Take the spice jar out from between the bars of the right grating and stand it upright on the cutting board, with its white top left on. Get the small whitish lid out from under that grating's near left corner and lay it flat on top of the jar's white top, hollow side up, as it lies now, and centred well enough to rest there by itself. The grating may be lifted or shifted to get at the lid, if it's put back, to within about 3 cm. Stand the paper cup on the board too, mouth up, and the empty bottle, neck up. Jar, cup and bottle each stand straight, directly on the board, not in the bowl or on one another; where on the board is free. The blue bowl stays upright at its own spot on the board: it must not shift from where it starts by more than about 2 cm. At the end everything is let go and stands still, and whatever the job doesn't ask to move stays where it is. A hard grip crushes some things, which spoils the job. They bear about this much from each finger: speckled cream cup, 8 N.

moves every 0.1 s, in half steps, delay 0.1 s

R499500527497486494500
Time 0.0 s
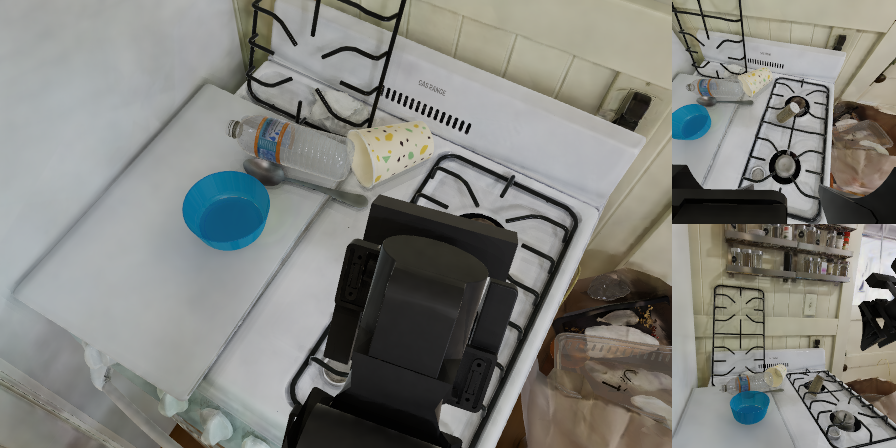C559 R517624298527566570594497466073

R498498557496470487500
R498504582494458483500
R492520596490450482500
R488532598489446480500
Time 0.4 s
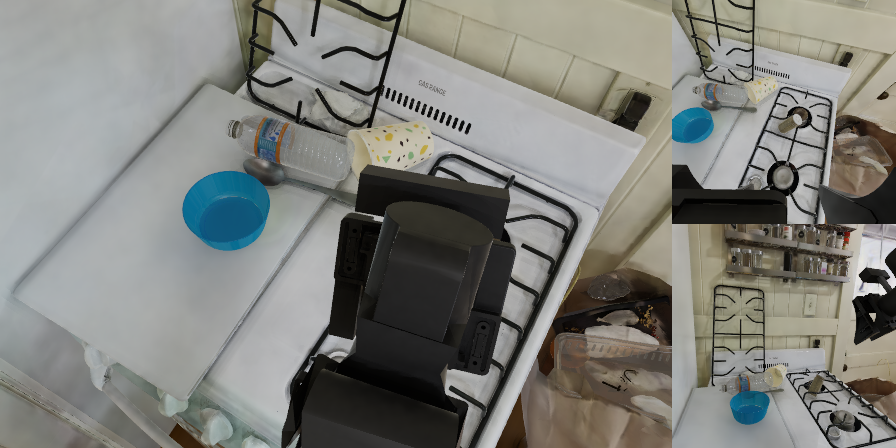C559 R518621306524563574597492476073

R485530598490444479500
R482526598494442477500
R482526598496442476500
R485526569497458483500
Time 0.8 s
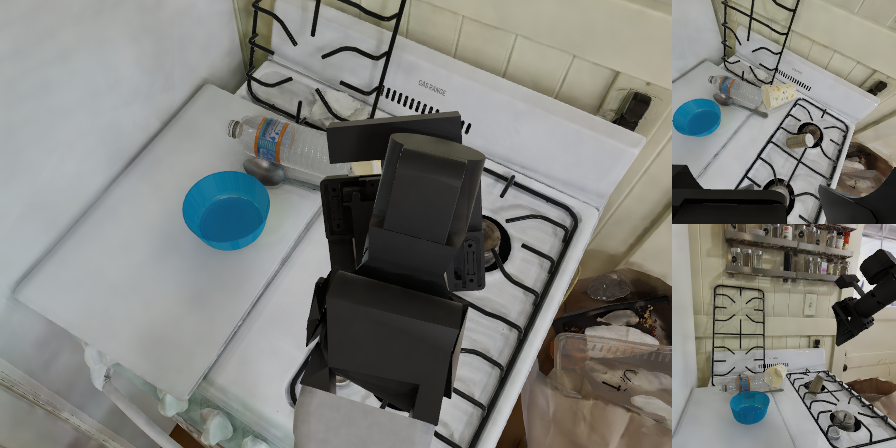C559 R517624320511564576598482501073

R484530571497458483500
R481534574498456482500
R483530565498462484500
R481542571497460483500
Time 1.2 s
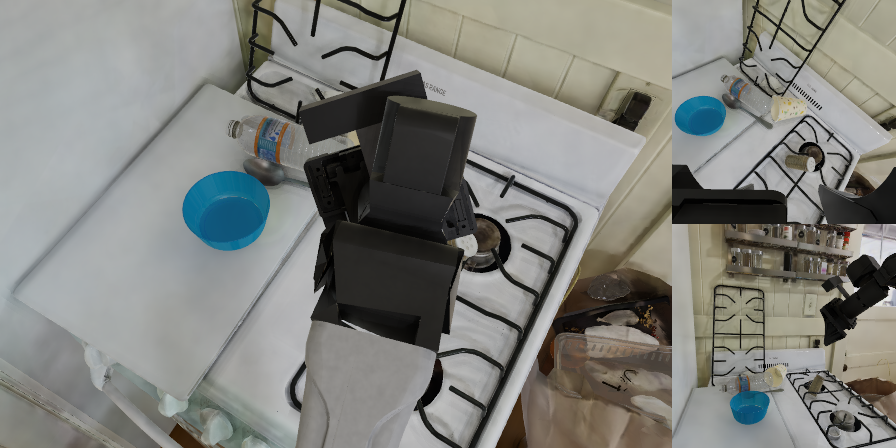C559 R515625330502563578595474519073

R478546577497456483500
R481538565498464484500
R475546571498460484500
R472550574500458483500
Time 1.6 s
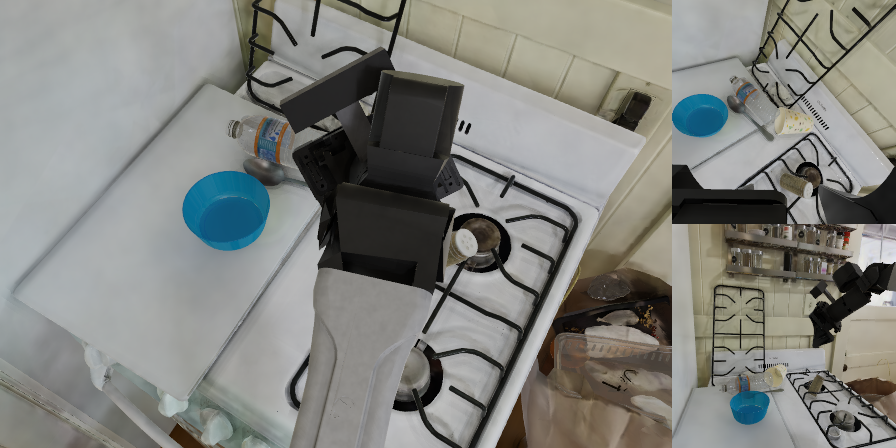C559 R514627339494562578589467532073

R476542564500464486500
R474552567501462484500
R469558571503458483500
R474548564503464486500
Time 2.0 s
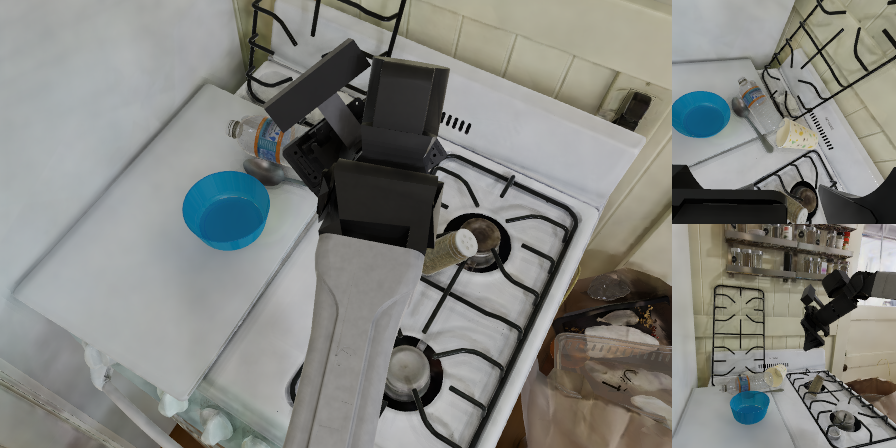C559 R511631349485561578579459547073

R468556570504460484500
R464560571503458483500
R469552560503464486500
R464560562504462484500
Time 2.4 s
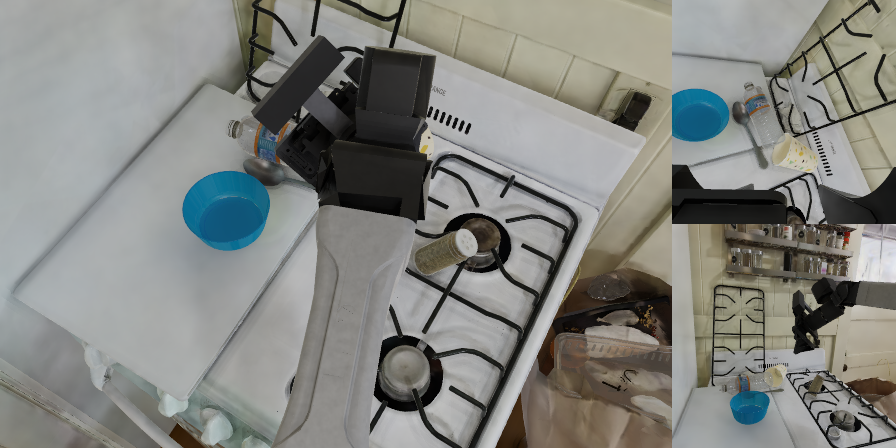C559 R508635357478559577568453556073

R459568564506458483500
R465560555506464486500
R461570560506462486500
R457576561507460484500
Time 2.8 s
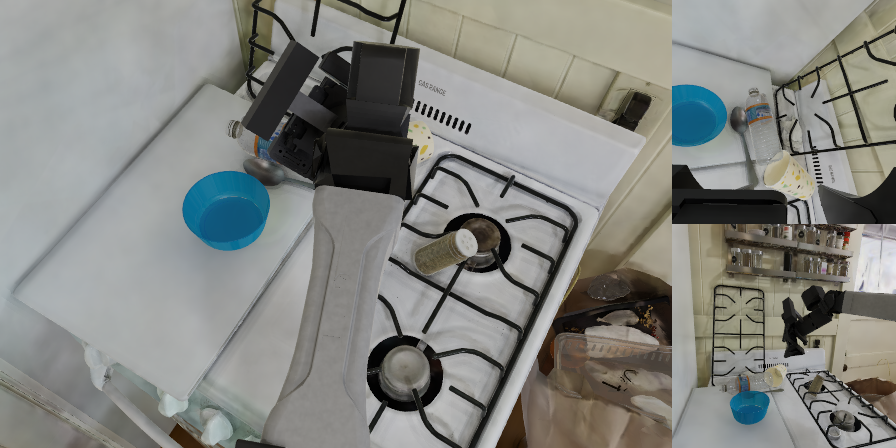C559 R503640367468557575553445564073

R462566555507464487500
R459582553504464487500
R458592548503466489500
R461594548503468489500
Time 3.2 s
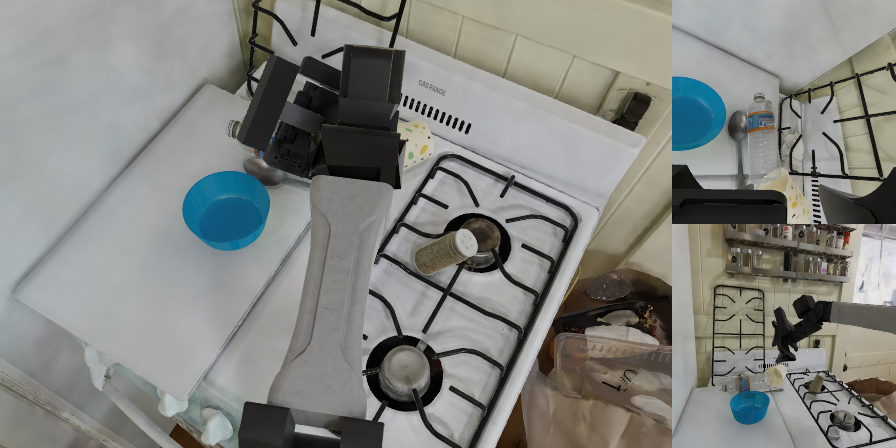C559 R499646375461556573539438568073

R469600537497474492500
R478594526493482496500
R486582517493488499500
R490572513492492500500
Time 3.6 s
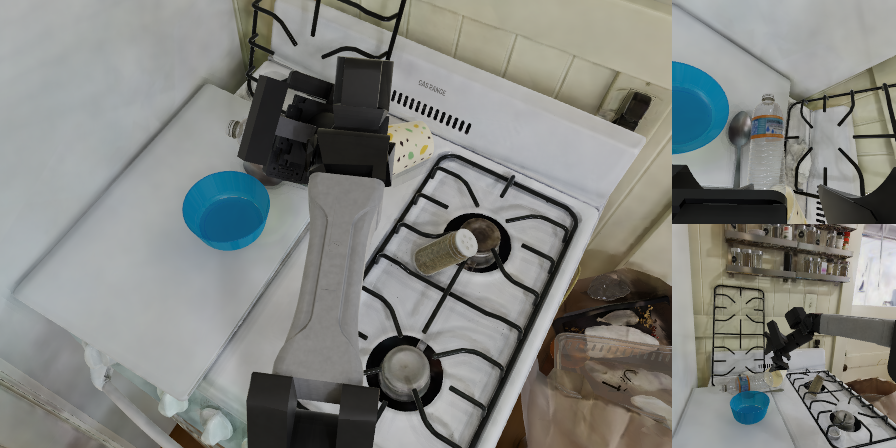C559 R496656380455557569530437571073

R490566513493492499500
R490566510492494500500
R490570507492494500500
R490570504490494501500
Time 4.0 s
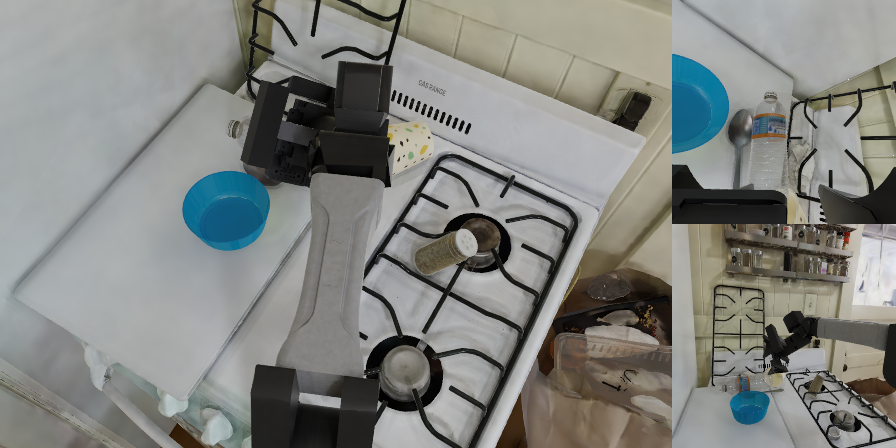C559 R496658381455557569529437572073

R489570506490494501500
R490576504489494500500
R490572504489494500500
R490564501490494501500
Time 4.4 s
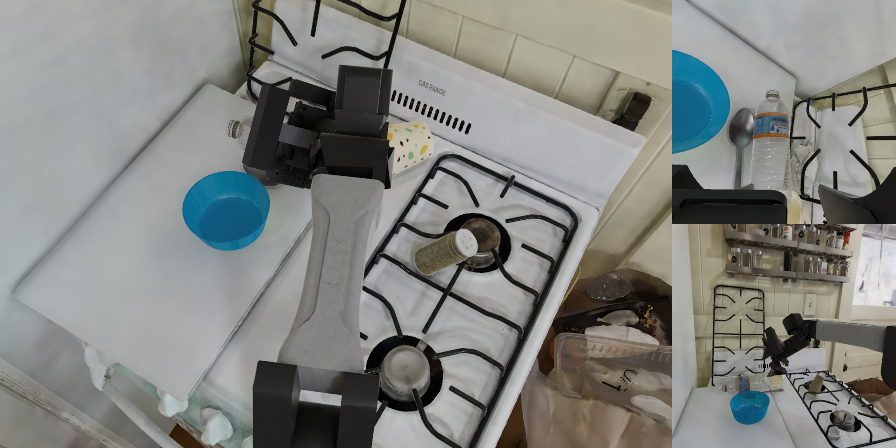C559 R496661382455558568528437572073

R490552501492494500500
R490548499492494500500
R490548499492494500500
R490552499490496501500
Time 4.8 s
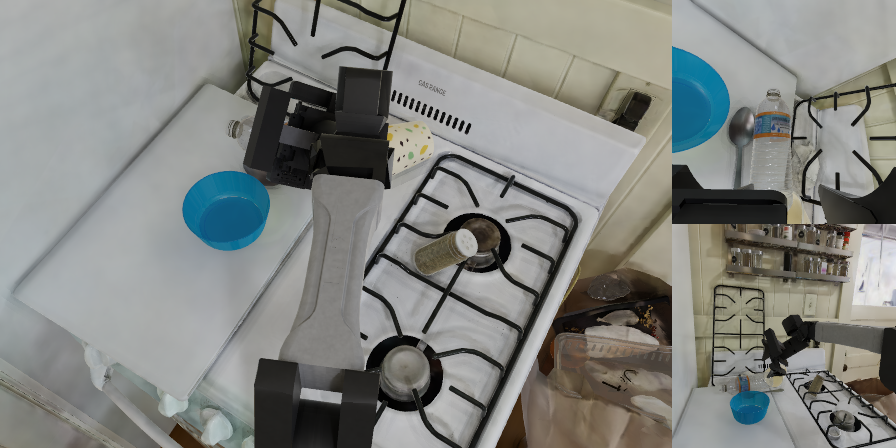C559 R496662383454558568528437572073

R490552496490496501500
R493540496492498500500
R494518494
R496506496
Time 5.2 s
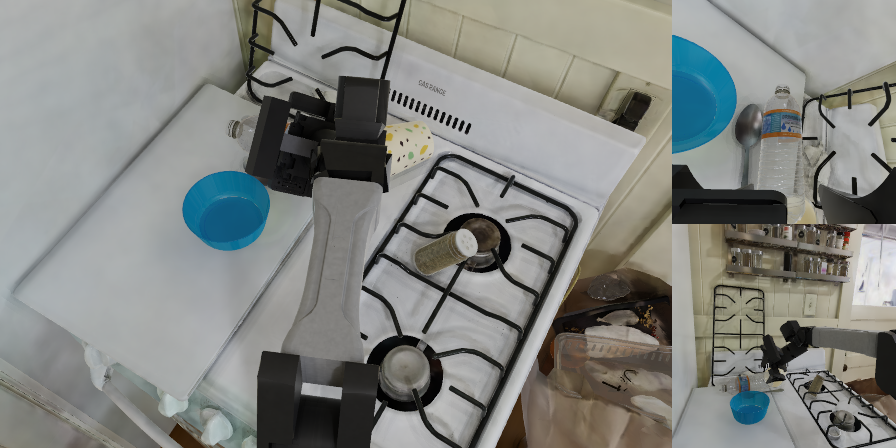C559 R495668383453560565527439575073

R499504496
R500504494
R500504494
R501504496
R501504496
R501502496
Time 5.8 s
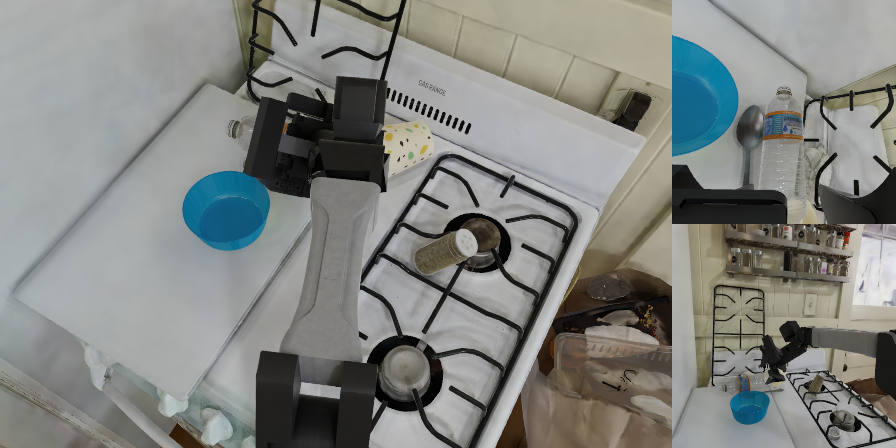C559 R494668383453560565527440575073

hold
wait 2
R504514510
R506526517503500500500
R507534524
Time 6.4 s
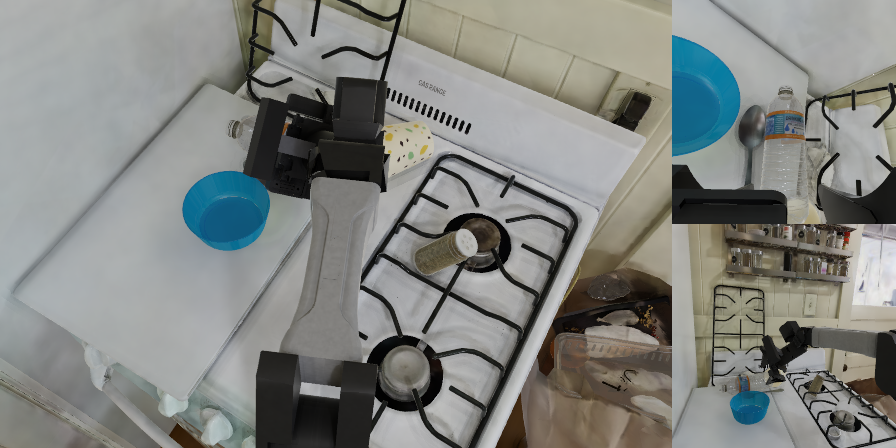C559 R494669382453560564527440576073

R507526524
R507514530508500500500
R509500531511500500500
R507504527508500500500
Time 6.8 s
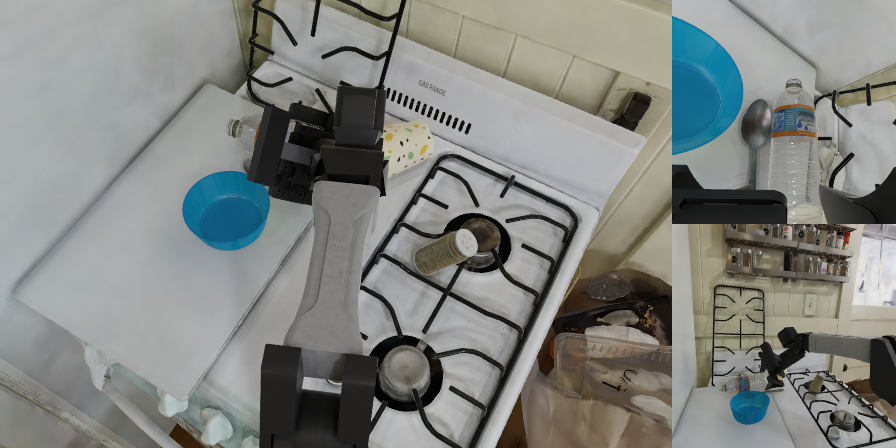C559 R494675383453562563526442577073

R507506527508500500500
R507508524508500500500
R509510523506500500500
R509508523507500501500
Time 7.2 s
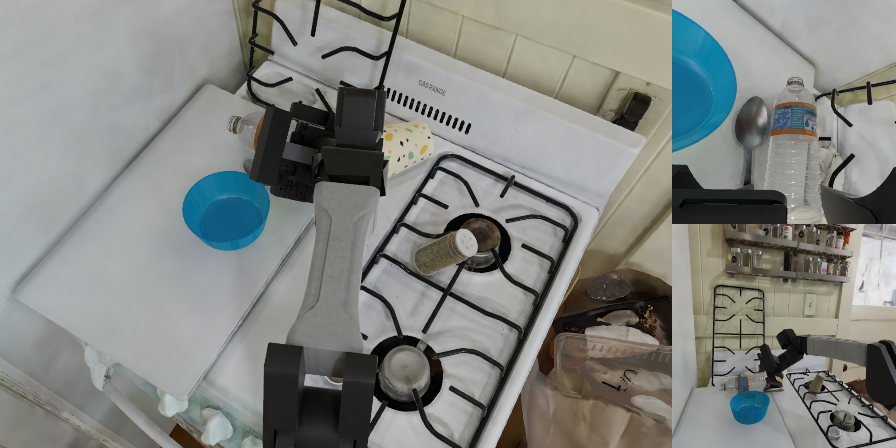C559 R495677386453561564526440576073

R507504518506500500500
R504500510
R504500510
R506502506
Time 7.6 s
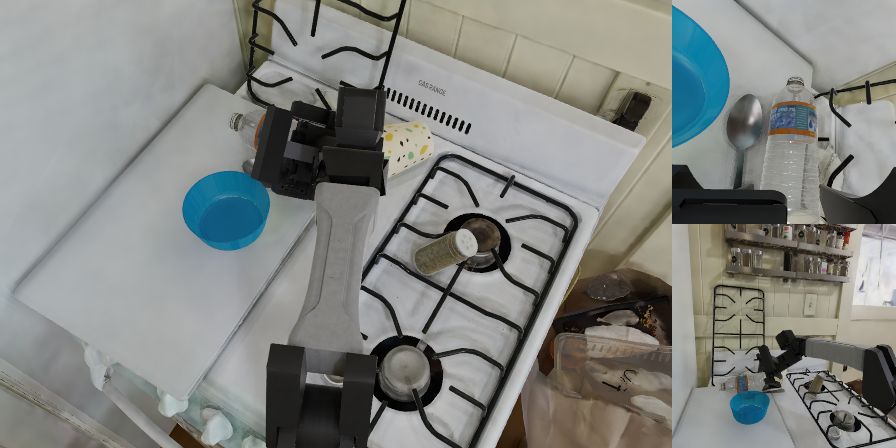C559 R495677388453560565526439575073

R506502506
R506502506
R504500504
hold
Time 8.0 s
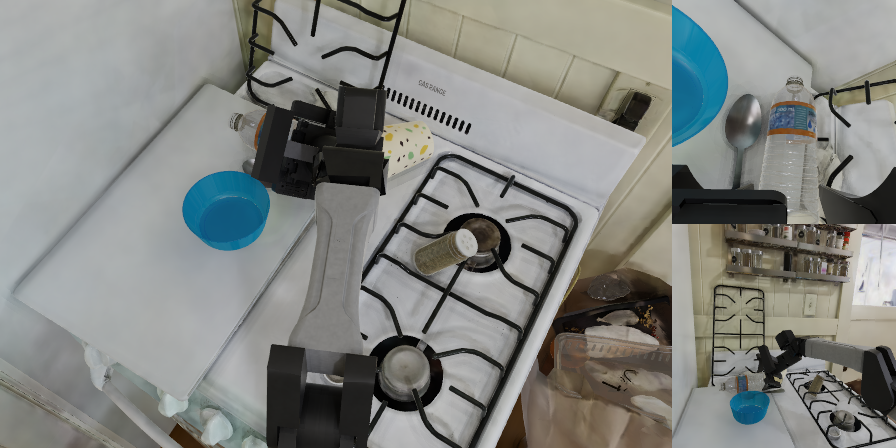C559 R495677388453559565526439575073

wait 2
R503502503500502503500
R506502503499506504500
R509504503497510506500
R511504503496514507500
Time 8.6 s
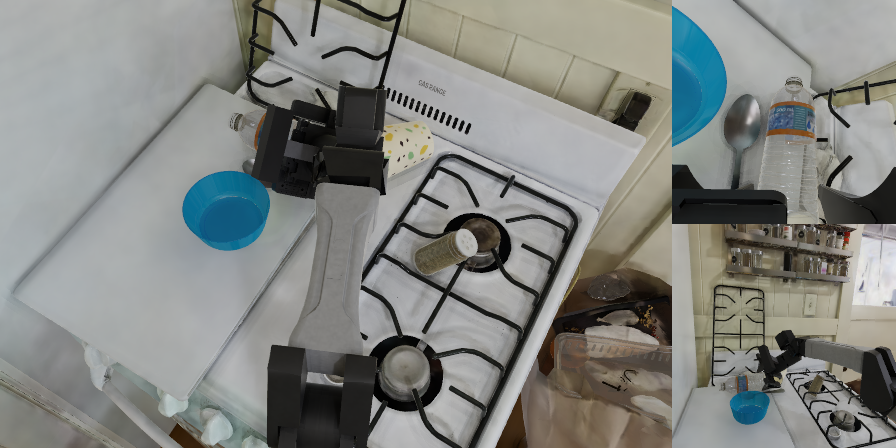C559 R495677389453559565526439575073

R511504503496512507500
R511504503497510506500
R511504503499508504500
R511504503499508501500
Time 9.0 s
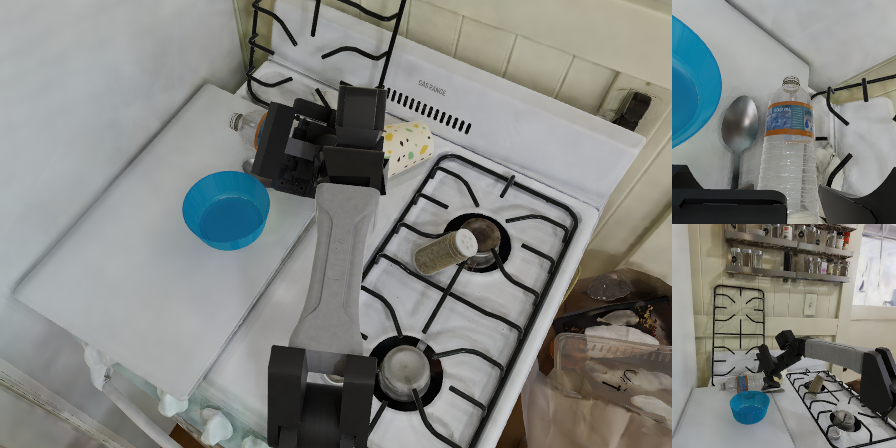C559 R495677389453559566530440575073

R511504503499508501500
R511504503500506500500
R511502503
R511504503
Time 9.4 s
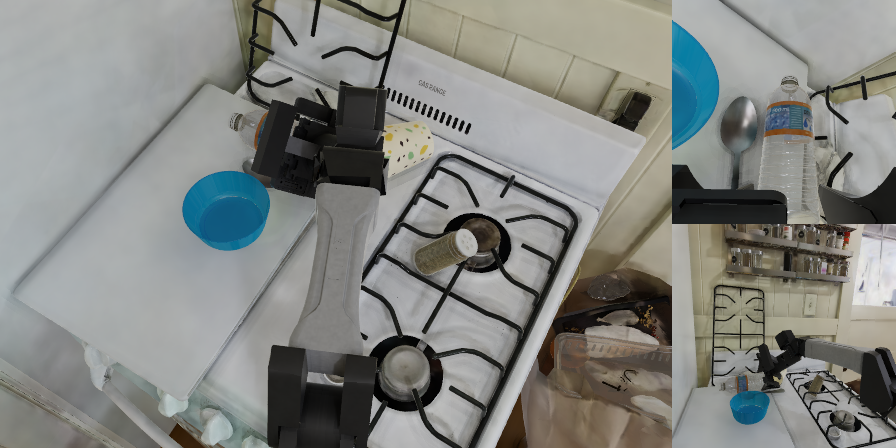C559 R495678389453558566532441575073

R510502501
R507498501
R507496501
R507490501
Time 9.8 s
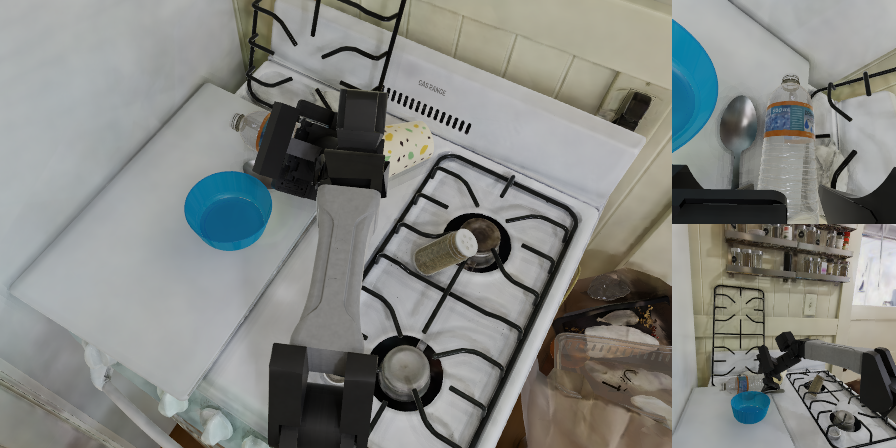C559 R495679389453558566533442575073

R506490500
R506490500503500497495
R506490500501500499495
R506486500503500497495
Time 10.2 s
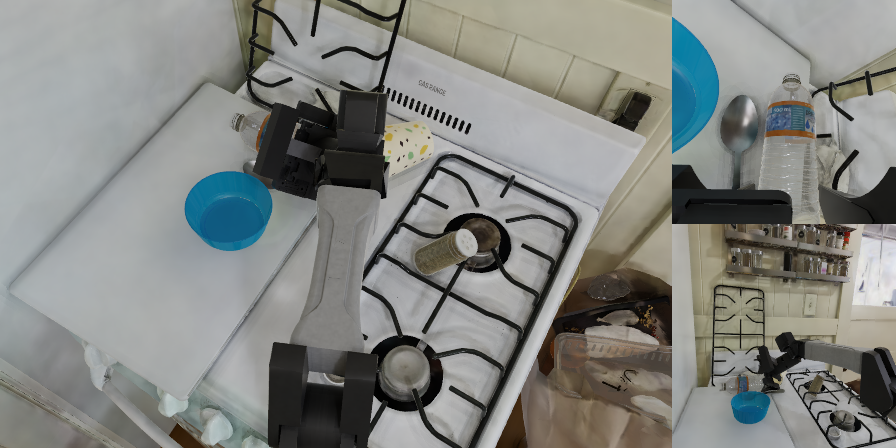C559 R495680389453559566533442575067

R504484501503500497495
R504486501501500499495
R503486500501500499495
R501490499500500500495
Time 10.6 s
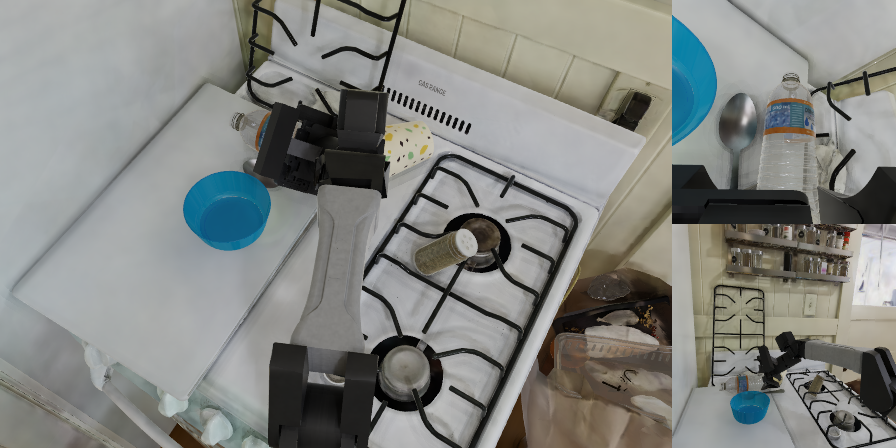C559 R496678389454558567532441574060

R497506494496500501495
R491506494497498503495
R487504496497498503495
R487504496497498503495
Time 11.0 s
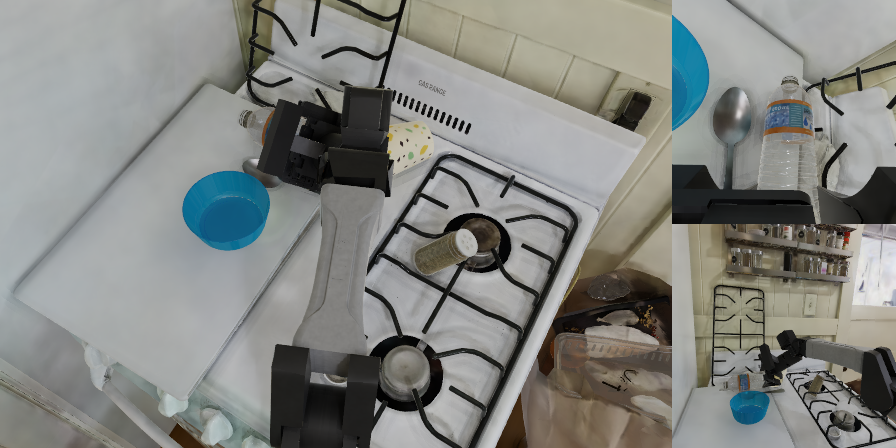C559 R498677389456559568533440573058

R487504496497498503508
R489504497
R490504496
R493504496
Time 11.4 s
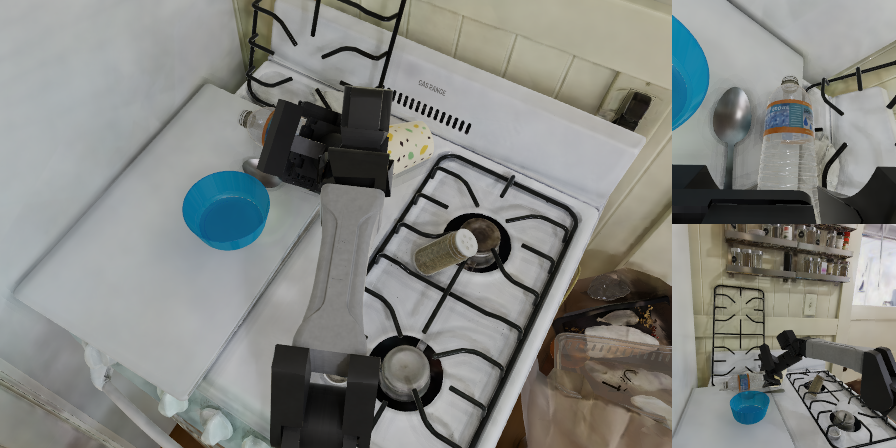C559 R498677389456559568533440573058

R494504497
R494504497
R496504496
R497502497
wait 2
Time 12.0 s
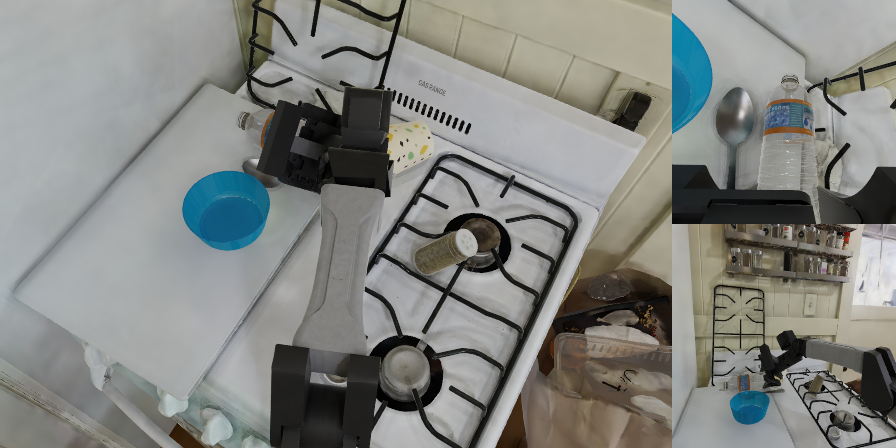C559 R498678389455559567533441574058

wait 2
R500496503
R500496503
R490476501504498499500
R479458499507496499500
R463428495513494498500
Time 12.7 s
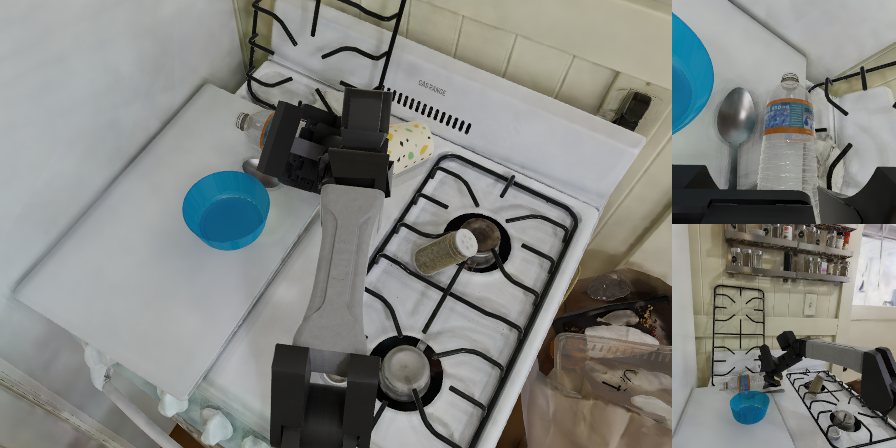C559 R497678389455559567533441574058

R445398490518490498500
R435370489524492498500
R435344495533494498500
R458356506533498498500
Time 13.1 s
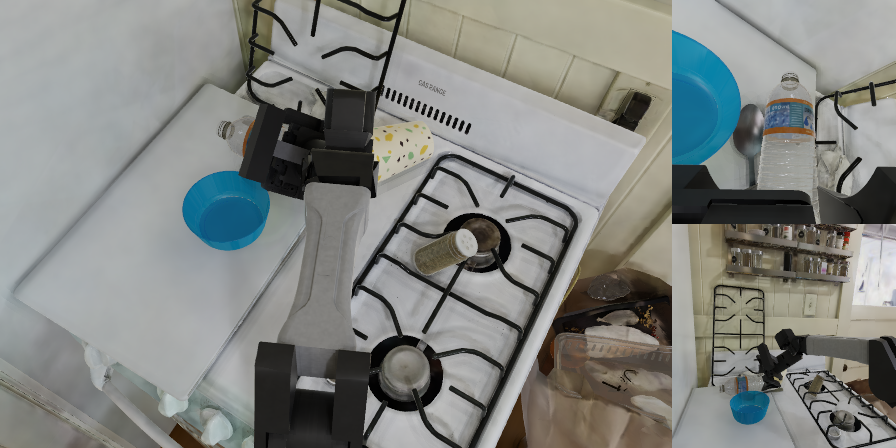C559 R492676384453561563531444577058

R473358502530508501500
R483368492523518505500
R484384468510530510500
R488382463507538513500
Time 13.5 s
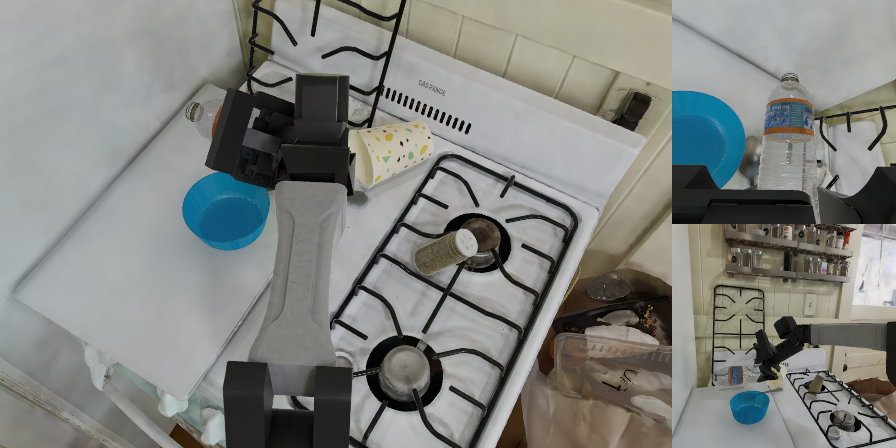C559 R483662379451557566534442574058

R487382459507544516500
R493386459507548518500
R500398458506552520500
R510410459506556520500
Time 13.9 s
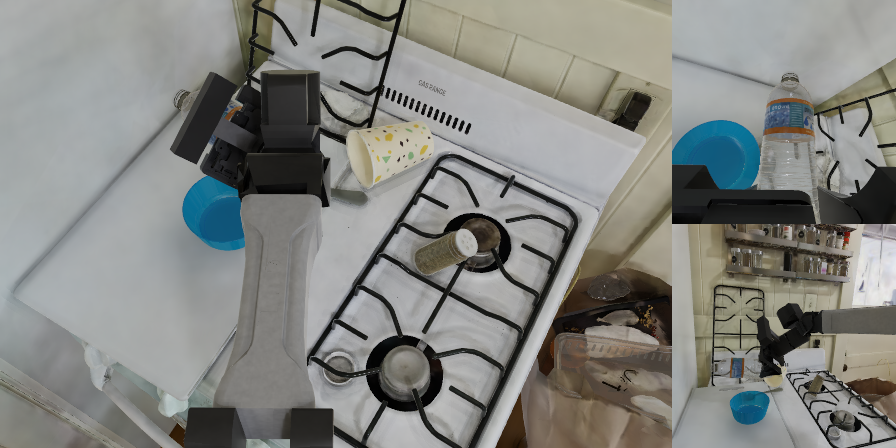C559 R479653369459558571551450570058

R511422457506556523500
R510430456506556523500
R508434458507556524500
R507438459507556524500
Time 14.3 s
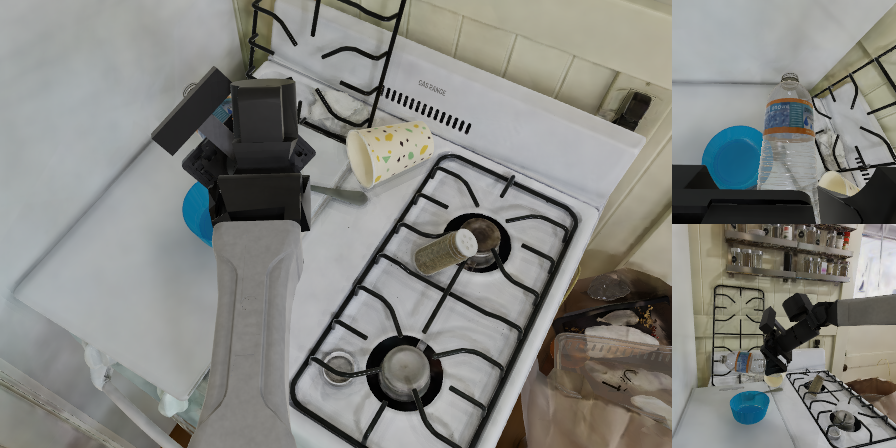C559 R478648359471559575571461558058

R507444459509556525500
R508450460509556525500
R508460460509556525500
R510466462510556524500
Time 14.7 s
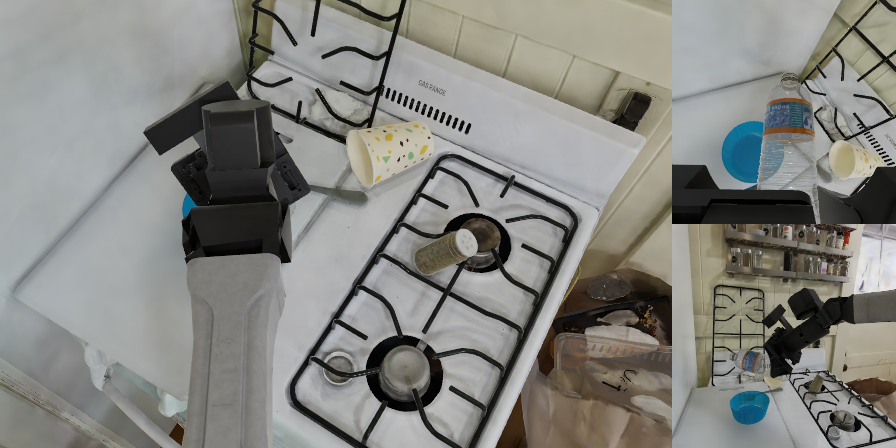C559 R477647350483561577587473541058

R508476463510556524500
R510480465509556523500
R510486467510556524500
R511490469511556523500
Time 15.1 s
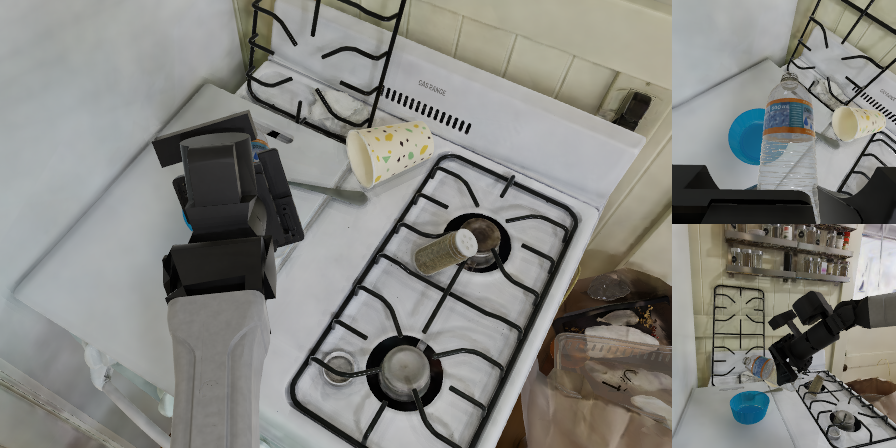C559 R477651340495564576597484519058

R510496467513558521500
R510498470513558521500
R510500470514558520500
R513500473517560520500
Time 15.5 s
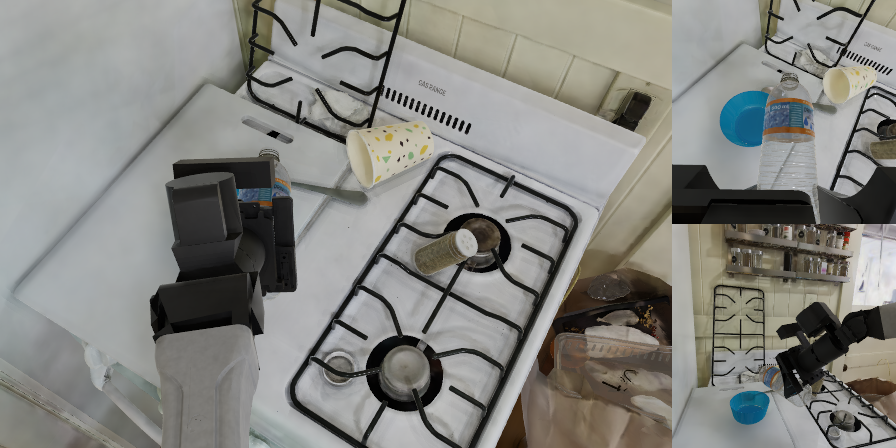C559 R477658331508568573600494495058

R515504470518560515500
R515508473518560515500
R515518479517556511500
R517526486516552507500
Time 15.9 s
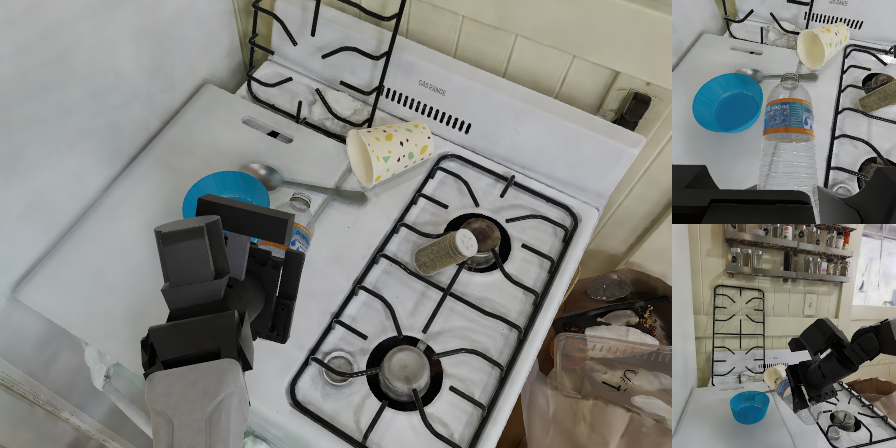C559 R477666322522571567595500469058

R516526493514544506500
R513522504511530500500
R510518515510520499500
R506520523507512496500
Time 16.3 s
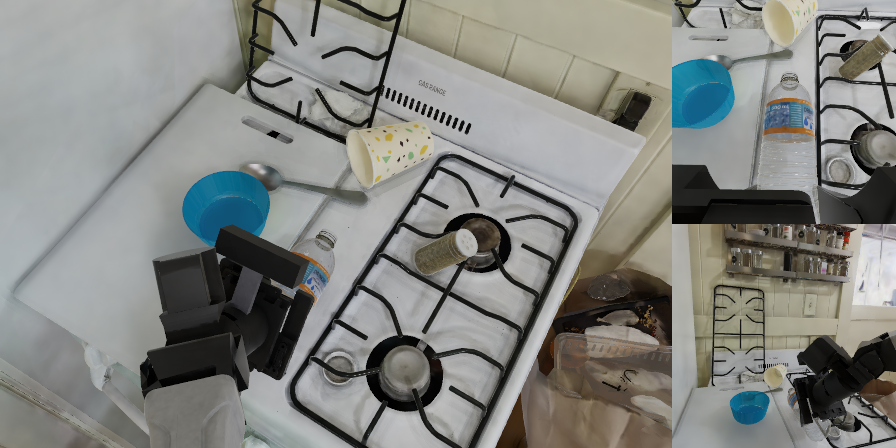C559 R479673317532573560588501453058

R503526523504508496500
R503526520501506496500
R504520518503504494500
R503514520503504494500
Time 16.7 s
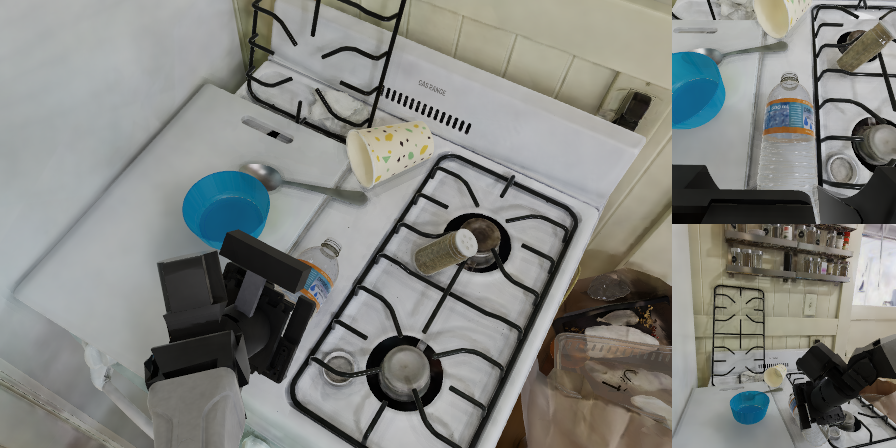C559 R479678317534574558587499450058

R503512520503504494500
R503514520503504494500
R503512520503502494500
R502506521506502494500
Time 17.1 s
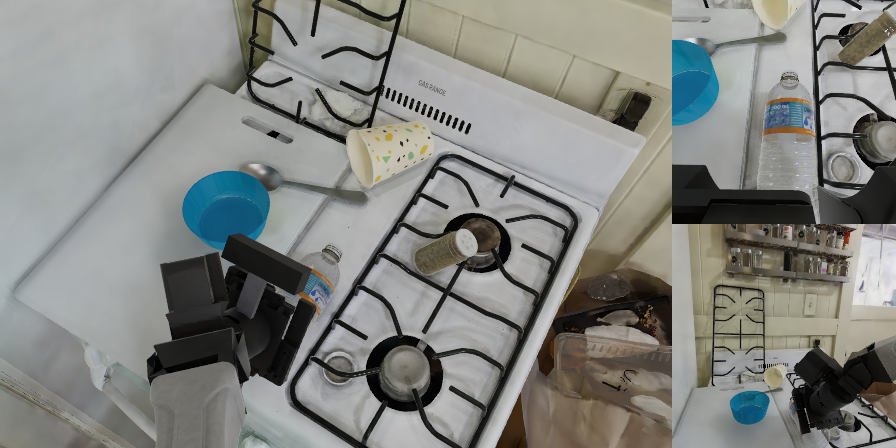C559 R480681317535576555586497450058

R502502521507502496500
R502498521507502496500
R502498521507502496500
R502498521507502496500
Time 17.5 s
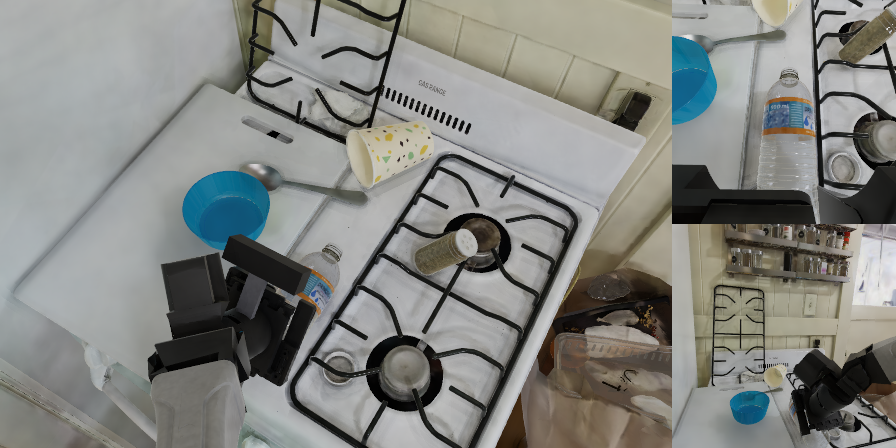C559 R480682317535576555586496450058

R502498521507502496500
R500496520507502496500
R499496516506502497500
R500496511
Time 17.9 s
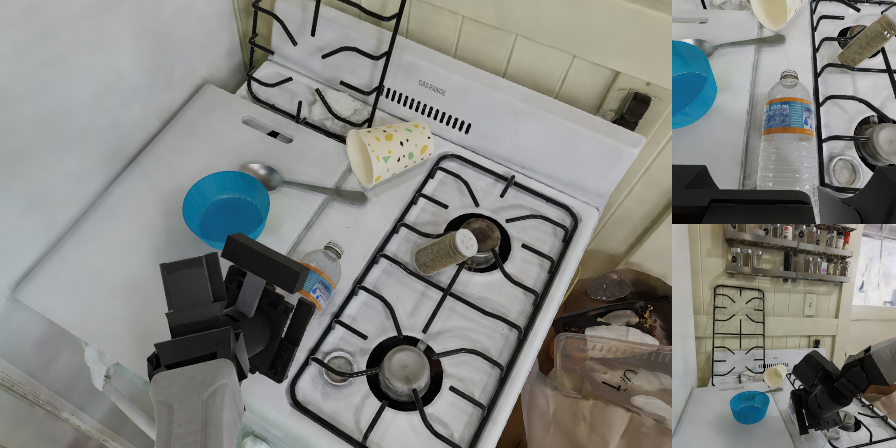C559 R480682318537574556586496449058

R499496507
R497496506
R499496504
R499496501
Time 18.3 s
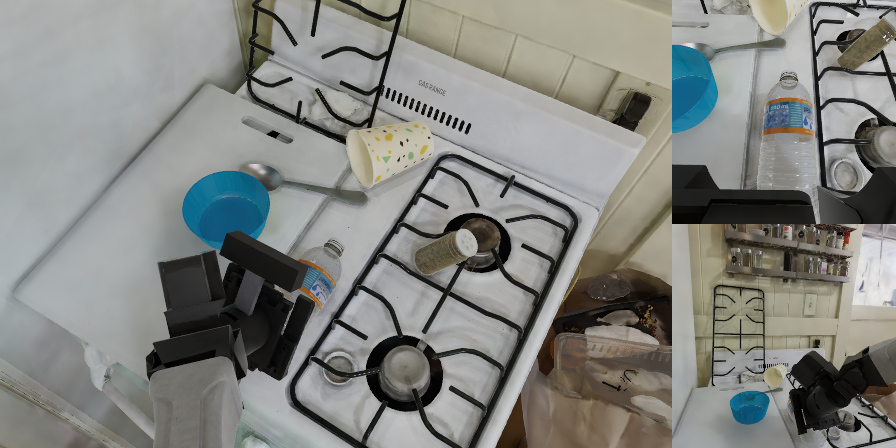C559 R480682319538573557586495449058

hold
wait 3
R499498499500500503516
R499498499500498503516
R499498499500498503511
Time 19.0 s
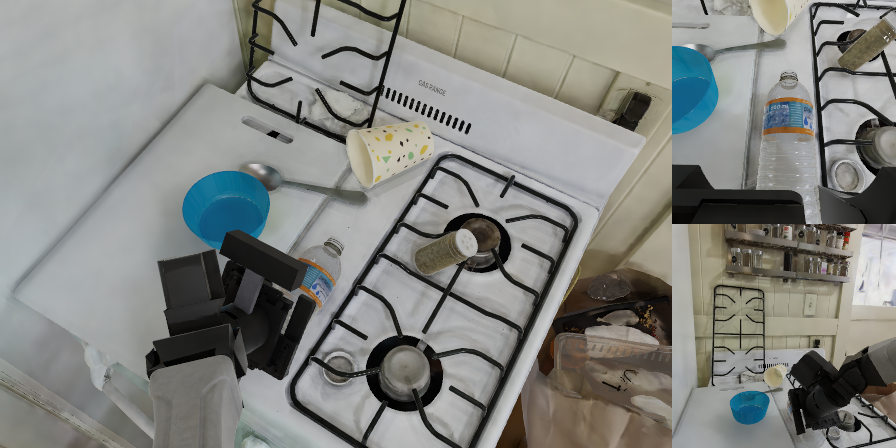C559 R480682319538573557586496448069

hold
hold
hold
R504480507492500506500
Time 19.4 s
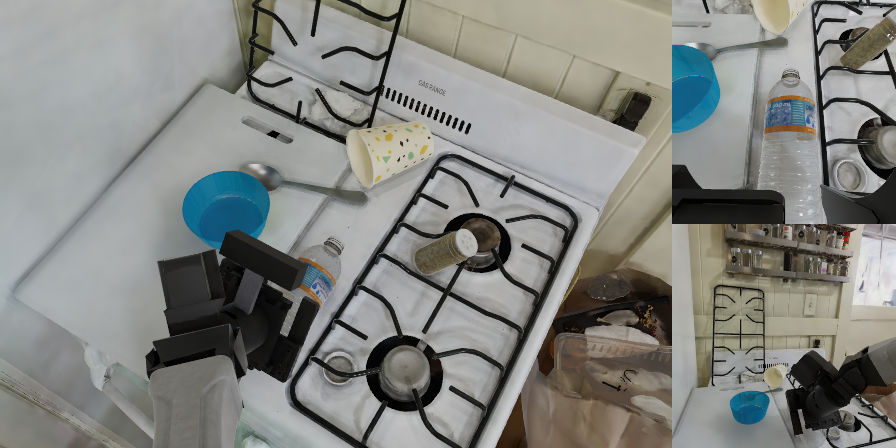C559 R479682319537574557586497449075

R510464515482500510500
R513458527476500513500
R519474524469500514500
R517504506459498513500
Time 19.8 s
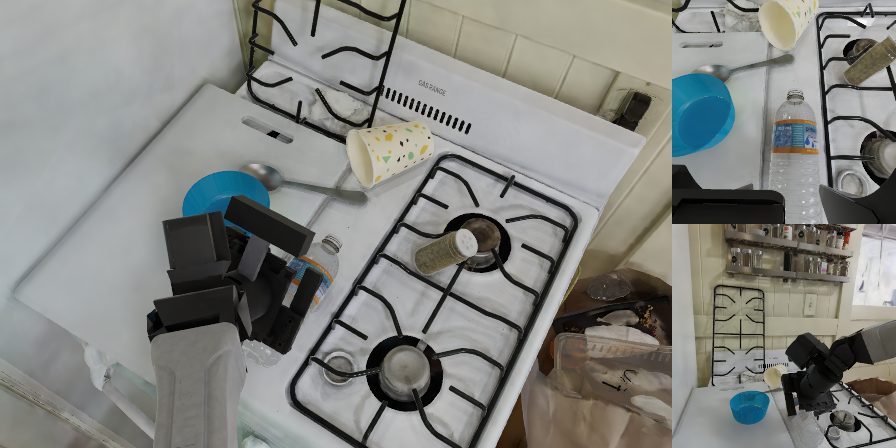C559 R479673326532576556586502448075

R516522493455496512500
R514526491455494512500
R516522493456494513500
R516520496459494513500
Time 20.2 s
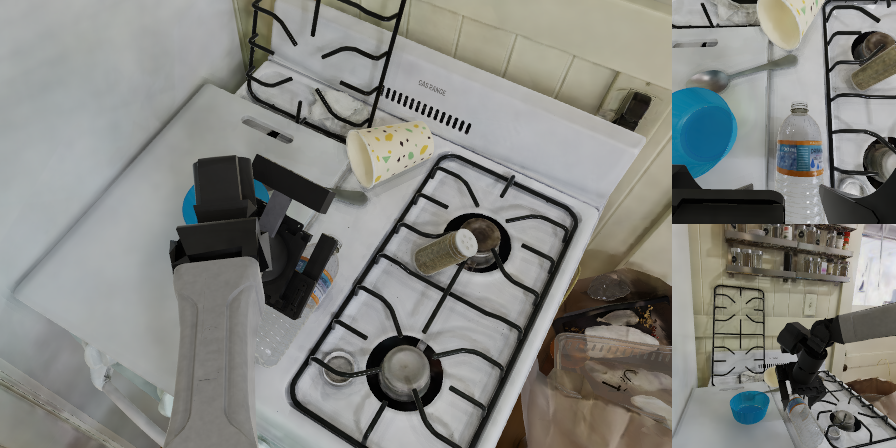C559 R481671332526585545586501448075

R518520493461496514500
R517524486461496514500
R518526481461496517500
R520528477461496517500
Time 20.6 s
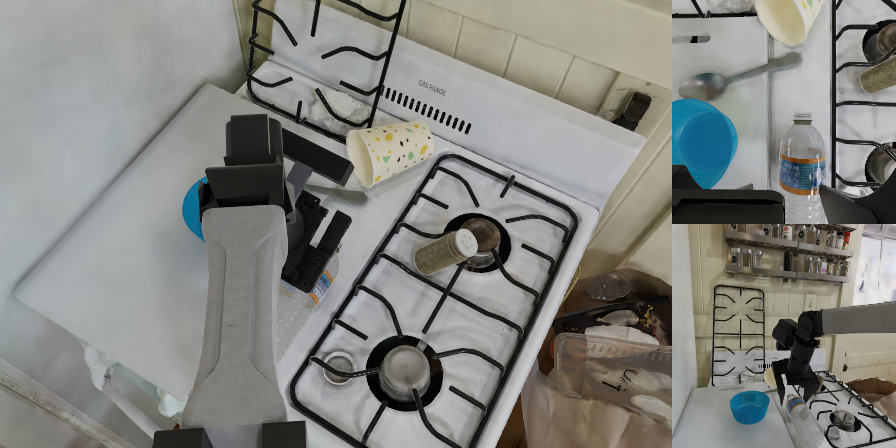C559 R483670336519592534586502448075

R520528474462496519500
R520530469462498519500
R518532465462498519500
R511542463465498516500
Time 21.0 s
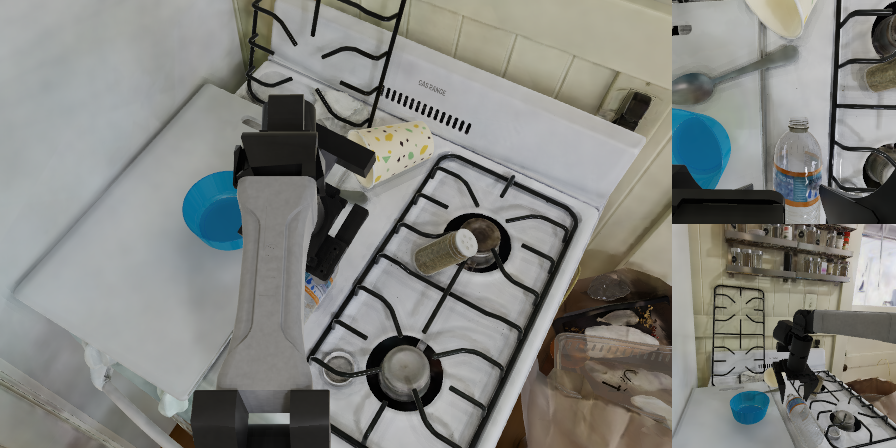C559 R486671337510597523585503448075

R507550462466498512500
R503552463470496507500
R503546472476496504500
R504538479482498504500
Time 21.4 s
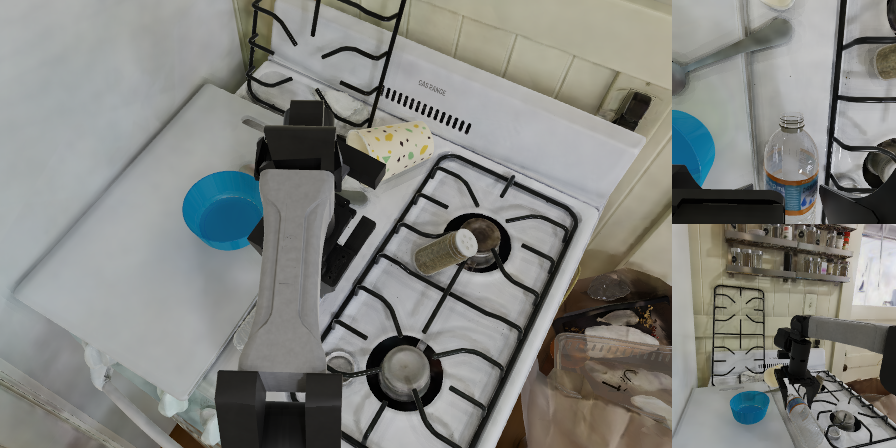C559 R487676334505599511585502447075

R508534486486498503500
R510532487487498502500
R511536489487498502500
R511534489487498502500
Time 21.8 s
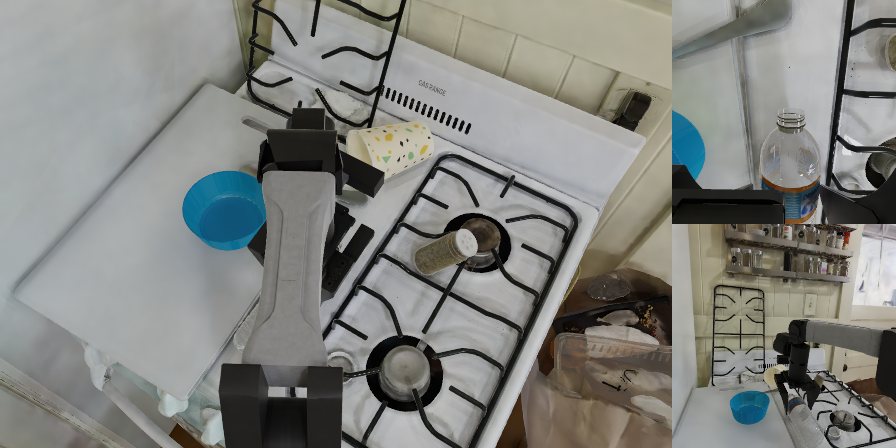C559 R486679333503600507585501447075

R511530491489498500500
R511524491490498501500
R511518491492498500500
R510518490492500500500
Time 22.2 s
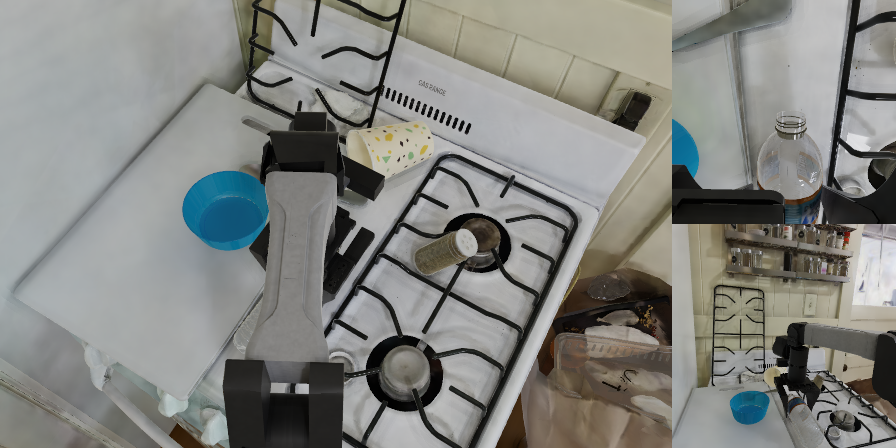C559 R486681333503600505585500447075

R510518490492500500500
R510520490492500500500
R508518491494498500500
R506512494
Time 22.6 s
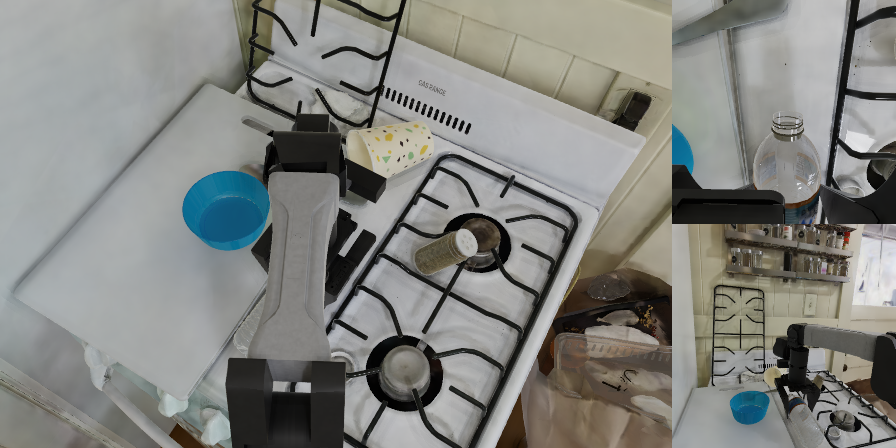C559 R487682332502600503585499447075

R503506497
R500504497
hold
hold
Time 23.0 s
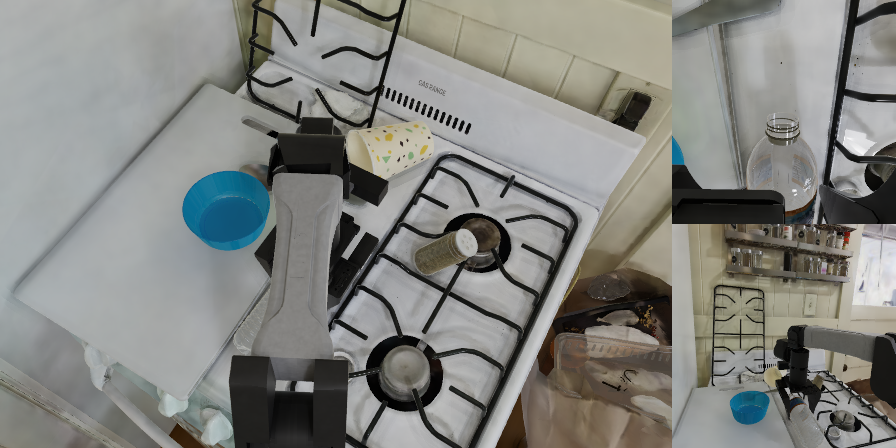C559 R488683332502600502585499448075

R499494507
R499492510
R500490508
R500490508
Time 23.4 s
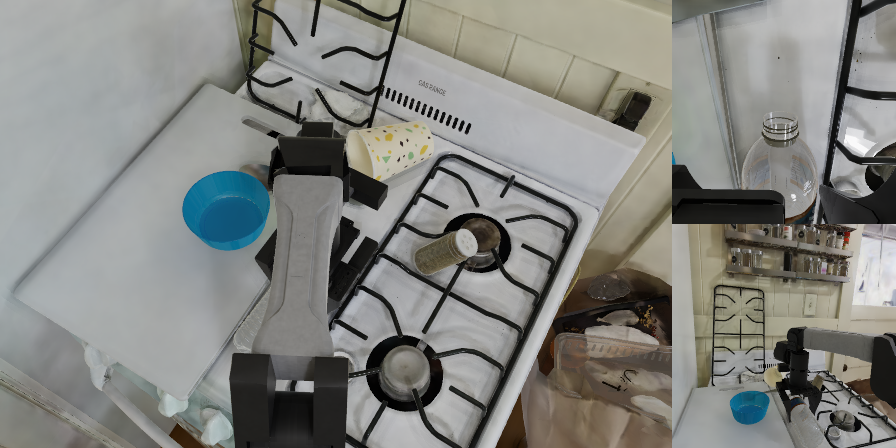C559 R488684331502600500585498448075

R500490506
R500490503
R500490503
R500492503
R500490503
R500490503
R499492501
R499492501
R499492501
R499492501501500499495
R499492501501500499495
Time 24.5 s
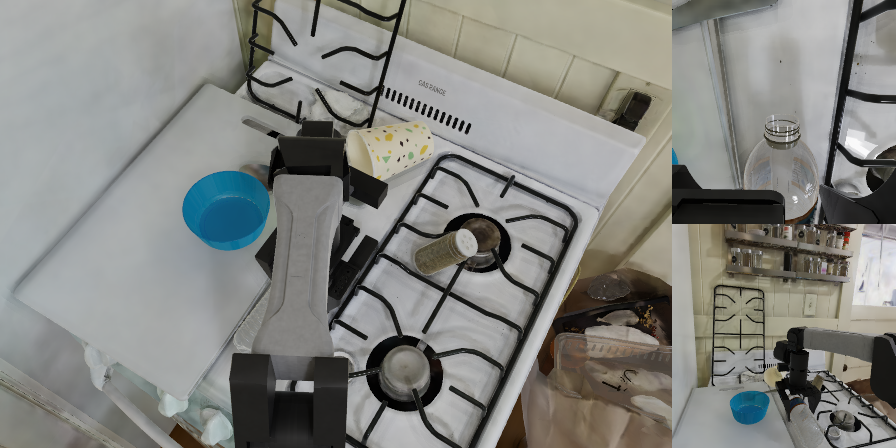C559 R488684331502600501585498448073

R499494501500500500495
R500496500500502500495
R500498497499502499495
R499506490494500500495
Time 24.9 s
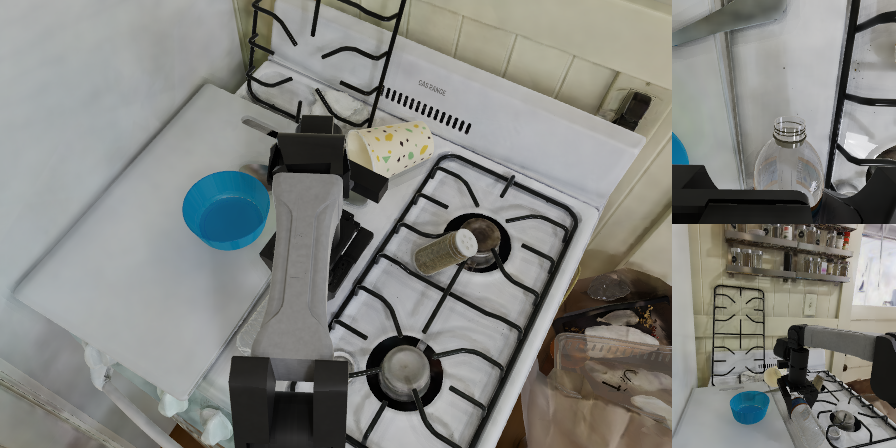C559 R488683333502600504585500448060

R500506492494500500495
R500506492494502500495
R499506493496502501495
R500506497497500500495
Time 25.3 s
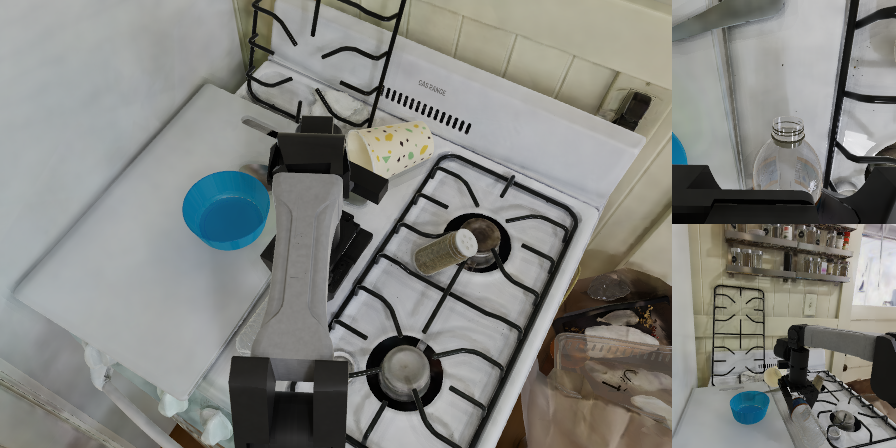C559 R488682332502600502585499448056

R500506497499500501495
R499484501504500499508
R500460506510500499500
R497422511523500500500
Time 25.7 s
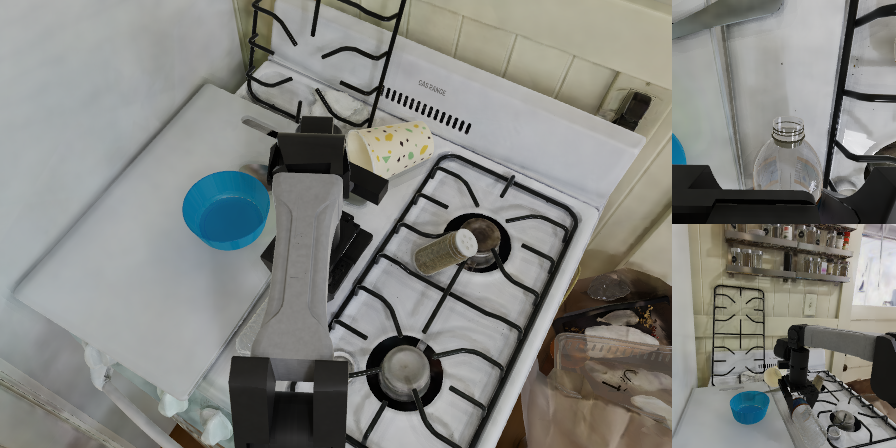C559 R488682332502600502585499448056

R494382517534498500500
R479368536548492502500
R464378551554488502500
R445410567554482505500
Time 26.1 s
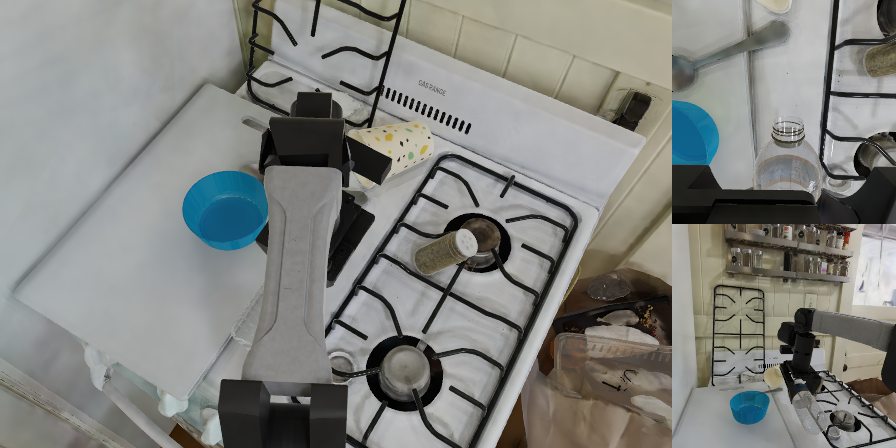C559 R488667334503599517586506449056

R430442574551474508500
R421462577547470510500
R423460578548470508500
R423442581554470508500
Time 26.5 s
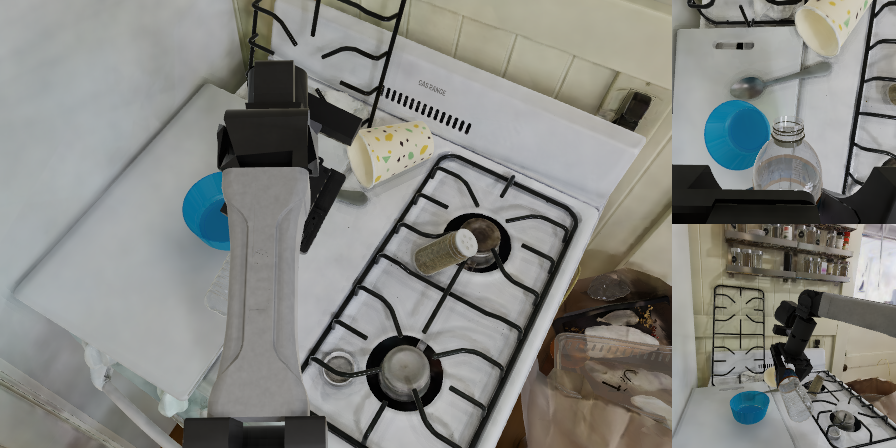C559 R478657342497592538590519460056

R421426577557470508500
R418412571559468508500
R417406567559468508500
R416408560559468508500
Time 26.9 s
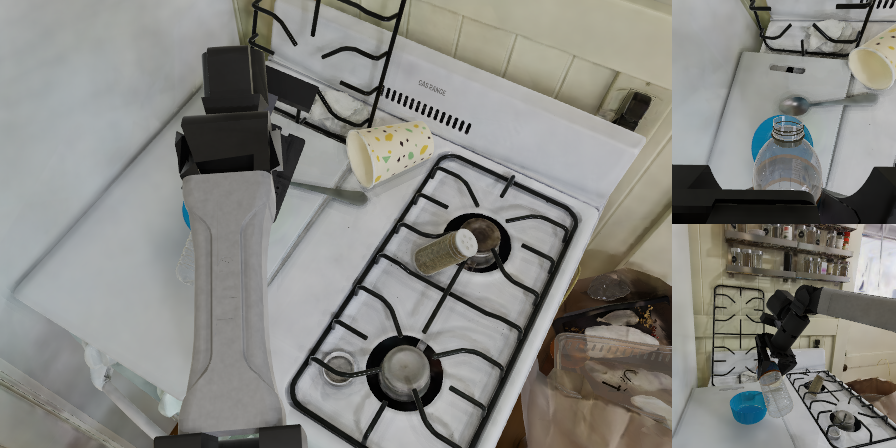C559 R466650351487581557593530478056

R416410557558468507500
R417414553557468505500
R417414553559468505500
R418418549559470502500
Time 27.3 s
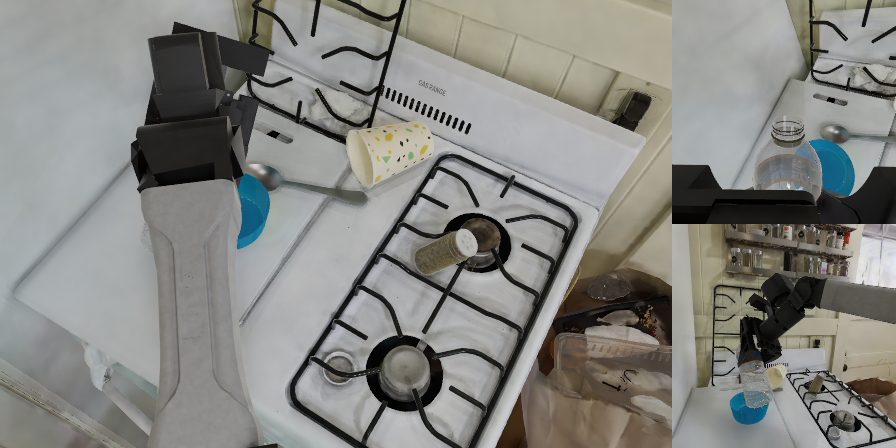C559 R454639358476565572593536499056

R418418546561472501500
R421422549562474500500
R424428549564476498500
R434444550564482495500
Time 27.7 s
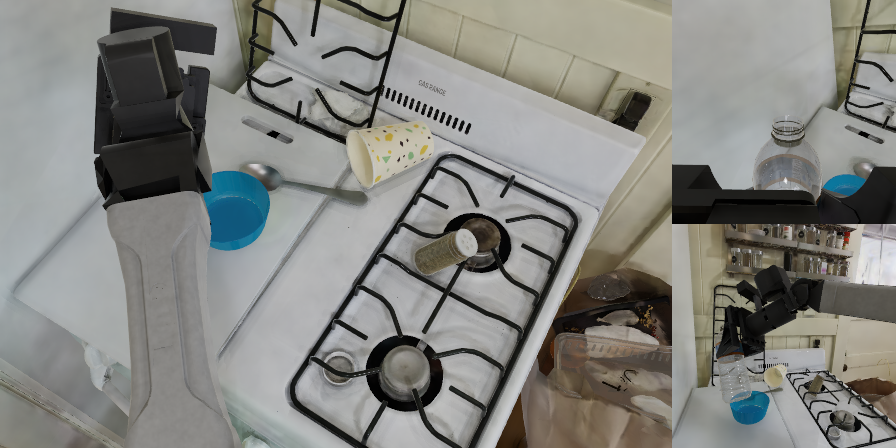C559 R442632364465547581592535519056

R444458551564486492500
R457478553562492488500
R469490554561498487500
R481502551559504485500
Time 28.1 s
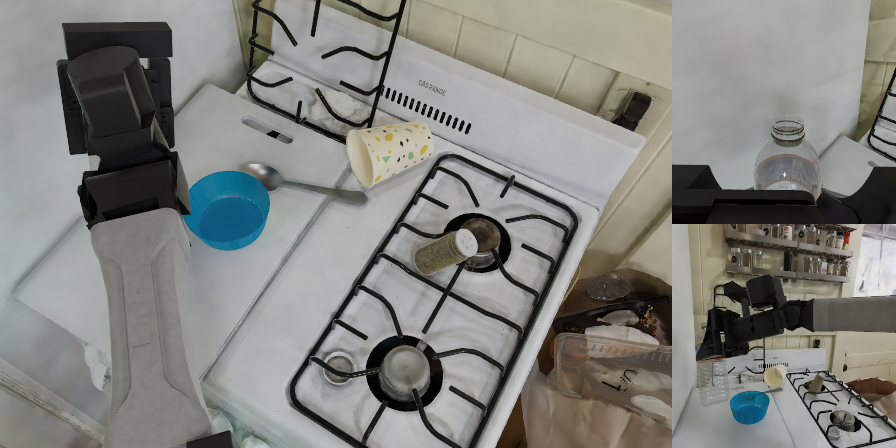C559 R433633369459530586590526534056

R489512548558510487500
R493522541555512487500
R495530534552514487500
R496548533548514488500
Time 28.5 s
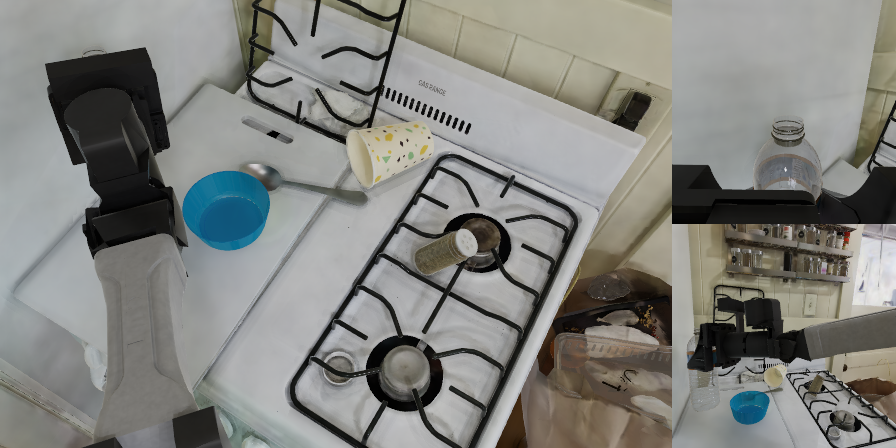C559 R430637374461512591592512537056

R496566533542514491500
R499568527531512494500
R502576521517510494500
R504566516510508496500
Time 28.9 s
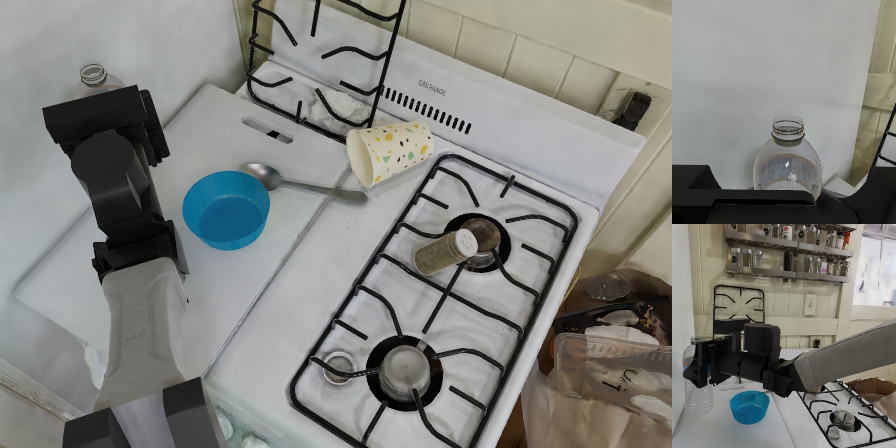C559 R429643377465498594593503535056

R503558514508506497500
R501562510506506497500
R501572507500504497500
R501578507497504494500
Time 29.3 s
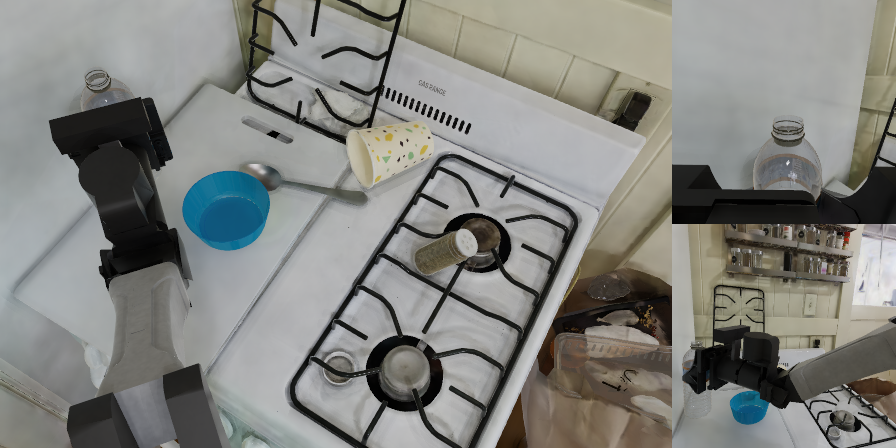C559 R429645379466493594594502534056

R500576506496504496500
R501572504497504494500
R501570504497504494500
R501570504497504494500
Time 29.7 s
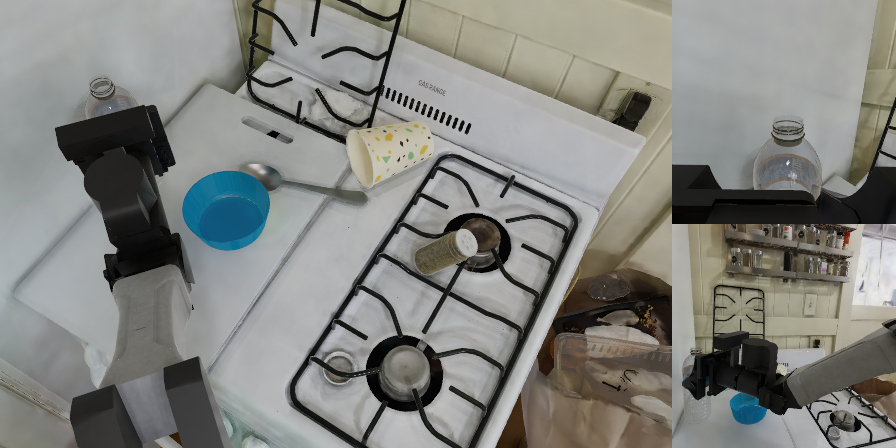C559 R429649379466494594594502534056

R503566503496504496500
R503564503496504496500
R501558501496504496500
R503556500497504494500
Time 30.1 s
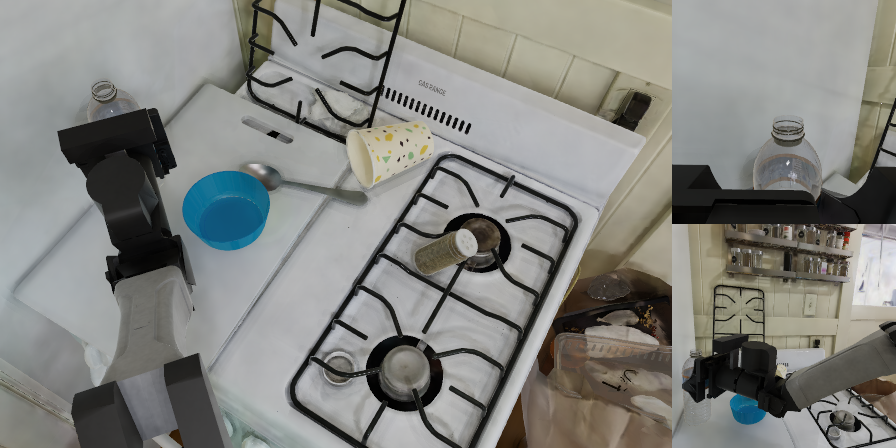C559 R429650380466494594594502534056

R504556501497504494500
R503556500496504496500
R501554501496504496500
R500538500
R500510500
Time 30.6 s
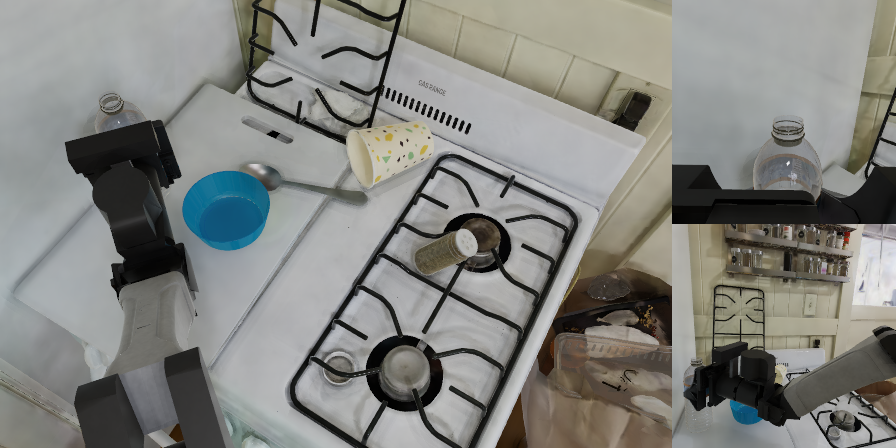C559 R429656380467496594594501533056

hold
hold
hold
R501504499
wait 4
R500502500499500499519
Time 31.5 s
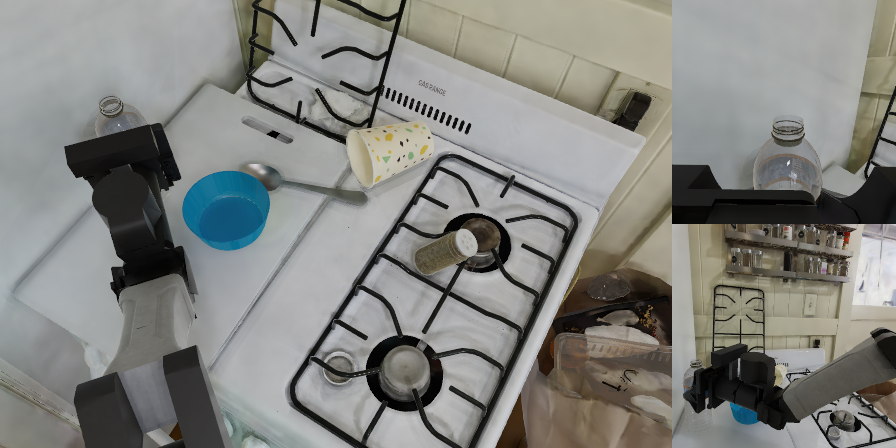C559 R429657380468495594595500533056

R500502500499500499519
R500502500499500499512
hold
hold
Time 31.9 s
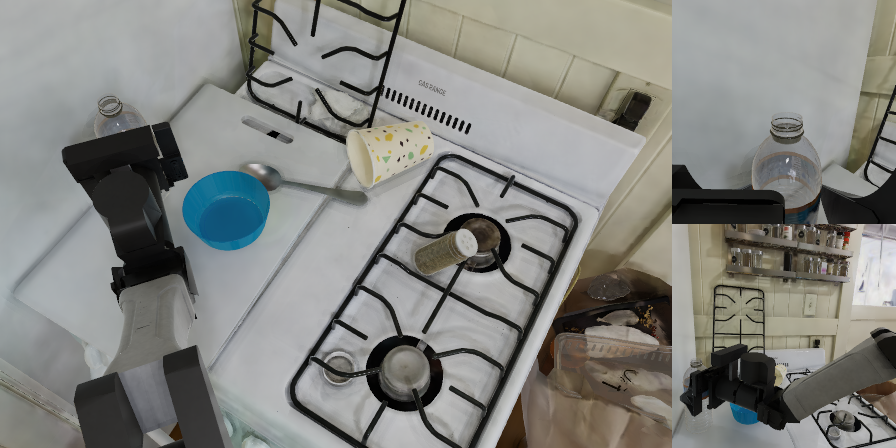C559 R429657380468495595595500532075

hold
R507482476
R517464452
R528444429
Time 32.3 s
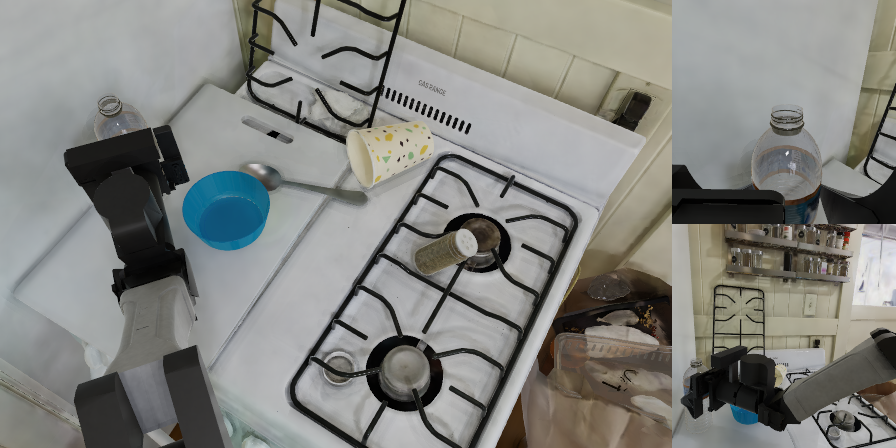C559 R430661378468500595595500532075

R532392428511502503500
R522366455520502506500
R513372479524502507500
R534400483520510494500
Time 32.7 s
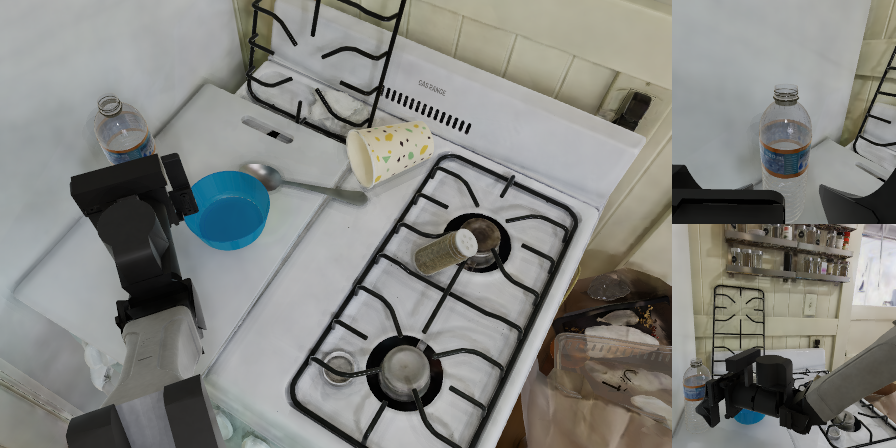C559 R434659368468504595595499532075

R559428474515518482500
R556438477511518483500
R564426487514522477500
R572420495514526472500
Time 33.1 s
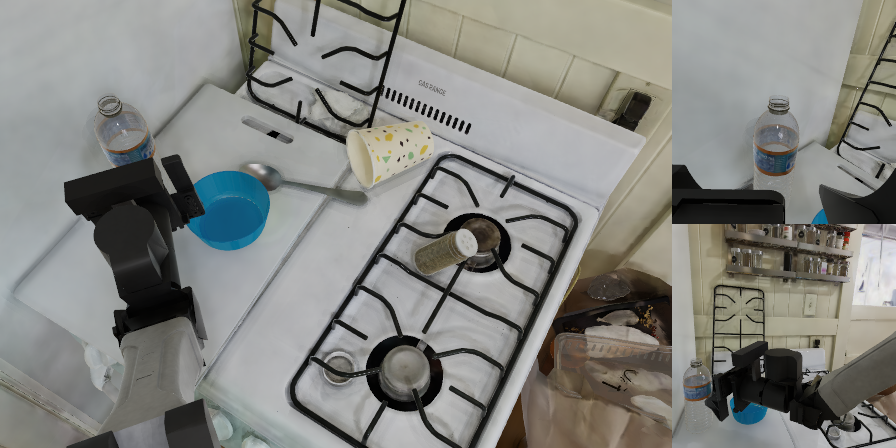C559 R439656364474504596596491527075

R586426498511532463500
R596434499507536459500
R602438499504538456500
R603438501504538456500
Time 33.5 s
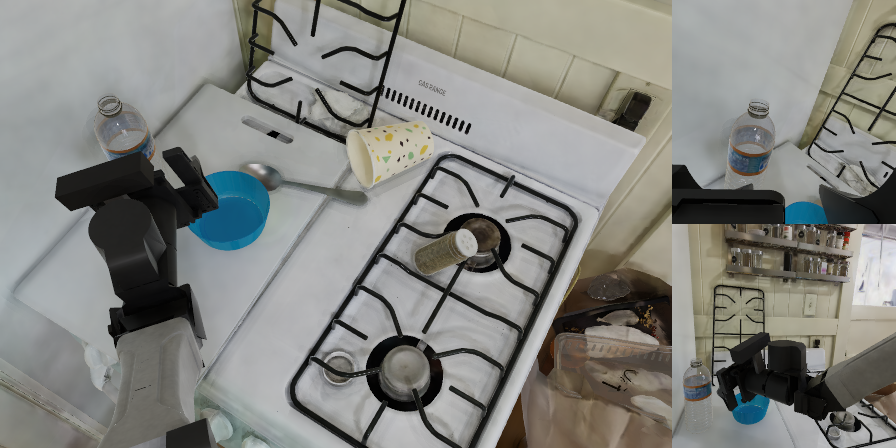C559 R448653364487507599595473515075

R600430504501536456500
R595418506503534458500
R591408511503532458500
R586408512503532458500
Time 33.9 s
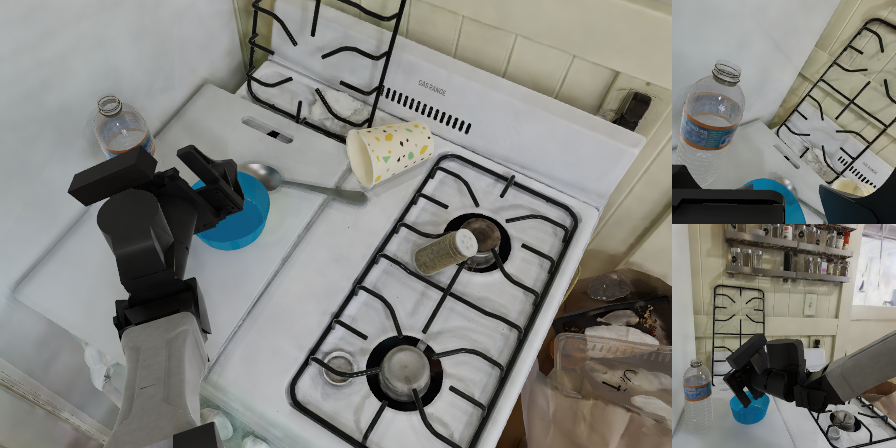C559 R461654364504514599587451503075

R584418512498532456500
R581430512494530455500
R576446514488530455500
R574466516483530455500
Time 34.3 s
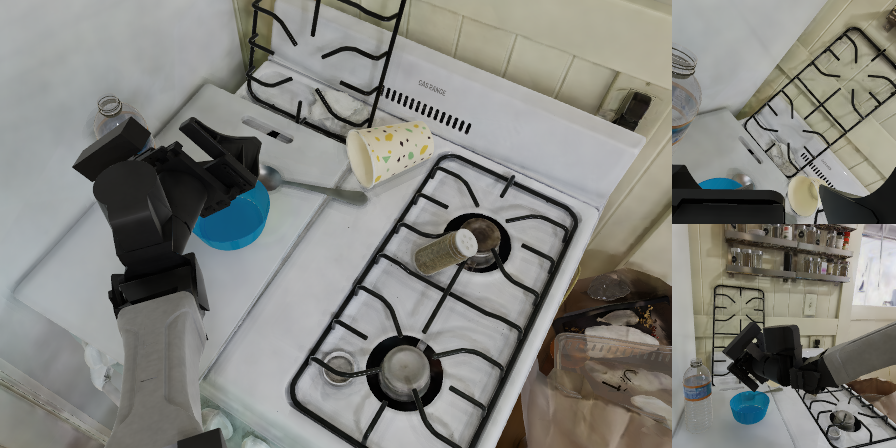C559 R471645366520514597574433494075

R571486516477528455500
R568496514473528454500
R567494512471526455500
R565486514471526455500
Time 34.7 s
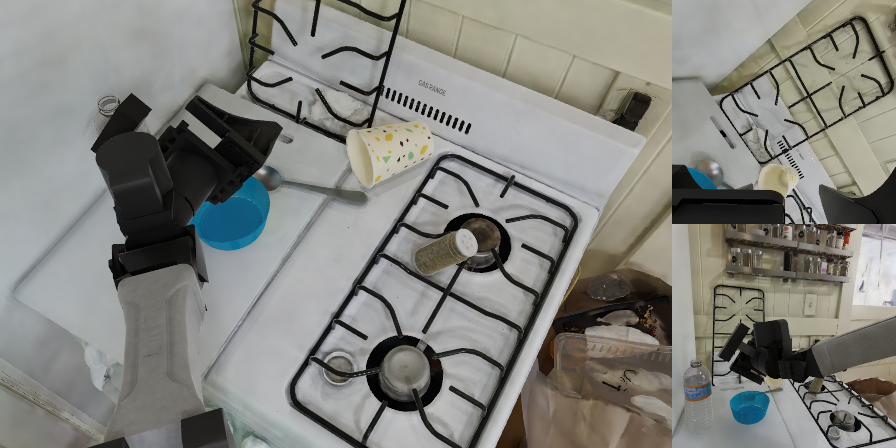C559 R479644368535518592556418495075

R565482514473526456500
R565484514471526458500
R565498517469524458500
R567510521466522458500
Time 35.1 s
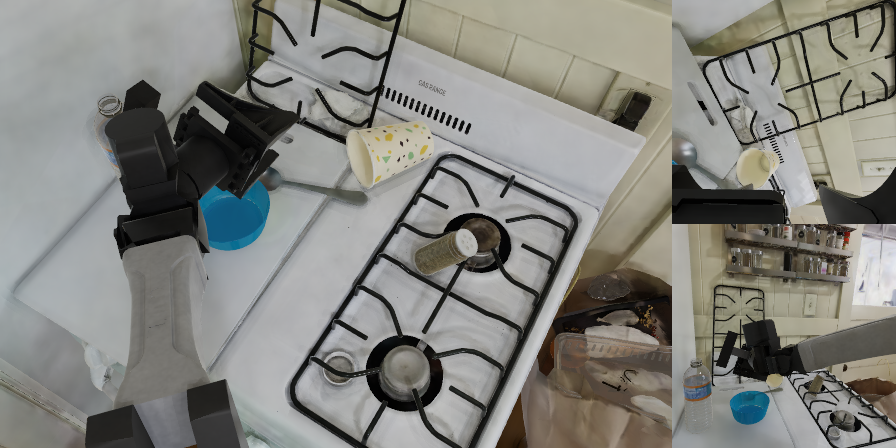C559 R486644371547521585539408501075

R567532526471518466500
R564548532477514475500
R557550534483510483500
R547540532491506489500
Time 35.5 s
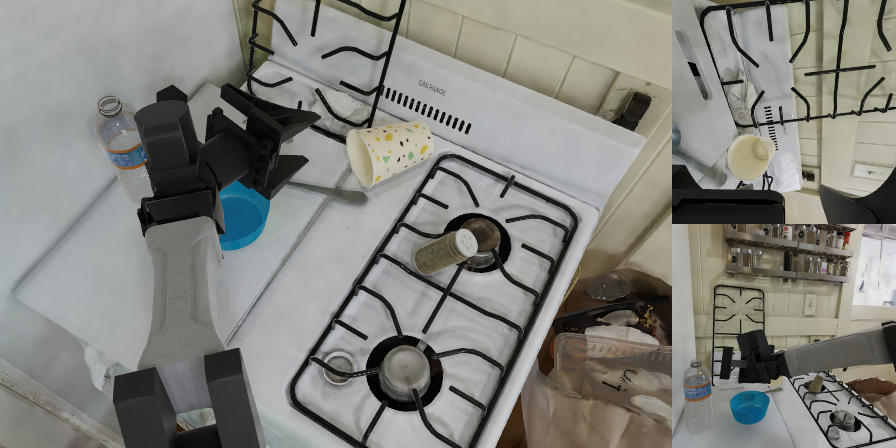C559 R495653375559526577522404515075

R537524528497504494500
R528508525
R523496525508500500500
R520500522507500501500
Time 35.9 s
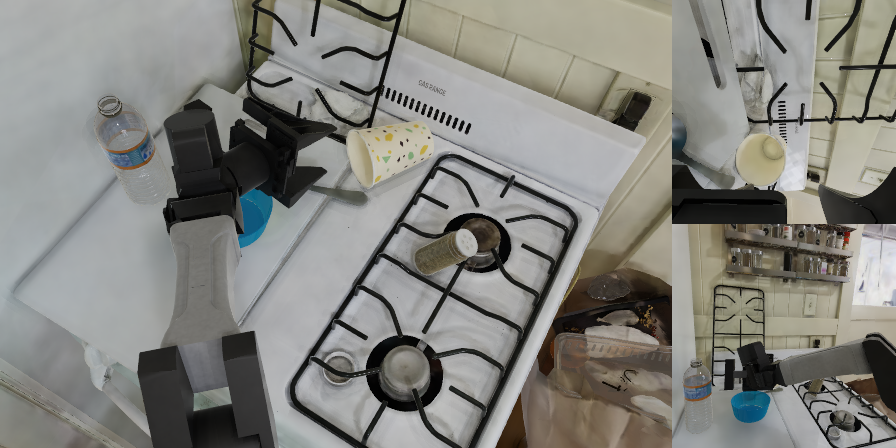C559 R499660377562528573518404522073

R519504524507500501500
R519508524507500501500
R517512523506498503500
R514512523506498503500
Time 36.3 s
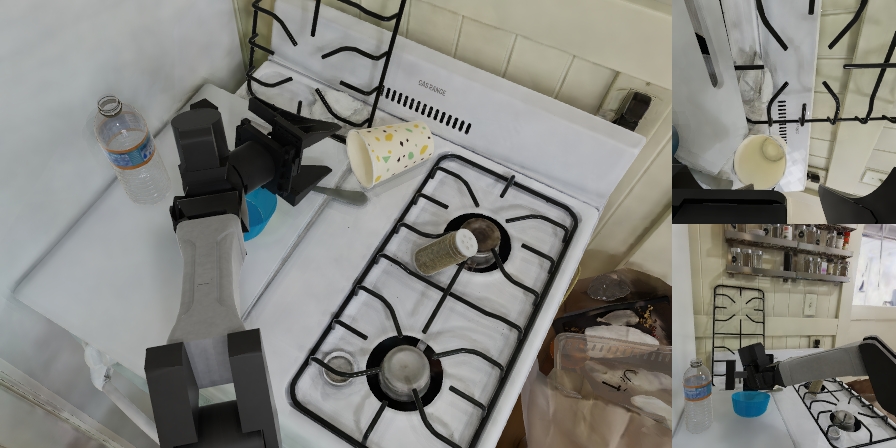C559 R501662378563528573517404522073

R513510524507498504500
R510502524510496504500
R509492523510496504500
R509490520510496504500
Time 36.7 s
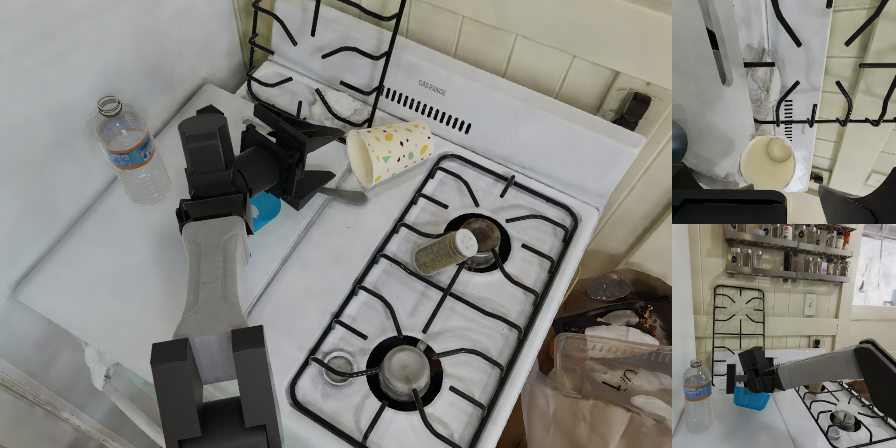C559 R502665379563529572516404524073

R509490520511496506500
R509490520511496506500
R509490520511496506500
R507490518510498504500
R504488513509498503500
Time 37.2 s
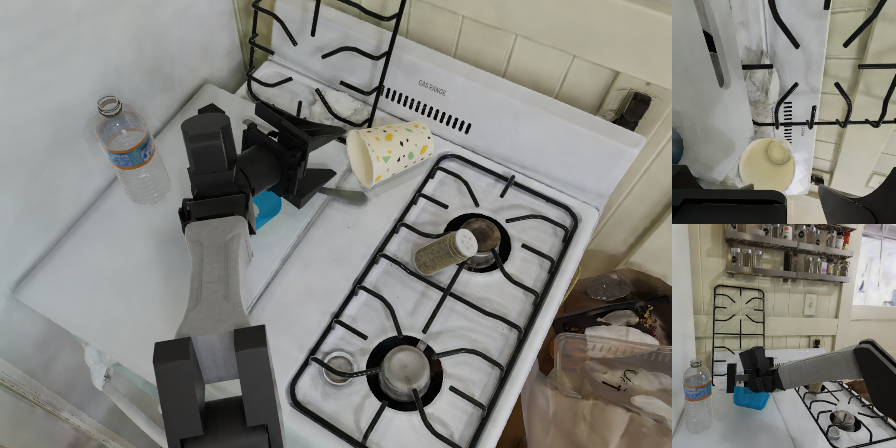C559 R503665380562528573517404522073

R500488508506500503500
R497490503
R496492501
hold
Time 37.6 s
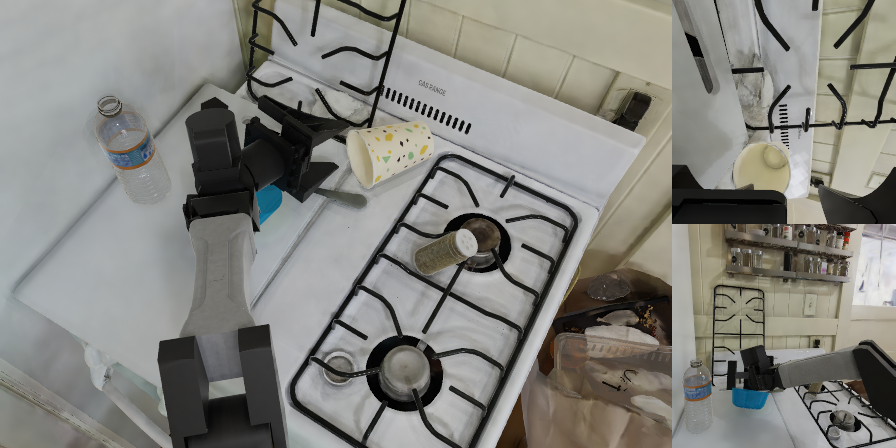C559 R503664382561527574518404519073

hold
hold
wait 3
R500502497
R500504497
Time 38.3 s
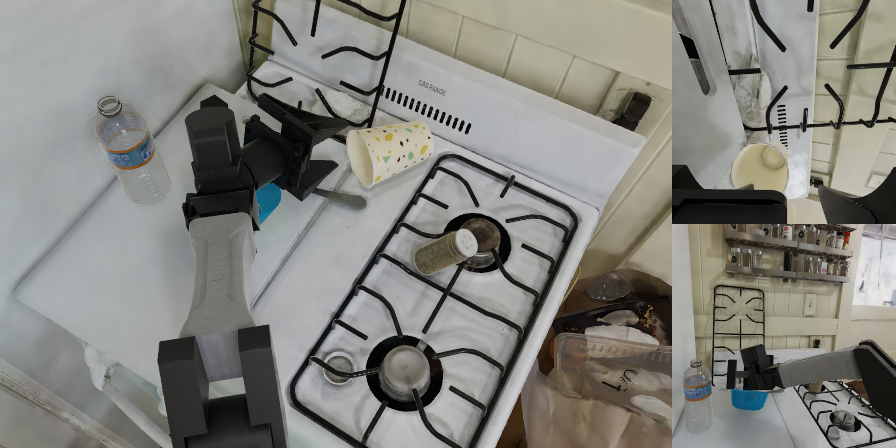C559 R503663382561526574519404519073

R500504497
R500504497
R501502496
R503502497
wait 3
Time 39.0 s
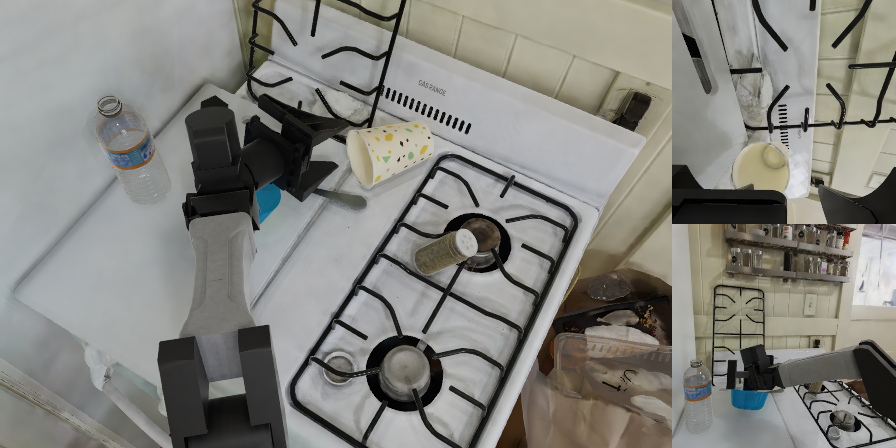C559 R503664382561527574519404519073

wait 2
R500500500501500499495
R499500499501500499495
R501500499501500499495
R501500499500500500495
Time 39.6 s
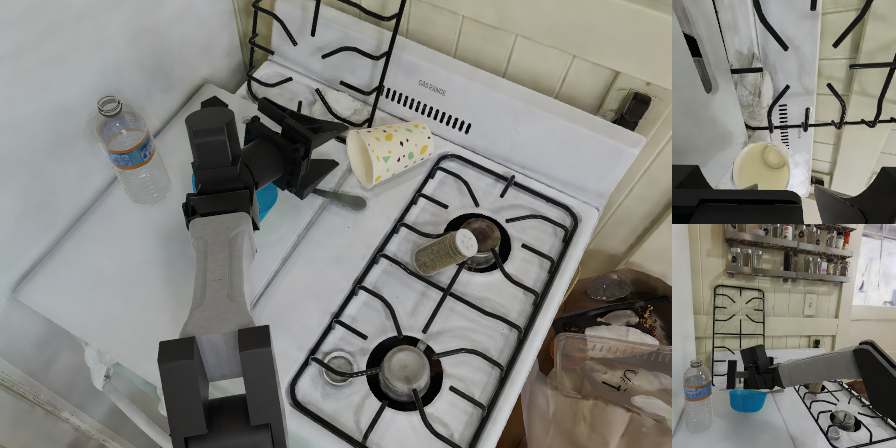C559 R503664382562527574519404520064

R501500499500500500495
R499500499500500500495
R499500499500500500495
R501500499500500500495
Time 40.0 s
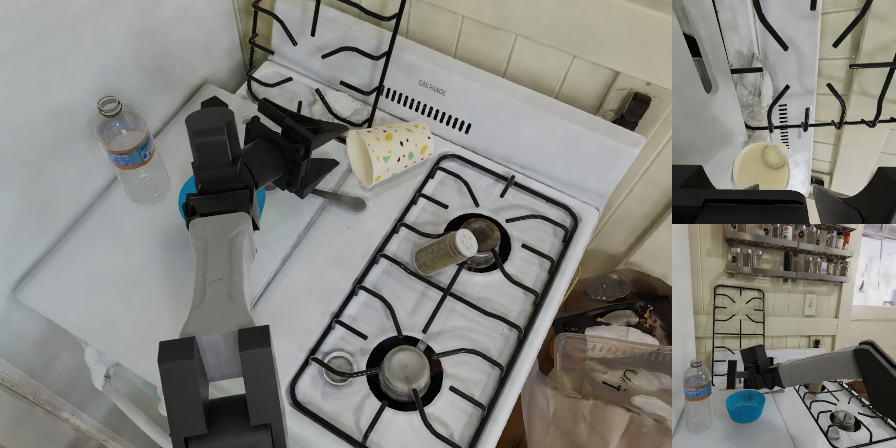C559 R503664382562527574519404520061

R501500499500500500495
R500500500500500500495
R500496500501500499495
R500496500
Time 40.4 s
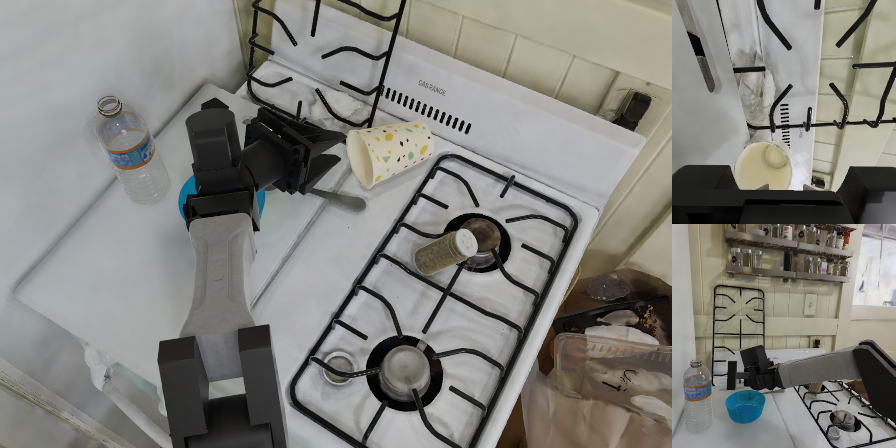C559 R503665382562527574519404520044

R500496500501500499495
R499494501503500500505
R501492501
R501492501
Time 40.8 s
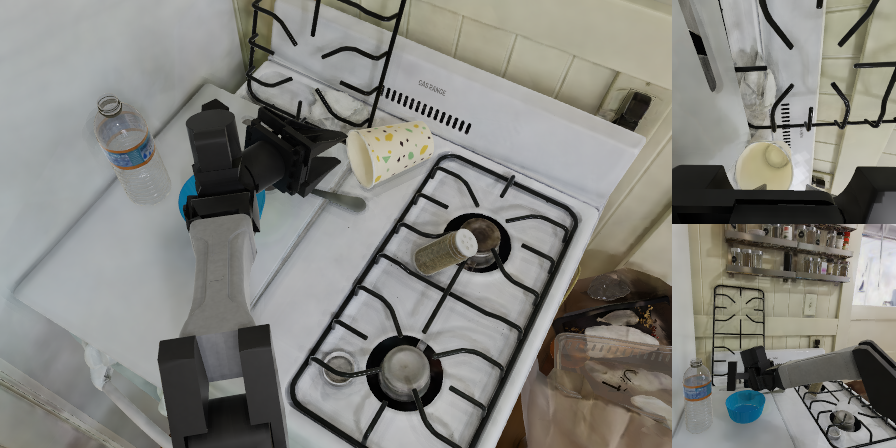C559 R503665381562527574518404520042

R500494500
R499494501
R500496500
hold
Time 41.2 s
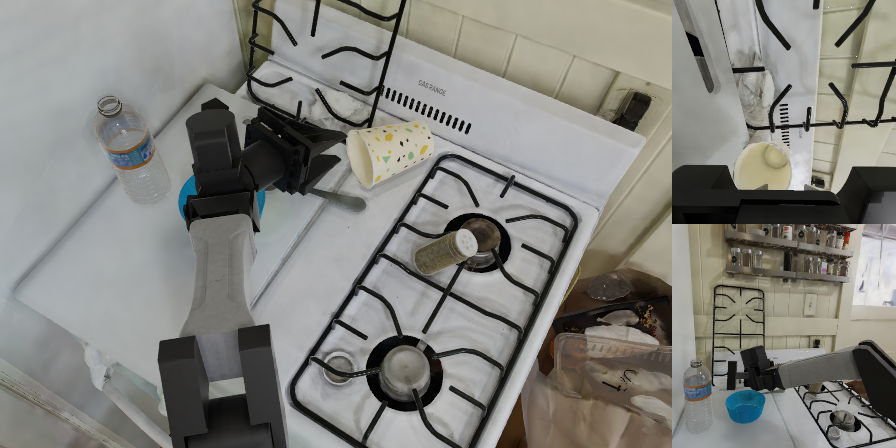C559 R503665382562527574518404519041

R500496500
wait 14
R513498510499492501500
R526500517499486504500
R533500524499480507500
R538498527500480508500
R536486527501480510500
R517478523504484507500
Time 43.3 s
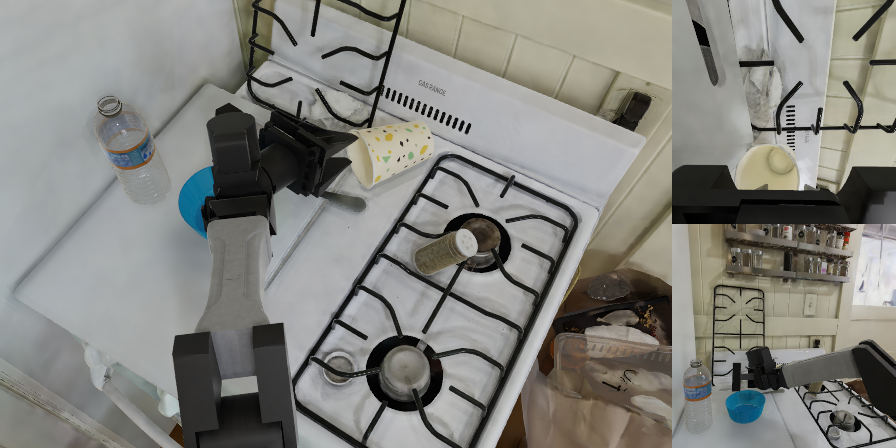C559 R508668383557530576519405524041

R506476520504484507500
R500474520506484506500
R503472520504482507500
R511472520507484507500
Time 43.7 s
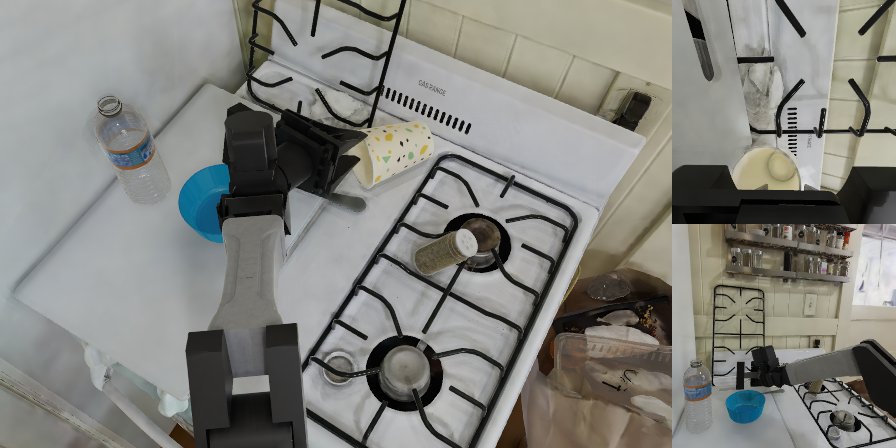C559 R510669385553532578520405525041

R519470518507486507500
R516472515506488506500
R509474511504490504500
R501474510504492504500
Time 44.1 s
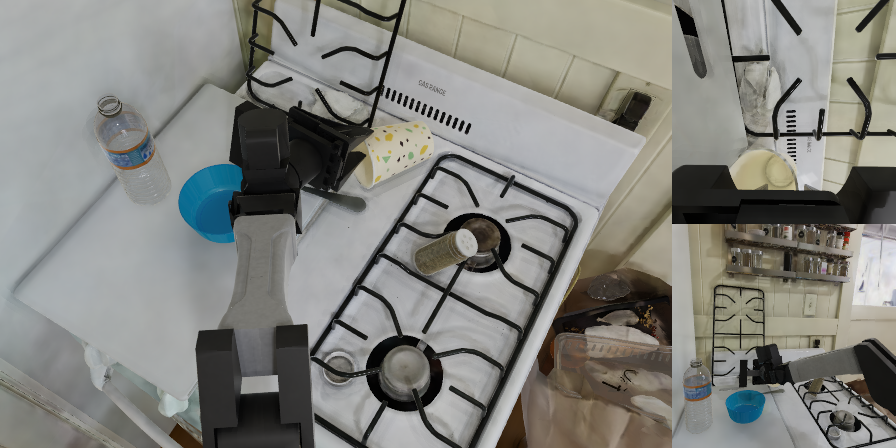C559 R513669387549533580521406526041

R496472510506492503500
R497472509506492503500
R497472509506494503500
R500472506506496503500
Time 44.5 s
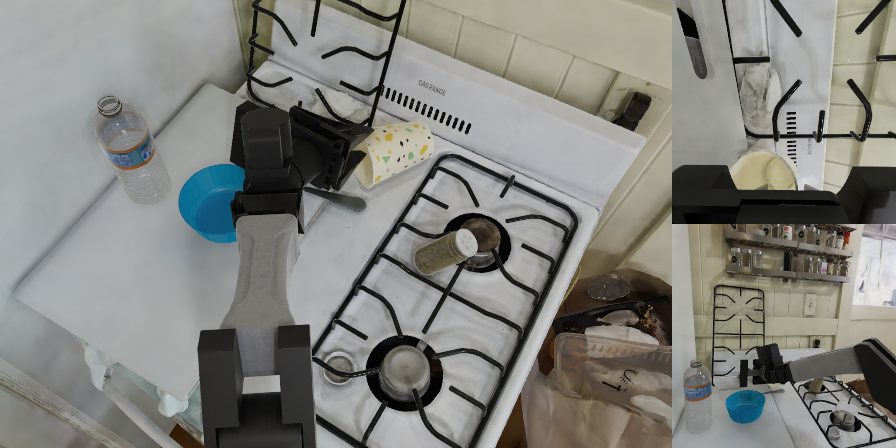C559 R513669388547534581521406526041

R503478503
R504486501
R504496501
hold
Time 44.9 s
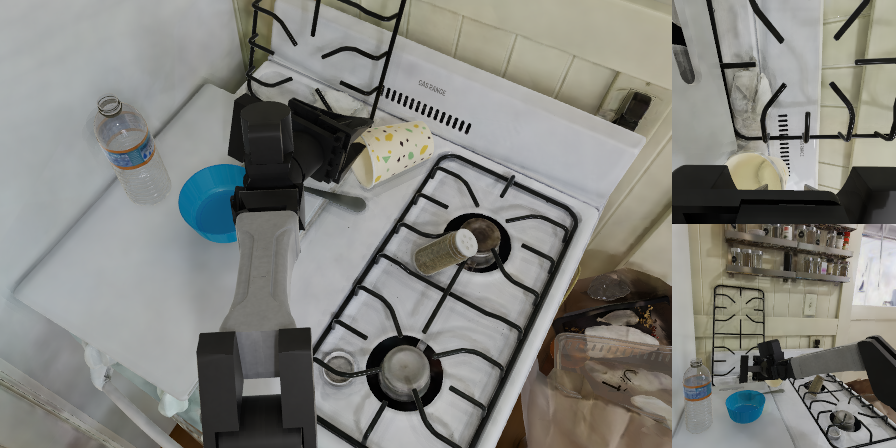C559 R513665388546532583522406524041

R500506500
R499504501
R499506501
R499504501
R499504501
R499504501
R499504501
R499504501
R499504501
R499506501
R499508499
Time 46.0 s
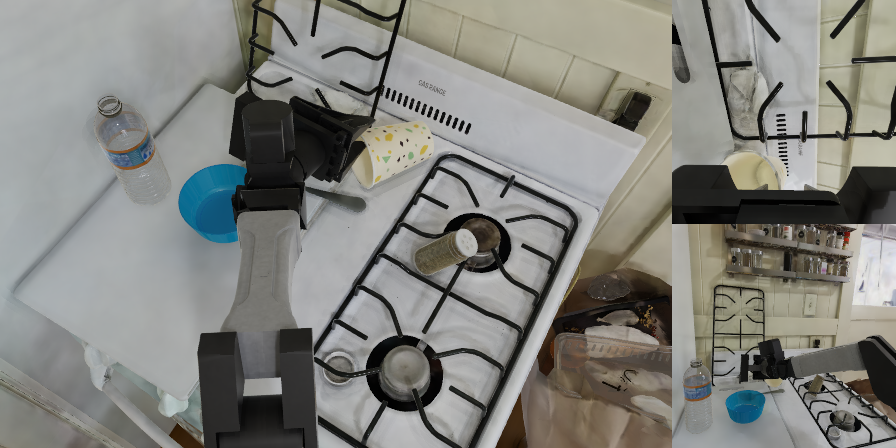C559 R513664388546532583522405524041

R499510499
R499510499
R499510499
R499510499
R499510499497500500465
R499508499497500500465
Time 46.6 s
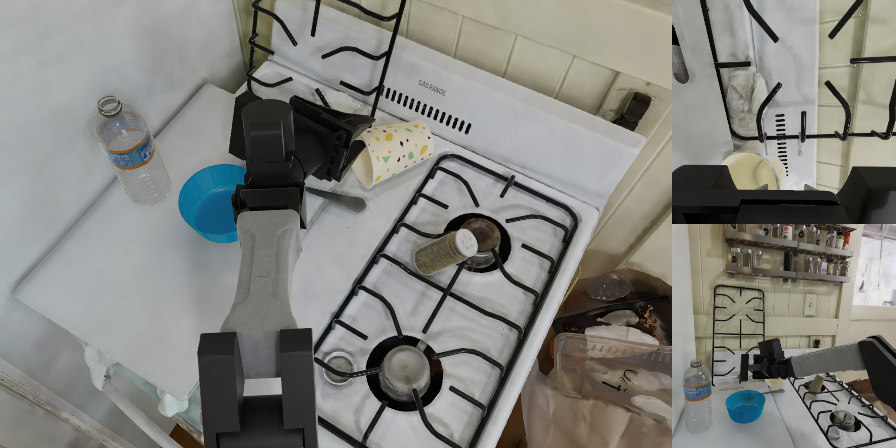C559 R513664388546531583522405524035

R500510500497500500478
R500508500
R501508499497500500505
R500508500497500500505
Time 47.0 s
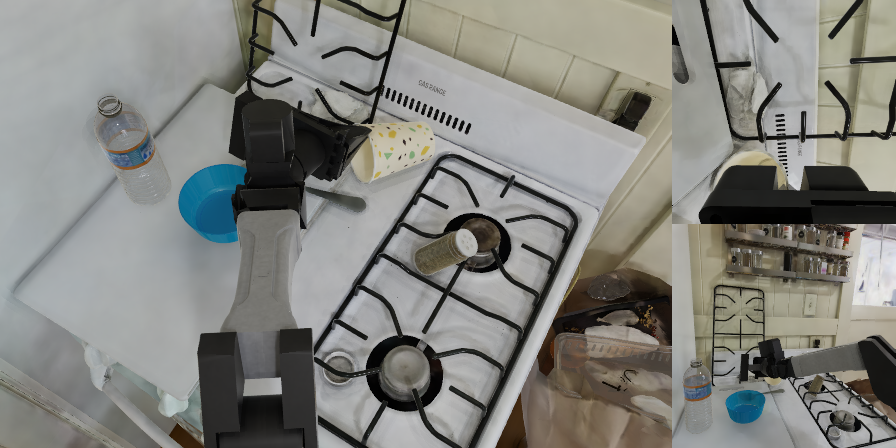C559 R513664388546531583522405524002

R499508499
R499508499
R501508499
R501508499
R501508499
R499508499
R500506500
R500506500
R500506500
R500504500
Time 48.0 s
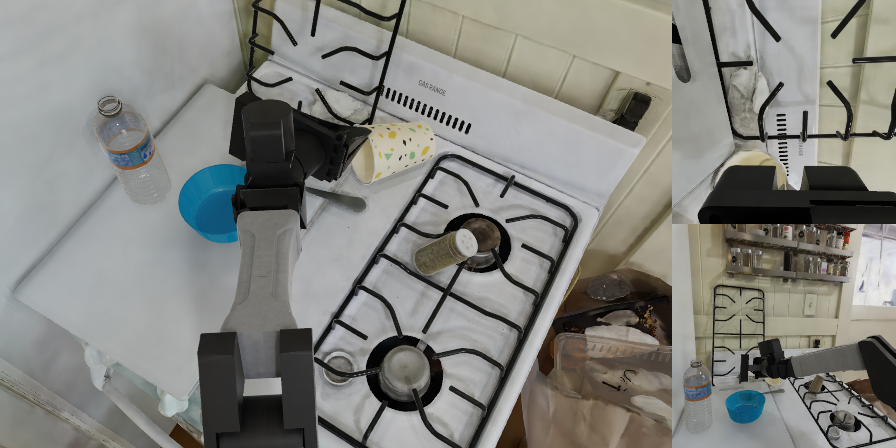C559 R513664388546532583522406524002

hold
hold
hold
hold
R500500500501500499510
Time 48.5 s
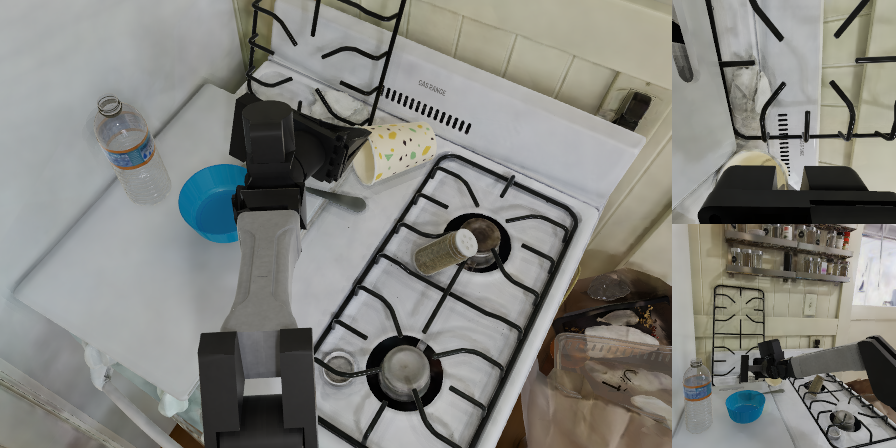C559 R513665388546532583522406525002

R500498500501500499510
R500500500501500499506
hold
hold
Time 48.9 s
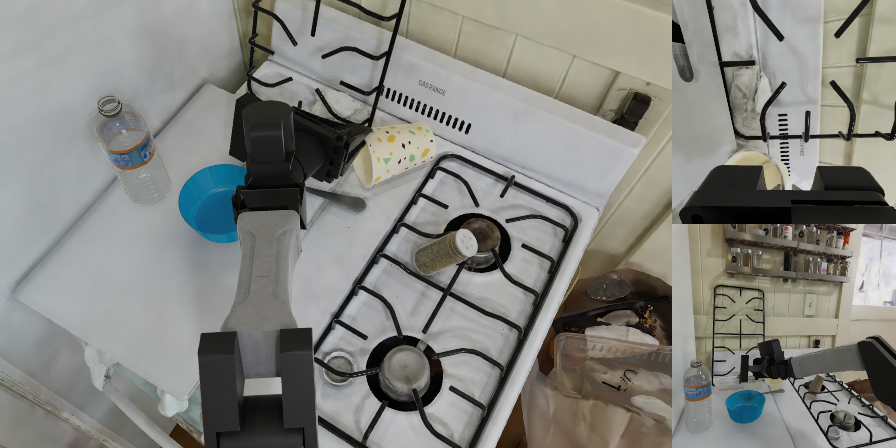C559 R513665388546532583522406525012

hold
hold
hold
hold
hold
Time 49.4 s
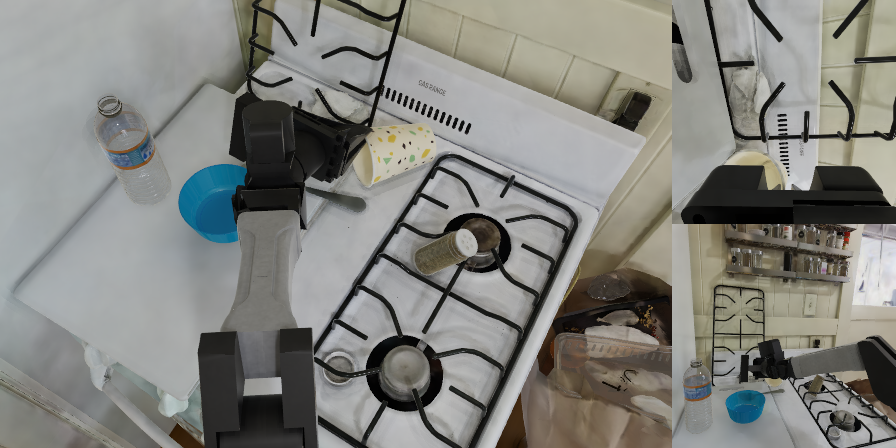C559 R513665388546532583522406524012

hold
R501504499
R500504497
R500504497
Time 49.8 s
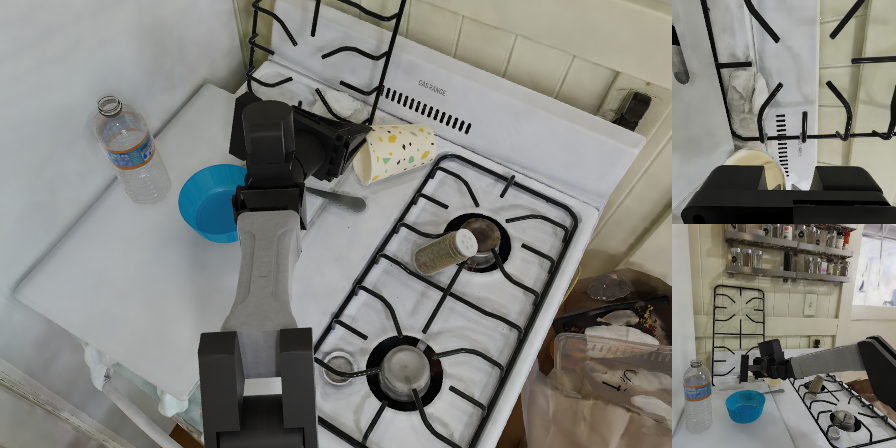C559 R513665389546531583522405523012

hold
hold
hold
hold
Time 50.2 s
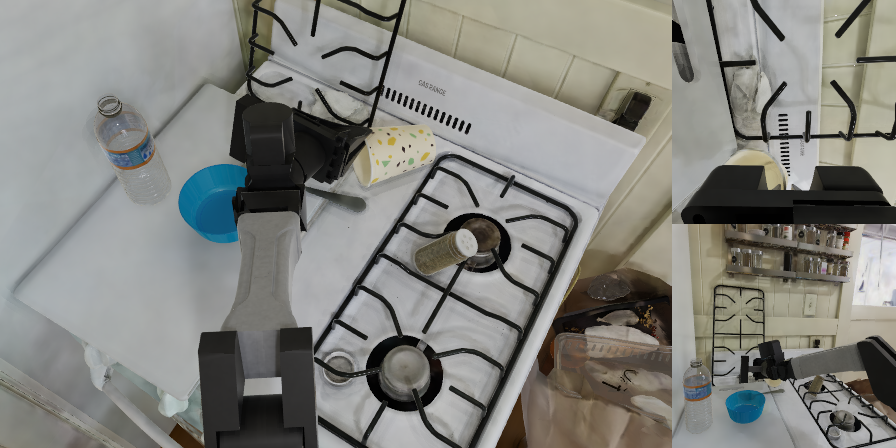C559 R513665388546532583522405524012

hold
hold
hold
R500498500500500500494
R500498500500500500494
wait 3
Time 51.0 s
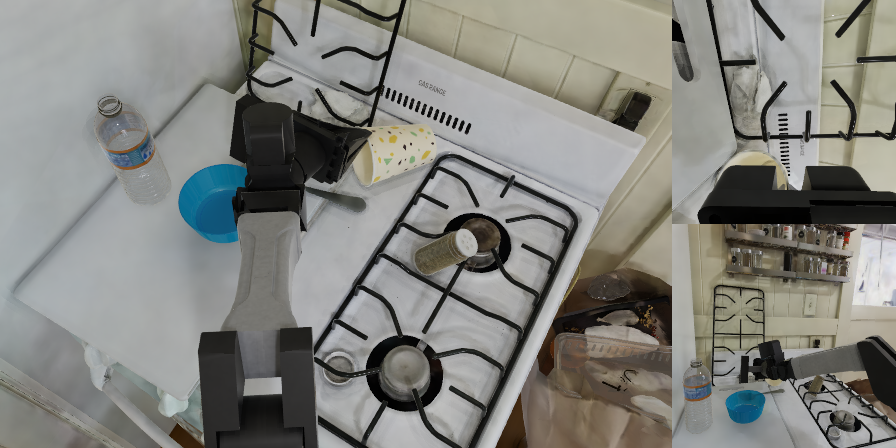C559 R513665388546532583521405524002

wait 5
R499478496504500501500
R499458493507500501500
R496424484513500501500
R494388475518498501500
R488350463524498513500
R491354475527498513500
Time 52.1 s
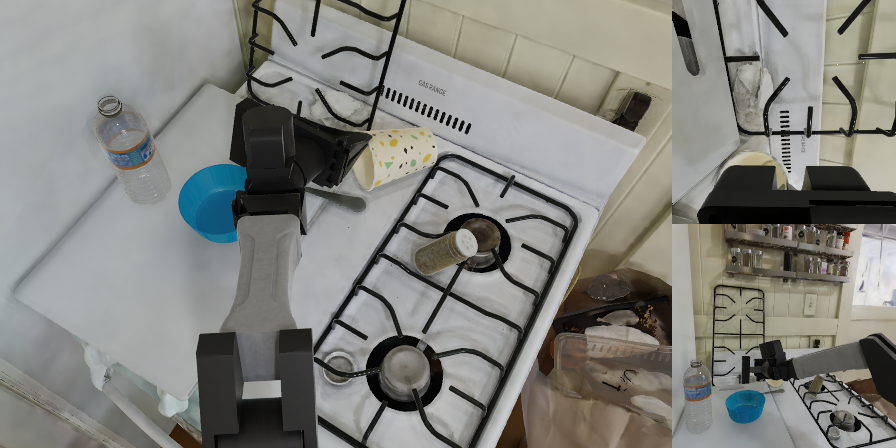C559 R513664386546533583521406525002

R484338473533498521500
R484382479524496518500
R484428485516496515500
R484464490506494511500
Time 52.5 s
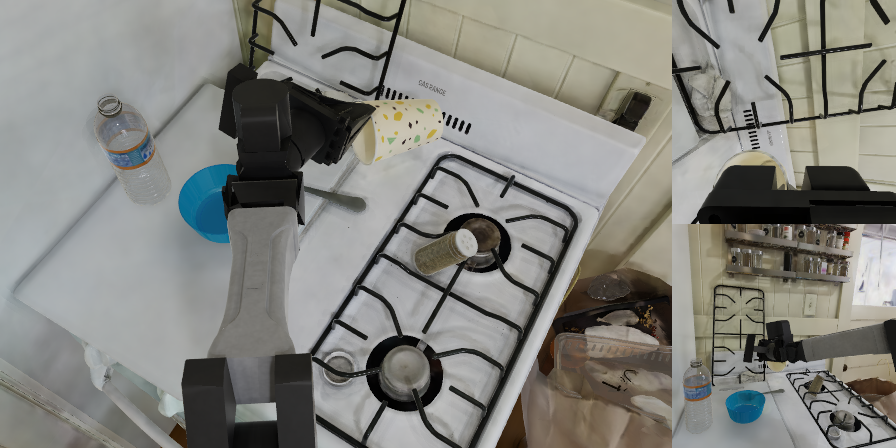C559 R513645383546524586527404512002

R486484494501494507500
R486486494500494506500
R486482494501494507500
R487480496503494506500
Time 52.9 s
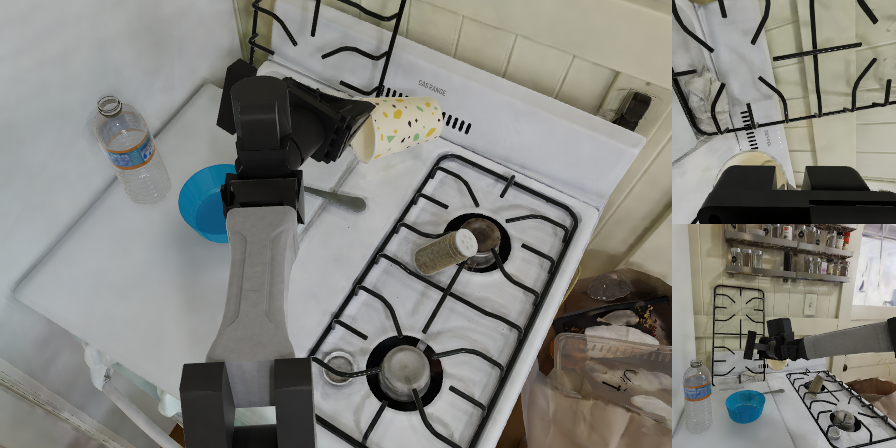C559 R513645383545524586529405512002

R490474496504496504500
R493470496504496501500
R497476497
R500488500
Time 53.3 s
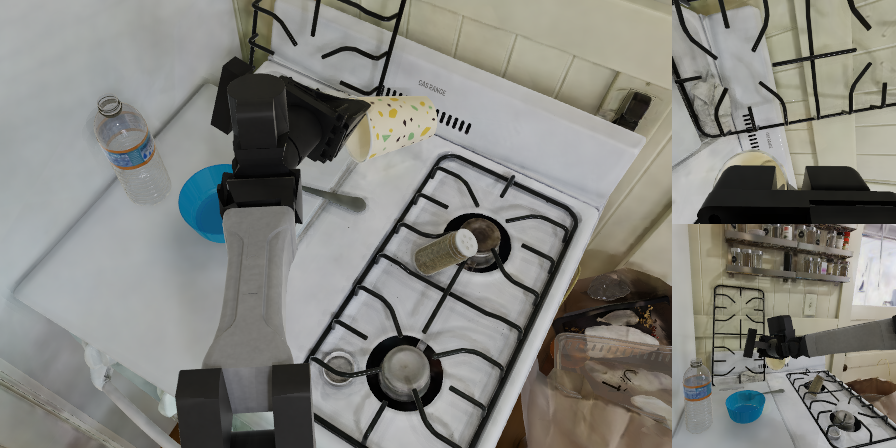C559 R511643382543525587531406512002

R501504501
R501512501
R501512501
R501512501
R501512501
R501512501
R501512501
R501512501
R501512501
R501512501
R501512501
R501510501
R501510501
R501510501
R491494492502500516500
R483478483504498530500
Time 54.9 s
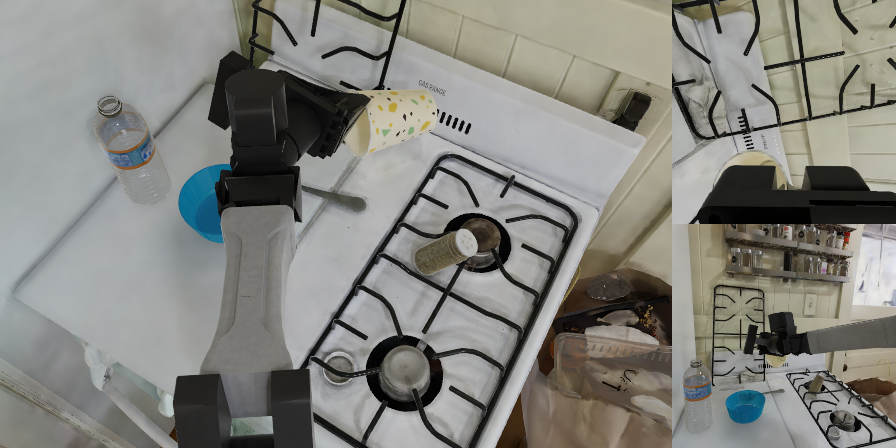C559 R511641382542524587531405511002

R474466475507498544500
R467442468510496552500
R463416461516498558500
R460394458519500561500
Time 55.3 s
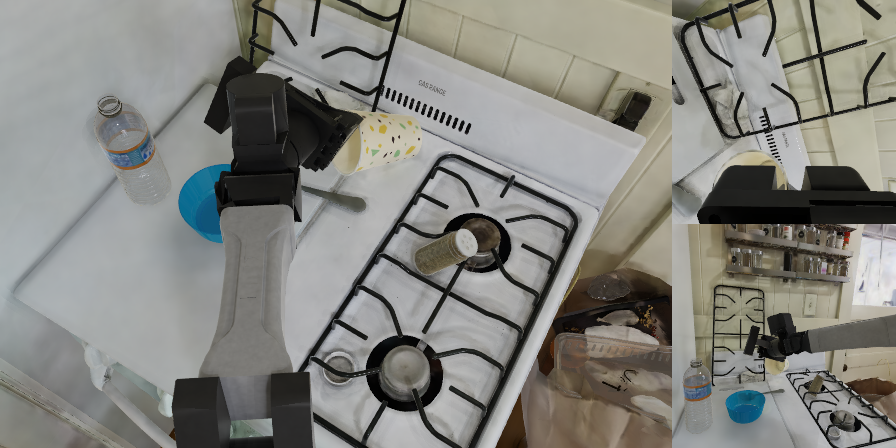C559 R508648379537536586547413516002

R457386455520502562500
R454392455517504562500
R454402449515506562500
R453412445510506561500
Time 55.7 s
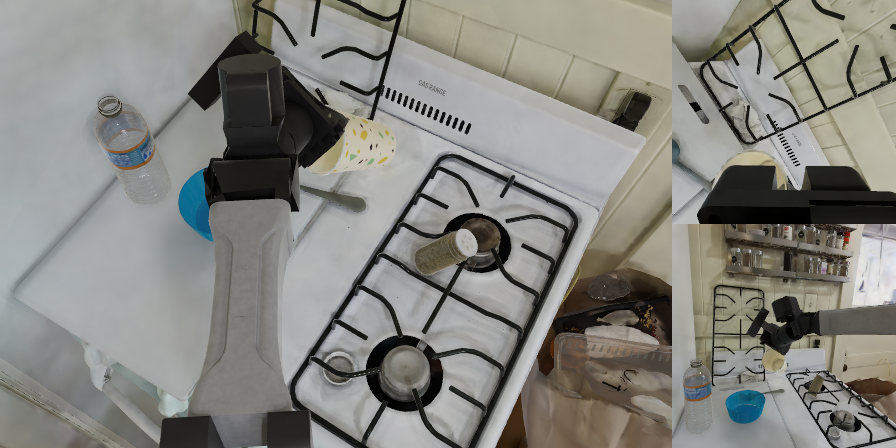C559 R503641373529542586568428512002

R449418438508506561500
R446416435506508562500
R439414434506508562500
R434410433505508561500
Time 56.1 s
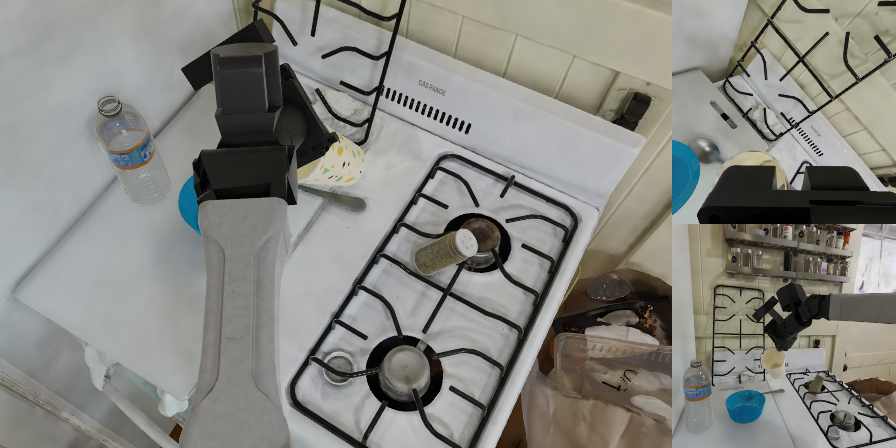C559 R496638366521552583585449510002

R425414431502508561500
R419418428499508561500
R410426431496506558500
R406434430493504555500
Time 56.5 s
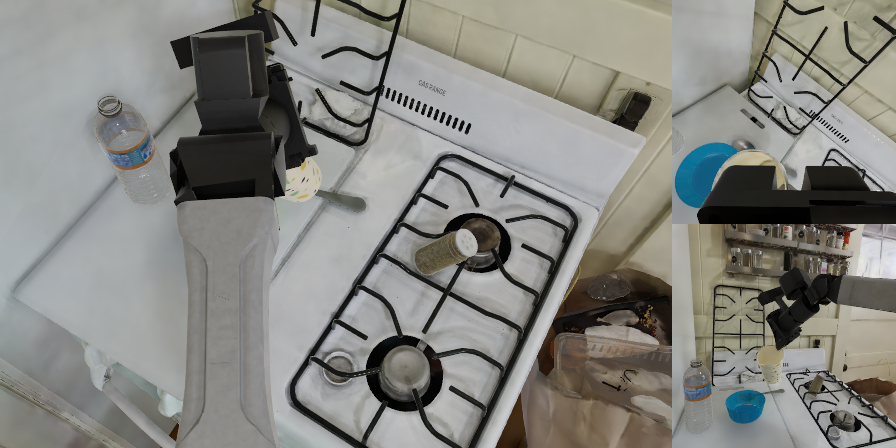C559 R488634359512558580595470507002

R423438444496502544500
R420450452495500537500
R416458460496498533500
R408466468495496531500
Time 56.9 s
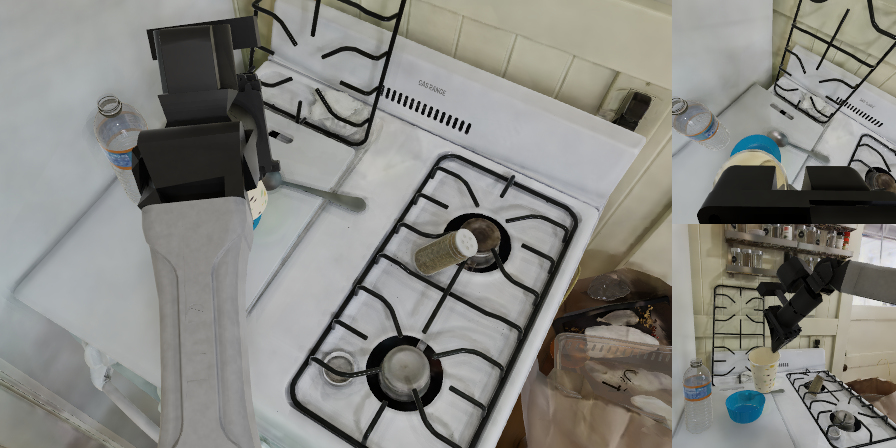C559 R474632351499566575599492508002

R401486478492490526500
R402498488492488520500
R407516495490486516500
R435520495489492511500
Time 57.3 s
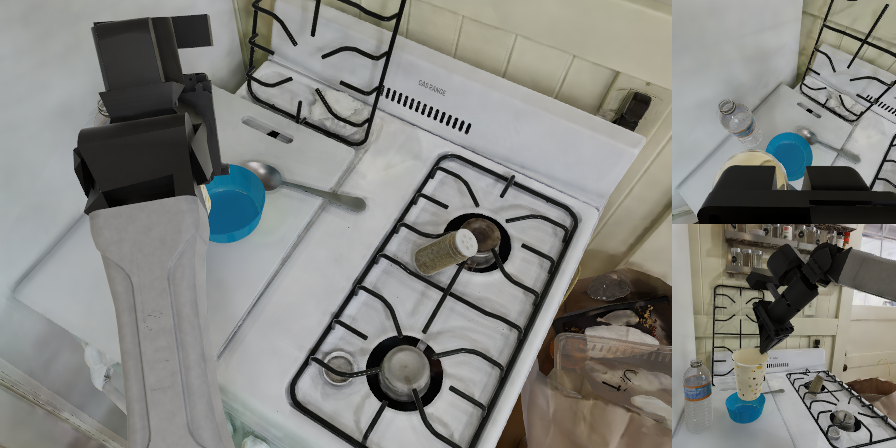C559 R461629349489567573599502513002

R436520493490492510500
R432514495493490510500
R419512494494488511500
R434504496497490509500
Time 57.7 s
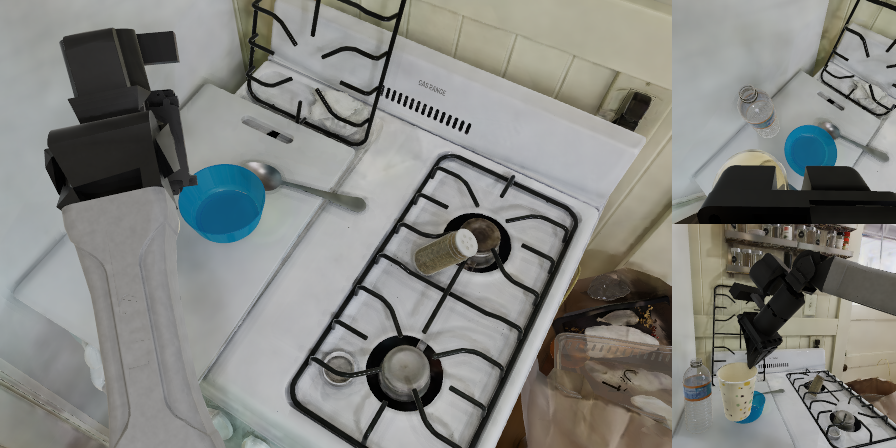C559 R450637347483573566598506519002

R433514493494490509500
R436522493493490507500
R433528493492490509500
R446522495493492507500
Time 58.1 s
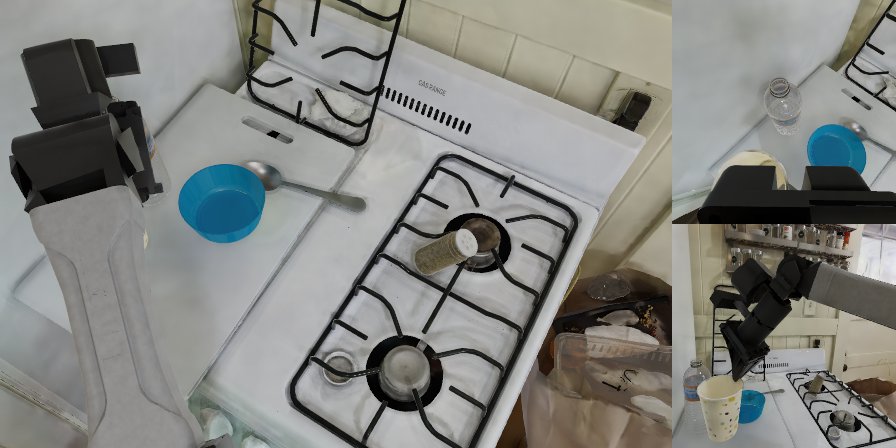C559 R439642346477575562596508526002

R459524496493496504500
R476520502496500504500
R486518506496502504500
R487518507496502504500
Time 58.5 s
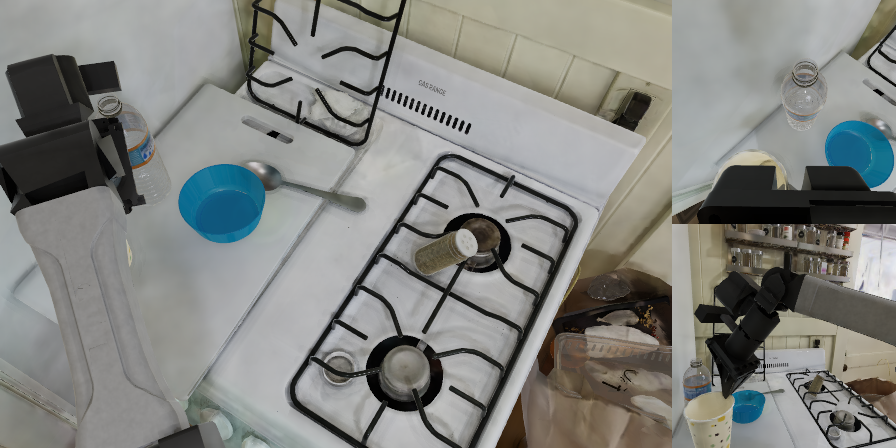C559 R434648345475579557595509529002

R487522507
R487520507496500504500
R487512504
R486510506499500504500
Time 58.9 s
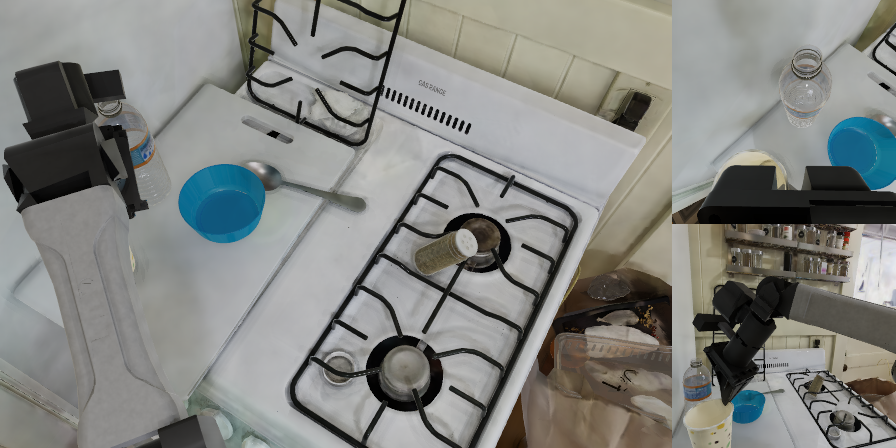C559 R433652345476581554595509528002

R484510507
R486510509500500503500
R486504509
R486496509
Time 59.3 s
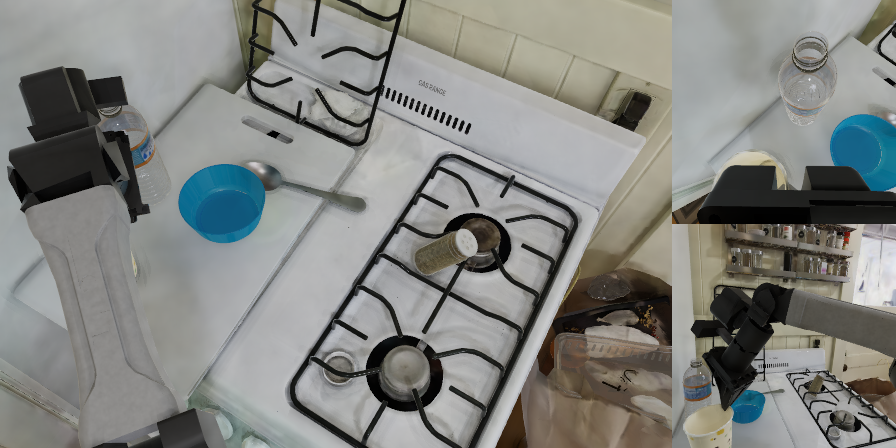C559 R433655345476582552595510528002

R487488507503502506500
R489482506506502506500
R490482504506502506500
R490484504504502504500
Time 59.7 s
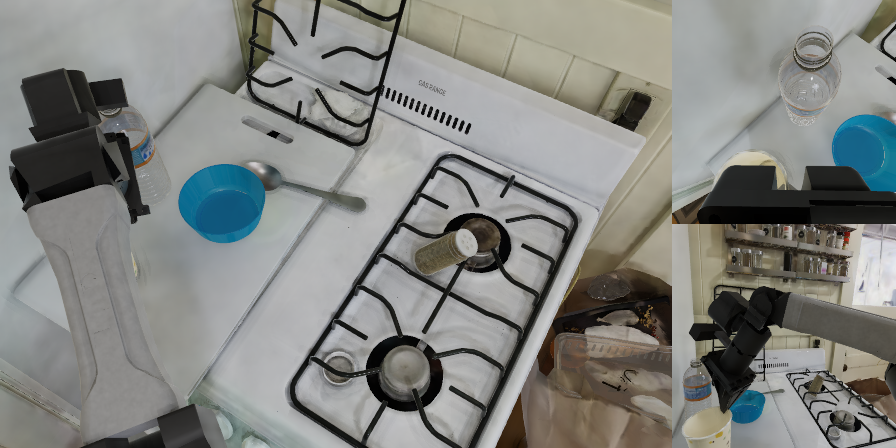C559 R433657346477583551595510528002

R490482504506500506500
R492480506506500506500
R496486504
R497486506
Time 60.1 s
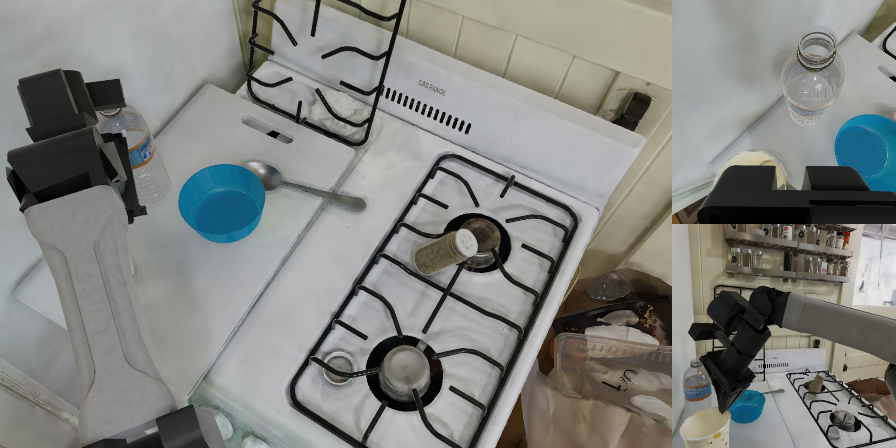C559 R432656345476582551595511528002

R497488506
R499488507
R500488506
R500488506
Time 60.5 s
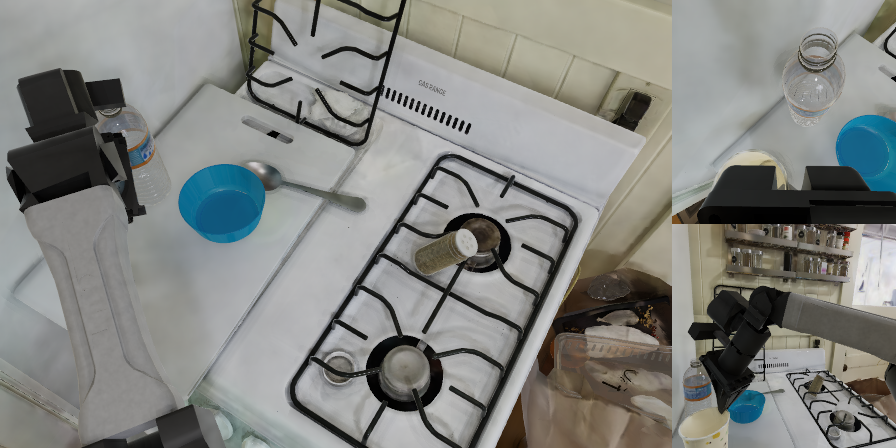C559 R431656346475582552595511528002

R501490504
R501492501
R504502499
R503504497
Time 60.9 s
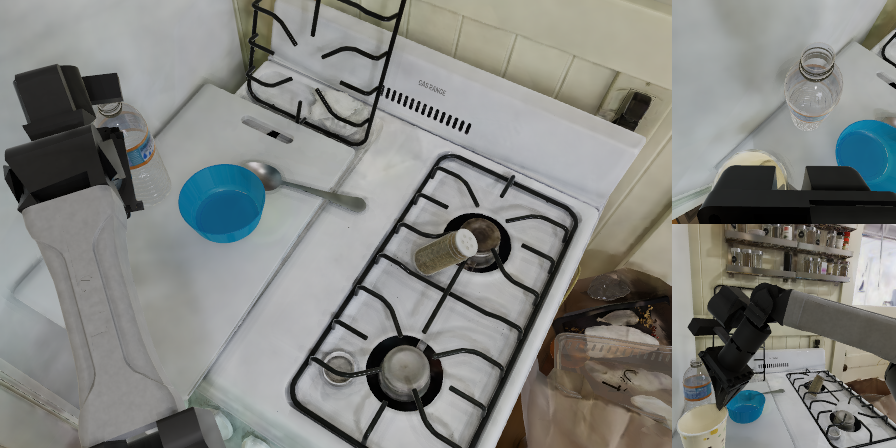C559 R431654346474580553595512528002

R503504497
R503504497
R503504497
R501504496
R501504496
R501504496
R503504497
R501504499
R501506499
R499506499501500499500
R500506500
R500502503506498500500
R496482510511498503500
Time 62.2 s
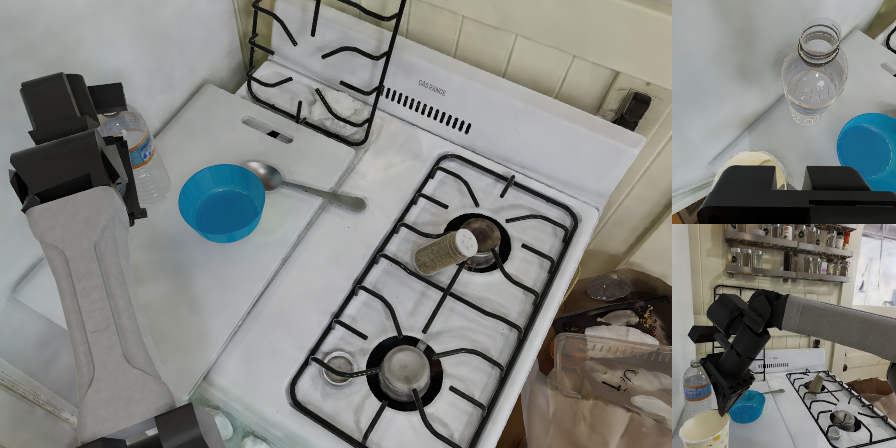C559 R431658345475583551595511528003

R496482510511498503500
R494482514511498503500
R494484511511498503500
R496484507511496503500
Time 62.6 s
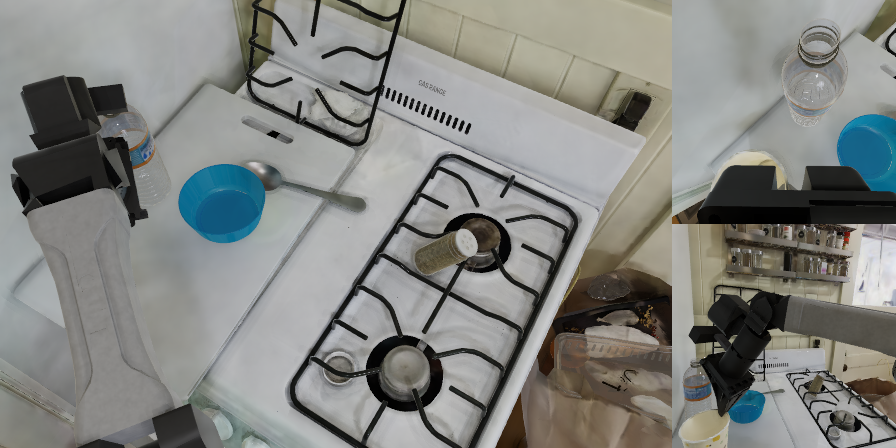C559 R431658346475581552595511528003

R497486506511496503500
R496488507513496501500
R496488507511496500500
R496490507510496501500
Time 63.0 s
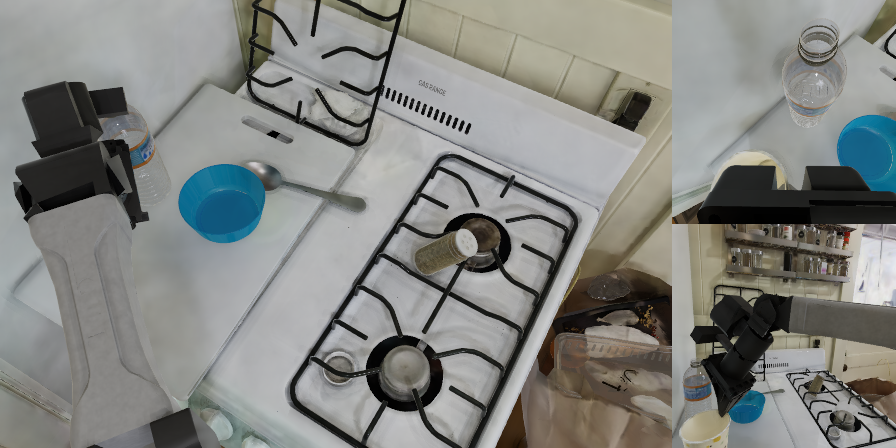C559 R431658345474580554595512529003

R496490507511496500500
R496492504510496501500
R496494504510496501500
R496496504508494500500
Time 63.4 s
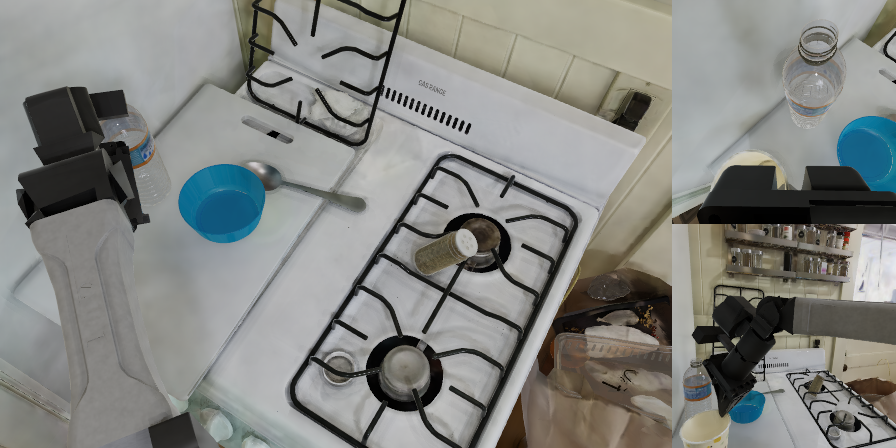C559 R432658345473579556595511529003

R496496504508496500500
R496496504507496499500
R496496504506496500500
R496496504506496500500
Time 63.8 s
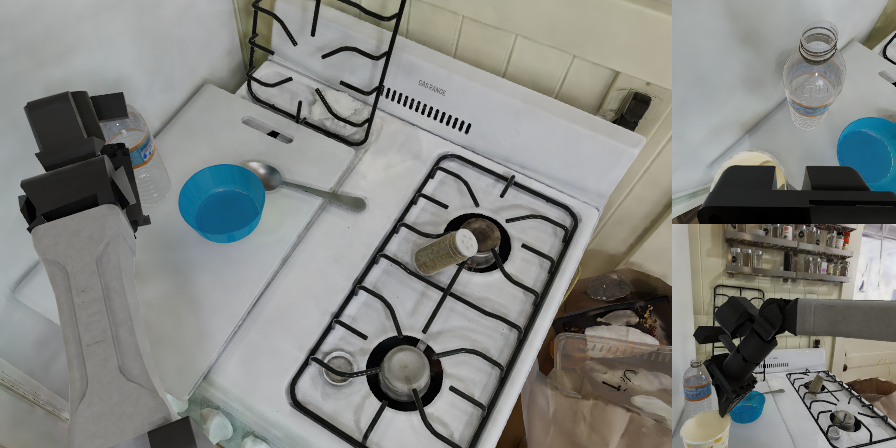C559 R432658345473578557595511530003

R496496504504496499500
R494494503
R496496501
R496496501
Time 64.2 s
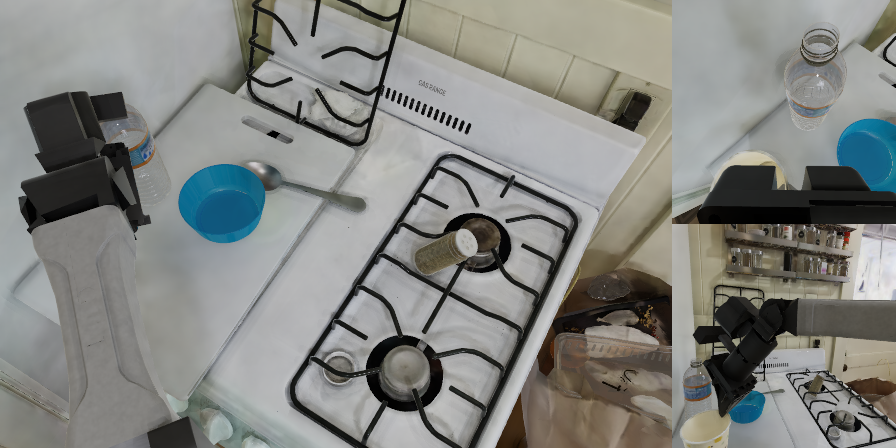C559 R432658345473577557595511531003

R496496501
R497496503
R497496503
R500496503
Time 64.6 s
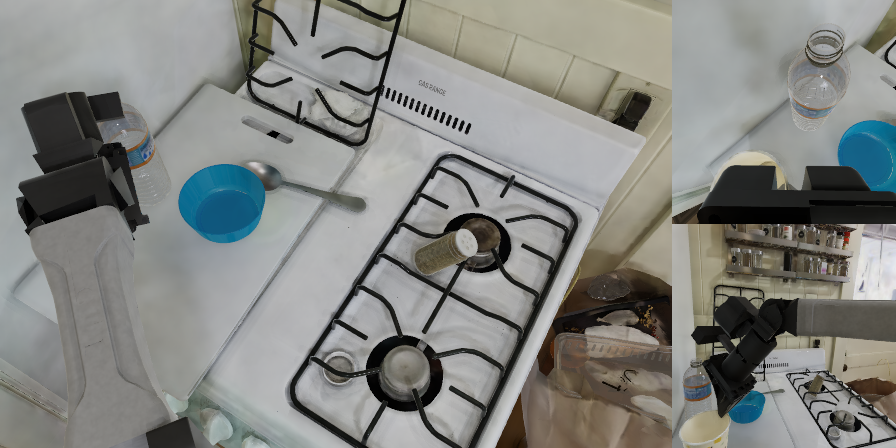C559 R431658345472577557594510532002

R500496503
R500496503
R500496503
R500496503
R500496503
R500496503
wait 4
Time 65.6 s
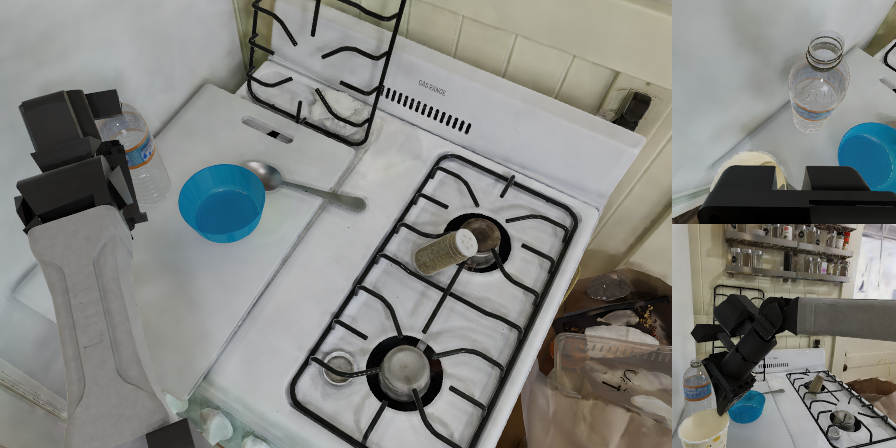C559 R431657346472576558594510532003

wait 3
R500502500500500500540
R500502500500500500540
R500502500500500500540
R500502500500500500539
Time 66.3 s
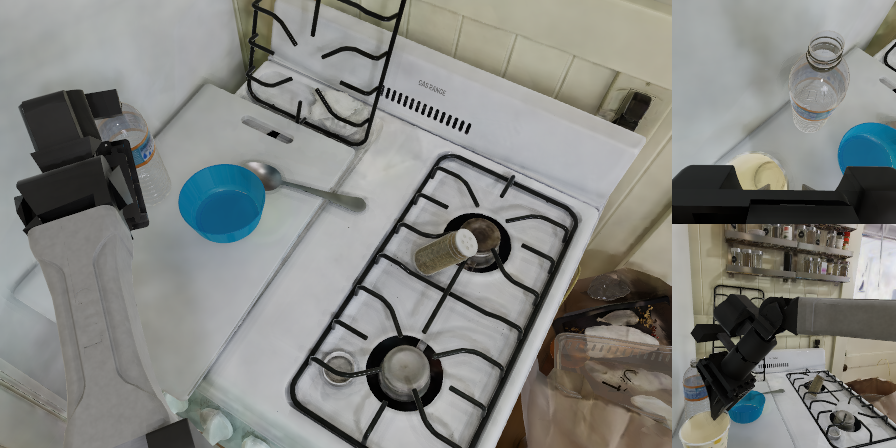C559 R431657346472576558594510532043

R506456494510500504524
R510410490517500508510
R538404498520500508500
R565410508517498508500
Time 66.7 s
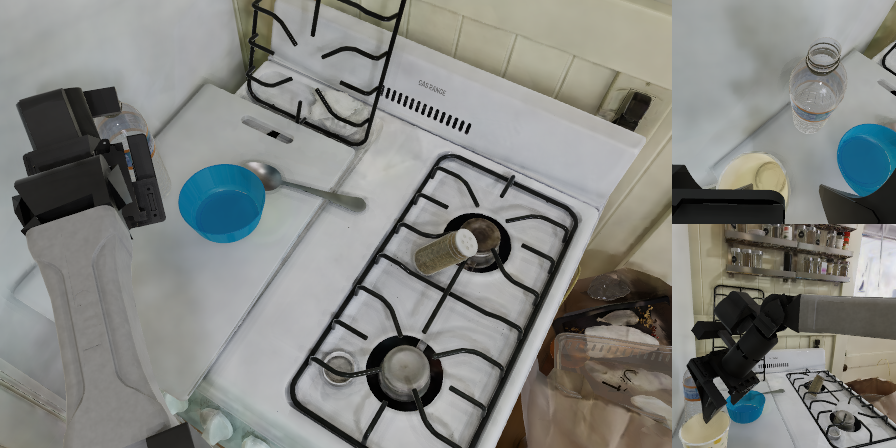C559 R431654346471575560594510533075

R586434515513496507500
R575468515506496503500
R575492515503494500500
R568498511501490501500
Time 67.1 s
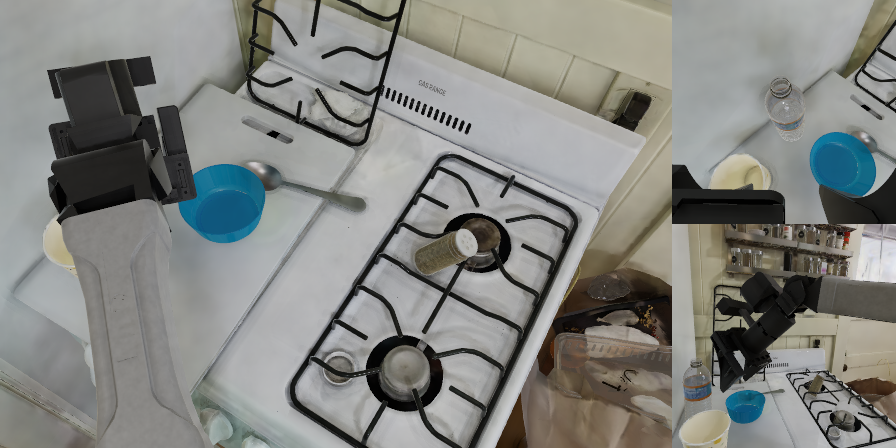C559 R443645349470570565594512532075

R574502511501488501500
R559504505501490501500
R571508508500492500500
R574514505499490501500
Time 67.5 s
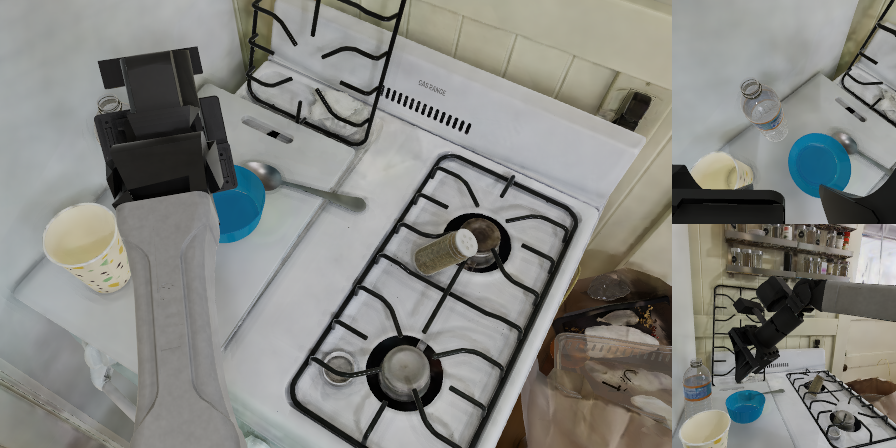C559 R453644352468569565593512534075

R579520505497488503500
R566520501497490503500
R569526501496492501500
R568532497496490501500
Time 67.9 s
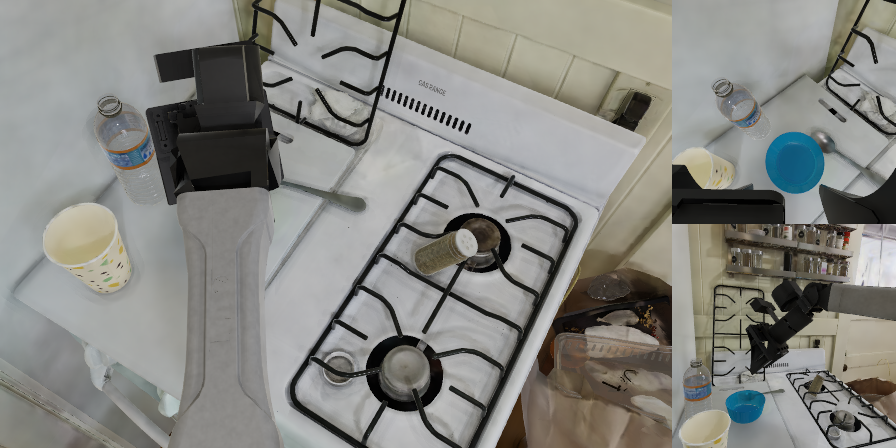C559 R465644354466567566593513535075

R576538497496488504500
R564540495494490503500
R571542494494492503500
R571546494494490503500
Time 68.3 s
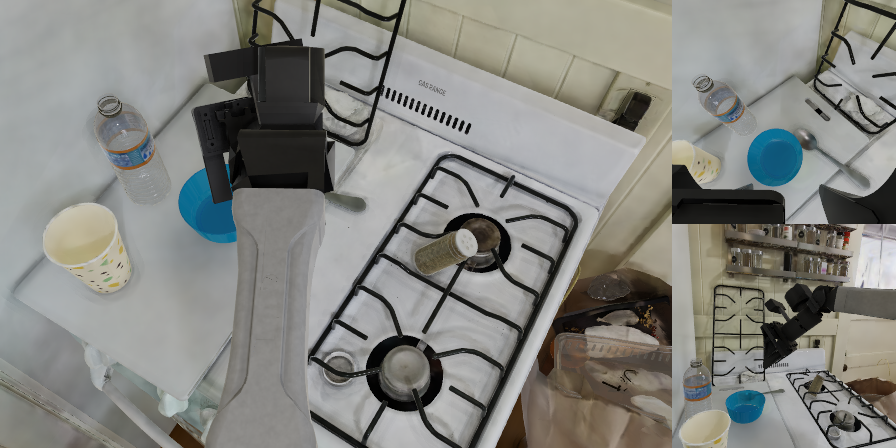C559 R476644355464565567592513537075

R578550492494490506500
R565550491493492504500
R569556490492492506500
R568560485492492506500
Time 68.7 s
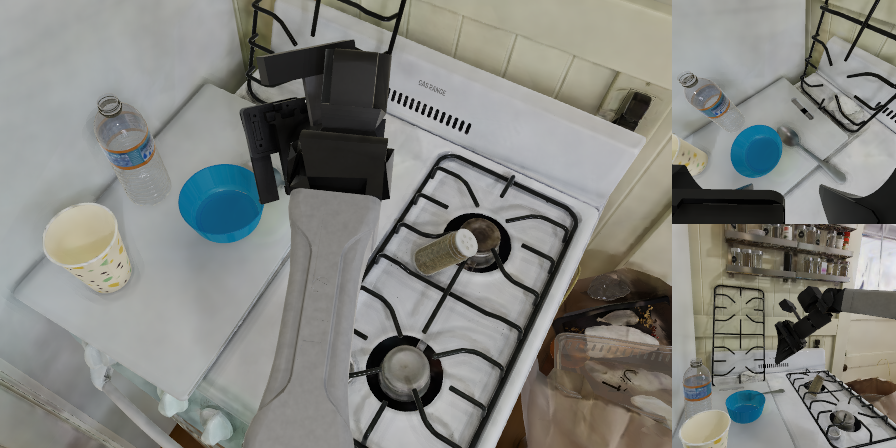C559 R488643355462562568591513539075

R576562485493490507500
R564560484493492507500
R568558483493494507500
R566556478494492509500
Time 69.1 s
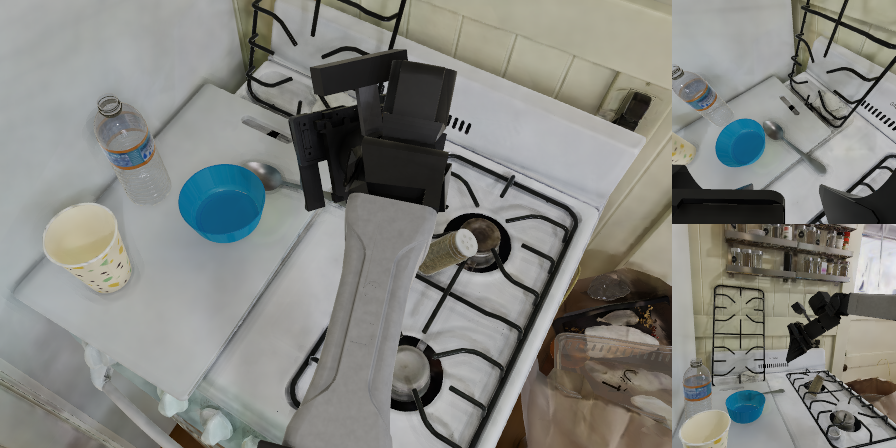C559 R500645354460560569591513540075

R573554477497492509500
R562554480494494509500
R566554475496494510500
R565554474499494510500
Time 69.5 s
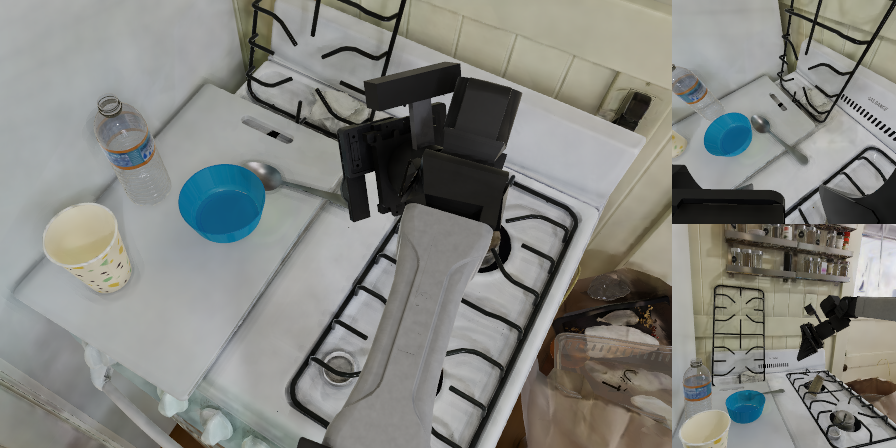C559 R512646352459557571590513541075

R572550470500492511500
R559548474499494510500
R562544471500496508500
R562542468503494508500
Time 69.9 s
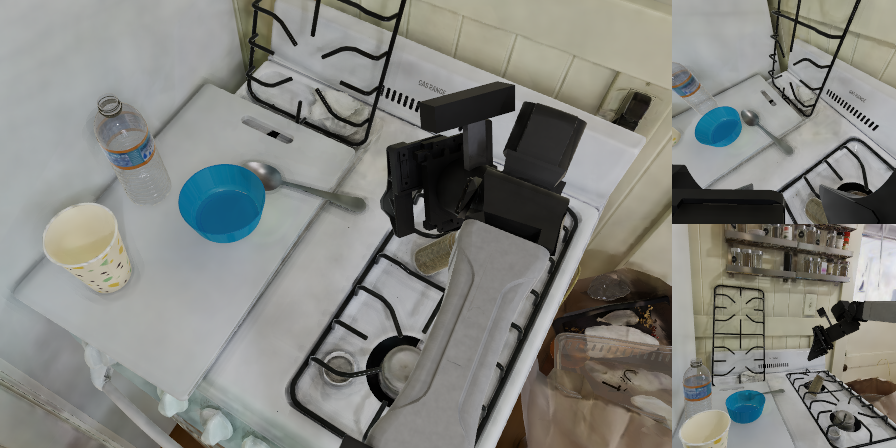C559 R522647349458554573590514542075

R570540463504494510500
R556544468501496510500
R562550463500498511500
R558550461503496511500
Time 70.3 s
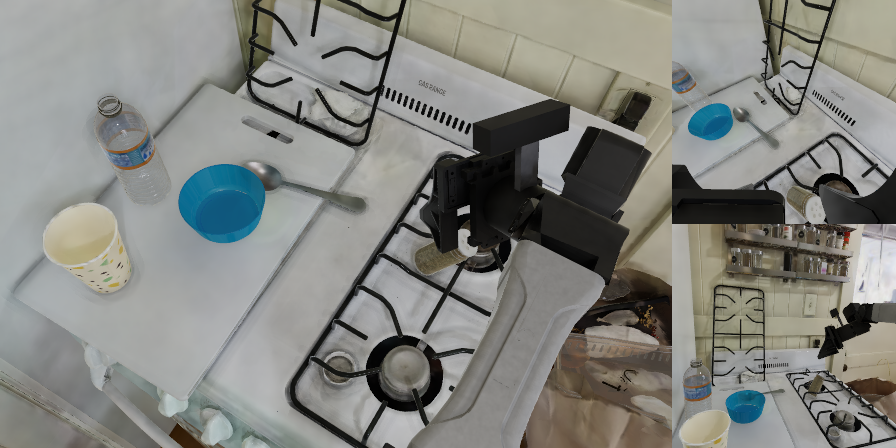C559 R534647345458548577590511542075

R565550457504496513500
R553552463502496513500
R556562463503496514500
R553570463504494516500
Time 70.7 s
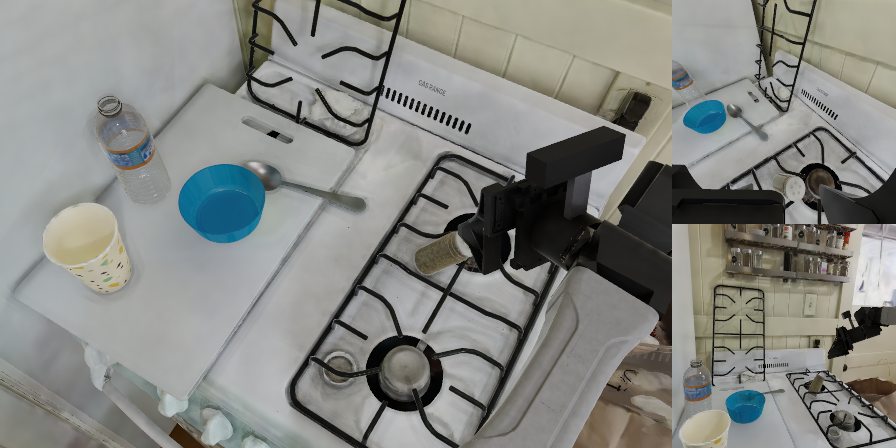C559 R545648341458543580590510542075

R551572463506492517500
R537564469504494516500
R508566486499494516500
R480560500494490514500
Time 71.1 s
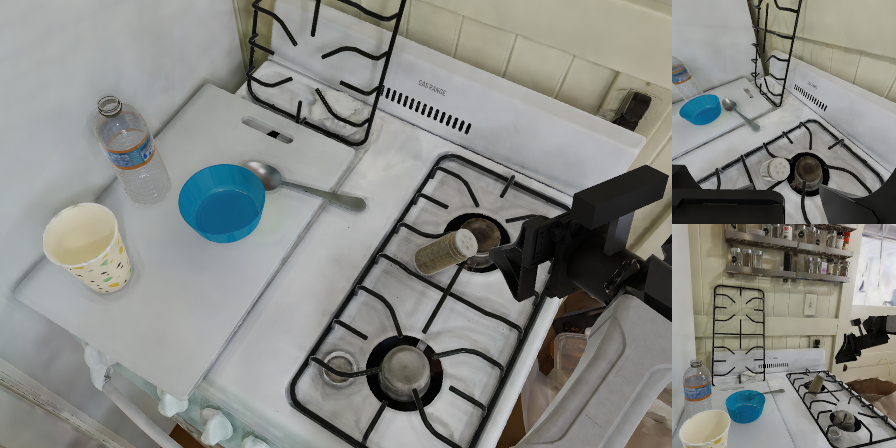C559 R553654337456538581589511543075

R469564509492490514500
R469568512492490514500
R472564509490492513500
R479556504492492511500
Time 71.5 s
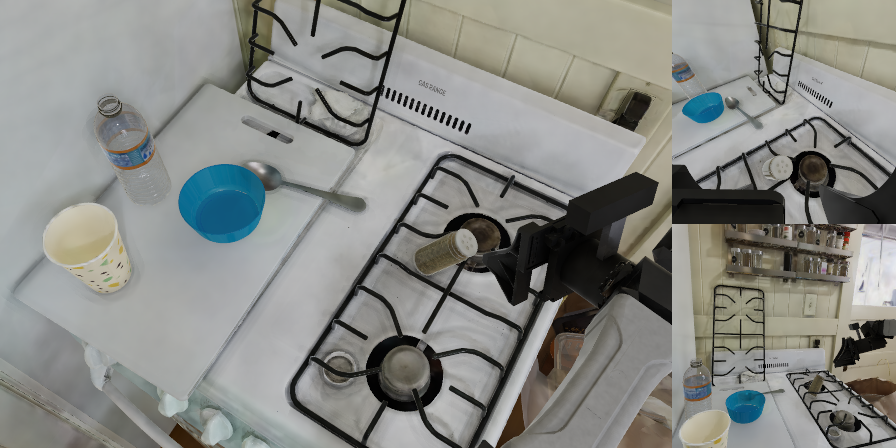C559 R552659338452538579588515546075

R483550503493494510500
R483548503493494510500
R483544503493494510500
R482542504493494510500
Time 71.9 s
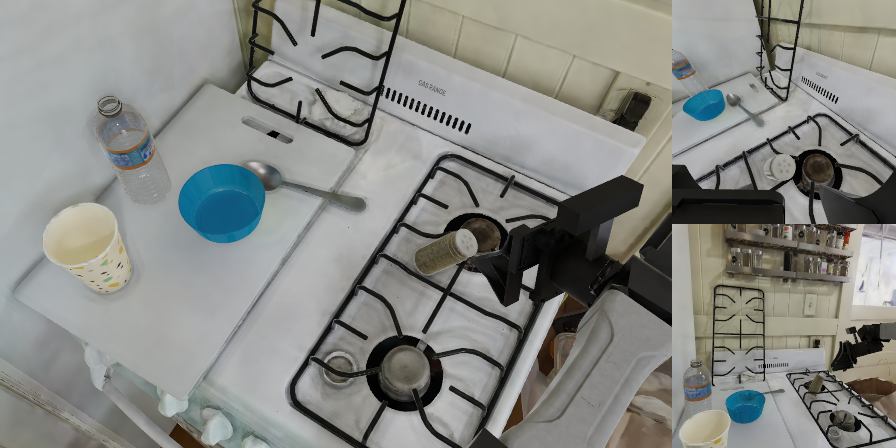C559 R550662339450538578586517547075

R484538502493496510500
R487532499494496509500
R489526497494496509500
R490524496496498507500
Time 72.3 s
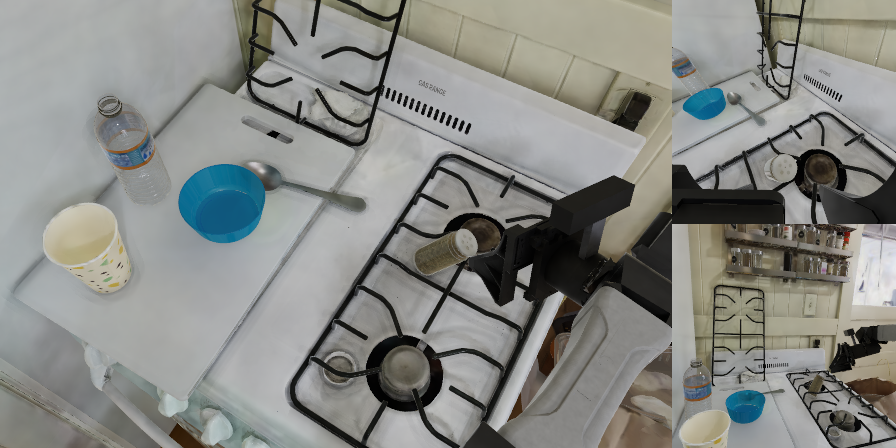C559 R549664340449538577586518548075

R490524496496498507500
R490526496494498509500
R490526496494498509500
R491526497494498506500
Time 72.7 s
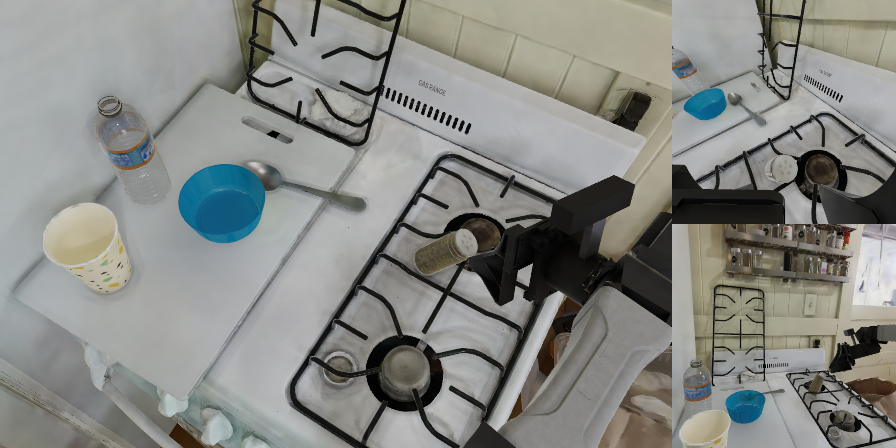C559 R549665340448538577585519548075

R493518496496498504500
R494508494
R497502497
R499500499
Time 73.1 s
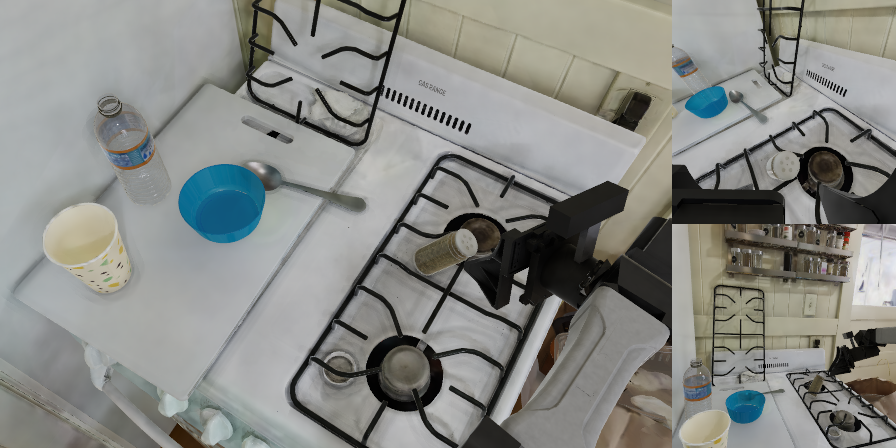C559 R548667339447538576585522549075

hold
hold
R490502513501496499500
R480504528503494497500
R472506543504490496500
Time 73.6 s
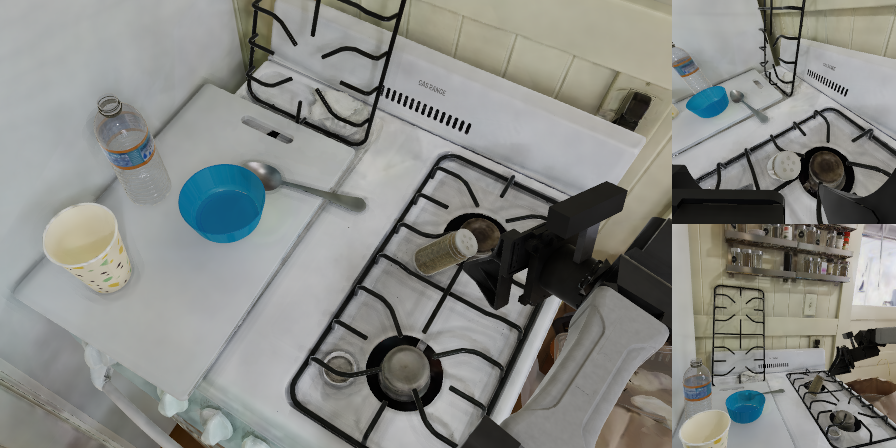C559 R547668340446538575584522549075

R469502554507488493500
R475502545507490493500
R482504530504494496500
R492508517501496499500
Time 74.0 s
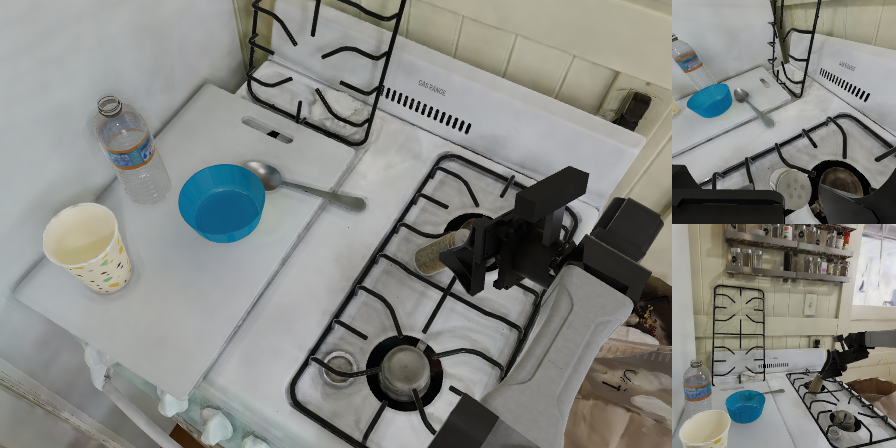C559 R540671346441538571580522555075

R497510514
R500510511501500499500
R497502511
R500504508501500499500
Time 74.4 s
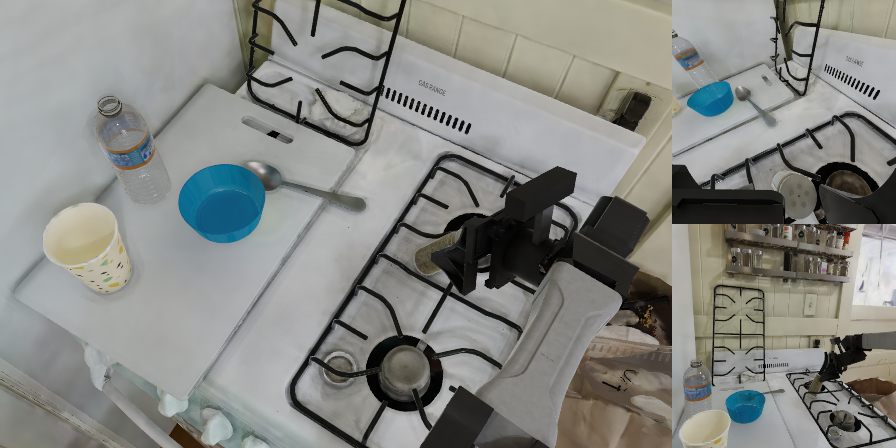C559 R538674346439538570579524556075

R504510507
R507514504500502500500
R509518503497502500500
R509516503
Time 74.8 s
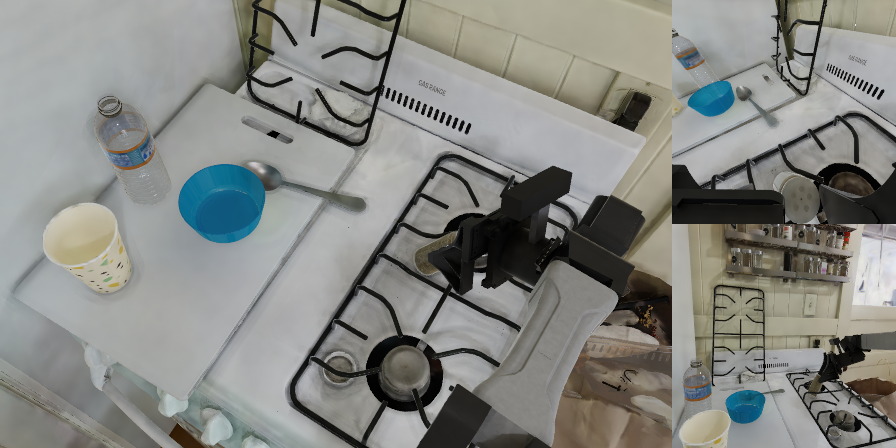C559 R537675347439538569579524556075

R509512503
R510502504
R510496504
R510496504
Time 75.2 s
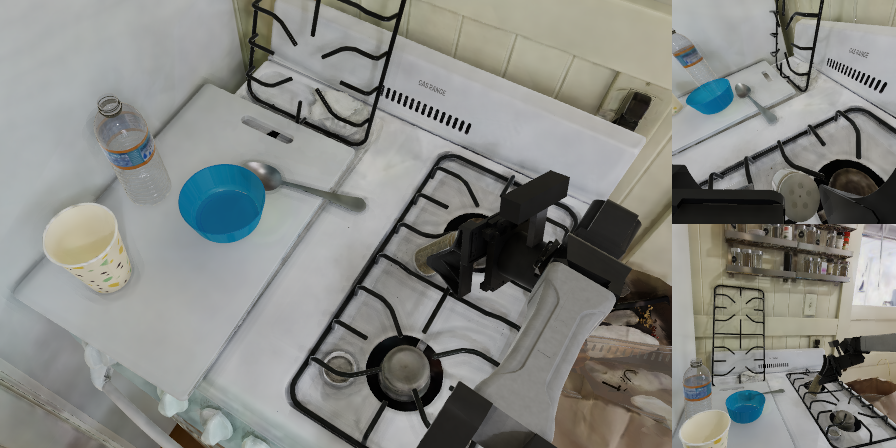C559 R537677346438539568579526556075

R510496504
R510496504
R510496504
R509496503
R506496503
R504498501
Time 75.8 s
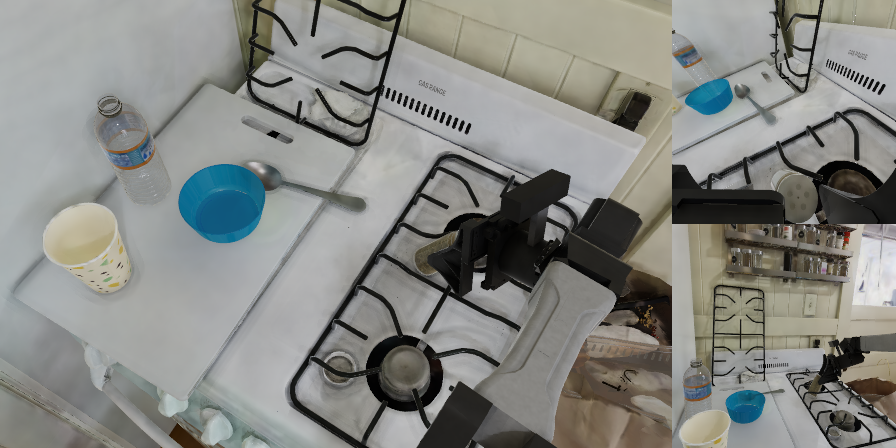C559 R538677347438539569579525556075

hold
hold
hold
hold
R500502500500500500495
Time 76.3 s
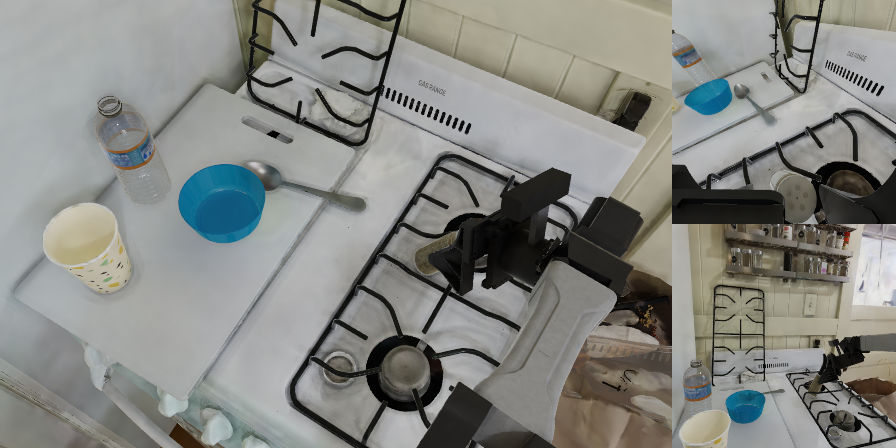C559 R538676347439539569579525556075

R500502500500500500495
R500500500500500500490
R500500500500500500490
R500500500500500500490
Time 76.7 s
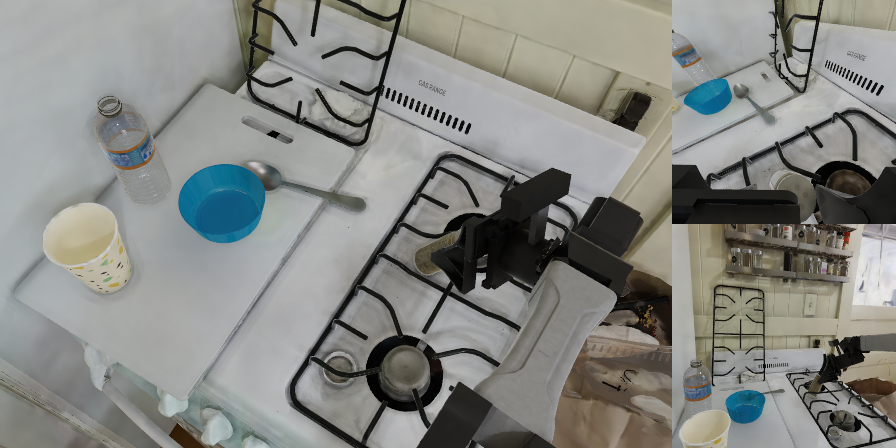C559 R538676347439539569579525556059

R500500500500500500490
R500500500500500500490
R500500500500500500490
R500500500500500500490
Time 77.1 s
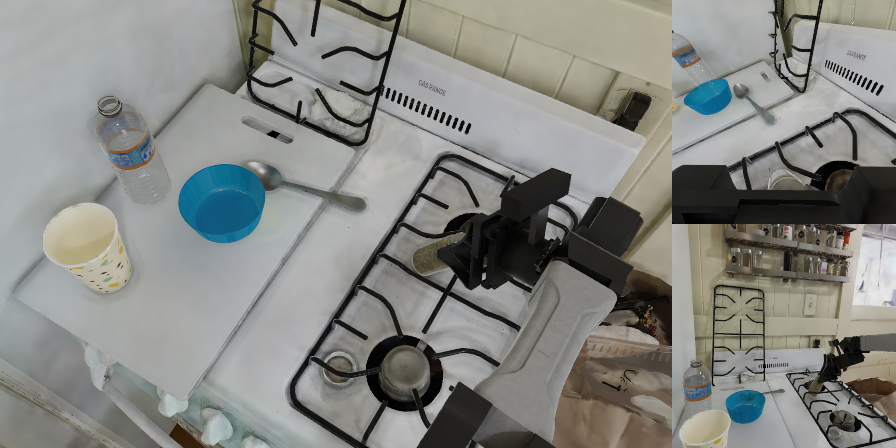C559 R538676347439539569579525556042

R500500500500500500495
R500500500500500500490
R500500500500500500495
R500500500500500500495
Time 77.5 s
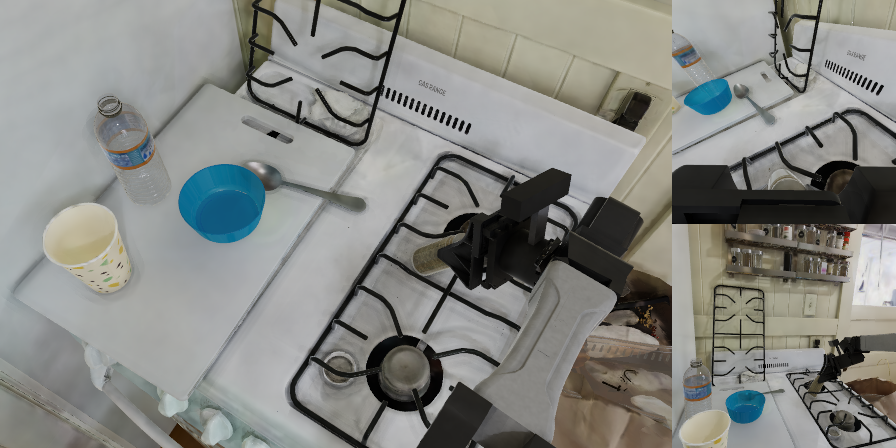C559 R538676347439539569579525556040

R500500500500500500495
R500500500500500500505
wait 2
R508488494501502499500
R515476490503504500500
R523462483504506499500
R531448477504508499500
R538432470506510497500
R546414464508512494500
R545378463514512489500
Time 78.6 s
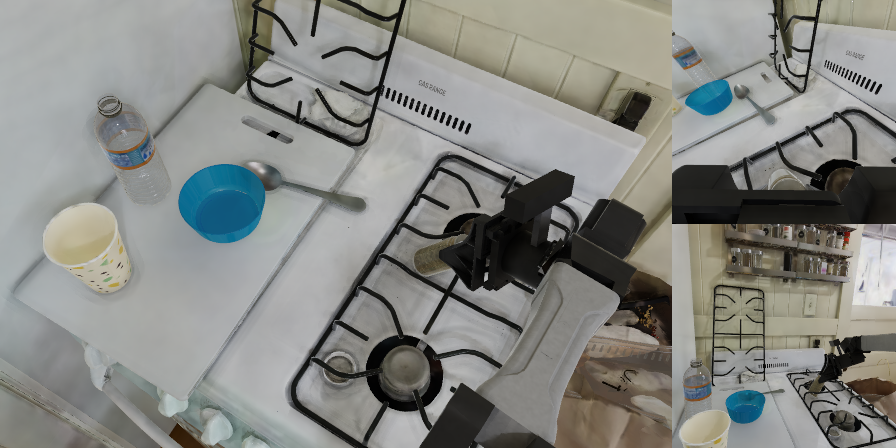C559 R539676346439538569579526556040

R545346463520514480500
R538362470518512481500
R487368487514506480500
R431384502507498482500
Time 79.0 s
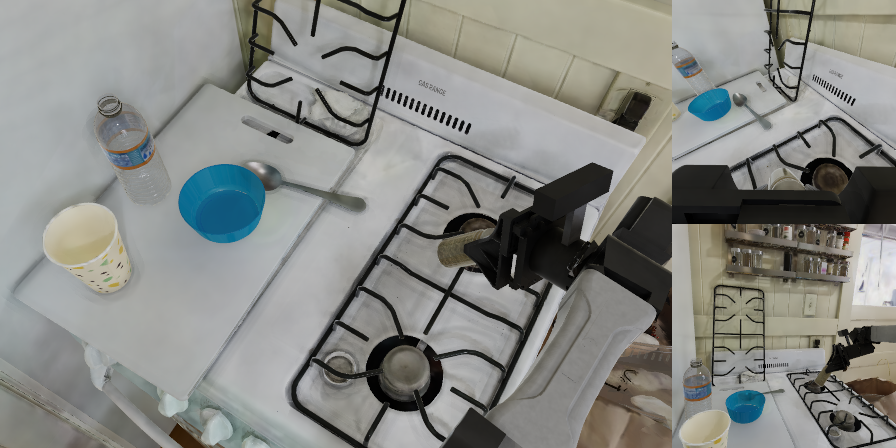C559 R545663343445538575584519551040

R397412511498496484500
R381426518497494486500
R388438519496496487500
R435448509500500489500
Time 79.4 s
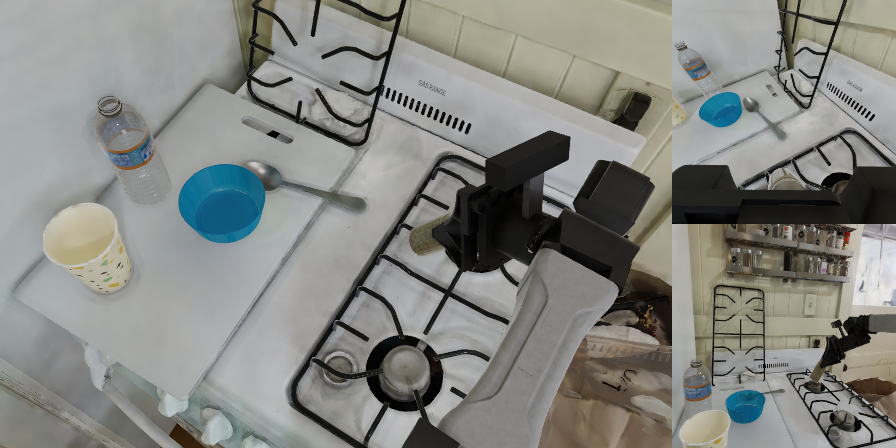C559 R531656344445545570583517554040

R445454505500504489500
R443456498500506489500
R425454499498506487500
R434444505506502489500
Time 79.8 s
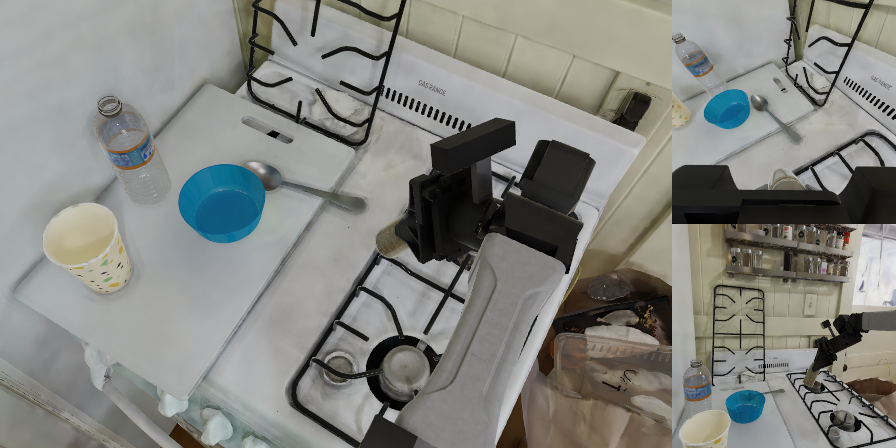C559 R521658345447553566584518552040

R424438506507500487500
R426442501506504489500
R421448492503506489500
R445448493507506490500
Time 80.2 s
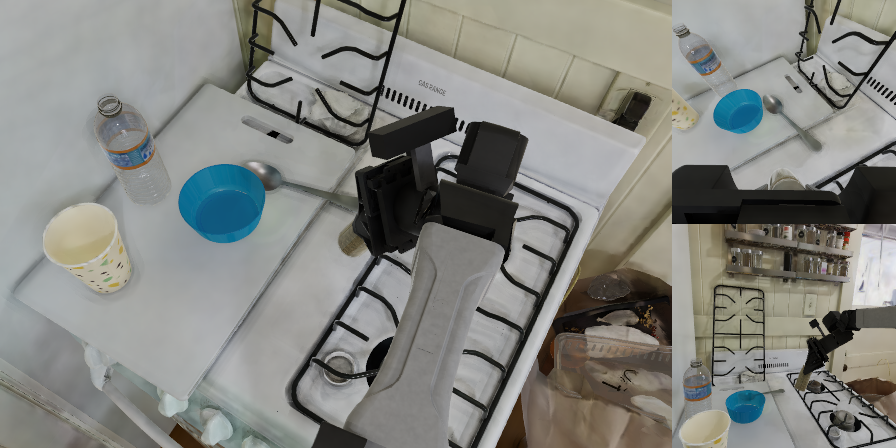C559 R510657346448558563583517553040

R436448493507504490500
R432448492508506489500
R421452486507506490500
R438448489508506491500
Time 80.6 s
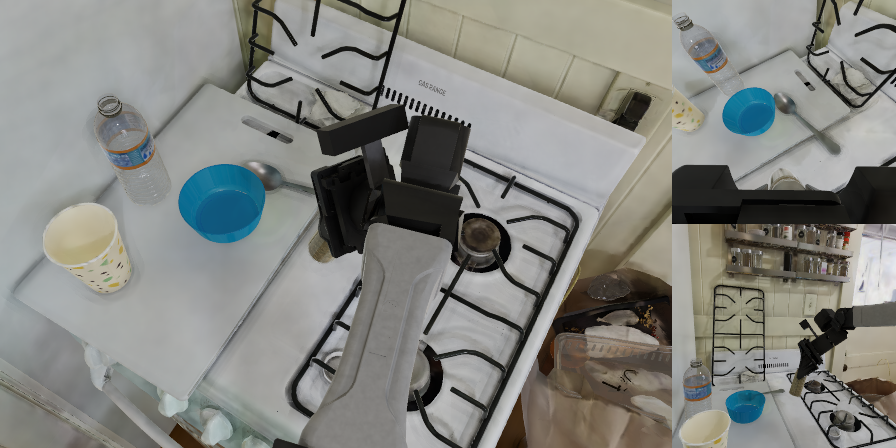C559 R498658344452564560585516551040

R435446489511506491500
R436448485511508491500
R428452476511510491500
R443450483513508493500
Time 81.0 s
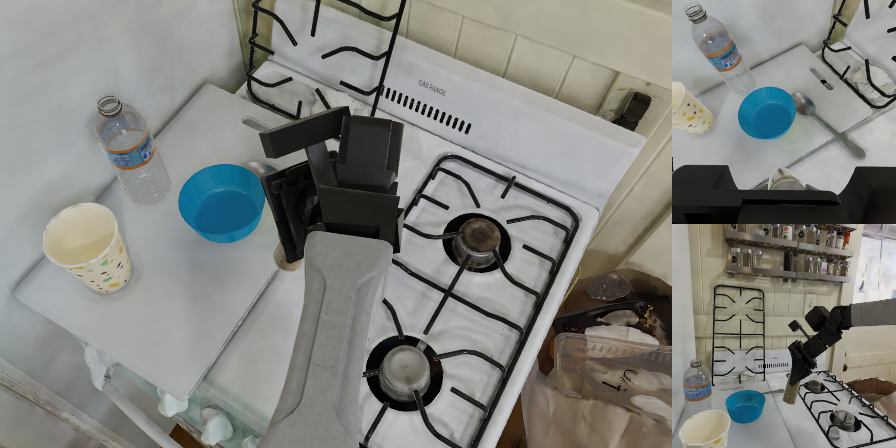C559 R486657341455568558586514550040

R438448483514508494500
R438448481516510493500
R430452471514510494500
R423452464514510494500
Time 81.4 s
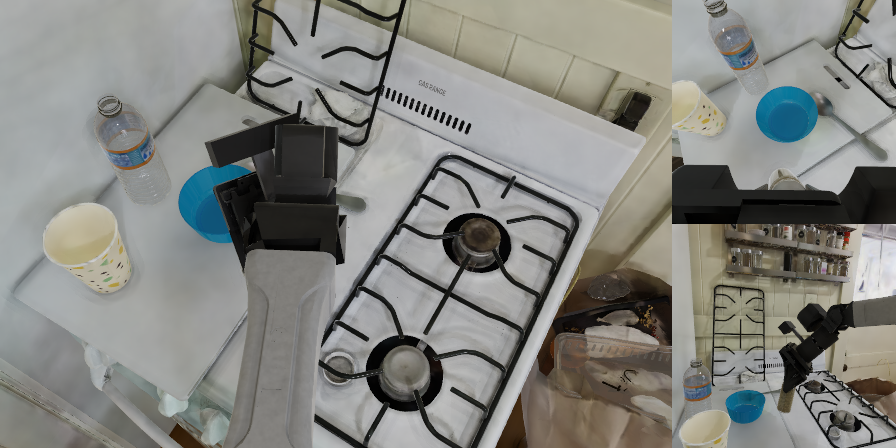C559 R475657338460571558587510548040

R419450462517510494500
R429452464518512496500
R435452461520514497500
R439454459520516500500
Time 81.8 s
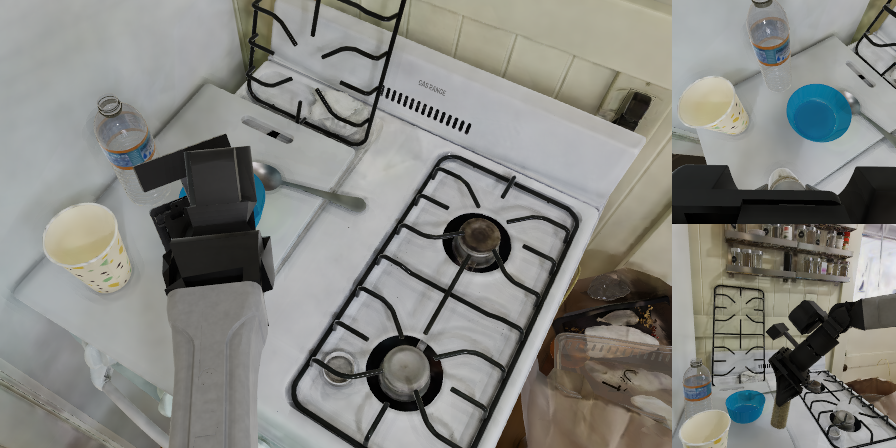C559 R461657330463573558588506548040

R443456461520516500500
R443462458521516501500
R446468458520516503500
R450474459518516504500
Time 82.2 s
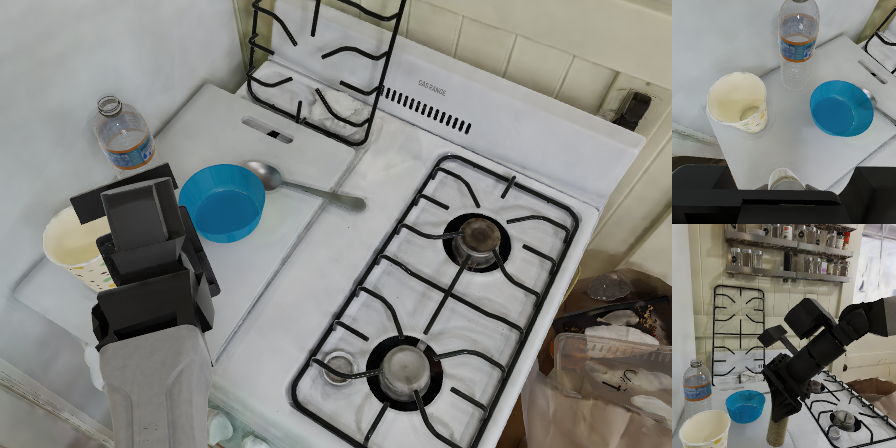C559 R452657323468573560589502545040

R467486476514514503500
R483494494511512503500
R494500503509510503500
R497502506506508503500
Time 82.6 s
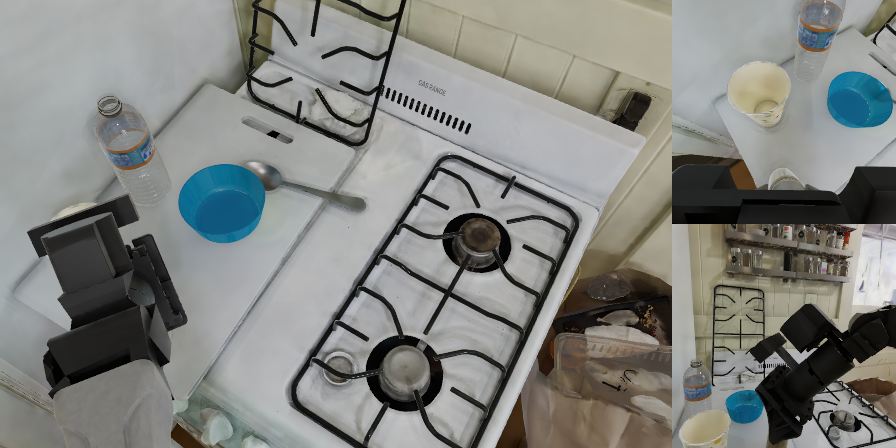C559 R445659317472574561591499542040

R496508504504506501500
R497512503
R494518503501504501500
R492520500
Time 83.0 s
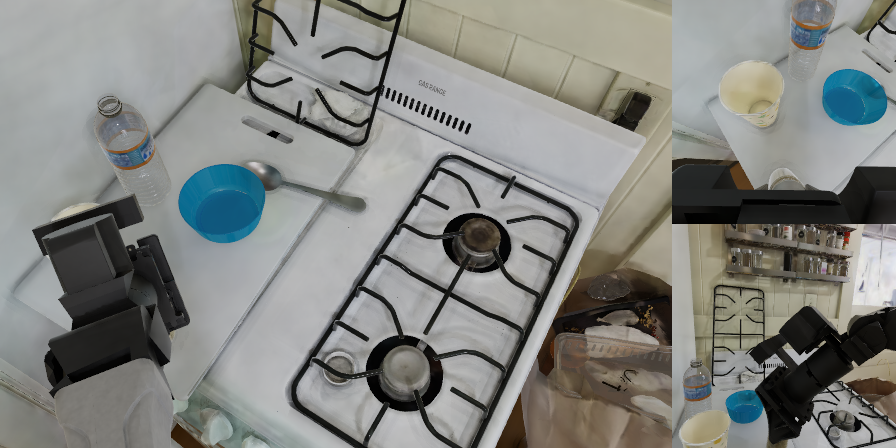C559 R445661317475574562592499539040

R489518500500502503500
R489516500
R490508501
R492502500
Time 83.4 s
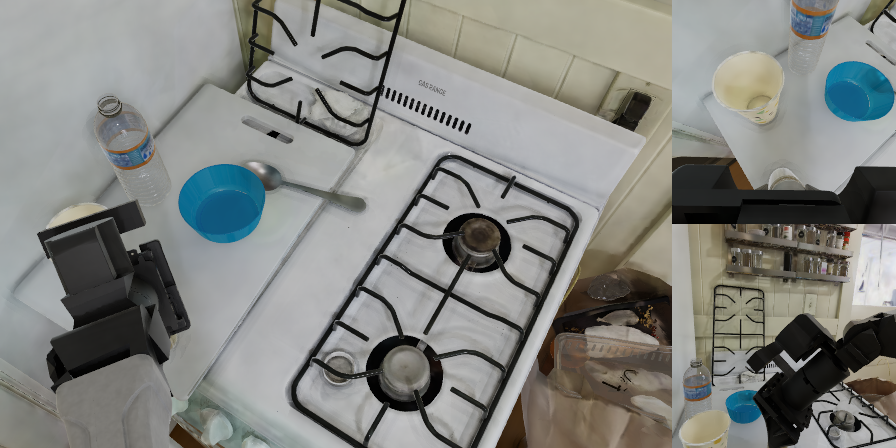C559 R445664317476576561592499538040

R493500501
R493500501
R493500501
R493498501
R493496499
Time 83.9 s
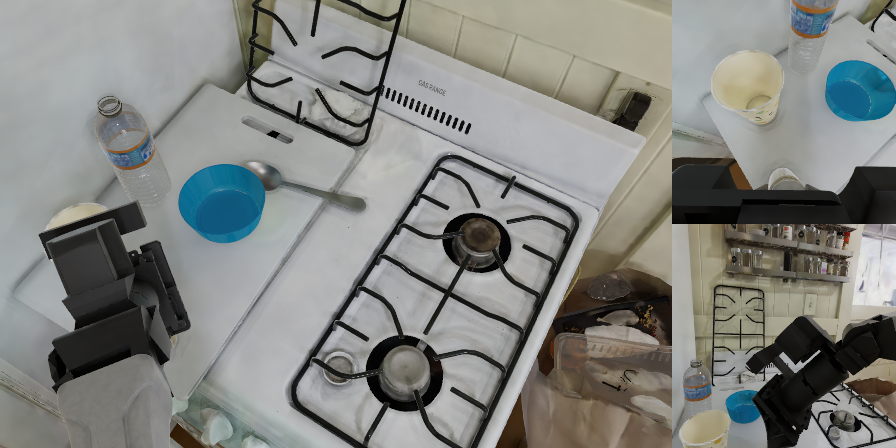C559 R445665317476576561593499538040

R494492500
R497488503
R500486503
R501486501
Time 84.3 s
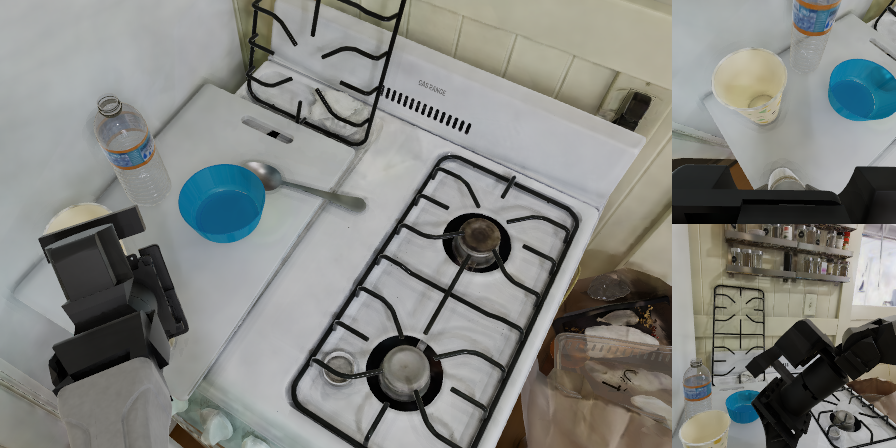C559 R444666317475575561593500538040

R501488499
R501488499
R501490499
R501490499
R501496499
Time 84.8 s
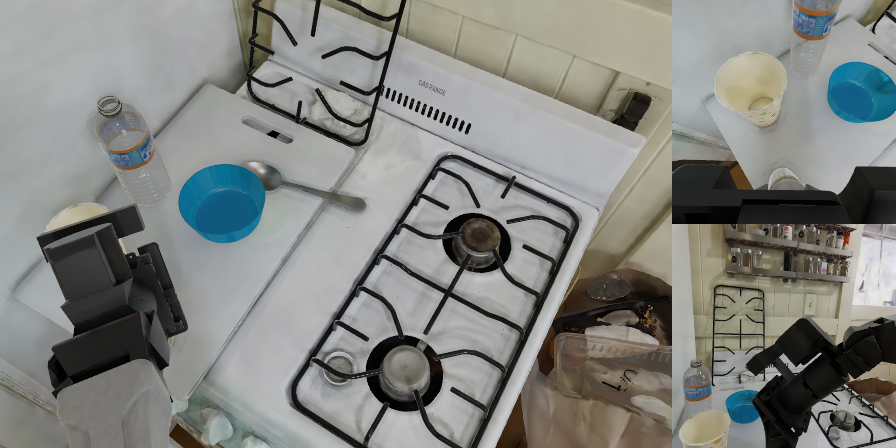C559 R444665317475575562593500538040

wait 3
R501504499497496494500
R501508499494494492500
R501510499494492489500
R499512499493488484500
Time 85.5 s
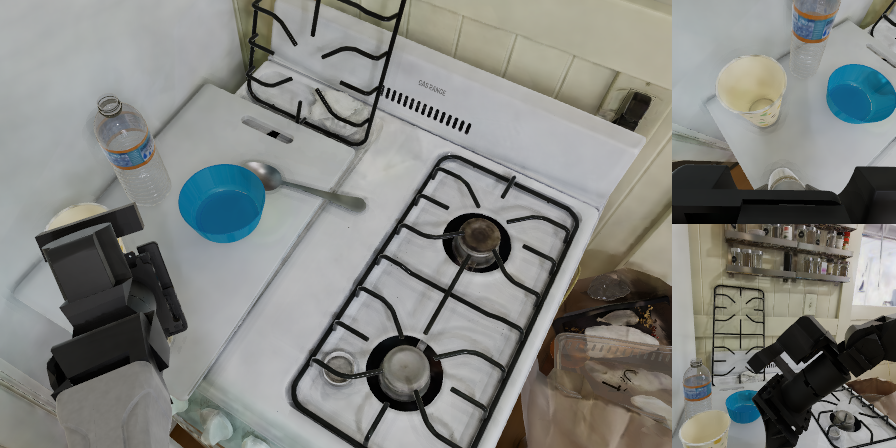C559 R444664317475574562593499538040

R497512500493486484500
R496514501491486483500
R497524503490488485500
R499536501489490486500
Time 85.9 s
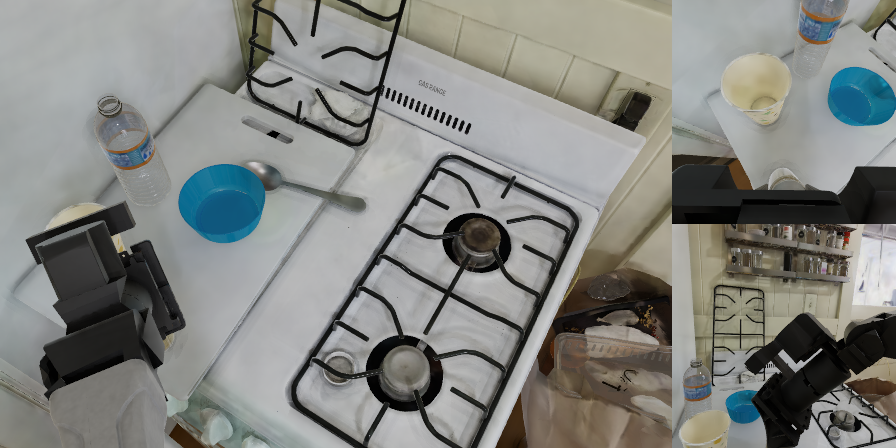C559 R444663317475575561591496542040

R500540500490490487500
R499536499491492489500
R499532499491492492500
R499530499491494492500
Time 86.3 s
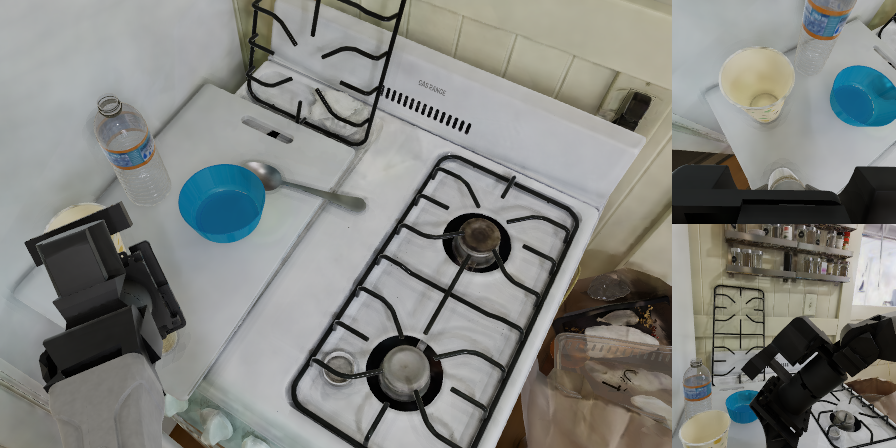C559 R444665317476576560590494543040

R499530499491494492500
R499530499491494492500
R499530499491494492500
R499526499493496493500
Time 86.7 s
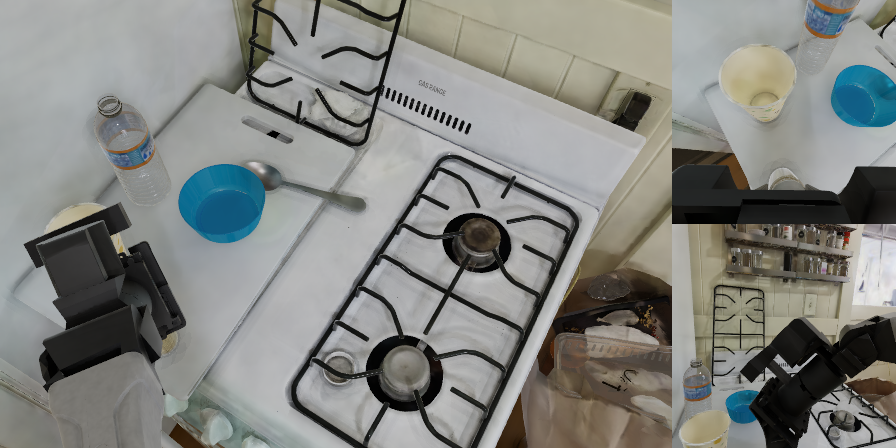C559 R444666317477577559589493545040

R500512500496498496500
R501504499
R501504499
R501504499
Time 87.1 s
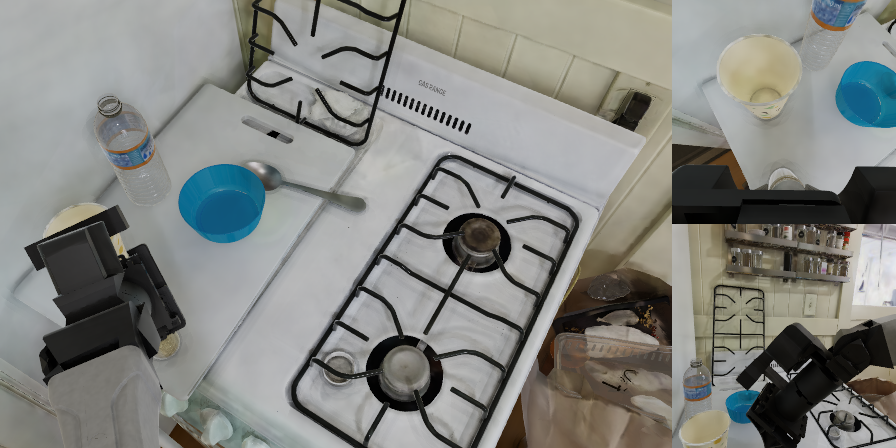C559 R444668317477578558588492546040

R503504497
R503504497
R503504497
R503504497
R503504497
R503504497
R503504497
R503504497
R503504497
R503504497
R501504499
R501504499
R500504497
R501504499
R501504499
R501504499497500500516
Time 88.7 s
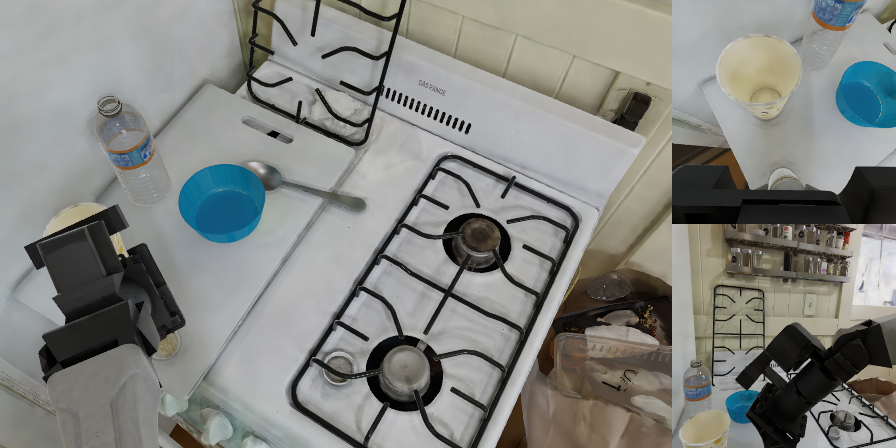C559 R444668317477579557588492546040

R500504497497500500516
R500502497497500500513
R497490503
R494482509507500504500
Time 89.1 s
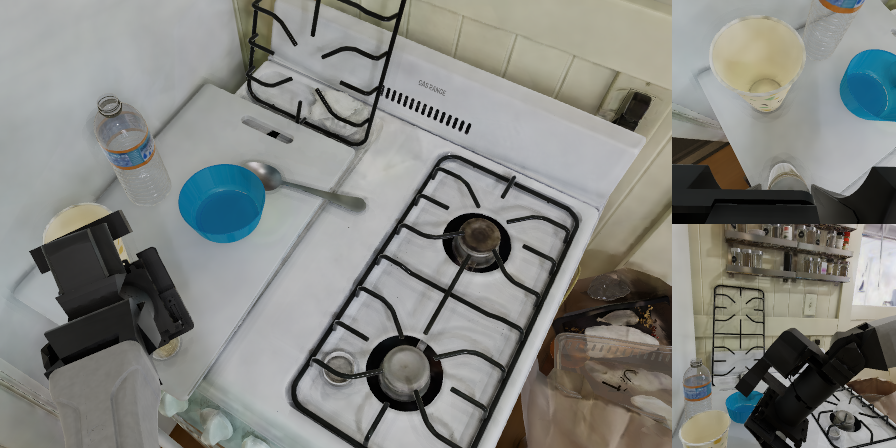C559 R444671316479581554588492546056

R494482509507500504500
R494482509507500504500
R497440509518500510500
R497398506528500514500
R524372504535494510500
R552364501538490504500
R576402499527486493500
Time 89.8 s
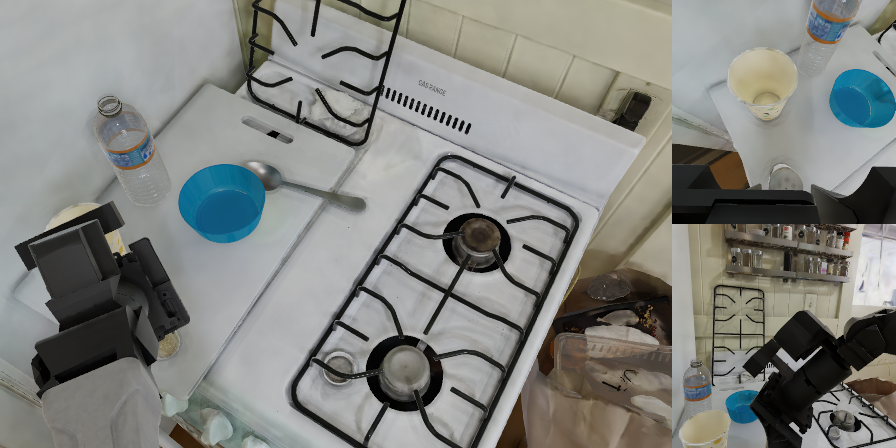C559 R445662316476577560588491546056

R592446495515482484500
R585482488504480479500
R582500480498474476500
R580504473497472475500
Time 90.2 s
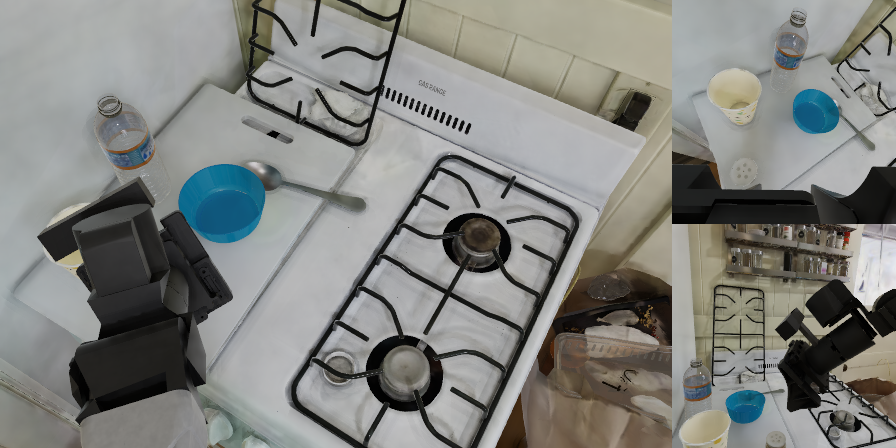C559 R460648319478568570586479547056

R578504470497472475500
R579518468493470476500
R578534467489470475500
R572544467486470477500
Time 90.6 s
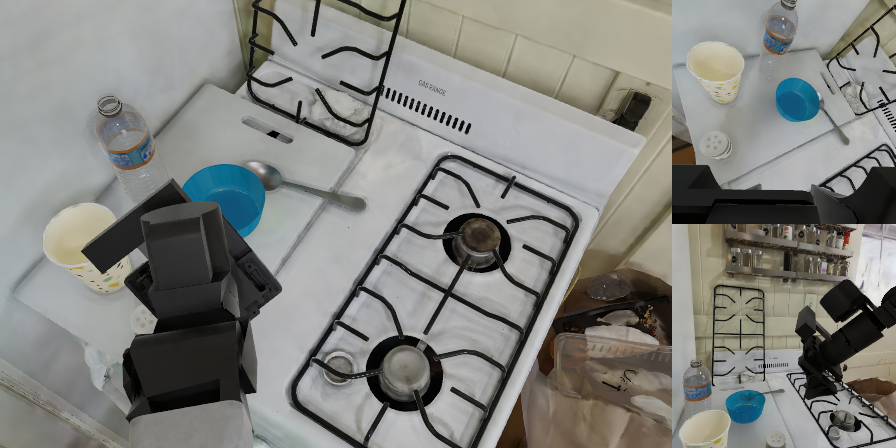C559 R474647318481570569578469554056

R568554466481470479500
R563558467479468482500
R559562468479468485500
R554580469473468487500
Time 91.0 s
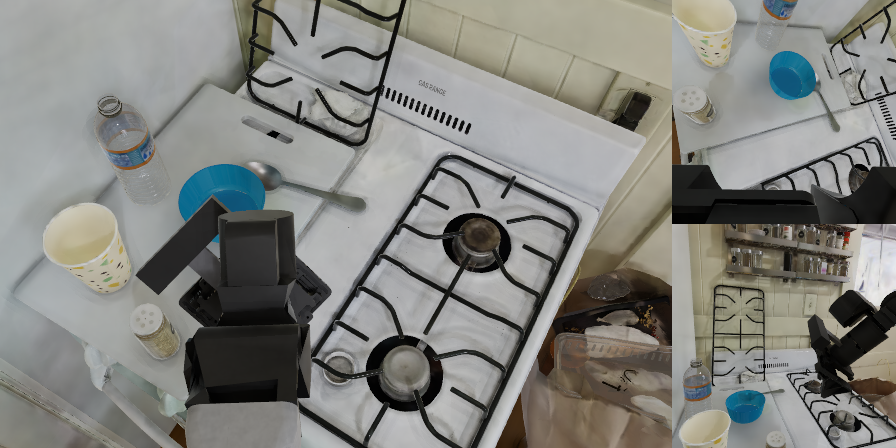C559 R488651316483575564569463562056

R545596469469470492500
R537600469467472496500
R521582470473478499500
R507570473477482503500
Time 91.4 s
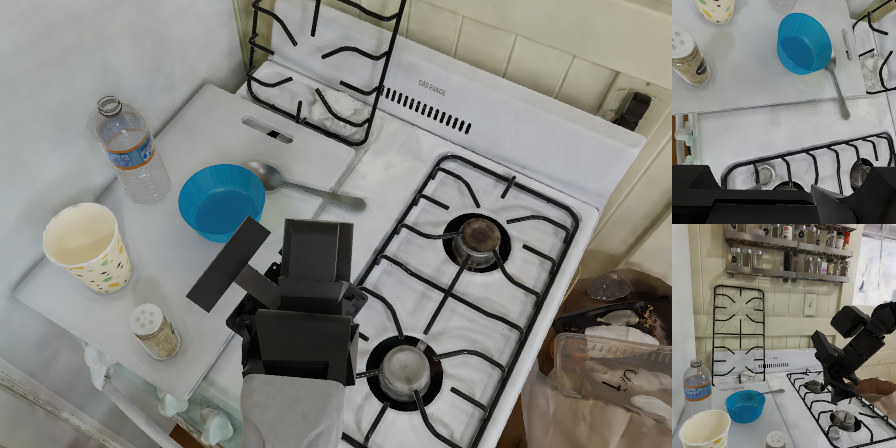C559 R497660314482583554560466572056

R494562477479486504500
R491564480479490507500
R493564479479494507500
R494556480482494507500
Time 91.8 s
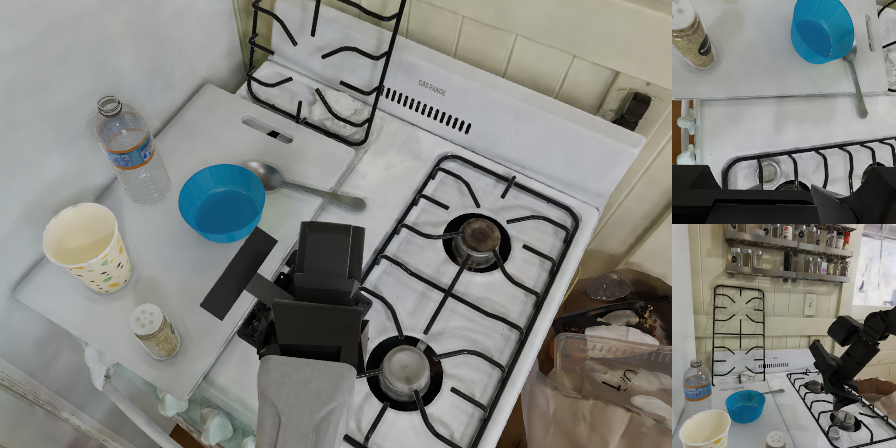C559 R498666313480586547556471577056

R496548479483496506500
R496546479484496507500
R496548479483496506500
R496548479483496506500
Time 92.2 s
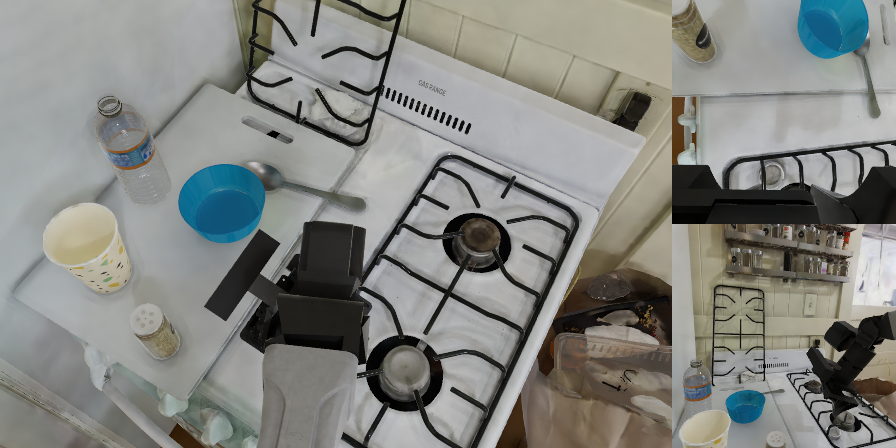C559 R498669313480588544556474579056

R496544479484496507500
R496536479487498507500
R494530480489498506500
R494528480489498506500
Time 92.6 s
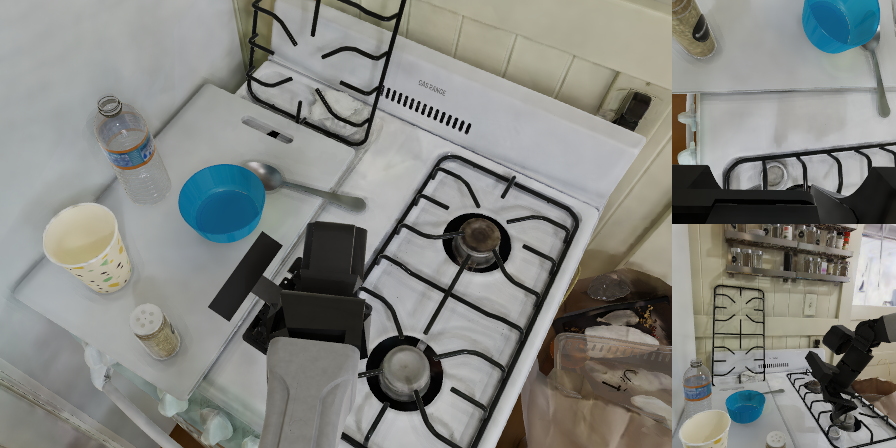C559 R498672313479589541556476579056

R494528480489498506500
R494528480490498507500
R496526482492498506500
R497518486493498504500
R497506494
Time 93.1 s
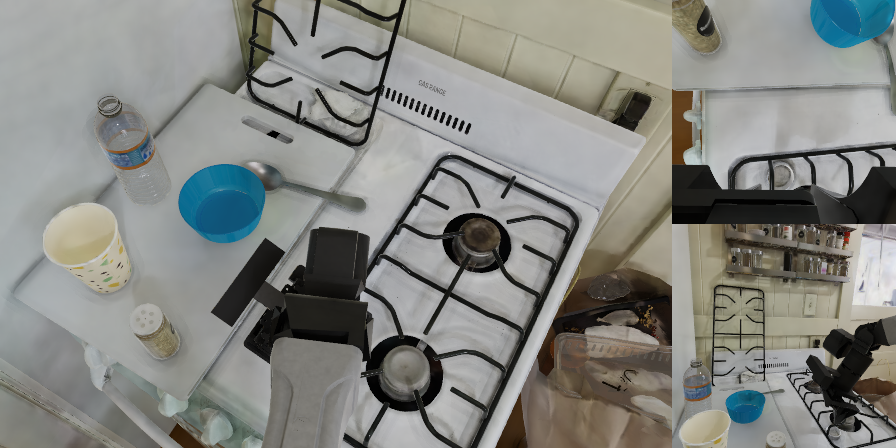C559 R498675310477590538556480580056

hold
hold
R500496503
R500496503
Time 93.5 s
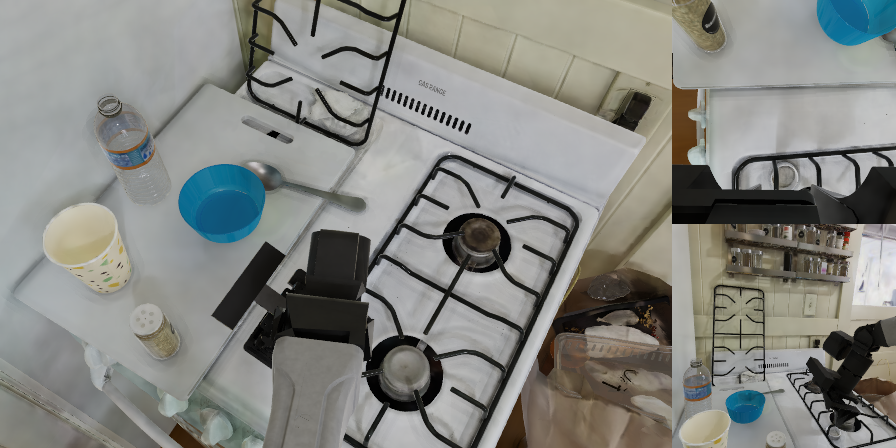C559 R497675310476590536556482581056

R500496503
R500496503
R500496503
R500496503
R500496503
R500496503
R500496503
R500496503
R500496503
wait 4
R501510501497500500489
R501524501493498501489
R500538500490498501500
R500548500487496502507
R500548497486496503500
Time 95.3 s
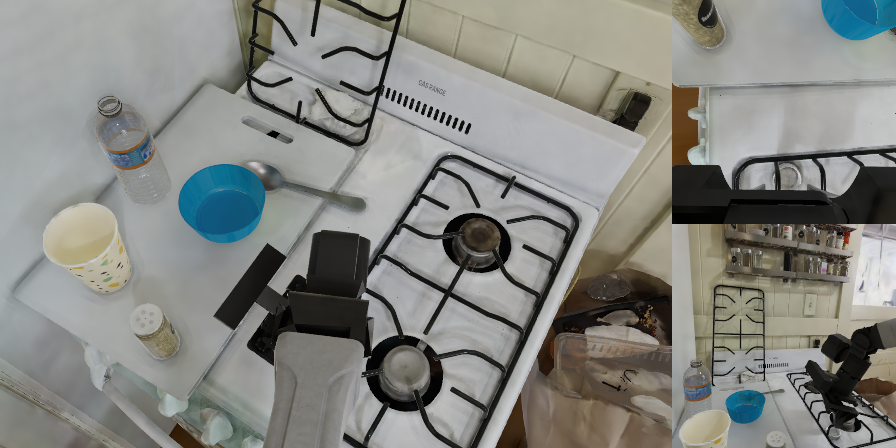C559 R497678309476591534556484582047

R500546497487496502500
R500546497487496502500
R499546496486498503500
R500546494486498503500
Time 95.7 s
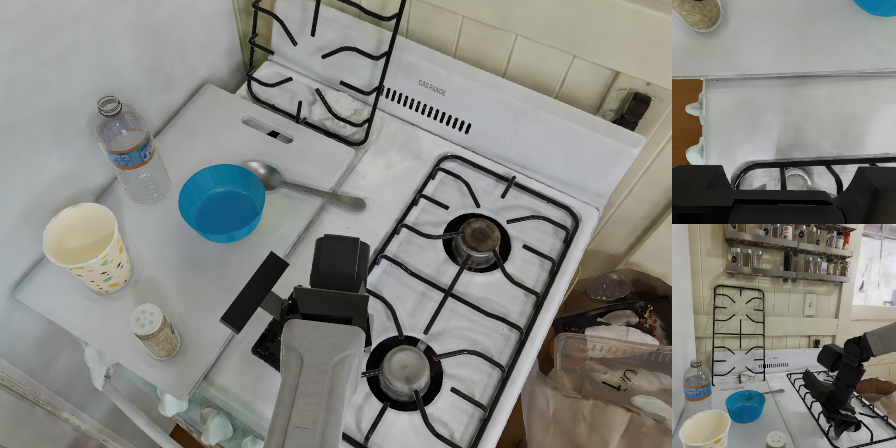C559 R497685308475593527555491583045

R499546493486498503500
R500530497492498503500
R499526496493498501500
R494524472483498503500
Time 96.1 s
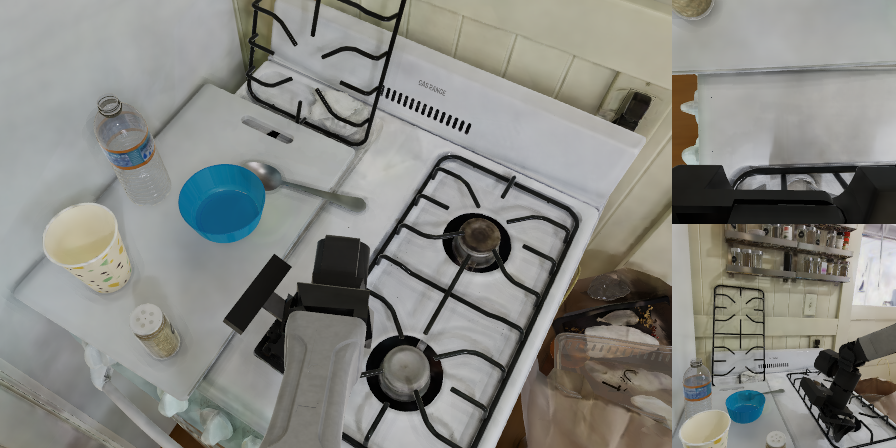C559 R497689308474594522555495584045

R488524452476496504500
R484522431466496506500
R480522412459496507500
R478520400453496507500
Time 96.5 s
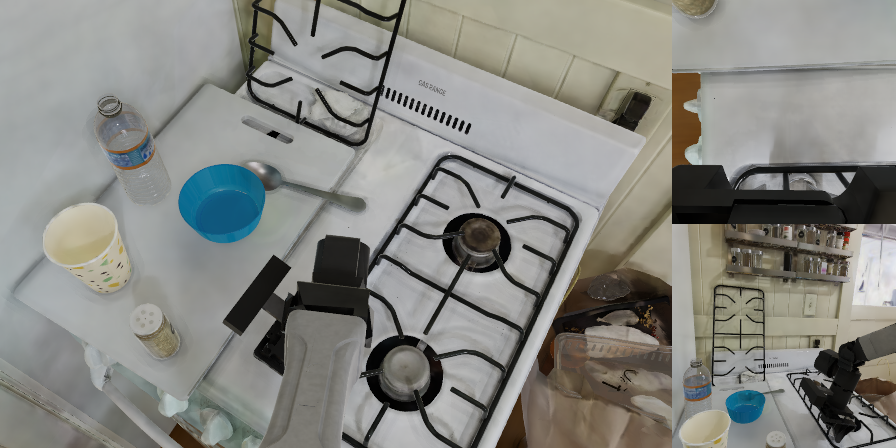C559 R497689306474594520554497584045

R475520391449496509500
R478520403455498506500
R480520418462498507500
R488514458480500503500
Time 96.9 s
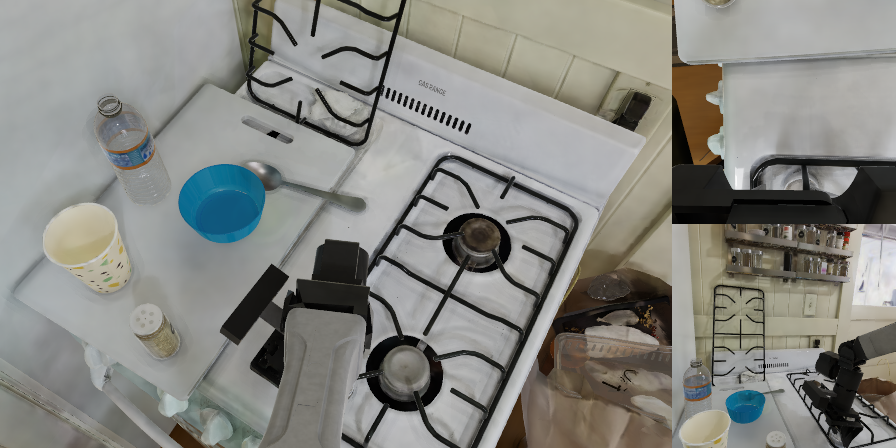C559 R496688301473596512553505585045

R496508487496500501500
R497508492499500501500
R499494504507502501500
R500482511514502500500
R502462518521502498500
R502442527530500498500
R506430528534502497500
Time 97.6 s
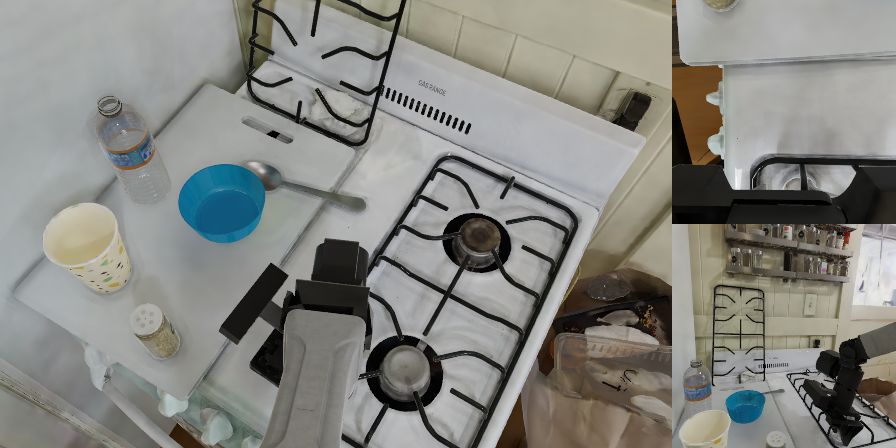C559 R496686302473595515553502585045

R509426525535502498500
R514448520530504498500
R518468515523506500500
R520488511516506501500
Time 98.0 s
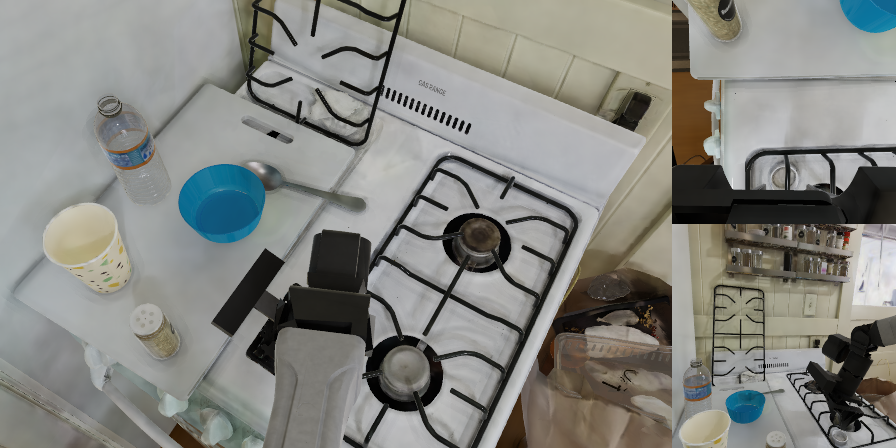C559 R497676306475593529554489584045

R518494510513504501500
R517494508513504501500
R518490510516502501500
R514490508516502501500
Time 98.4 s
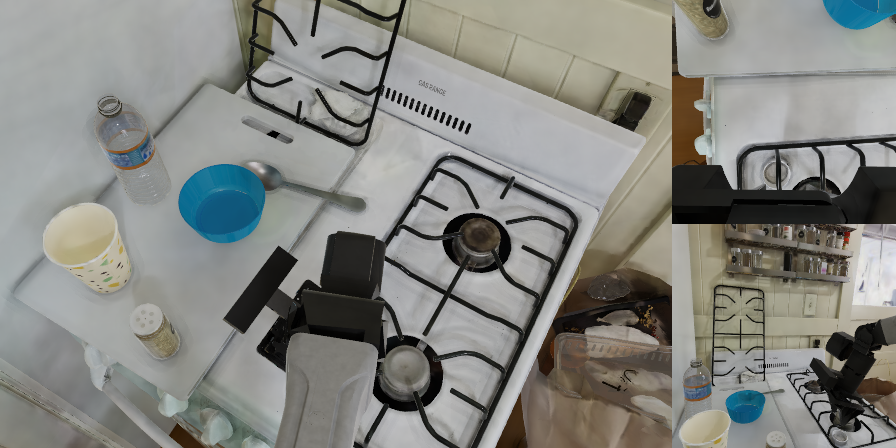C559 R500676307476592532556486581045

R509488508514500500500
R501488507511498500500
R500490506510498501500
R500492506510498501500
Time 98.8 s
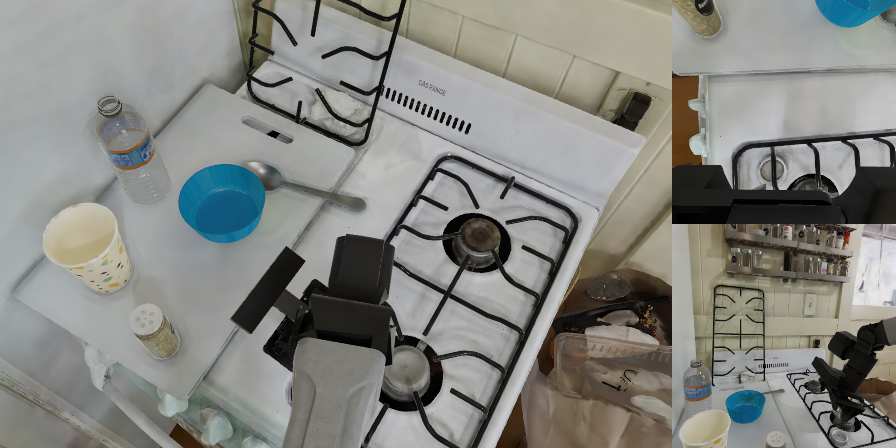C559 R502676307476591534557485580045

R500492506508498500500
R501492504508498500500
R503494503
hold
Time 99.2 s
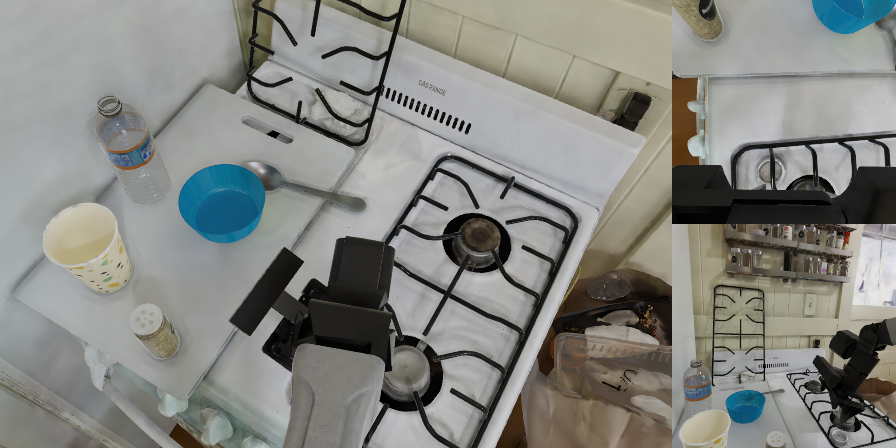C559 R501675308476590537557482580045

hold
hold
hold
hold
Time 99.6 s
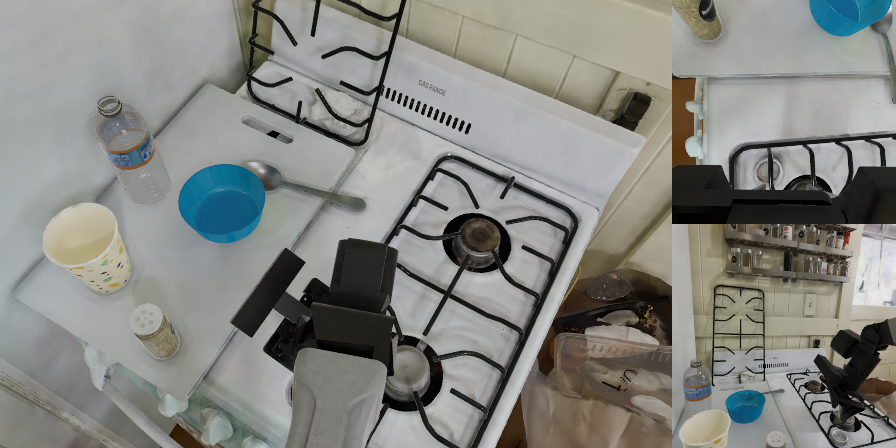C559 R502675308476589539557481580045

R499530493490502501510
R499552490483500503510
R497566489477500503506
R499562490479500504500
R498560487480500503500
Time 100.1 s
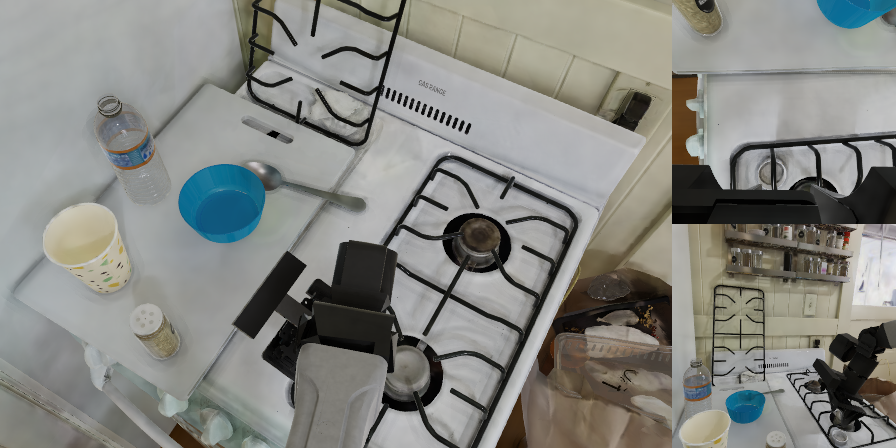C559 R502679307475590534557485581055

R498550487483500503500
R498550487483500503500
R498552487483500503500
R497548489483500503500
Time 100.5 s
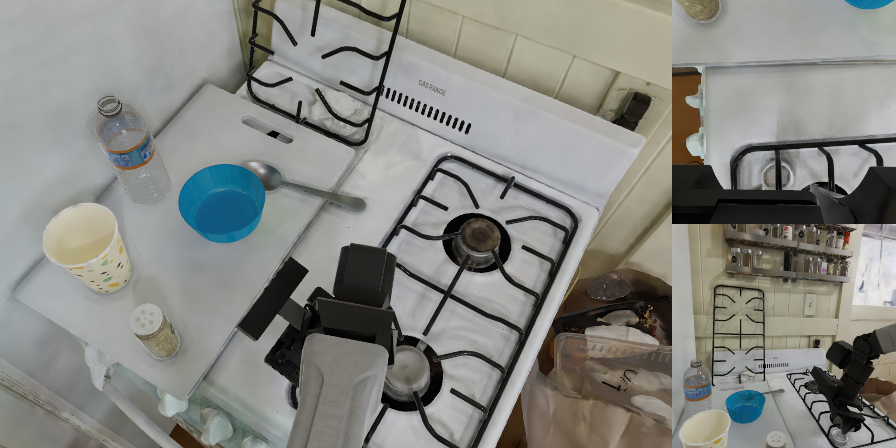C559 R501683306474592529557490582054

R499544490486500503500
R499540490486500503500
R499540490486500503500
R499540490486502503500
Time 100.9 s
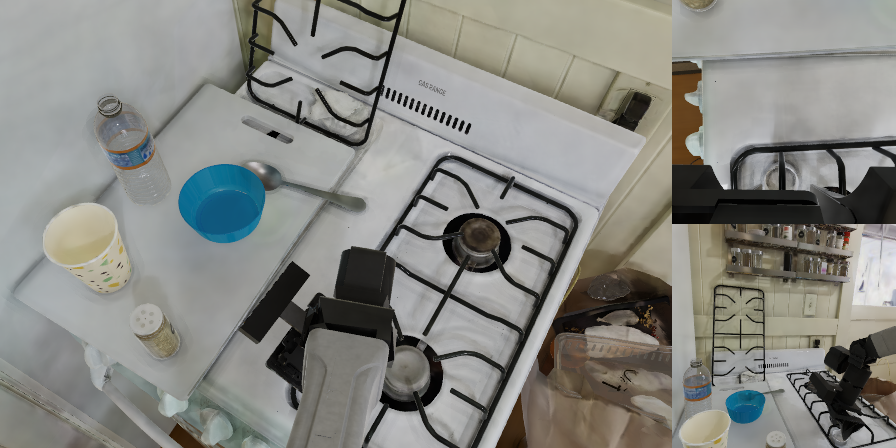C559 R501687305473593526557494582054

R500534492487502502500
R499528493490502501500
R500522494492502500500
R500522494493502501500
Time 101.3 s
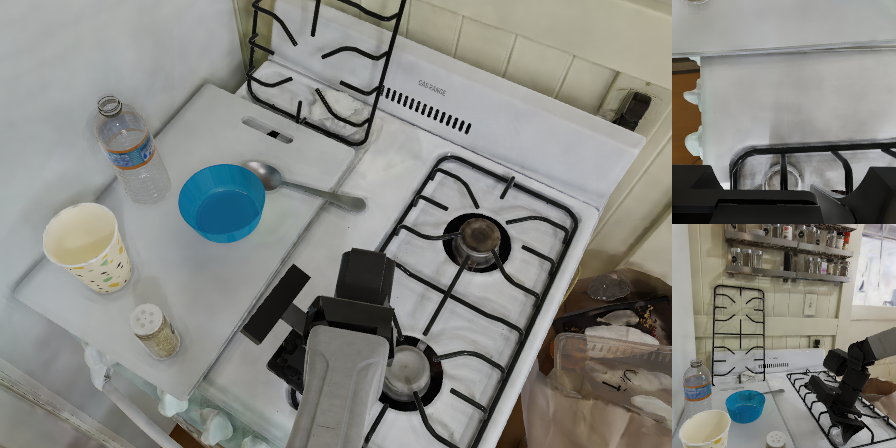C559 R501689304473593524557496582054

R500522494493502501500
R500522494492502500500
R500520494493502501500
R500514494494500500500
R501504499
hold
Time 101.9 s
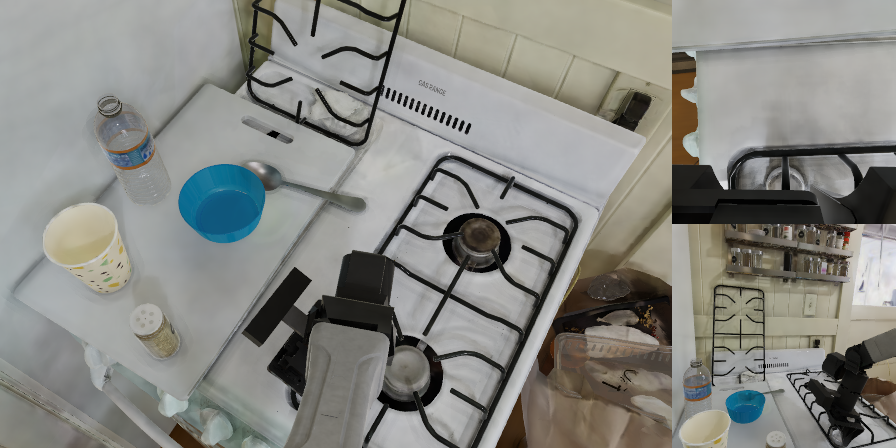C559 R501691304472594521557498582054

hold
R501500499500500500495
R500500500500500500495
R500500500500500500493
R501500499500500500493
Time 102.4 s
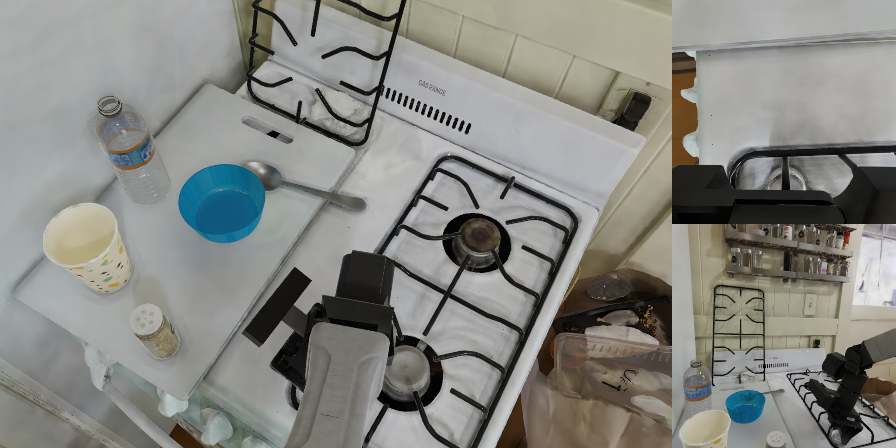C559 R501691304472594521557498582044

R501500499499500499493
R500500500500500500493
R500500500500500500495
R500500500500500500495
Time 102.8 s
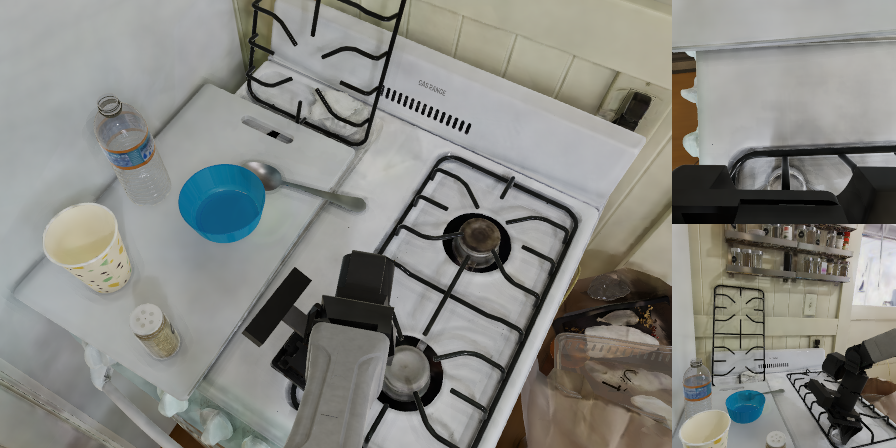C559 R501691304472594521557498582042

R503492500499492499506
R506484503499484499500
R507476504500476500500
R510468507501472499500
R509464508503470500500
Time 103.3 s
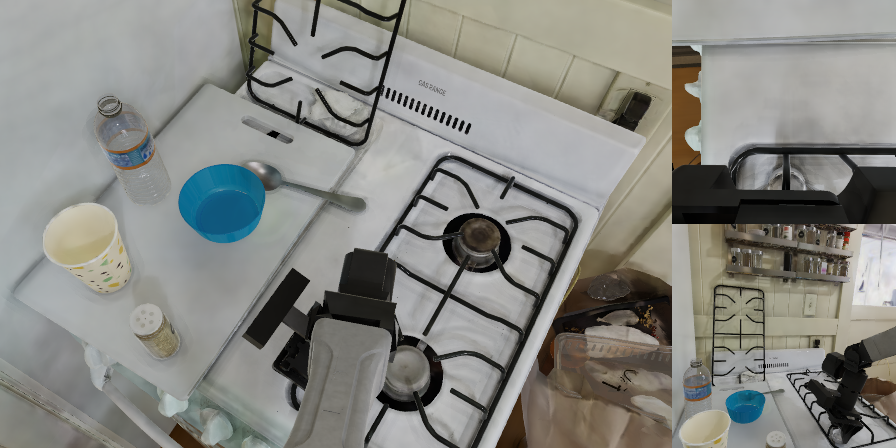C559 R502690304472594519552499585041

R504462507501468501500
R500464506501466501500
R497464503501466504500
R494472500501474504500
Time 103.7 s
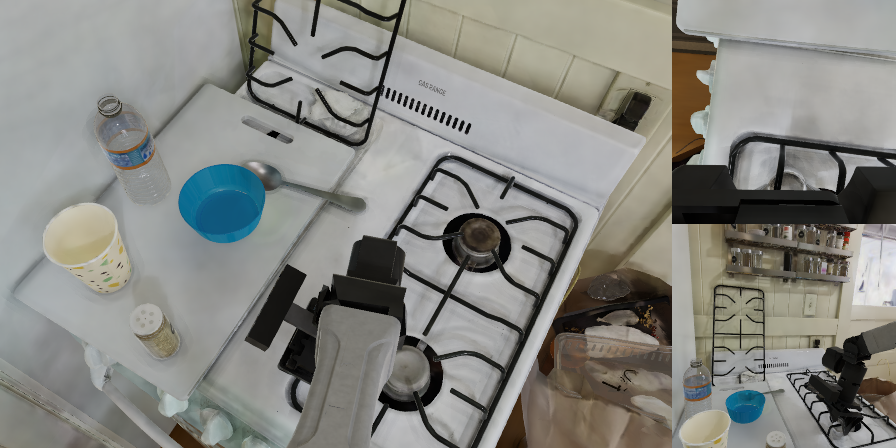C559 R504686305471594516540497592041

R496480499500484506500
R507488499500494503500
R520492500503502503500
R531490508508506500500
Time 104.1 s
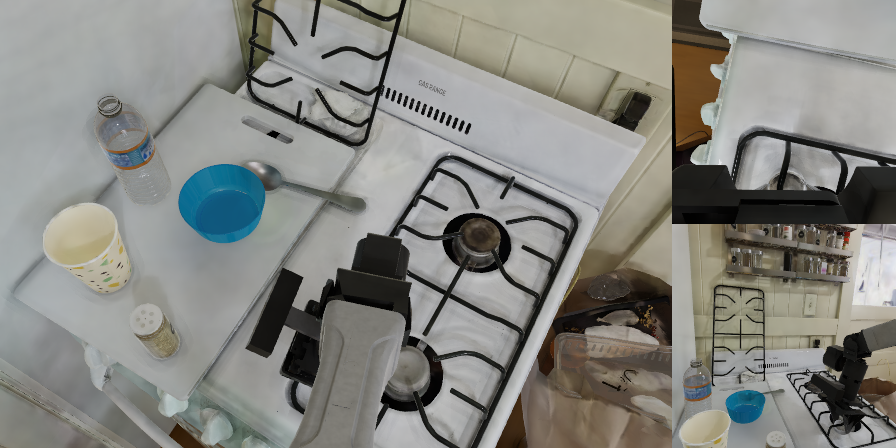C559 R505685304469594513534498594041

R535490515511508500500
R537488522514508497500
R538488529517508497500
R541488529518508496500
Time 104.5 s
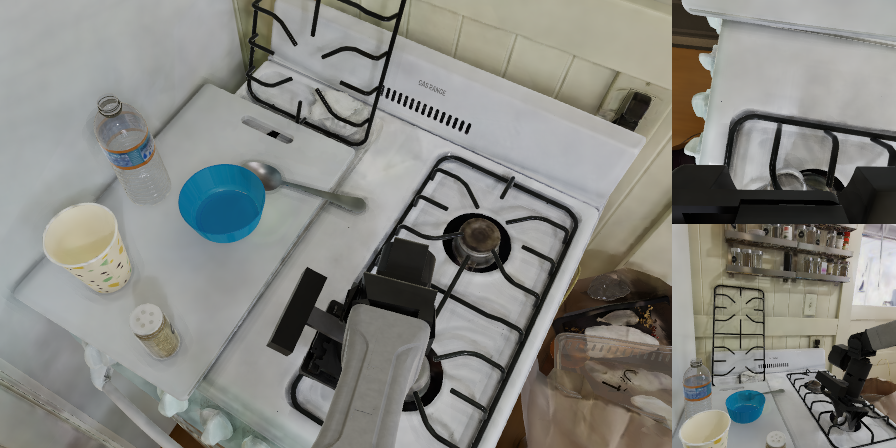C559 R511685304470594517540496592041

R544486529518508496500
R530488527516504496500
R527488524514504497500
R524488521514502497500
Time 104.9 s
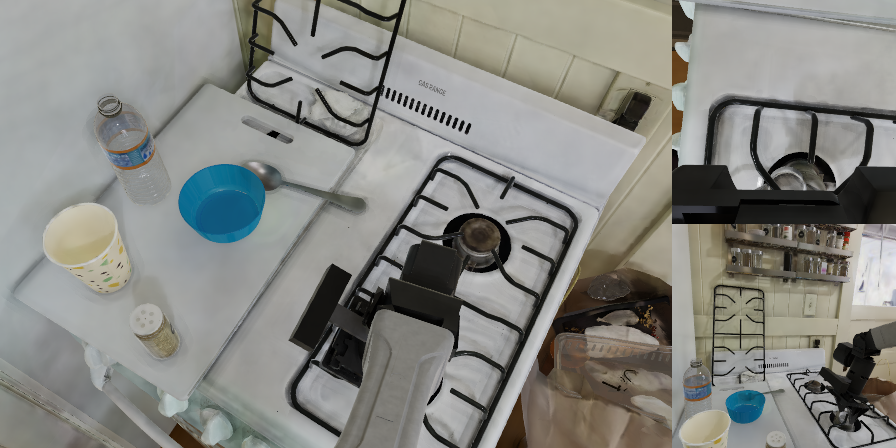C559 R516685306473594523545491589041

R528488520514504497500
R521488518511502497500
R516488513507502499500
R510490507
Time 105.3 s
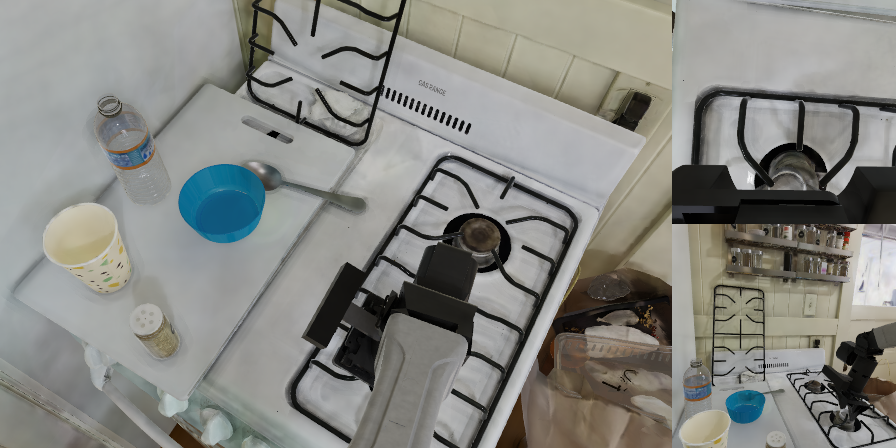C559 R520685307475593526548488587041

R514490503506502500500
R517490500504502501500
R516490498503502500500
R509490503
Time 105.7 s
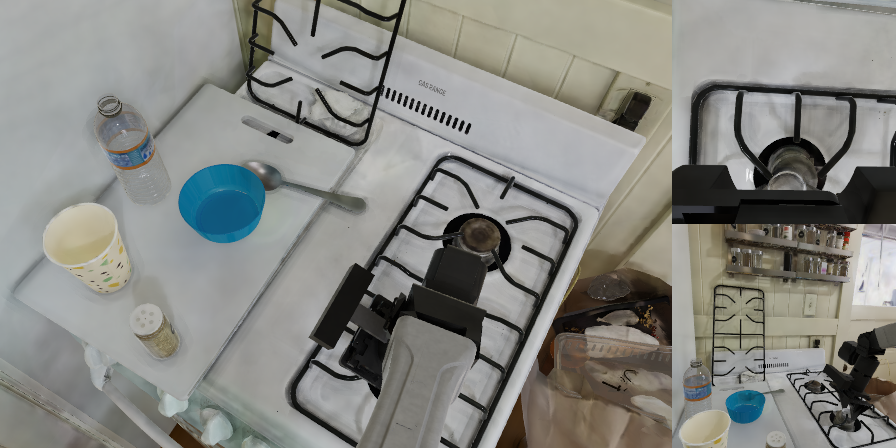C559 R522685306475593527550488586041

R500490506
R499490507
R499490507
R499490507
R497490506
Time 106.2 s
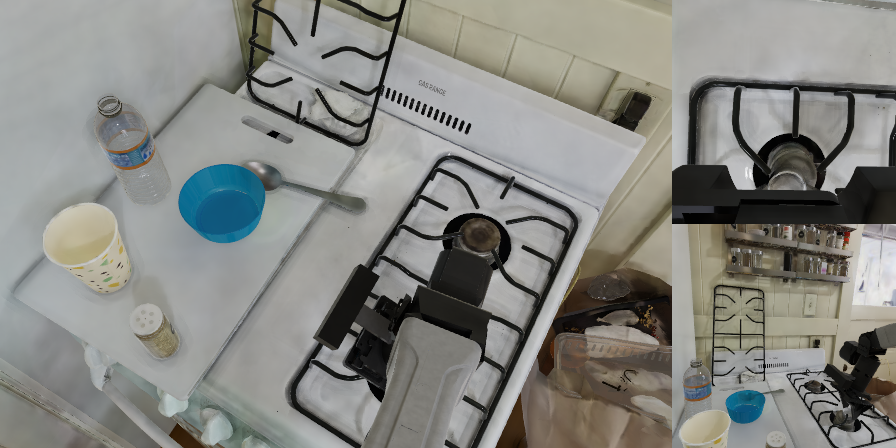C559 R523685306476593527550488586041

R497490506
R499492504
R499492504
R497494503
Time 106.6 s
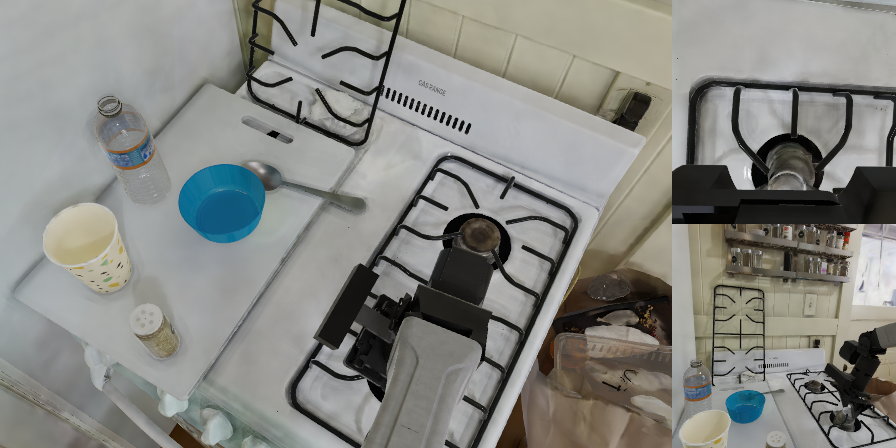C559 R523684306476593528549487586041

R497496500
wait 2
R500480503506500497500
R501464504510500496500
R496432510518502493500
R493402516524504490500
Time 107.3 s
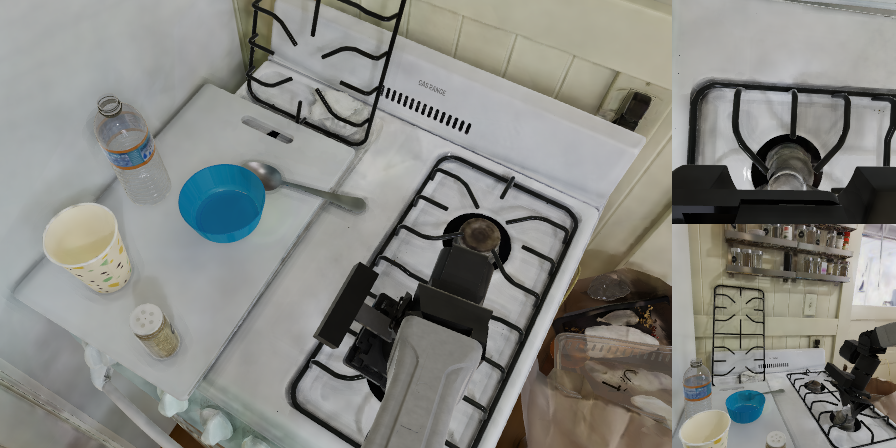C559 R523683307476593529549487586041

R461390529521514493500
R428394539516522498500
R408422536506526503500
R411448522497532506500
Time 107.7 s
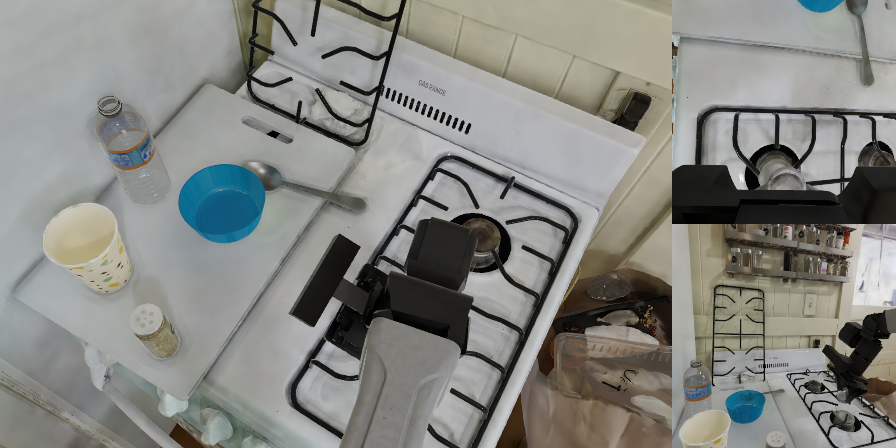C559 R516668313478589539551476583041

R431464508492536506500
R438468503490538504500
R438468503492538503500
R432474503490536504500
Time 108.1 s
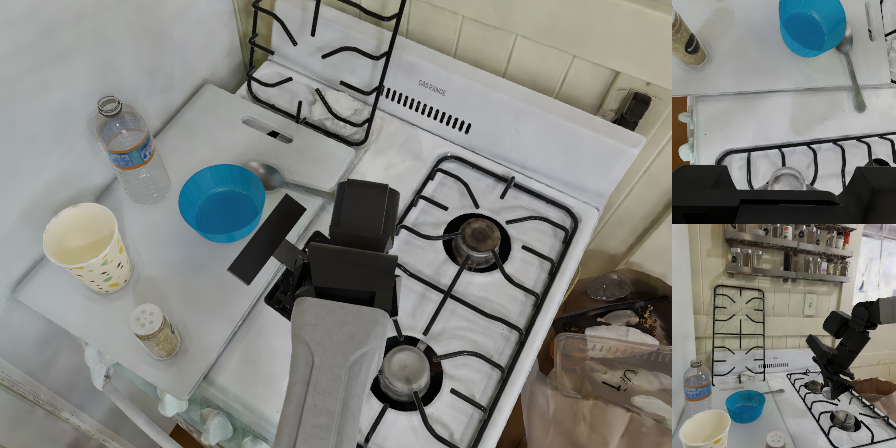C559 R501662317478589541559479578041

R428480502492536506500
R429482501492536506500
R429488501489536506500
R428488496489536506500
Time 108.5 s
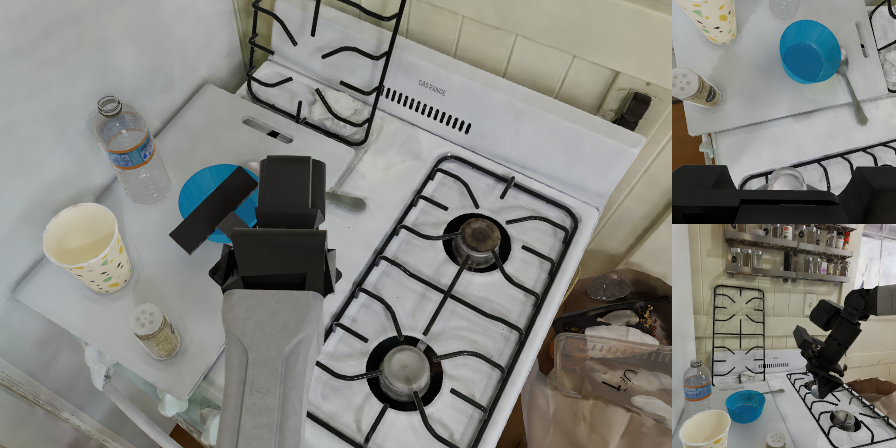C559 R487656318479588542568482571041

R428490496490536507500
R429492492490536507500
R428492491490536507500
R426492492492536506500
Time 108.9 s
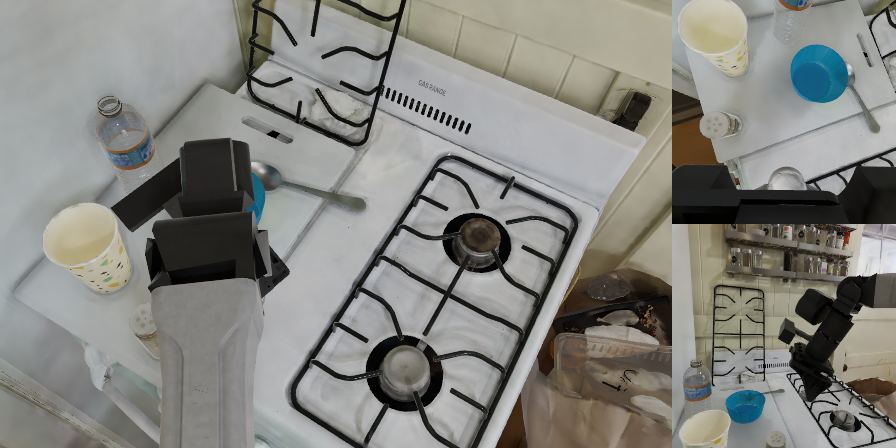C559 R475652318479588542575487565041

R426492489492534506500
R426492486493534507500
R432492486493534507500
R441496486493532507500
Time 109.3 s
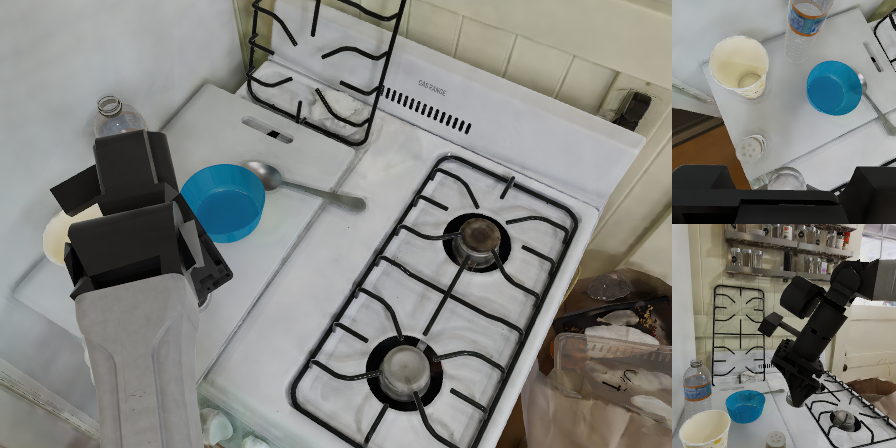C559 R459647316478587543583493556041

R453500490493528504500
R467516496492526500500
R477528500489522497500
R484536502489520494500
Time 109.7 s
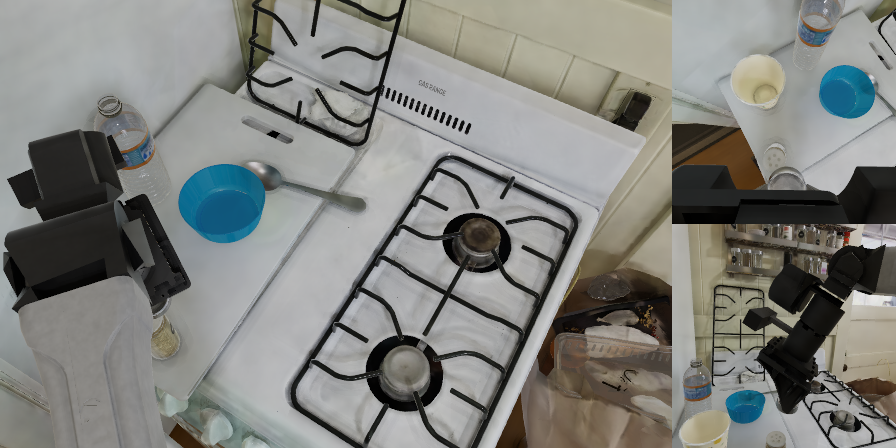C559 R450645314478587544587497549041

R487534502489516494500
R490528501491514494500
R490522501494512494500
R492522503496512496500
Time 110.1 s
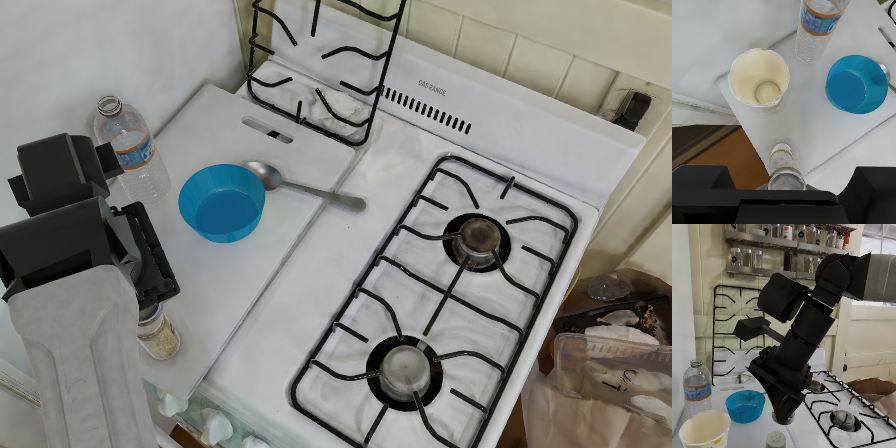C559 R447649314480590540589499545041

R490522504496512496500
R490522504496510496500
R494520506497510494500
R499516504497508494500
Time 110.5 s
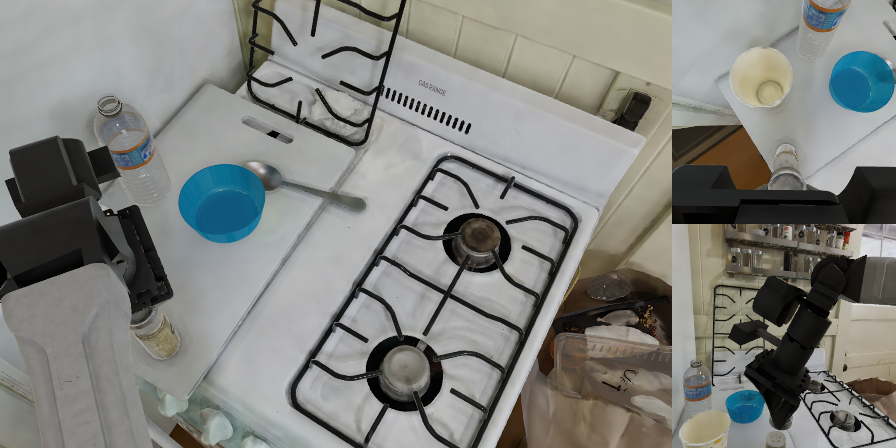C559 R445651314481590539590500543041

R503512506500508494500
R503512506500508494500
R503512506500508494500
R503512506499506496500
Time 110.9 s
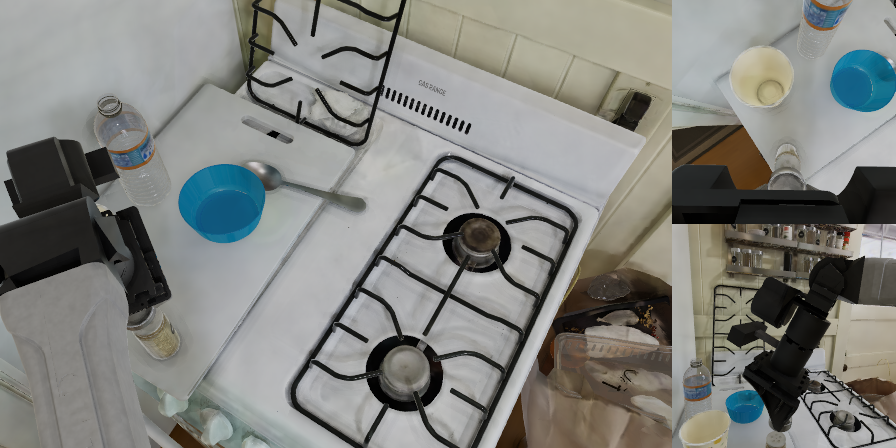C559 R445651314482590539591500542041

R503512506499506496500
R501510504
R500504503
hold
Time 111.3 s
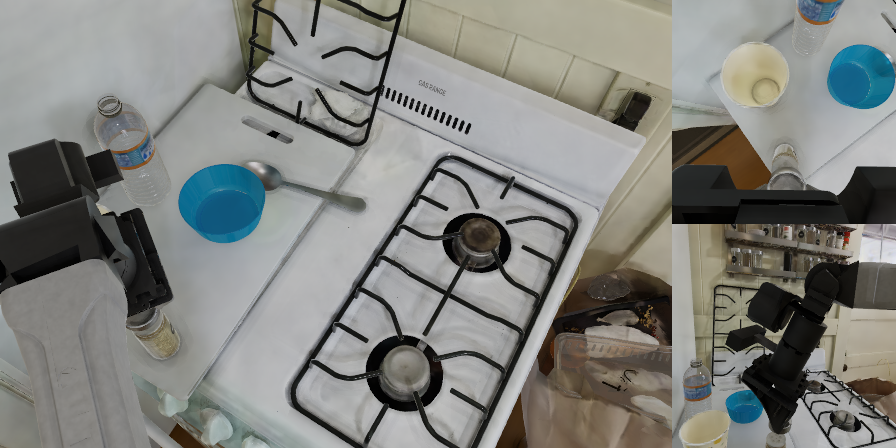C559 R445653314484591538592499540041

R499496501
R499496501
hold
hold
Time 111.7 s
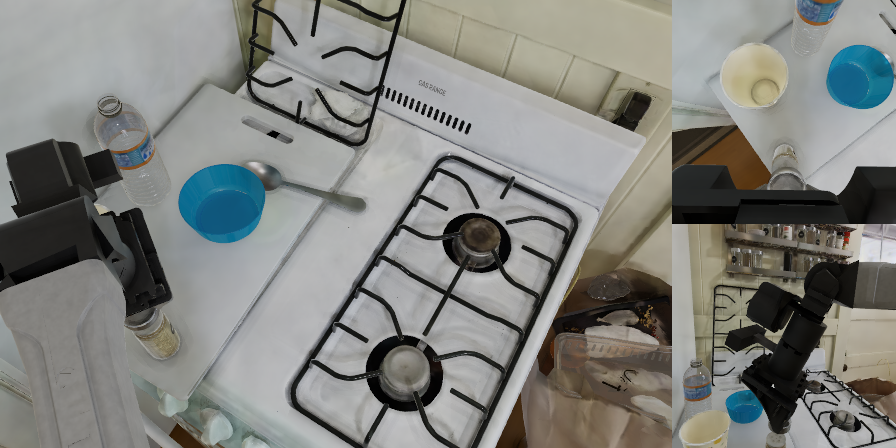C559 R445652314485591539592498540041

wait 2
R499512501496498499500
R497524503494498497500
R497532503491498497500
R499528499493498499500
R499524499494498497500
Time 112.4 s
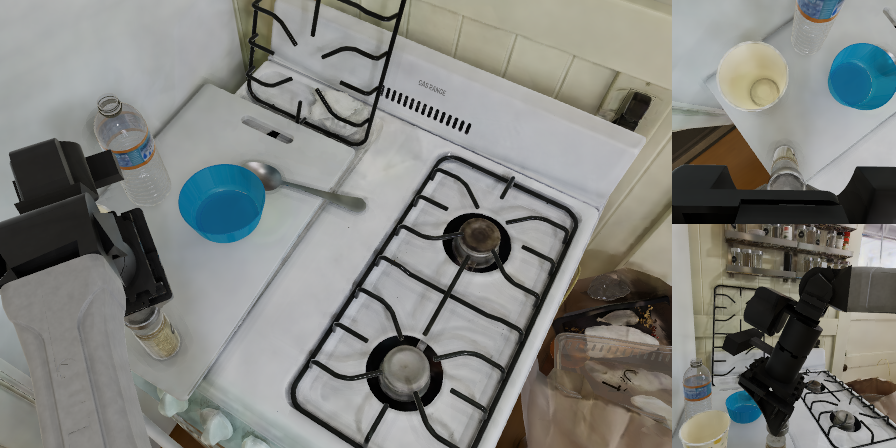C559 R445655315486592537592498540041

R499520499
R499526499494498497500
R499530499491498497500
R499534499491498497500
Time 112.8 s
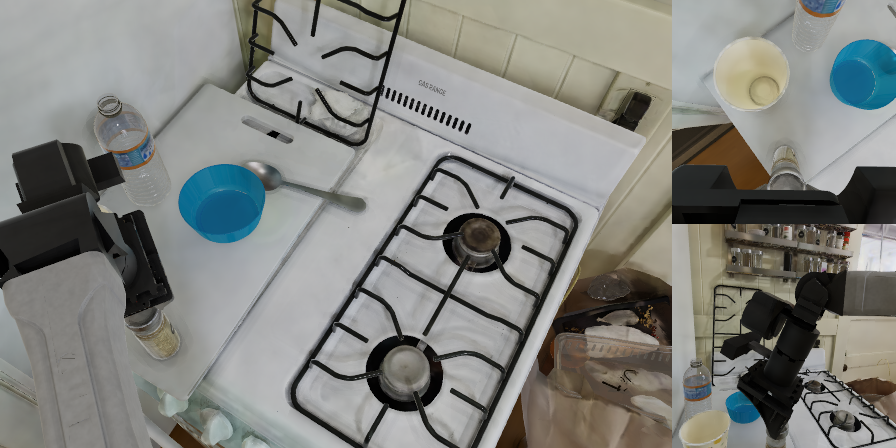C559 R445656315486592536592498540041

R499528499493498499500
R499518499
R500512497
R500510497
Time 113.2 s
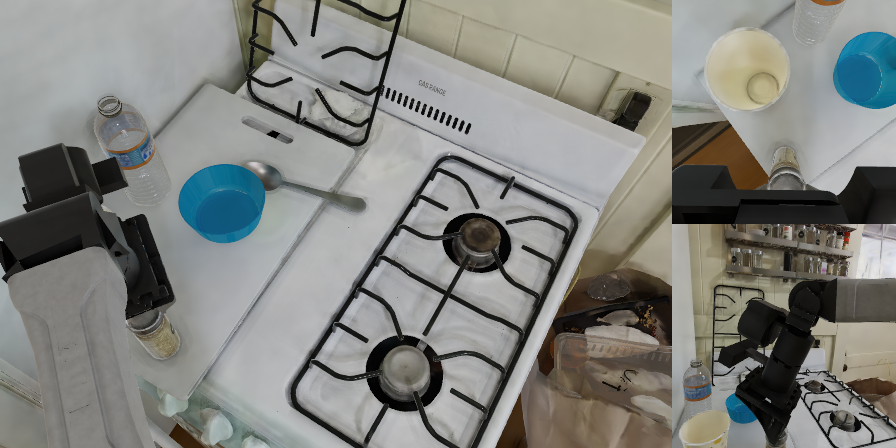C559 R445659315487593533592498540041

R500510497
R500510497
R500510497
R500510497
R500510497
R500510497
R500508500
R497504503
R497502503
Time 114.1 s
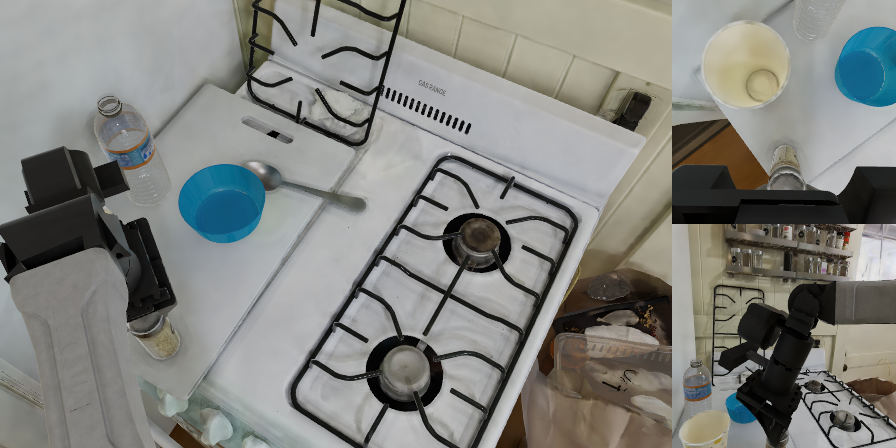C559 R445660315488594532592498540041

hold
hold
hold
R500502500500500500533
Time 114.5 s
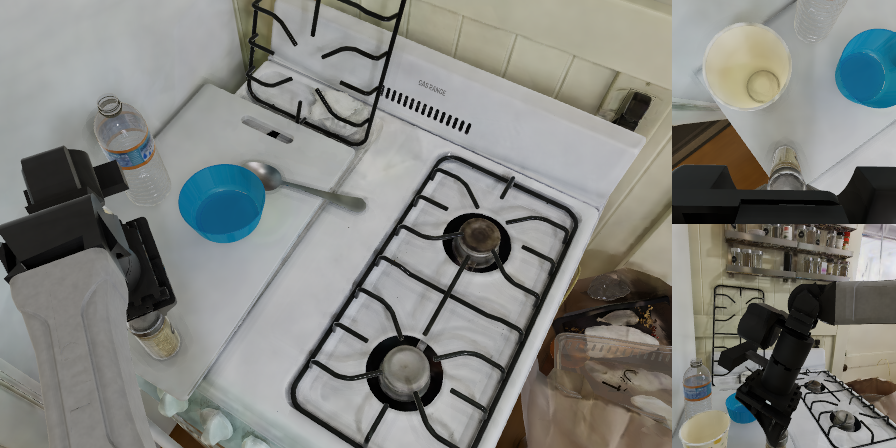C559 R445660315487594533591498540041

R500502500500500500533
R500500500500500500524
hold
R500494500
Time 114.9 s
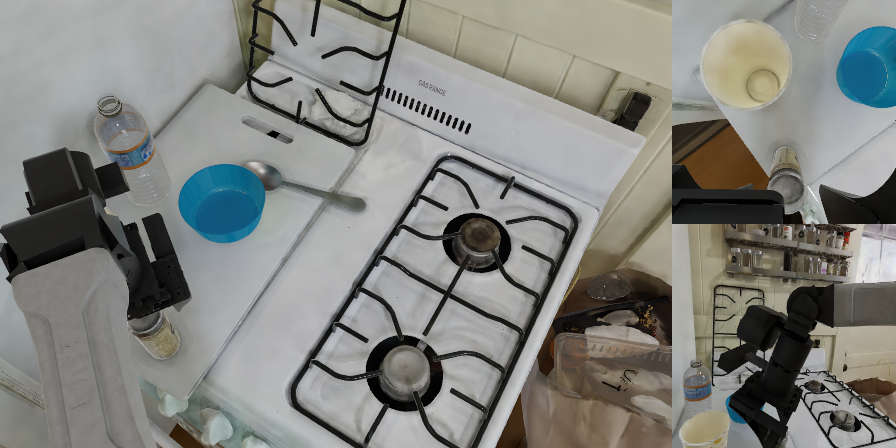C559 R445661315487594532591498541075

R500494500
R500496500
R503454497511500503500
R506414491523500508500
R520382483530504513500
R534354474537506514500
R545350466537508514500
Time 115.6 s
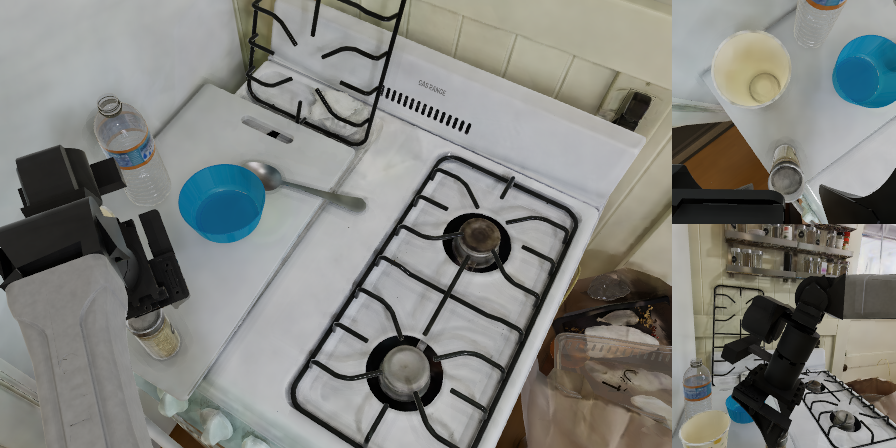C559 R445654314485592537591498540075

R558368461533512512500
R549420470520510506500
R532462479509508503500
R515490487
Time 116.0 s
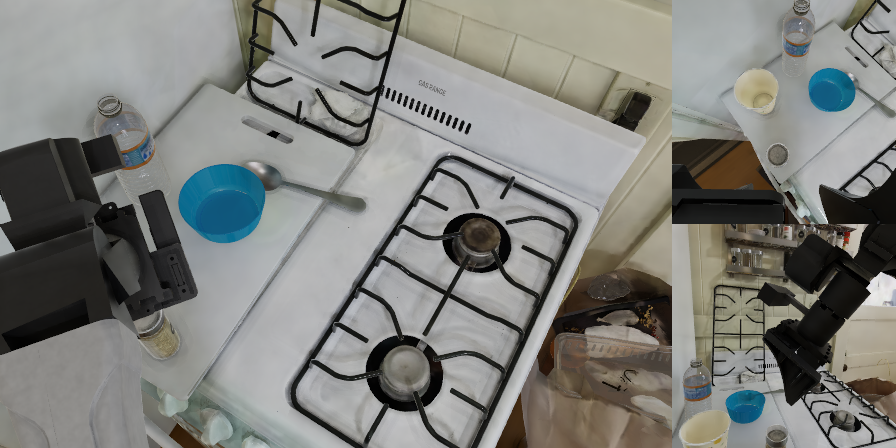C559 R450636310481583552593498537075

R510498490
R511492491
R510490493
R510490493
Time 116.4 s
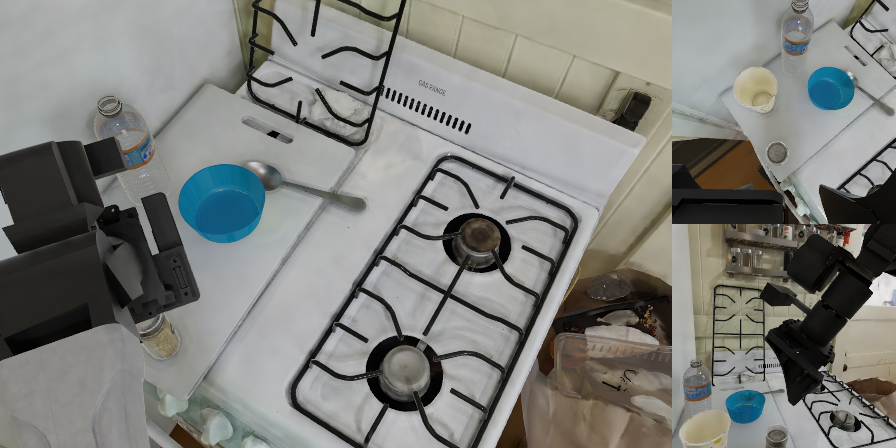C559 R451636310481583552593498537075

R510490493
R507490493
R504490493
R503494494
R501500496
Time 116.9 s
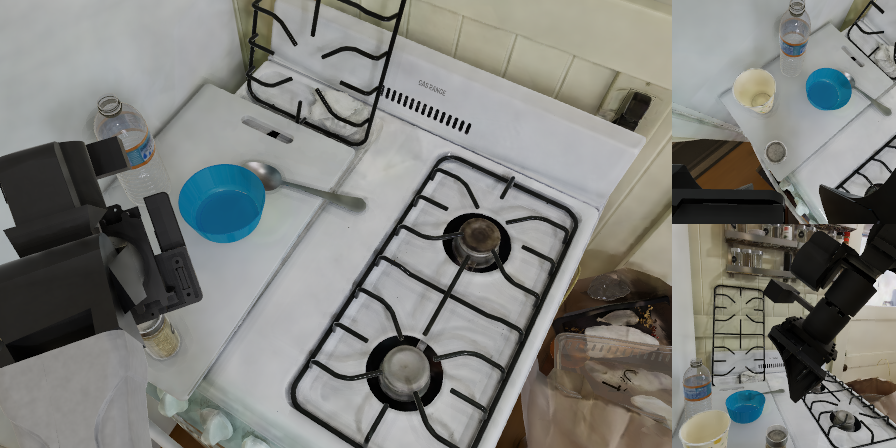C559 R452635309481582554593498536075

R500504497
R501504499
R501504499
R501504499
hold
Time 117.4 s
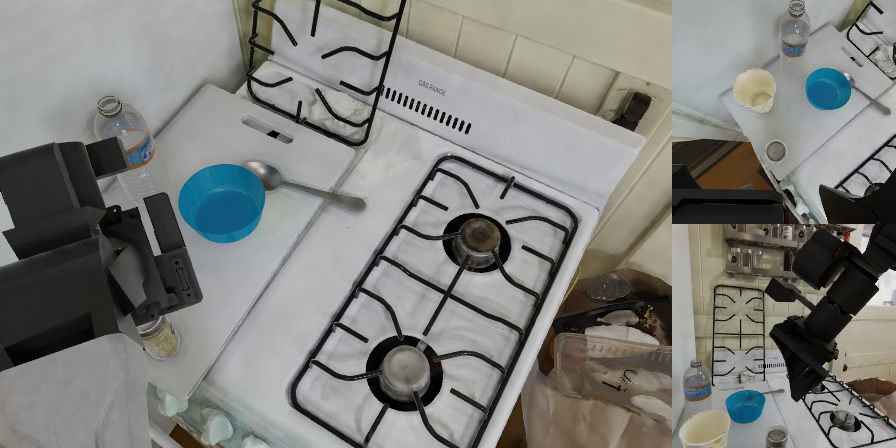C559 R452635309481582553593498536075

hold
hold
hold
hold
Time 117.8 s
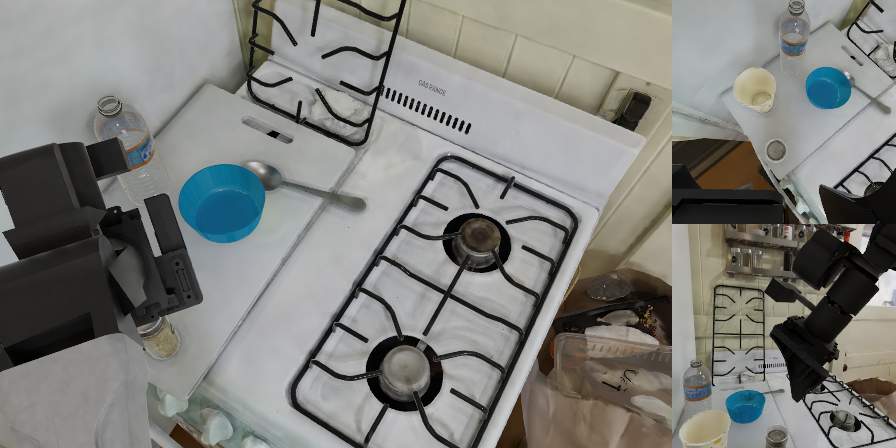C559 R452635309481582553593499536075

hold
hold
hold
hold
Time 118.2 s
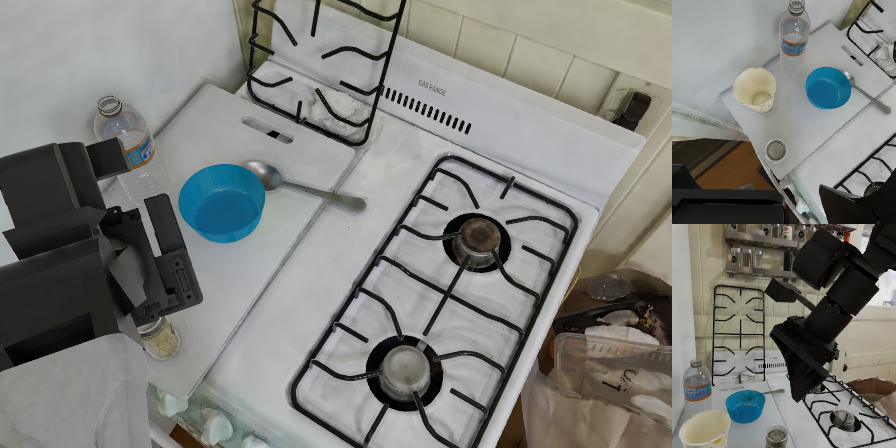C559 R452635309481582553593499536075

hold
hold
hold
hold
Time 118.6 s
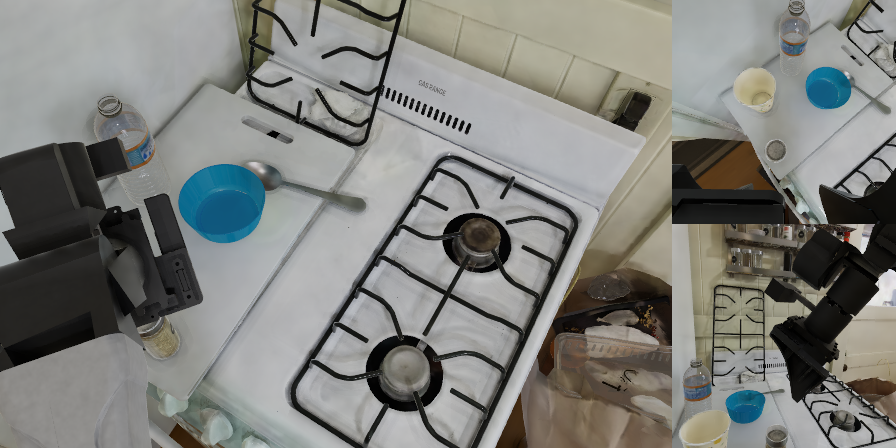C559 R452635309481582553593499536075

done
